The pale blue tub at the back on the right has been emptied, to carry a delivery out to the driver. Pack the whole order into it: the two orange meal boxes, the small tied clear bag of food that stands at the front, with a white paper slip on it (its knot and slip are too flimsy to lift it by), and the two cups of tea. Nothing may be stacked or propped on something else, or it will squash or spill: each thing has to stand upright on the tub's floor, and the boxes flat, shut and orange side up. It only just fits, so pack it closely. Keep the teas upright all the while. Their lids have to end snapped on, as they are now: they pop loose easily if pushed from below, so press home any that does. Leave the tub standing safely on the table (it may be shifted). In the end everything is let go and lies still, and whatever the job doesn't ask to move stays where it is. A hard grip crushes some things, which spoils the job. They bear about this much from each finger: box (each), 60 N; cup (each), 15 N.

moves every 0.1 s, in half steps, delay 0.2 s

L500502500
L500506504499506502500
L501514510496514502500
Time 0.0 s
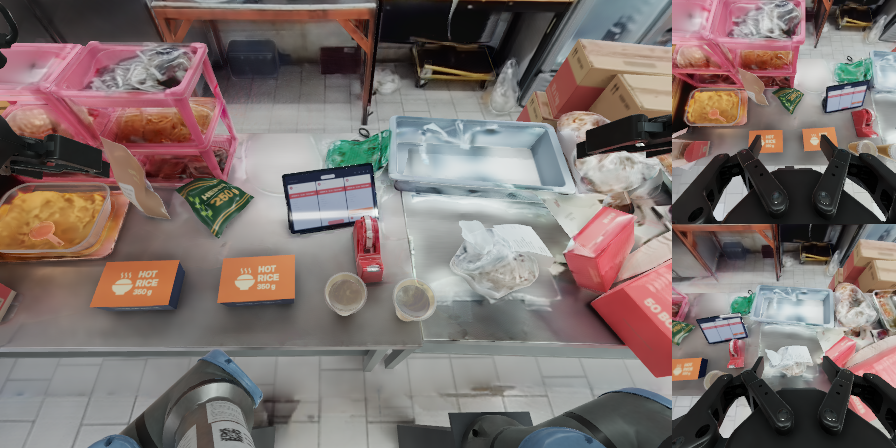C559 R595578327500586551600500501088 L411585323502589546600498501088

L501520517495524504500
L504528521494530506500
L505534526493538508500
L509542531490544508500
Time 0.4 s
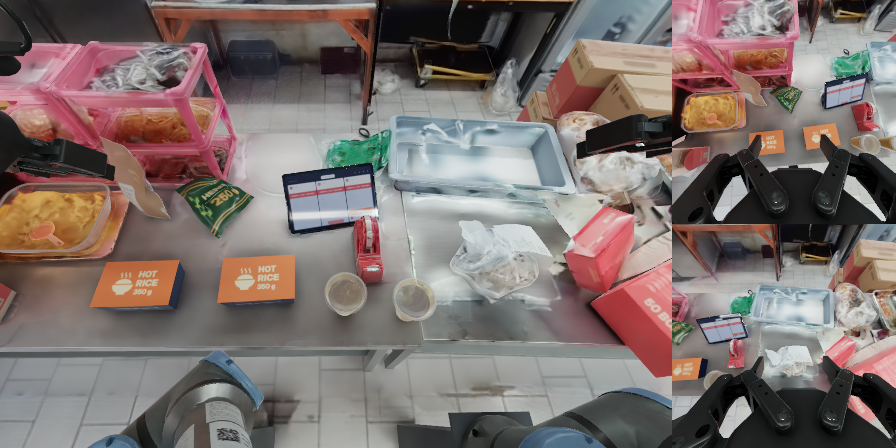C559 R595578327500586551600500501088 L411588325504590543600499492088

L510550534490550508500
L515554537490554508500
L517562538490560508500
L523568539490564508500
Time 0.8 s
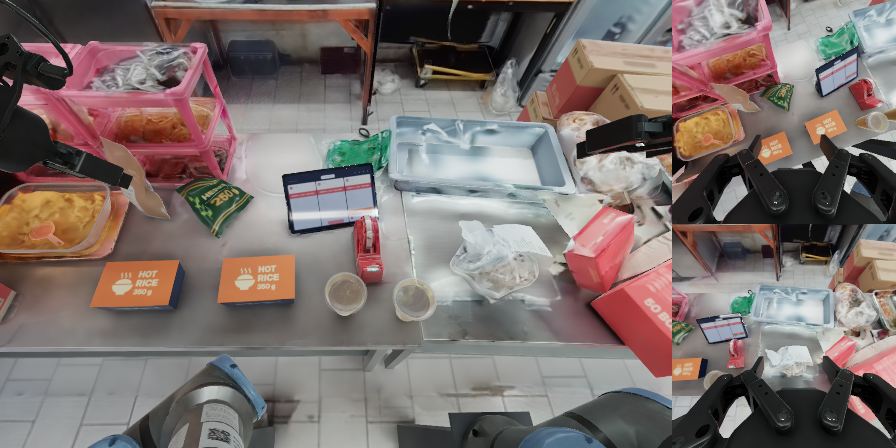C559 R595578327500586551600500501088 L413596330511593536593503464088

L527574541491568507500
L532578540492570505500
L536582538494572503500
L541586533494574503500
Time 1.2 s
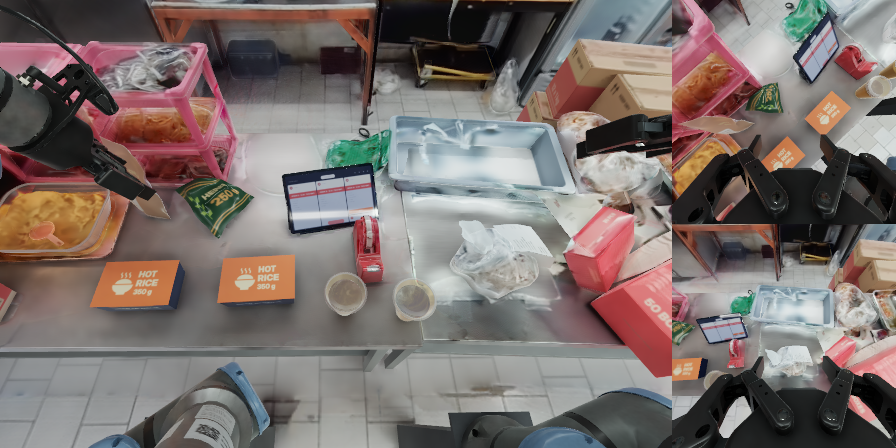C559 R595578327500586551600500501088 L417609338519595524571503430088

L546590532495576501500
L548592529496576500500
L550592525495576497500
L553592520495574497500
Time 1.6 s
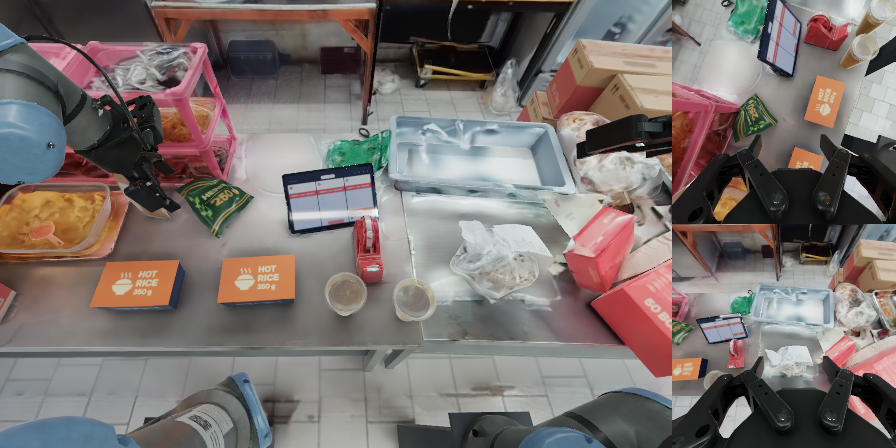C559 R595578327500586551600500501088 L425625343526596509531500405088

L555592514496572495500
L555590509497568494500
L554586504496564491500
L553582501496560491500
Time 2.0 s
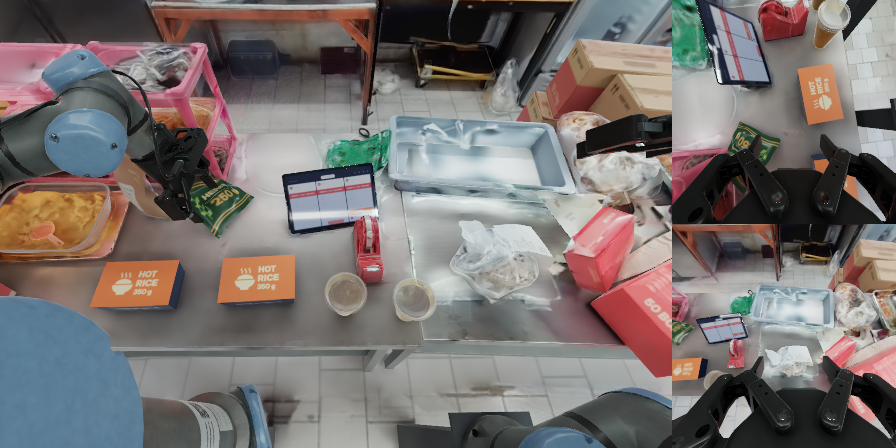C559 R595578327500586551600500501088 L435642346529595493484497401088

L548576498499556490500
L544568496498552492500
L538560495498544492500
L535552493498538492500
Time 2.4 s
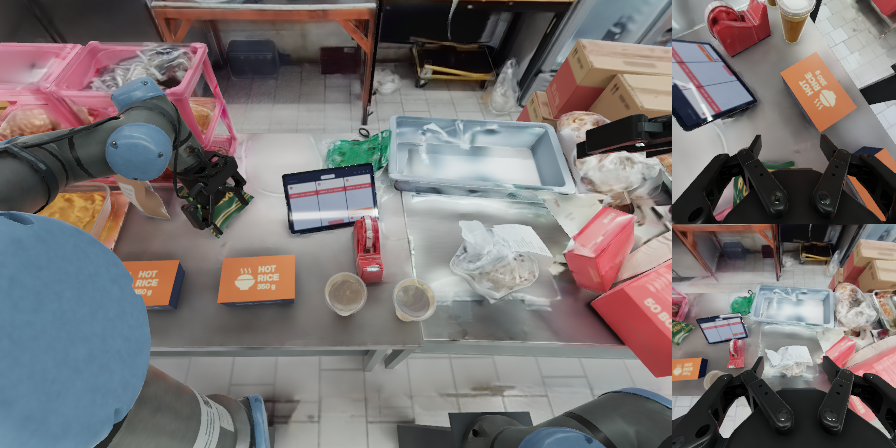C559 R595578327500586551600500501088 L444657346529593480449498414088

L526542495498530492500
L520532493499522495500
L511520497499514497500
L505508499
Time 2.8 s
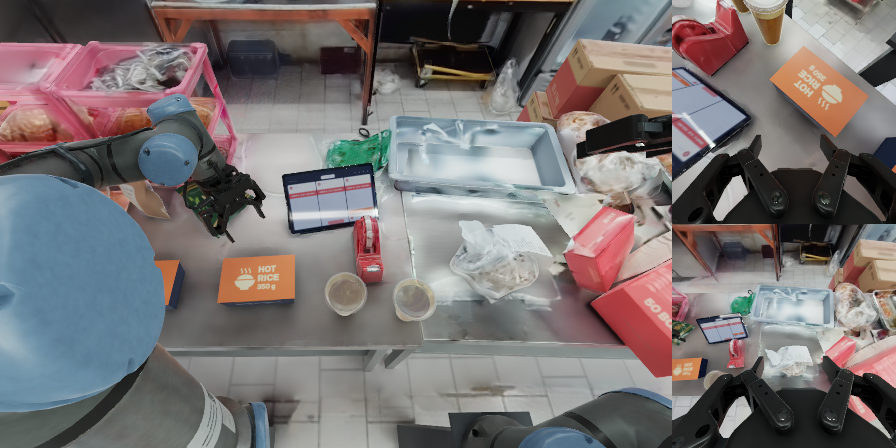C559 R595578327500586551600500501088 L450666345529592472431500428088

hold
hold
hold
hold
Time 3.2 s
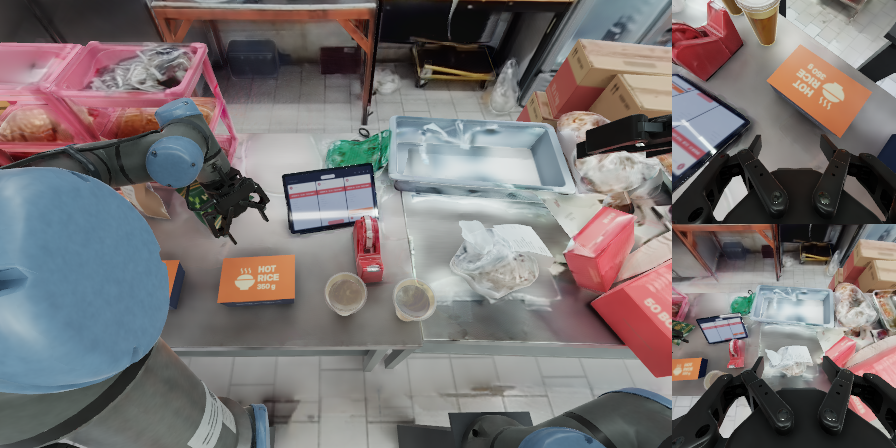C559 R595578327500586551600500501088 L451668345528591471428500431088

R490504508
R463520527499494502500
R420542553497488501500
R371568572495480501500
R325588580495476501500
R285612573495470501500
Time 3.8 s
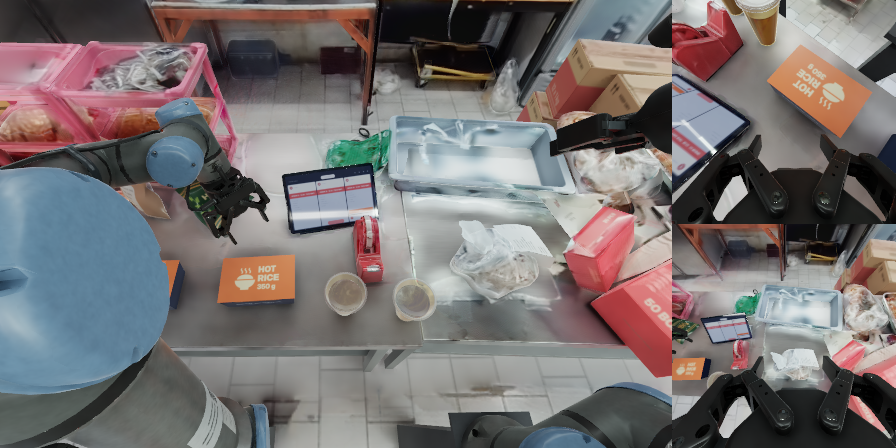C559 R586582333497586550600500506088 L451668345528591471427500431088

R253632549494466499500
R230650517492464498500
R324598498496478500500
R319606472496476500500
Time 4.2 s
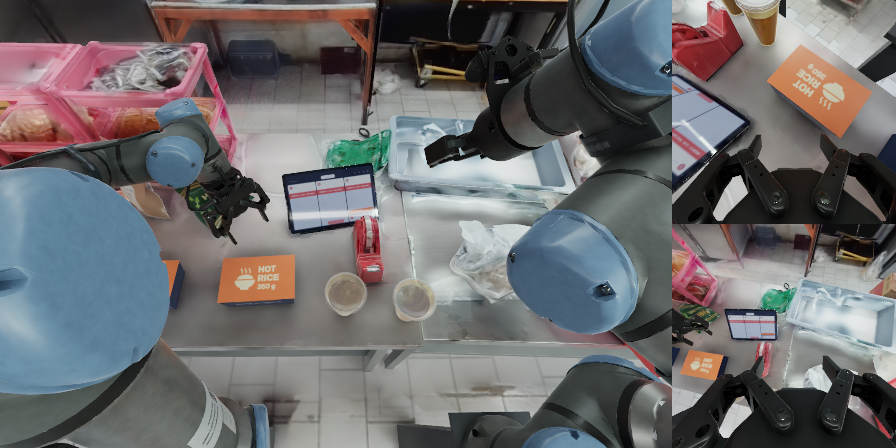C559 R546603345487588545597501525088 L451668345528591471427500431088

R301624440496472500500
R322612443495474497500
R341608422497476498500
R337620394497474498500
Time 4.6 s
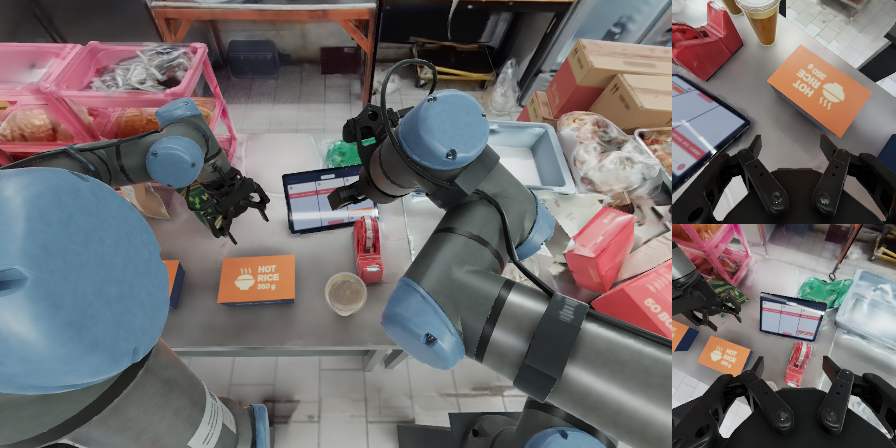C559 R509625339480590540591502542088 L451668345528591471427500431088

R360608403497478498500
R387598396498480496500
R395602382499478497500
R375630342498470496500
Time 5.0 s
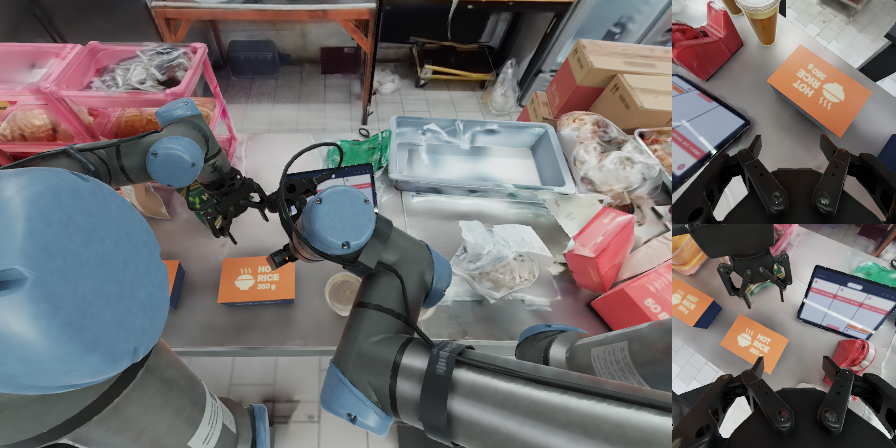C559 R483643323476591535584502554088 L451668345528591471427500431088

R413604365499476497500
R441576395499482497500
R469548435500490500500
R489522472
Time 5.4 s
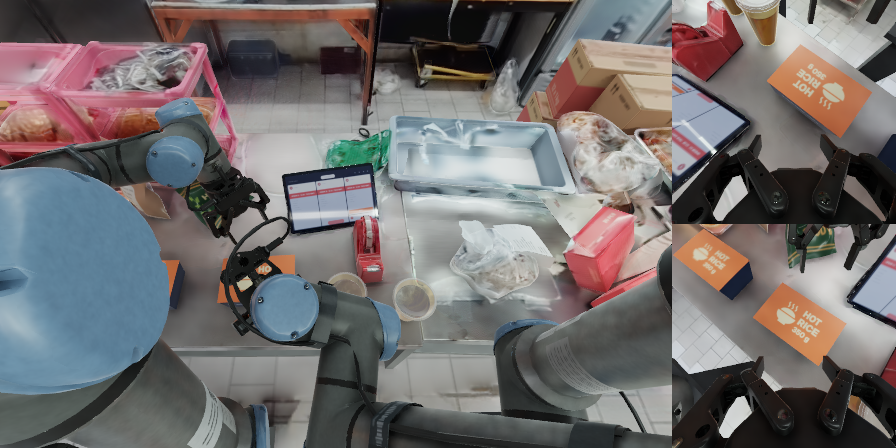C559 R464663298473591530575501566088 L451668345528591471427500431088

R500506493
hold
hold
hold
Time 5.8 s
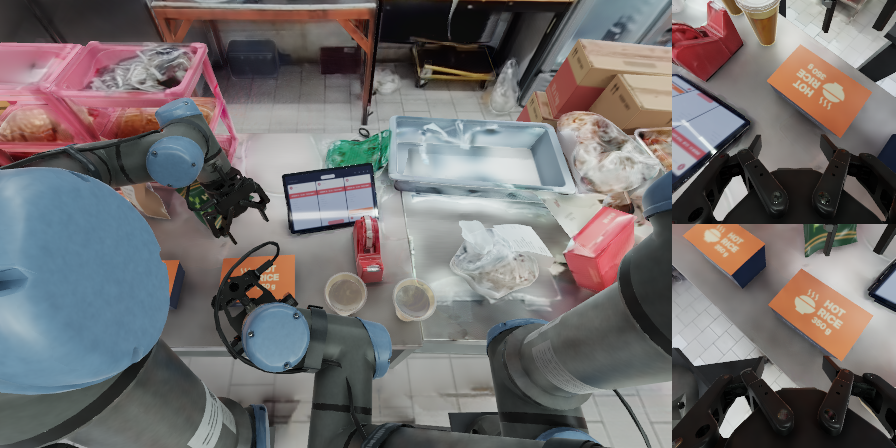C559 R462667293471591529573501569088 L451668345528591471427500431088

R516462512500498500500 L516460512498496499500
R534422525500496500500 L531420523
R560402547500492500500 L556402543498490499500
R575414558500490500500 L570414551500490500500
R586424567500488500500 L582424558498488499500
R587426565500488500500 L580426557499488497500
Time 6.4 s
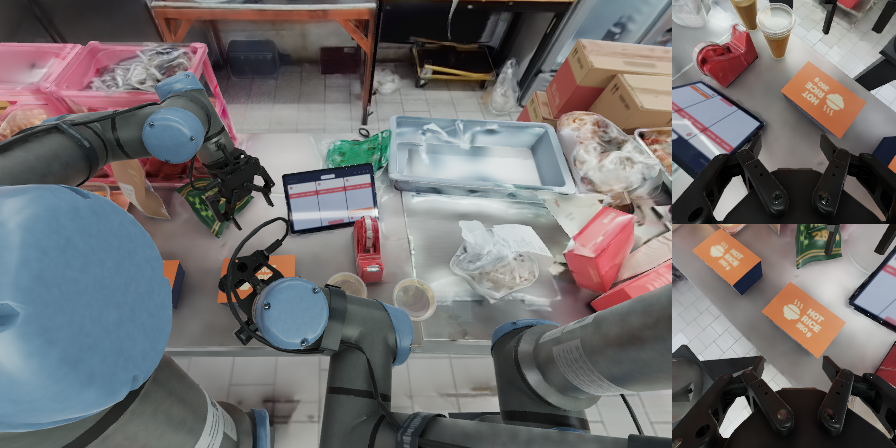C559 R469655298471591528570501571088 L457655350529591471430500429088

R587426565500488500500 L580426557499488497500
R585424564500488500500 L580426557499488497500
R587424565500488500500 L581426555498488499500
R586424567500488500500 L581428555497488498500
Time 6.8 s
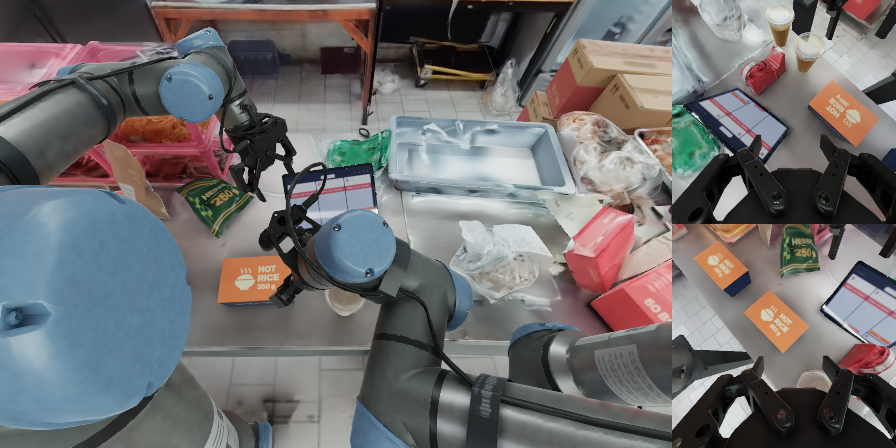C559 R485641310469591526565500576088 L472642360533590473435500424088

R586424567500490500500 L581426555498488499500
R584424566500490500500 L580426557498488499500
R585424564500488500500 L580426557498488499500
R587424565500488500500 L580426557498488496500
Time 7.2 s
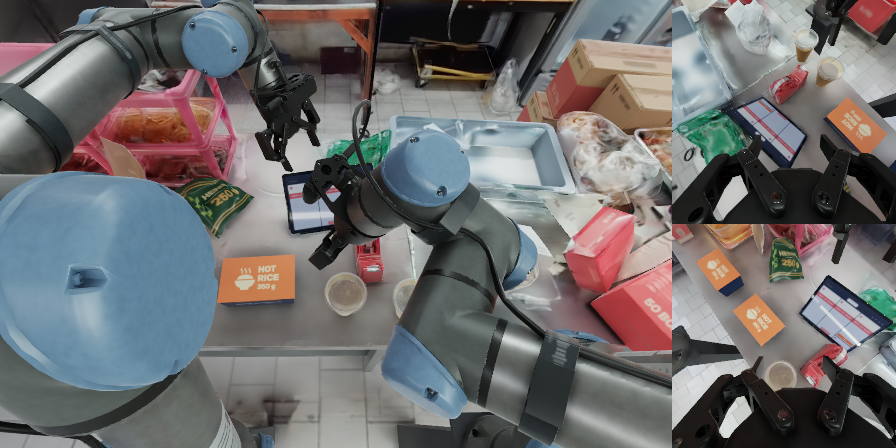C559 R501628322467592523559500581088 L487628371535590474441500419088

R587424565500488500500 L581428555498488496500
R586424567499490502500 L581426555499488497500
R586426567499488502500 L581426555498488499500
R586426567500488500500 L580426557498488499500
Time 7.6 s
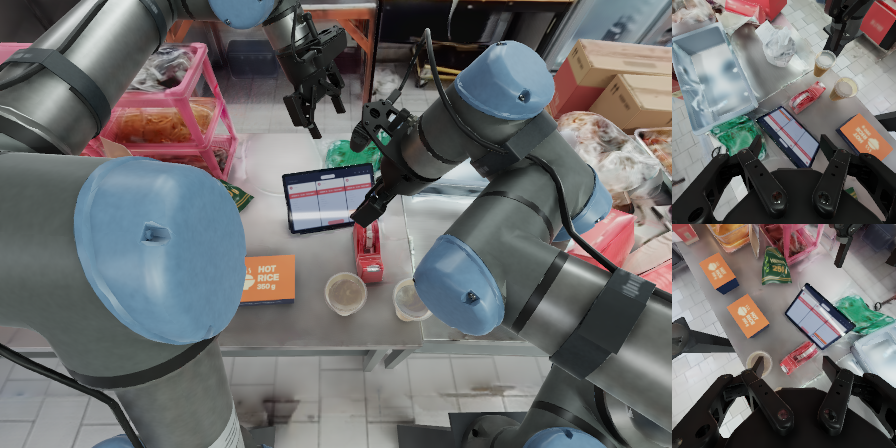C559 R517614334466592521553500585088 L502614381539589476448500415088

R586426567500488500500 L581428555498488499500
R584426566500488500500 L583428556499488497500
R553454543500494500500 L551454535499492497500
R522482518 L521482515
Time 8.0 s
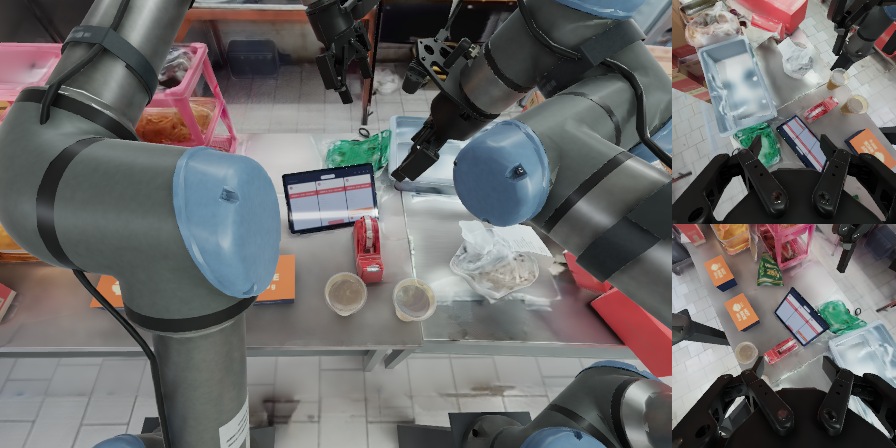C559 R532600346464592518546501589088 L517601391541589479454500411088

hold
hold
hold
hold
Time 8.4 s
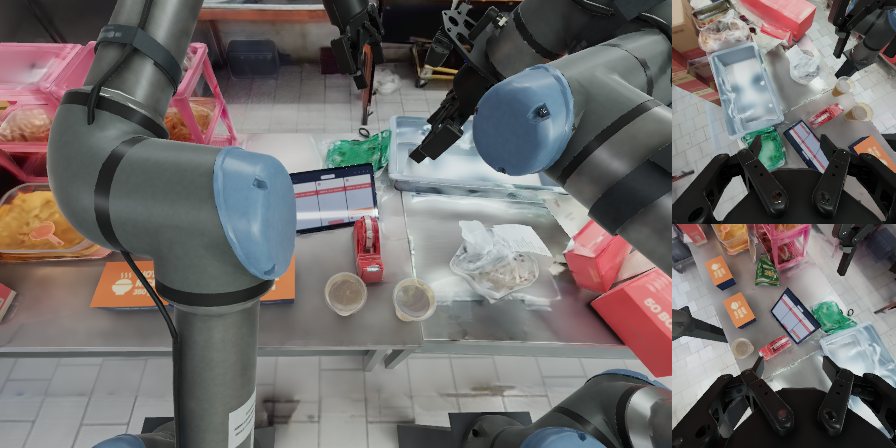C559 R537596350464592517545501589088 L521597395542588479456500410088

L495500501
L483510501502502501500
L463524504501504503500
L442538503502506504500
L423550501502508504500
L409562493505510503500
L398572484504512505500
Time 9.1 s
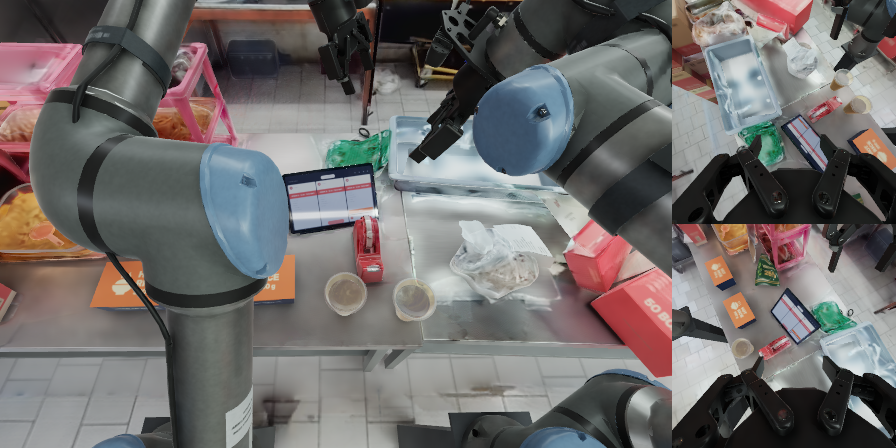C559 R537596350464592517545501589088 L514602395541589479454500411088

L388582473504512505500
L382590460502514504500
L379596445502514504500
L380600431502516504500
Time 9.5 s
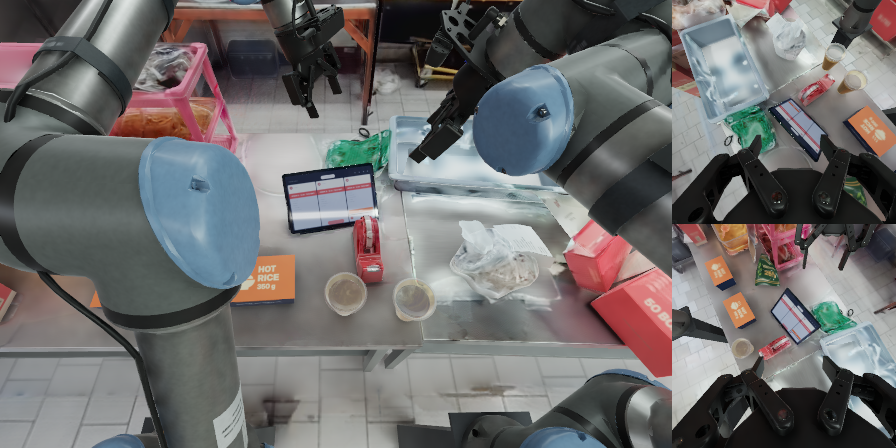C559 R537596350464592517545501589088 L495616392537590478447501415088

L386600418502516504500
L393602406501516503500
L402596398501516503500
L413592392500516500500
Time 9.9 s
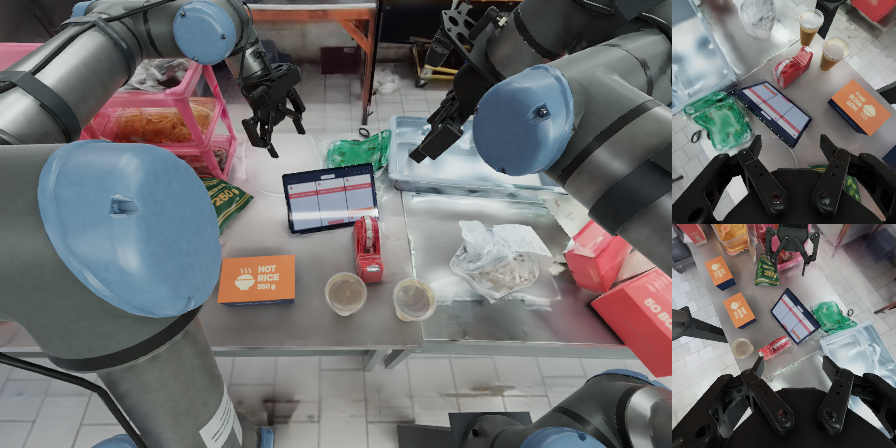C559 R537596350464592517545501589088 L474634379533591476439501421088

L424586392500514500500
L437578395500512500500
L449566405499512502500
L462552419498510499500
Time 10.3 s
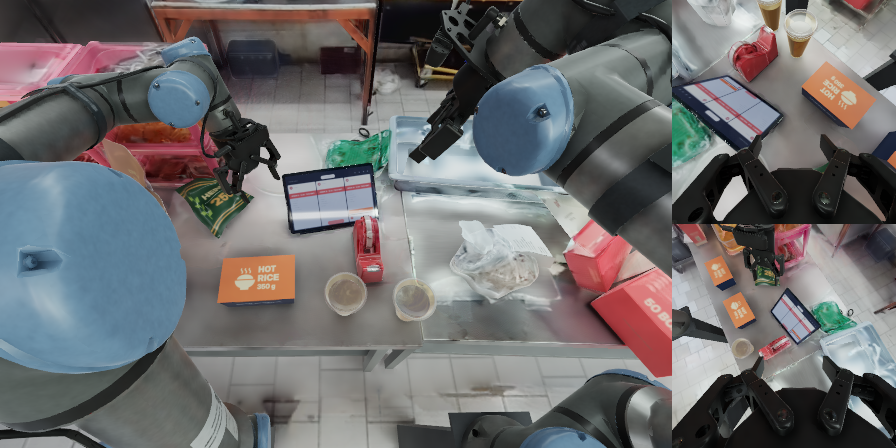C559 R537596350464592517545501589088 L458651359530592473432500427088

L473540440498508499500
L483524462
L493510484
L498502496
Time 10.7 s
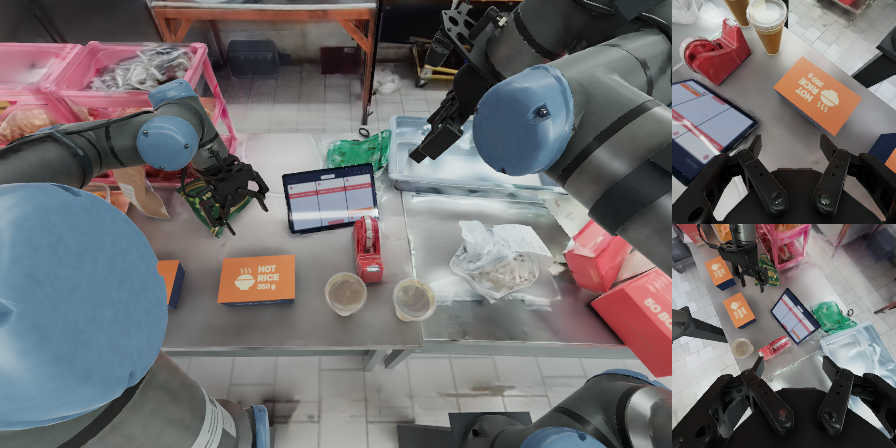C559 R537596350464592517545501589088 L452660345528591470428500431088

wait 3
R493504500
R475518499498502499500
R449540495497504498500
R420564490494508494500
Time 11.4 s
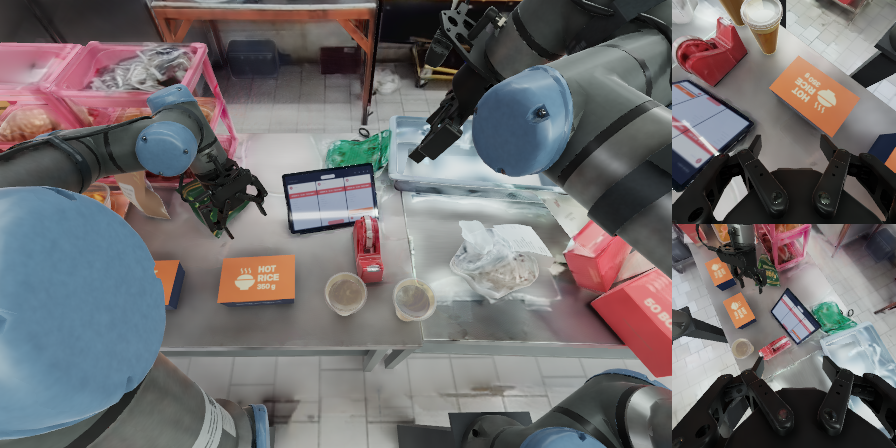C559 R536596350464592518545501589088 L451661344528591470428500431088

R396582480494510494500
R375596468495512492500
R363606453495514492500
R356612438498516492500
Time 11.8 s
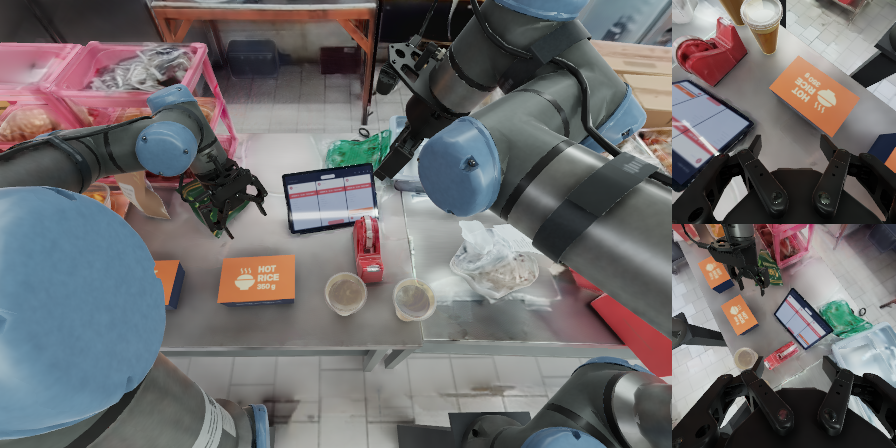C559 R521608347467593516549502587088 L451661344528591470428500431088

R354616421499518495500
R357618404500518496500
R366614393502518497500
R378608384504518500500
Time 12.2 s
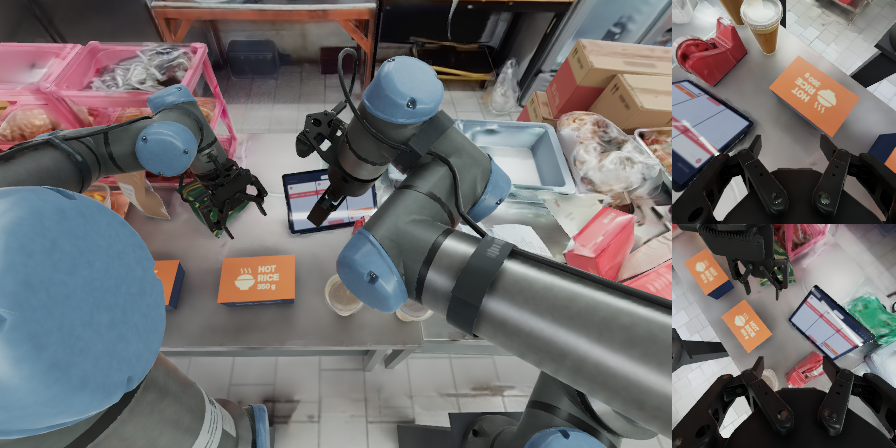C559 R495628335473594518558501581088 L451661344528591470428500431088

R395598380505516503500
R411588380506516506500
R428576386506514506500
R445566397506512506500
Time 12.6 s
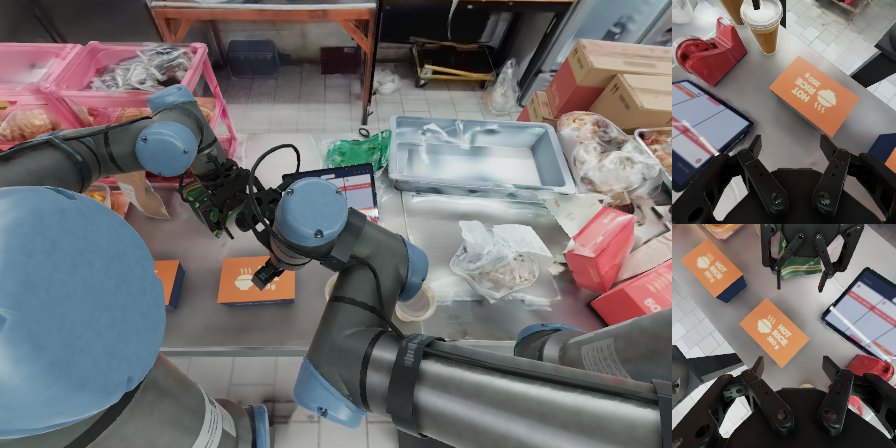C559 R473647314474594523567500575088 L451661344528591470428500431088

R460552414504508505500
R473538435502506504500
R486522461501504503500
R495510485
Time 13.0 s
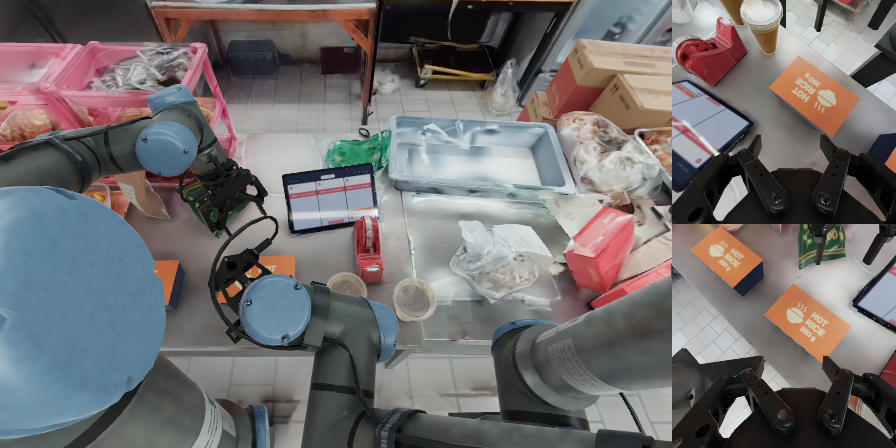C559 R463658295473592528572500570088 L451661344528591470428500431088

R499504497
hold
hold
hold
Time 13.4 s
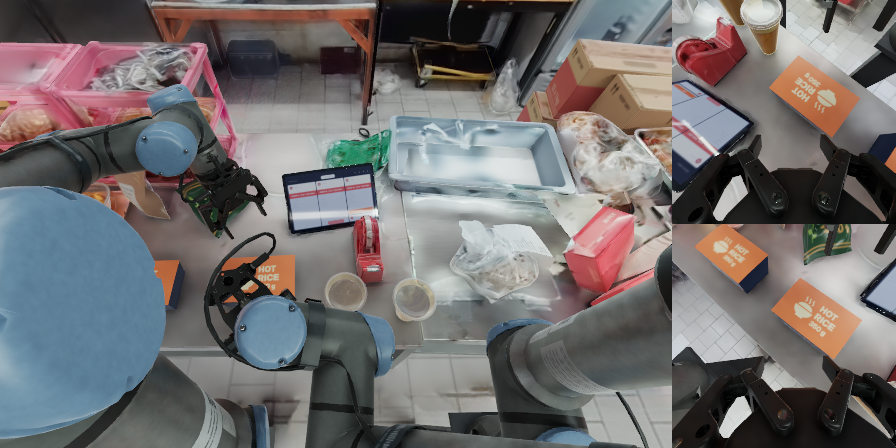C559 R462660292472592529572501569088 L451661344528591470428500431088

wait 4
R499512502 L500512500
R499524502 L501524498
R501534503 L501532498
R502532501 L501532498
R502532501 L501532498
R501532503 L501534498
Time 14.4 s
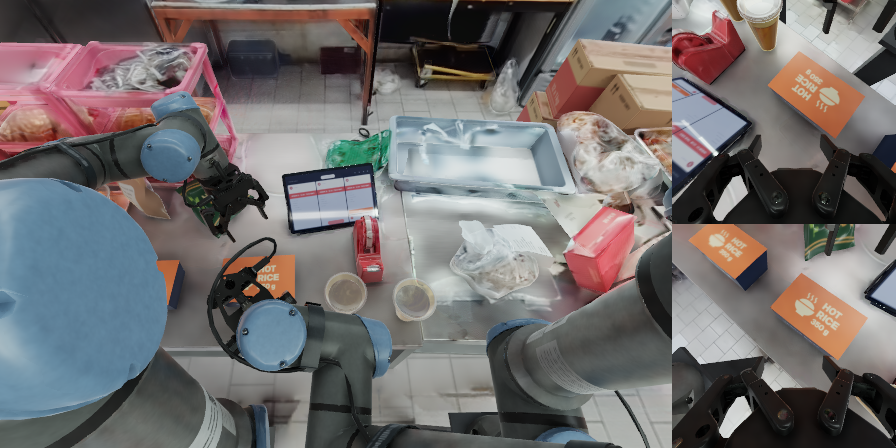C559 R462664292472592529572500569088 L451665344528591470428500431088

R501534503 L501532498
R501526503 L500526500
R501526503 L499524497
R501528503 L499528497
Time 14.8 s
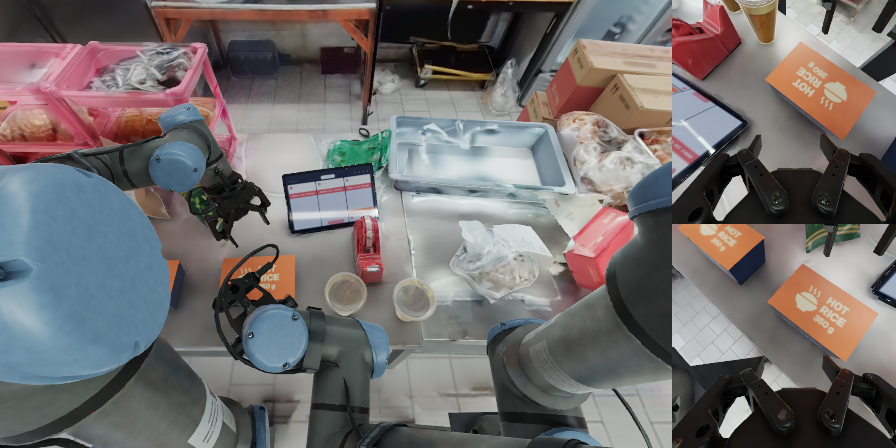C559 R462670292472592529572500569088 L451671344528591470428500431088

R500534504 L500532496
R500532504 L500532496
R500532504 L500532496
R502532504 L500532496
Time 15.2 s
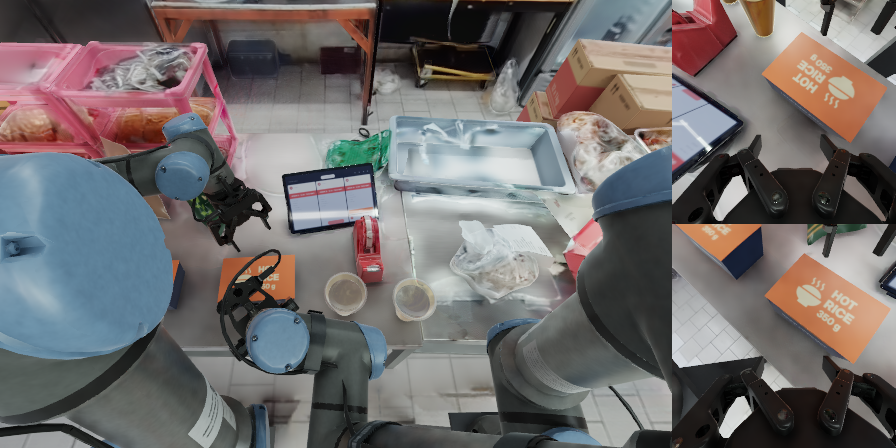C559 R462675293472592529572500569088 L451676343528591470428500431088

R502534504 L501532498
R501526503 L501526498
R501520514 L500520488
R500514523 L500514477
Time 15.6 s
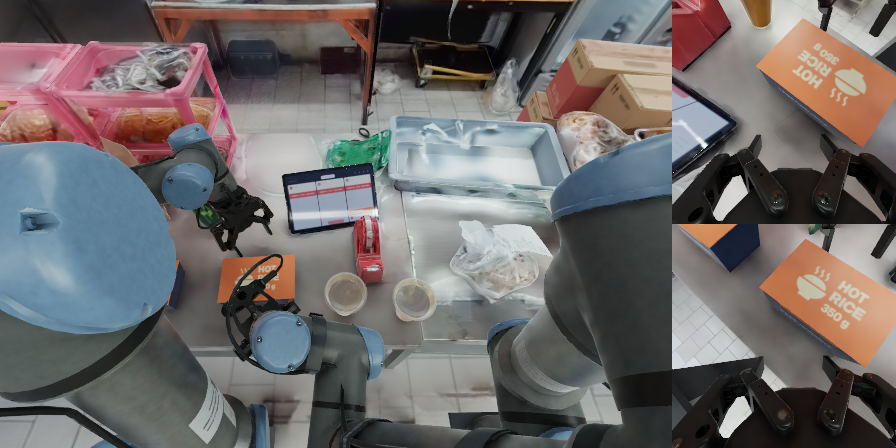C559 R462681294472592529572500569088 L451682343528591470428500431088

R502512529 L497512473
R505506524 L493504477
R510502522 L489500479
R510498522 L489498479
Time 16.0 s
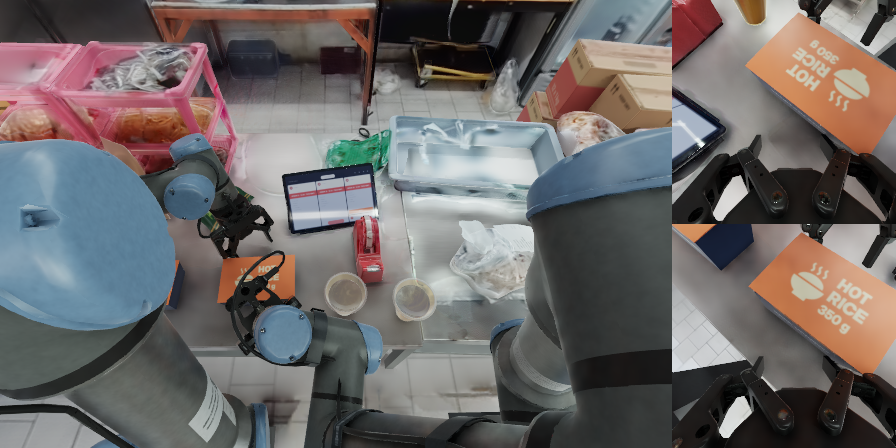C559 R462684297472592529572500569088 L451685339528591470428500431088

R510500518 L491498483
R509500517 L493498484
R506500517 L493498484
R506500517 L495498485
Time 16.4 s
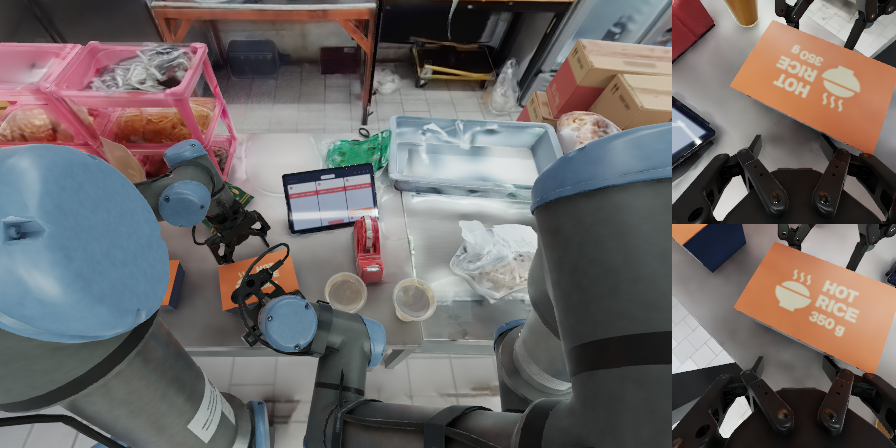C559 R464684301472592529572500569088 L449685335528591470428500431088

R502498515 L494498487
R502498513 L495496488
R502500513 L494496490
R502500508 L499498495
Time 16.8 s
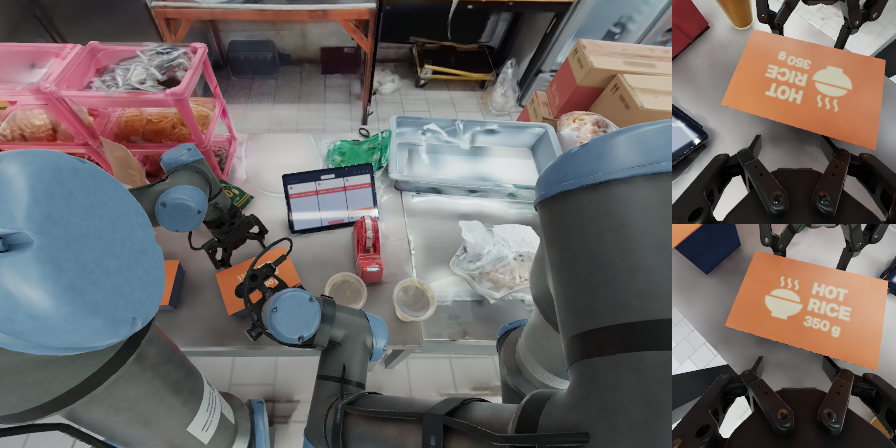C559 R465684303472592529572500569088 L448685332528591470428500431088

R500500507 L499498495
R500498507 L500498493
R499498509 L501498491
R499498509 L500498493
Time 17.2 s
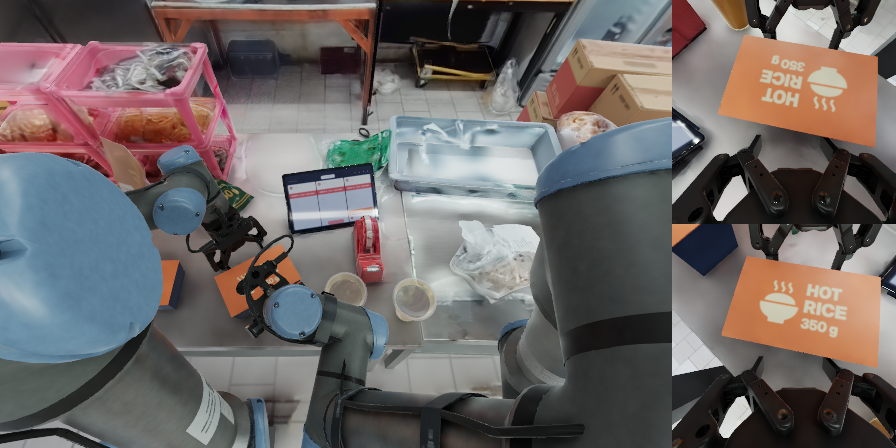C559 R465684305472592529572500569088 L447685331528591470428500431088

R499500509 L499498495
R500500507 L499498495
R500500507 L499498495
R499498506 L500498496
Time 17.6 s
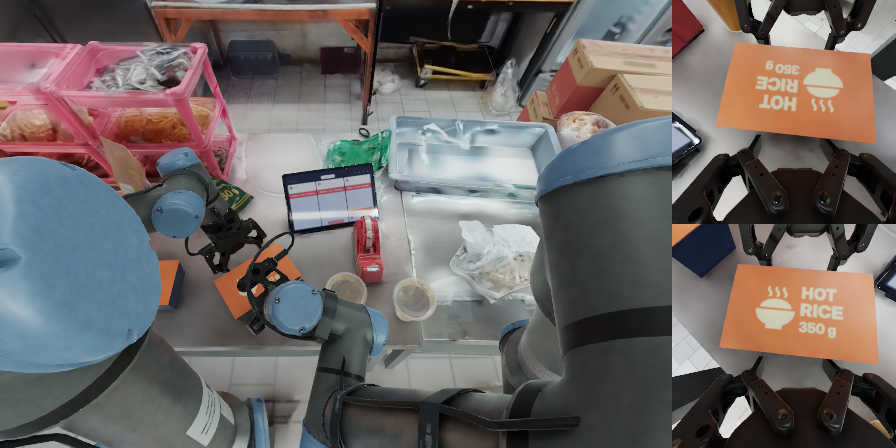C559 R465684306472592529572500569088 L447685330528591470428500431088

R499498506 L500498496
R499498506 L500498496
R500500507 L499498495
R500500507 L499498495
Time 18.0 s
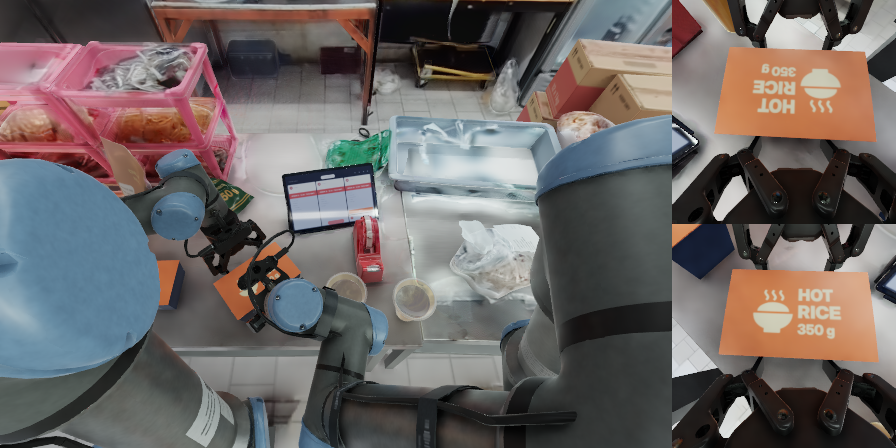C559 R465684307472592529572500569088 L447685329528591470428500431088

R500500507 L500498496
R500498504
R497500505 L501498498
R495498504 L502498497
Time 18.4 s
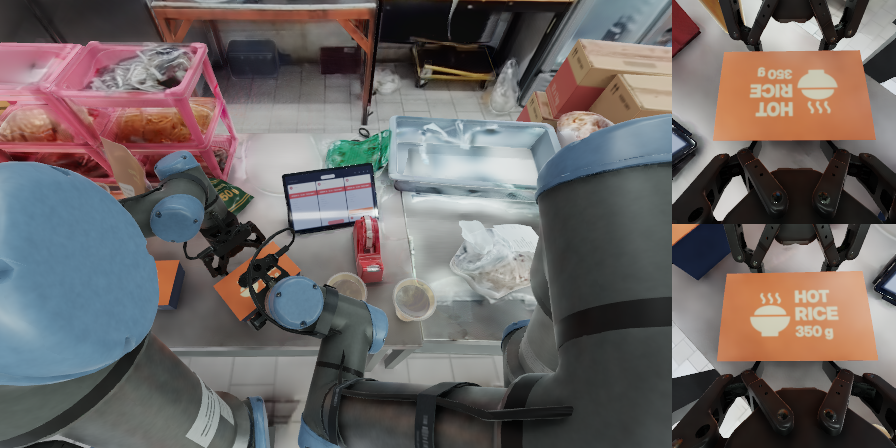C559 R466684308472592529572500569088 L447685328528591470428500431088

R495498504 L503498495
R498498503 L505498496
R498496503 L505500496
R498496503 L505500496
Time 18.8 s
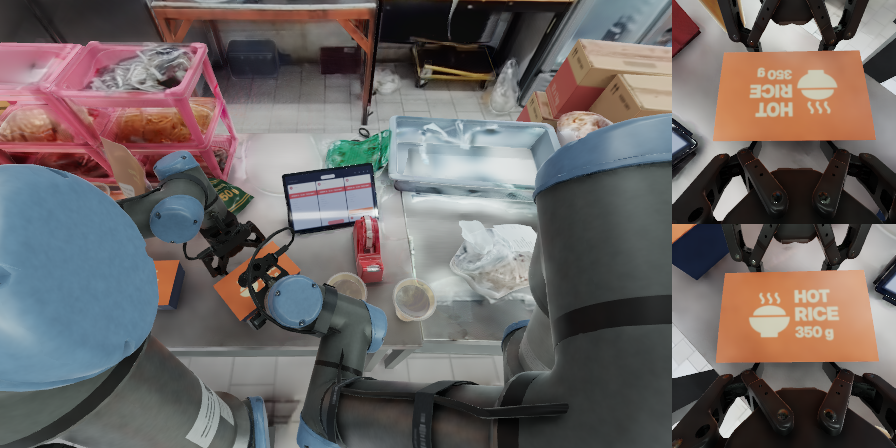C559 R466684309473592528572500569088 L447685328528591471428500431088

R498496503 L505500496
R498496503 L504500498
R498496503 L504500498
R498496503 L505500496
R498496503 L505500496
R514458515 L519460507498498499500
R529418529502496501500 L535422519498496499500
R558398551501492503500 L559402537498492499500
R573410562501490503500 L575416547497490498500
R585420569501490503500 L585424553498488496500
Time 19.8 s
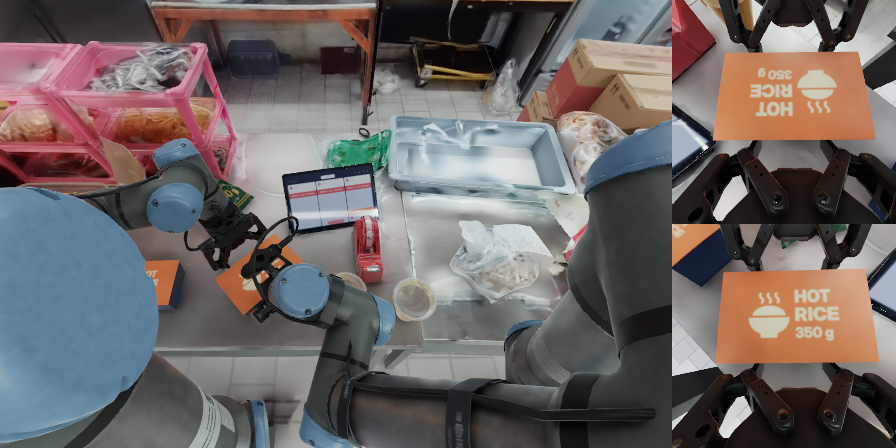C559 R469676311472592528571500570088 L451676330528591471429500430088

R585420569502490501500 L585426553498488496500
R585420569502488501500 L585428553498488496500
R585418569502488501500 L584426554497488498500
R583418568501488503500 L584426554497488498500
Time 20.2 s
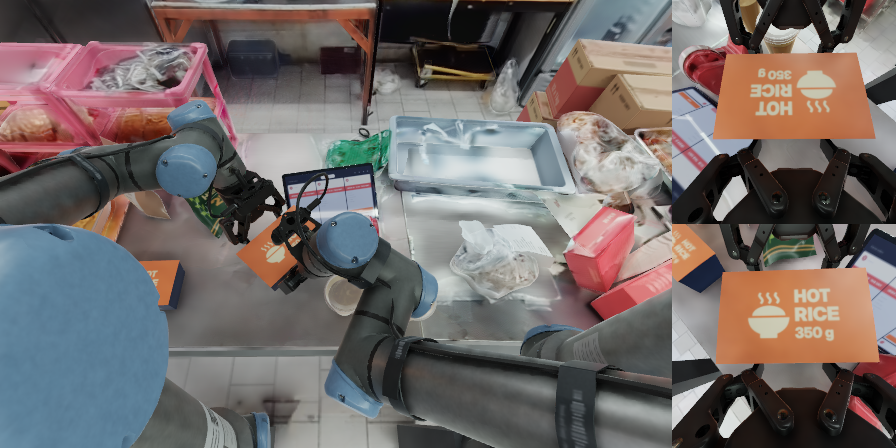C559 R485662323470592526566500575088 L465662340532591473434500425088

R583418568501488503500 L585426553498490499500
R583420568501488503500 L584426554499490497500
R585420569502488501500 L587426554499490497500
R585418569502490501500 L587426554498488496500
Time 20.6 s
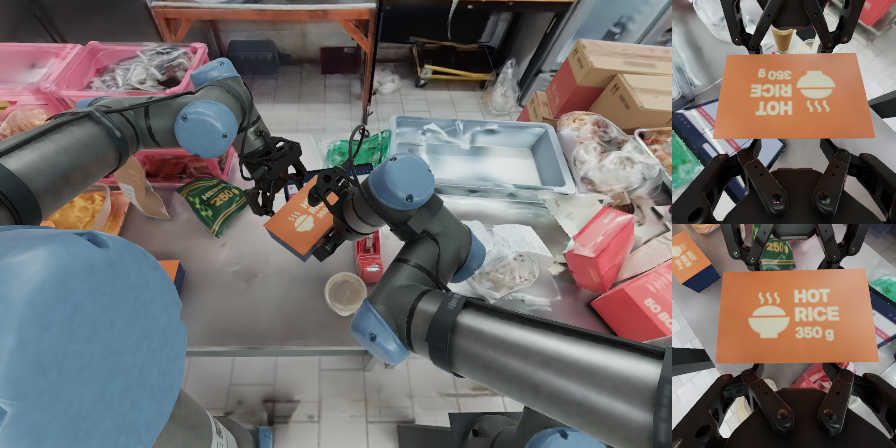C559 R501648335468592523560501580088 L479648351535590474440500420088

R585418569502490501500 L587426554497488498500
R583418568502488501500 L585426553497488498500
R583420568502488501500 L587426554498488499500
R583420568502488501500 L587426554499488497500
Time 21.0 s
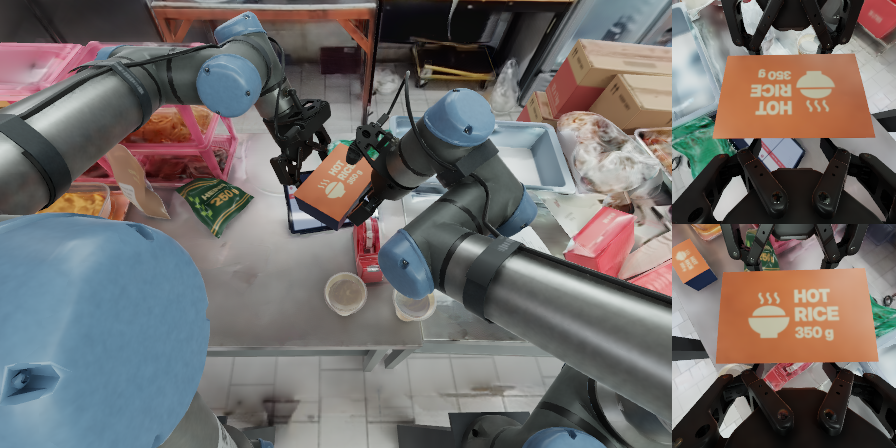C559 R516635347466592521555501584088 L494634361538589476446500416088

R583420568499488502500 L587426554498488496500
R583422568499488502500 L587426554498490496500
R584422566500488500500 L587426554498490496500
R553450543502492501500 L557452534499494497500
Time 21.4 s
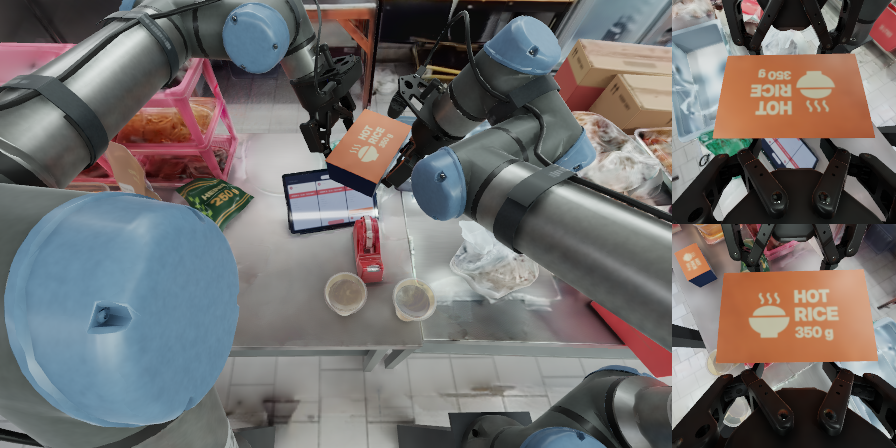C559 R532621359465592518548501588088 L509621372540589478453500412088

R521478519 L528480512
R497498501 L505500496
R497498501 L504498498
R497498501 L504498498
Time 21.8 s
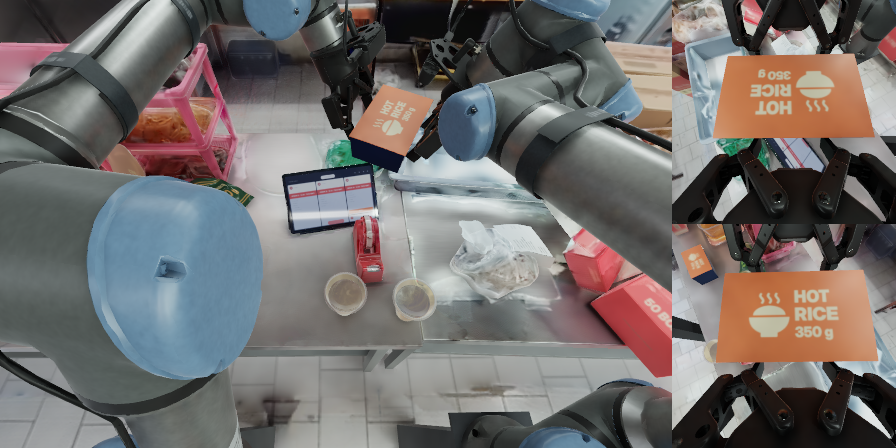C559 R541613366464592517544501590088 L517614377542588479456500410088

R497496501 L504498498
R497496501 L504498498
R497496501 L504498498
R505502508 L512504503500498500500
R513508513 L521510508
R521512519500496500500 L528516512500496500500
R521512519 L527514514
R521512519502494501500 L527514514498496499500
R519512518 L528514512
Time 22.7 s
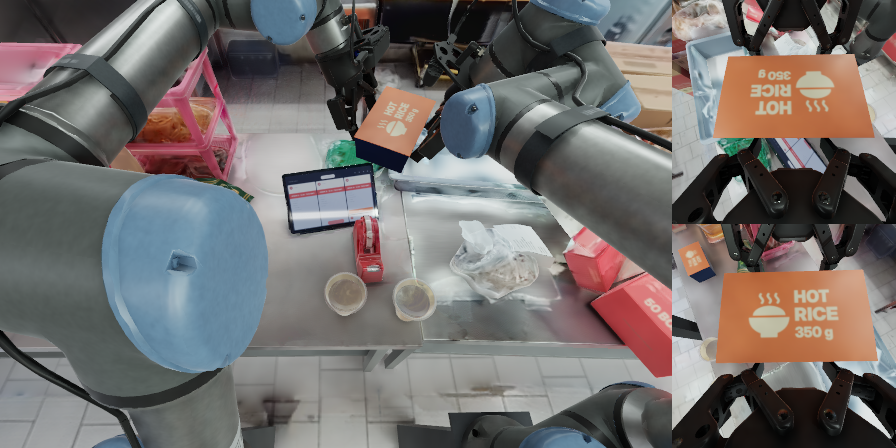C559 R544615368464592516543501590088 L520616379542588480458500409088

R519512518502496501500 L528514512499496497500
R518512517 L525512513
R518510517500496500500 L525512513501496498500
R518510517499496502500 L525516513
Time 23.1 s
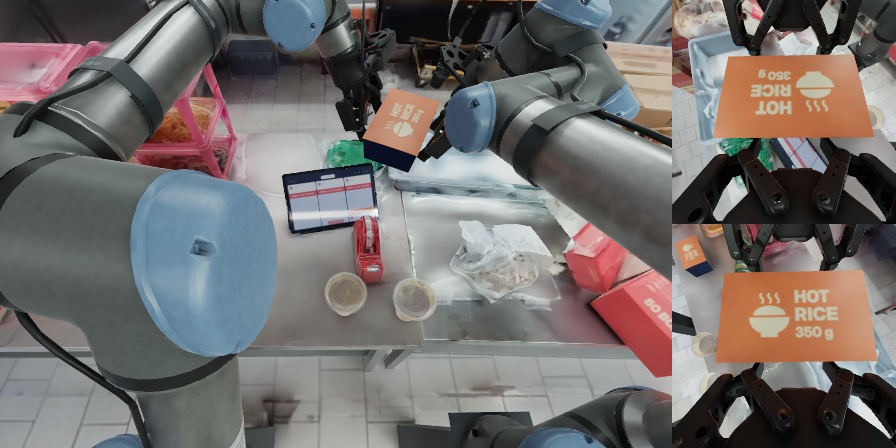C559 R548618371464592516541500591088 L524618382543588481460500408088

R519512518499494502500 L528516512500496500500
R519514518 L528516512
R519512518502496501500 L528514512499496497500
R519512518502496501500 L528514512
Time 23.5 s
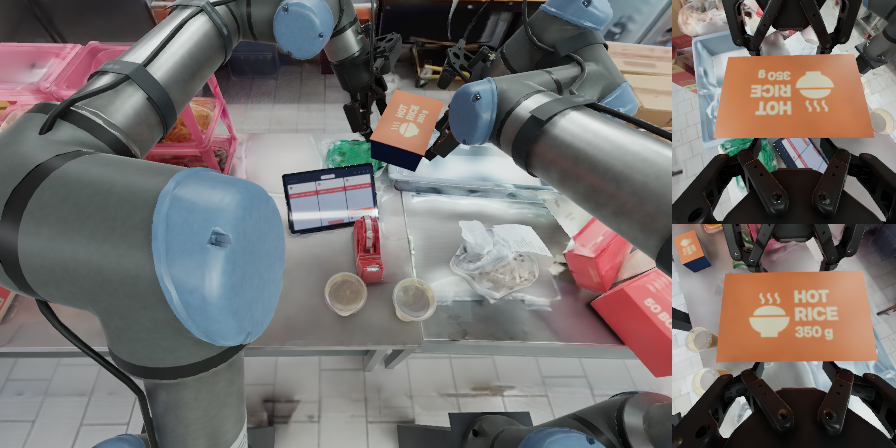C559 R552621374463592514539501592088 L527621384543588482462500408088

R520512521 L528514512499496497500
R518510517500496500500 L525514513
R518510517 L526512511500496500500
R518510517502496501500 L528512512
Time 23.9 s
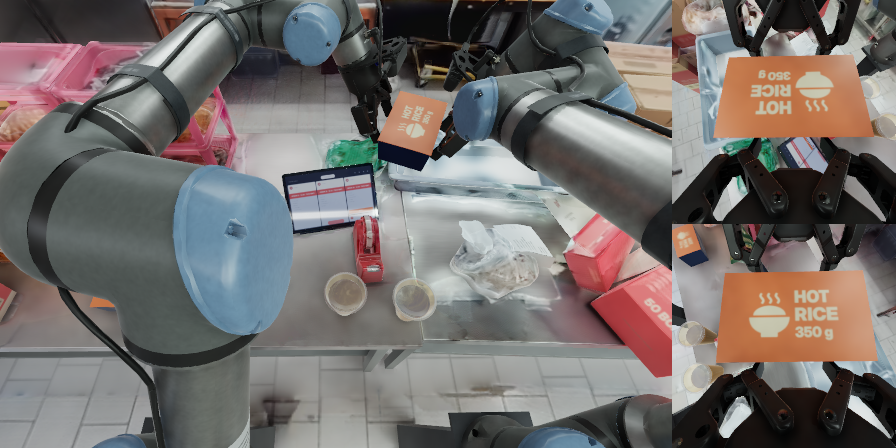C559 R556624378463592514537501593088 L531624387545588483464500407088

R519514518502496501500 L528514512500496500500
R518512520501494503500 L530514513499496497500
R518512520 L528516512
R519512518499496502500 L530514513499496497500
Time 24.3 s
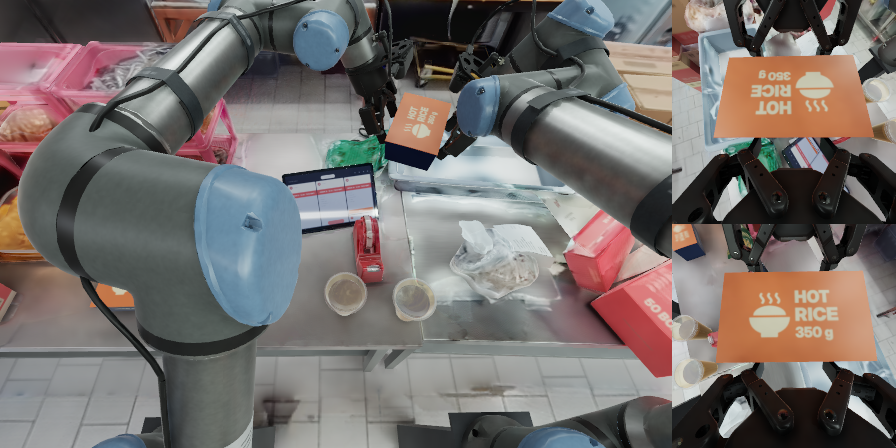C559 R560627381463592513535500594088 L535627389545588483466500406088

R519512518500496500500 L530514513
R518510517 L526512511
R516512516502496501500 L526512511501498498500
R518512517 L526512511501496498500
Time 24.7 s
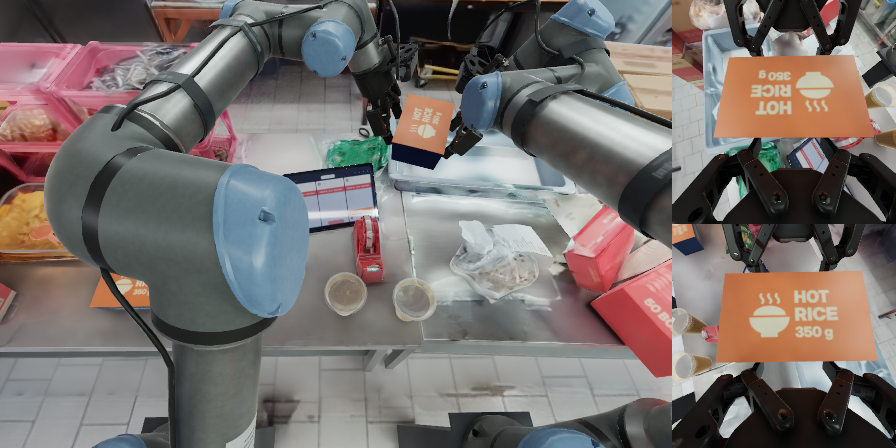C559 R564629384462592512533501595088 L539630392546588484468499405088

R519514518502494501500 L530514513
R519512518 L530514513498496499500
R519512518 L530514513
R519512518499496502500 L530514513499496497500
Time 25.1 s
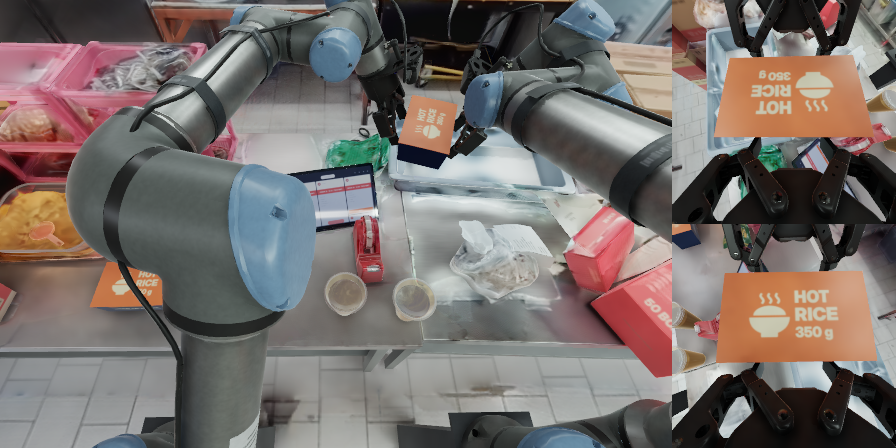C559 R567632387462592512530500595088 L542633395546587486470500404088

R519514518 L530514513
R516512516499494502500 L526514511501496498500
R516512516 L526514511
R518510517502496501500 L526514511500496500500
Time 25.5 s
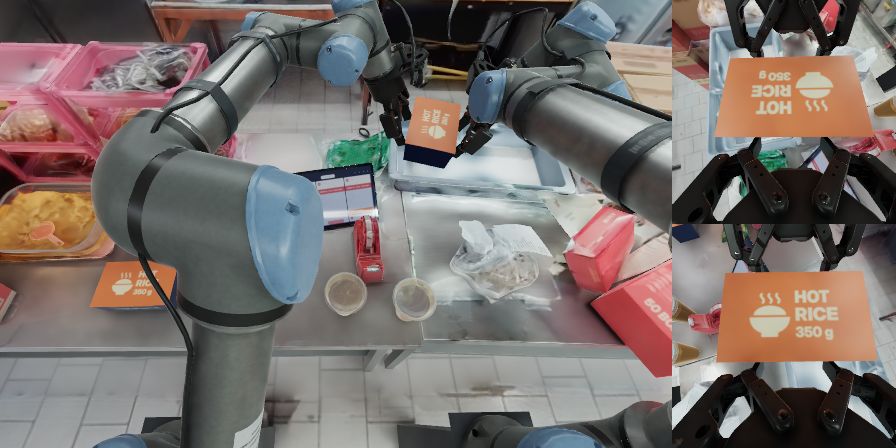C559 R572635390462592510528501596088 L546635397547587486473500404088

R519514518502496501500 L530514513
R518512520 L528514512499496497500
R518514520500496500500 L530514513
R518514517499496502500 L528516512499496497500
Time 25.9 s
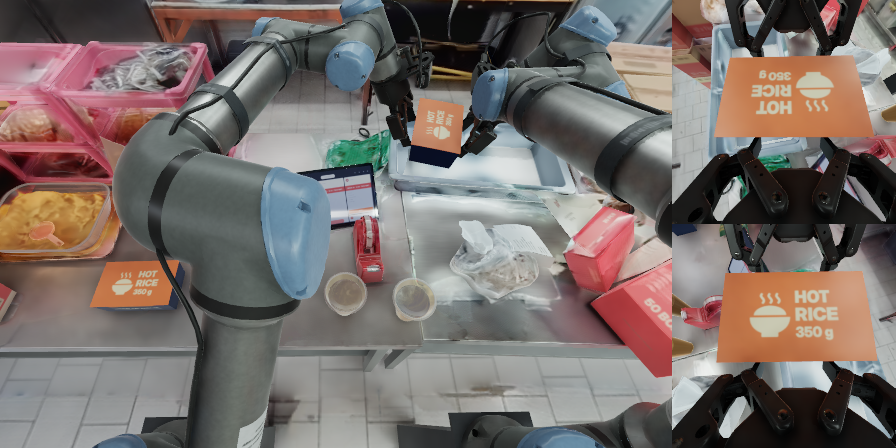C559 R575638393461592510526501597088 L550638400547587487475499403088

R519514518500494500500 L531516511
R516510516 L526512511500496500500
R516510516 L528512512
R516512516501496503500 L528512512501496498500
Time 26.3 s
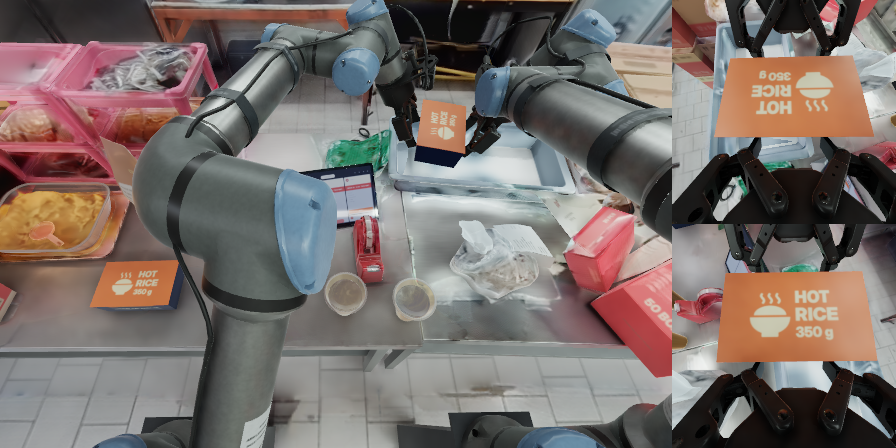C559 R579641396461592509524501597088 L554641402548587488477499403088

R519514518 L530514513
R519514518501494503500 L531514511499496497500
R519514518 L530514513
R518514517500496500500 L528514512501496498500
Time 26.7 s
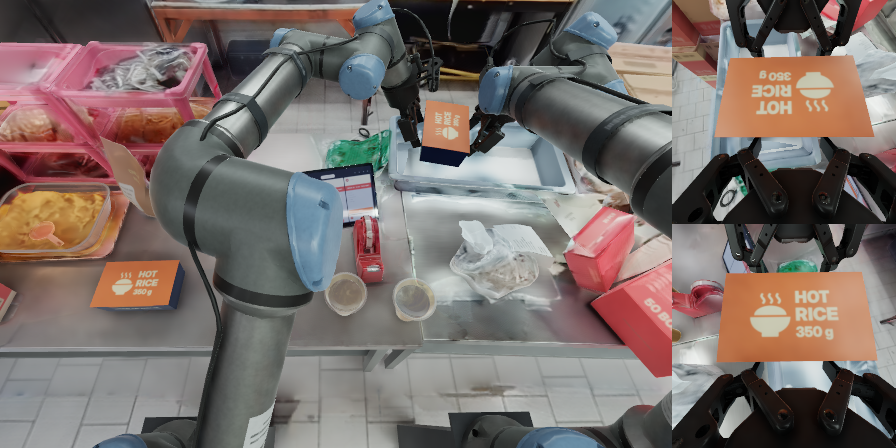C559 R583643399461592508521501598088 L558644405549587489479500402088

R518514517500496500500 L528514512501496498500
R516512516 L527512509
R516512516499496502500 L529514510498498499500
R516512516499496502500 L529514510501498498500
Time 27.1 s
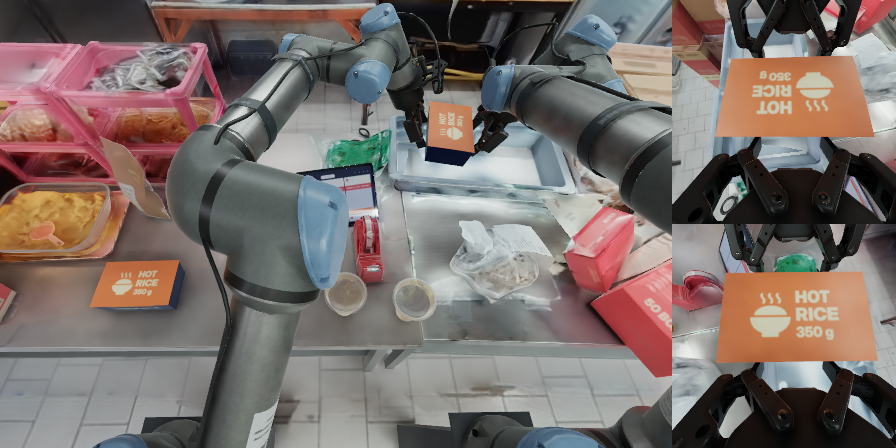C559 R587646402461592507519500598088 L561647407549587491482500402088

R518514517 L531516511501496498500
R517514519502496501500 L529514510
R517514519502496501500 L531514511498496499500
R517514519501494503500 L531514511
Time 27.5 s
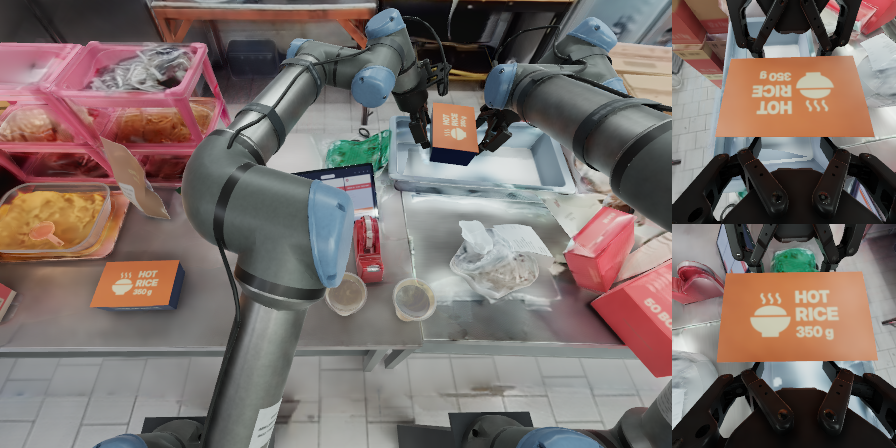C559 R591649405461592506517501598088 L565650410550586492484500401088

R518514517 L531516511498496499500
R514512515499496502500 L527514509
R512516514 L525516508
R511520513500496500500 L524518507501498498500
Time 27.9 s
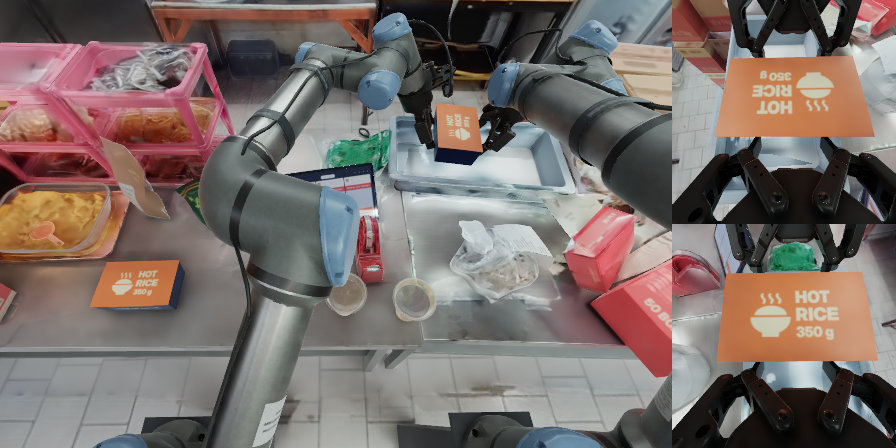C559 R595652409460592505515501599088 L569653413550586493486499401088

R511524513 L524522507
R512522514500496500500 L524522507501496498500
R512524514 L525524508
R512524514499496502500 L526524506
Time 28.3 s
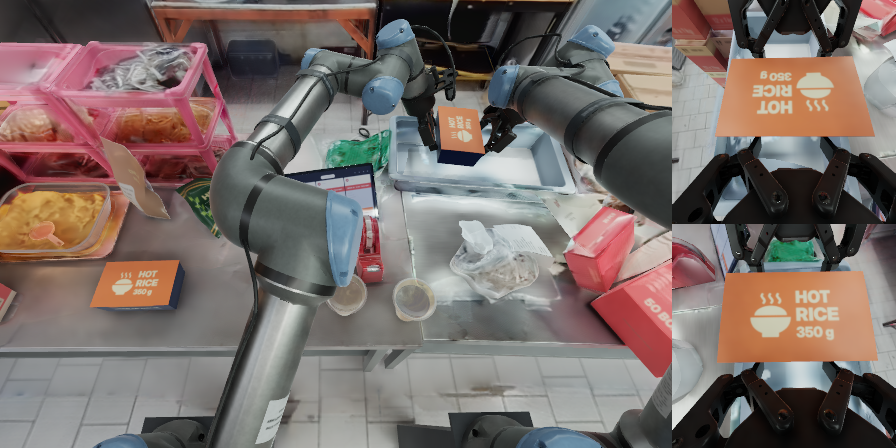C559 R598656411461592505513501599088 L572656415550586494488500401088

R512524514 L526524506499498497500
R506516510 L520518502
R501518505 L514520499
R496524502502498501500 L511522497
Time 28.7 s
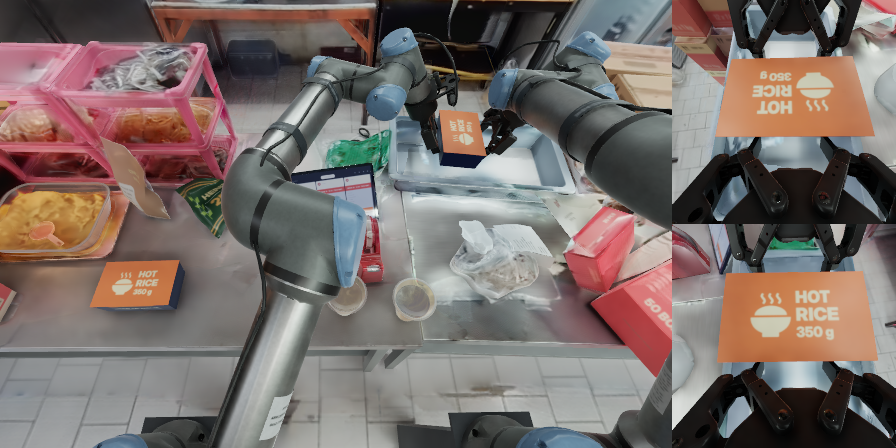C559 R601660413460592504511501599088 L575661417551586494490499401088

R496532502 L511530497
R497532501 L509534496
R497532501 L511534497
R496532500 L510534494
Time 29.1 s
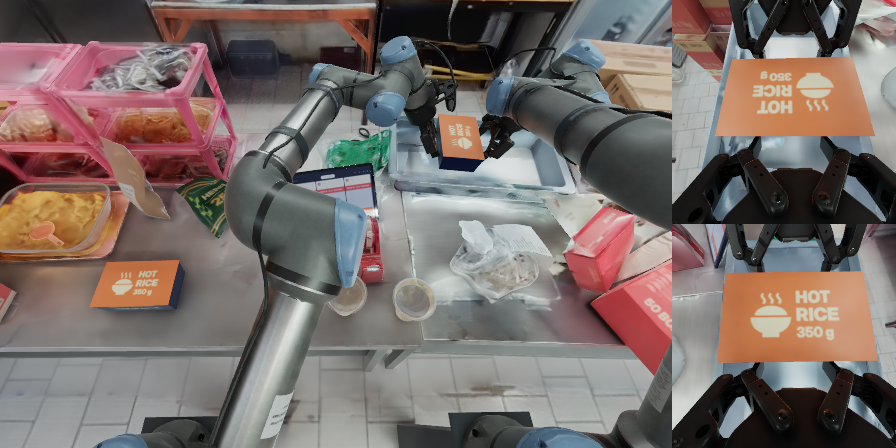C559 R601665414460592504511500599088 L575666417551586495490499400088

R496532500 L509530496
R496526500 L509524496
R496522500 L509522496
R496522500 L509522496
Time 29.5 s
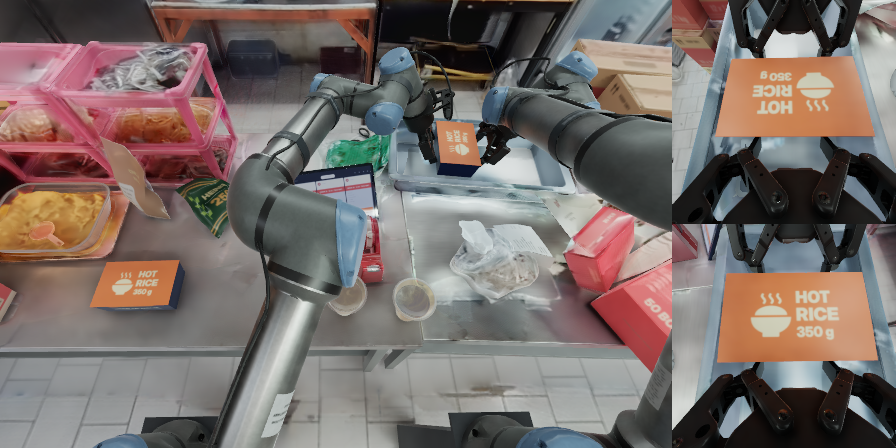C559 R602671414460592504511500599088 L576671417551586495490499400088

R496522500 L510522494
R496520500 L509520496
R494518499 L509516496499500497500
R494516499 L510514494
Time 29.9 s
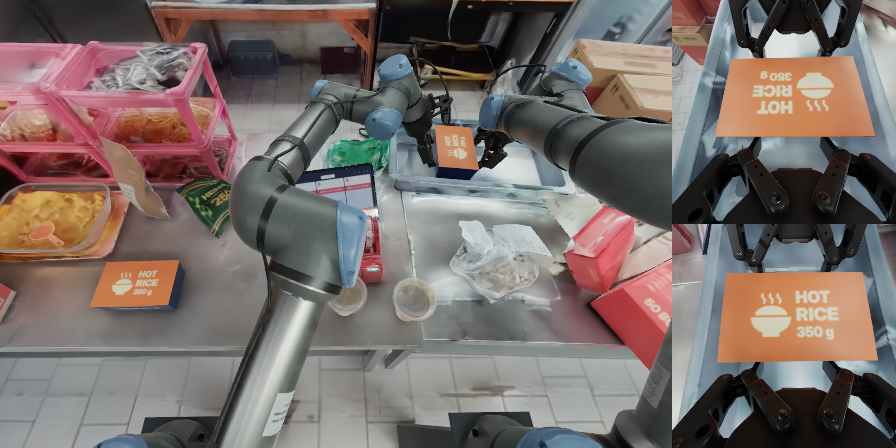C559 R602675414460592504511500599088 L576676417551586495490499400088

R494514499 L510514494
R493512500 L509512496
R493512500 L509510496
R493510500 L508508495
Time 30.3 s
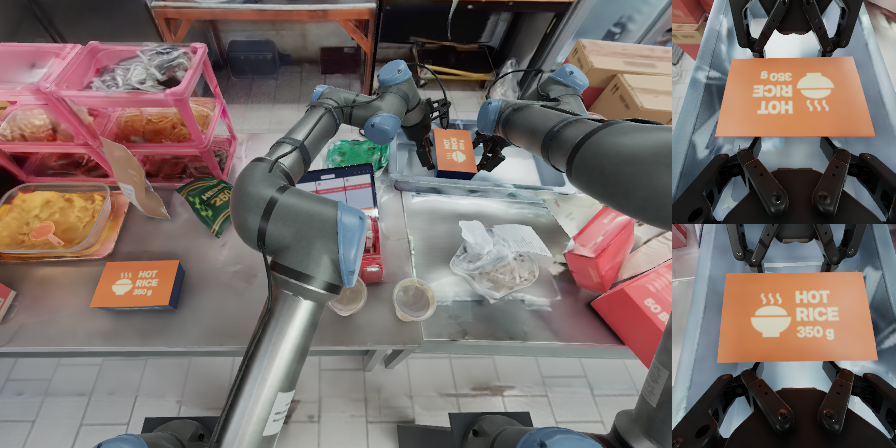C559 R602677414461592504511500599088 L576678417551586495491499400088

R493510500 L508508495
R493508500 L508508495
R493506500 L508506498
R493506500 L509506496
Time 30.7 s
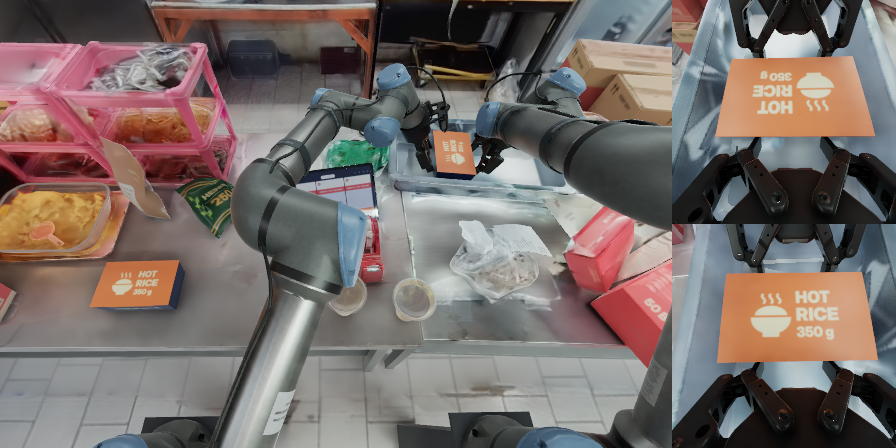C559 R602679414461592504511501599088 L576680417552585495491499400088

R493506500 L509506496
R493506500 L508502495
R493504500 L508504495
R493506500 L508504495
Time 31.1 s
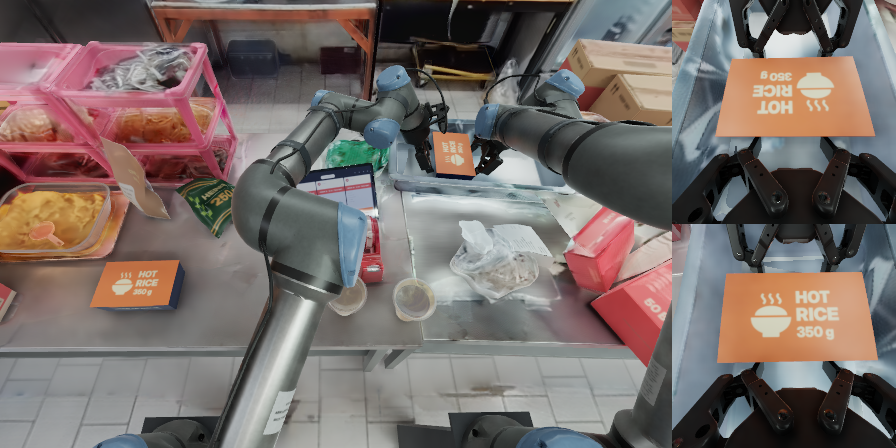C559 R602681414461592504511500599088 L576682417552585494491499400088

R493504500 L508502498
R493506500 L509504496
R493504500 L509504496
R493504500 L509502496
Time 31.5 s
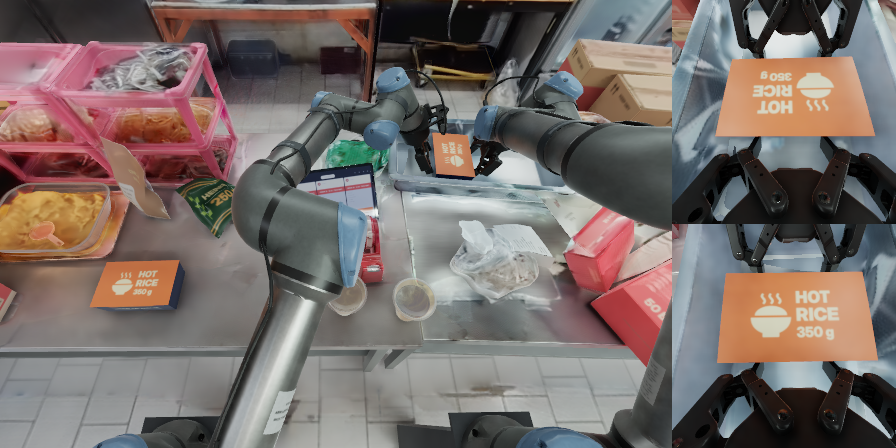C559 R602682414461592504511500599088 L576683417552585494491499400088

R493504500 L509504496
R493506500 L508504495
R493506500 L508504495
R493504500 L508502495
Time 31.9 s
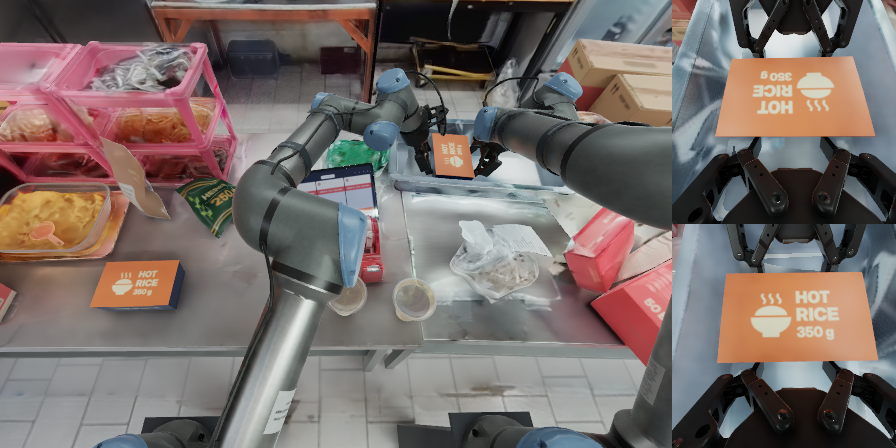C559 R602682414461592504511500599088 L576683417552585495491499400088

R493500500 L509500496
R493500500 L508500495
R493500500 L508500495
R493500500 L508498495
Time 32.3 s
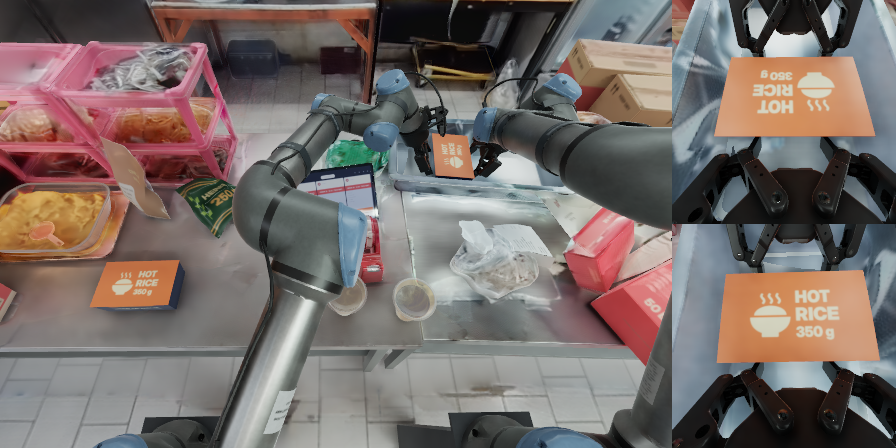C559 R602683414460592504511500599088 L576684417552585495491499400088

R493500500 L508498495
R493500500 L508498495
R493500500 L508498495
R503494499 L499490497
R511486497 L490484497
R520476498 L480474498
R529470498 L475468504
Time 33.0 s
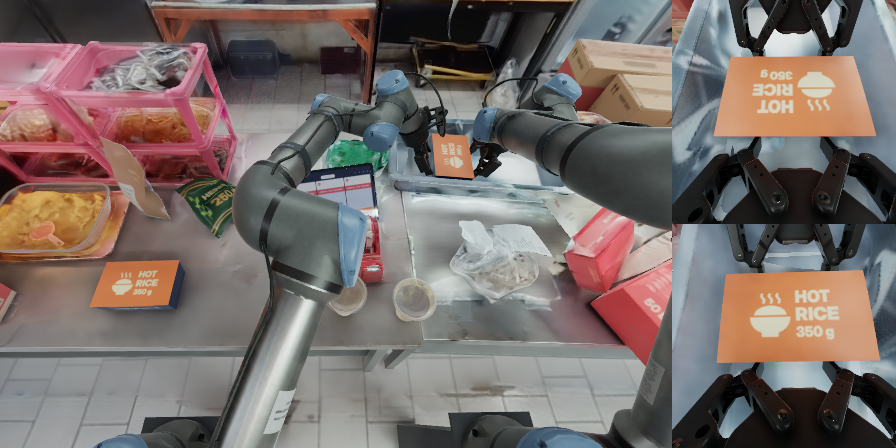C559 R602683414460592504511501599088 L576684417552585494491499400088

R525454501 L478452506
R519440500 L484440504
R511412502 L490414501
R509396501 L494396503
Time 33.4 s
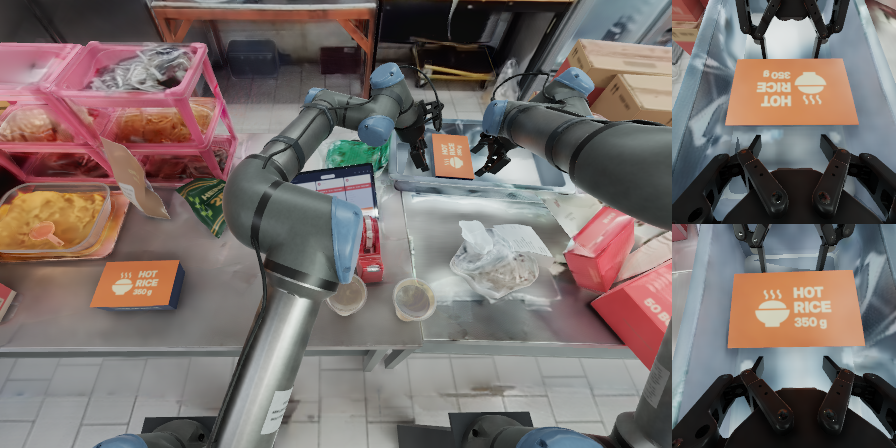C559 R606677413460592503511501599088 L572678417552585494490499400088

R506386501 L492384490
R503390499 L487386478
R502430501 L490426478
R502468501 L496466491
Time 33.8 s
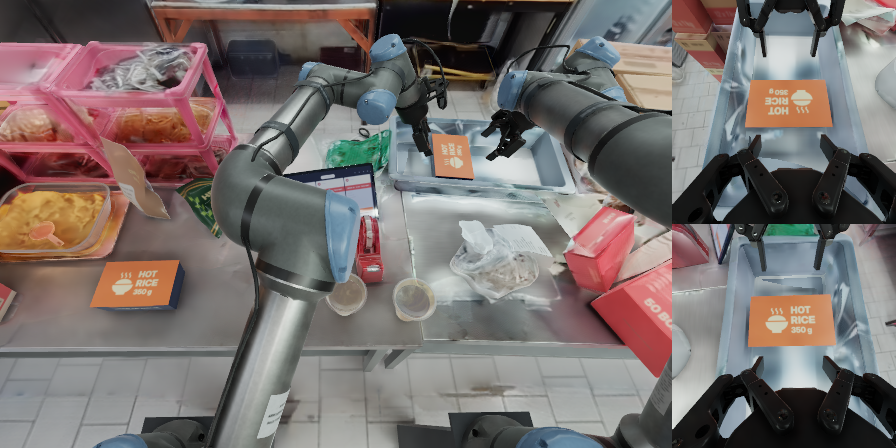C559 R607660413460592503511501599088 L570661416552585494490499400088

R502494501
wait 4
L494492503
L471478506503498499500
L439458508502494501500
L405438507502490501500
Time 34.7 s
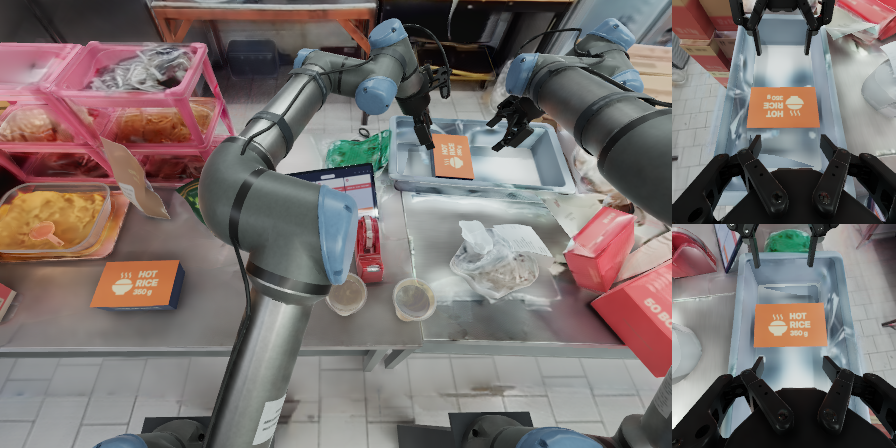C559 R607653413460592504511501599088 L568654414552585494490499400088

L374422505501486503500
L345410494500484504500
L324400479501482505500
L308400459500480507500
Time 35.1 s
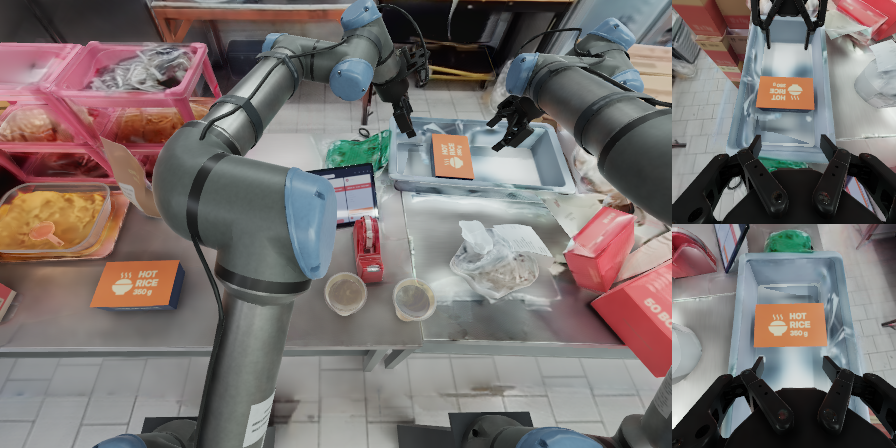C559 R607653414460592504511501599088 L550643415552586498497500400088

L300402437501478505500
L295410414500478507500
L298422390499476506500
L306434369500476507500
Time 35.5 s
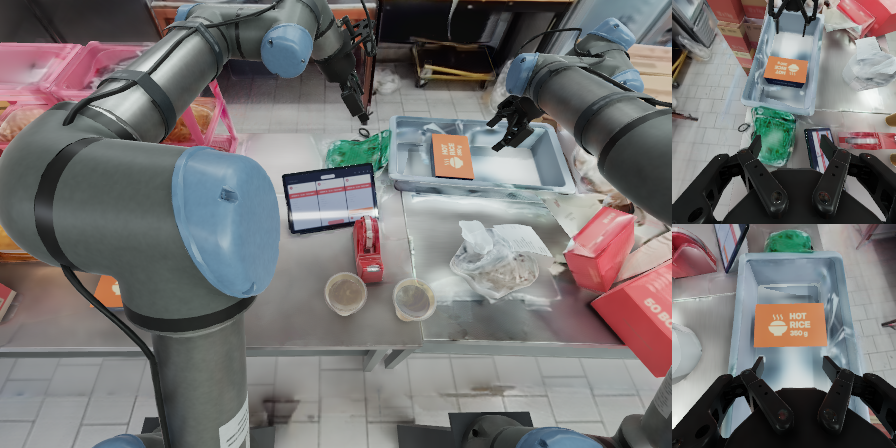C559 R607653414460592504511501599088 L515625407548588505510500401088

L321454350499474506500
L340474335499476506500
L361494330499476506500
L382512326499478506500
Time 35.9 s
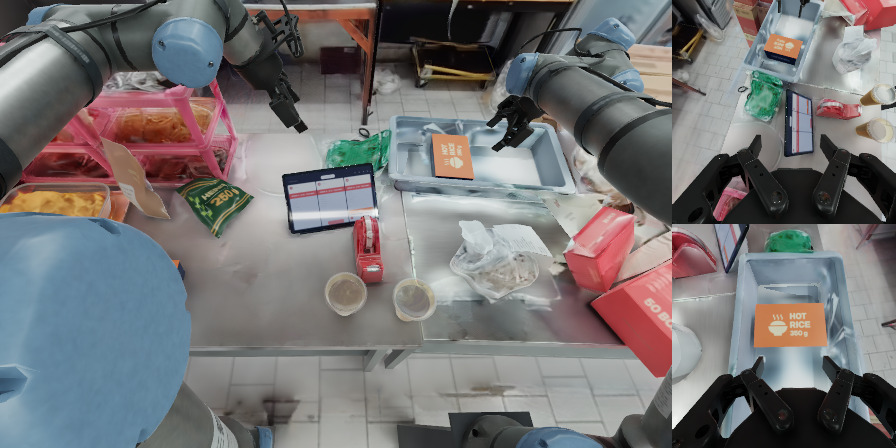C559 R607653414460592504511501599088 L480614383543589512525500403088

L403528331499478506500
L423542340497478505500
L442552354497480505500
L458556371497484505500
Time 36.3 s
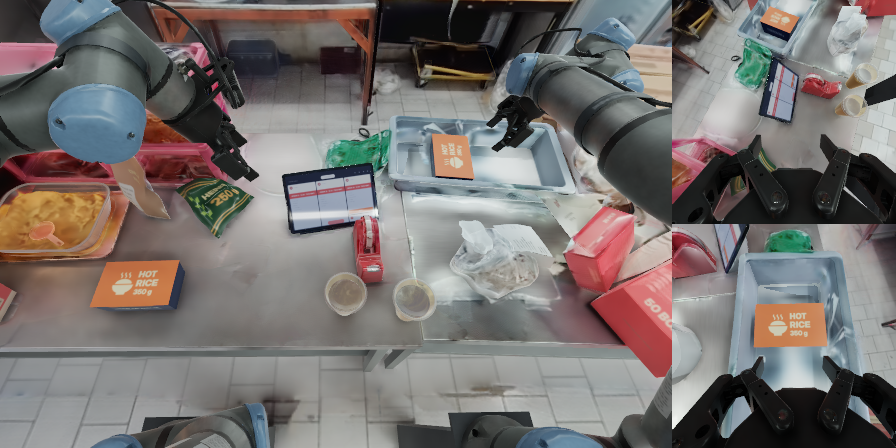C559 R607653414460592504511501599088 L459616351538591517539501408088

L469556391498486503500
L479550413496488502500
L487540439497490501500
L495526462
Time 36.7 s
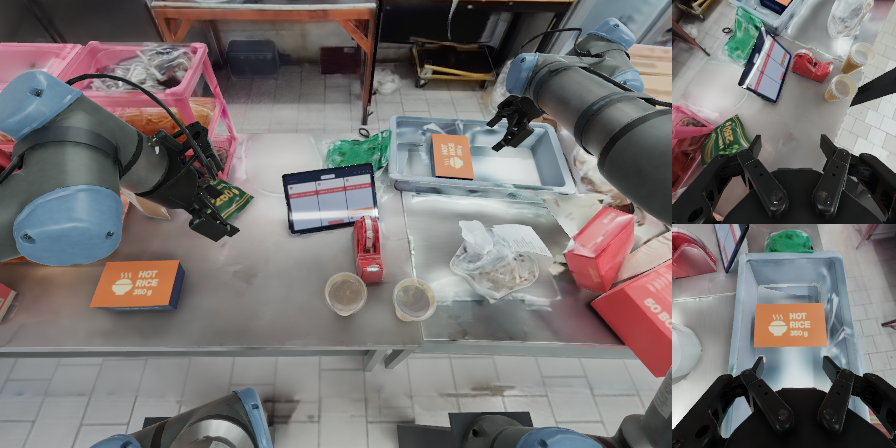C559 R607653414460592504511501599088 L452625329533592519549500413088

L496512484
L500504496
hold
hold
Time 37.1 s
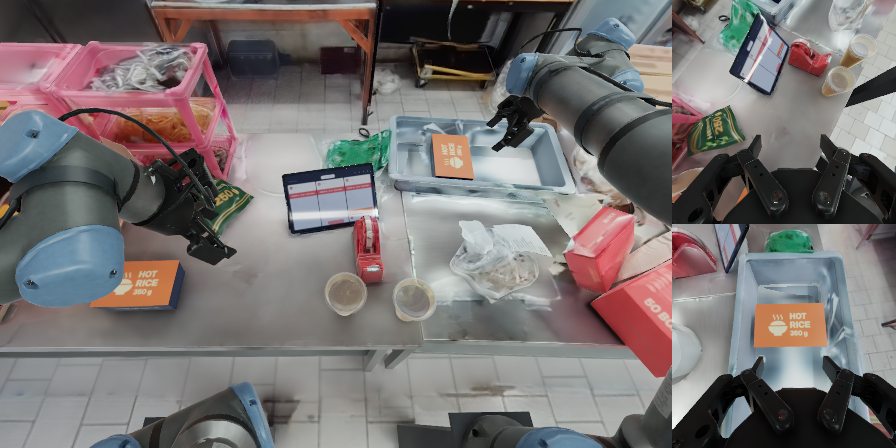C559 R607653414460592504511501599088 L450630322532593519551500414088

hold
R490508501498500496500
R466524503492498486500
R430546505483498469500
R400562508481498454500
R383564510483498443500
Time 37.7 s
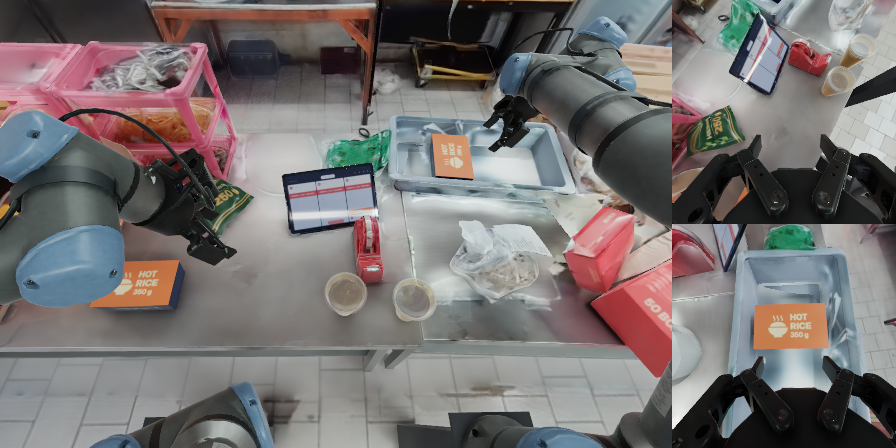C559 R604655414465594501510503599088 L450630322532593519551500414088

R377556511490498438500
R377546511497498438500
R388530513506498443500
R407518508509496454500
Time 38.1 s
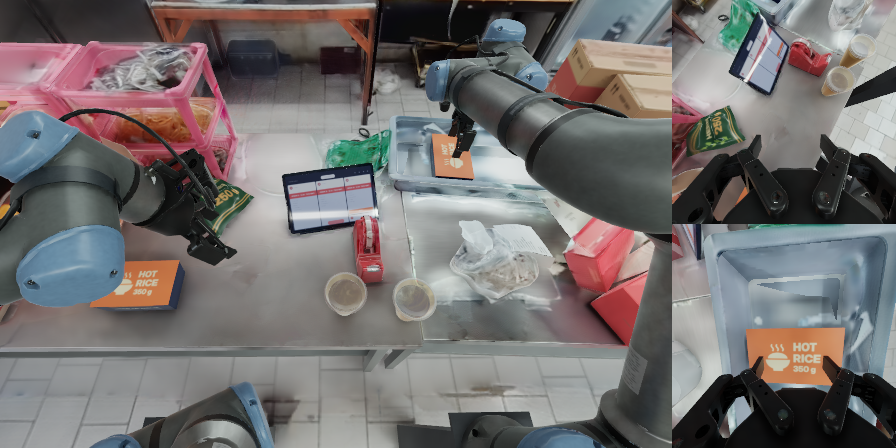C559 R583665416500600492511508599088 L450630322532593519551500414088

R441510505506498471500
R472508500503498488500
R493508500
R498506499
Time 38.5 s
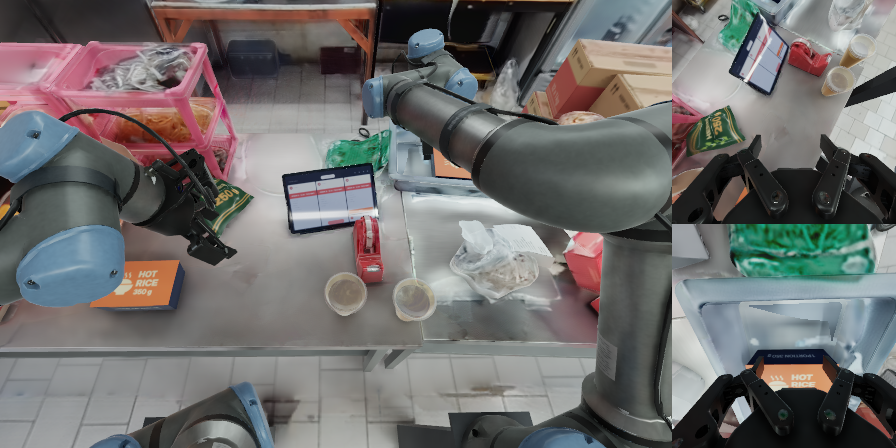C559 R569667418525597497511500599088 L450630322532593519551500414088

hold
hold
R500514500
R503526499
R505536499
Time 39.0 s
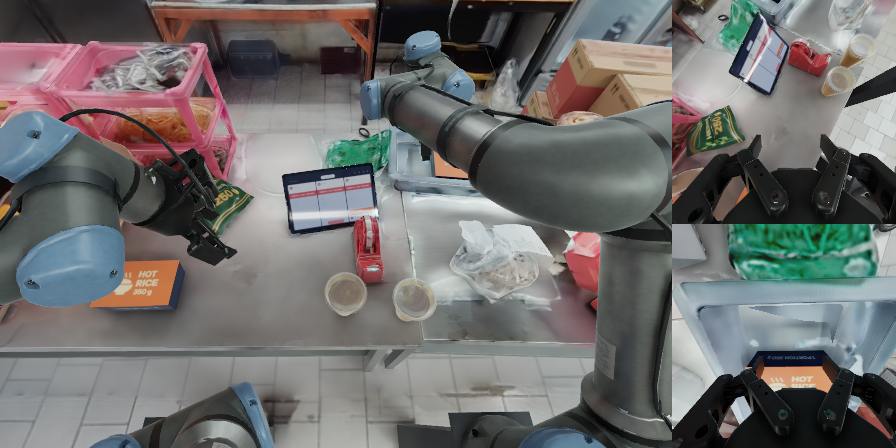C559 R568668418526597497511500599088 L450630322532593519551500414088

R508538498
R508538498
R508538498
R508536498
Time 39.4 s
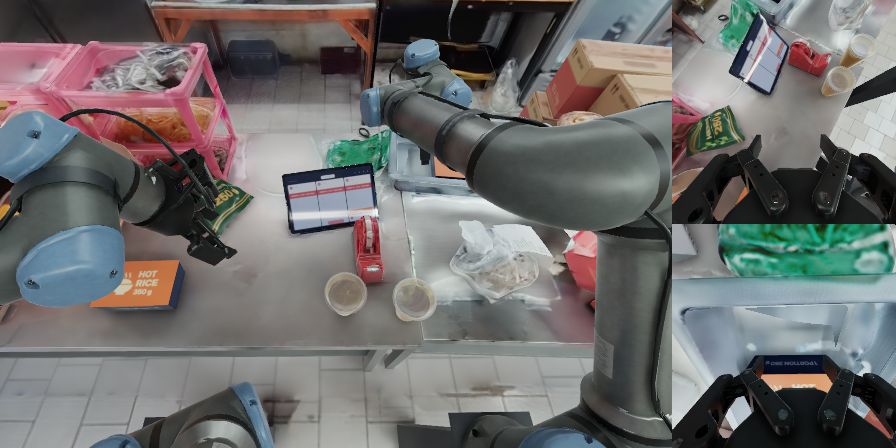C559 R569673418526597498510500599088 L450630322532593519551500414088

R508536498
R505528499
R515518498
R528508496
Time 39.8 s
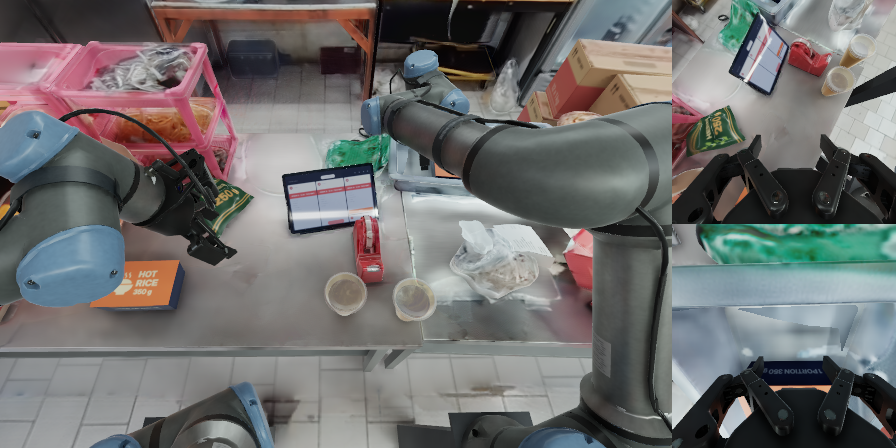C559 R570679417526597497510500599088 L450630322532593519551500414088

R536506494
R535502495
R534500497
R536500498
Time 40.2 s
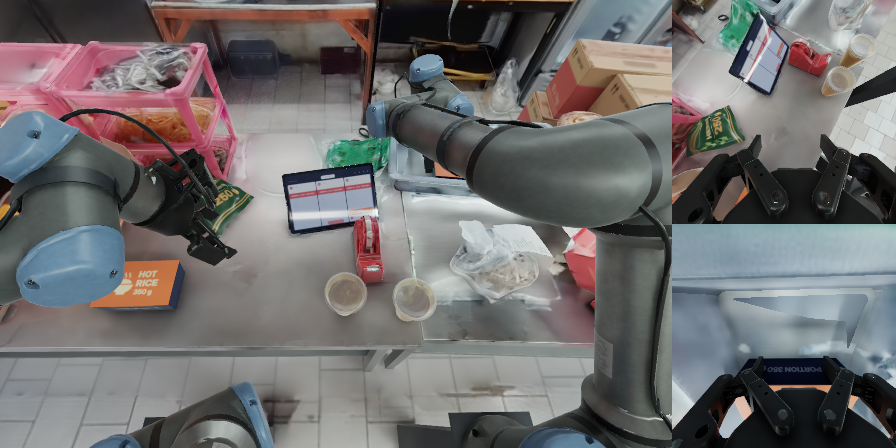C559 R574680417526597497510500599088 L450630322532593519551500414088

R534500497
R534502497
R535502495
R535500495
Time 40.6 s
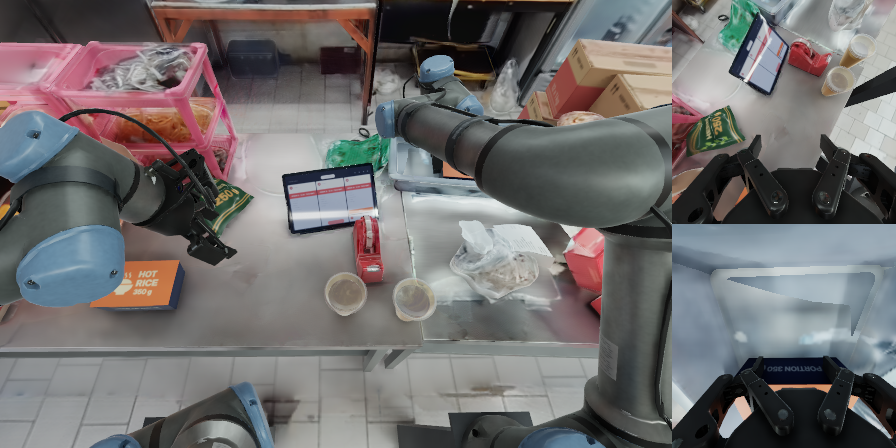C559 R580681416526597497510500599088 L450630322532593519551500414088

R535500495
R534500497
R534502497
R534500497
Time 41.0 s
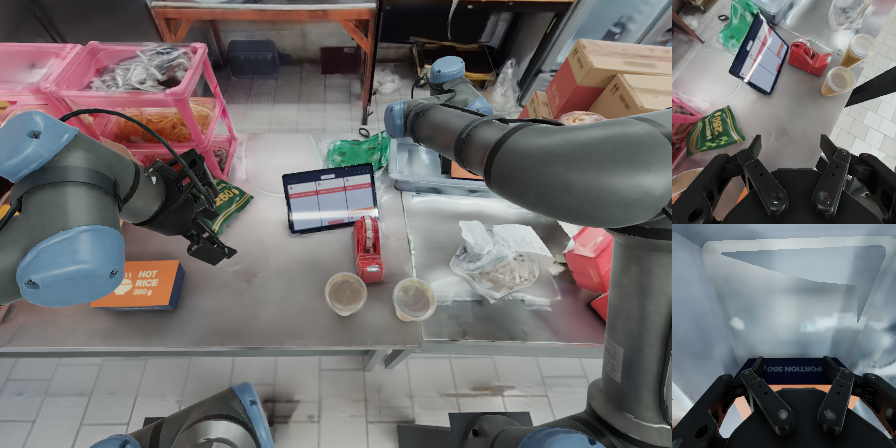C559 R586681416526597497510500599088 L450630322532593519551500414088

R535502495
R535500495
R535502495
R534500497
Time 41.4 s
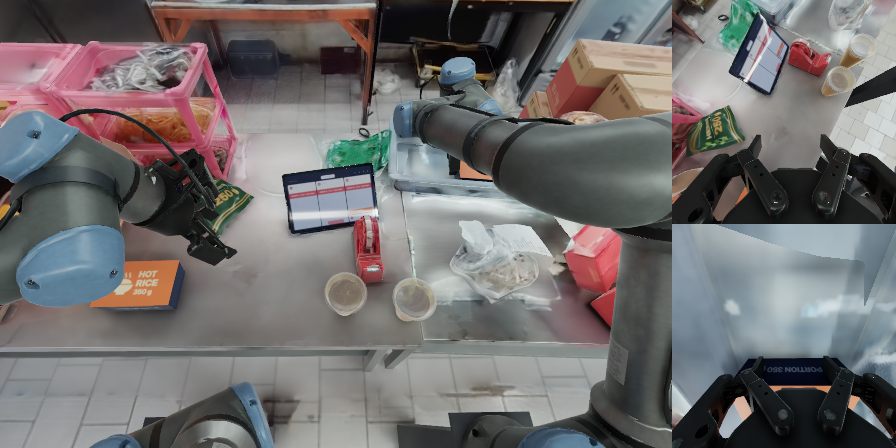C559 R592681415526597497510500599088 L450630322532593519551500414088

R535502495
R535500495
R535500495
R534500497
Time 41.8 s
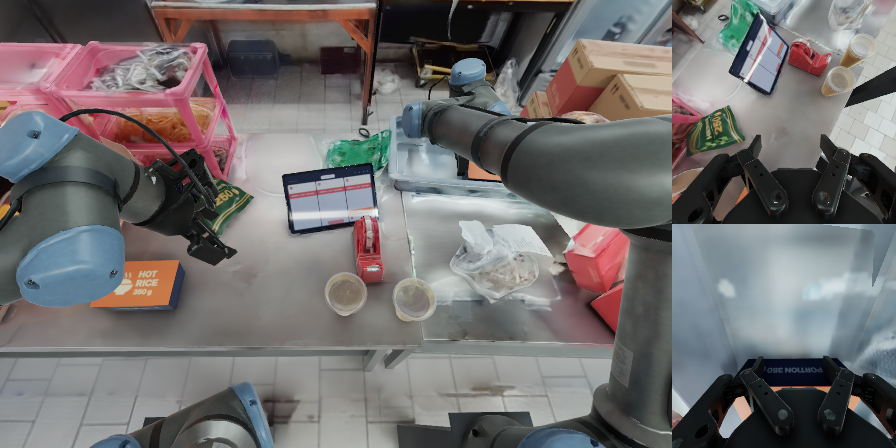C559 R598681415526597497510500599088 L450630322532593519551500414088

R534502497
R535502495
R535502495
R535502495
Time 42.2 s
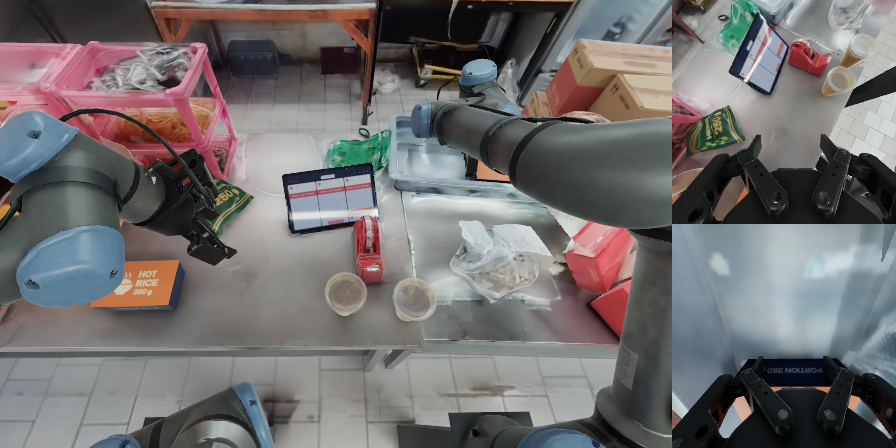C559 R604681414526597497510500599088 L450630322532593519551500414088

R534500497
R535502495
R534502494
R535502495
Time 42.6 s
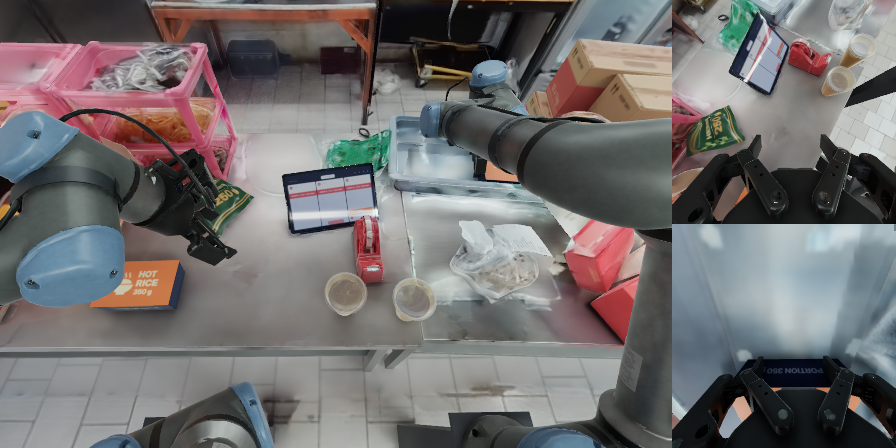C559 R610681414526597497510500599088 L450630322532593519551500414088

R535500495
R534500497
R523502497
R520502498
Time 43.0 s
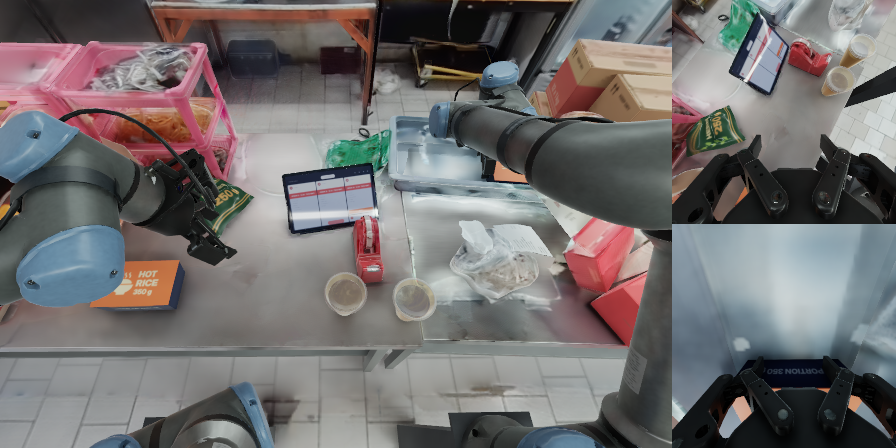C559 R616682413526597497510500599088 L450630322532593519551500414088

R520502498
R525502496
R523502497
R521504496
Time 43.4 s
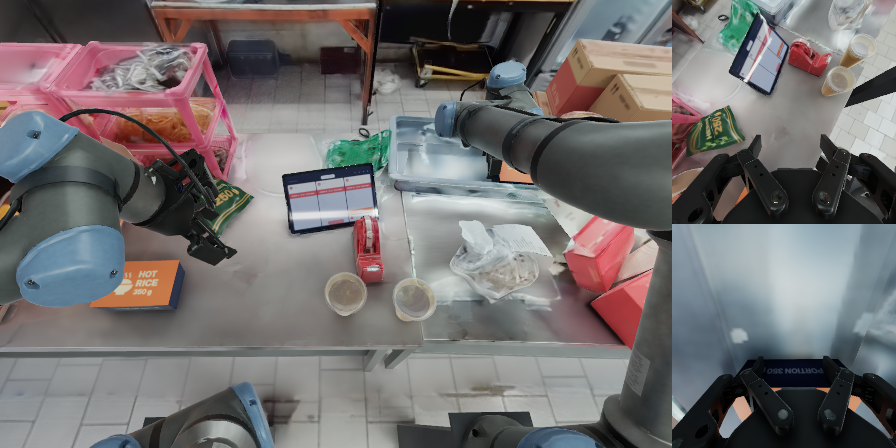C559 R619681412526597497510500599088 L450630322532593519551500414088

R520504498
R518504497
R515504498
R514504496
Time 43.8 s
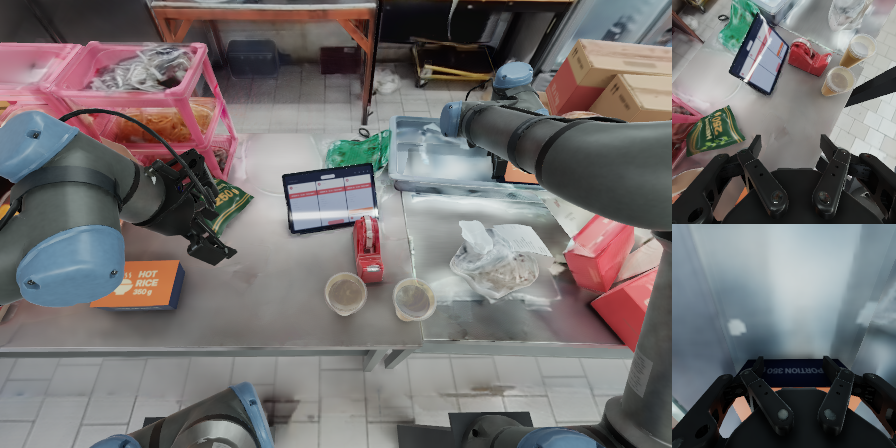C559 R623681412526597497510500599088 L450630322532593519551500414088

R513504498
R513504498
R513506498
R511506497
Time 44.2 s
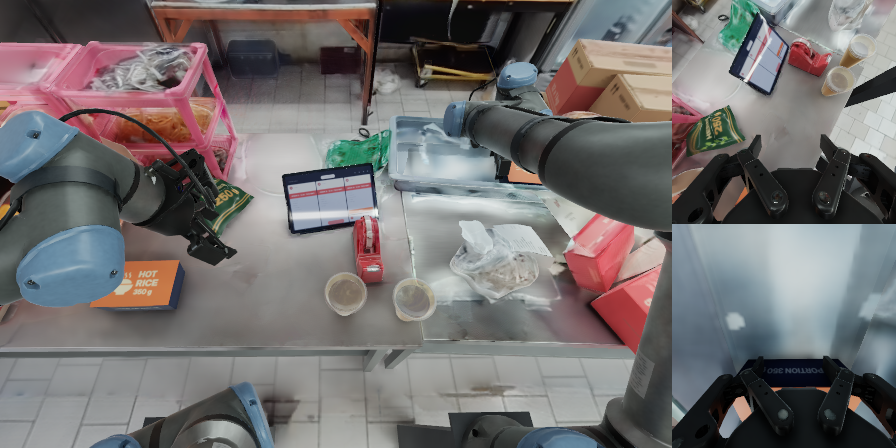C559 R625681412526597497510500599088 L450630322532593519551500414088

R510504499
R508504498
R508504498
R508506498
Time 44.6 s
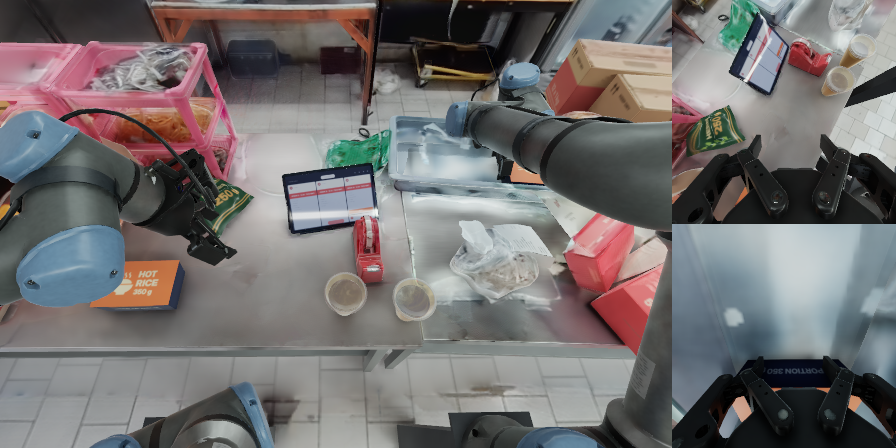C559 R626681412526597497510500599088 L450630322532593519551500414088

R508506498
R508504498
R508504498
R508504498
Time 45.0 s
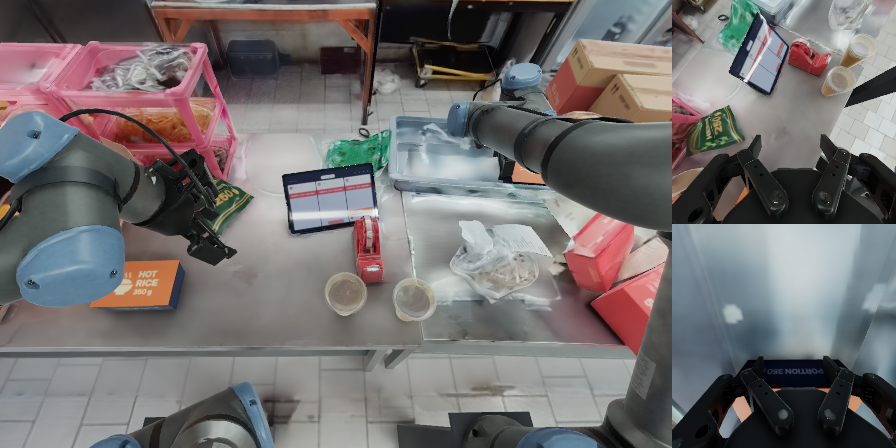C559 R628682412526597497510500599088 L450630322532593519551500414088

R508504498
R508504498
R508504498
R507504500
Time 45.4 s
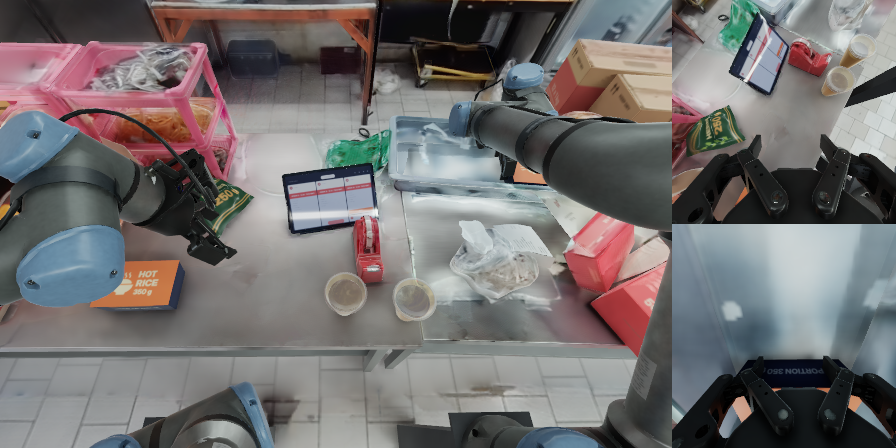C559 R629682412526597497510500599088 L450630322532593519551500414088

R504504500
R503504499
R502504497
R502504497
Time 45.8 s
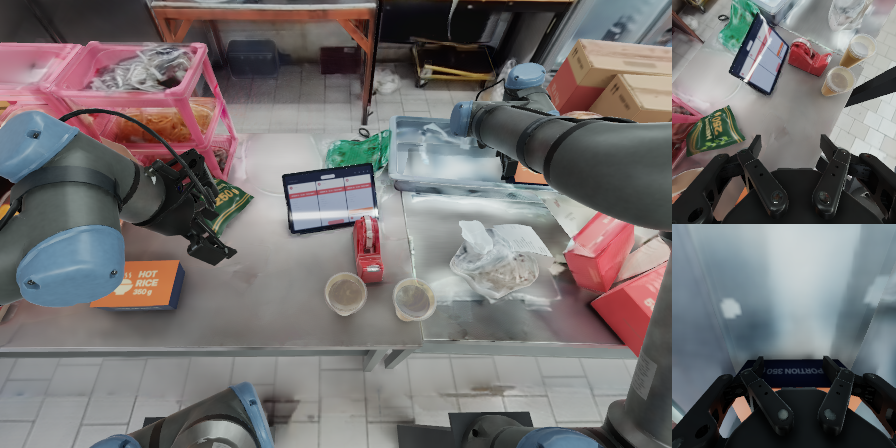C559 R629682412526597497510500599088 L450630322532593519551500414088

R501504498
hold
hold
R489458496501500503500
R477416491500500507500
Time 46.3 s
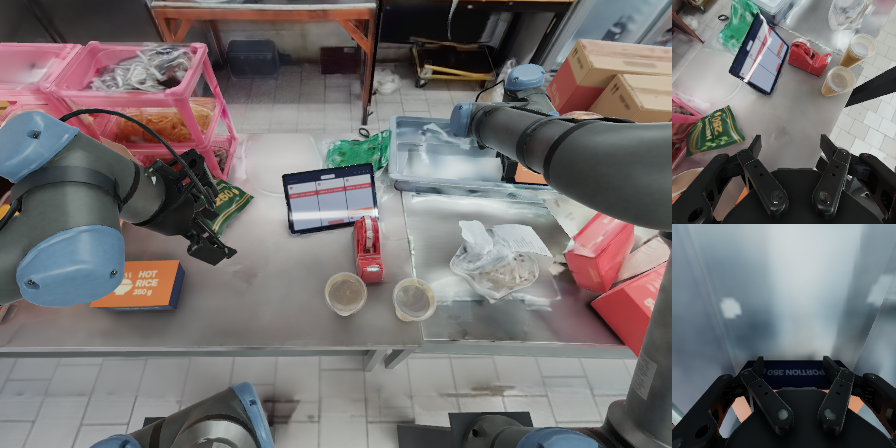C559 R630682411526597497510500599088 L450630322532593519551500414088

R478380478501500517500
R488378470503500523500
R498378460504500528500
R498380460504500528500
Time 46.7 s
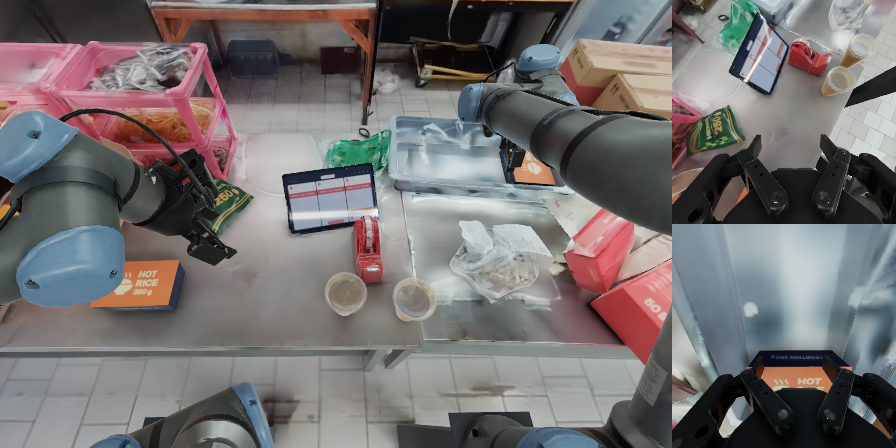C559 R627668409520598497510501599088 L450630322532593519551500414088

R498380460504500528500
R498380460503500527500
R499420474501500517500
R499464490500500507500
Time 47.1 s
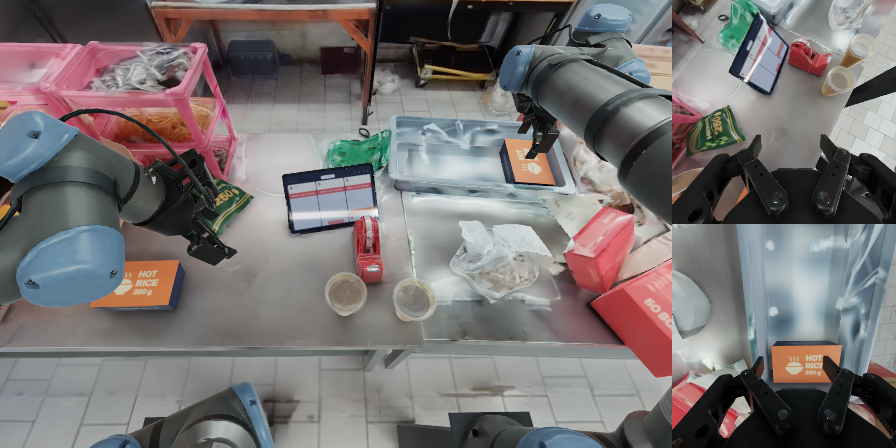C559 R627647401502600499510501599088 L450630322532593519551500414088

hold
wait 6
L490504501
L467514501499496502500
L433530500499492502500
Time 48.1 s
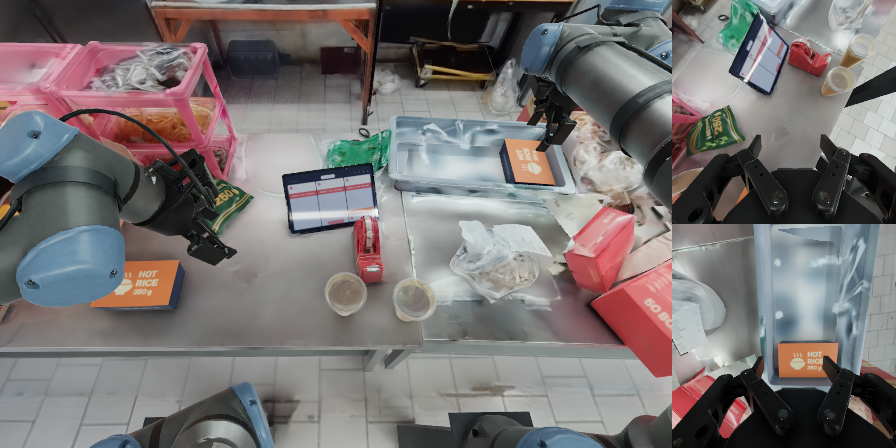C559 R627640399497600499510501599088 L450630322532593519551500414088

L399546494499486502500
L373560487499484502500
L356570473499480502500
L348576459500480500500
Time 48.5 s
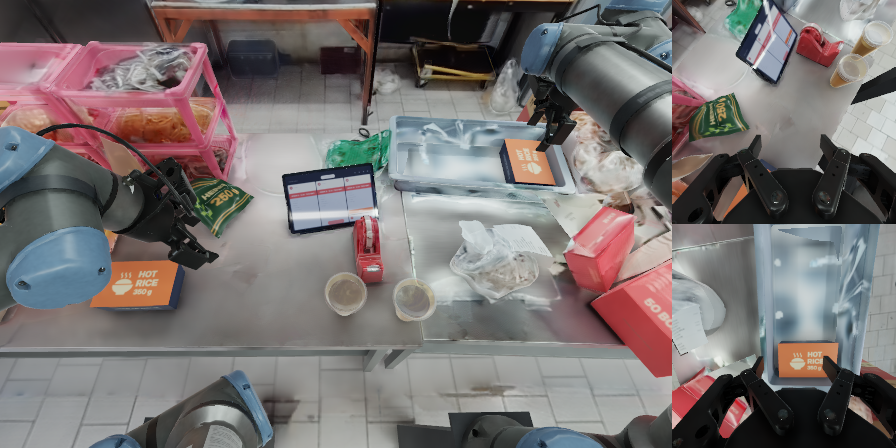C559 R627640399497600499510501599088 L437636322531593520556500417088

L349578441501478498500
L356578429501478498500
L372576417501476498500
L389572413502478497500
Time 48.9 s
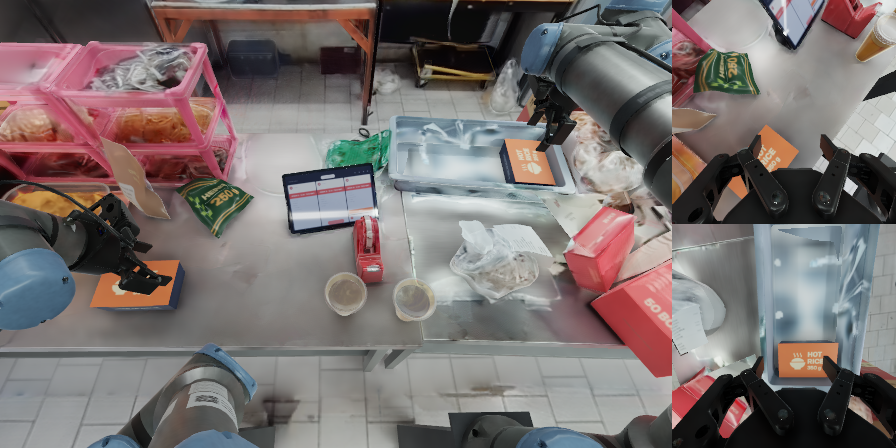C559 R627640399497600499510501599088 L410649314528593524567500425088

L408564413504480498500
L427556419504482498500
L446546431503484499500
L463534448503488499500
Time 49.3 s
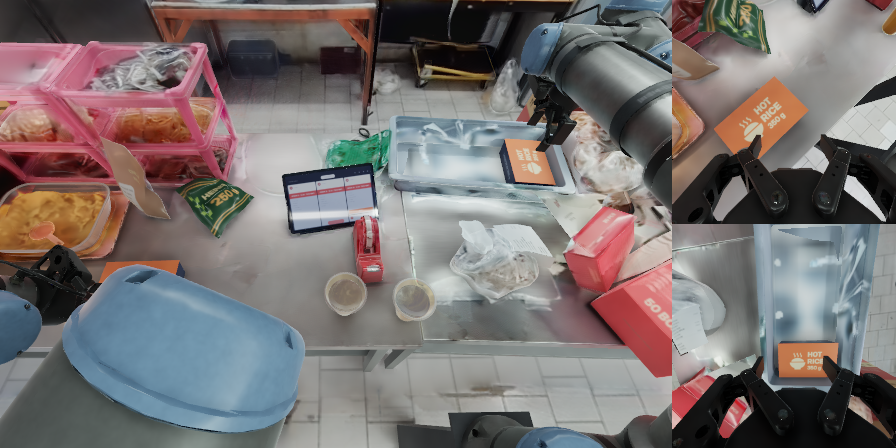C559 R627640399497600499510501599088 L390662298526592529576499435088

L480522467503492499500
L492510486
L498502496
hold
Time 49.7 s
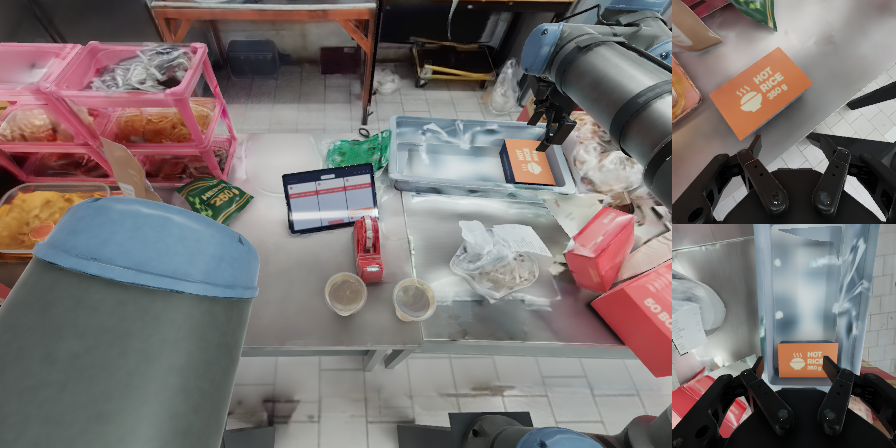C559 R627640399497600499510501599088 L384668289524591533581500441088

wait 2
R483498506502498501500
R430498517502492504500
R352498531503484506500
R272500535502476508500
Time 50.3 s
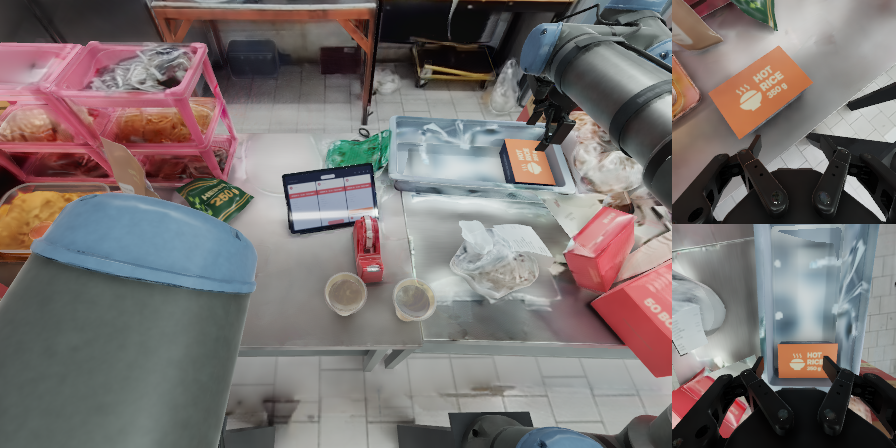C559 R624640400496600500510501600088 L384668289524591533581500441088

R208498527503468511500
R296498511502478508500
R266498491500474512500
R212496464499468513500
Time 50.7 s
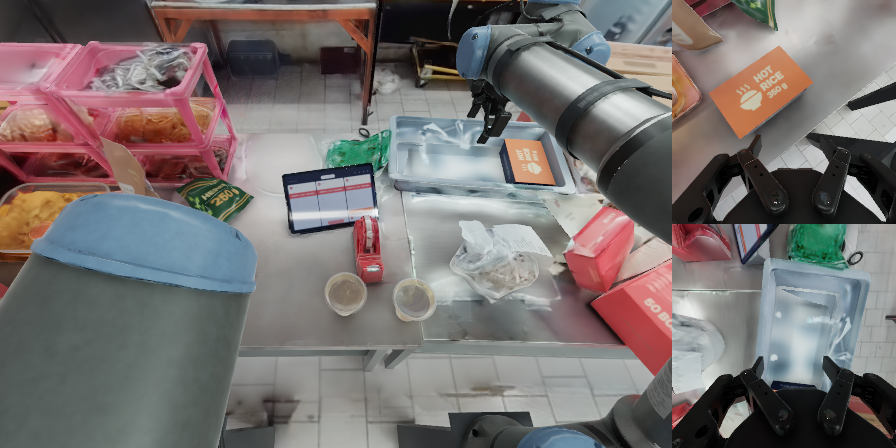C559 R584639405491600501494499600088 L384668289524591533581500441088

R246496466498470511500
R245494435498470511500
R212494397496466511500
R243496404496470511500
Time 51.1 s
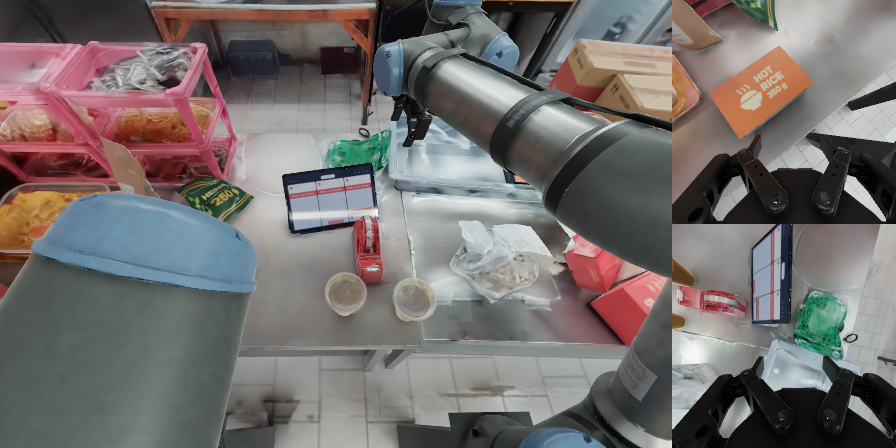C559 R539638400484599498477498597088 L384668289524591533581500441088

R267494383494470510500
R256492346493468512500
R287494362495472509500
R324494358493474508500
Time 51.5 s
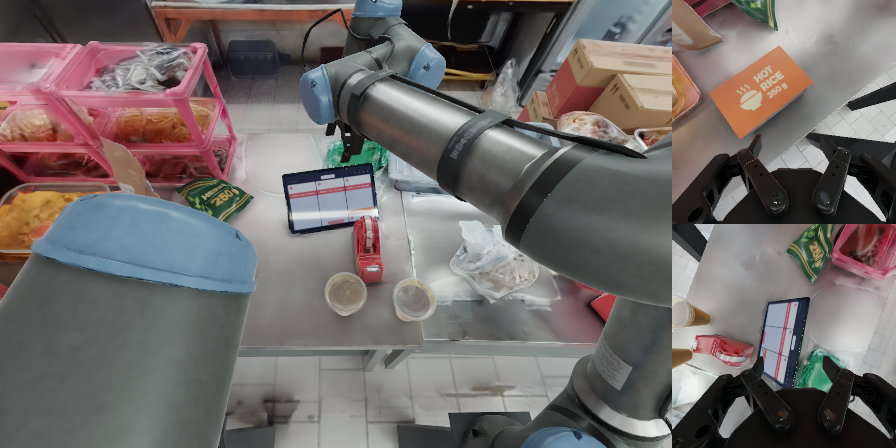C559 R493637380478597491458499591088 L384668289524591533581500441088

R333492346493474508500
R354494362494476506500
R395496382495482504500
R417496397495484504500
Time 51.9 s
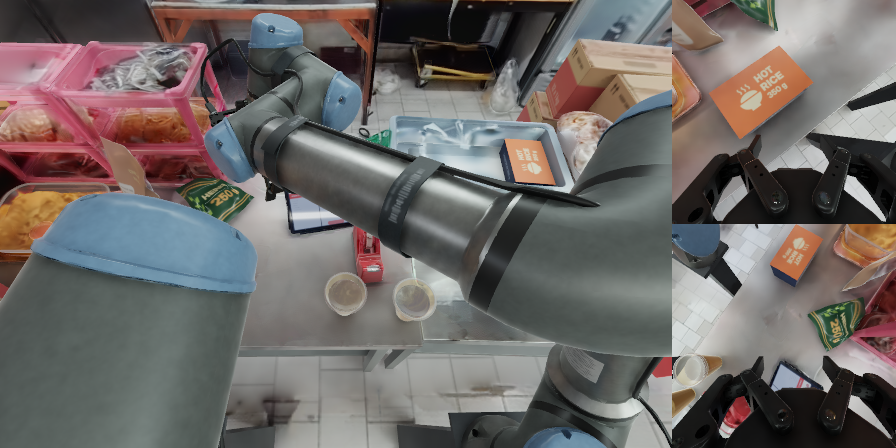C559 R456635352475595483442500582088 L384668289524591533581500441088

R416496395495484504500
R465500456497494501500
R493502491
hold
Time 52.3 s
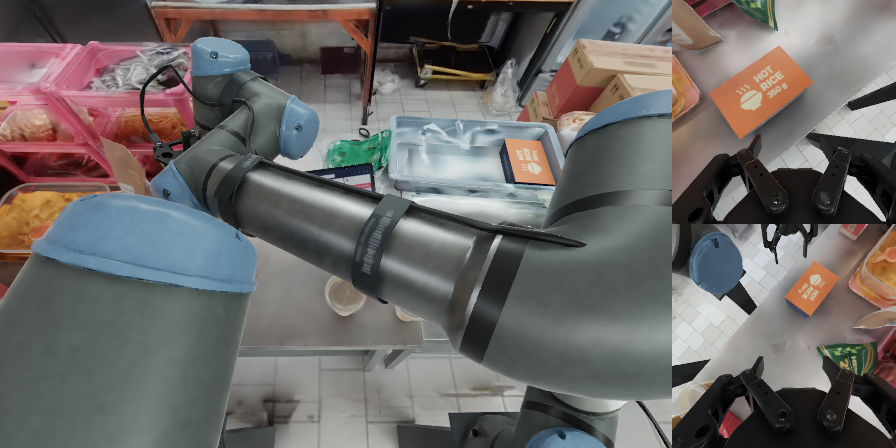C559 R441634334475594478435500576088 L384668289524591533581500441088

R502504501
R502504501
R502504501
R502504501
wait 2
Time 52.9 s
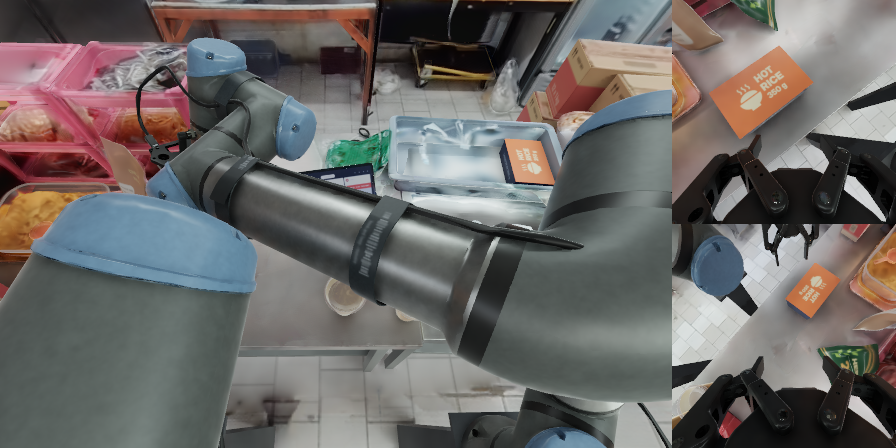C559 R441634333475594477435501576088 L384668289524591533581500441088

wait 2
R489502503
R463510511500496500500
R425522521499492502500
R390540528499488502500
R368558531499486502500
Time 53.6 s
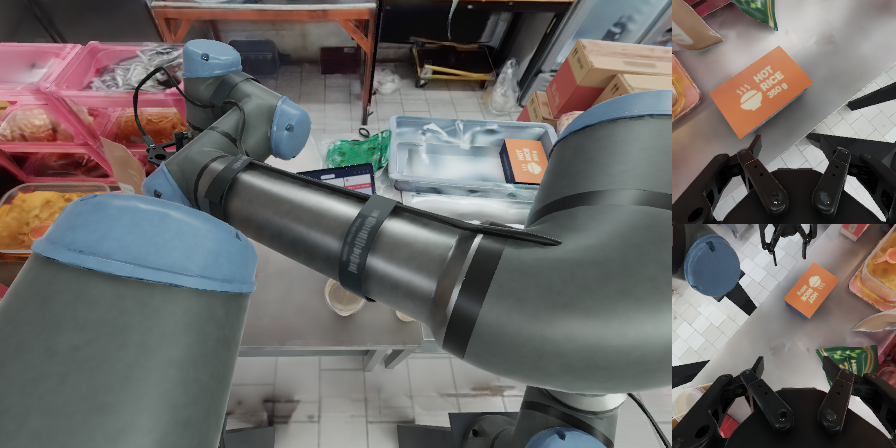C559 R437636335475594477434501575088 L384668289524591533581500441088

R357572529499484502500
R356586524499482502500
R365596516497482501500
R382598507497482501500
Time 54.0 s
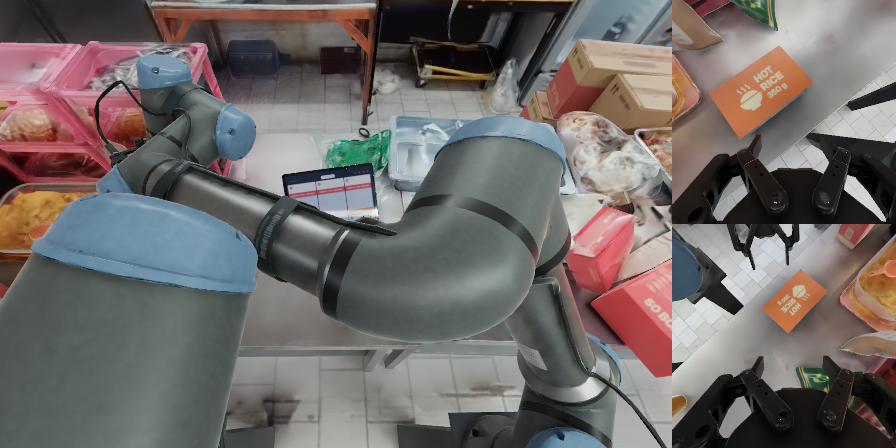C559 R414646341476594474428501569088 L384668289524591533581500441088

R405592500497486501500
R429576495499488502500
R456548495499494502500
R480520495
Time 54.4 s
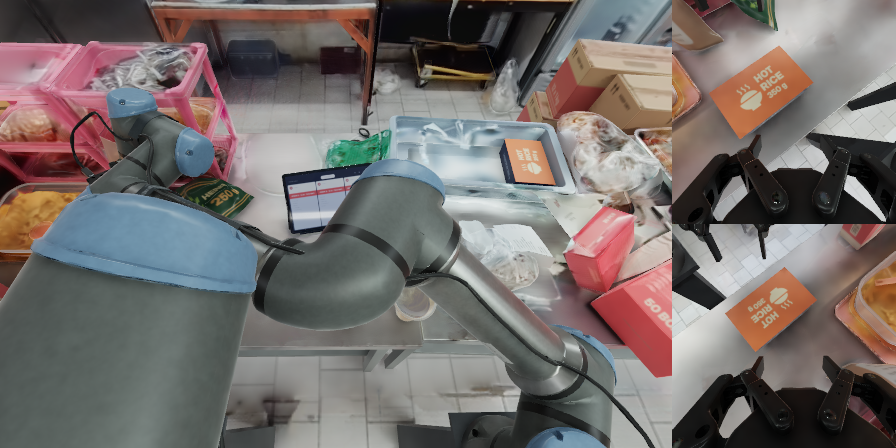C559 R393663342478593470421501561088 L384668289524591533581500441088

R495504497
hold
hold
hold
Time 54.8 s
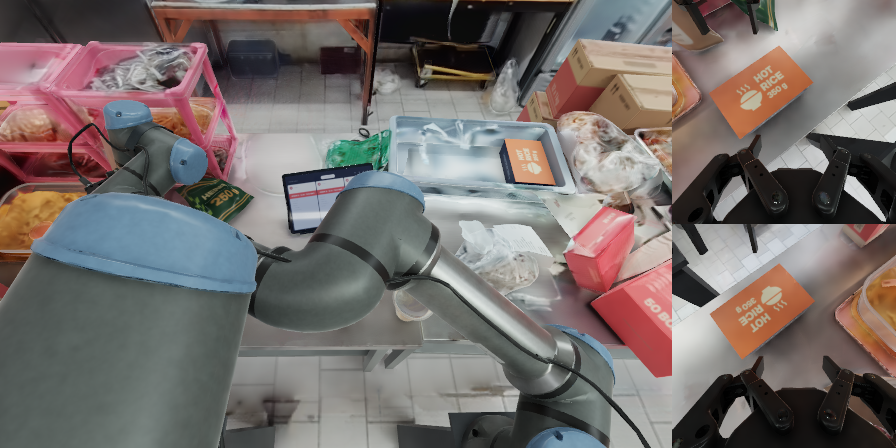C559 R389668342478593470420501560088 L384668289524591533581500441088

R499512497 L502512501
R499524497 L501524503
R500534496 L502534504
R500534496 L502534504
R501534494 L502534504
R501532494 L502534504
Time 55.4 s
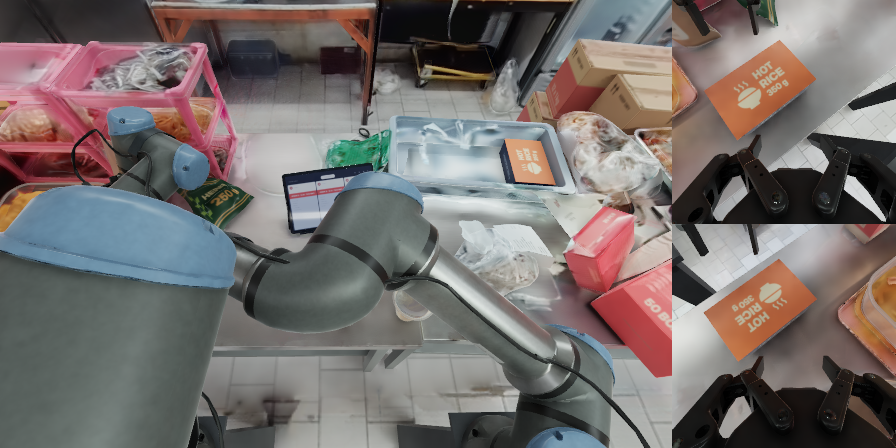C559 R389672341478593470420501560088 L384672289524591533581500441088

R501534494 L502534504
R500534496 L502534504
R502534497 L502534504
R502532497 L502532504
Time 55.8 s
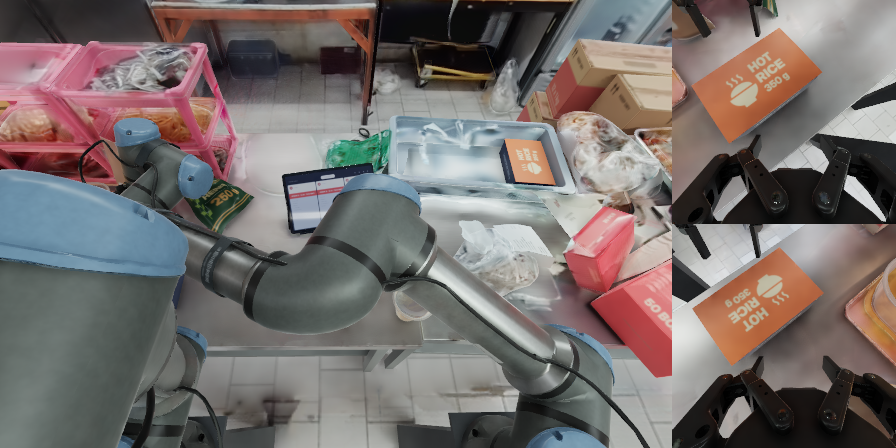C559 R389678340478593470420501560088 L384678290524591533581500441088

R504526486 L501526514
R503520476 L500518523
R505514473 L500514528
R507502476 L493508524
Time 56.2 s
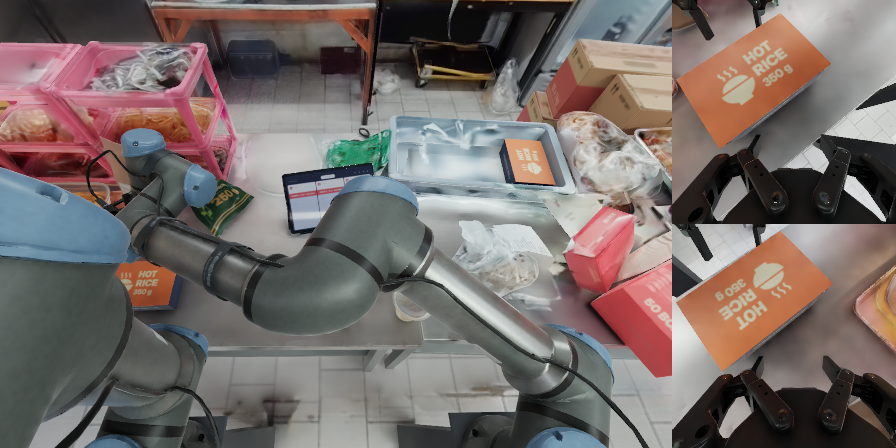C559 R389683339478593470420501560088 L384683292524591533581500441088

R512498479 L489504522
R514494480 L486500520
R511494486 L490500517
R508494486 L491500515
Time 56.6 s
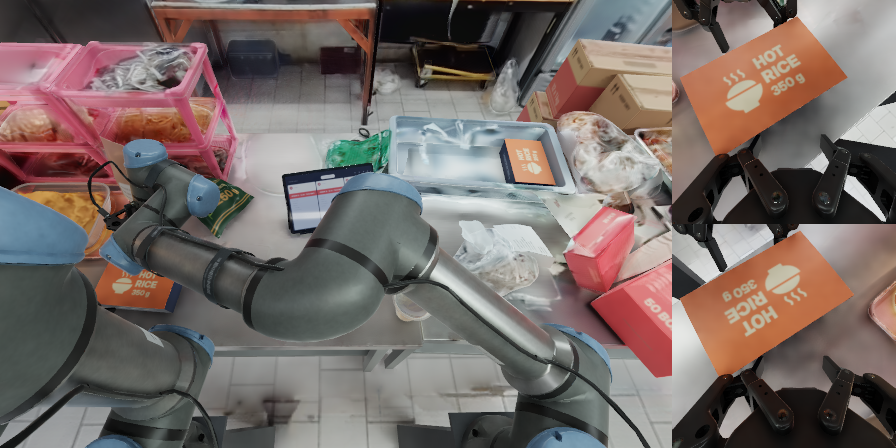C559 R391685334479593470420501560088 L382684296524591533581500441088

R506494485 L494500515
R506494485 L494500515
R505494487 L495500513
R504494489 L495500513
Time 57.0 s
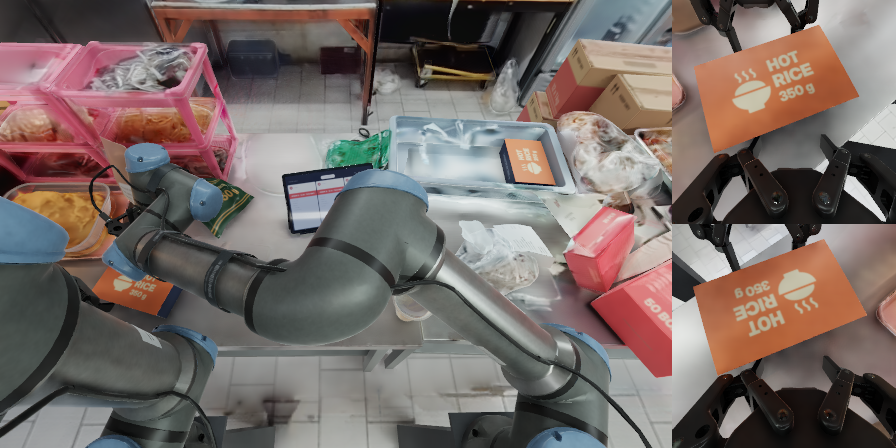C559 R393685332479593470420501560088 L381684298524591533581500441088

R504494489 L496500511
R504494493 L498500508
R501494494 L500500507
R501494494 L499500509
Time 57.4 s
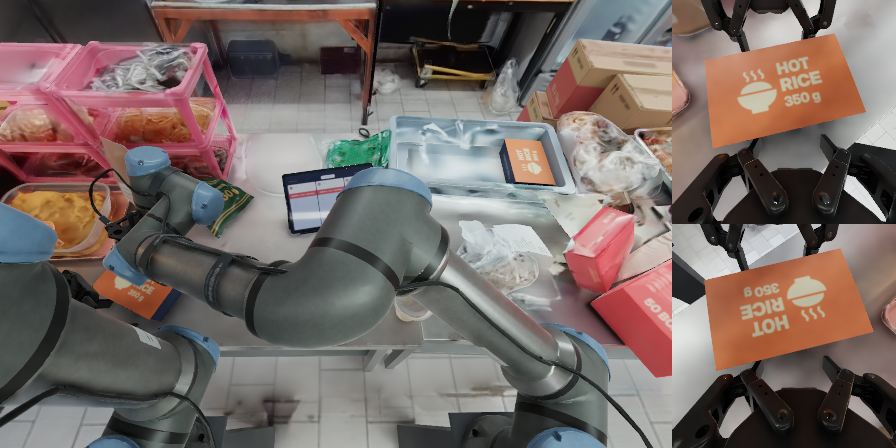C559 R394685330479593470420501560088 L380684300524591533581500441088

R501494491 L498500511
R502494492 L499500509
R501494494 L500500507
R501494494 L500500507
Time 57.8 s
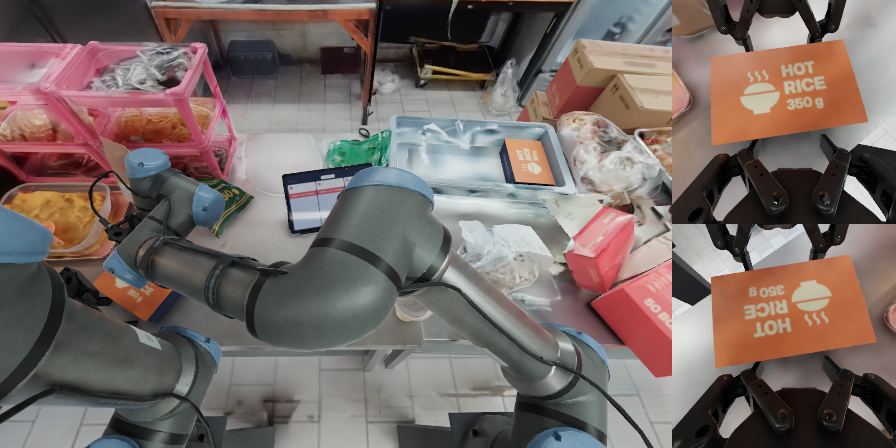C559 R394685328479593470420501560088 L379684302524591533581500441088

R500494496 L499502506
R500494496 L499502506
R500494496 L499500506
R500494493 L500500507
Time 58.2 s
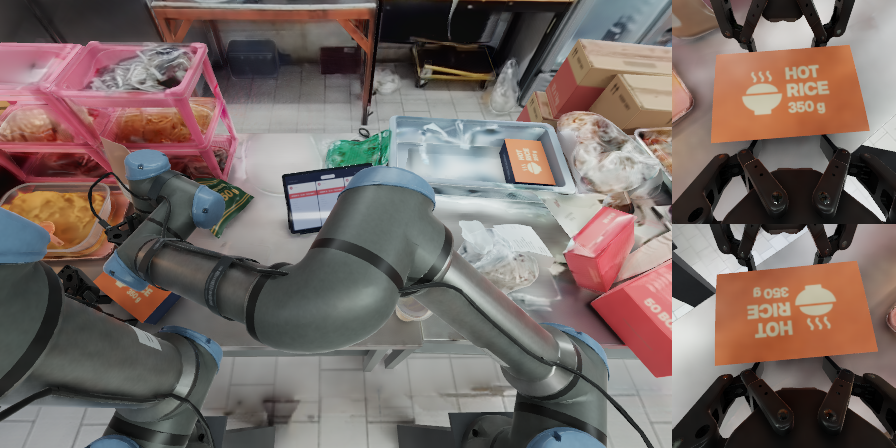C559 R394685327479593470420501560088 L379684303524591533581500441088

R501496494 L500500507
R501496494 L500500507
R500494496 L499500506
R499494495 L501500505
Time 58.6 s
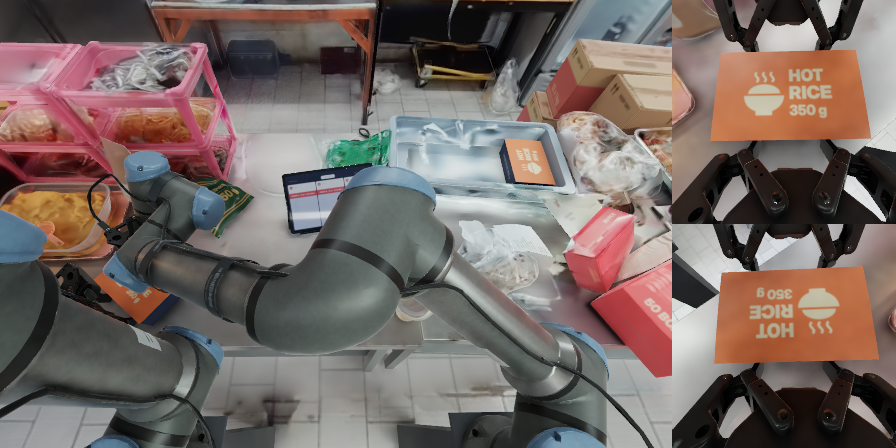C559 R394685326479593470420501560088 L379684304524591533581500441088

R497494494 L504502505
R497494494 L504500505
R497494494 L502500504
R497494494 L503500502
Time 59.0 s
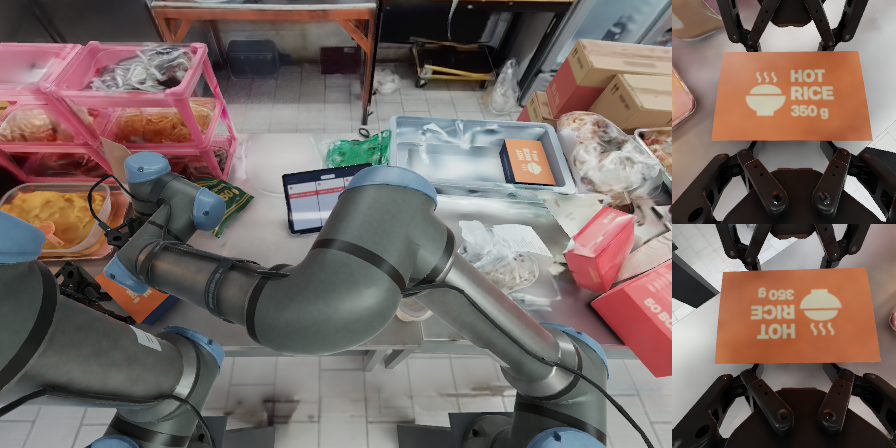C559 R395685326479593470420501560088 L379684305524591533581500441088

R497494494 L503500502
R497494494 L503500502
R497494494 L503500502
R497494494 L503500502
R497494494 L503500502
R497494494 L503500502
R517454503500502500500 L522462513501504498500
R538416511499506502500 L541422524501508498500
R571398526499510502500 L570406543503512499500
R587412533499514502500 L583420552503514499500
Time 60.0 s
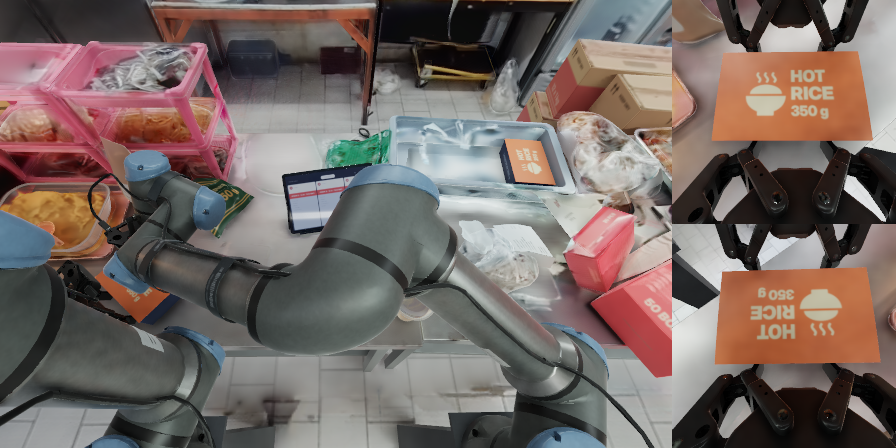C559 R397682327479593470421501561088 L381681305525591532580500440088

R600422539499516502500 L595430559504516498500
R598422539499516502500 L595428559504518498500
R600422539499516502500 L596428557504518498500
R599422537499516502500 L596428557502518497500
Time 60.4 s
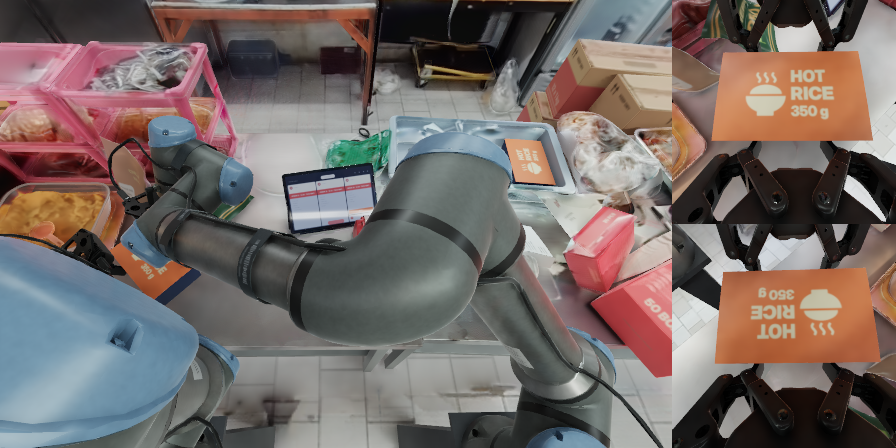C559 R413666334476593472426501568088 L395666314528591531574500433088

R600422539499516502500 L598428558502516497500
R598424539499516502500 L598428558502516497500
R599424537499516502500 L598428558504516498500
R599424537499518502500 L598428558502518497500
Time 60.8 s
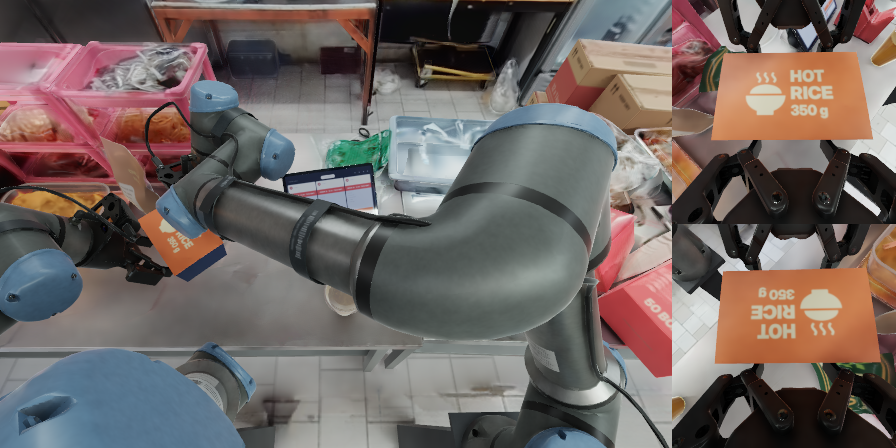C559 R432653342473593475434501575088 L412653324532590528567500425088

R599424537499516502500 L598430558502518497500
R599424537499516502500 L598430558501518498500
R599422537499516502500 L599430556502516497500
R599422537499516502500 L599428556502516497500
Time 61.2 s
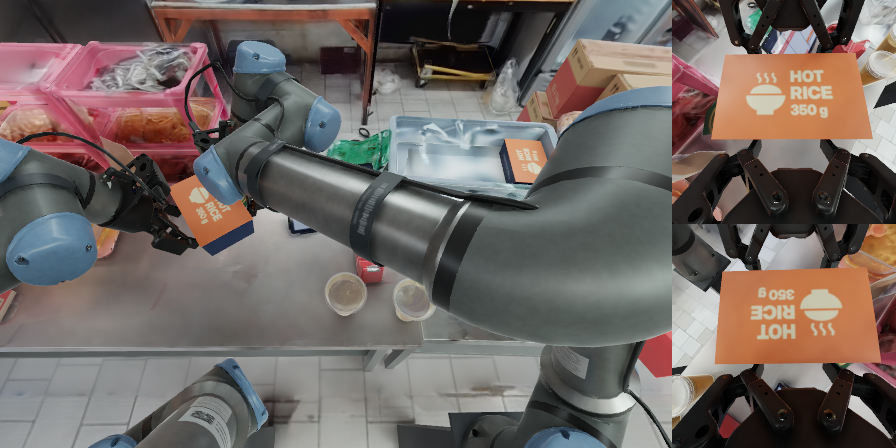C559 R451641350470593478443501582088 L429640334536590525558500419088

R599424537499516502500 L599428556502516497500
R599426537501516503500 L601430557501518498500
R599426537501516503500 L601430557502518497500
R599424537499516502500 L599430556502518497500
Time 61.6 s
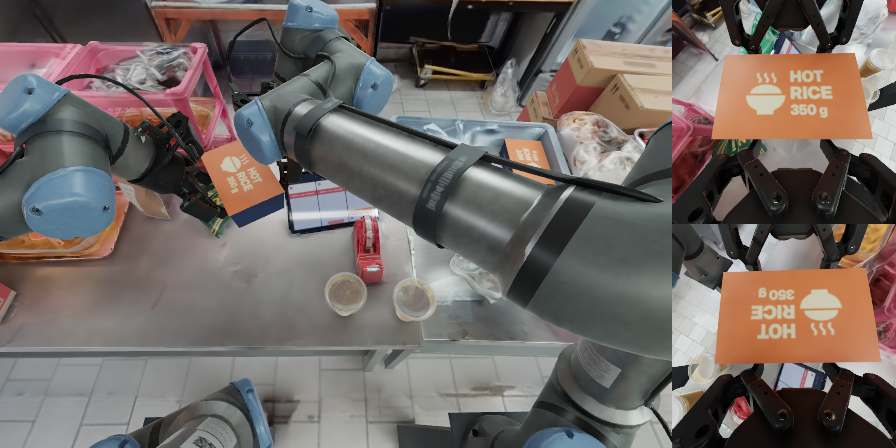C559 R469628358468593481452501587088 L446627345539589522549500413088

R599422537499516502500 L599428556502516497500
R598422539499516502500 L601428557501518498500
R598424539501516503500 L601430557499518497500
R596424538501516503500 L601432557500518496500
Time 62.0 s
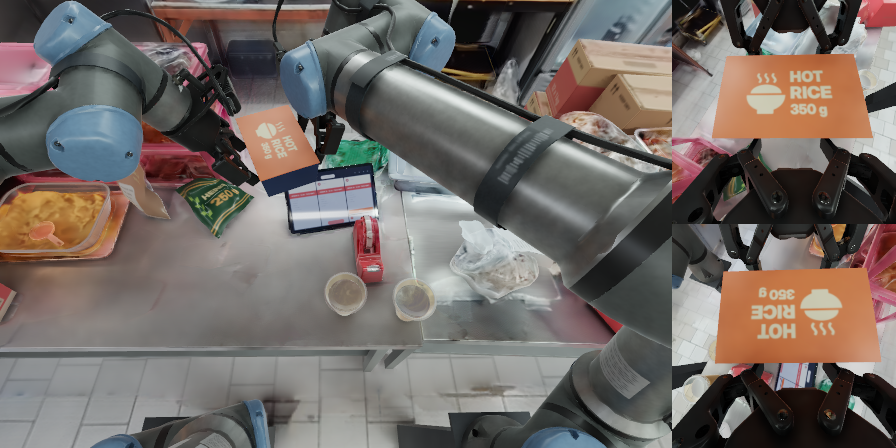C559 R488615365465593484461501592088 L464614355543588519540500408088

R596424538501516503500 L602430556500516496500
R596424538499516502500 L602430556502516497500
R596424538499516502500 L602430556501516498500
R596424538501516503500 L602432556499518497500
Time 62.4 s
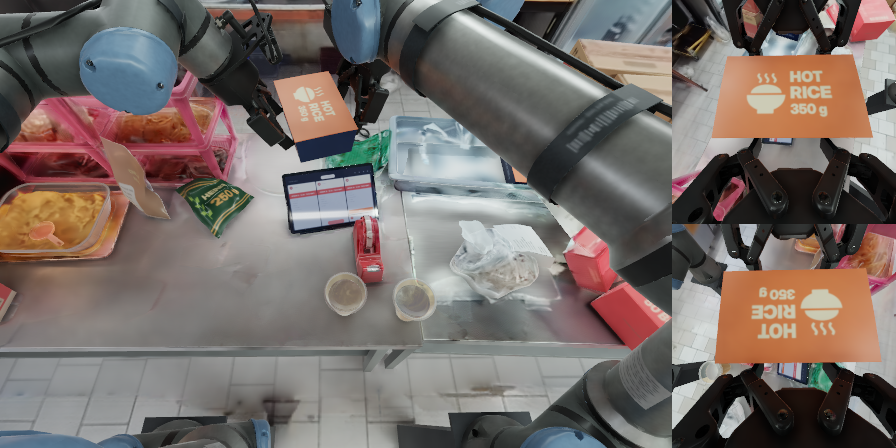C559 R506602373463592488471501596088 L481602365546588514530500405088

R596426538501516503500 L602432556499518497500
R596428538499516502500 L602432556500518496500
R560454524499510502500 L567456535502512497500
R524480510 L531482514
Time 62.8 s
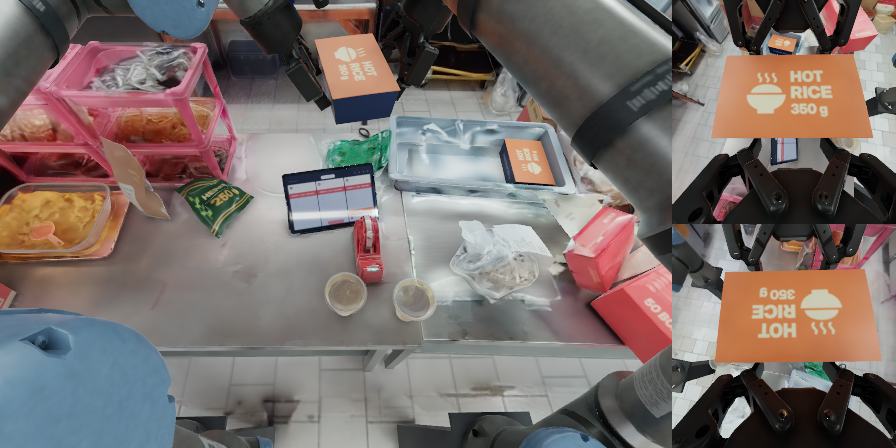C559 R525588381462592492482500598088 L499589376548587509519500402088

R497500498 L505502499
R497496498 L505500499
R497496498 L505498499
R497496498 L505498499
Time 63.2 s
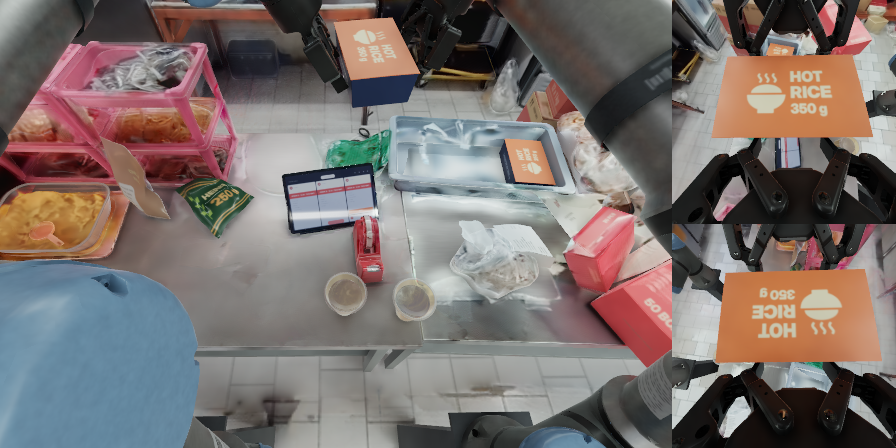C559 R530585383461592493485501599088 L505585379549587508516500401088

R497496498 L505500499
R497496498 L505500499
R504504500 L512508503
R511512504500502500500 L521514508
R519520507 L526522511
R519520507 L528524512498502499500
R519520507499502502500 L528524512
R518520508 L528524512500504500500
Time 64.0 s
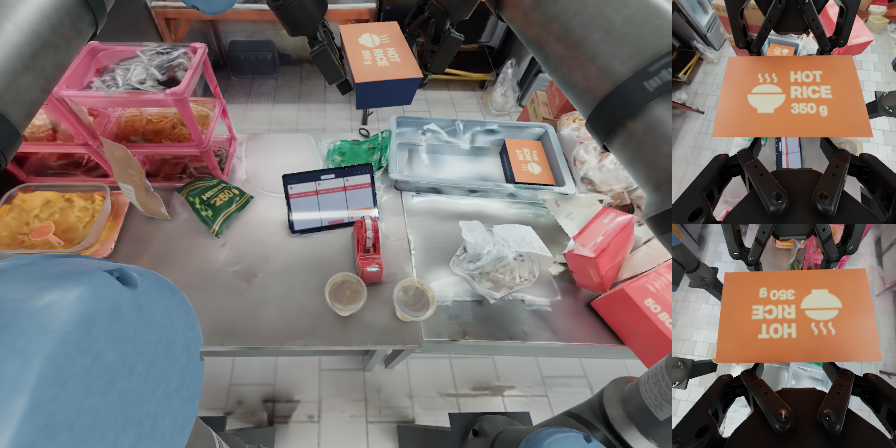C559 R533587384462592494486501599088 L507587380549587508516500401088

R518520508 L526522511
R513516505502502501500 L523518509
R513518505 L523518509499504497500
R515518506 L524520510
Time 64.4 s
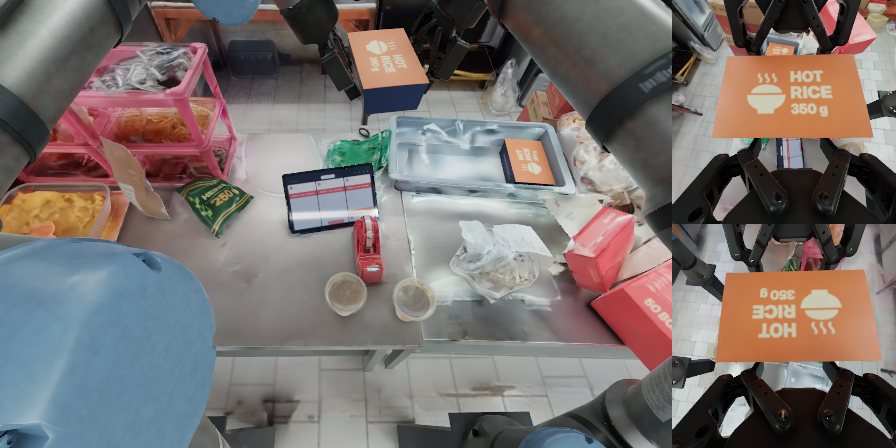C559 R537591386461592494487501599088 L511592382549587507514500401088

R518518508499502502500 L528522512
R518520508 L528522512
R518522508 L528522512500502500500
R518520508500502500500 L529522510
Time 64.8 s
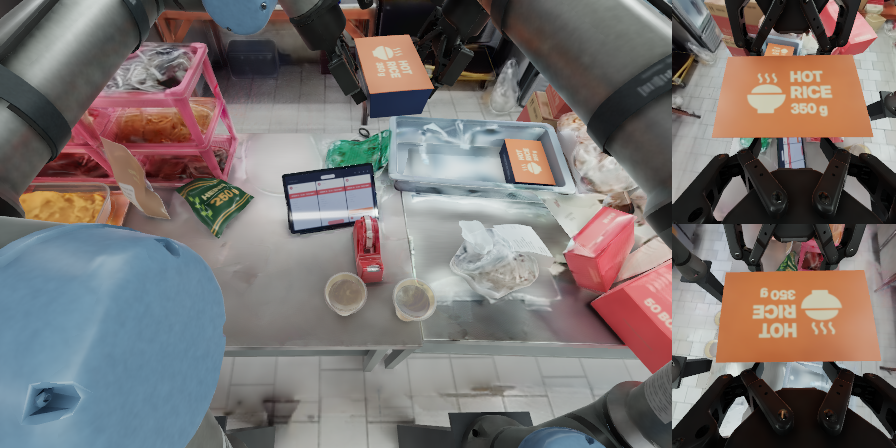C559 R540595387461592495489501599088 L514595384550586506513500401088

R519522507 L529522510500504500500
R513516505 L523518509
R513518505 L523518509
R515518506499502502500 L524518510501504498500
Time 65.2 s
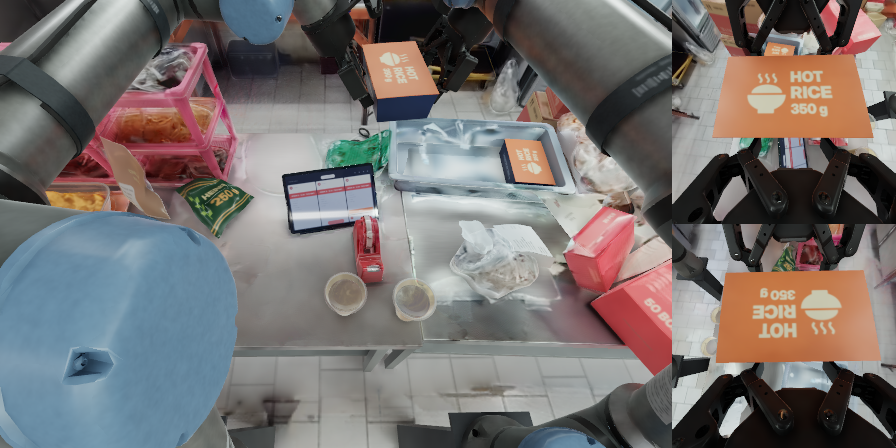C559 R544599389461592495490501599088 L518599386550587505511500401088

R519522507 L529522510
R518520508 L528522512
R518522508500502500500 L528522512
R518522508 L528522512500504500500
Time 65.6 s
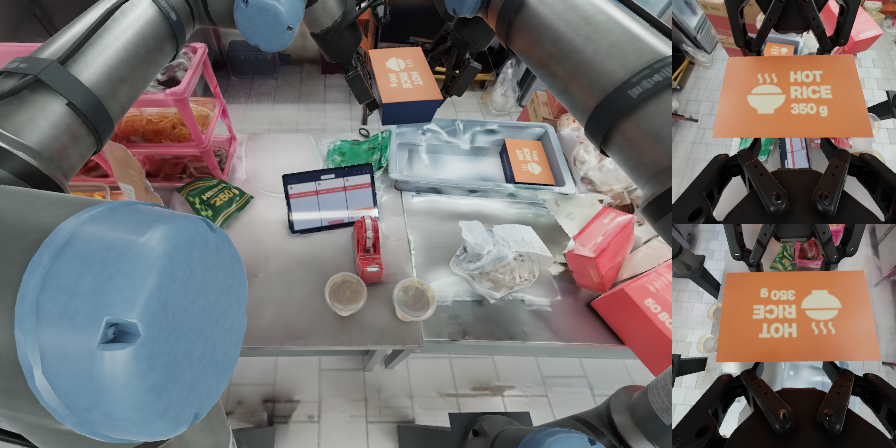C559 R547602391461592496491501600088 L522603388550587505510500400088

R518522508500504500500 L529522510
R515516506 L525516508
R513516505 L524518507
R515518506 L525518508499502497500
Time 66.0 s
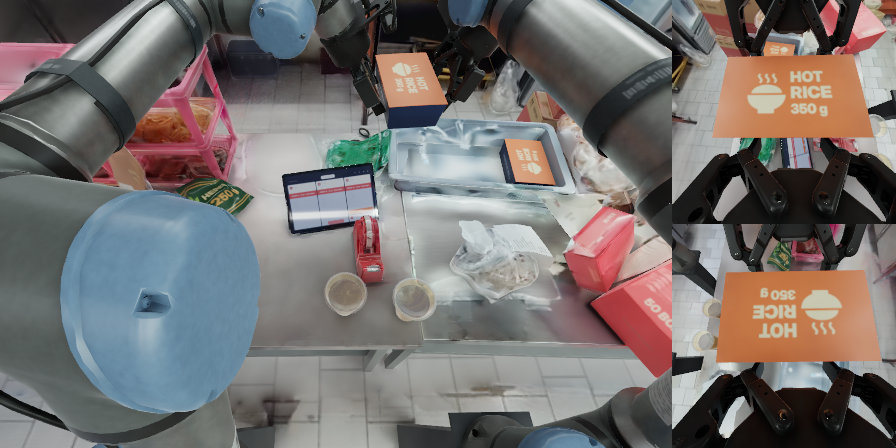C559 R551606392461592496493501600088 L525607390550587504508500400088

R518522508501502503500 L529522510
R518522508 L528522512501504498500
R518522508 L529522510
R518522508500502500500 L528522512
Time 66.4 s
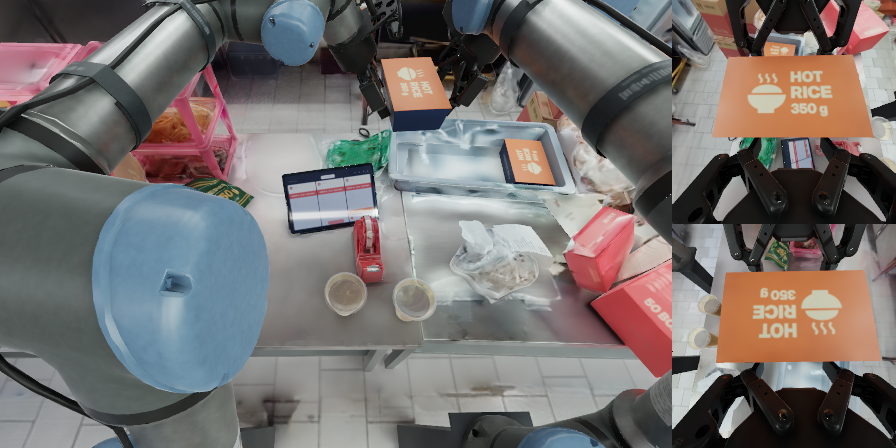C559 R555610394461592497494501600088 L529610392550586503508500400088

R518522508 L529522510498504499500
R513516505 L524518507
R513516505 L524518507
R515518506499502502500 L525518508501502498500
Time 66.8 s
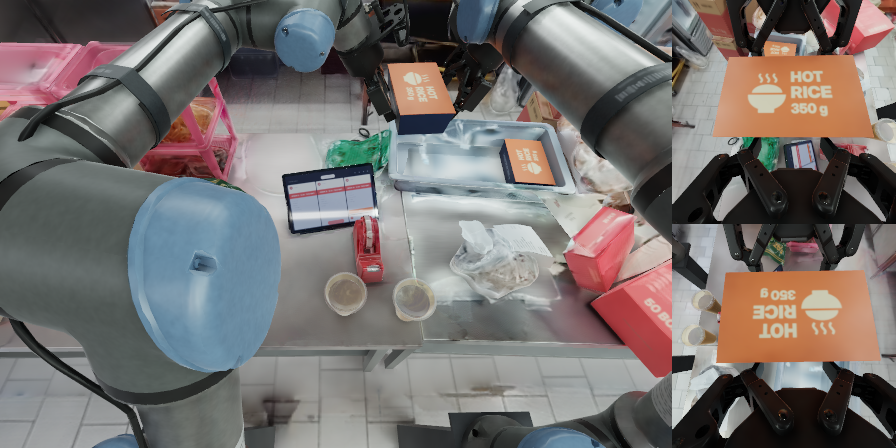C559 R559613396461592498495500600088 L533614394550586503506500400088

R518522508 L531522511
R518522508 L529522510501504498500
R518522508500502500500 L529522510
R518522508 L529522510
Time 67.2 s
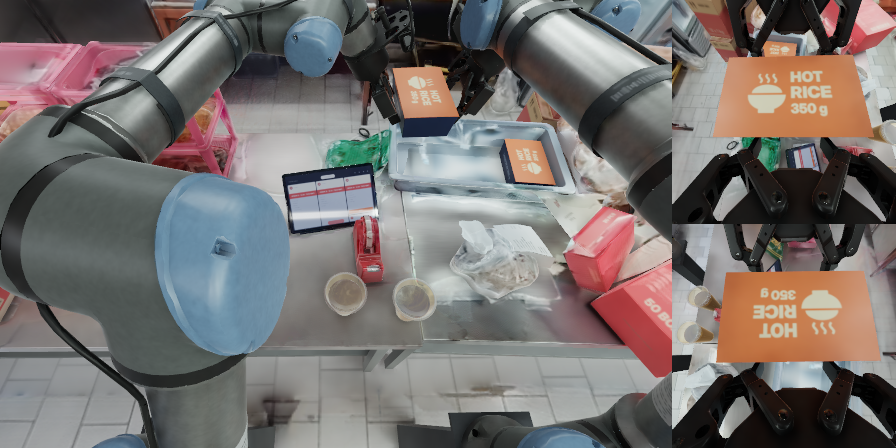C559 R562617397461592498497501600088 L536618396550586502505500400088

R518522508 L529522510501504498500
R513516505499502502500 L525518508
R513516505 L524518507
R515518506 L525518508
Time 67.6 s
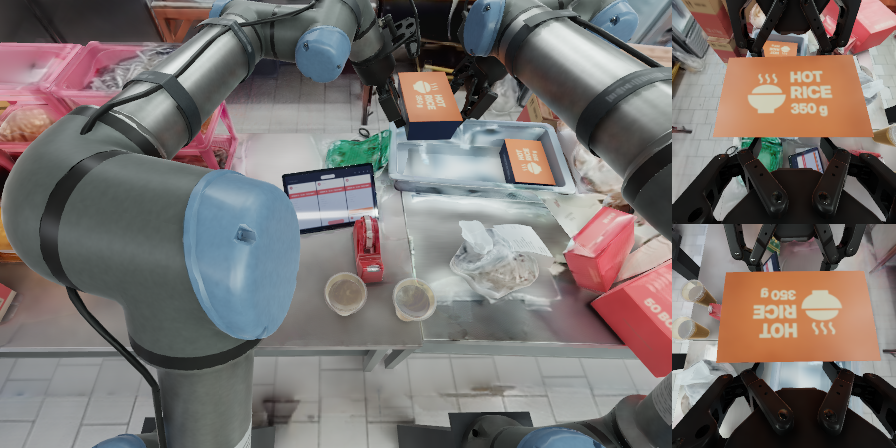C559 R566621399461592499498501600088 L540622398551586501503500400088

R518522508500502500500 L529522510500502500500
R518522508 L529522510
R518522508 L529524510498504499500
R518522508499502502500 L530524508
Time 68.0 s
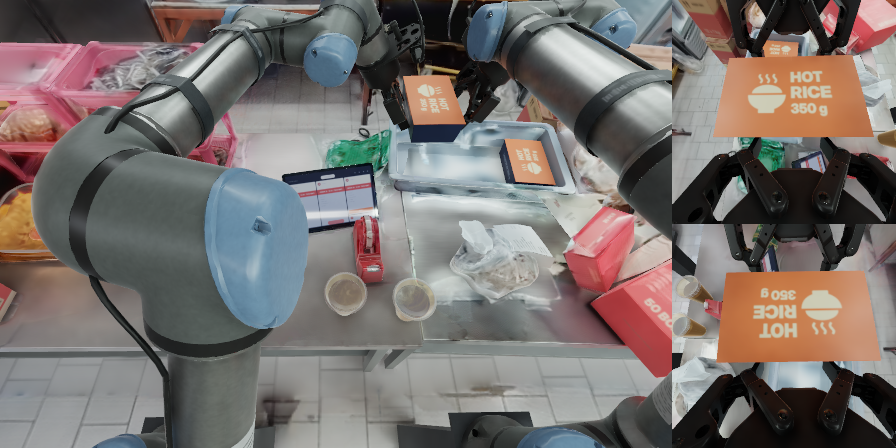C559 R569624400461592499499501600088 L543625400551586501502500400088

R518522508 L530522508499504497500
R512516507 L524518507
R512516507502502501500 L524518507
R515518506 L525518508500504500500
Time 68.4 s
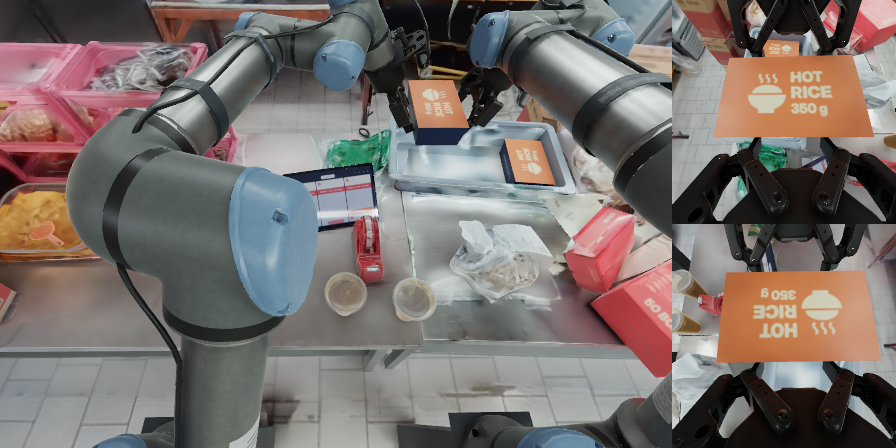C559 R573628402461592499501501600088 L547629402551586500501499400088

R518520508 L530522508
R518522508499502502500 L530522508
R518522508 L530524508501504498500
R518520508 L530522508
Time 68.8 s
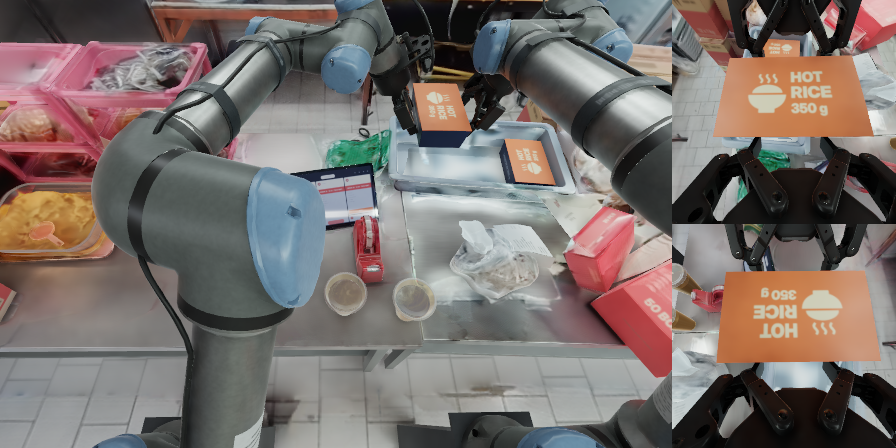C559 R576632404461592501502500600088 L551632404551586499499499400088

R518520508500502500500 L530524508
R512514507 L524518507
R512516507 L524518507
R514518508499502502500 L526520506500504500500
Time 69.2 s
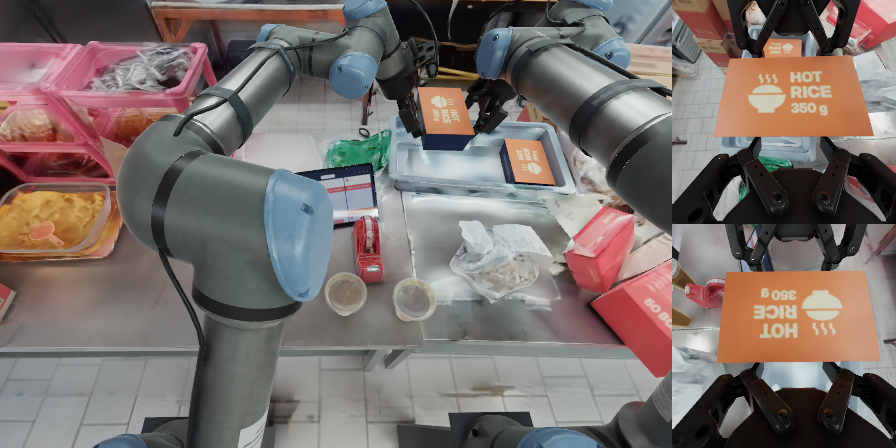C559 R580636405460592501503500600088 L554636406551586499498500400088

R518522508 L532522509
R517520510 L530522508
R515520509500502500500 L530524508499504497500
R515520509 L530524508
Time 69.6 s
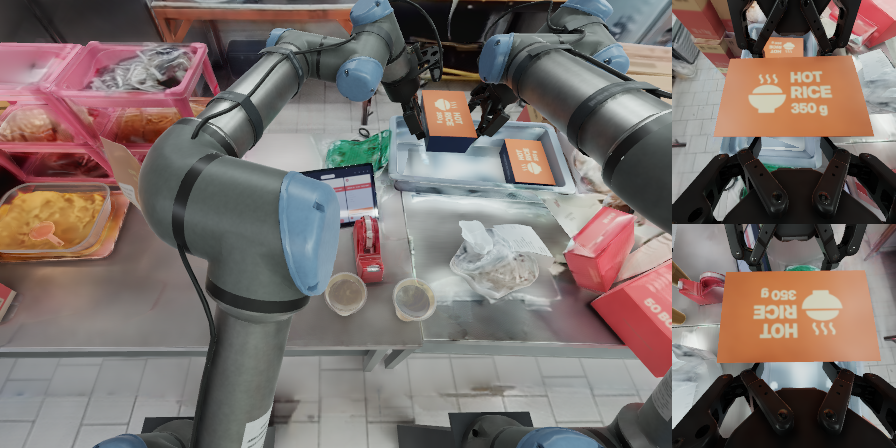C559 R584639407460592501505501600088 L558640408551586498497500400088

R518520508 L530524508
R513518505499502502500 L526518504
R512516507 L525518505
R514518508 L526518506500504500500
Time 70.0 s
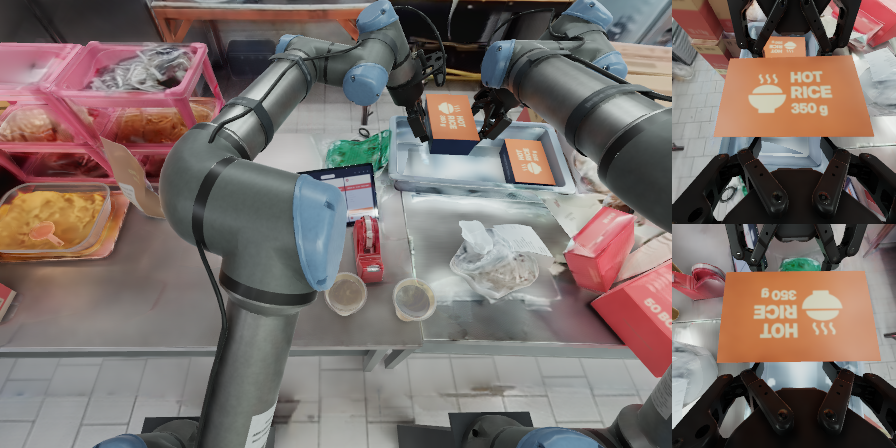C559 R588643409461592502506501600088 L562644410552586497495500400088

R517522510 L530522508
R517520510502502501500 L530522508
R517520510 L530524508501504498500
R518520508 L531524507
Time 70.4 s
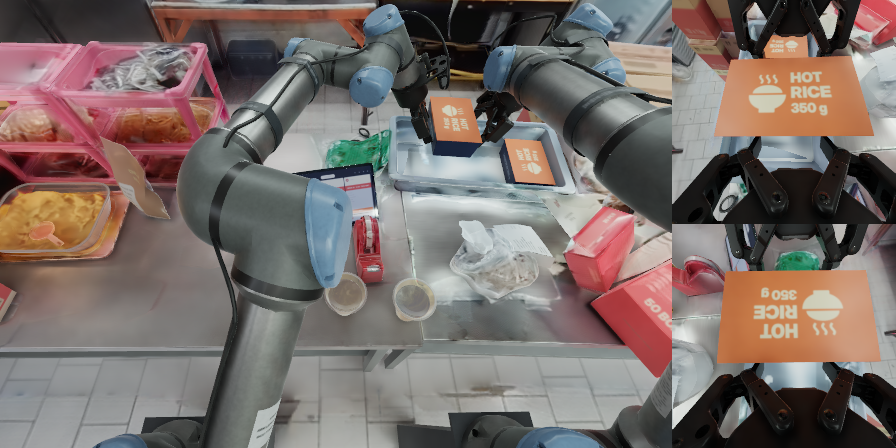C559 R591647410461592502507501600088 L565647412551586497494500400088

R517522507499502502500 L531524507
R512516507 L526520504
R510518506 L521522503
R508520507 L520526502498502499500
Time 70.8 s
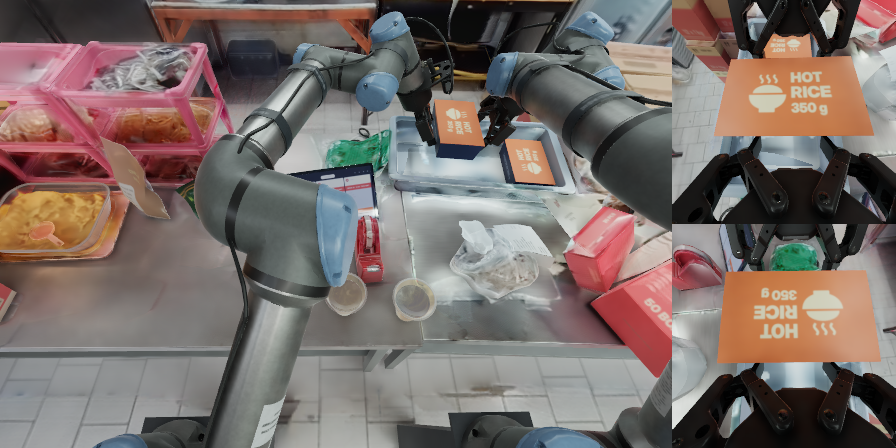C559 R595651412461592503509500600088 L569651414552586496493500400088

R510526506499502502500 L523530504
R510526506 L523530504498504499500
R510528506 L524530503
R510528506 L524530503
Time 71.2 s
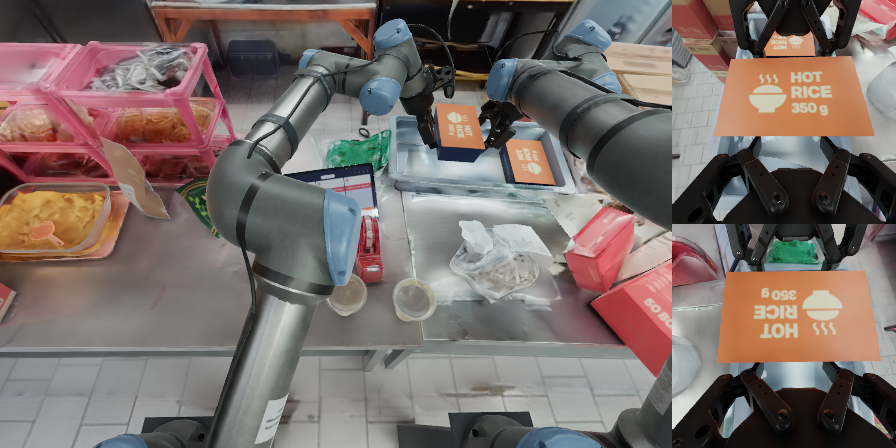C559 R597655413460592503509501600088 L571656416552586495492500400088

R510526506502502501500 L521530503
R506518506 L520522502
R501520503 L513524498501502498500
R497526501 L510528494
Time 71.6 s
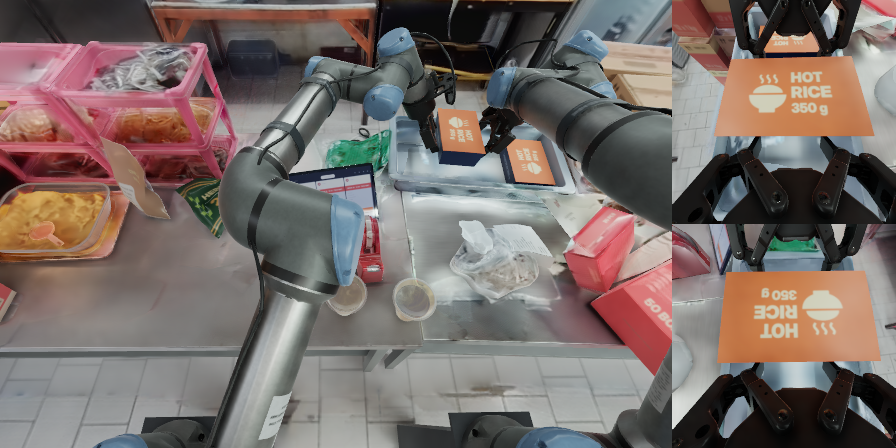C559 R600660414460592504511501599088 L574661417552585495491499400088

R497532498 L510534494
R496532500 L509530496
R496532500 L510534494
R496534500 L510536494
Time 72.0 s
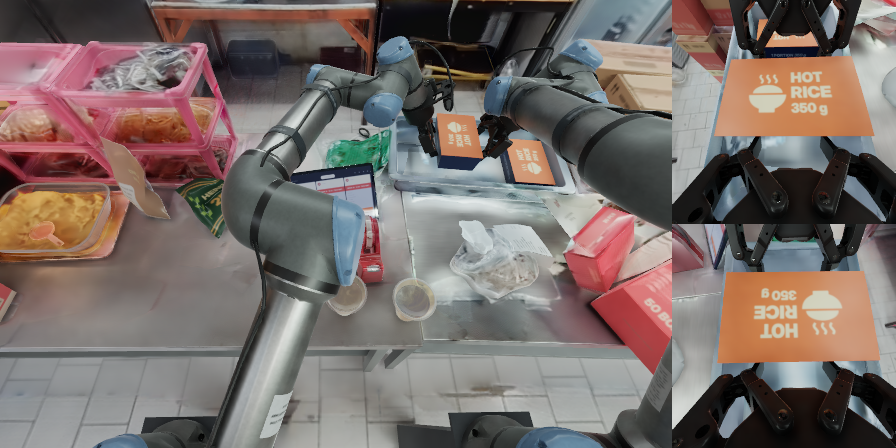C559 R600665415460592504511500599088 L575665418552585495491500400088

R496532500 L510534494
R497526498 L510530494
R497522498 L509526493
R497520498 L509524493
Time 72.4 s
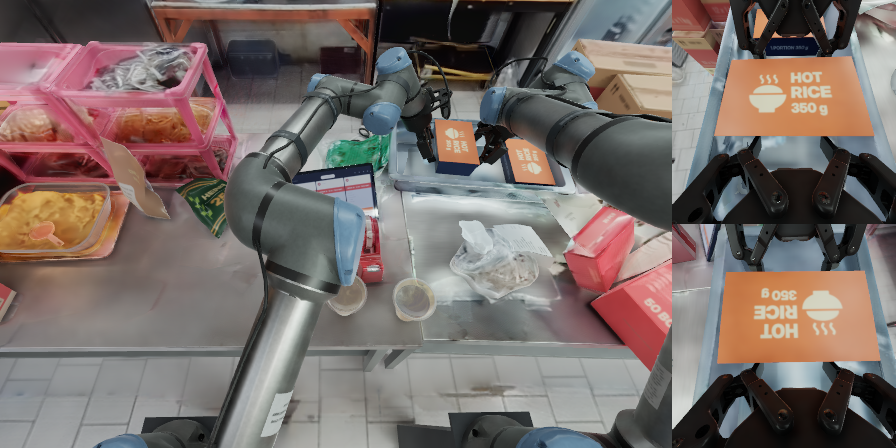C559 R600671415460592504511500599088 L575671418552585495491500400088

R496522500 L509524493
R496520500 L509524493
R496518500 L509522493
R494514499 L509520493
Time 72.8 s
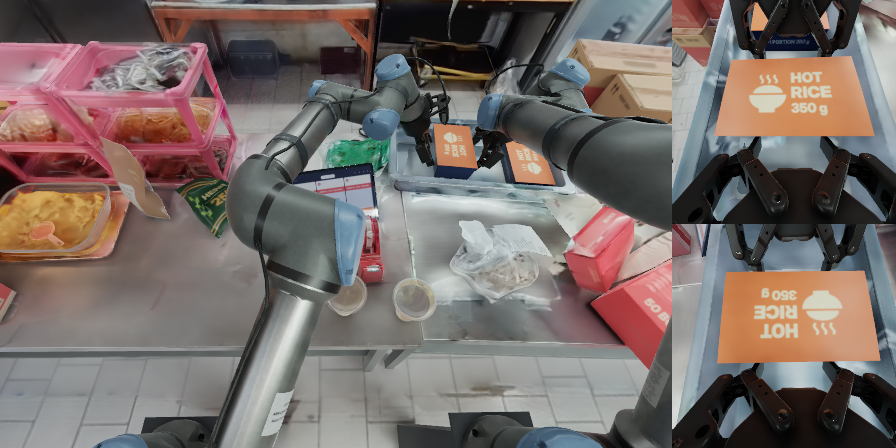C559 R601675415460592504511500599088 L575675418552585495491500400088

R496514500 L509518493
R496512500 L509516493
R496512500 L509516493
R494510499 L509514493
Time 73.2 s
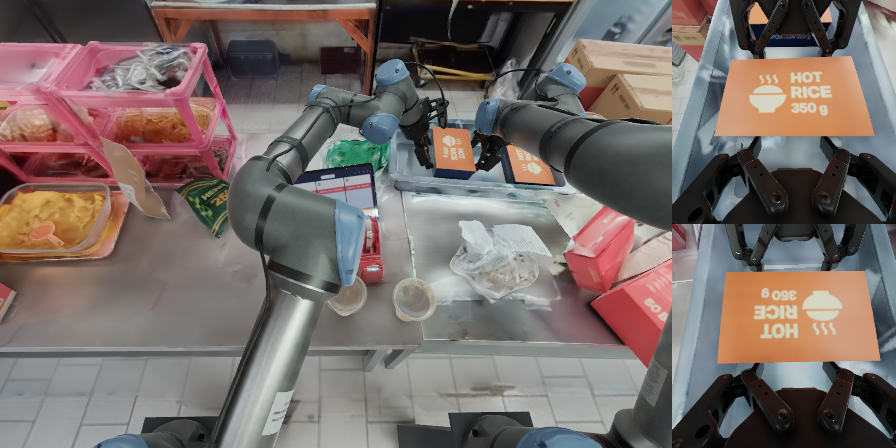C559 R601677415460592504511500599088 L575678418552585495491500400088

R494510499 L509514493
R496508500 L509512493
R496508500 L508512495
R496506500 L509510493
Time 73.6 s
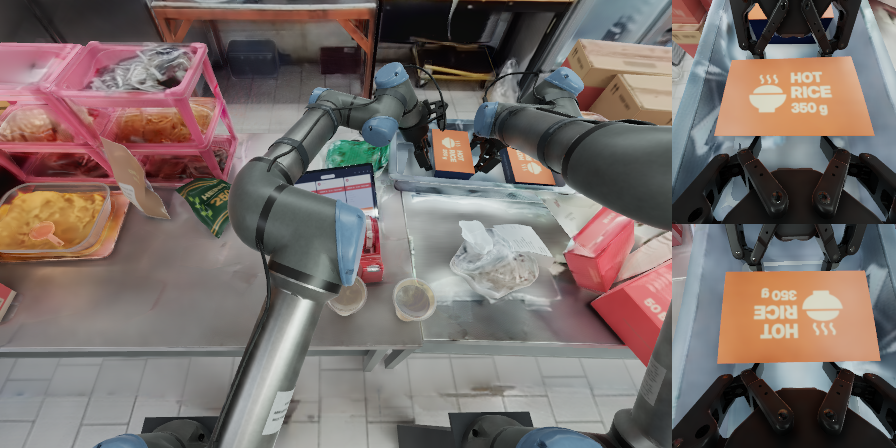C559 R601679415460592504511500599088 L575680418552585495491500400088

R496504500 L509510493
R496504500 L509508493
R496506500 L508508495
R494506499 L509510493
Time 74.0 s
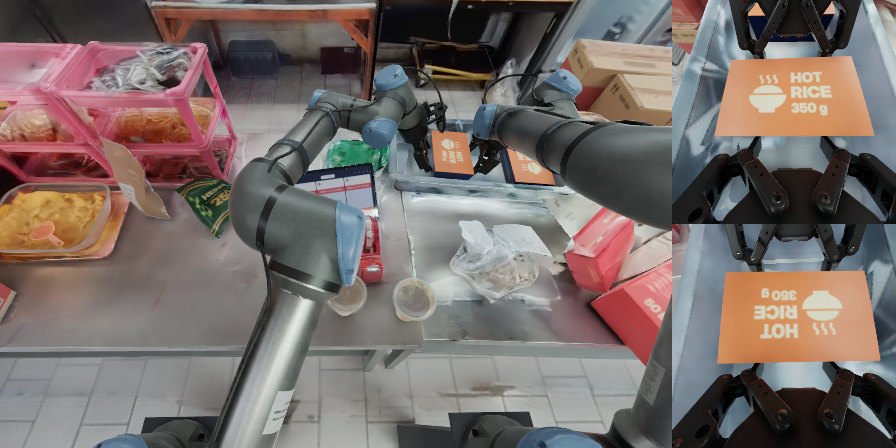C559 R601681415460592504511500599088 L575681418552585495491500400088

R494506499 L509510493
R496504500 L509508496
R496504500 L509508496
R496504500 L509508493
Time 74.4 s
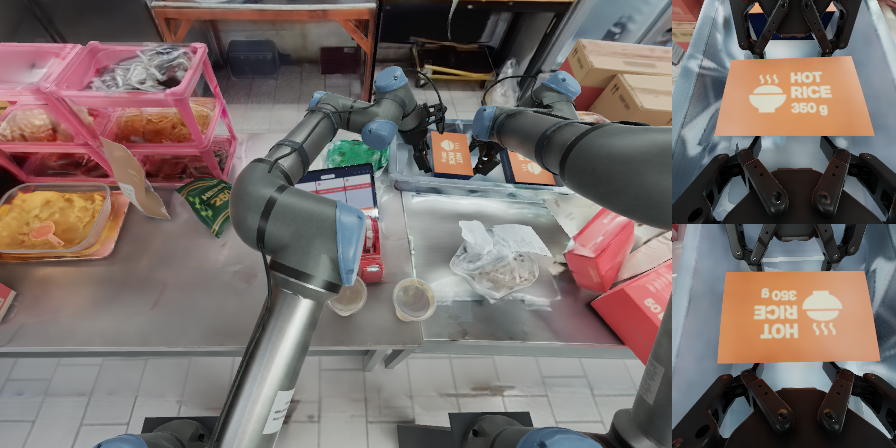C559 R601682415460592504511500599088 L575682418552585495491500400088

R494504499 L509506493
R494506499 L509508493
R494504499 L509502496
R496502500 L509502496
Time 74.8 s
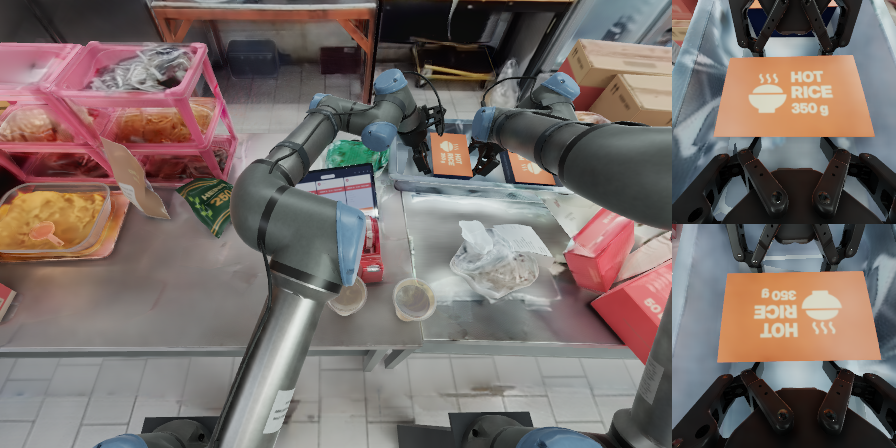C559 R601682415460592504511500599088 L575683418552585495491500400088

R494500499 L509502493
R494500499 L509502493
R494500499 L509502493
R494500499 L508498495
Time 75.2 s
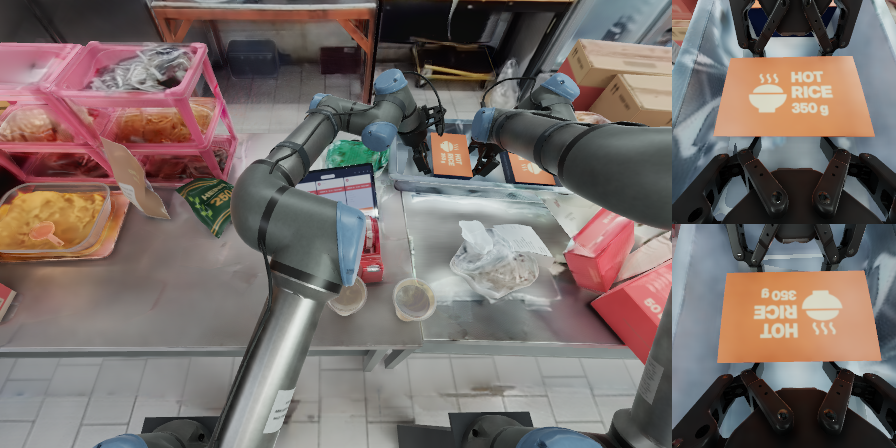C559 R601683415460592504511500599088 L575684418552585495491500400088

R494500499 L508498495
R494500499 L508498495
R496500500 L508498495
R504492498 L500492496
R513486498 L490484497
R523476497 L480476498
R529468498 L473470503
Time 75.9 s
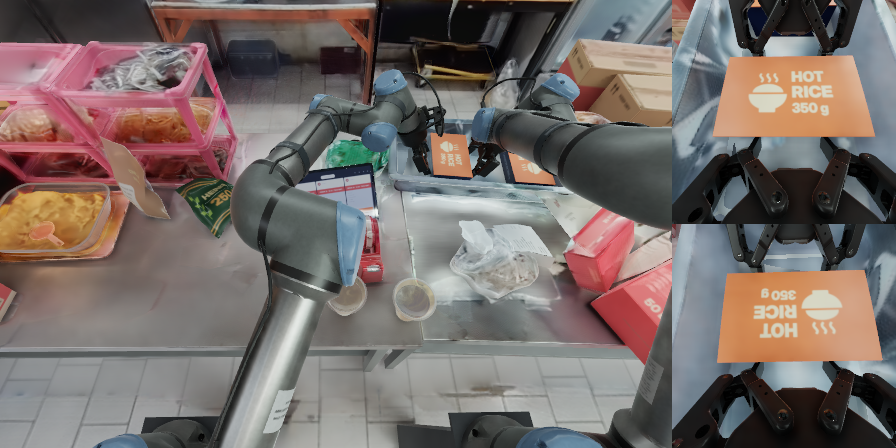C559 R601683414460592504511501599088 L575684417552585495490500400088

R524454498 L477458503
R519440500 L483444501
R512414500 L490418501
R510398499 L495398501
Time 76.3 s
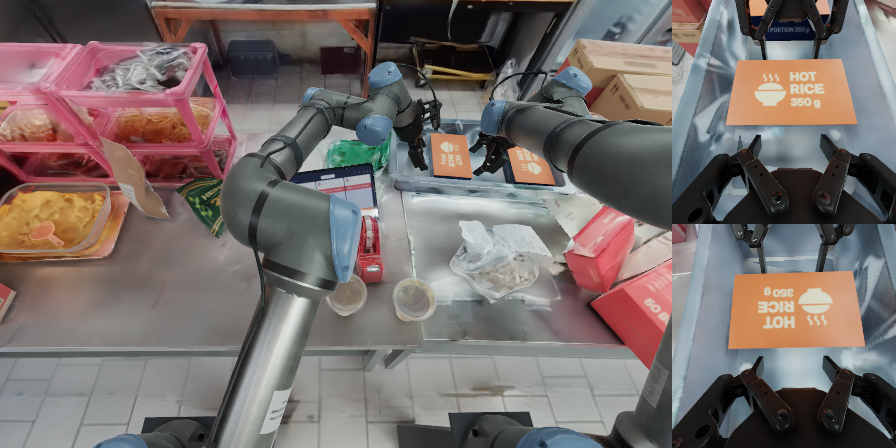C559 R605677414460592504511501599088 L571678417552585495490500400088

R505386499 L492388490
R504390500 L488390477
R502428501 L489430479
R502468501 L496470491
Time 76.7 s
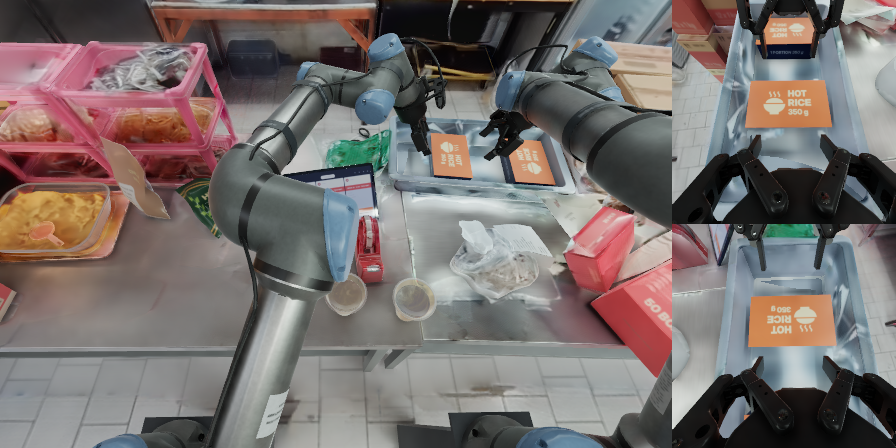C559 R606660414460592504511501599088 L569661417552585495490500400088

R501496498
R501496498
R501496498
R503496499
R501496498
R501498498
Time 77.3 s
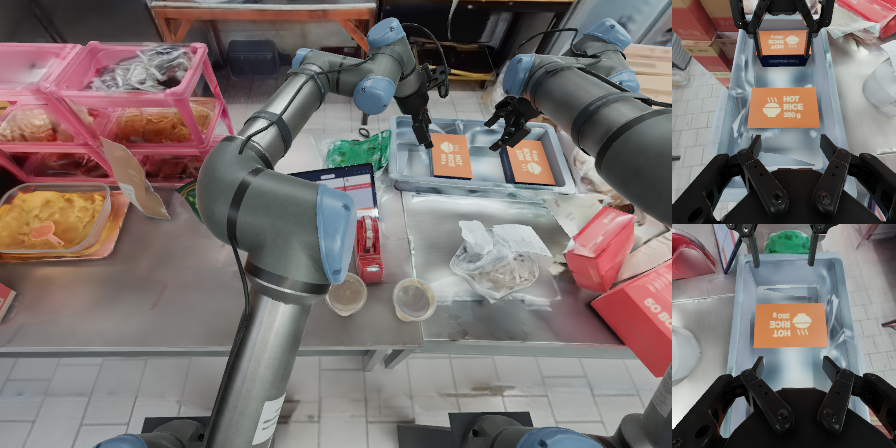C559 R606654414460592504511501599088 L568654415552585495490500400088

L489494496500502500500
L459472487502506504500
L414438472505514508500
L371404451507520511500
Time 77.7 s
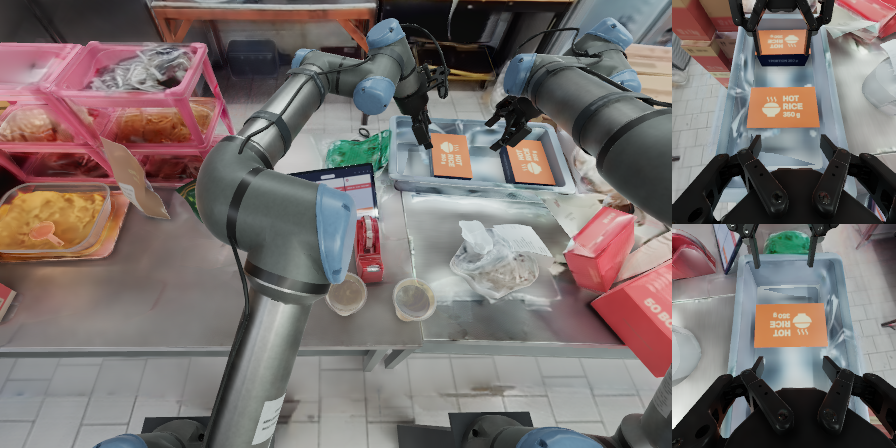C559 R606653414460592504511500599088 L567654414552585494489500401088

L339388423506526513500
L319384390508530514500
L311388360506532513500
L313402336505534512500
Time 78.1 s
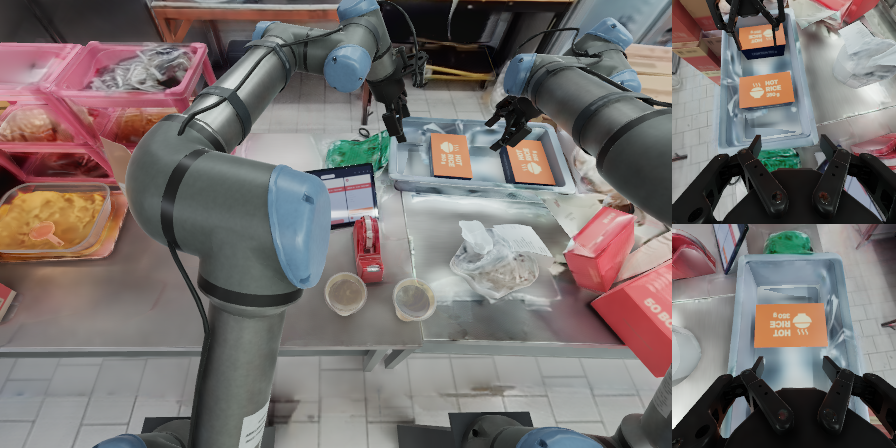C559 R606653414460592504511500599088 L543638404545589491476502403088

L326420323501534510500
L349440323502534508500
L378458337499528506500
L411474368500522504500
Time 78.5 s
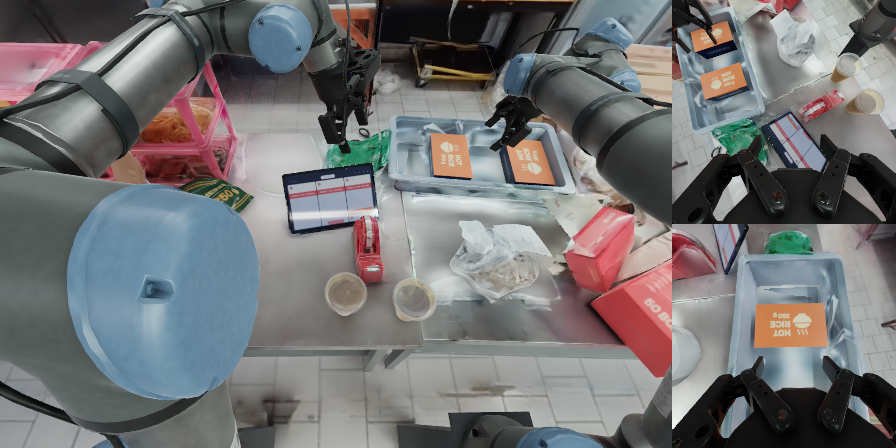C559 R606653414460592504511500599088 L510622374536592484456501410088

L446484415499514502500
L477494461500506500500
L493498491
hold
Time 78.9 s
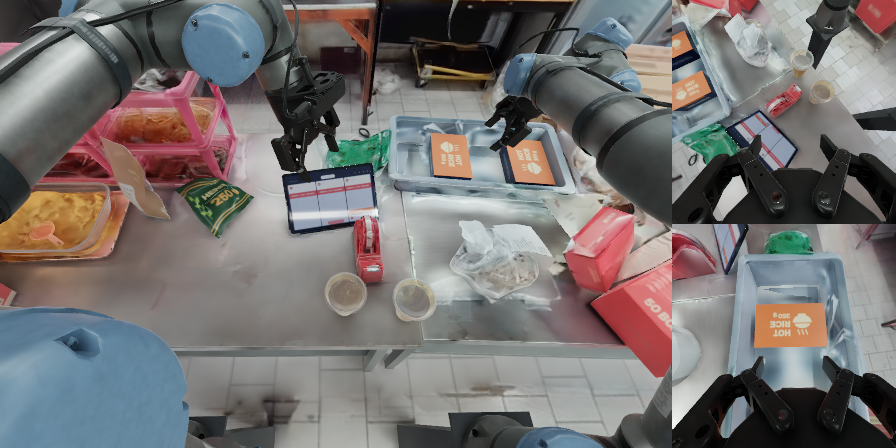C559 R606653414460592504511500599088 L495618352531593479444500417088

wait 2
R490506501498500496500
R466524503490500485500
R431544506483498469500
R402560509481498454500
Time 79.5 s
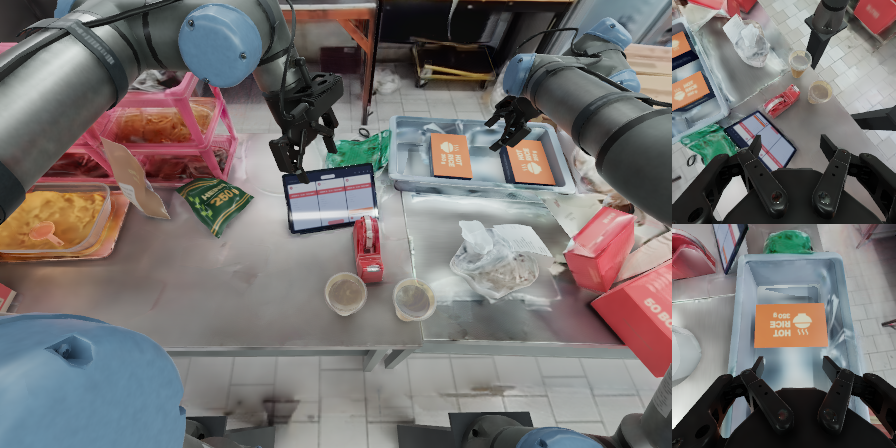C559 R605654414461592503511501599088 L495618352531593479444500417088

R386560512485498442500
R378554514491498437500
R378540514499496439500
R387526514505496445500
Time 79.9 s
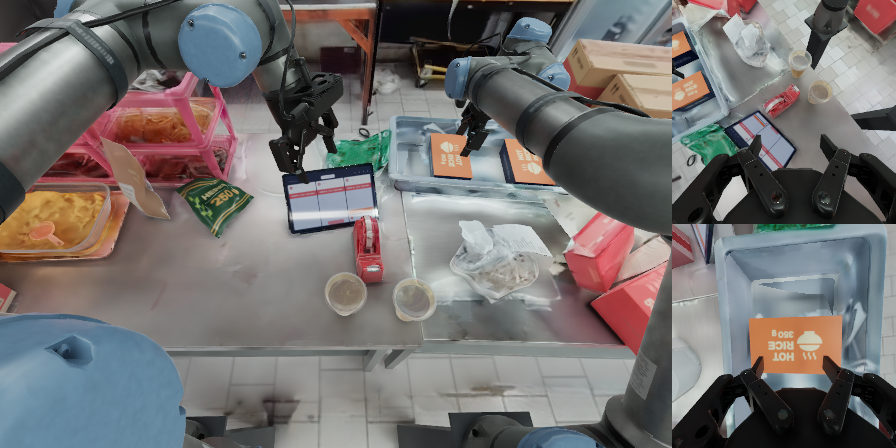C559 R588664415490599493512508599088 L495618352531593479444500417088

R408512513509496457500
R439508508507498472500
R472502504504500486500
R493504500
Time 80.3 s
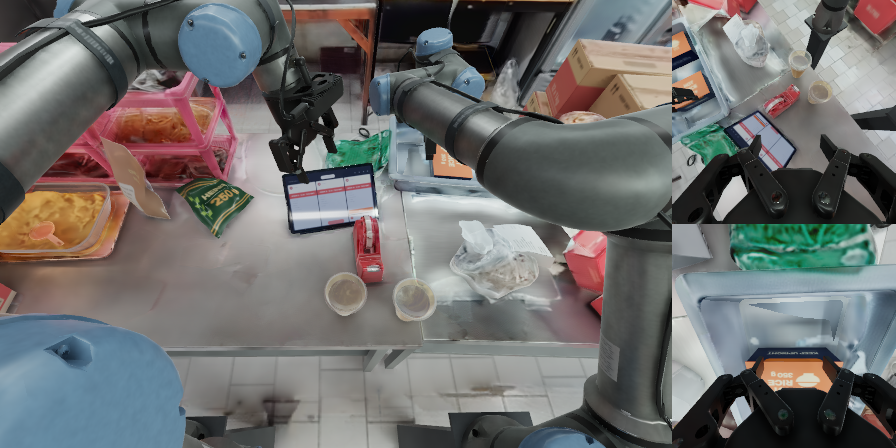C559 R569668418522597496511502599088 L495617352531593479444500417088

hold
hold
hold
hold
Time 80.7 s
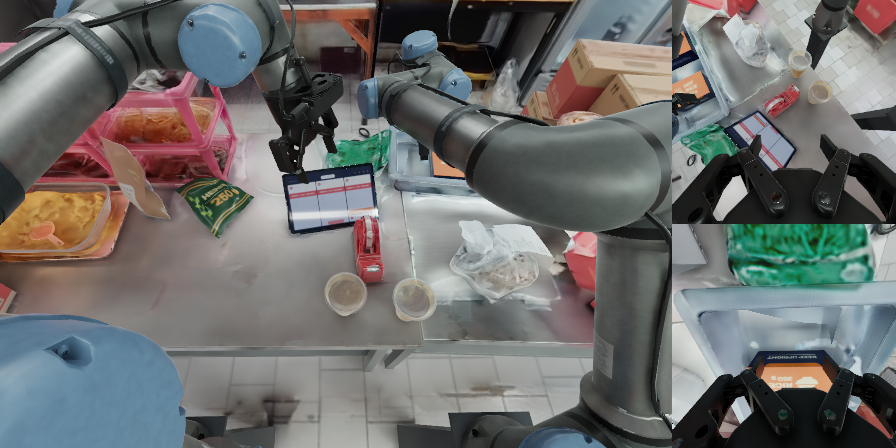C559 R567668418526596497512500599088 L495617352531593479444500417088

R502512501
R504524500
R507532500
R508534498
R508534498
R508534498
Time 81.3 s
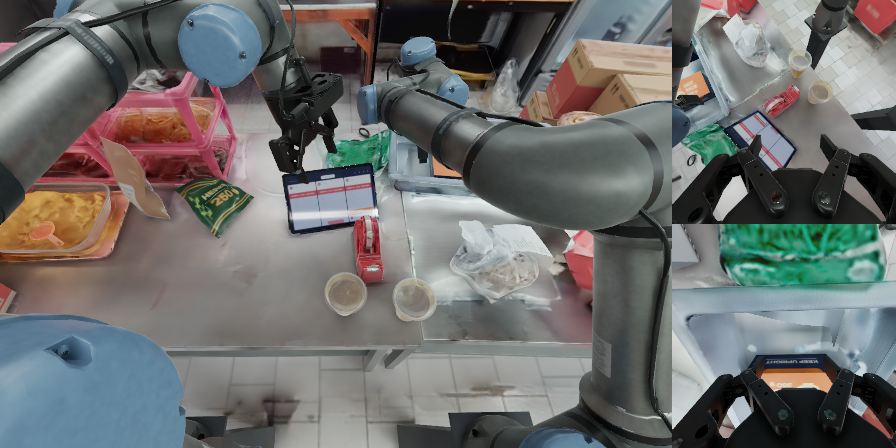C559 R567672418526596497511500599088 L495617352531593479444500417088

R510534499
R510534499
R508524498
R516512496
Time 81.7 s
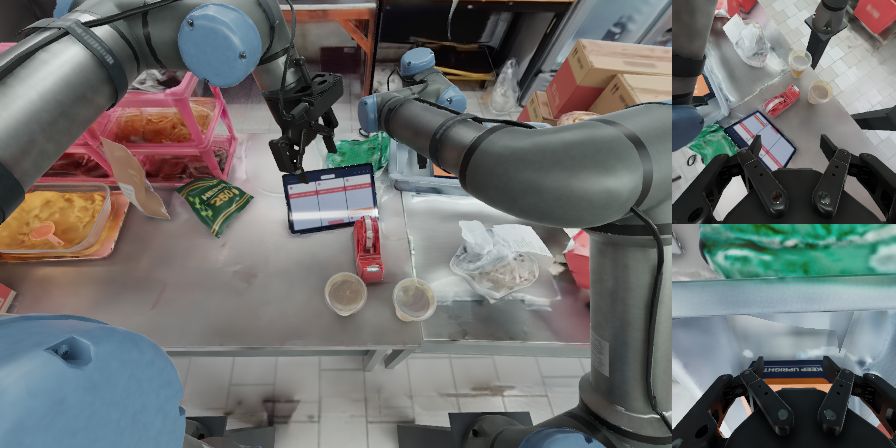C559 R568678418526596497511500599088 L495617352531593479444500417088

R526504495
R535502495
R536498498
R534498497
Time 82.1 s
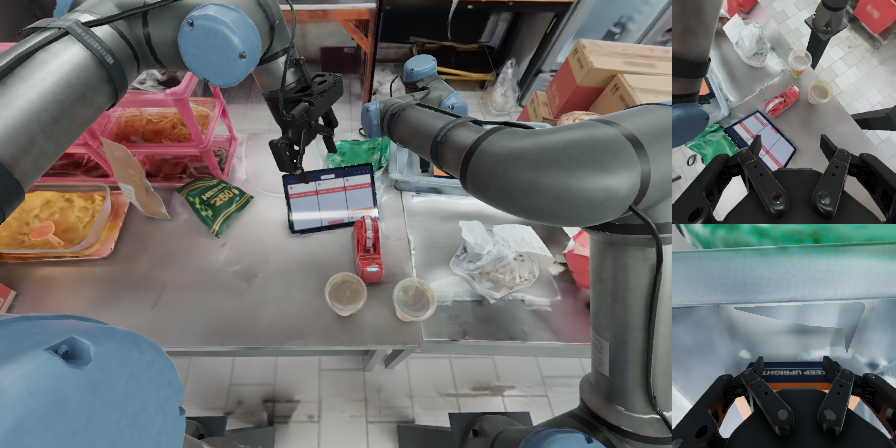C559 R571681417527596496511500599088 L495617352531593479444500417088

R534498497
R534496497
R534496497
R534498497
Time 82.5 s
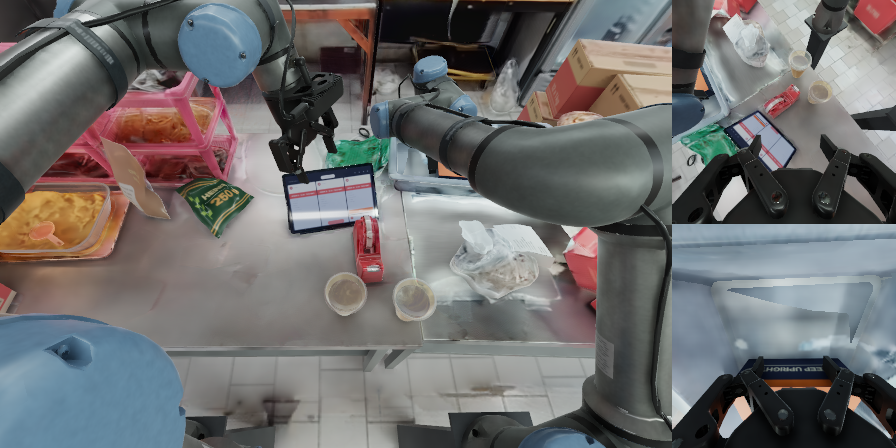C559 R577681417527596497511500599088 L495617352531593479444500417088

R534498497
R535498495
R535498495
R535498495
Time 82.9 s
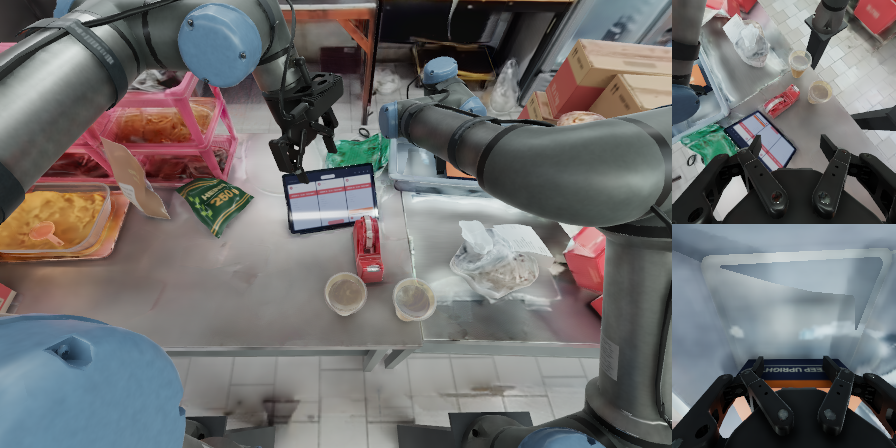C559 R583682416527596497511500599088 L495617352531593479444500417088

R536498498
R534498497
R533498496
R530498497
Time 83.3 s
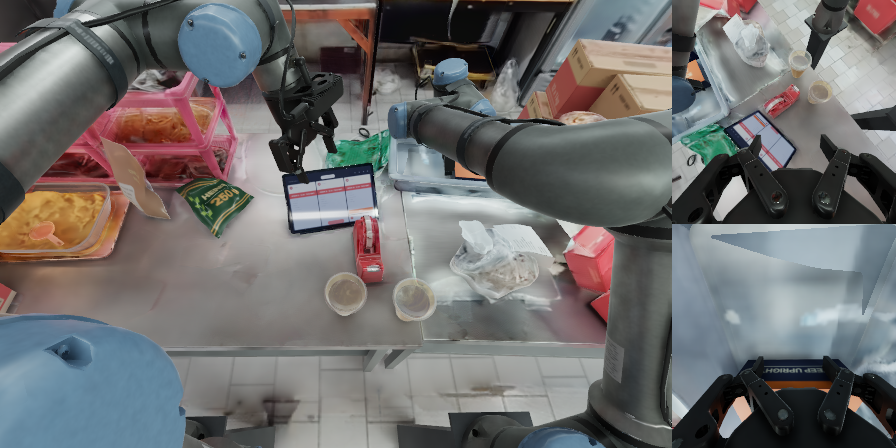C559 R589682416527596497511500599088 L495617352531593479444500417088

R530496497
R527496497
R523498497
R520498498
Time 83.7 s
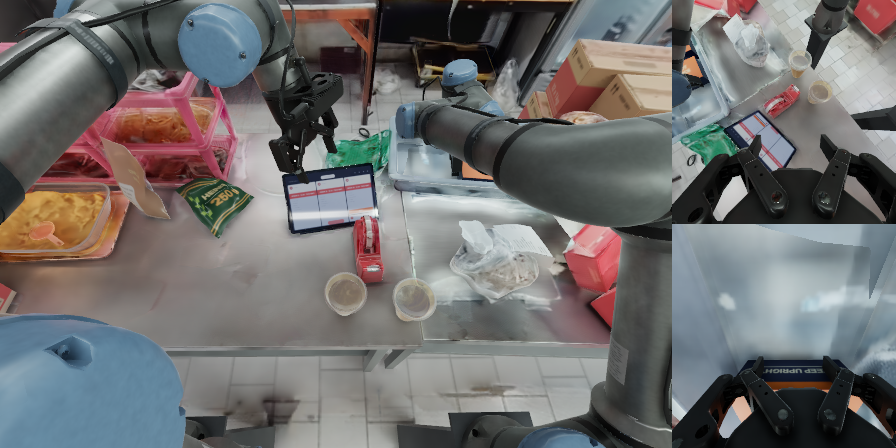C559 R594682415527596497511500599088 L495617352531593479444500417088

R520498498
R518498497
R517496499
R514496499
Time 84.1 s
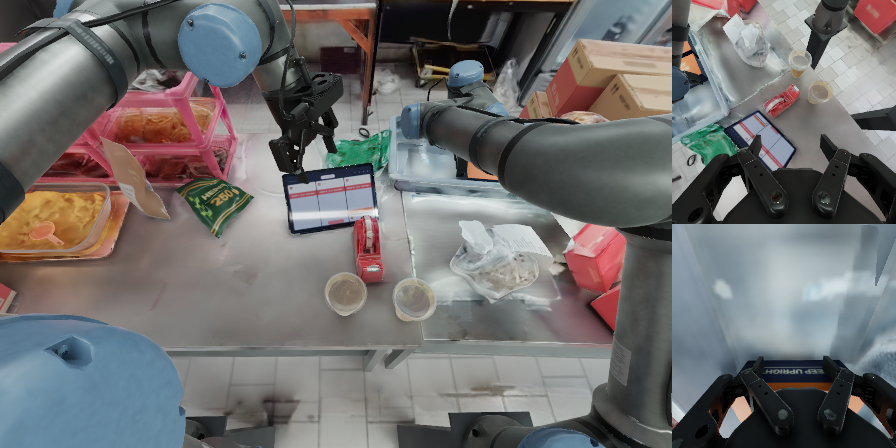C559 R597682415527596497511500599088 L495617352531593479444500417088

R514496499
R513496498
R513496498
R510496499
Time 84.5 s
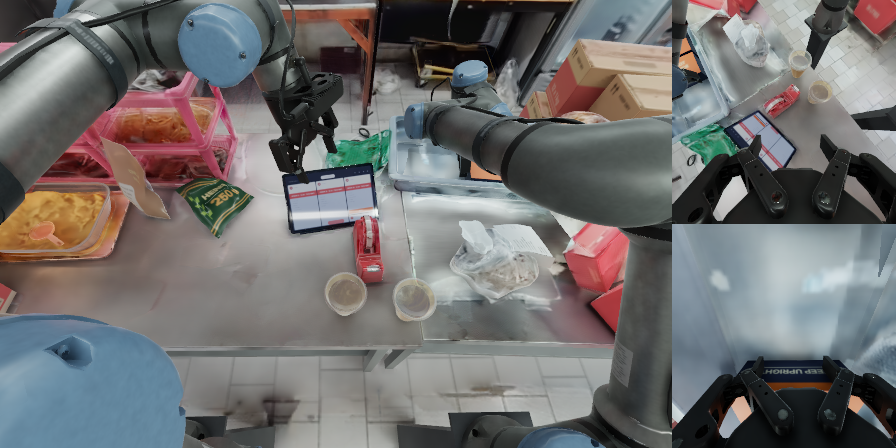C559 R599682415527596497511500599088 L495617352531593479444500417088

R510496499
R508496498
R510498499
R508496498
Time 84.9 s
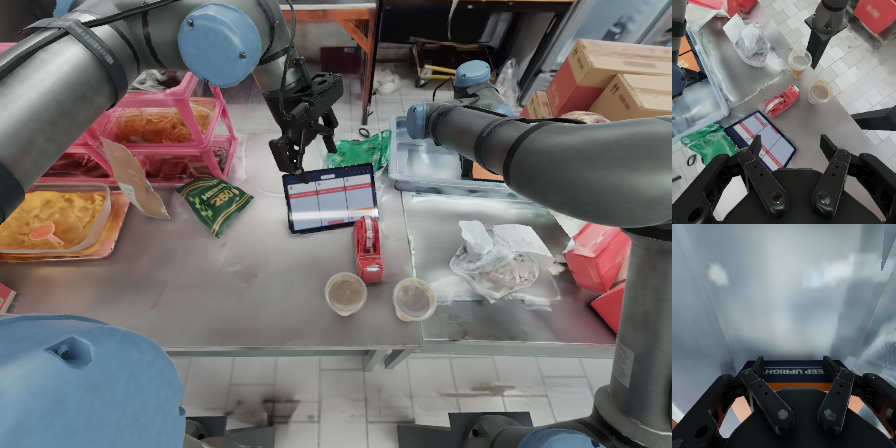C559 R601682414527596497511500599088 L495617352531593479444500417088

R509496501
R507498500
R509498501
R508498498
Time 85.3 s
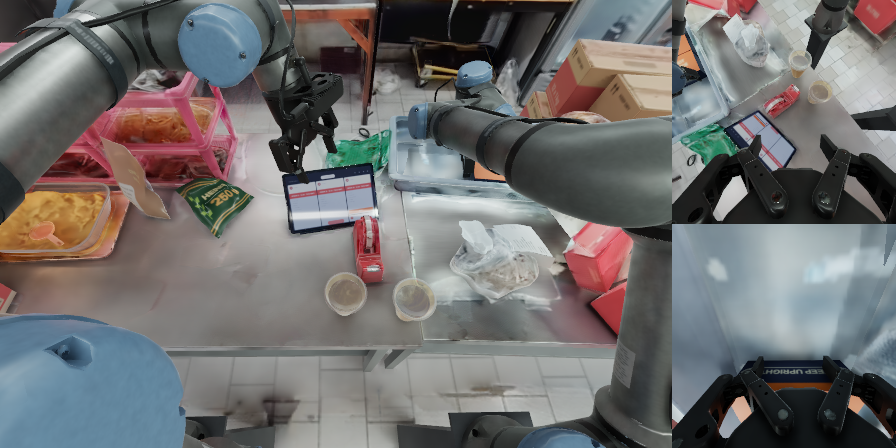C559 R602682414527596497511500599088 L495617352531593479444500417088

R508498498
R508500498
R510498499
R508498498
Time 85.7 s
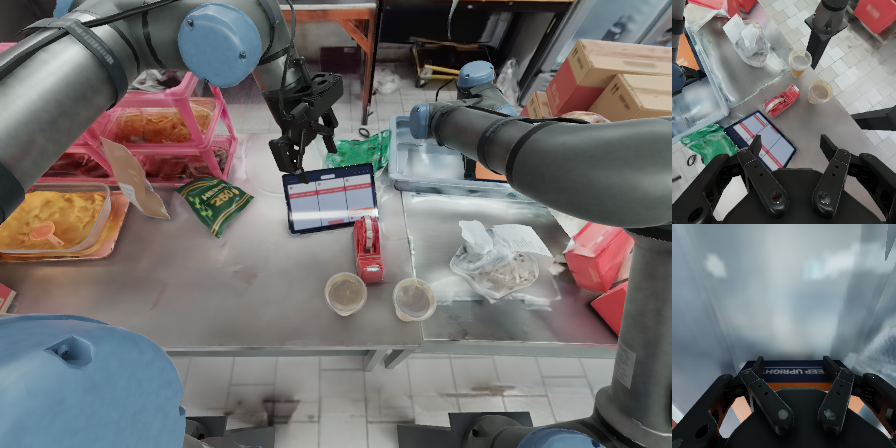C559 R603682414526596497511500599088 L495617352531593479444500417088

R505498499
R504498498
R504496500
R504496500
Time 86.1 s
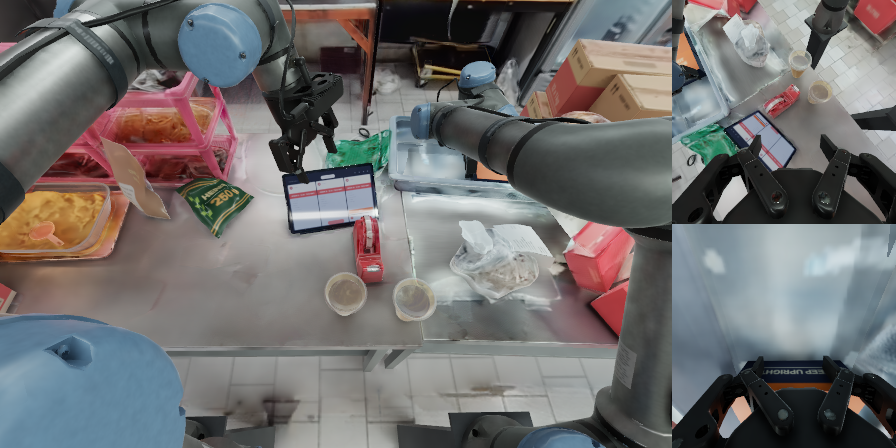C559 R604683414527596497511500599088 L495617352531593479444500417088

hold
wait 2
R489456496501500505500
R476416490501500510500
R477384477501498517500
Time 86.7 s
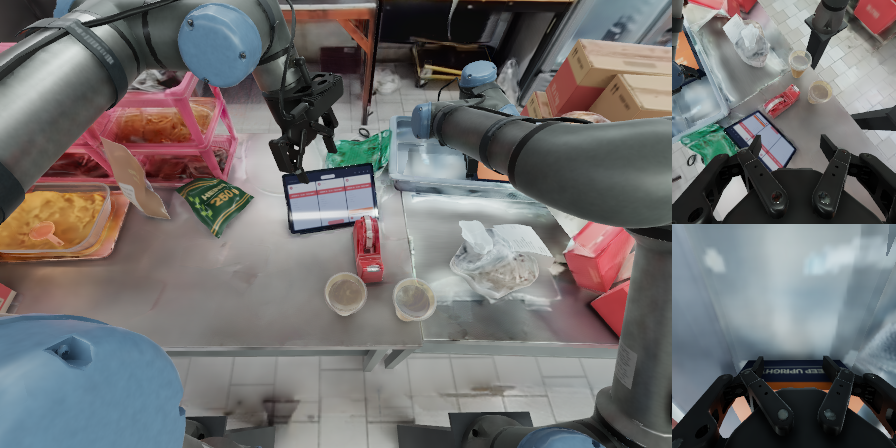C559 R604682414526596497511500599088 L495617352531593479444500417088

R489386468503498523500
R498384460503500527500
R499386458503500527500
R498386457503500527500
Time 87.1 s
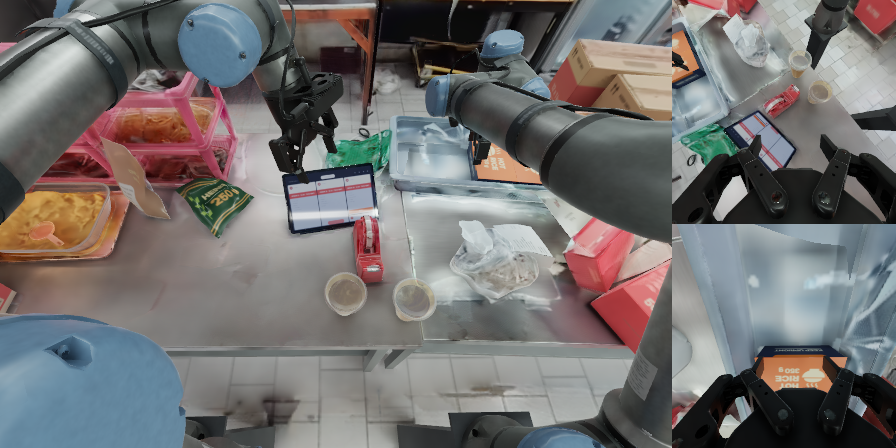C559 R601662410515599498511500599088 L495617352531593479444500417088

R497384459503500527500
R497428473500500519500
R498470492500500507500
hold
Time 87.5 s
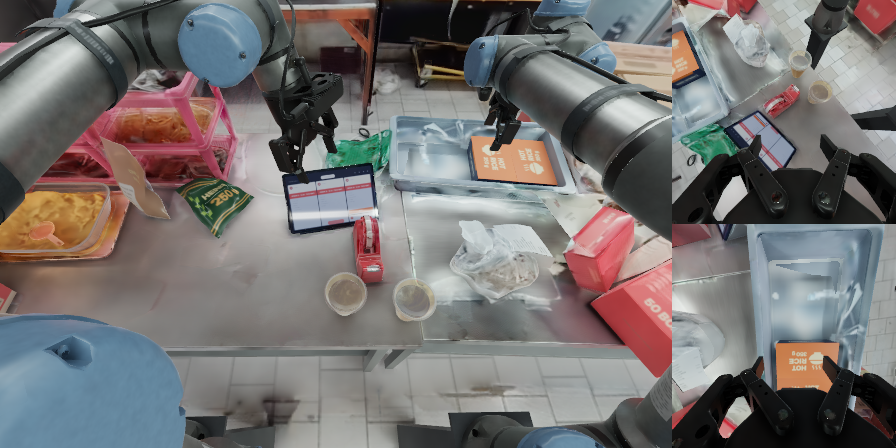C559 R601641402499600500511501599088 L495617352531593479444500417088

R499504502
R496504500
R496504500
R498504499
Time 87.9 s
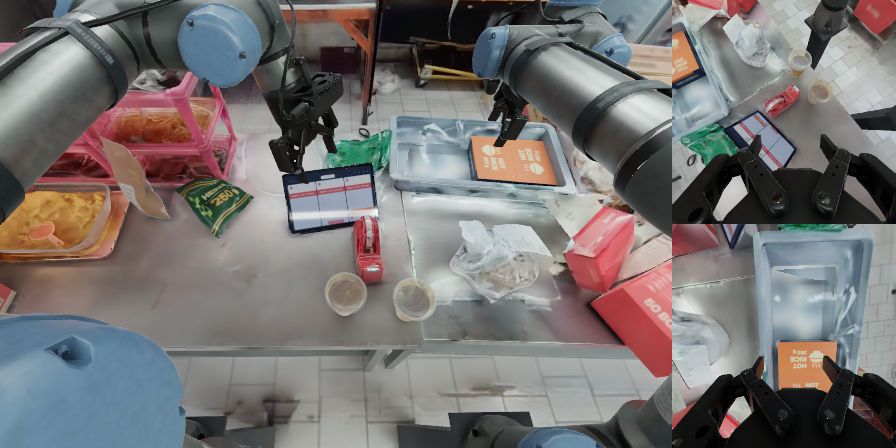C559 R601639402497600500511500599088 L495617352531593479444500417088

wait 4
R499498497
R496494486502506501500
R494484471503512499500
R492472455504522500500
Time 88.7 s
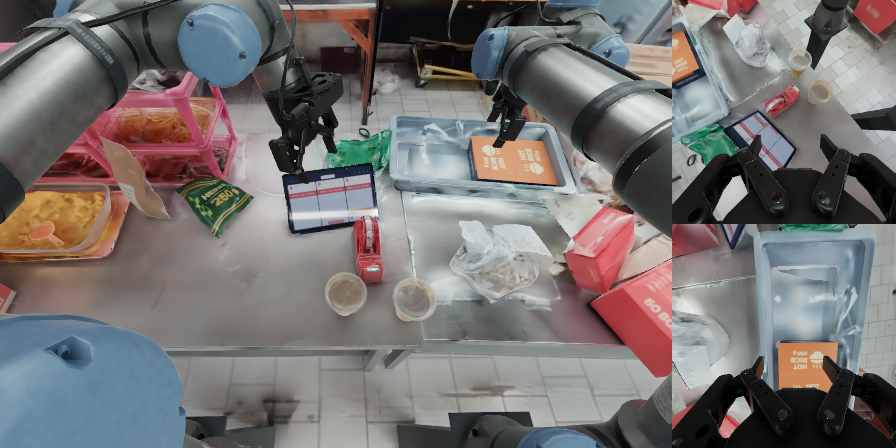C559 R601640401497600500511501599088 L495617352531593479444500417088

R490466443505526499500
R489464428505534499500
R488464414507538500500
R488466402509542501500
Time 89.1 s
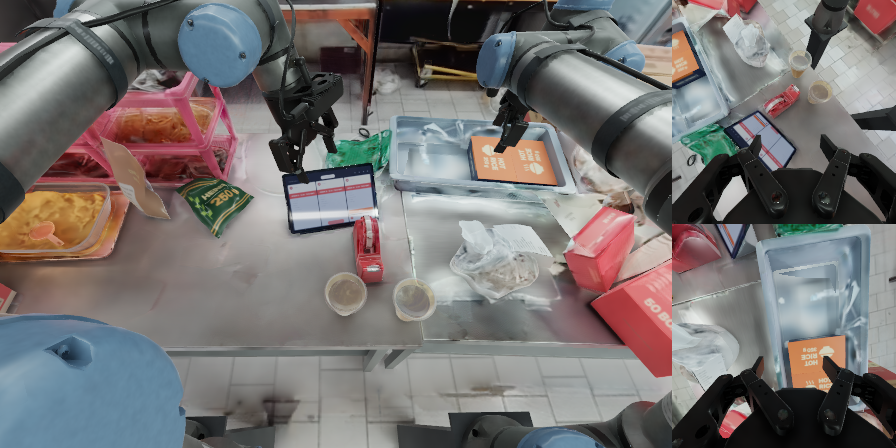C559 R600636393497600502525498597088 L495617352531593479444500417088

R490470392509546501500
R492476384509548501500
R494484376510552503500
R495494371511552504500
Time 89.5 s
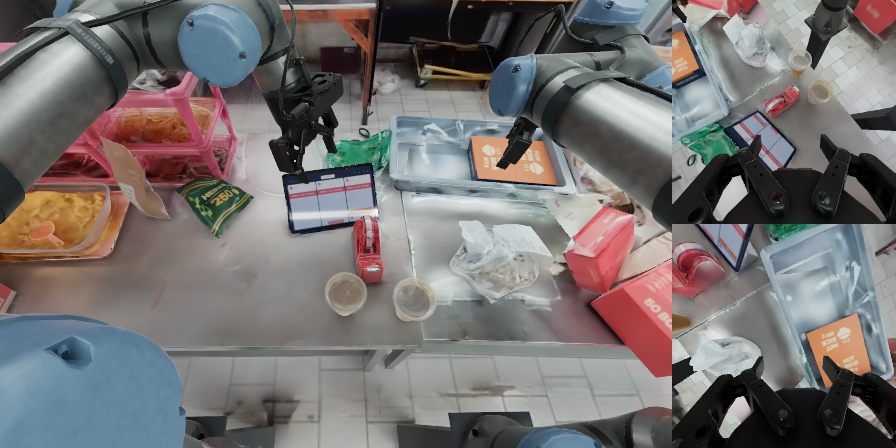C559 R598631375499600507550494586088 L495617352531593479444500417088

R498502371513554505500
R502514371512554507500
R504524372512554507500
R506534376511552509500
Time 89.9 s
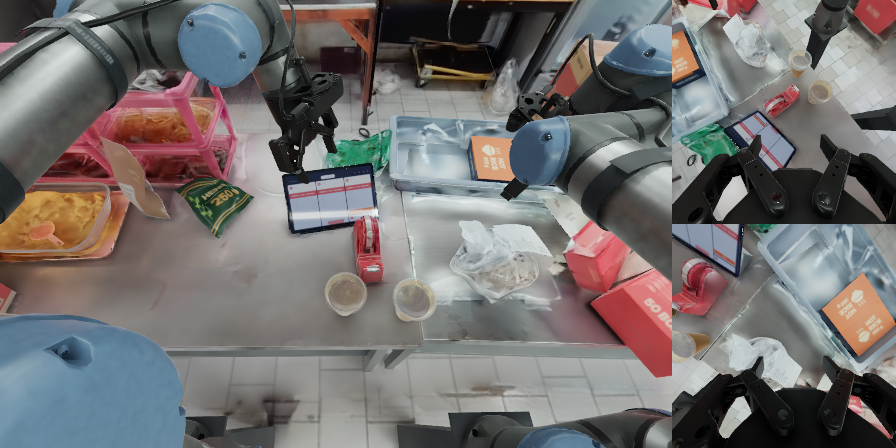C559 R597631351500599514576491564088 L495617352531593479444500417088

R507542383511550509500
R510548392510548511500
R509550403510546511500
R509550415510542511500
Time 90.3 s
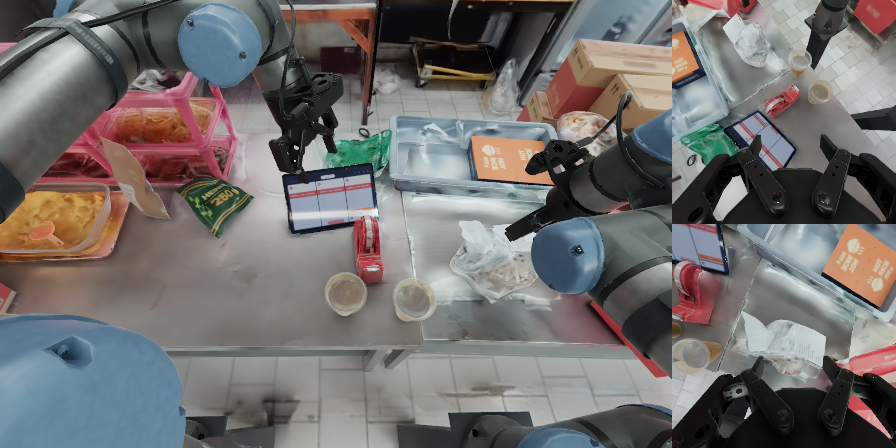C559 R598637329500598521593492535088 L495617352531593479444500417088

R508550428508536510500
R508546440507530509500
R507538453505524508500
R506530466504518505500
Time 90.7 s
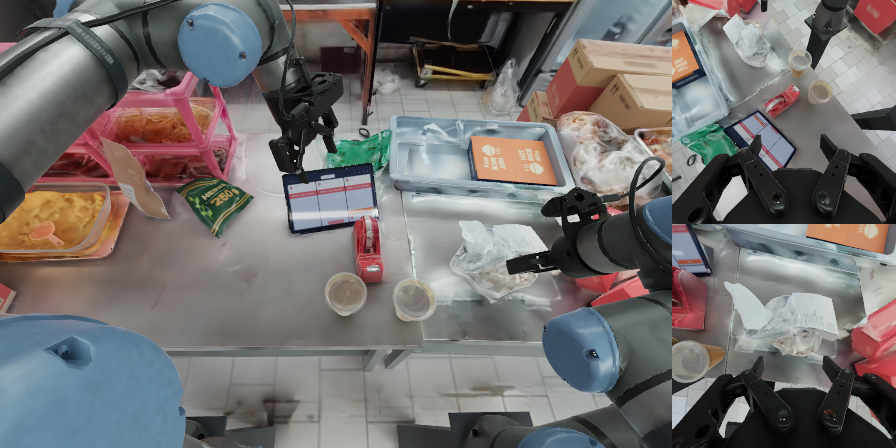C559 R600647313500596526599497510088 L495617352531593479444500417088

R504518481503510502500
R502508492
hold
hold
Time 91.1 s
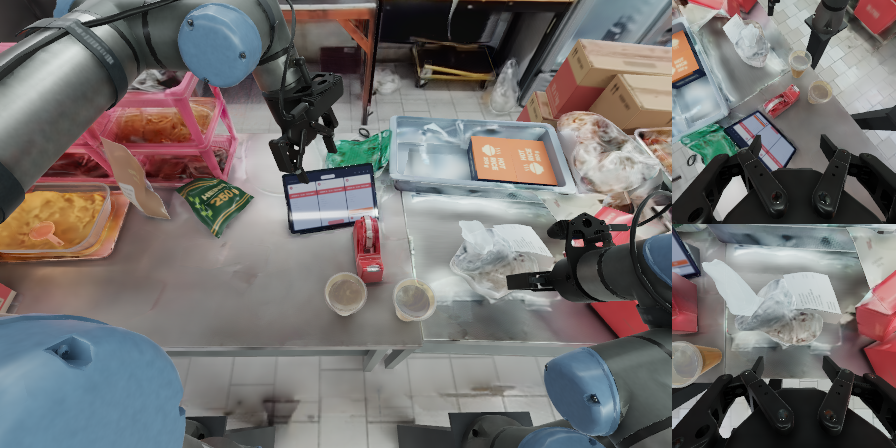C559 R601652307500596529600500500088 L495617352531593479444500417088

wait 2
L507500504502504501500
L528500519502510501500
L560504540504520500500
L594512558503530499500
L626524565505540499500
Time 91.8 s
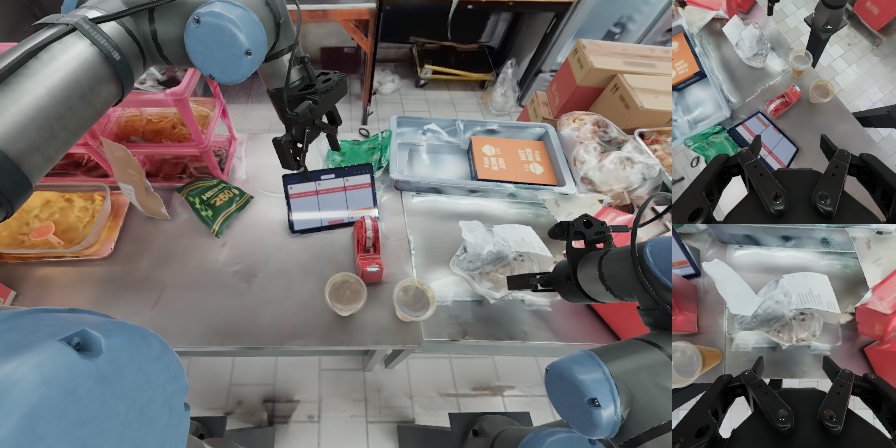C559 R601652307500596529600500499088 L498617354530593479441501419088

L659536566505548499500
L685552556507552500500
L707568543505556499500
L718586520505556499500
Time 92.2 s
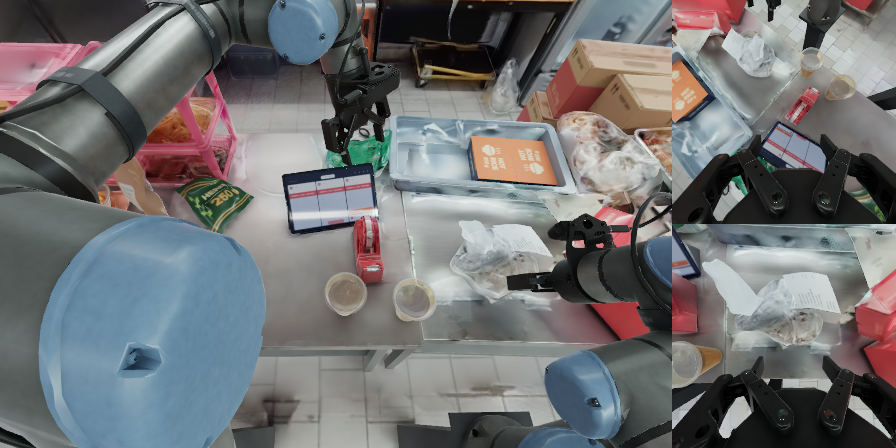C559 R601652307500596529600500499088 L522621366525594475423504437088

L723598497506556497500
L716606472506554497500
L701608454506552497500
L677602440504546498500
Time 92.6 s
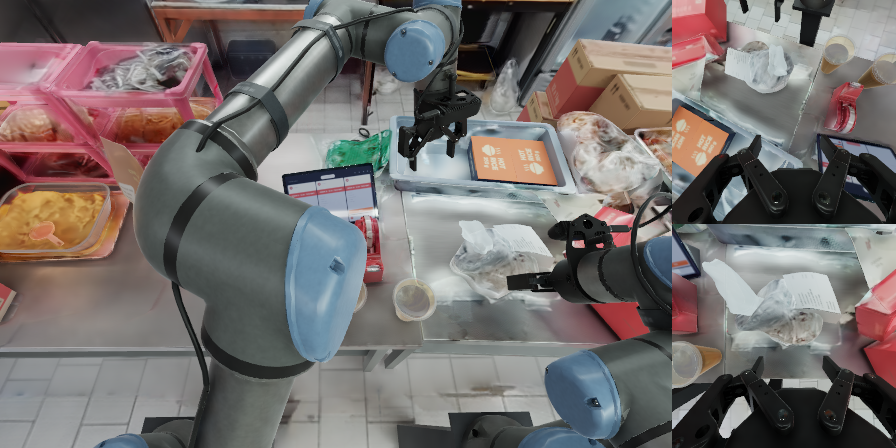C559 R601652307500596529600500499088 L561636369517594472406508467088

L643592436504538498500
L605574444501528498500
L565550462501518498500
L529524482500508500500
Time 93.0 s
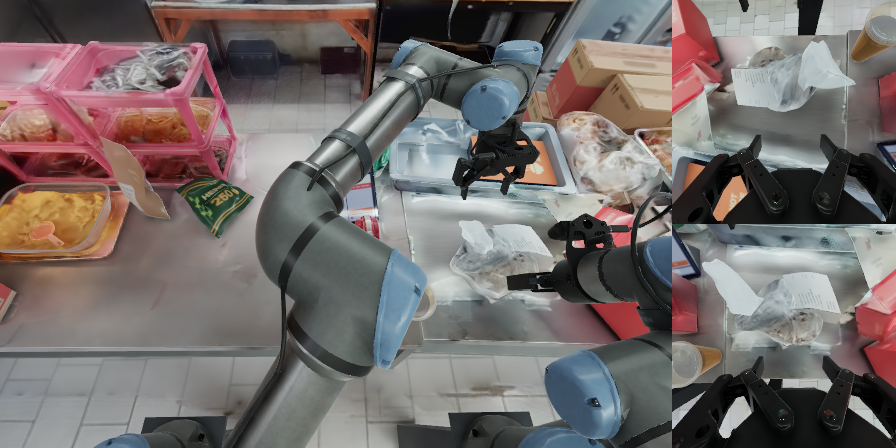C559 R601652307500596529600500499088 L592653359511595471401510495088

L506510494
hold
L501504498
L501504498
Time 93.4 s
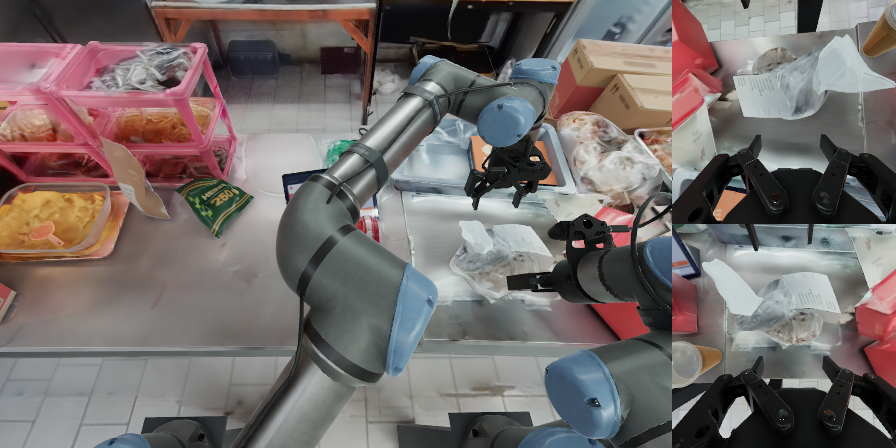C559 R601652307500596529600500499088 L597657356510595471401511500088

hold
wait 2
R499510502 L499512497
R501522503 L499522495
R501534503 L499526495
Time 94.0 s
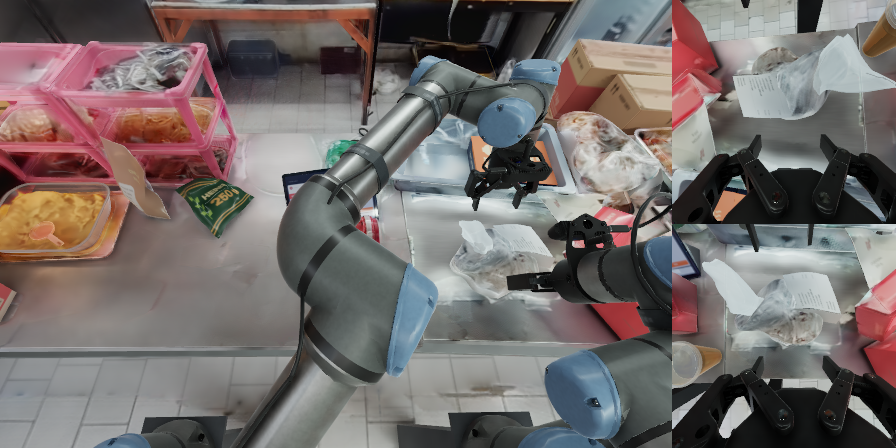C559 R601652307500596529600500499088 L598658356510595471401511500088

R502534504 L500516496
R502534504 L502518497500498500500
R502532504 L501518494
R501524503 L502512497
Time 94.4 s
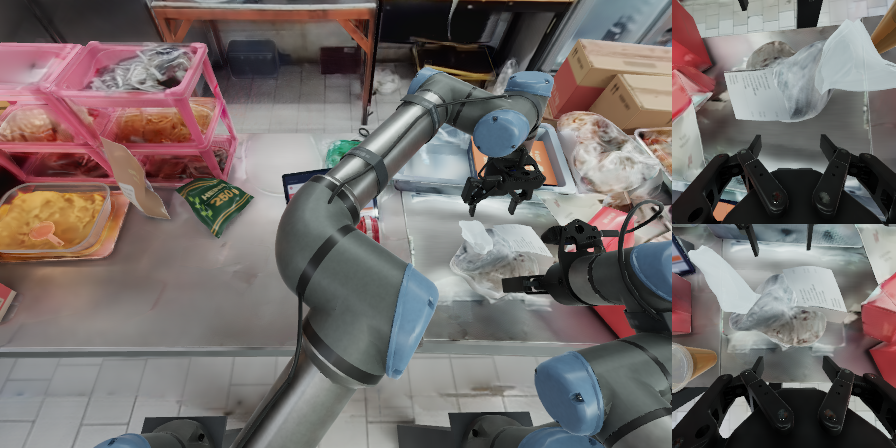C559 R601657308500596529600500499088 L597663354510595470401510500088

R501524503 L500516496
R501528503499498502500 L502514497
R502534501 L501520494501498498500
R501532503 L501516494
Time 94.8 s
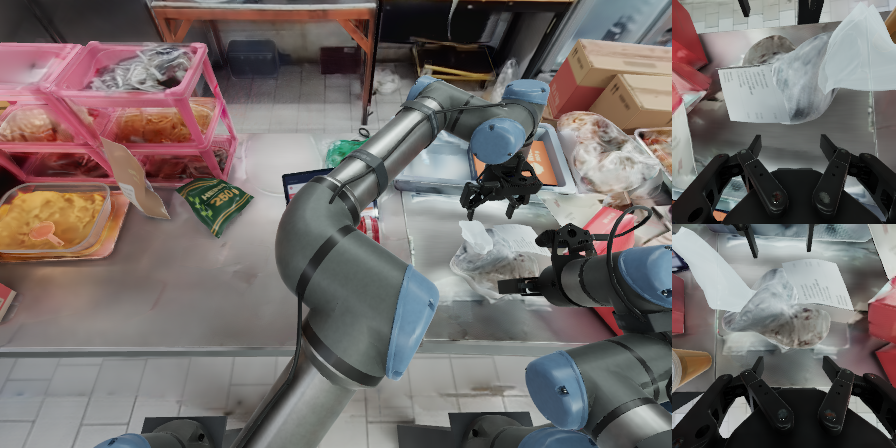C559 R601662309500596529600500500088 L597667354509595470400510499088

R501530503 L502514497
R502528504 L502514497
R503524502 L502512497
R502516501 L500510496
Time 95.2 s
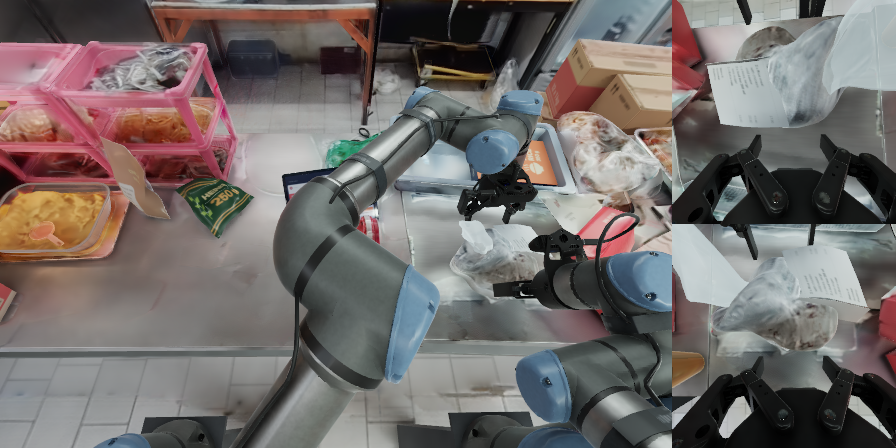C559 R601668309499596529600501500088 L597671353510595470401510499088

R501514503 L500504496
R500512507500498500500 L501500494
R501514510 L502502489
R499512509 L503500490
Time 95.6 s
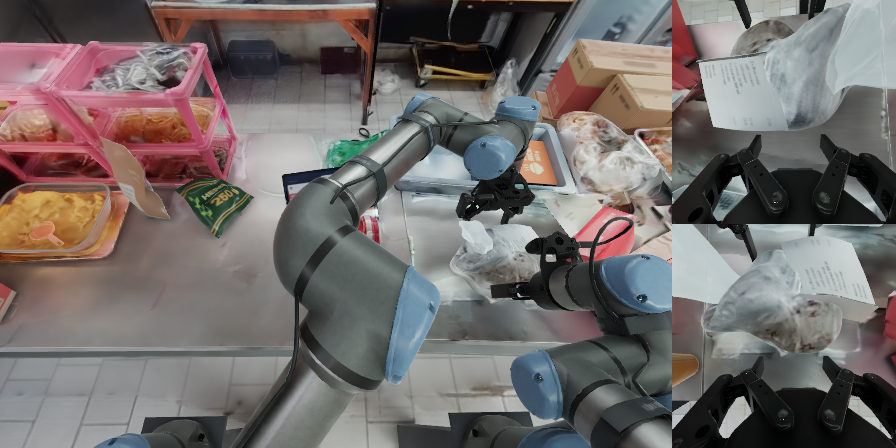C559 R602671310499596529600501500088 L597674352510595470401510499088

R500512507 L502500492
R500510507 L501498494
R500510507 L501500494
R499508506 L501498494
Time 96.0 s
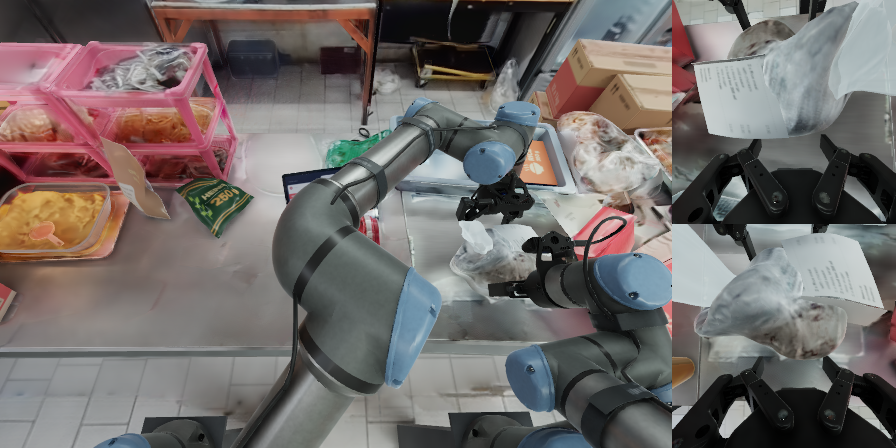C559 R602673312499596529600501501088 L597676350510595470401510499088

R499506506 L503498495
R500506504 L502496497
R501506505 L502496497
R501504505 L500496496
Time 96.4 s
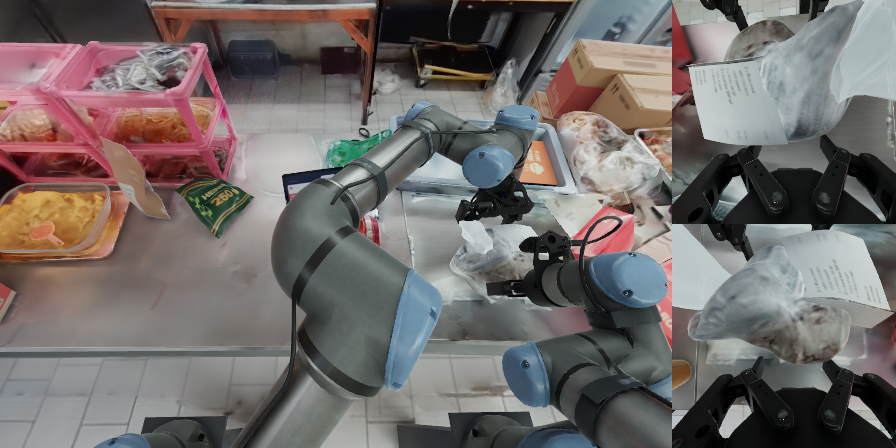C559 R602674313499596529600501501088 L597677349510595470401510499088

R500504504 L502496497
R500504504 L502496497
R500504504 L502496497
R500504504 L502496497502498501500
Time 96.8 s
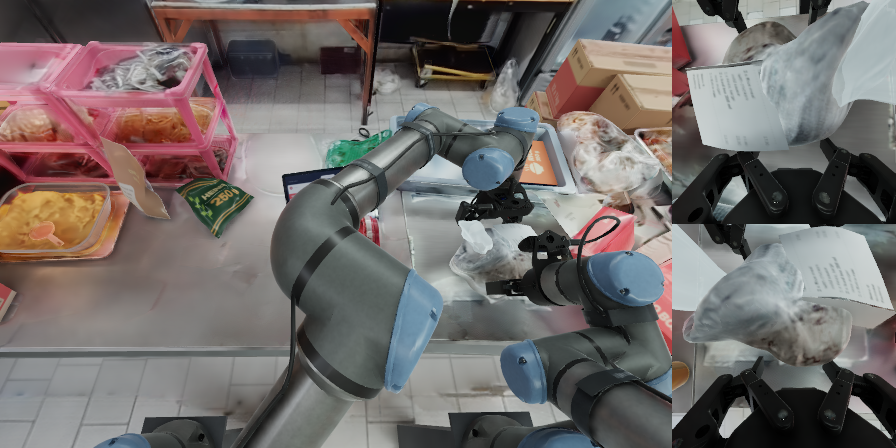C559 R602675313499596529600501501088 L597677348510595470401510499088

R500504504 L502496497
R500504504 L502496497
R500502504 L502496497
R500502504 L503496495
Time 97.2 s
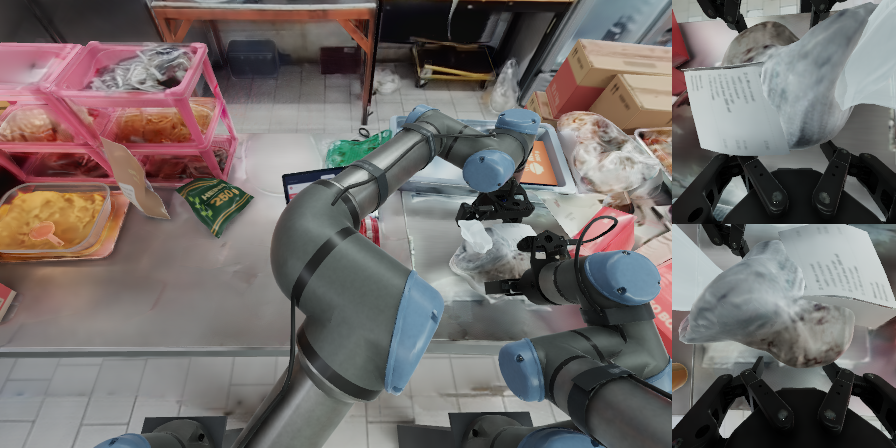C559 R602676314499596529600501501088 L597678348510595471400509498088

R500504507 L501498494
R500504507 L501496494
R500500504 L503496495
L503494495
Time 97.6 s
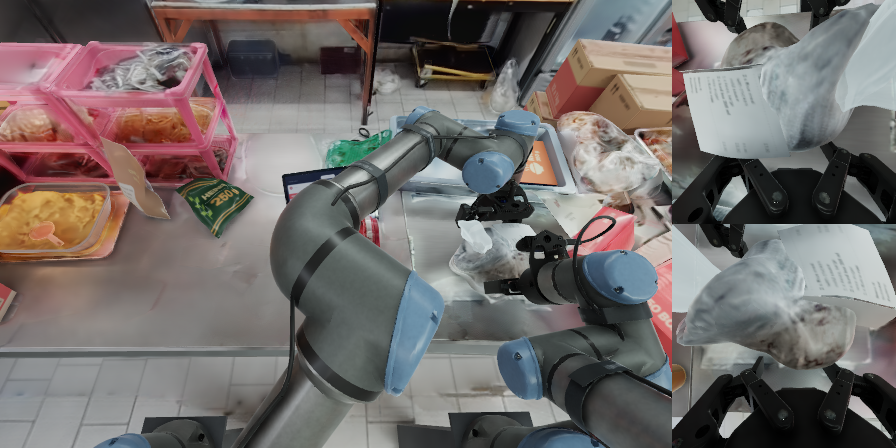C559 R602677314499596529600501501088 L597678347510595471400509498088

L503494495
R500498504 L502494497
R500498504 L504494498
R500498504 L504494498
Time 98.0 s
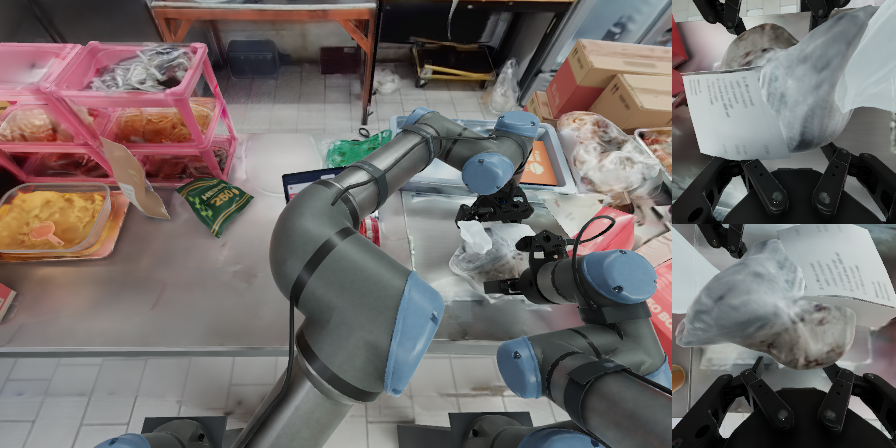C559 R602677314499596528600501501088 L597679347510595471400509498088

L504494498
L502496497
R500498504 L503496495
R499498506 L502496492
R499498506 L502494492
R499498506 L504494493
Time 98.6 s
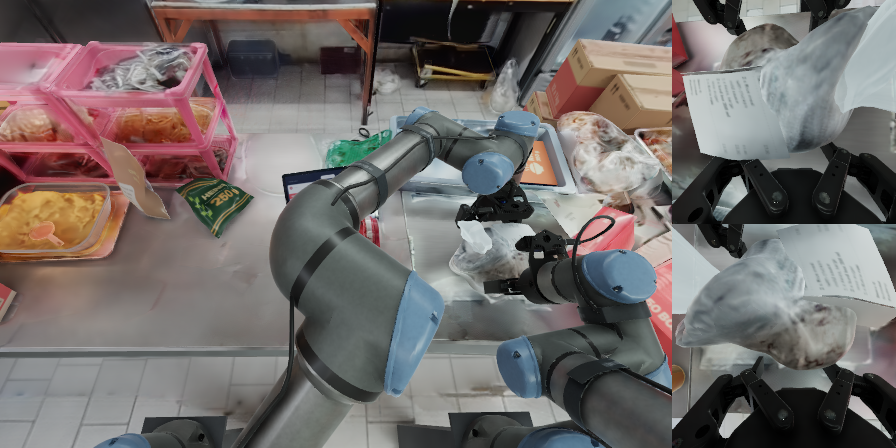C559 R602677315499596528600501501088 L597679347510595471400509498088

R499498506 L504494493
R499498506 L504494493
R500496504 L504494493
R500496504 L504494493
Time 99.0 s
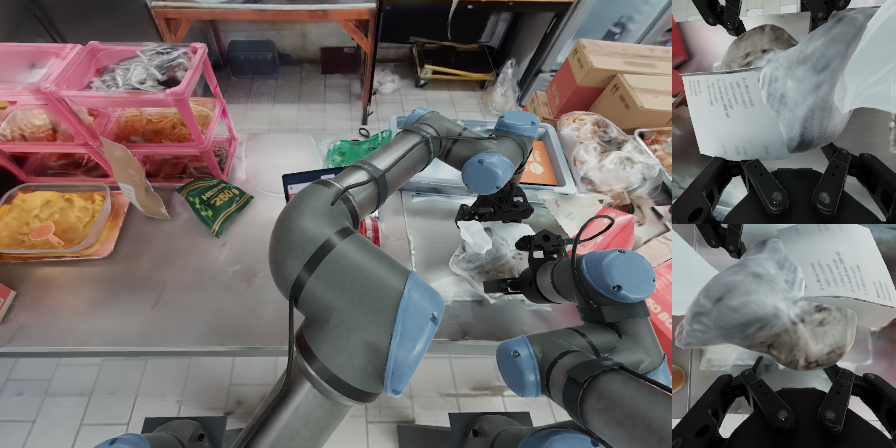C559 R602677315499596528600501501088 L597678347510595471400509498088

R500496504 L504494493
R499496506 L504494493
R499496506 L505494491
R499496509 L505494491
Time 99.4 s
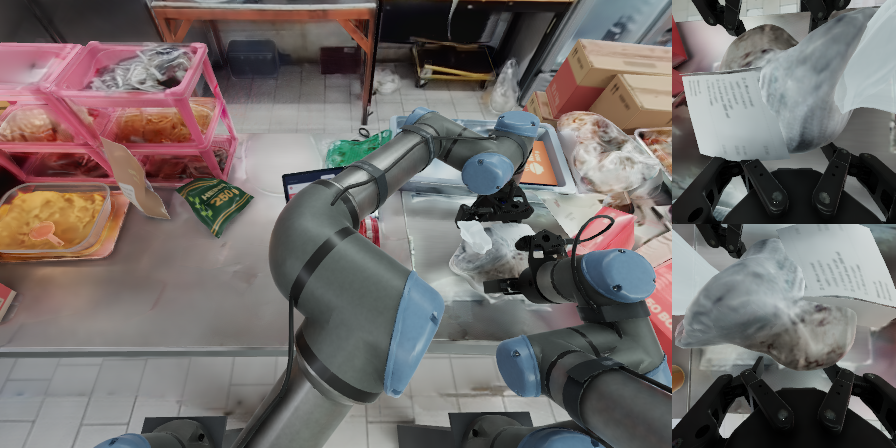C559 R602677315499596528600501501088 L597679347510595471400509498088

R499496509 L505494491
R500496507 L505494491
R499496506 L503494490
R499496506 L503494490
R499496506 L503494490
R499496506 L505494491
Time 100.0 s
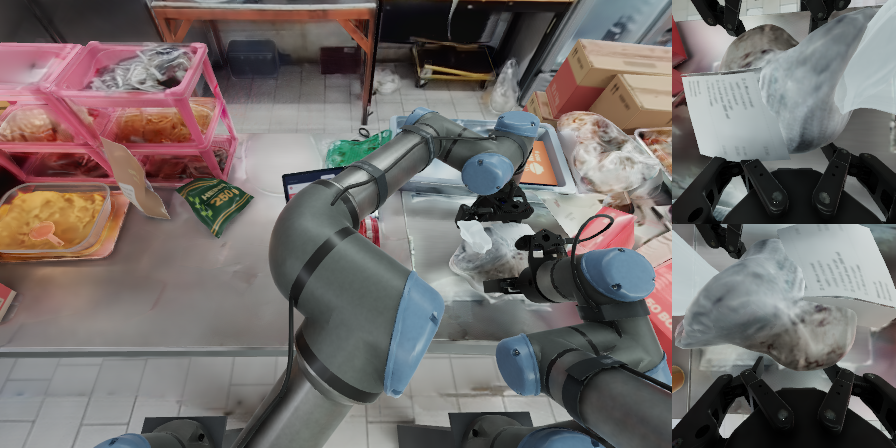C559 R602677315499596528600501501088 L597679347510595472400509498088

R499496506 L505494491
R499496506 L505494491
R499496506 L505494491
R499496506 L505494491
R500460519503490499500 L496460502498492499500
R501426533503480499500 L486426515498482499500
R503416558503468499500 L476414532499470497500
R502434567502464501500 L471432541499464497500
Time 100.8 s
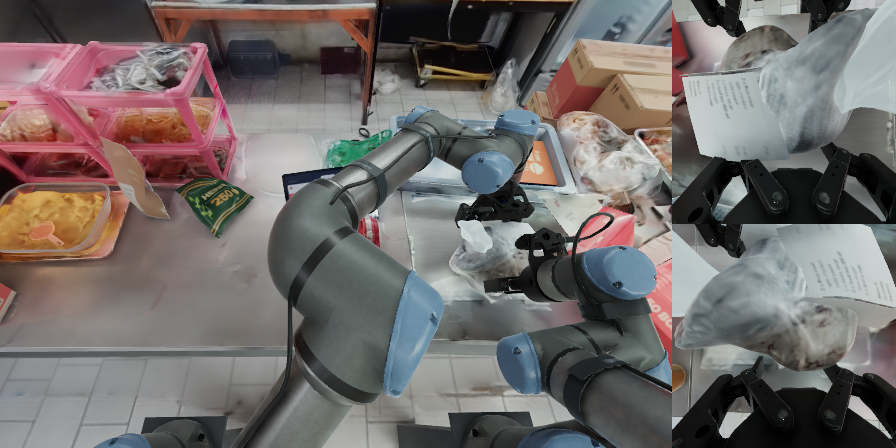C559 R602675316498596528600500505088 L596676348510595472401509495088

R502450571502460501500 L470446543499460497500
R502450571502460501500 L471448541498460499500
R501452573502460501500 L471448541498460499500
R500450574502460501500 L472448539499460497500
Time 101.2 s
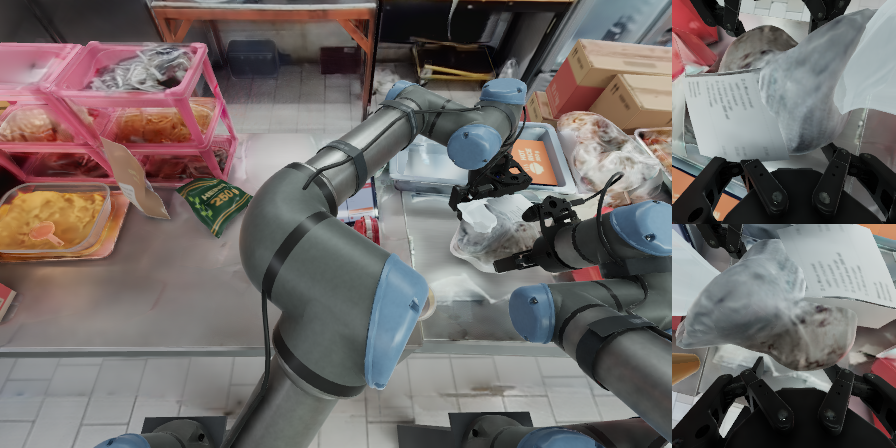C559 R603663327492596527596500527088 L590664357517595475404510472088

R500450574501460503500 L473446538499460497500
R497450575501460503500 L476446537499460497500
R497452575501460503500 L476446537499462497500
R496452577502460501500 L476446537499462497500
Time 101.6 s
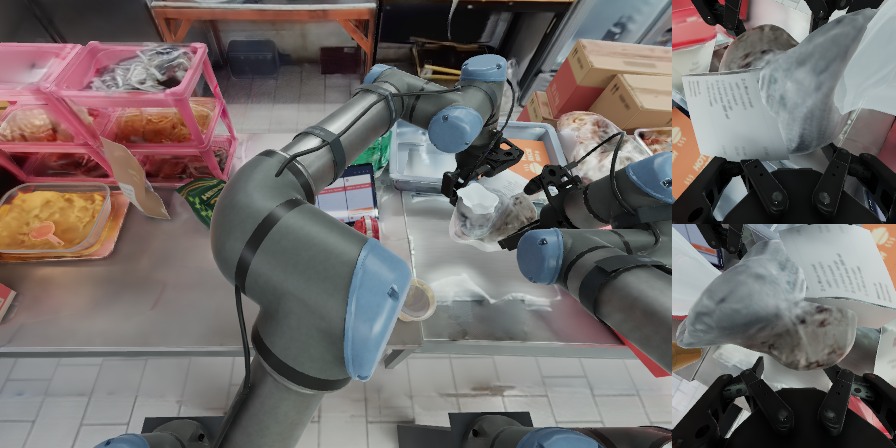C559 R604655339486596524586500551088 L584656365523595480415510449088

R495468551502474501500 L488462521499476497500
R495486525502490501500 L500478504501490498500
R496498502 L509490493
R495496504 L509490493
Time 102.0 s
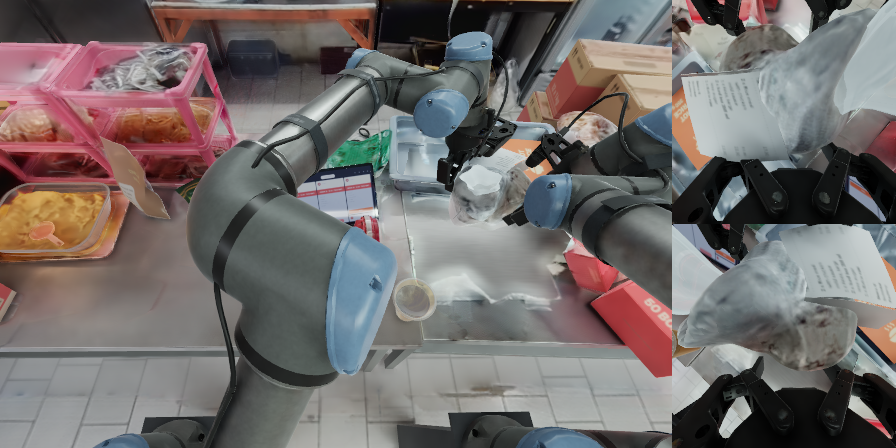C559 R604648350481596520574500567088 L579650372526595485427510433088

R495496504 L509490493
R495496504 L509490493
R495496504 L509490493
R495496504 L509490493
R494496515502496501500 L505490503499496497500
R493496528502492501500 L501490510499492497500
R492496537502488501500 L499490518499490497500
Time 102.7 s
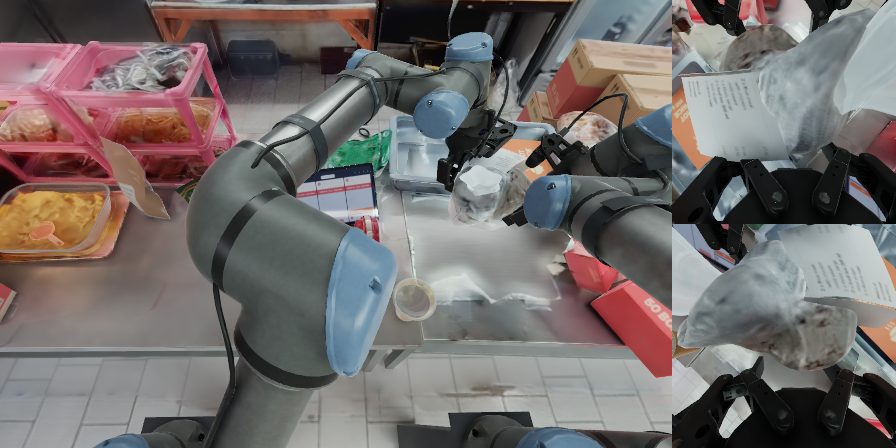C559 R604648350481596520574500567088 L579650372526595485427510433088

R490498536501488503500 L498494520499490497500
R490498536501488503500 L499494518499490497500
R490498536501490503500 L498494520499490497500
R490498536502490501500 L498494520501490498500
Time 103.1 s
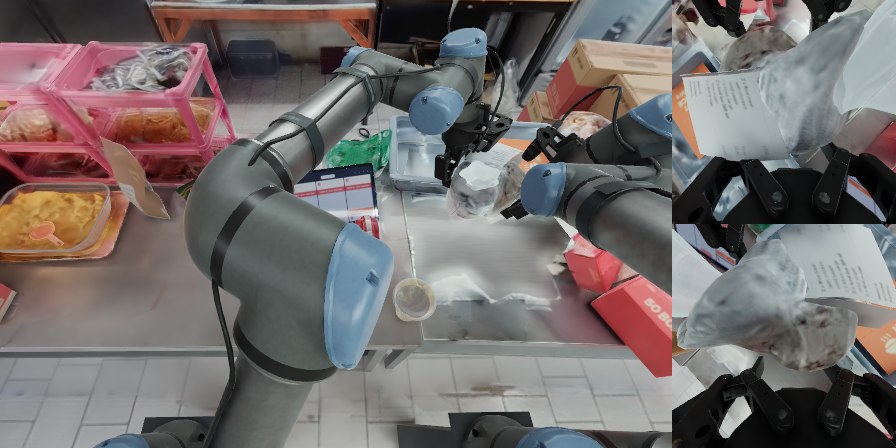C559 R603648356480596520570500571088 L577649375527595487431510428088

R491498532502490501500 L500496516500492500500
R490498533499490502500 L498496515500492500500
R487498534499490502500 L499496518498492499500
R488496537501490503500 L498496520499490497500
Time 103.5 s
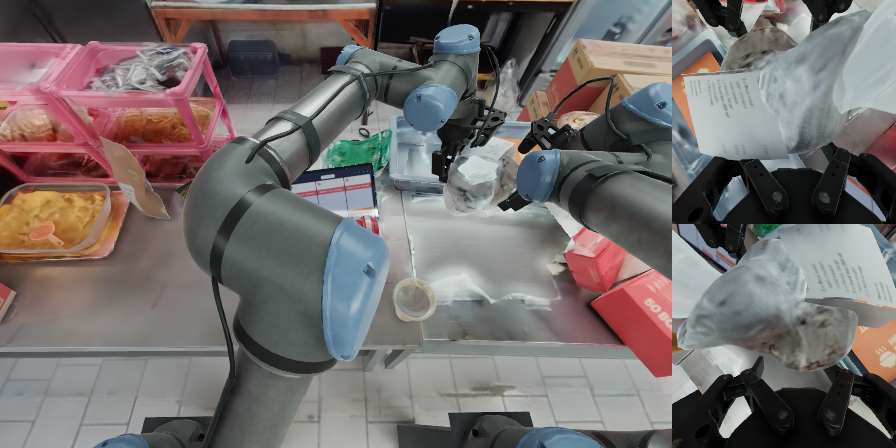C559 R603648361479596519566500575088 L575649379528595489436510424088

R489496535502488501500 L499496518499490497500
R488496537501488503500 L499496518499490497500
R489498535501488503500 L499496518499490497500
R488498537501490503500 L498496520499490497500
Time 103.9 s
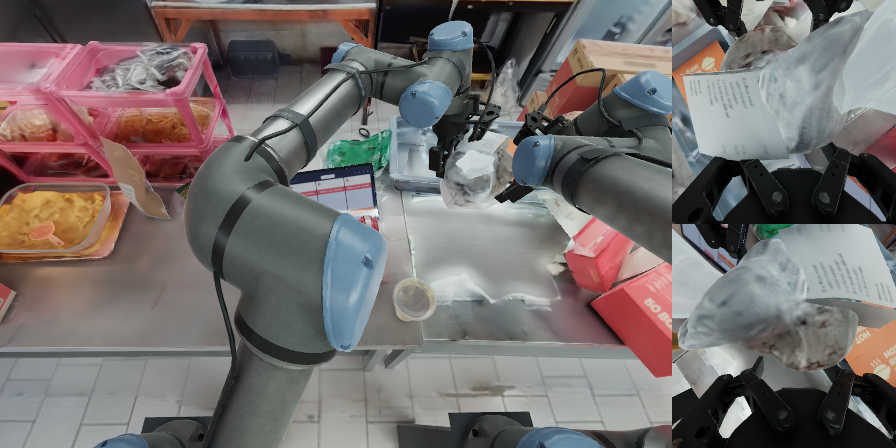C559 R602648367478596517561500579088 L574649383528595491441510420088

R490498533502490501500 L499494518501492498500
R490498533500490500500 L500496519501492498500
R487498534502490501500 L499496518501492498500
R486498536499490502500 L498496520499490497500
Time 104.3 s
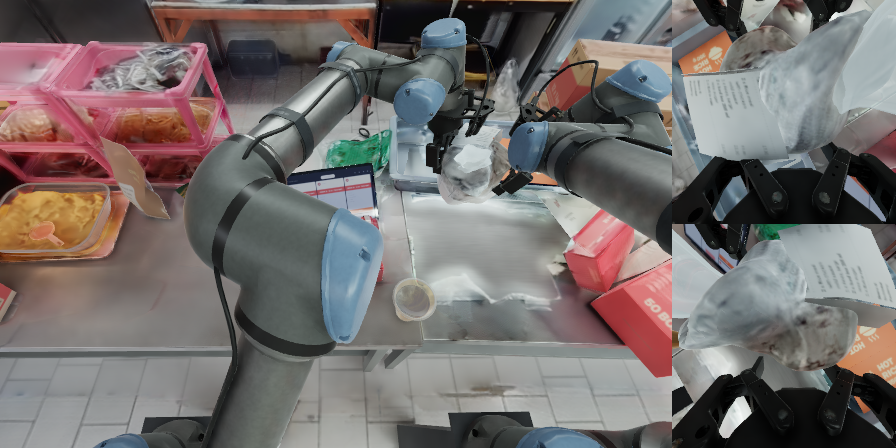C559 R601648373476596515556500583088 L572649387529595492446510417088

R486498536501490503500 L498494520499490497500
R488498537501488503500 L500494519499490497500
R487498534501488503500 L500496519501492498500
R487498534499488502500 L500494519501492498500
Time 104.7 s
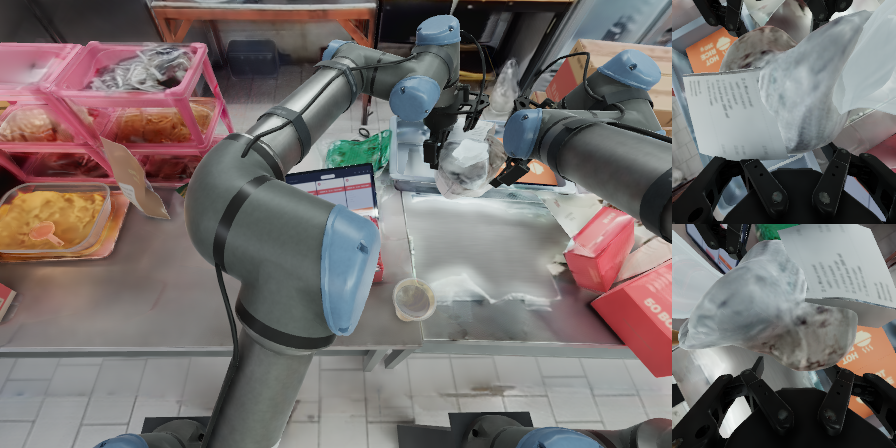C559 R600648379476596514551500586088 L570649391530595494451510413088

R487498534499490502500 L500494519501492498500
R486498536502490501500 L498496520499490497500
R486500536502490501500 L499496521501490498500
R484500535501488503500 L499496521501490498500
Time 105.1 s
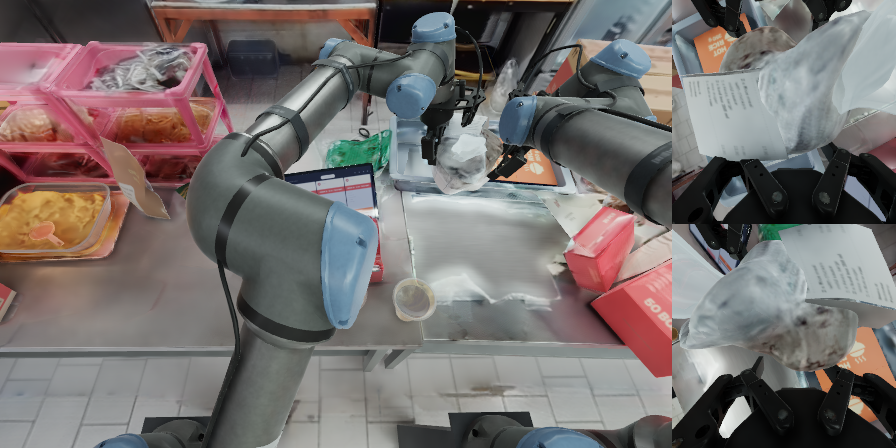C559 R599648384475596512545501589088 L569649395530595496456510411088

R487498534499488502500 L499494521501490498500
R485498533501488503500 L500494519499492497500
R485498533501490503500 L500494519499492497500
R484500535501490503500 L499496521501492498500
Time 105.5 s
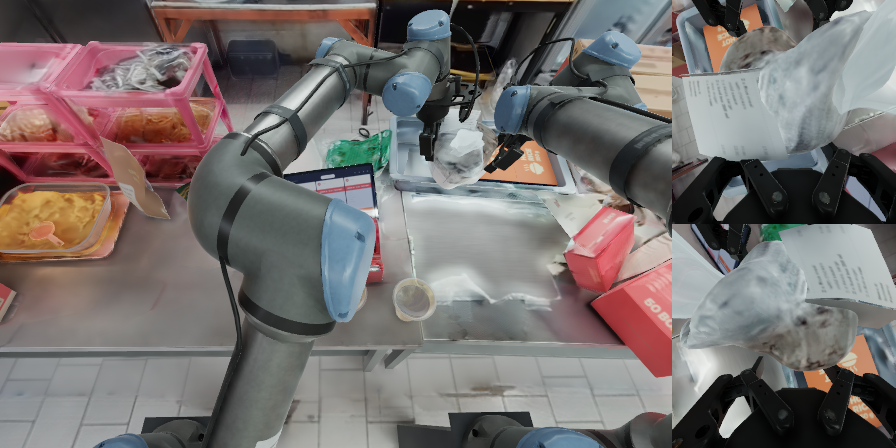C559 R598648390474596511539500592088 L567649399530595498462510408088

R484500535499490502500 L499494521501490498500
R487500522500492500500 L502494513501494498500
R487500522499492502500 L503494511499494497500
R486500524499492502500 L502494513501494498500
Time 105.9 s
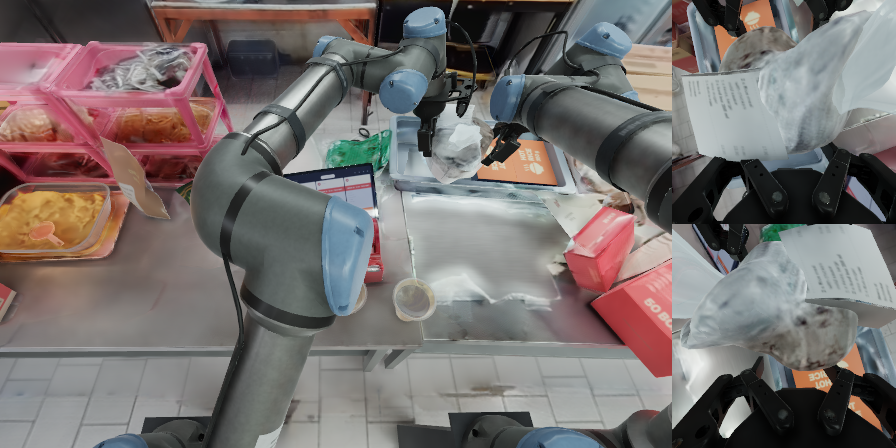C559 R597648396473596509534500594088 L566649403530595500468510406088

R484500535501490503500 L500494519501490498500
R485500533502490501500 L499494521501490498500
R484500535501488503500 L501496522499490497500
R484498535499488502500 L501494522501492498500
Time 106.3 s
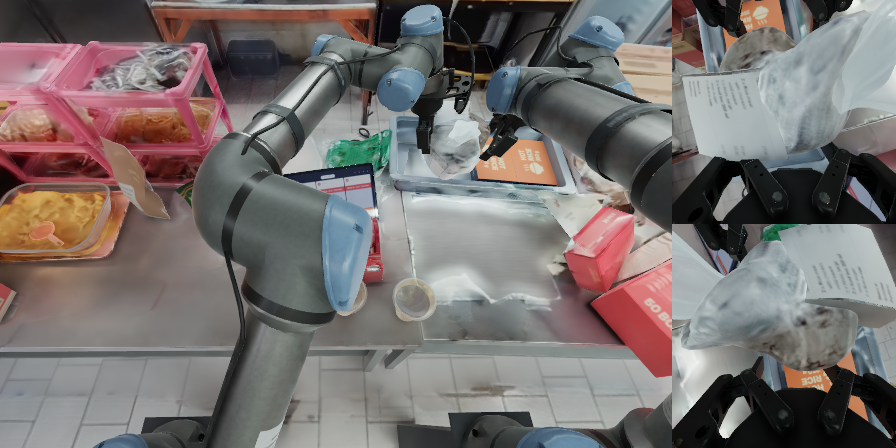C559 R597648401473596508529500596088 L564649406530595501472510404088

R482500534499488502500 L499494521501492498500
R483500532499490502500 L499494521501492498500
R485500521499492502500 L504496514499494497500
R486508520499494502500 L505502512501494498500
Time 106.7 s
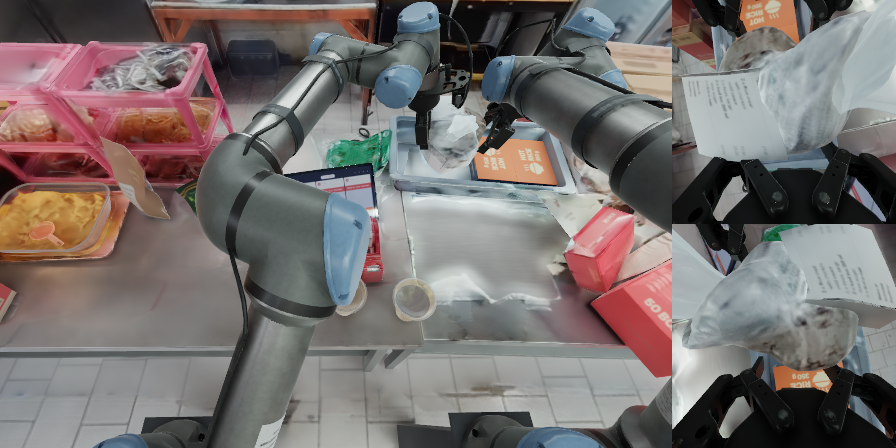C559 R595648407473596506523500597088 L563649410530595503478510403088

R485514521501492503500 L503508511501494498500
R484520528501492503500 L501512517501492498500
R484520528501490503500 L501514517501492498500
R484518528499492502500 L501514517501492498500
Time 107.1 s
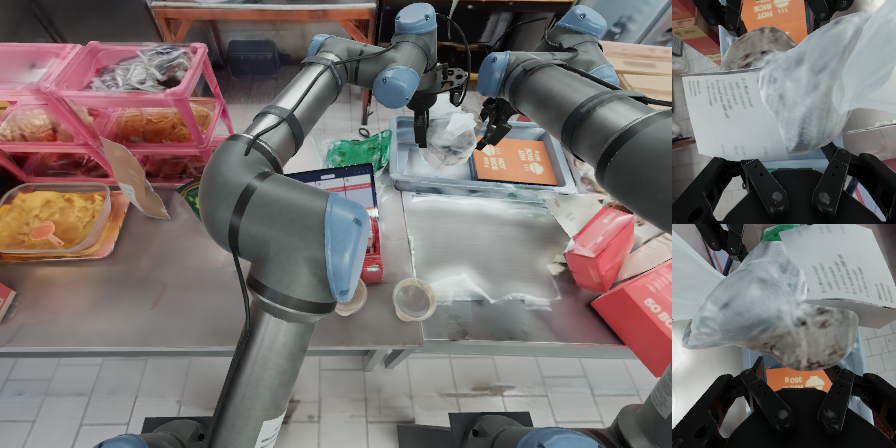C559 R595650411472596505519500598088 L562651413530595505482510402088

R482518527499490502500 L501512517501492498500
R482518527499490502500 L501514517499494497500
R484512519500492500500 L505506512
R488518509 L506512506
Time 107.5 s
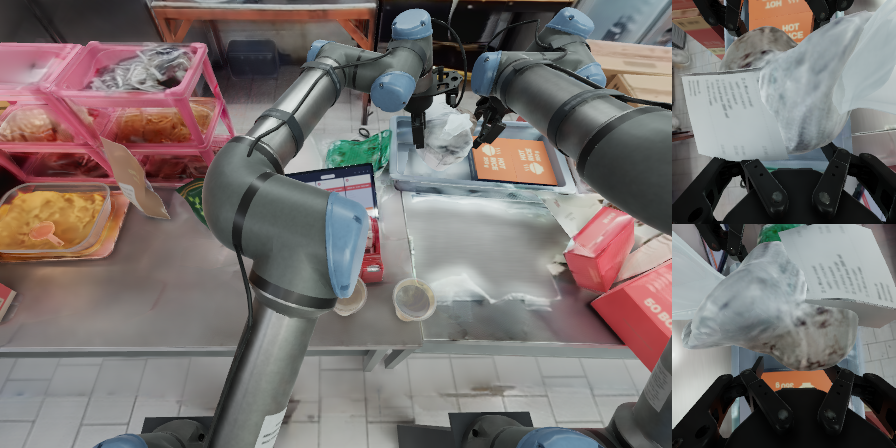C559 R594653415472596503514501599088 L561654416529595506488510401088

R490526501 L507518500
R488534500 L507528500
R488536500 L507528500
R488536500 L507528500
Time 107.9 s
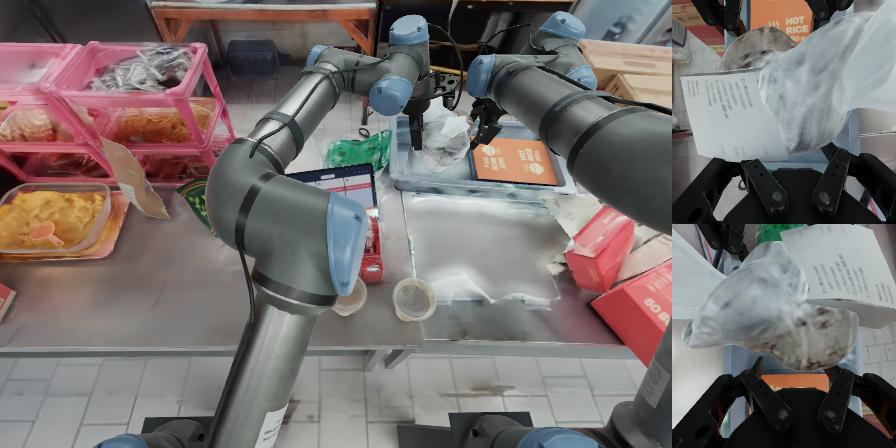C559 R593656417472596503512500599088 L561658417530595506489510401088

R488534500 L507528500
R488532500 L508524498
R488526500 L510518499
R489524498 L510516499
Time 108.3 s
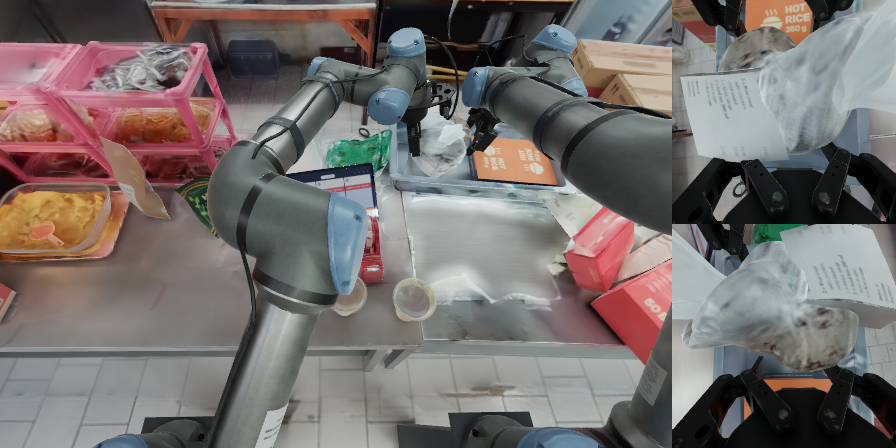C559 R593662417473596503512500599088 L561664417530595506489510401088

R491522499 L510516499
R489522498 L508516498
R488522500 L508514498
R489520498 L508512498
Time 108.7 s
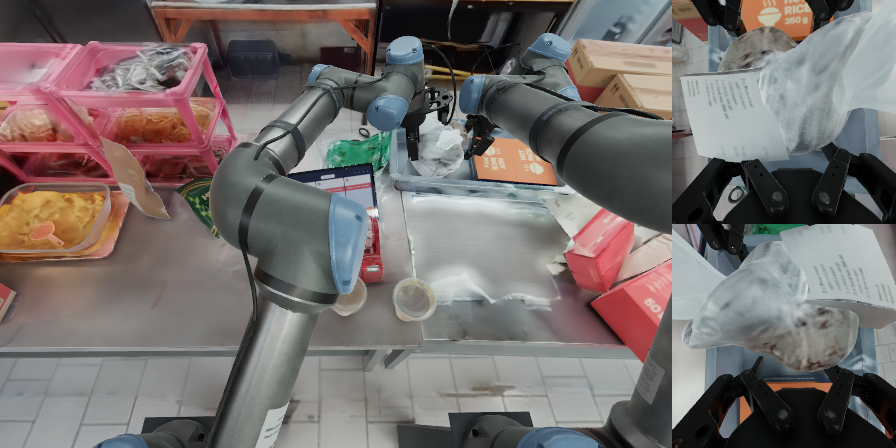C559 R593666417473596503512500599088 L561668417530595506489510401088

R490518501 L510510499
R489516498 L510508499
R488516500 L510508499
R489514498 L510506499
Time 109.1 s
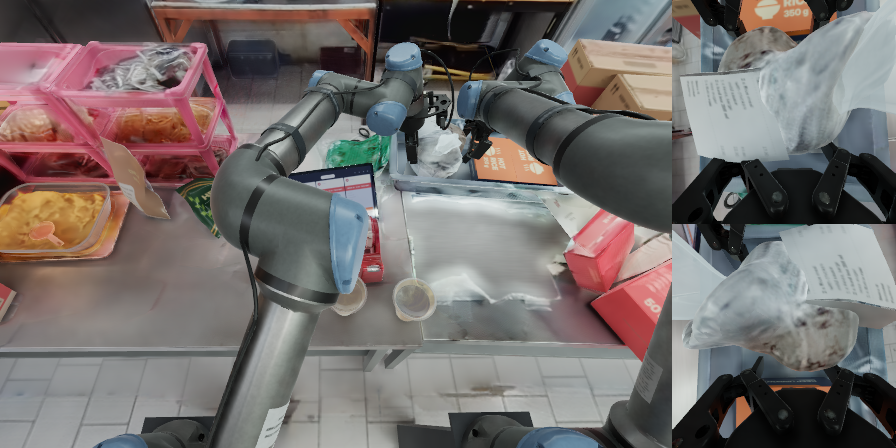C559 R593669417473596503512500599088 L561671417530595506489510401088

R488512500 L510506499
R489512498 L510504499
R489510498 L508504498
R489510498 L508502498
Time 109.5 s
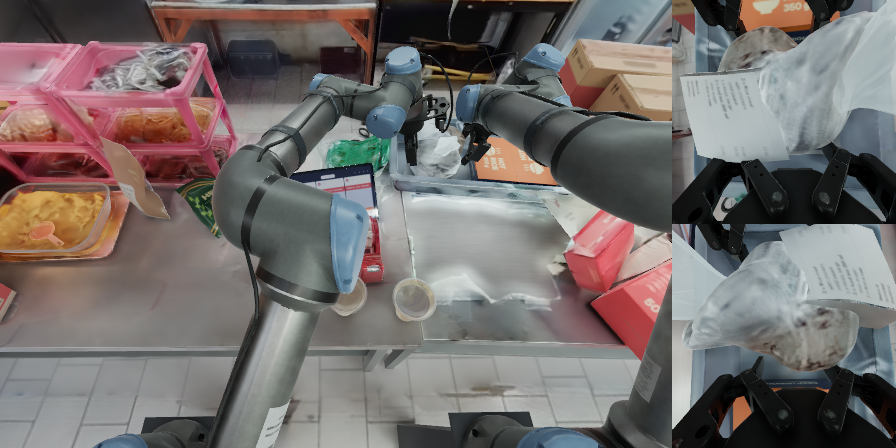C559 R593672417473596503512500599088 L561673417530595506489510401088

R488508500 L508502498
R490508501 L509498501
R488508500 L509500501
R490508501 L509500501
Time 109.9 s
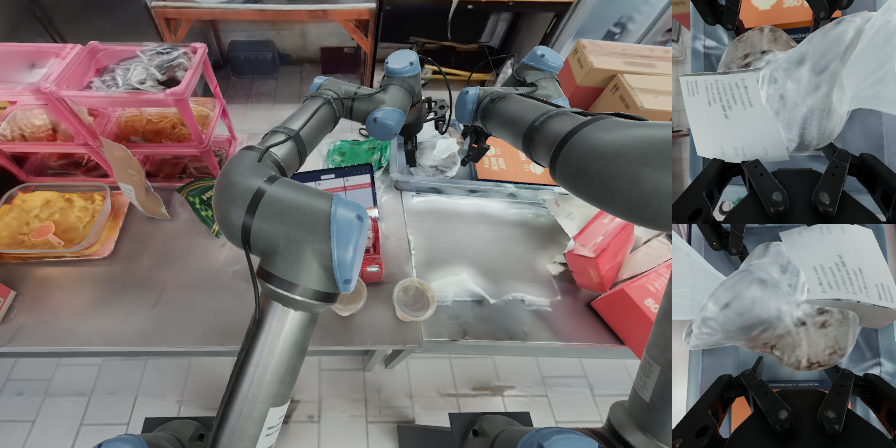C559 R593673417473596503512500599088 L561675417530595506489510401088

R489508498 L510498499
R489508498 L510500499
R489508498 L510500499
R489508498 L510500499
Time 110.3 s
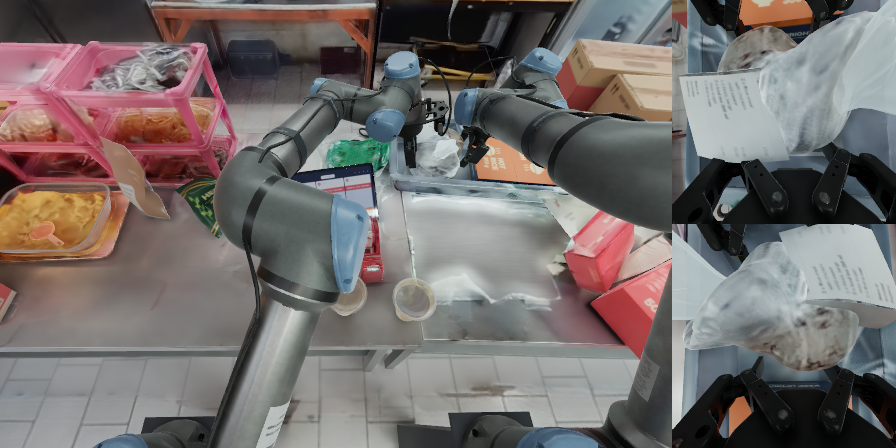C559 R593674417473596503512500599088 L561676417530595506489509401088

R489508498 L508500498
R489508498 L508500498
R489508498 L508500498
R488506500 L510498499
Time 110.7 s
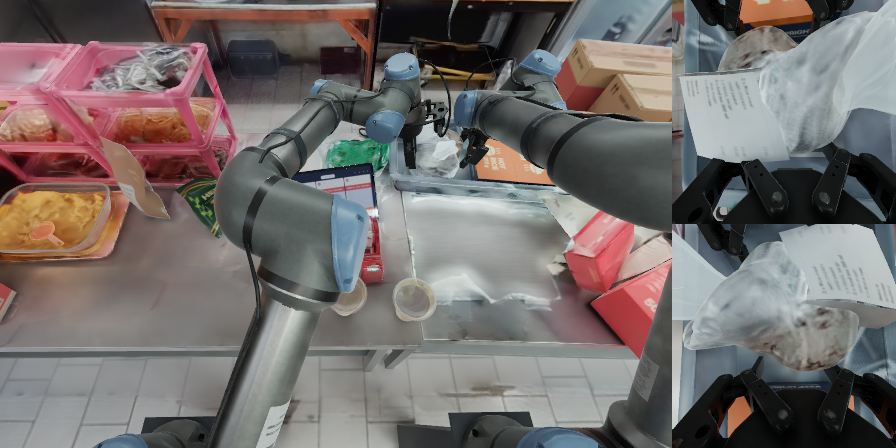C559 R593675417473596503512500599088 L561677417530595506489510401088

R488504500 L510496499
R488504500 L510496499
R489504498 L510494499
R489504498 L510494499
R489504498 L510494499
R489504498 L510494499
R489504498 L510494499
R489504498 L498486499
R489504498 L488476500
R489504498 L480456502
R494502499 L478438506
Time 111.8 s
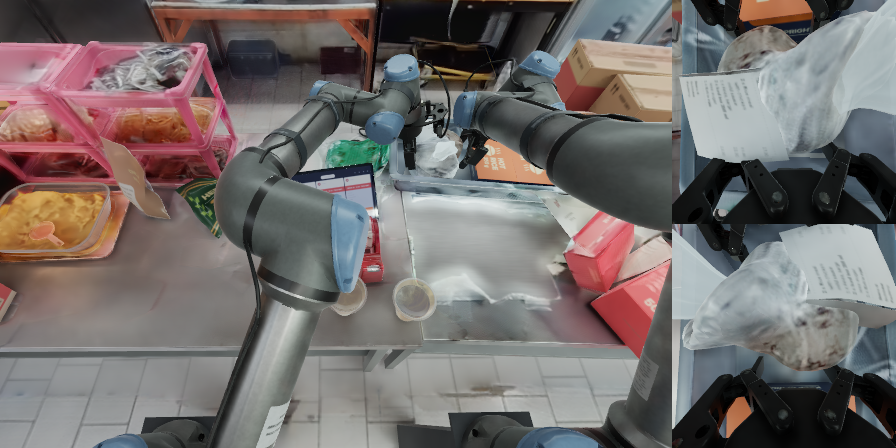C559 R593675417472596503512500599088 L560677417530595506489509401088

R496502500 L465412507
L453392509
L444374509
L444370509
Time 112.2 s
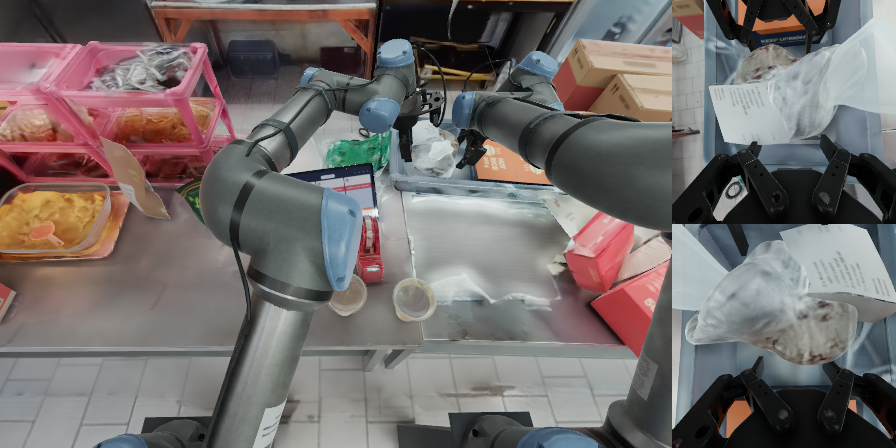C559 R592675417472596503511501599088 L555666418530595505489509401088

L465412507
L485458505
L500494500
L500496500
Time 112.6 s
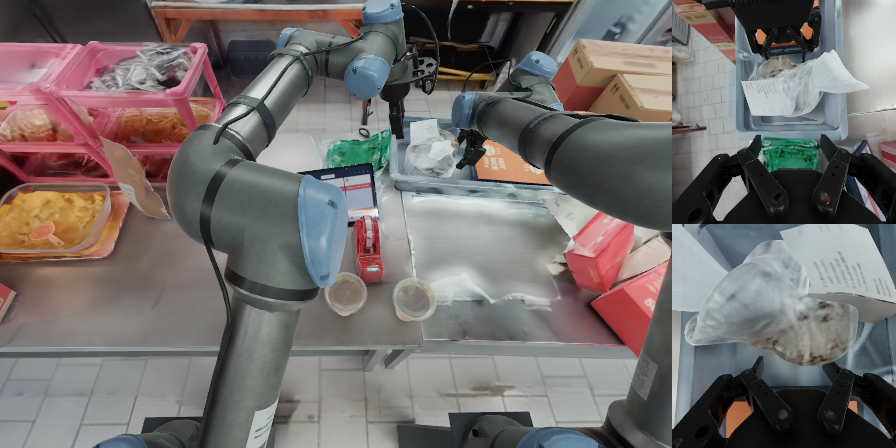C559 R592676417472596503511501599088 L547648419530595506489510401088

L500494500
L501490503
L500492500
L500496500
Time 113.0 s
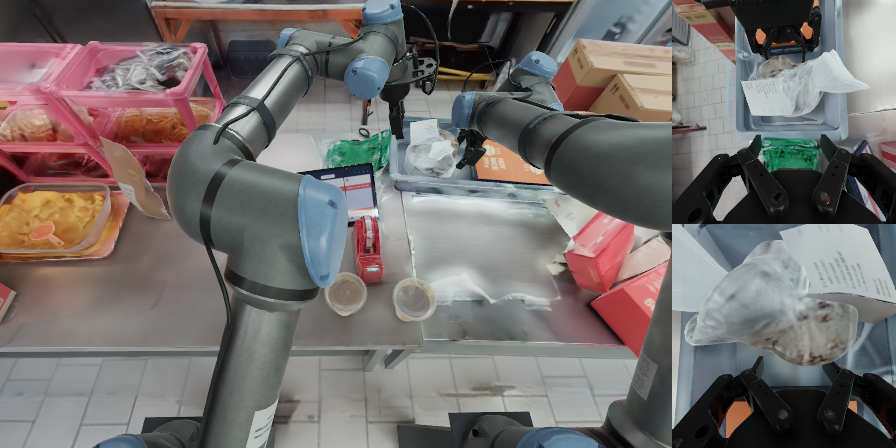C559 R592676417472596503511501599088 L547648419530595506489510401088

hold
hold
hold
L488494500500498500500
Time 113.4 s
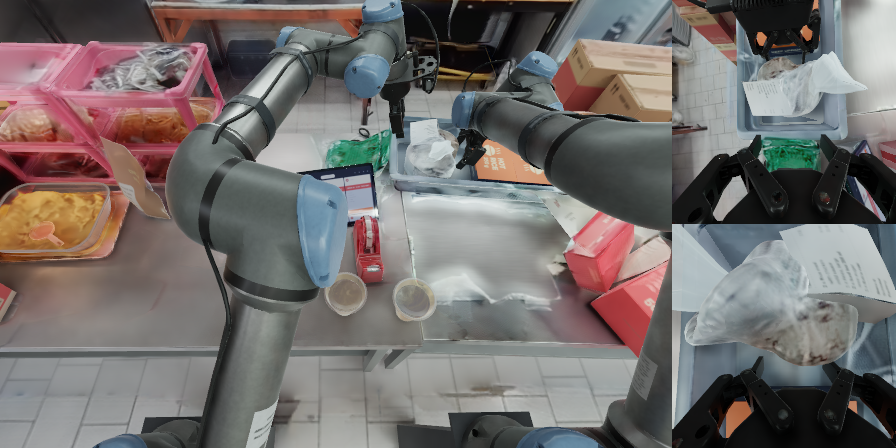C559 R592676417472596503511501599088 L547648419530595506489510401088

L458472501500494500500
L411442496498492499500
L364410489497488498500
L326390472495486497500
L300376449495482497500
L286372422495480497500
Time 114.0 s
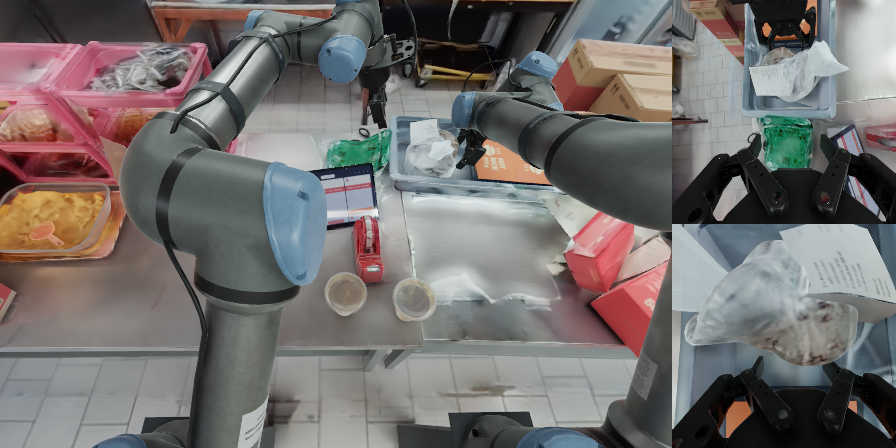C559 R592676417472596503511501599088 L530636417531595507494509401088

L281376396496476495500
L287388369494476494500
L303404346495476492500
L326424330495476492500
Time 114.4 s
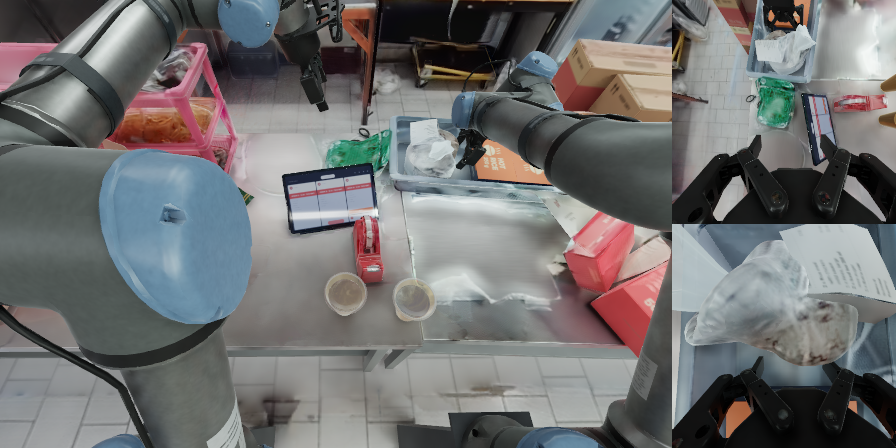C559 R592676417472596503511501599088 L491614403532594508508506400088

L354444323497476494500
L385464325497478494500
L413482337497480494500
L438496357498482492500
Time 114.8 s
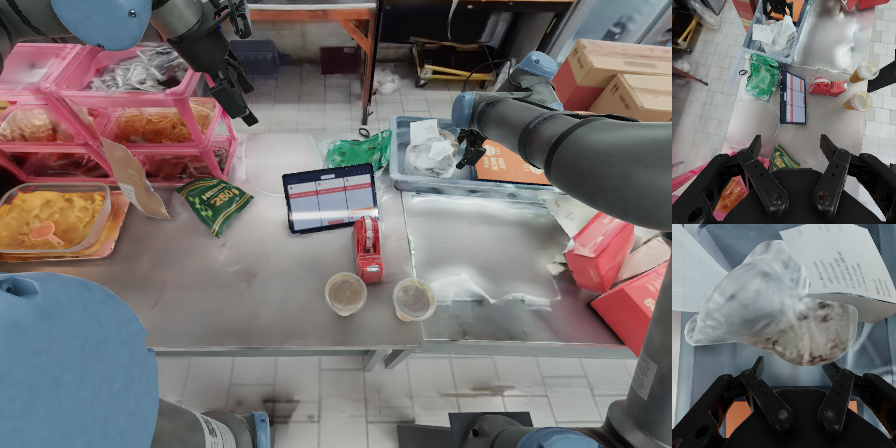C559 R592676417472596503511501599088 L460600372535593511523502403088

L456506381499484495500
L473510412500488496500
L485510447499492497500
L494506478
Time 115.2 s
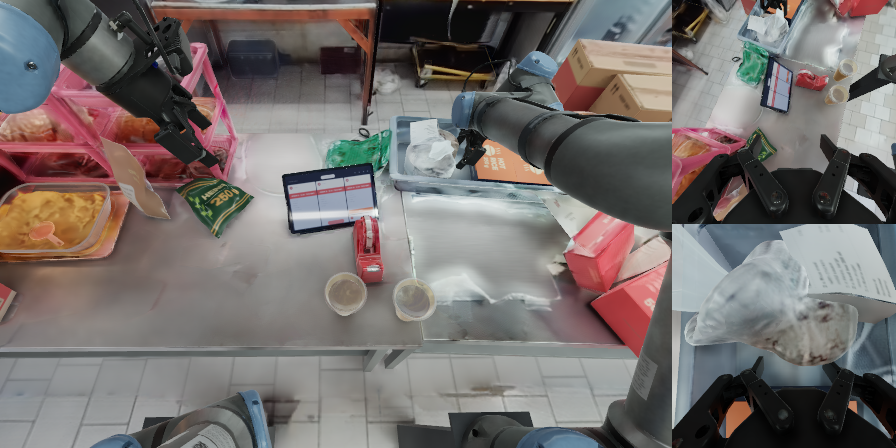C559 R592676417472596503511501599088 L449599347538592514534500406088

L499502495
hold
hold
hold
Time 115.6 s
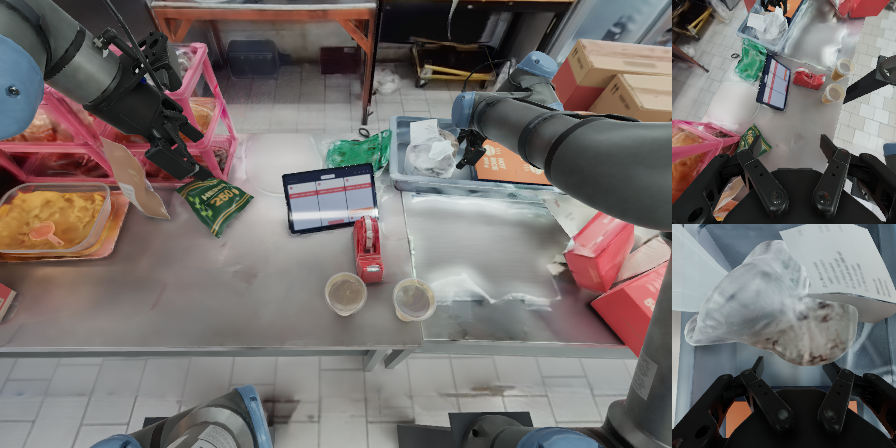C559 R592676417472596503511501599088 L448600342538591515536500407088

hold
R494500499
R488500500
R484500500
R484498500
R485498498
R487498499
R489496498
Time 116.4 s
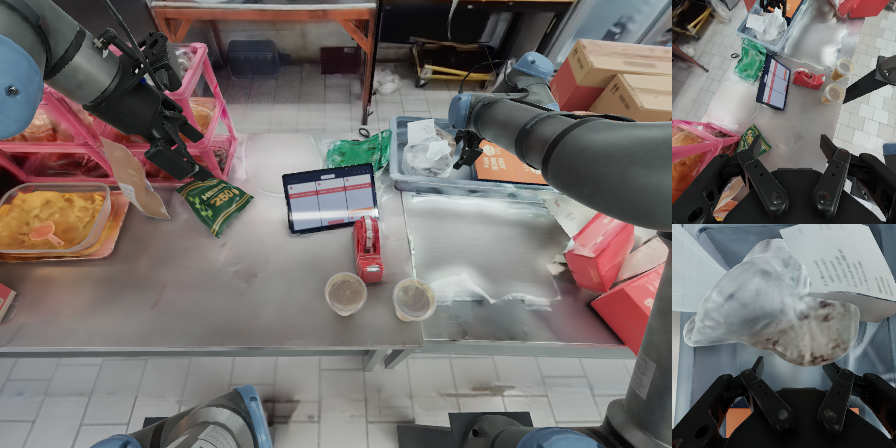C559 R589676417472596502511501599088 L448600342538591514536500407088

R491496499
R491496499
R490496501
R491496499
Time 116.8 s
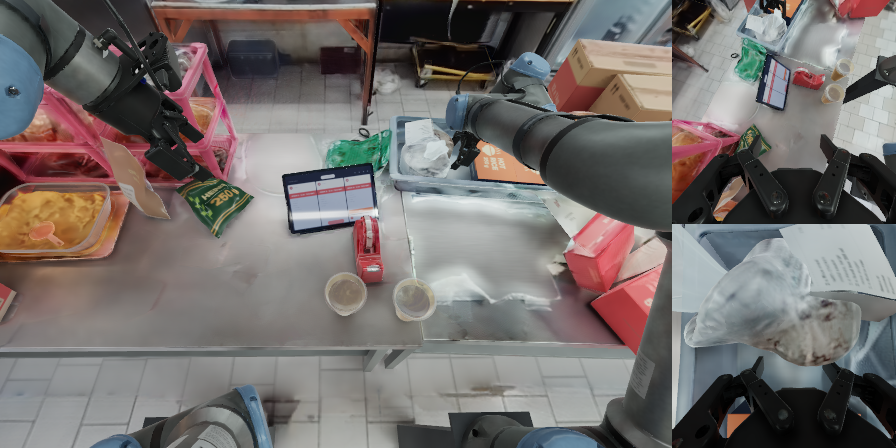C559 R588676417472596502511501599088 L448600342538591514536500407088

R491496499
R493496500
R493496500
R493496500
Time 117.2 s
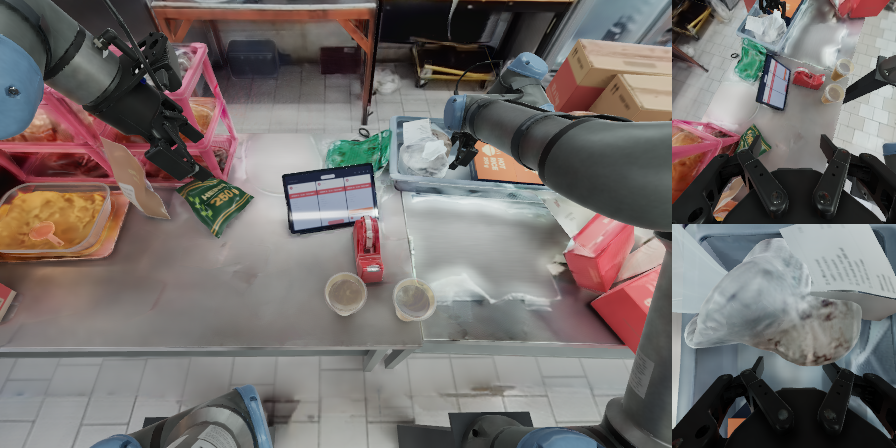C559 R586676417472596502511501599088 L448600342538591514536500407088

R493496500
R493496500
R493496500
R491496499
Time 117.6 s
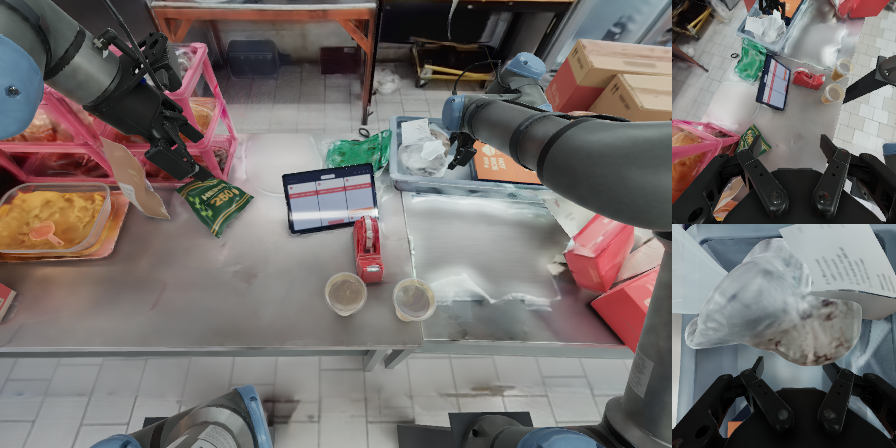C559 R586676417472596502511501599088 L448600342538591514536500407088

R492496498
R494496499
R494496499
R496496500
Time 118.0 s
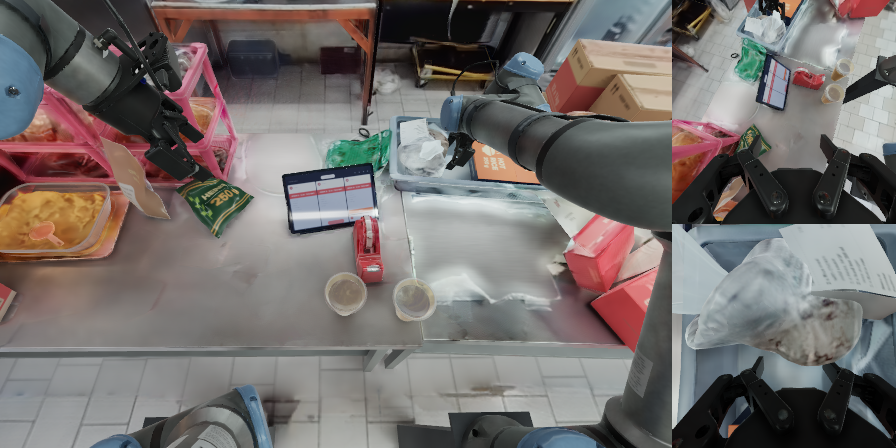C559 R584676417472596502511501599088 L448600342538591514536500407088

R497496501
R499496502
R499496502
R498496499
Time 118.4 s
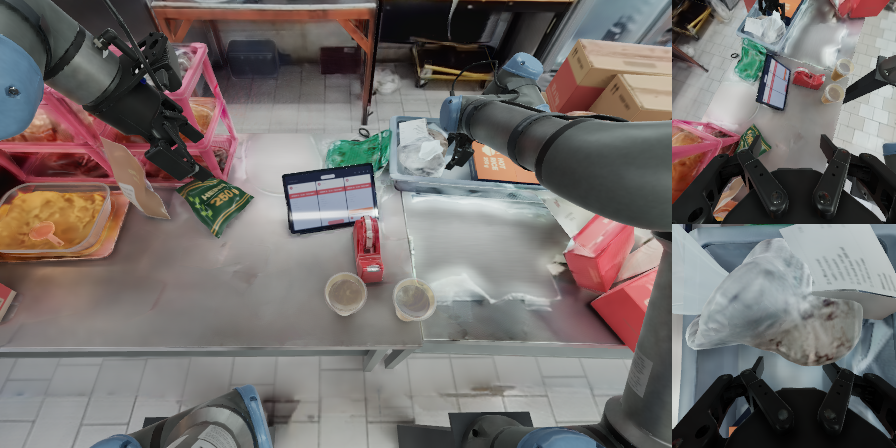C559 R584676417472596502511501599088 L448600342538591514536500407088

hold
R520464498
R539432497
R545400494501500503500
R536398494
R527394490501500505500
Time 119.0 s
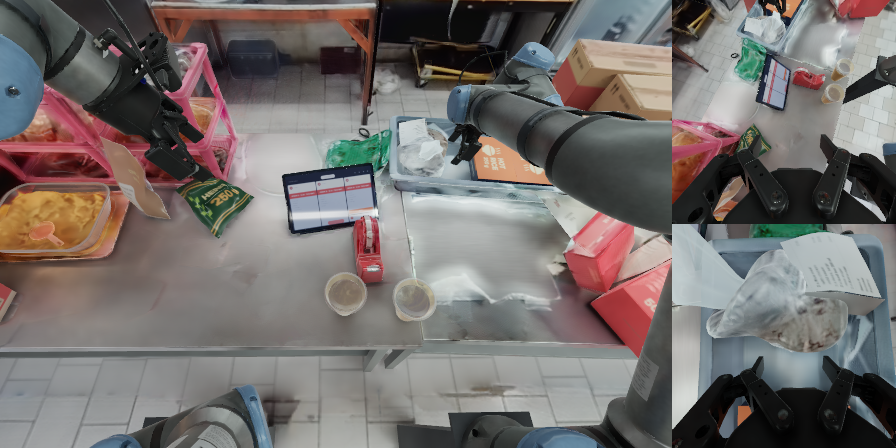C559 R588668416472596502511501599088 L448600342538591514536500407088

R524392486501500505500
R520392482502500508500
R520392482500500507500
R519394479501500510500
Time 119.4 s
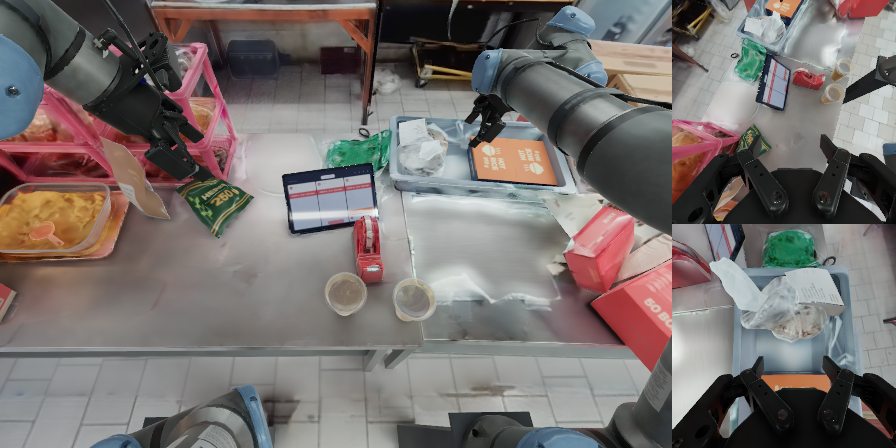C559 R592649414469595503511501599088 L448600342538591514536500407088

R521392480501502510500
R513432487501502505500
R506470497
hold
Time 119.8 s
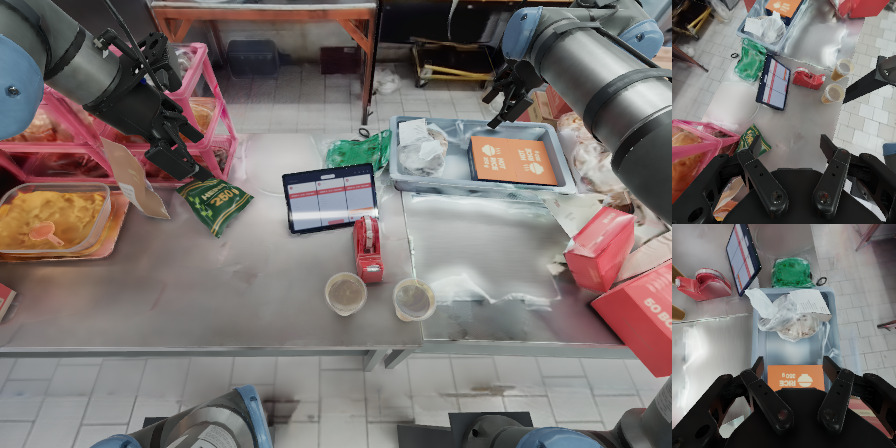C559 R596630411463593504511501599088 L448600342538591514536500407088

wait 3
R499502497
R493504489501500503500
R483508478500500507500
R470508464501500510500
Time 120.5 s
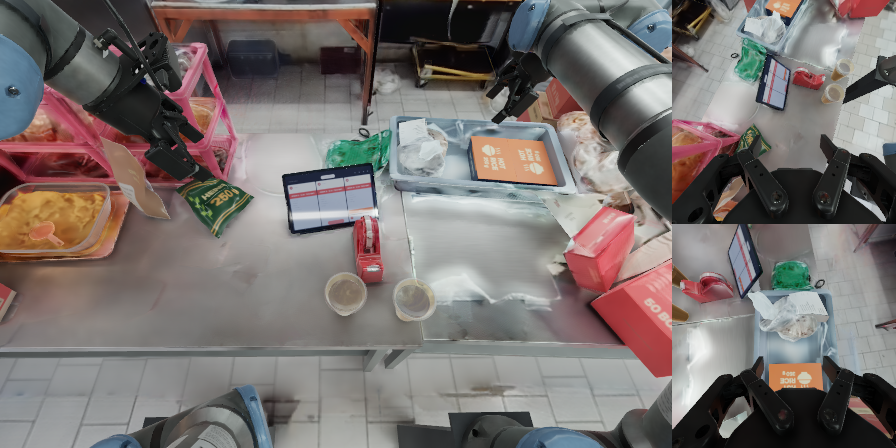C559 R596628410463593504512500599088 L448600342538591514536500407088

R462512450502500513500
R454514436504500514500
R447516425503500518500
R442520410502500520500
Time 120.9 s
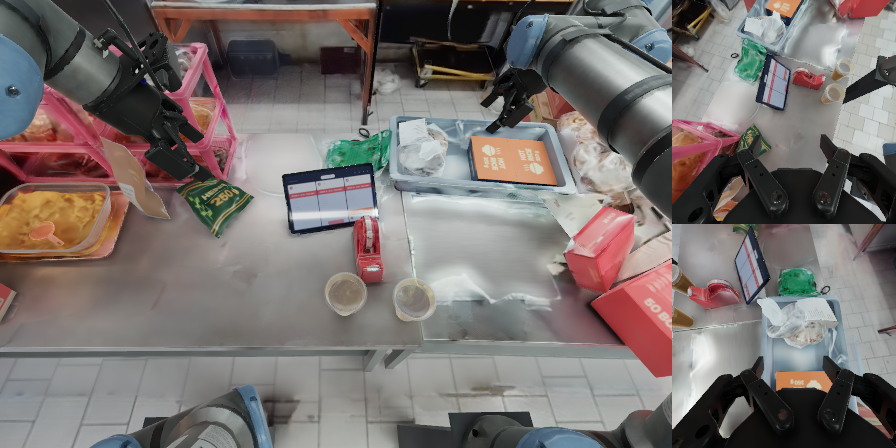C559 R591630403457590505512500599088 L448600342538591514536500407088

R438522396504500521500
R438524382504500521500
R436524372505500524500
R437526363504500525500
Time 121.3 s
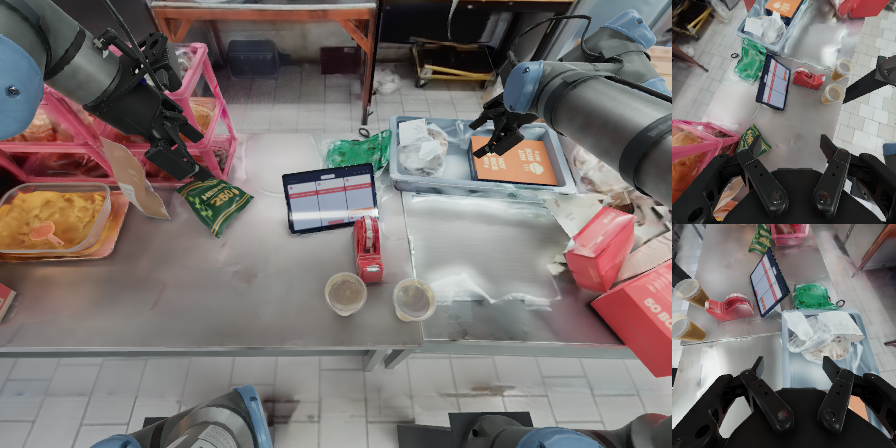C559 R580634386447584507512500599088 L448600342538591514536500407088

R439528352504500525500
R440528346502500524500
R445528342502498524500
R449526342502498524500
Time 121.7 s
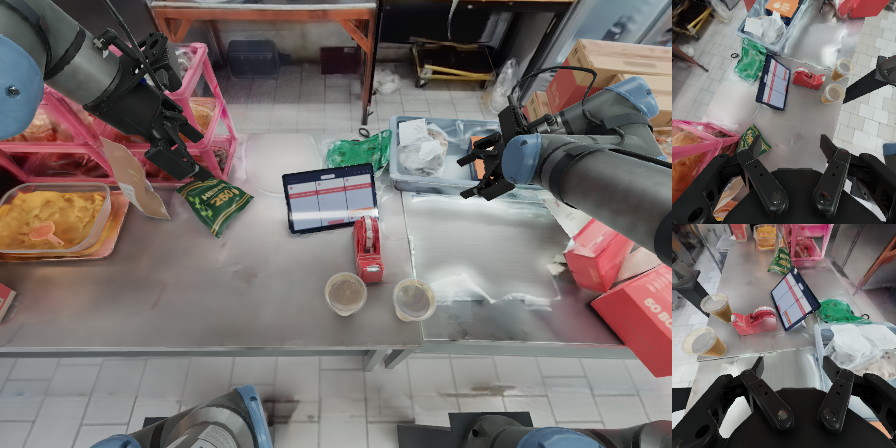C559 R569639361434575508512499599088 L448600342538591514536500407088

R456524344501498522500
R459522350502498520500
R464520360501498517500
R470520373501498517500
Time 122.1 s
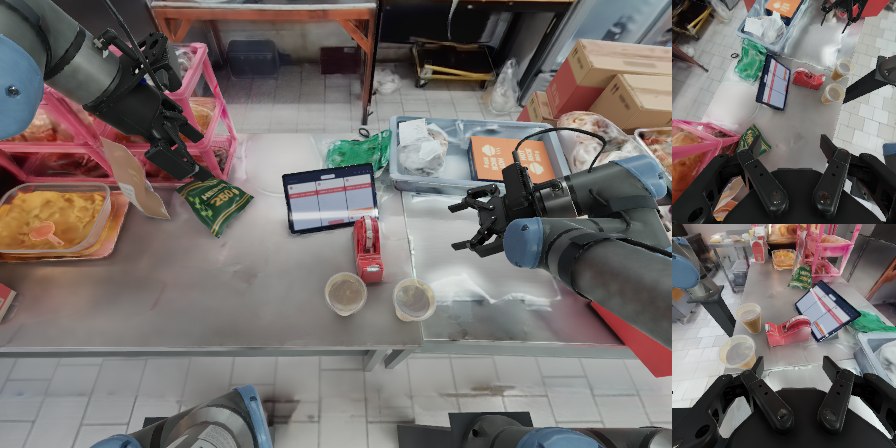C559 R560644332424564508511500599088 L448600342538591514536500407088

R476516388501498514500
R481514407500498512500
R487508432499498509500
R492506458499498506500
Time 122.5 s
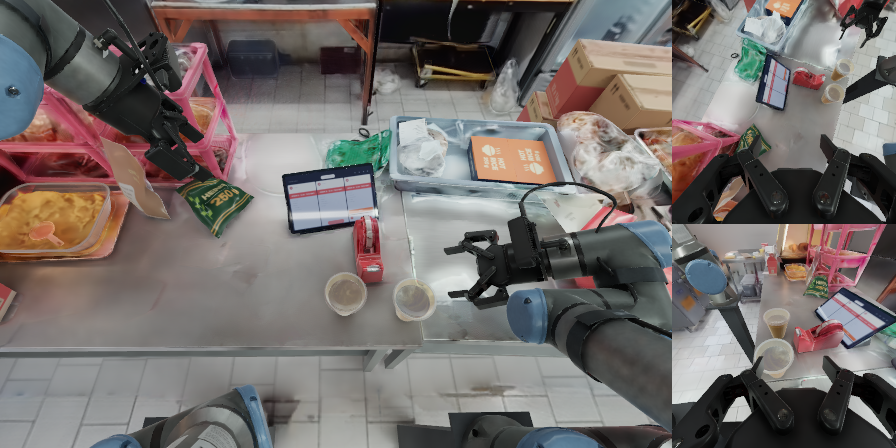C559 R554648309418556508510500600088 L448600342538591514536500407088

R497502482
R499500495
hold
hold
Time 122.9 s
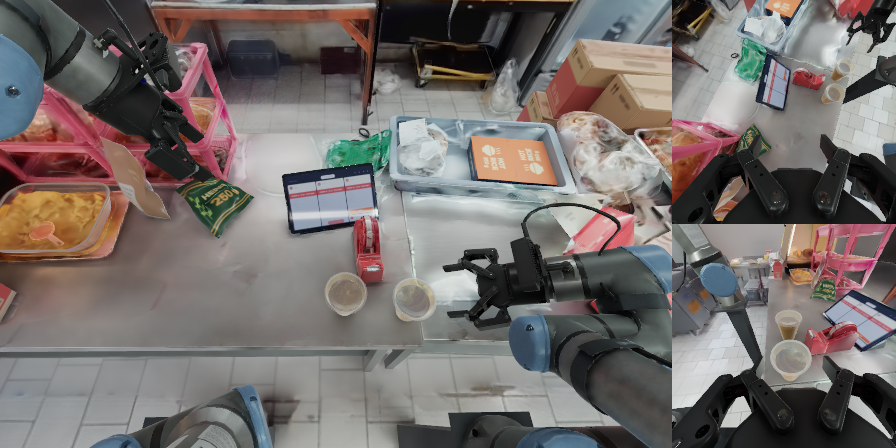C559 R553648302416553507509501600088 L448600342538591514536500407088

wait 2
R500512500
R498524499
R497534501
R496534500
R497534501
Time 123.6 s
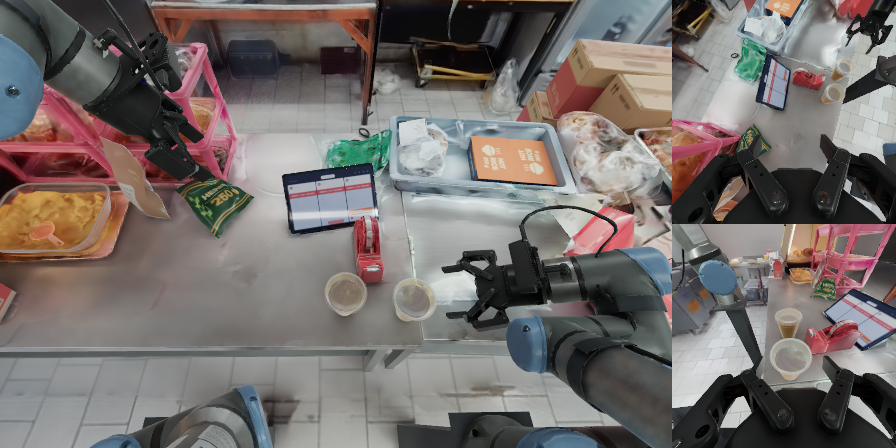C559 R553651302416553507509501600088 L448600342538591514536500407088

R498526499
R500524500
R498526499
R498534499
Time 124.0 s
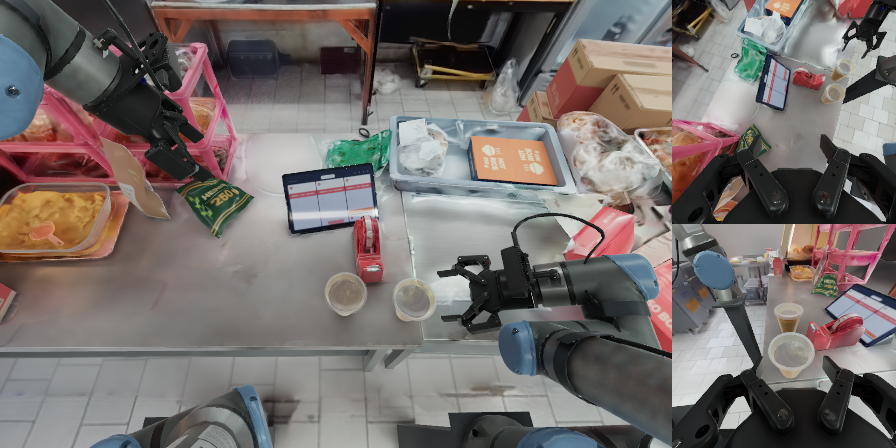C559 R552656302416553507509501600088 L448600342538591514536500407088

R497536501
R497534501
R498524499
R494520499
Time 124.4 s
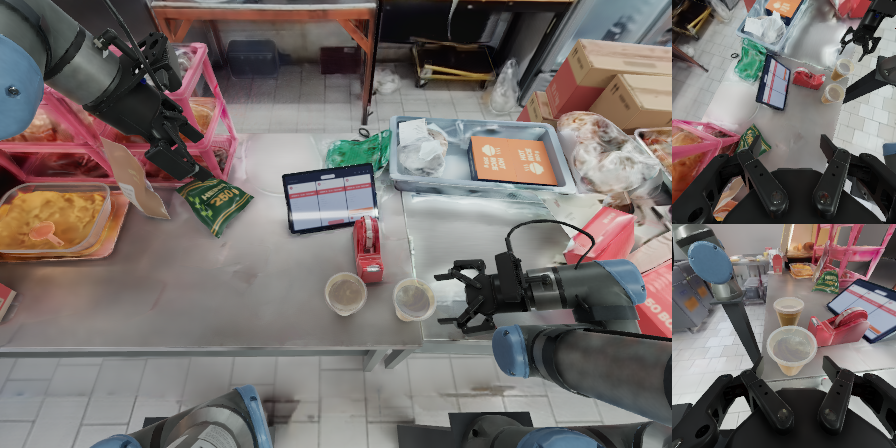C559 R552662302416553507509501600088 L448600342538591514536500407088

R488518500
R483522501
R486518501
R487518502
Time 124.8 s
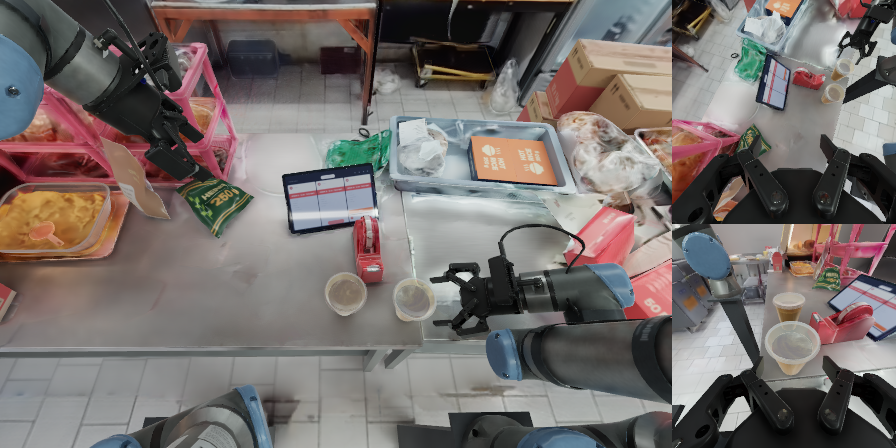C559 R550665302416553507509501600088 L448600342538591514536500407088

R490516501
R493512500
R493508500
R490508501
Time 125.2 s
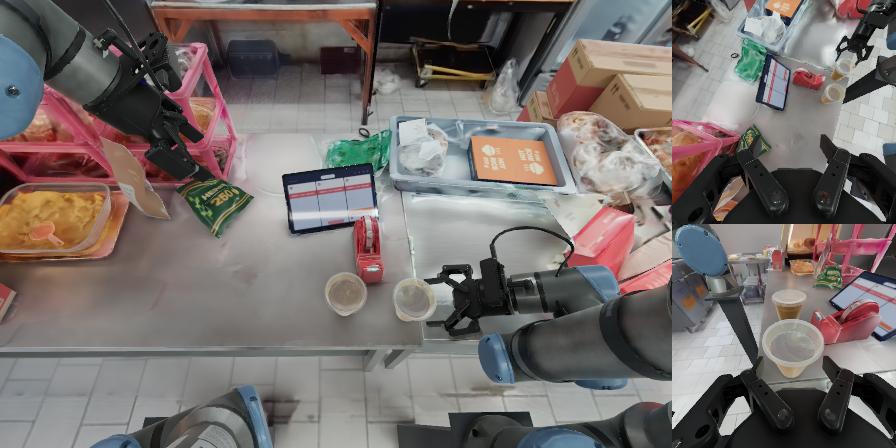C559 R548668303416553507509501600088 L448600342538591514536500407088

R488510500
R491508499
R493508500
R493506500
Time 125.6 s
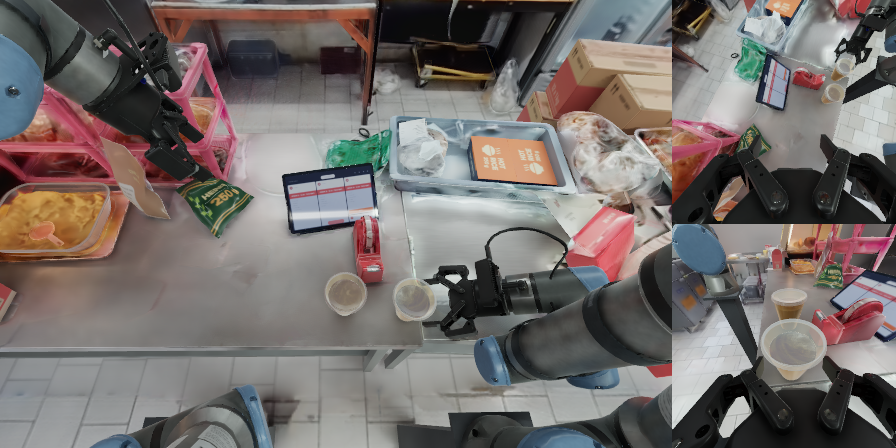C559 R546670303416553507509501600088 L448600342538591514536500407088

R493506500
R495506501
R496506500
R496506500
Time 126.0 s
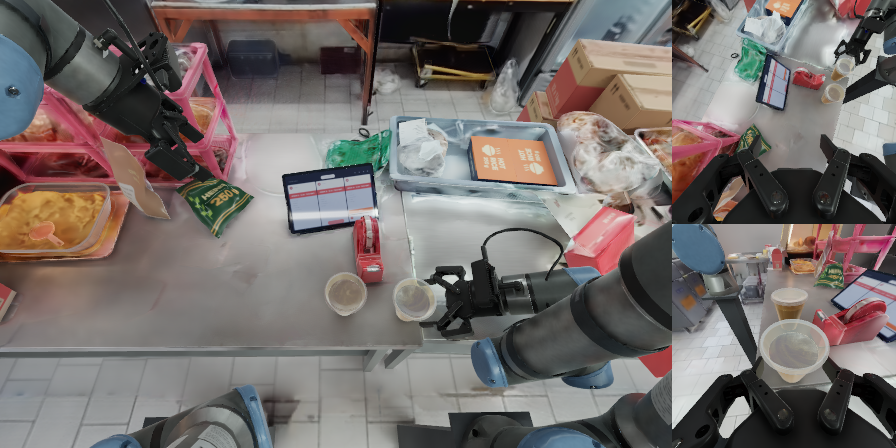C559 R545670303416553507509501600088 L448600342538591514536500407088

R496504500
R497504501
R497504501
R495504501
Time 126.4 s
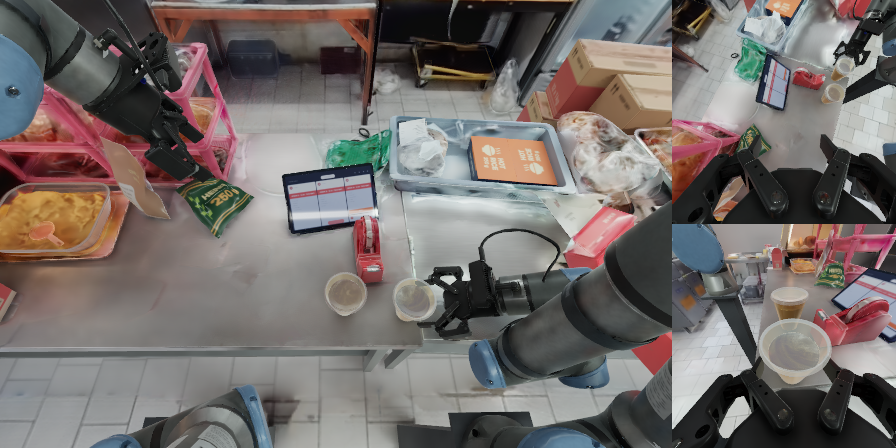C559 R544671303416553507509501600088 L448600342538591514536500407088

R495506501
R495504501
R497504501
R497504501
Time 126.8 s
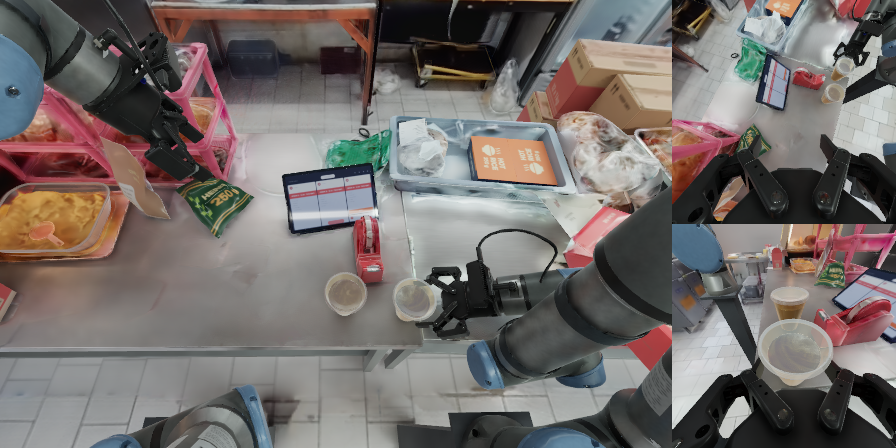C559 R543672303416553507509501600088 L448600342538591514536500407088

R497506501
R497504501
hold
hold
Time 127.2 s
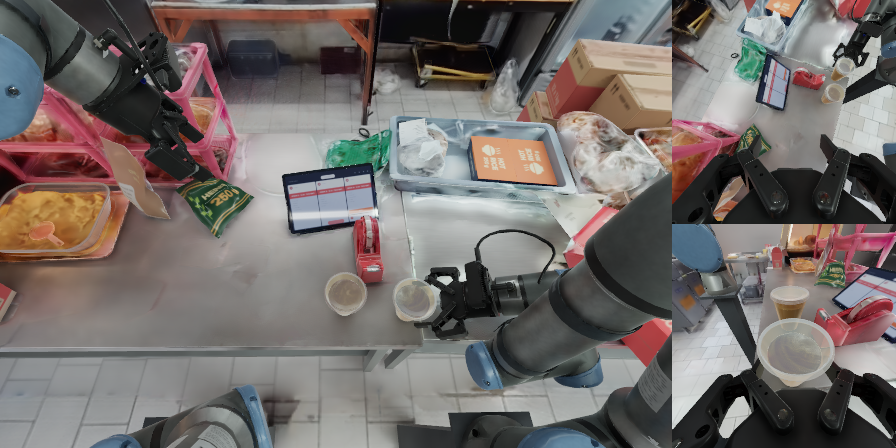C559 R543672303416553507509501600088 L448600342538591514536500407088

hold
hold
R500500500500500500487
R500500500500500500487
R500500500500500500488
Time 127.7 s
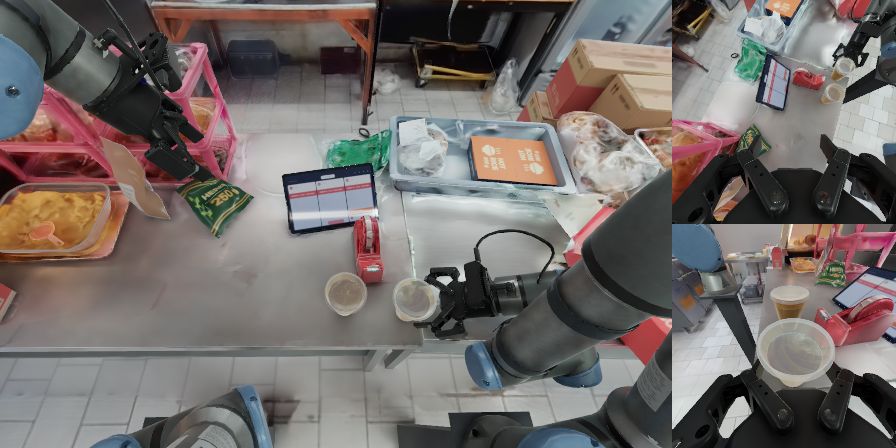C559 R543672303416553507509501600088 L448600342538591514536500407088

hold
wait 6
R500454500
R500408500
R508374514503504499500
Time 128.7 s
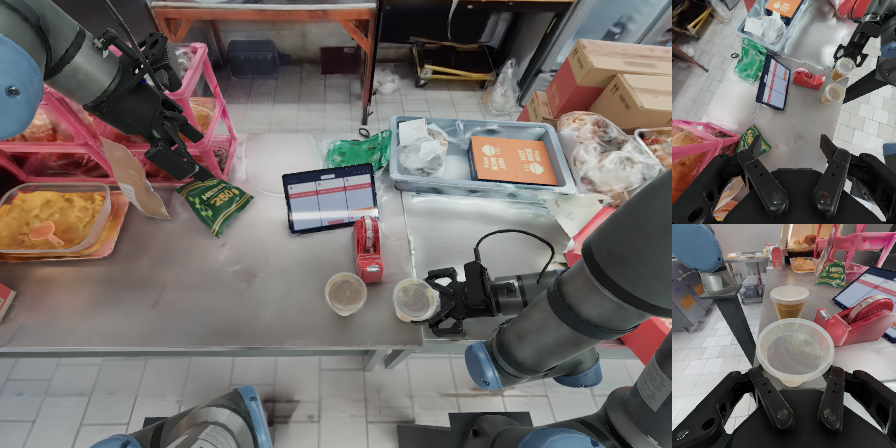C559 R543672303416553506509502600075 L448600342538591514536500407088

R518380525501508498500
R540400554501516498500
R554416574499520497500
R565432587500524496500
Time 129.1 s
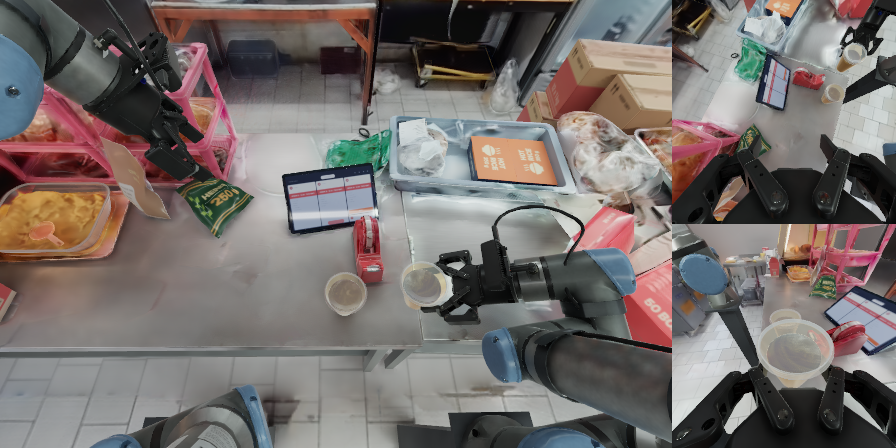C559 R545652306416554509512501599075 L448600342538591514536500407088

R565430587499524495500
R565432587499524495500
R566430588499524495500
R565432587500524496500
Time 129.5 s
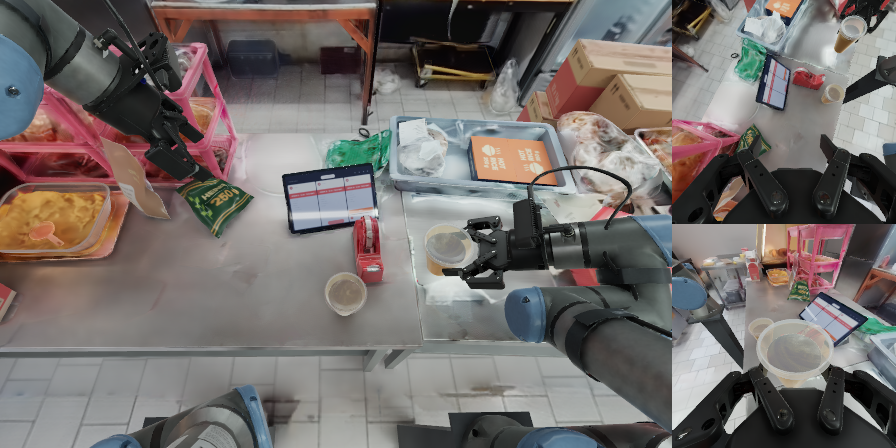C559 R556639321420557521526502597075 L448600342538591514536500407088

R566430588500526496500
R565432587500526496500
R566432585499526495500
R543458553499516497500
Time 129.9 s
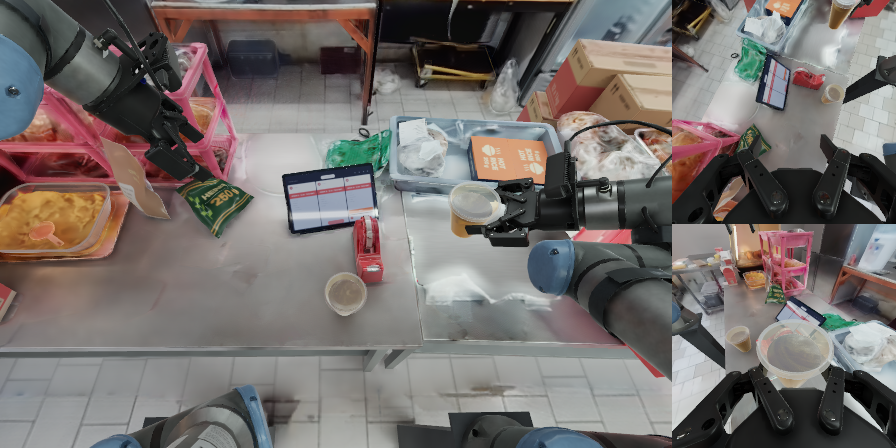C559 R568627337426559532541501591075 L448600342538591514536500407088

R519482523498506499500
hold
hold
hold
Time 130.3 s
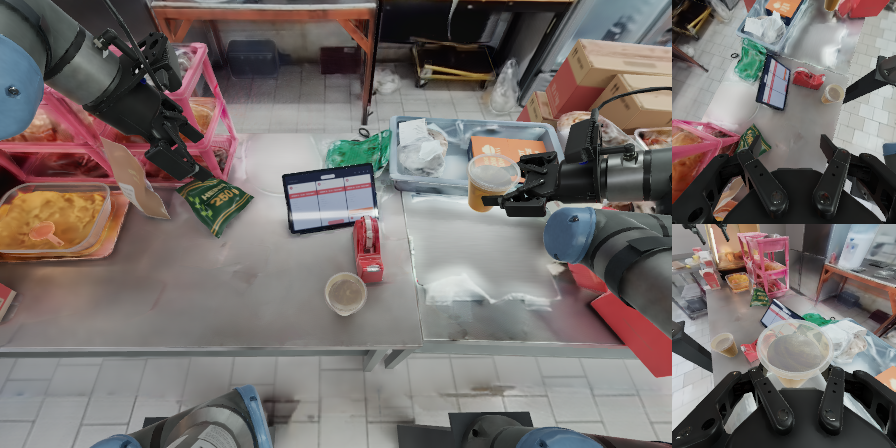C559 R574620346430561538549501587075 L448600342538591514536500407088

hold
R501496510
R505492538
R514488578
R522490615
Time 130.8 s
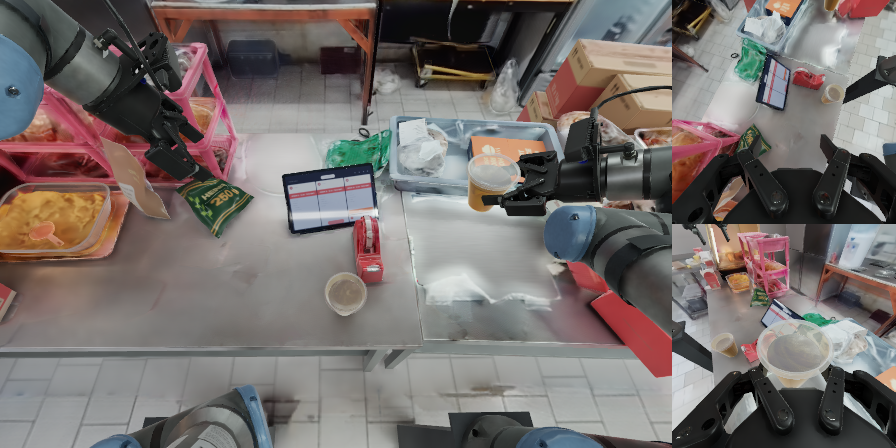C559 R575619347430561538549501587075 L448600342538591514536500407088

R529496647
R535506669
R540520684
R543536690
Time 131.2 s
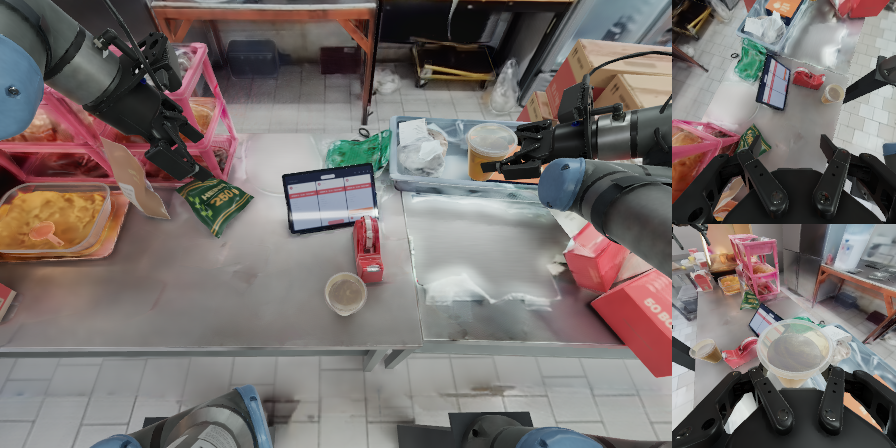C559 R579618369430561538549501587075 L448600342538591514536500407088

R544554689
R546566678
R544578661
R541578638
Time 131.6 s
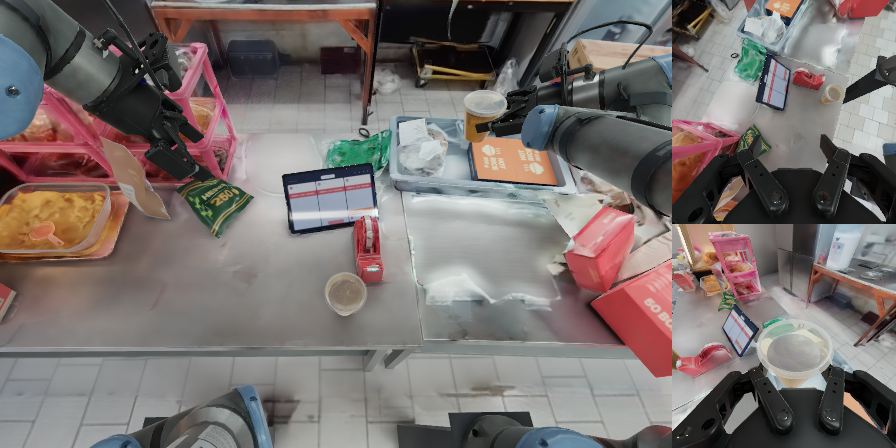C559 R586625403430561538549501587075 L448600342538591514536500407088

R533574613
R527560581
R515540549
R508520518
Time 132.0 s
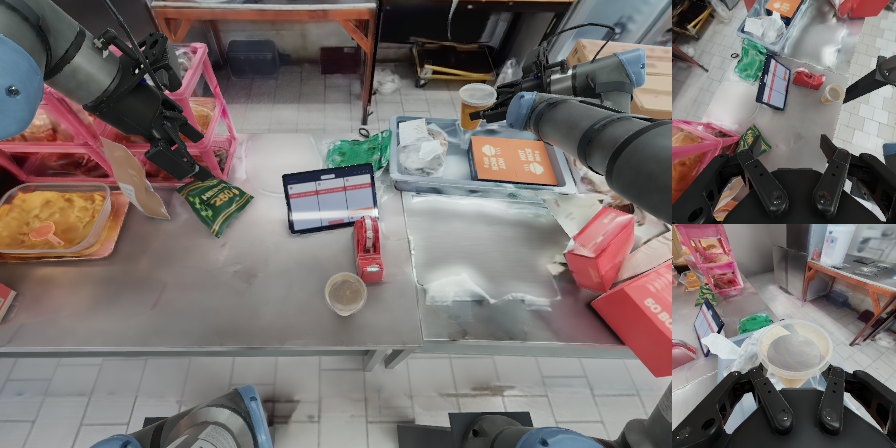C559 R593638428430561538549501587075 L448600342538591514536500407088

R501506505
hold
hold
hold
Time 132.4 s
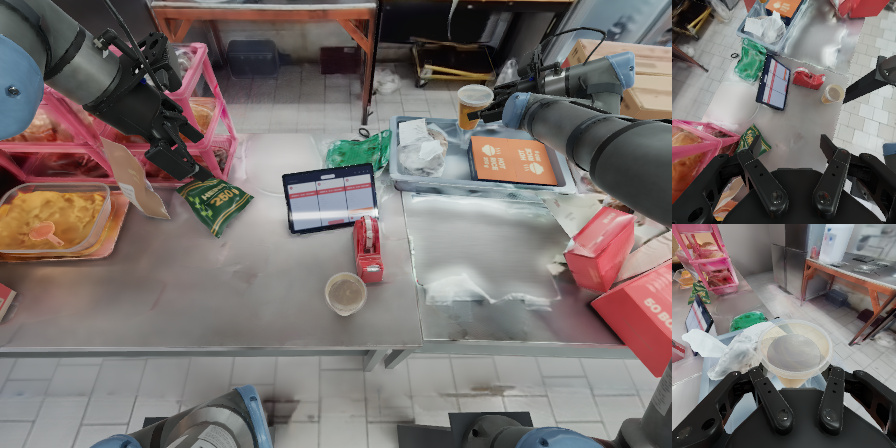C559 R595642432430561538549501587075 L448600342538591514536500407088

hold
R498512499502500504500
R497524501507500509500
R495532501507500511500
R495532501506500513500
R497532501502500508500
R500534500
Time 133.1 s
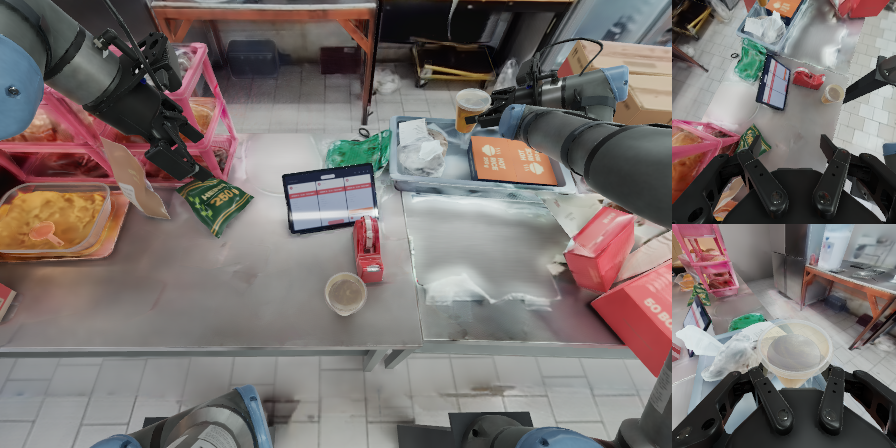C559 R594646433427556540549500587075 L448600342538591514536500407088

R500534500
R500534500
R500536500
R500536500
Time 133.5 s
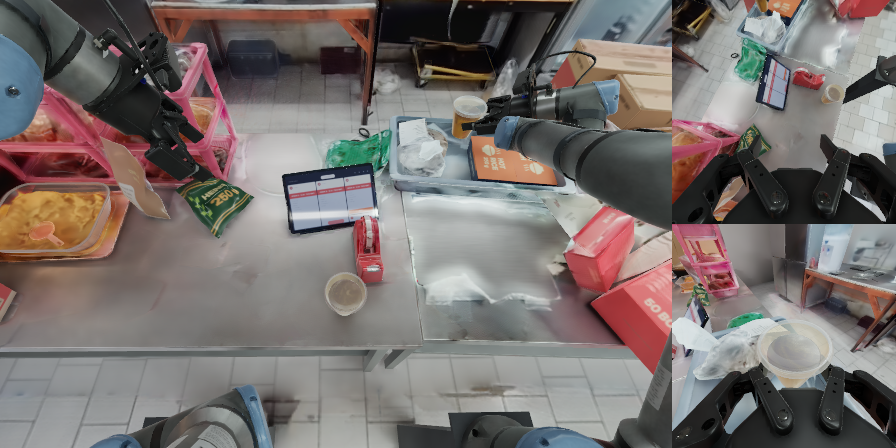C559 R594651433426553541549501587075 L448600342538591514536500407088

R500536500
R498532499
R498522499
R499520497
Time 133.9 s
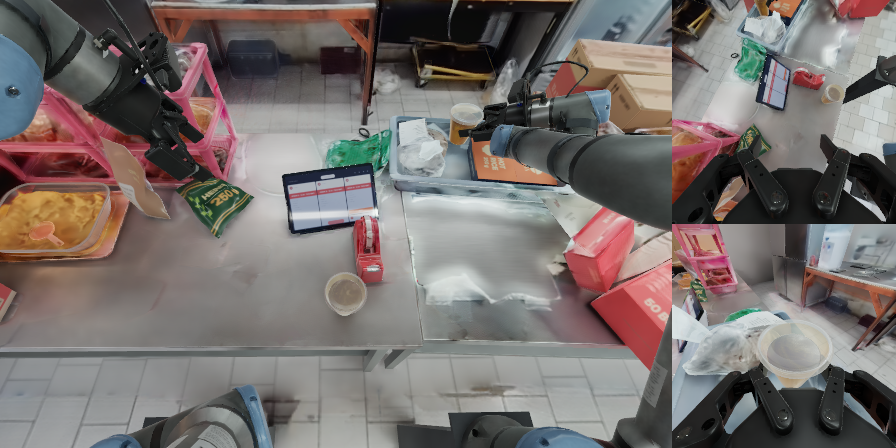C559 R594658433426553541549501587075 L448600342538591514536500407088

R500522500
R500526500
R500522500
R500518500
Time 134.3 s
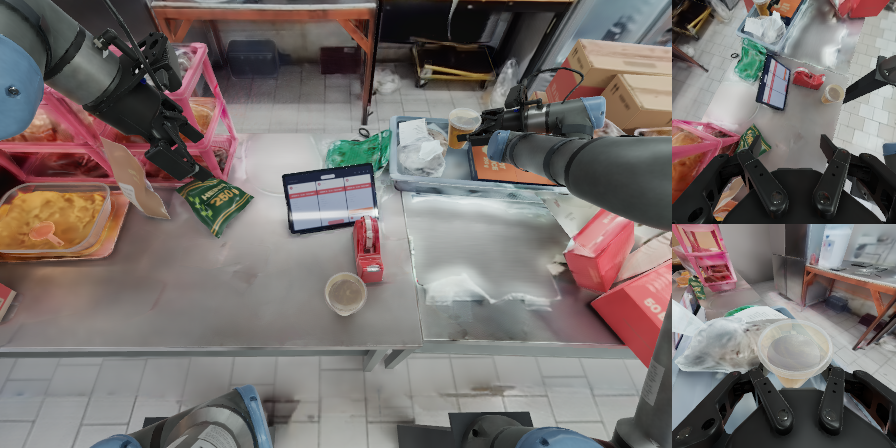C559 R594662433426553541549501587075 L448600342538591514536500407088

R500518500
R500518500
R500516500
R500514500
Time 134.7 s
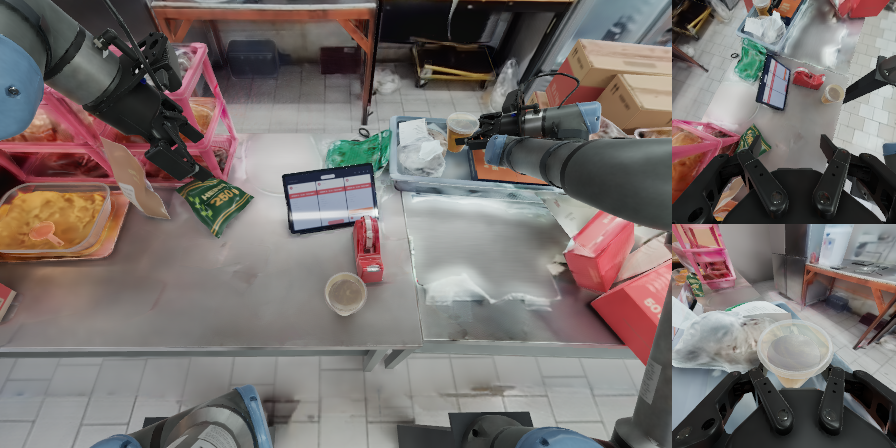C559 R594665433426553541549501587075 L448600342538591514536500407088

R500512500
R500510500
R500510500
R500508500
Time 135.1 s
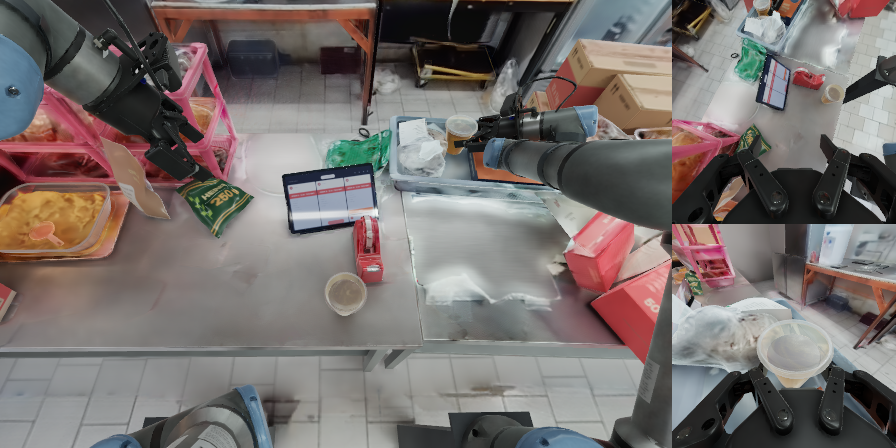C559 R594667433426553541549501587075 L448600342538591514536500407088

R500508500
R500508500
R500508500
R500506500
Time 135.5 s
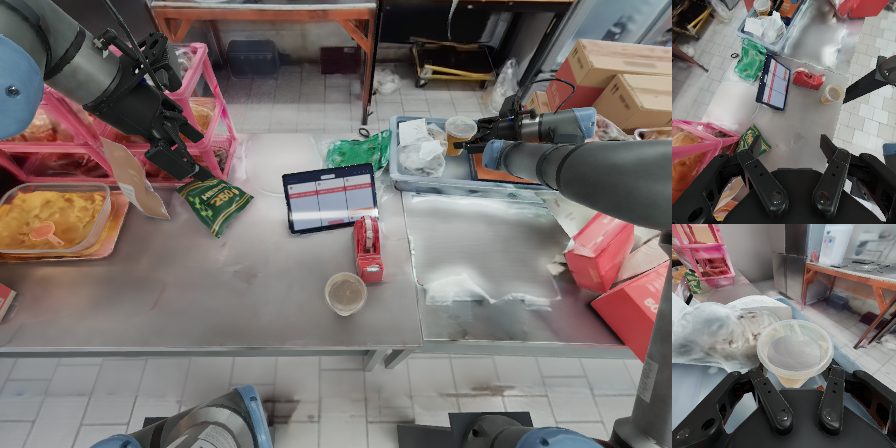C559 R594669433426553540549501587075 L448600342538591514536500407088

R500506500
R500506500
R500506500
R500506500
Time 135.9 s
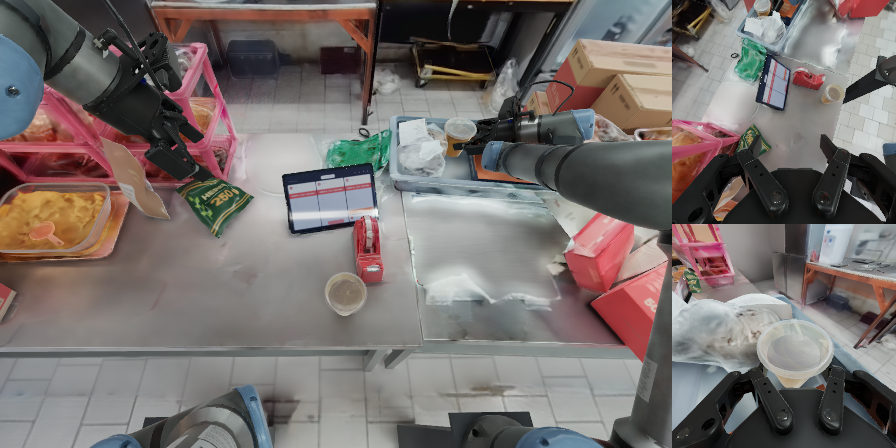C559 R594670433426553540549501587075 L448600342538591514536500407088

R500506500
R500506500
R500506500
R500508500
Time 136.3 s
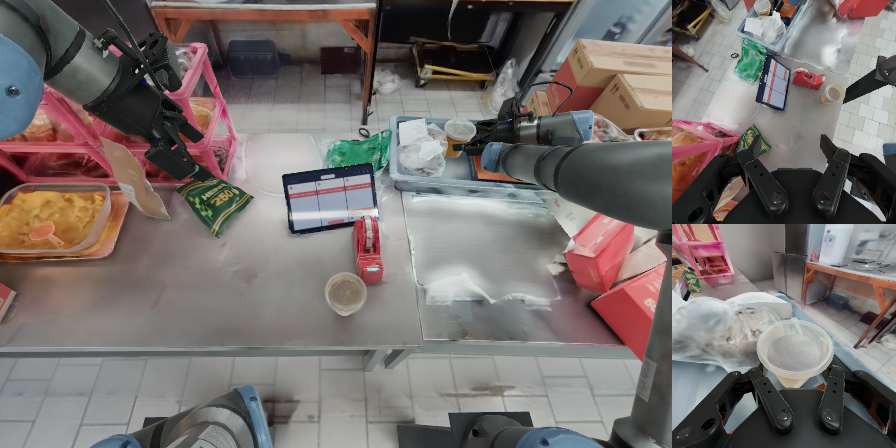C559 R594671433426553541549501587075 L448600342538591514536500407088

R500506500
hold
hold
hold
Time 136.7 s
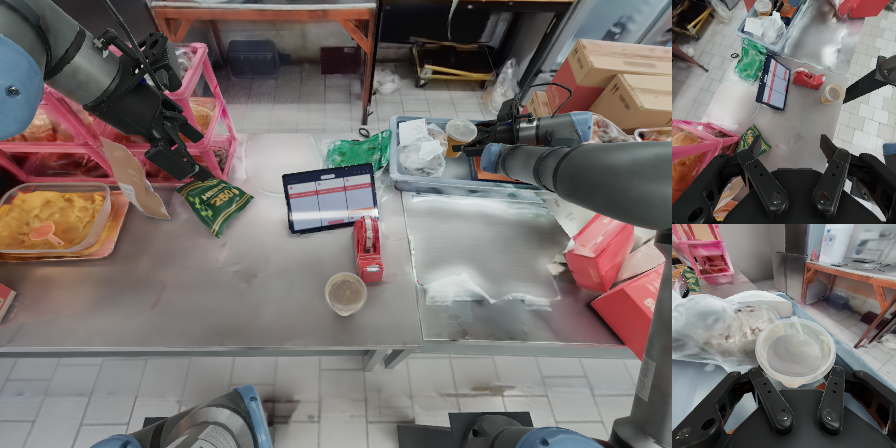C559 R594671433426553541549501587075 L448600342538591514536500407088

R500502500500500500507
R500502500500500500507
R500500500500500500506
hold
hold
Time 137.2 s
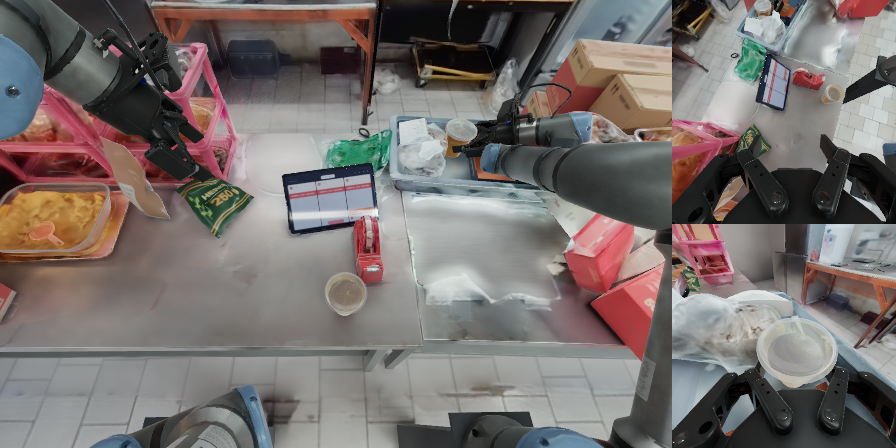C559 R594672433426553541549501587082 L448600342538591514536500407088

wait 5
R522482487497500494500
R543466474494500487500
R553436469491500481500
R548420475488500477500
R531402483486500473500
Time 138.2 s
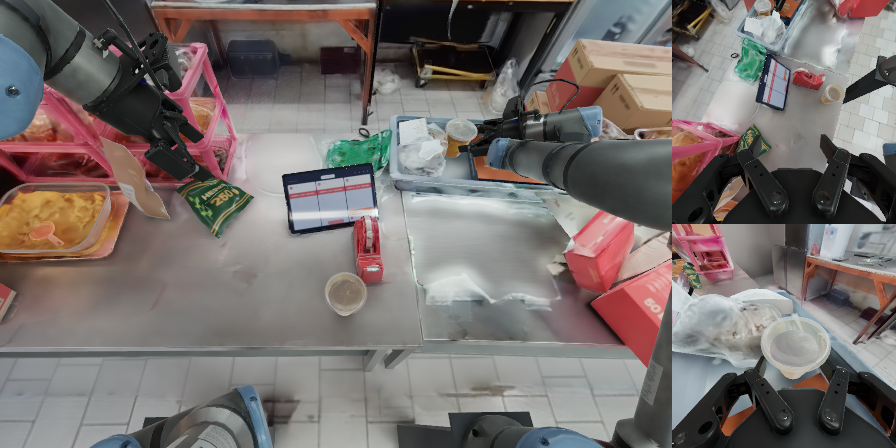C559 R598668430429558539549501587082 L448600342538591514536500407088

R518394492486500473500
R506388497486500473500
R505388496486500473500
R506388494486500473500
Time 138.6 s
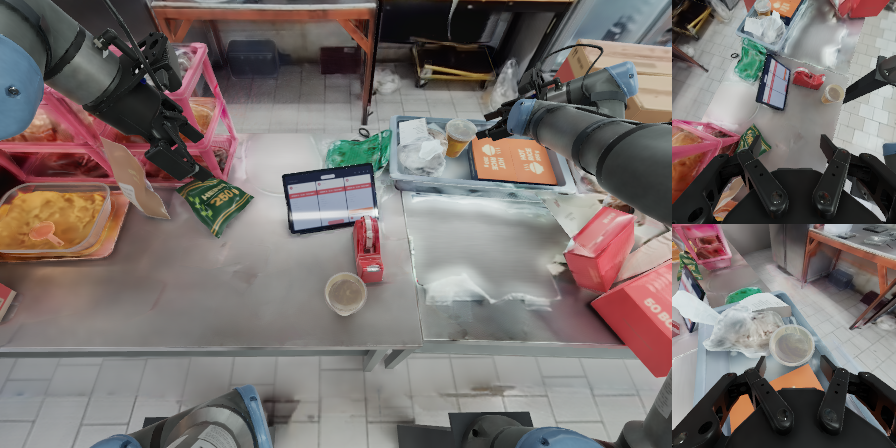C559 R604651427439572533549501587082 L448600342538591514536500407088

R506388497486500473500
R504428498491500483500
R500466500497500494500
hold
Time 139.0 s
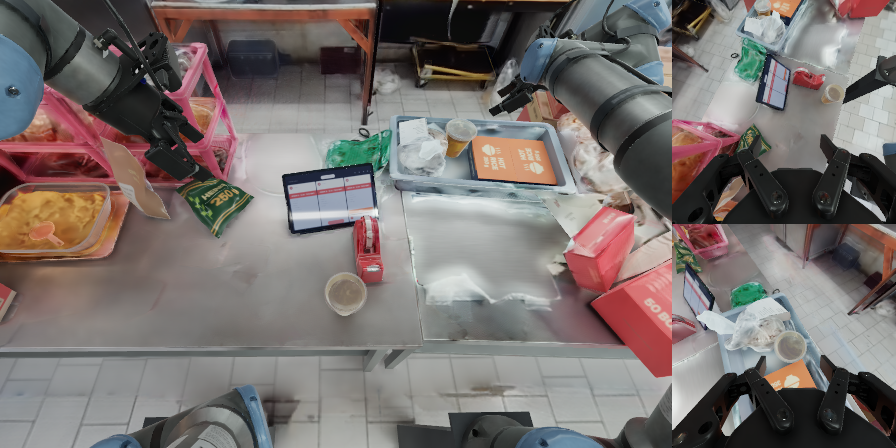C559 R605632426453584526549501587082 L448600342538591514536500407088

hold
hold
hold
R494498499
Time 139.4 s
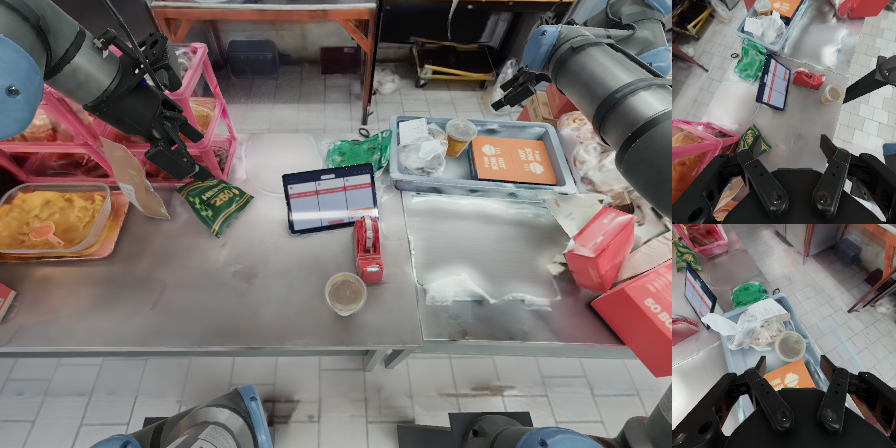C559 R605630426454585525549501587082 L448600342538591514536500407088

R473500495503498499500
R442502489
R407504480503496499500
R383502470504496500500
R358504458506496501500
R342506441506496501500
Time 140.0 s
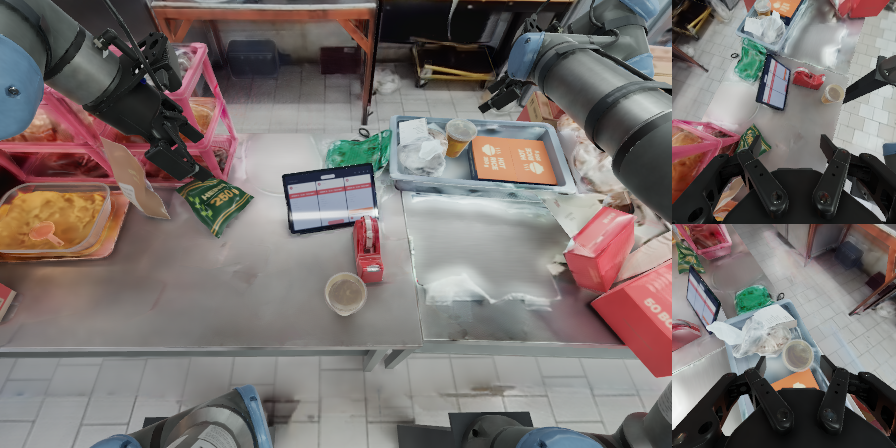C559 R594631424454585526548500588082 L448600342538591514536500407088

R328508421506494501500
R323510402508494502500
R322512381509494505500
R329514361509494508500
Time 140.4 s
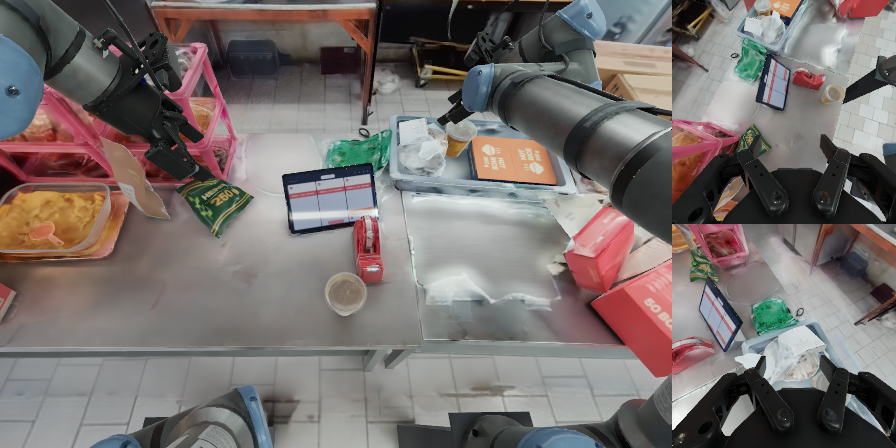C559 R565632412452583528545496589082 L448600342538591514536500407088

R340514342508492510500
R354518327507492511500
R372518315506492513500
R394518307505492515500
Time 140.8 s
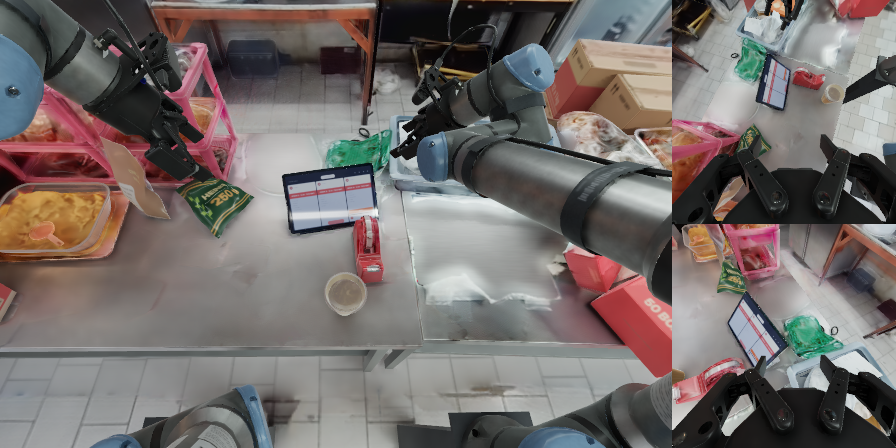C559 R534635386447579530542494591082 L448600342538591514536500407088

R418518305504492516500
R439520308504492516500
R459520318503494518500
R478518329501494517500
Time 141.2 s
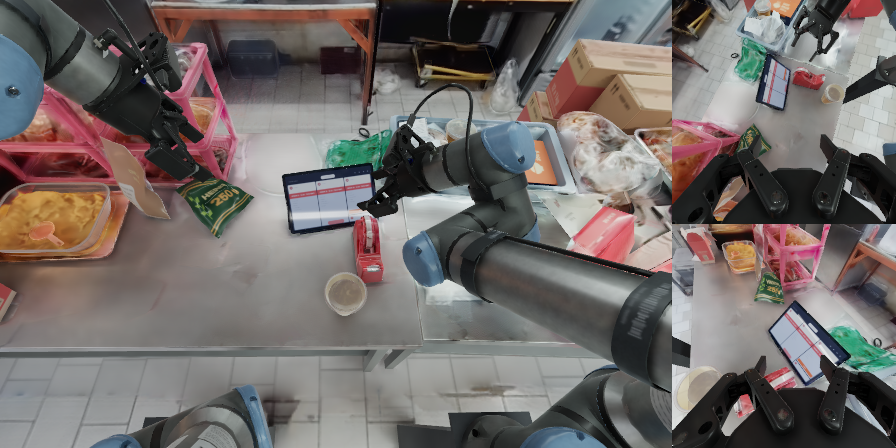C559 R516638351438573530538494592082 L448600342538591514536500407088

R494518345500494516500
R504516363499492513500
R511514383497494512500
R515510409498494511500
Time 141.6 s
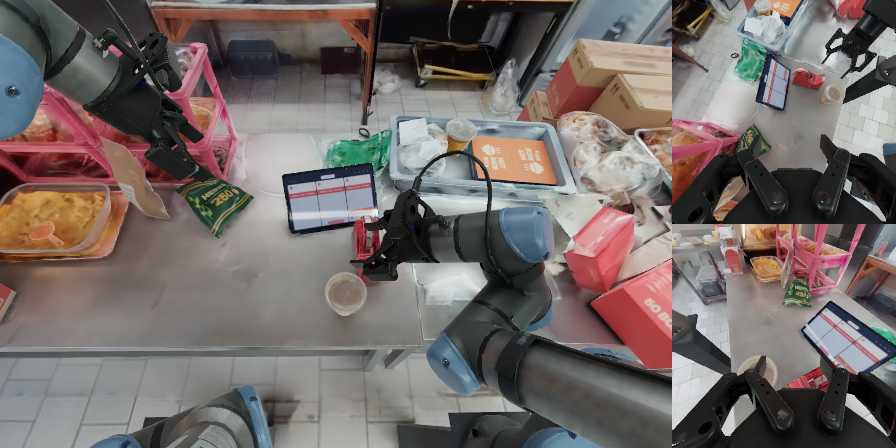C559 R512641321429565528535497594082 L448600342538591514536500407088

R514508434498496508500
R509506461
R504504481
R500502496
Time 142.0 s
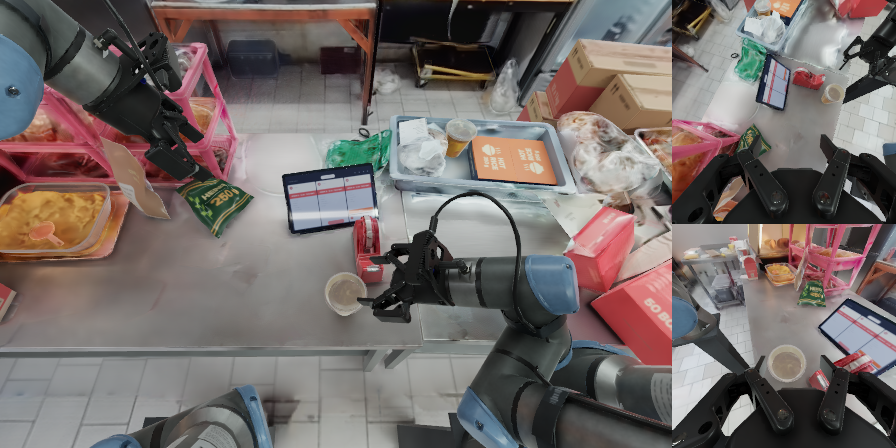C559 R514643305425561525532501595082 L448600342538591514536500407088

hold
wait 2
R500514500500500500505
R500524500502500501505
R500534500502500501505
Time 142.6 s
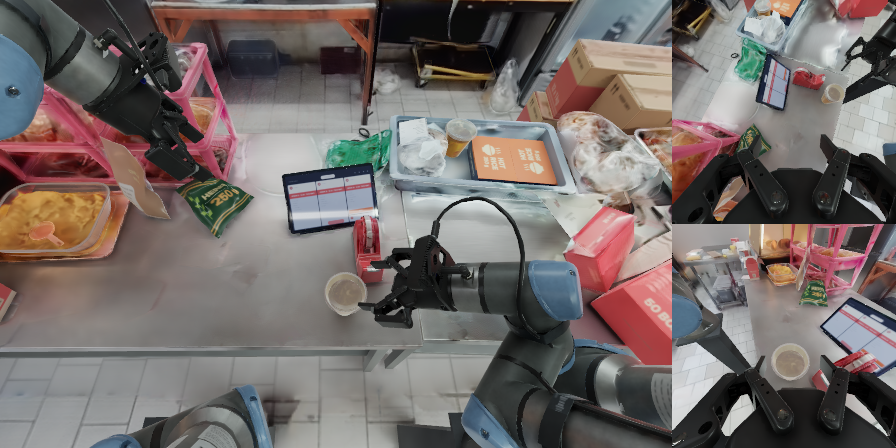C559 R514643304424561524531501595082 L448600342538591514536500407088

R498534499
R498534499
R498534499
R500532500
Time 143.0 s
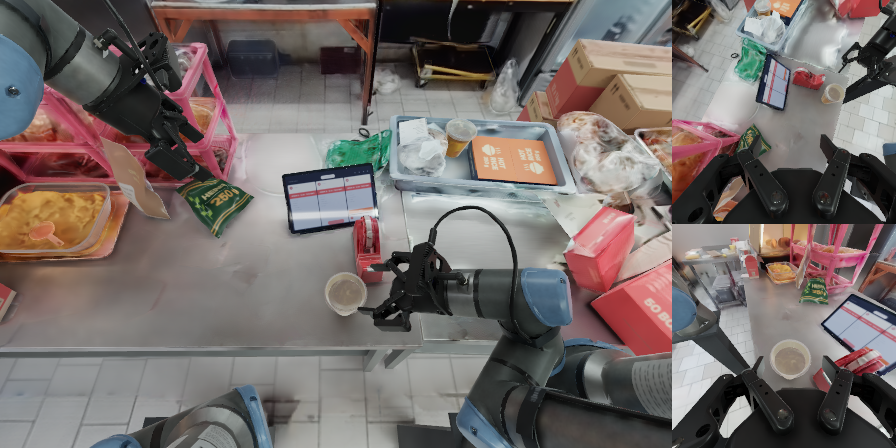C559 R514649304424560525531500595087 L448600342538591514536500407088

R498532499
R498532499
R498534499499500502500
R500534500
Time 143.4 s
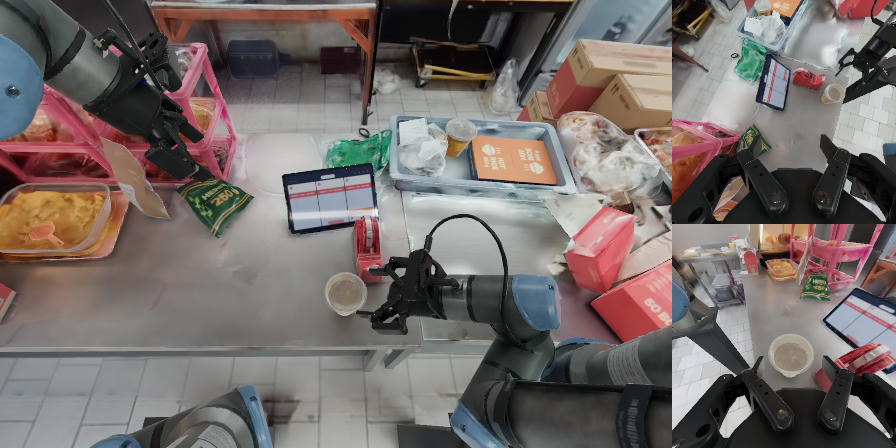C559 R514654304424560525531500595087 L448600342538591514536500407088

R500534500
R500534500
R500534500
R495530501501500503500
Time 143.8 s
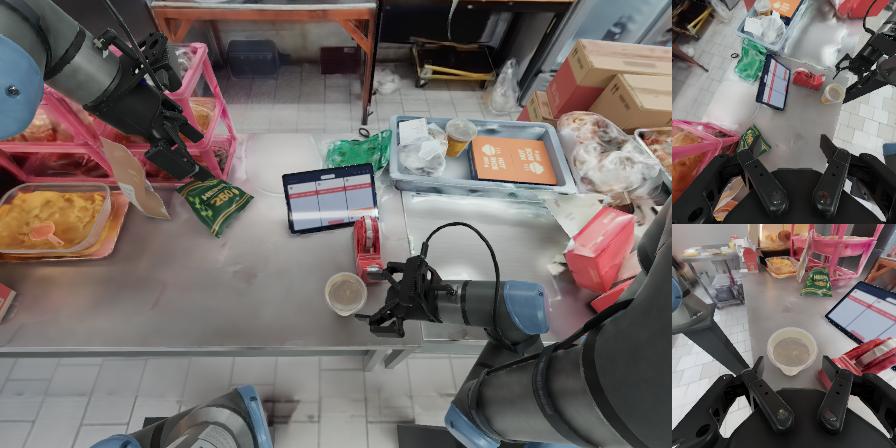C559 R514660304423559525531501595087 L448600342538591514536500407088

R492524502
R489522503501500505500
R489518503
R491520504501500505500
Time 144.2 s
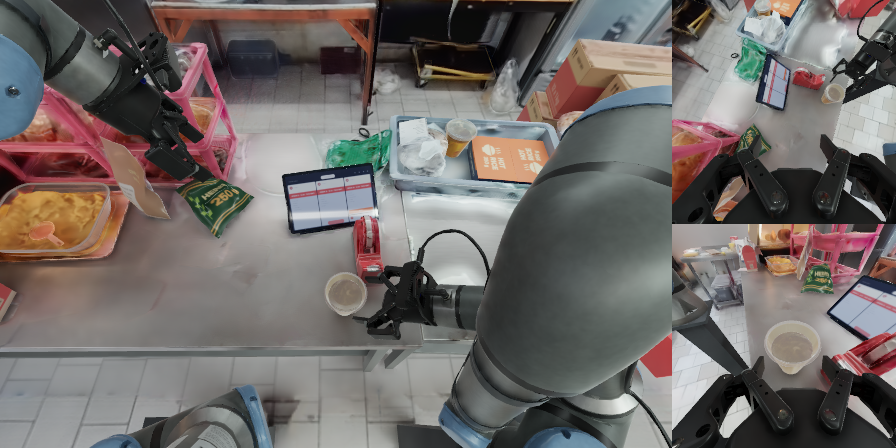C559 R513665304422558525531501595087 L448600342538591514536500407088

R492516502
R495512501
R495506501
R492506502
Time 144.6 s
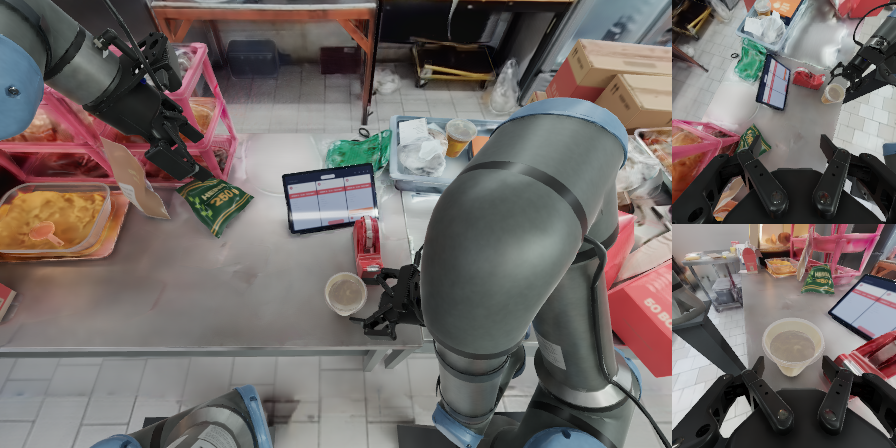C559 R511669305421556526531501595087 L448600342538591514536500407088

R491508504501500503500
R489508503
R492506502
R492504502
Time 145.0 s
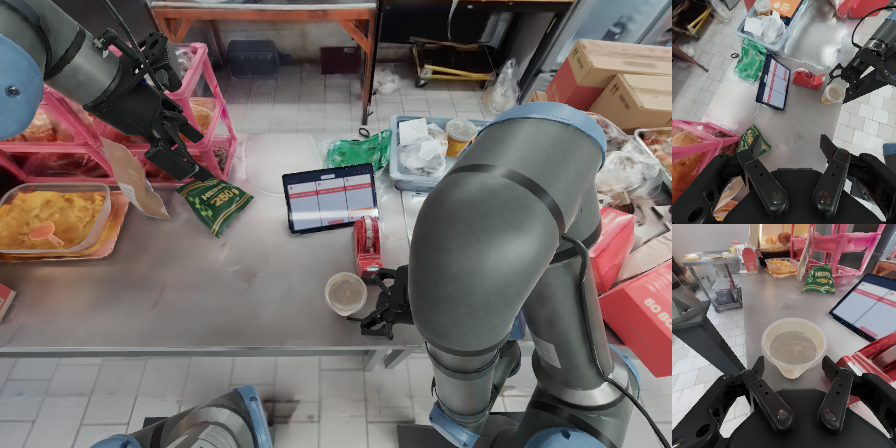C559 R510670305421555526531501595087 L448600342538591514536500407088

R494504503
R494506503
R495506501
R495504501
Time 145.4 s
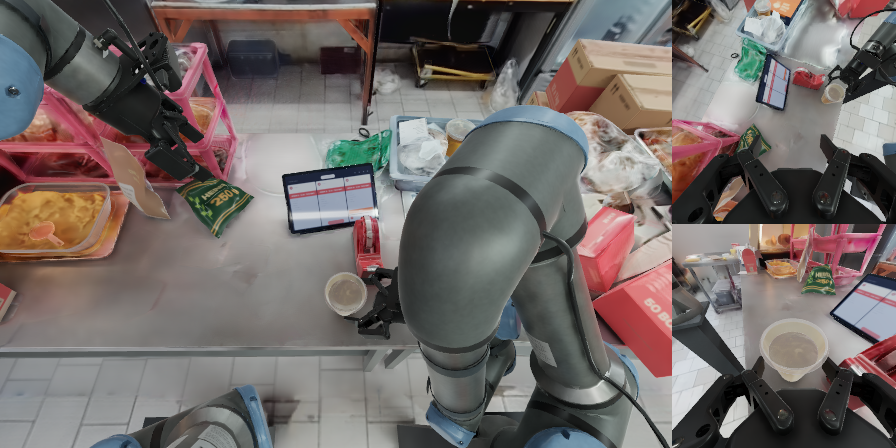C559 R508671306420555526531501595087 L448600342538591514536500407088

R495504501
R495504501502500501500
R495504501
R496504500
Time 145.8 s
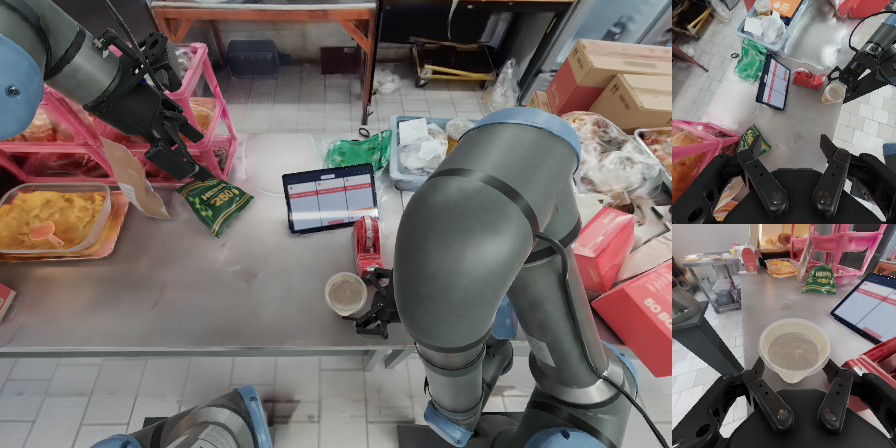C559 R508671306420554526531501595087 L448600342538591514536500407088

R496502502
R496504502
R496504502
R496504500501500503500
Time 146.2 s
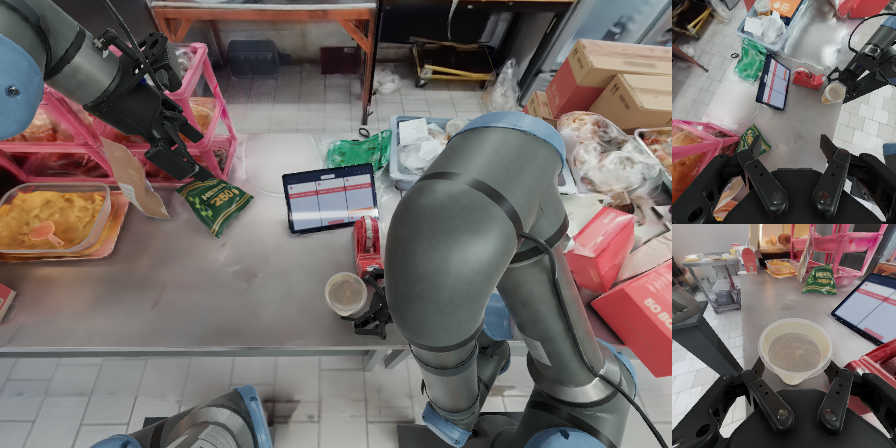C559 R507672306420554526531500595087 L448600342538591514536500407088

R496502500
R497502501
hold
hold
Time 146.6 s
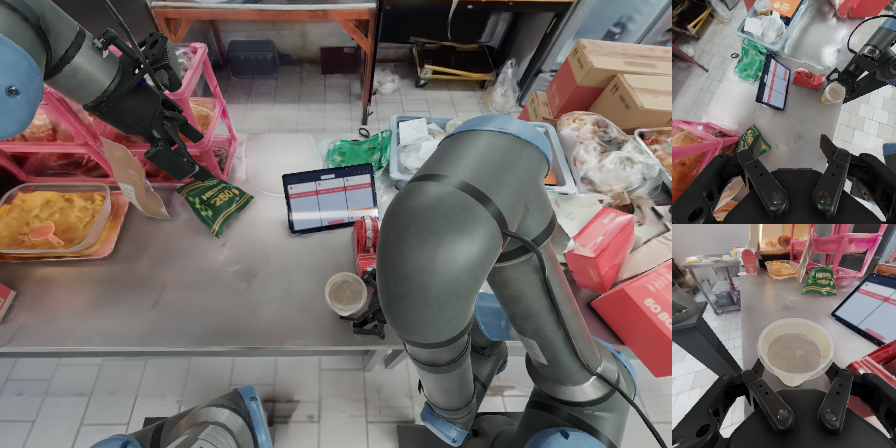C559 R506672306419553526532501595087 L448600342538591514536500407088

hold
hold
R500500500500500500488
R500500500500500500488
R500500500500500500489
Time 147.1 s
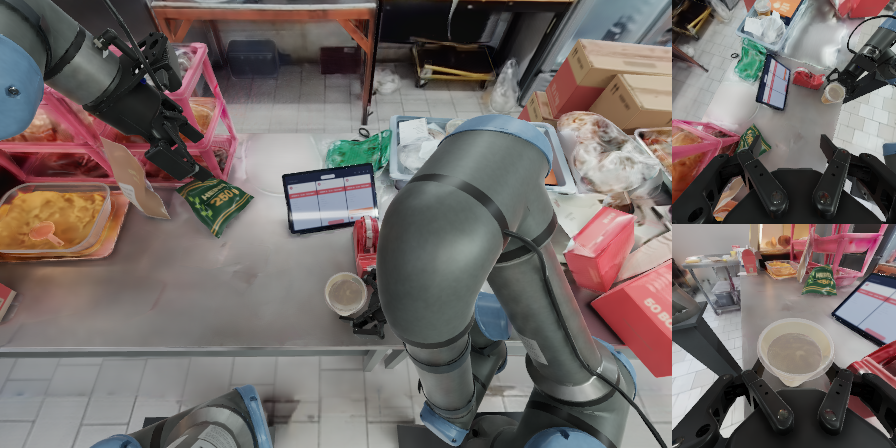C559 R506673306419553526531501595087 L448600342538591514536500407088

hold
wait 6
R500456500
R500412500
R508378507500498500500
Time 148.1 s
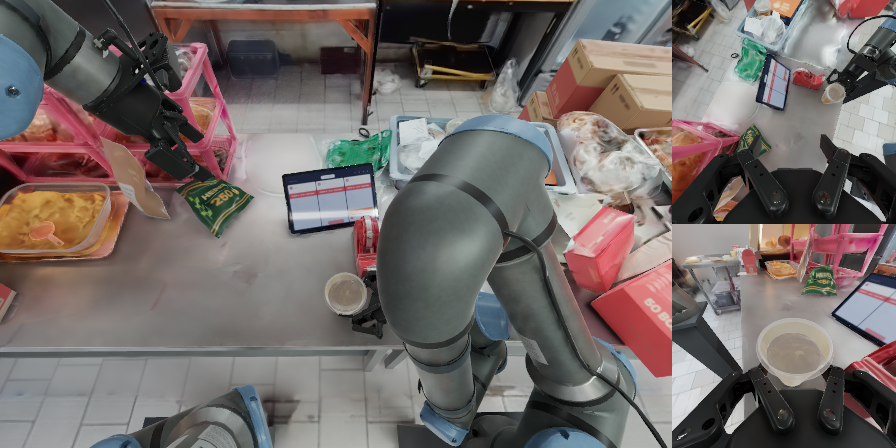C559 R506672306420553526531501595075 L448600342538591514536500407088

R515384514
R540402538500494500500
R559420554501490498500
R574432567501488498500
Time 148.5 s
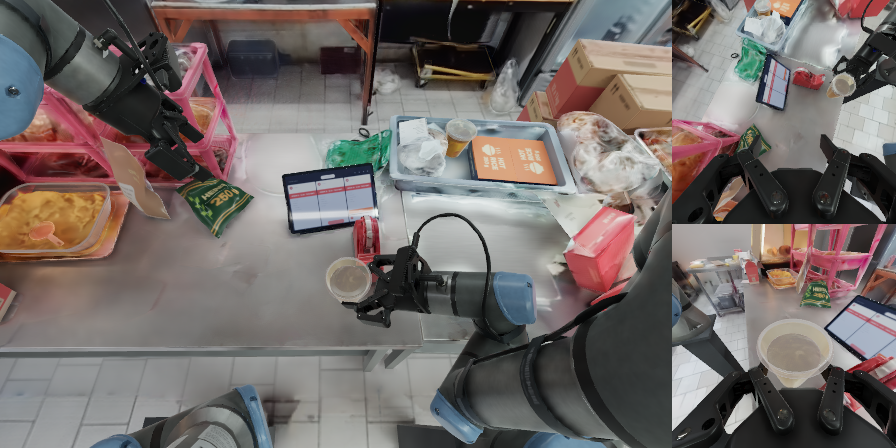C559 R508653308420554525530501595075 L448600342538591514536500407088

R572432566501488498500
R574434567499490497500
R576436568499490497500
R574434567499490497500
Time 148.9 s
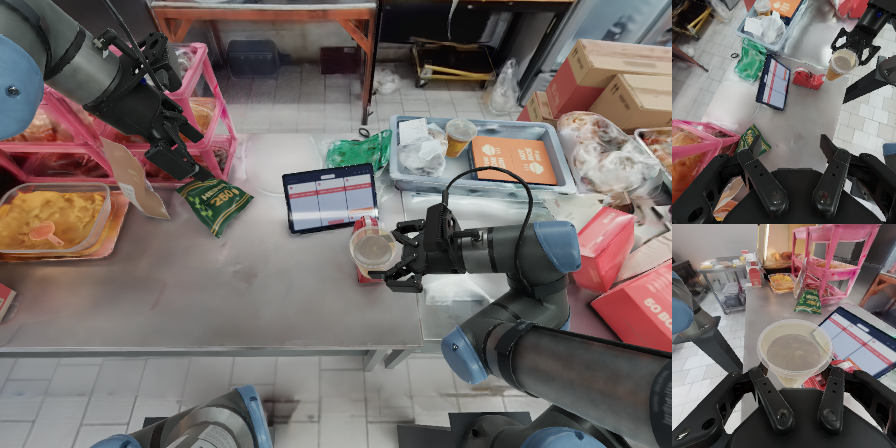C559 R521640320419555519523501597075 L448600342538591514536500407088

R574436567501488498500
R574434567501488498500
R574436567501488498500
R574434567499490497500
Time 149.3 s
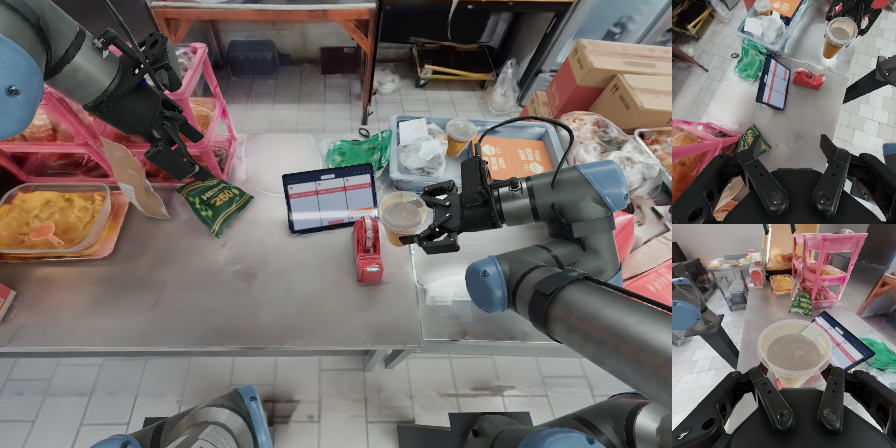C559 R534629332419557513517501599075 L448600342538591514536500407088

R574436567499490497500
R574438567499490497500
R574438567501488498500
R574438567499488497500
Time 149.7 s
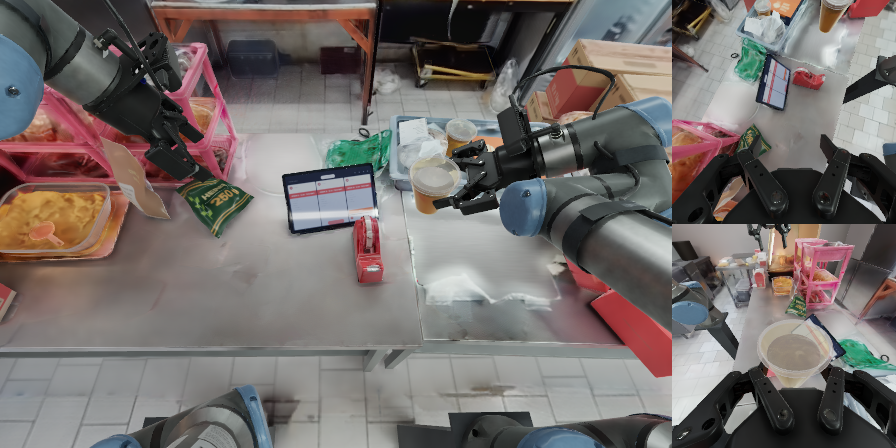C559 R548617344419558508510501600075 L448600342538591514536500407088

R574436567499488497500
R574438567499490497500
R576438568502490497500
R548462545501494498500
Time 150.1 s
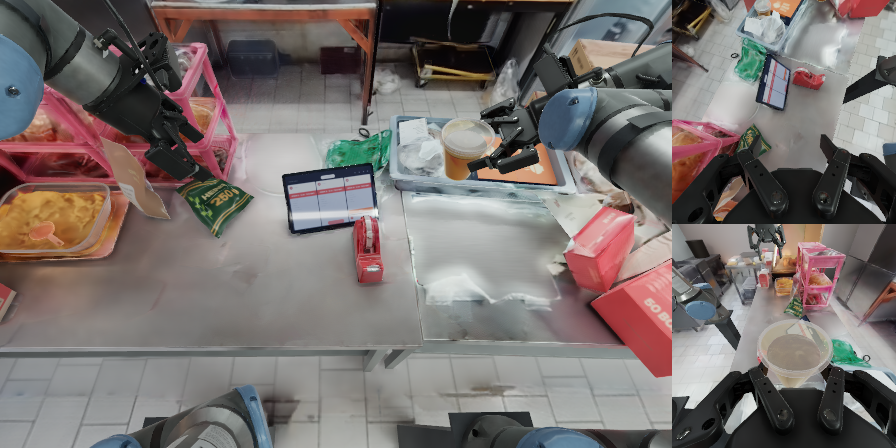C559 R561605356420560501502501600075 L448600342538591514536500407088

R519486518
R498504499
hold
hold
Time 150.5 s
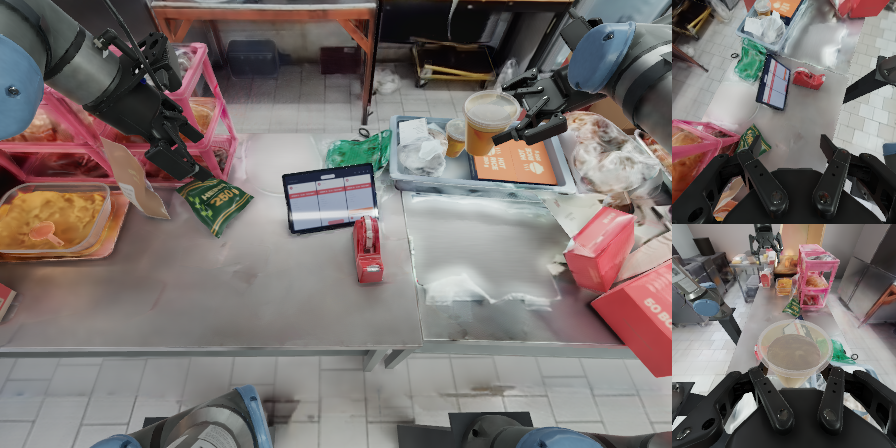C559 R569599363420560499499501600075 L448600342538591514536500407088

hold
R505508515
R520534553500504500500
R541570603500508500500
R563608642500514500500
R577636657500516500500
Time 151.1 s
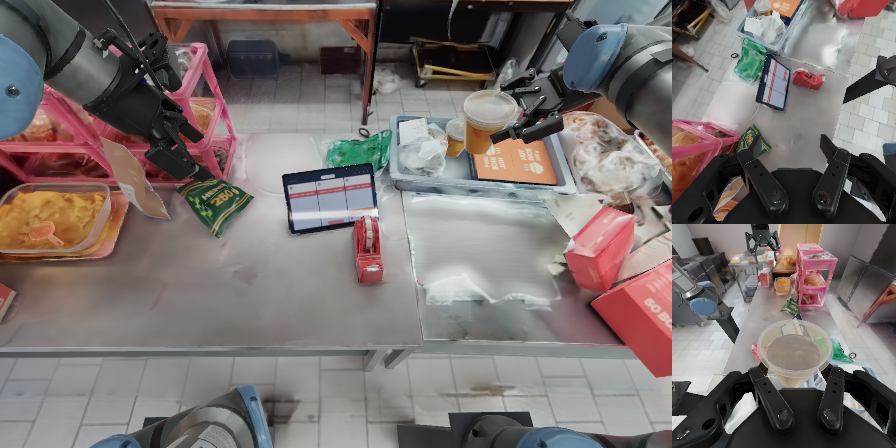C559 R571602369420560500500500600075 L448600342538591514536500407088

R583654654498518499500
R581656634498516499500
R570636602500514500500
R548594561500508500500
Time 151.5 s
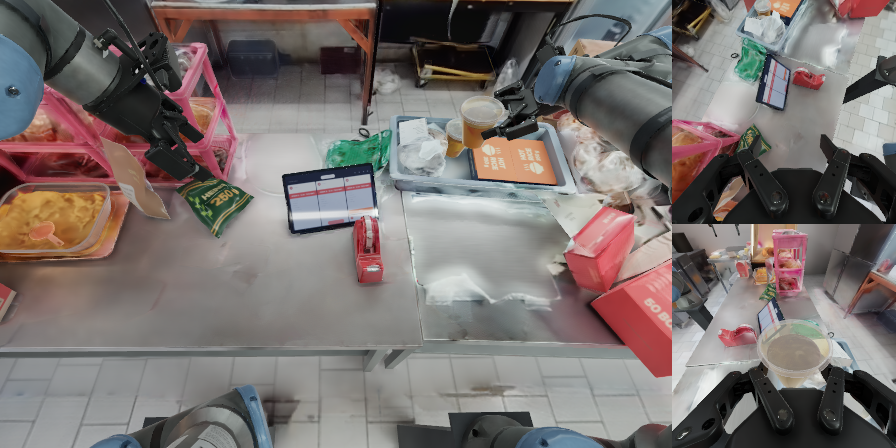C559 R584626396421561508510501599075 L448600342538591514536500407088

R521544527
R508512507
hold
hold
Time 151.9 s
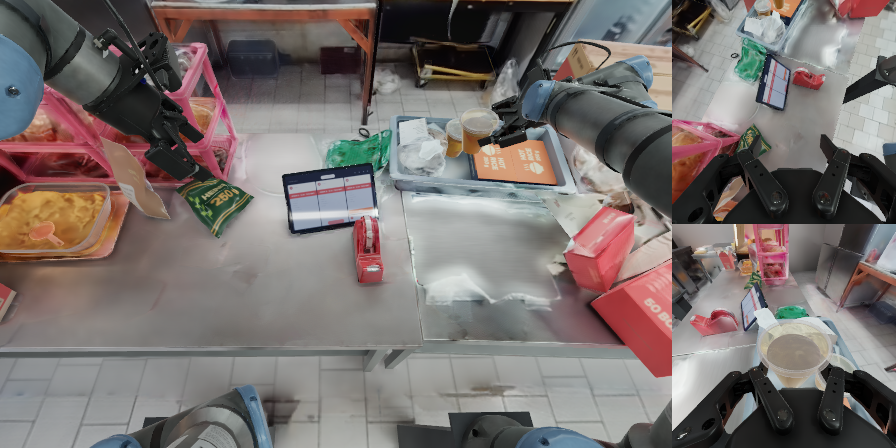C559 R592642407421561511515501599075 L448600342538591514536500407088

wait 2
R500514500500500507500
R496524500501500514500
R493532500502500520500
R493532500503500518500
R497532501503500511500
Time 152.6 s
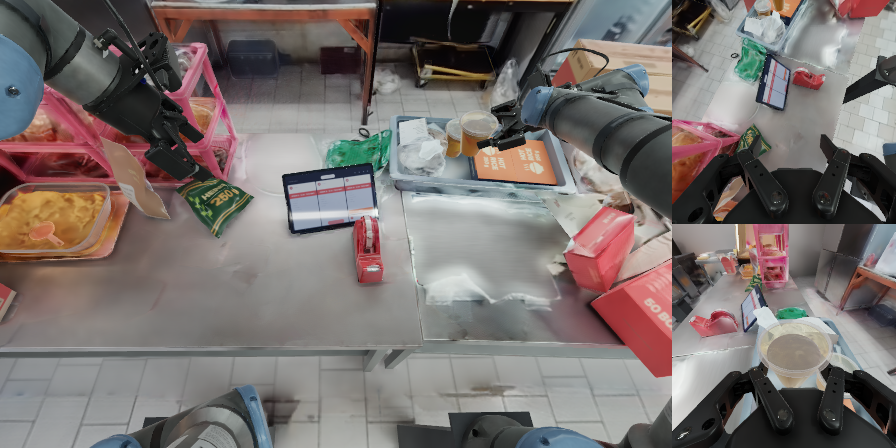C559 R592644407418556512515501599075 L448600342538591514536500407088

R498532499
R501534498
R501534498
R500534500
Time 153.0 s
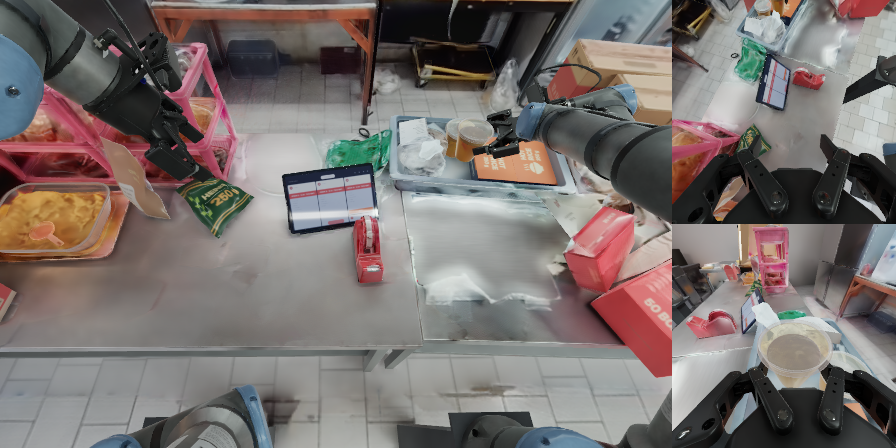C559 R591650407415551512515501599075 L448600342538591514536500407088

R498534499
R498536499
R499534497
R500522500
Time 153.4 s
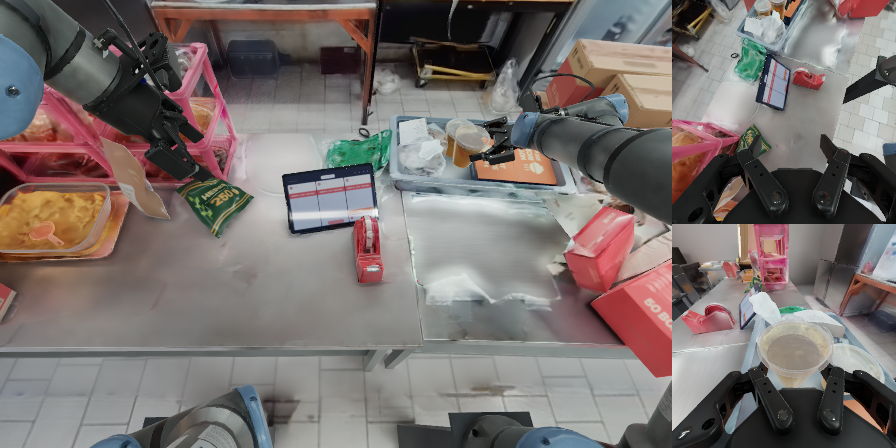C559 R591656407415551512515501599075 L448600342538591514536500407088

R498520499
R500520500
R498524499
R500522500
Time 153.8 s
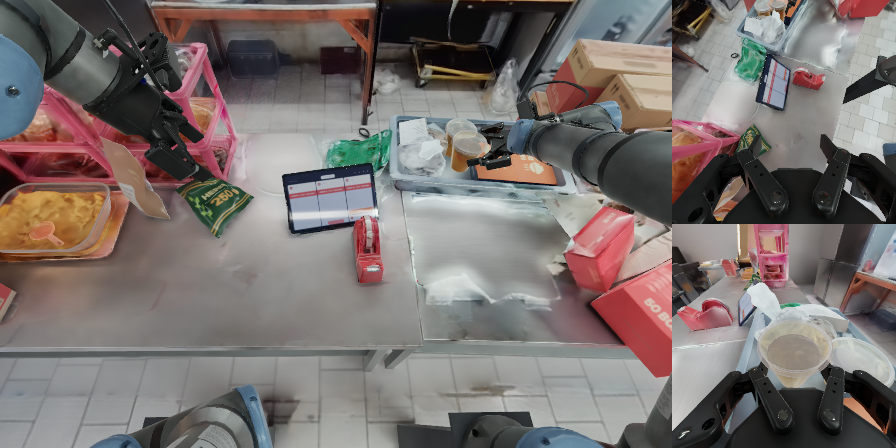C559 R591660407415551512515501599075 L448600342538591514536500407088

R498520499
R498518499
R498516499
R500516500
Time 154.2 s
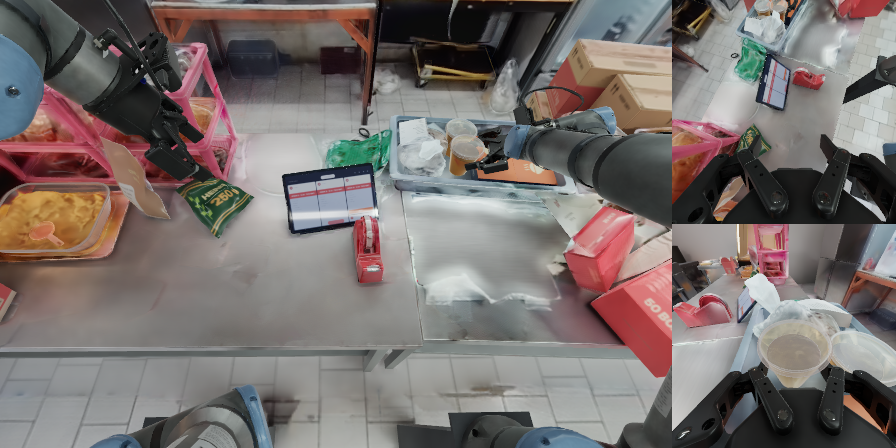C559 R591664407415551512515501599075 L448600342538591514536500407088

R500514500
R498514499
R498510499
R498510499
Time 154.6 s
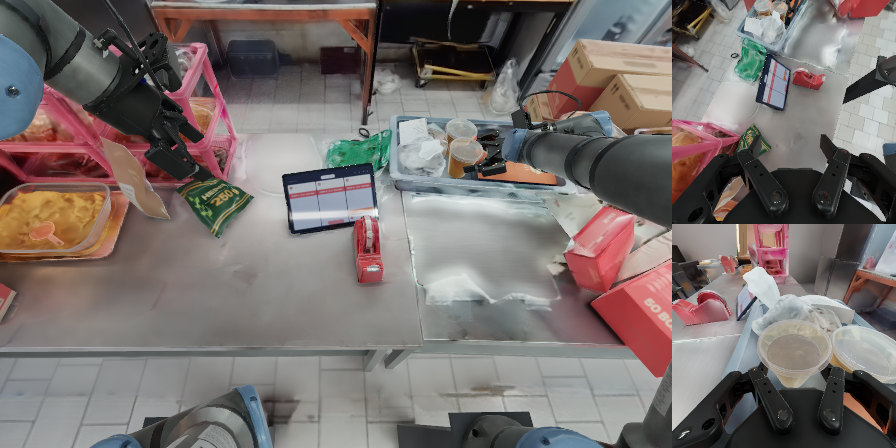C559 R591667407415551512515501599075 L448600342538591514536500407088

R500510500
R500510500
R500508500
R500506500
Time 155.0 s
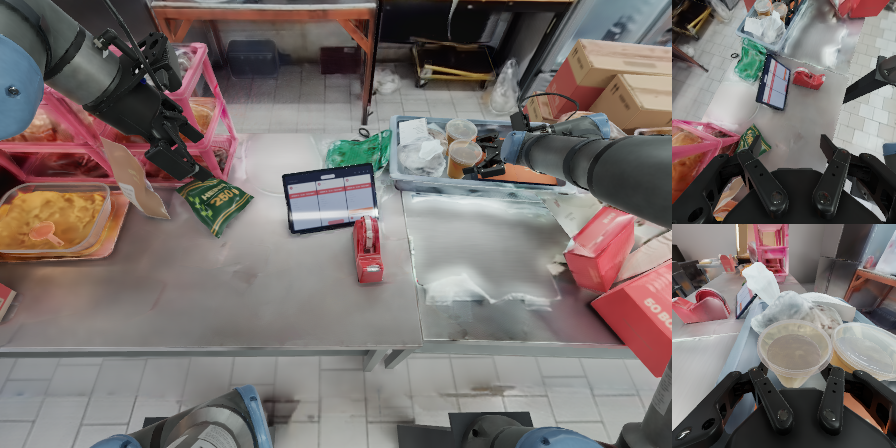C559 R591668407415551512515501599075 L448600342538591514536500407088

R498506499
R498506499
R498506499
R500506500
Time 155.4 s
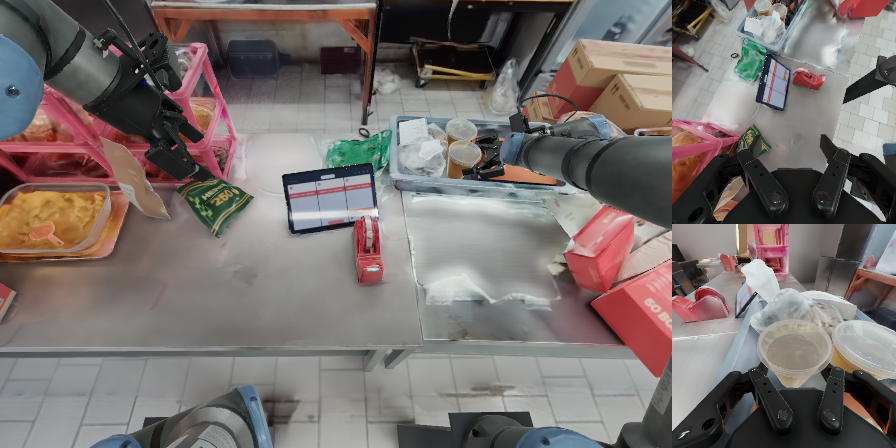C559 R591669407415551512515501599075 L448600342538591514536500407088

R500508500
R500508500
R500506500
R498506499
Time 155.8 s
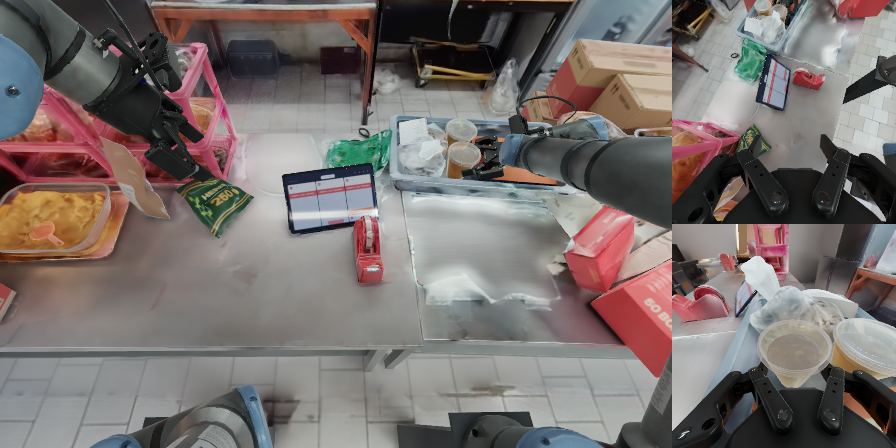C559 R591670407415551512515501599075 L448600342538591514536500407088

R498506499
R498506499
R499504497
hold
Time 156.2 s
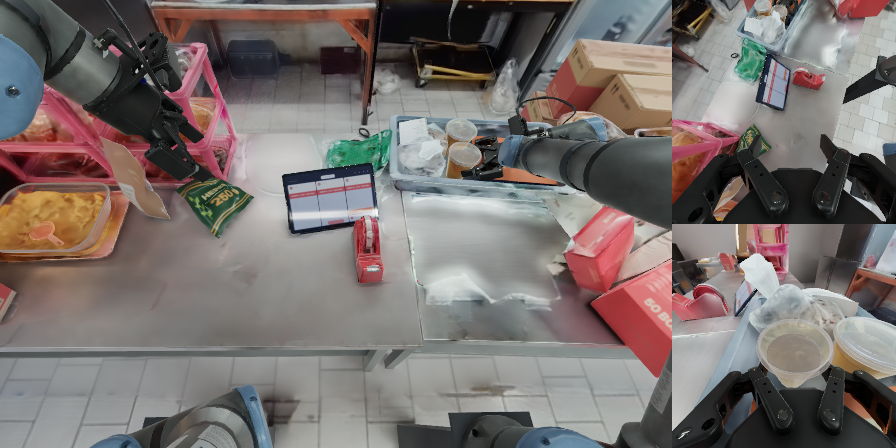C559 R591671408415551512515500599075 L448600342538591514536500407088

hold
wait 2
R500500500499500502507
R500500500499500502507
R500500500500500500506
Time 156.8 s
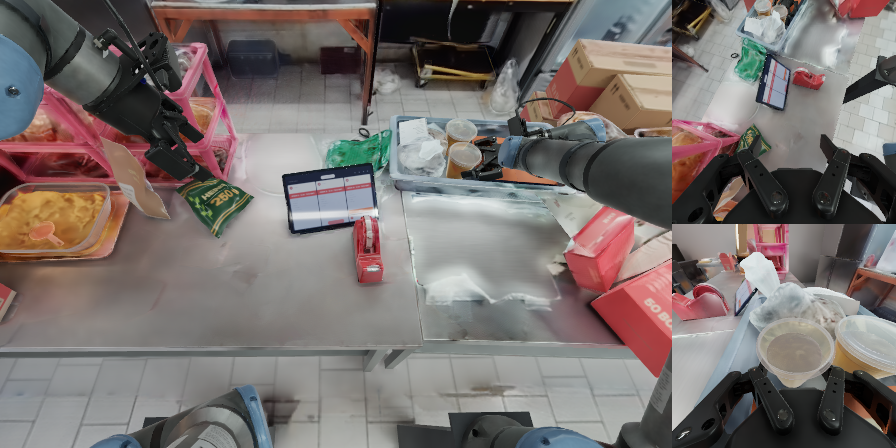C559 R591672407415551512515501599075 L448600342538591514536500407088

hold
hold
hold
hold
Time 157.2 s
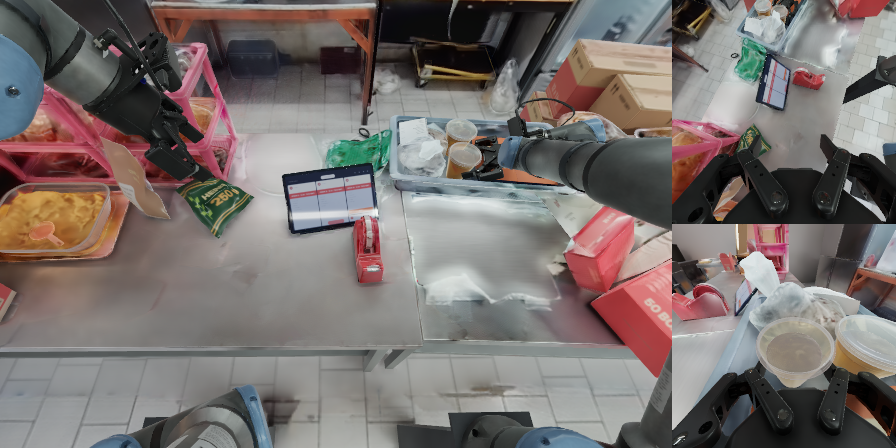C559 R591672407415551512515501599081 L448600342538591514536500407088

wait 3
R525482496499500495500
R551464493498500487500
R562434493497500477500
R554420495497500473500
R534402497496500467500
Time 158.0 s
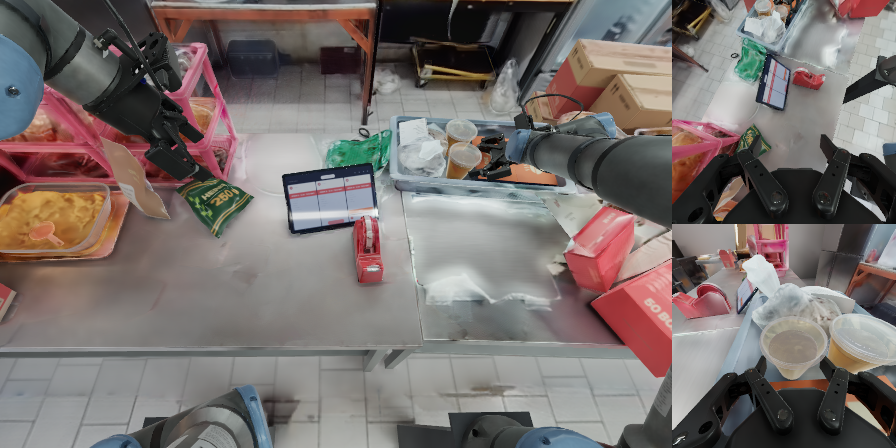C559 R597668406417555511515501599081 L448600342538591514536500407088

R520394498496500467500
R507388500495500465500
R507388500496500467500
R509390501497500466500
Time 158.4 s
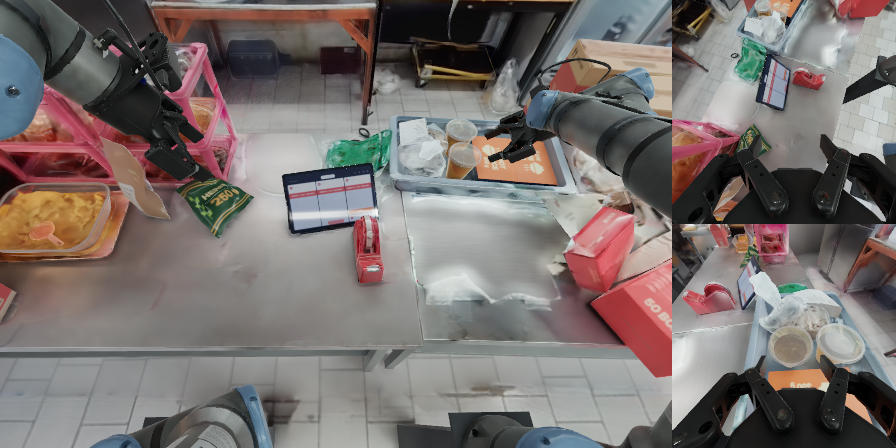C559 R603651405430571510515501599081 L448600342538591514536500407088

R509388501496500467500
R504428500497500477500
R500468500499500490500
hold
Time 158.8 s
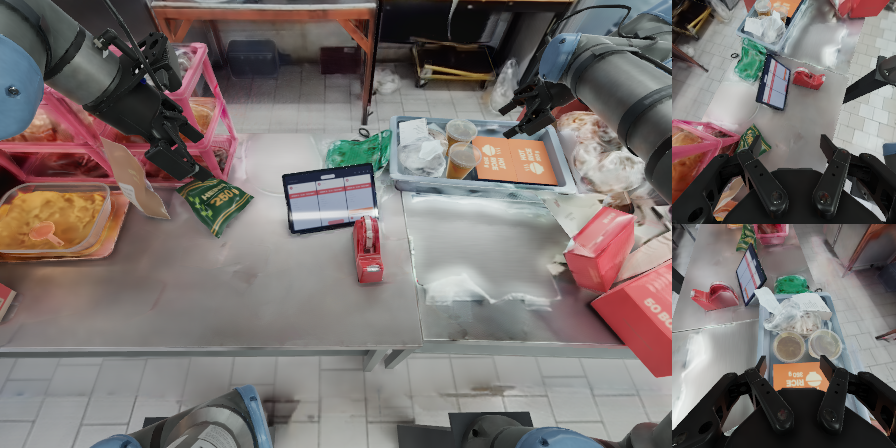C559 R604632405446584508515501599081 L448600342538591514536500407088

hold
hold
hold
hold
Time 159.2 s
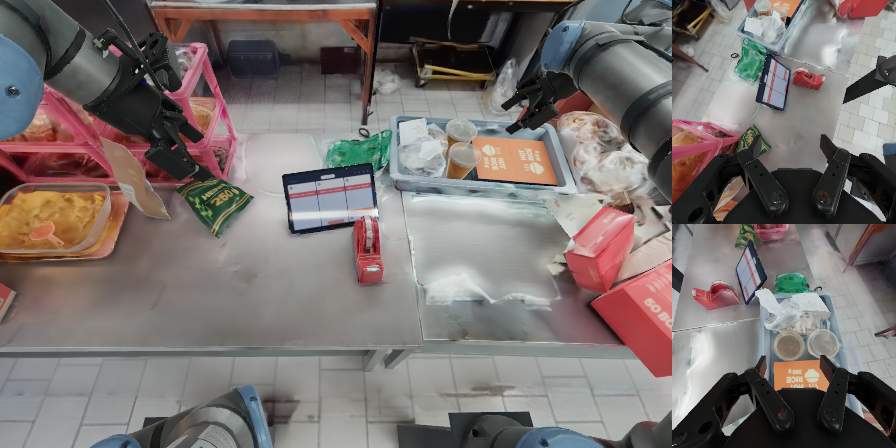C559 R604630405448585507515501599081 L448600342538591514536500407088

hold
hold
hold
hold
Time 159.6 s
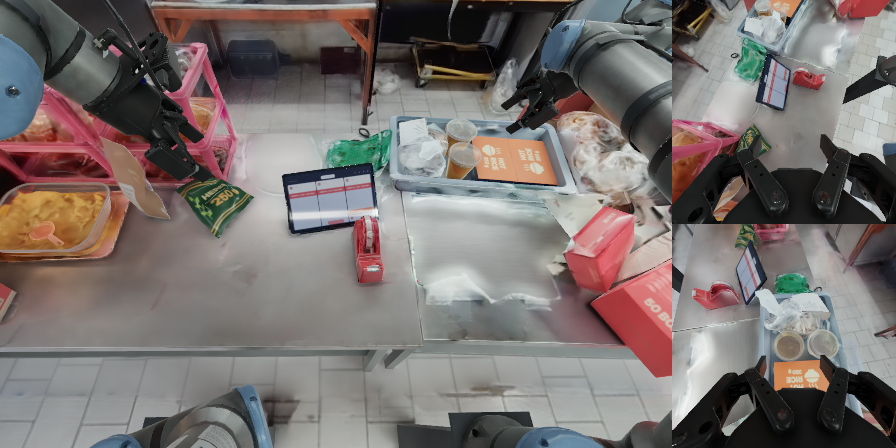C559 R604630405448585507515501599081 L448600342538591514536500407088

hold
hold
hold
hold
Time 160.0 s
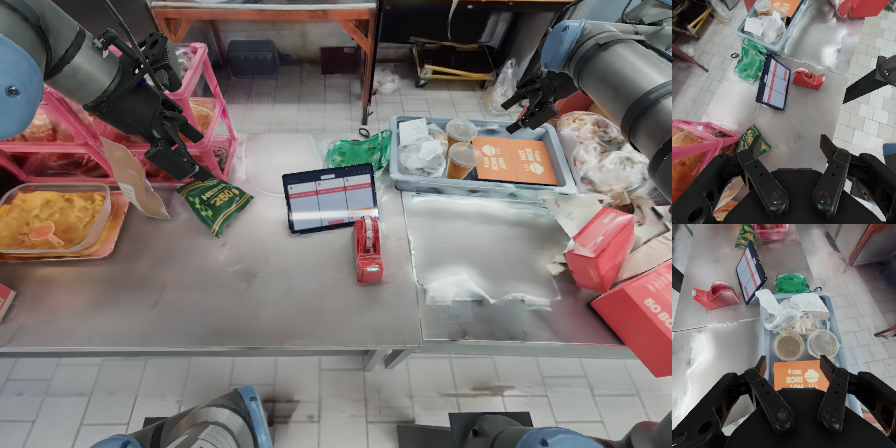C559 R604630405448585507515501599081 L448600342538591514536500407088

hold
hold
hold
hold
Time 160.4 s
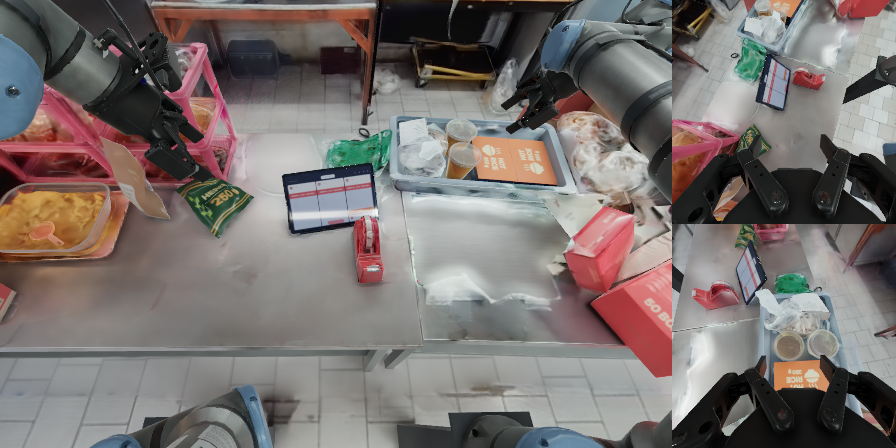C559 R604630405448585507515501599081 L448600342538591514536500407088

done
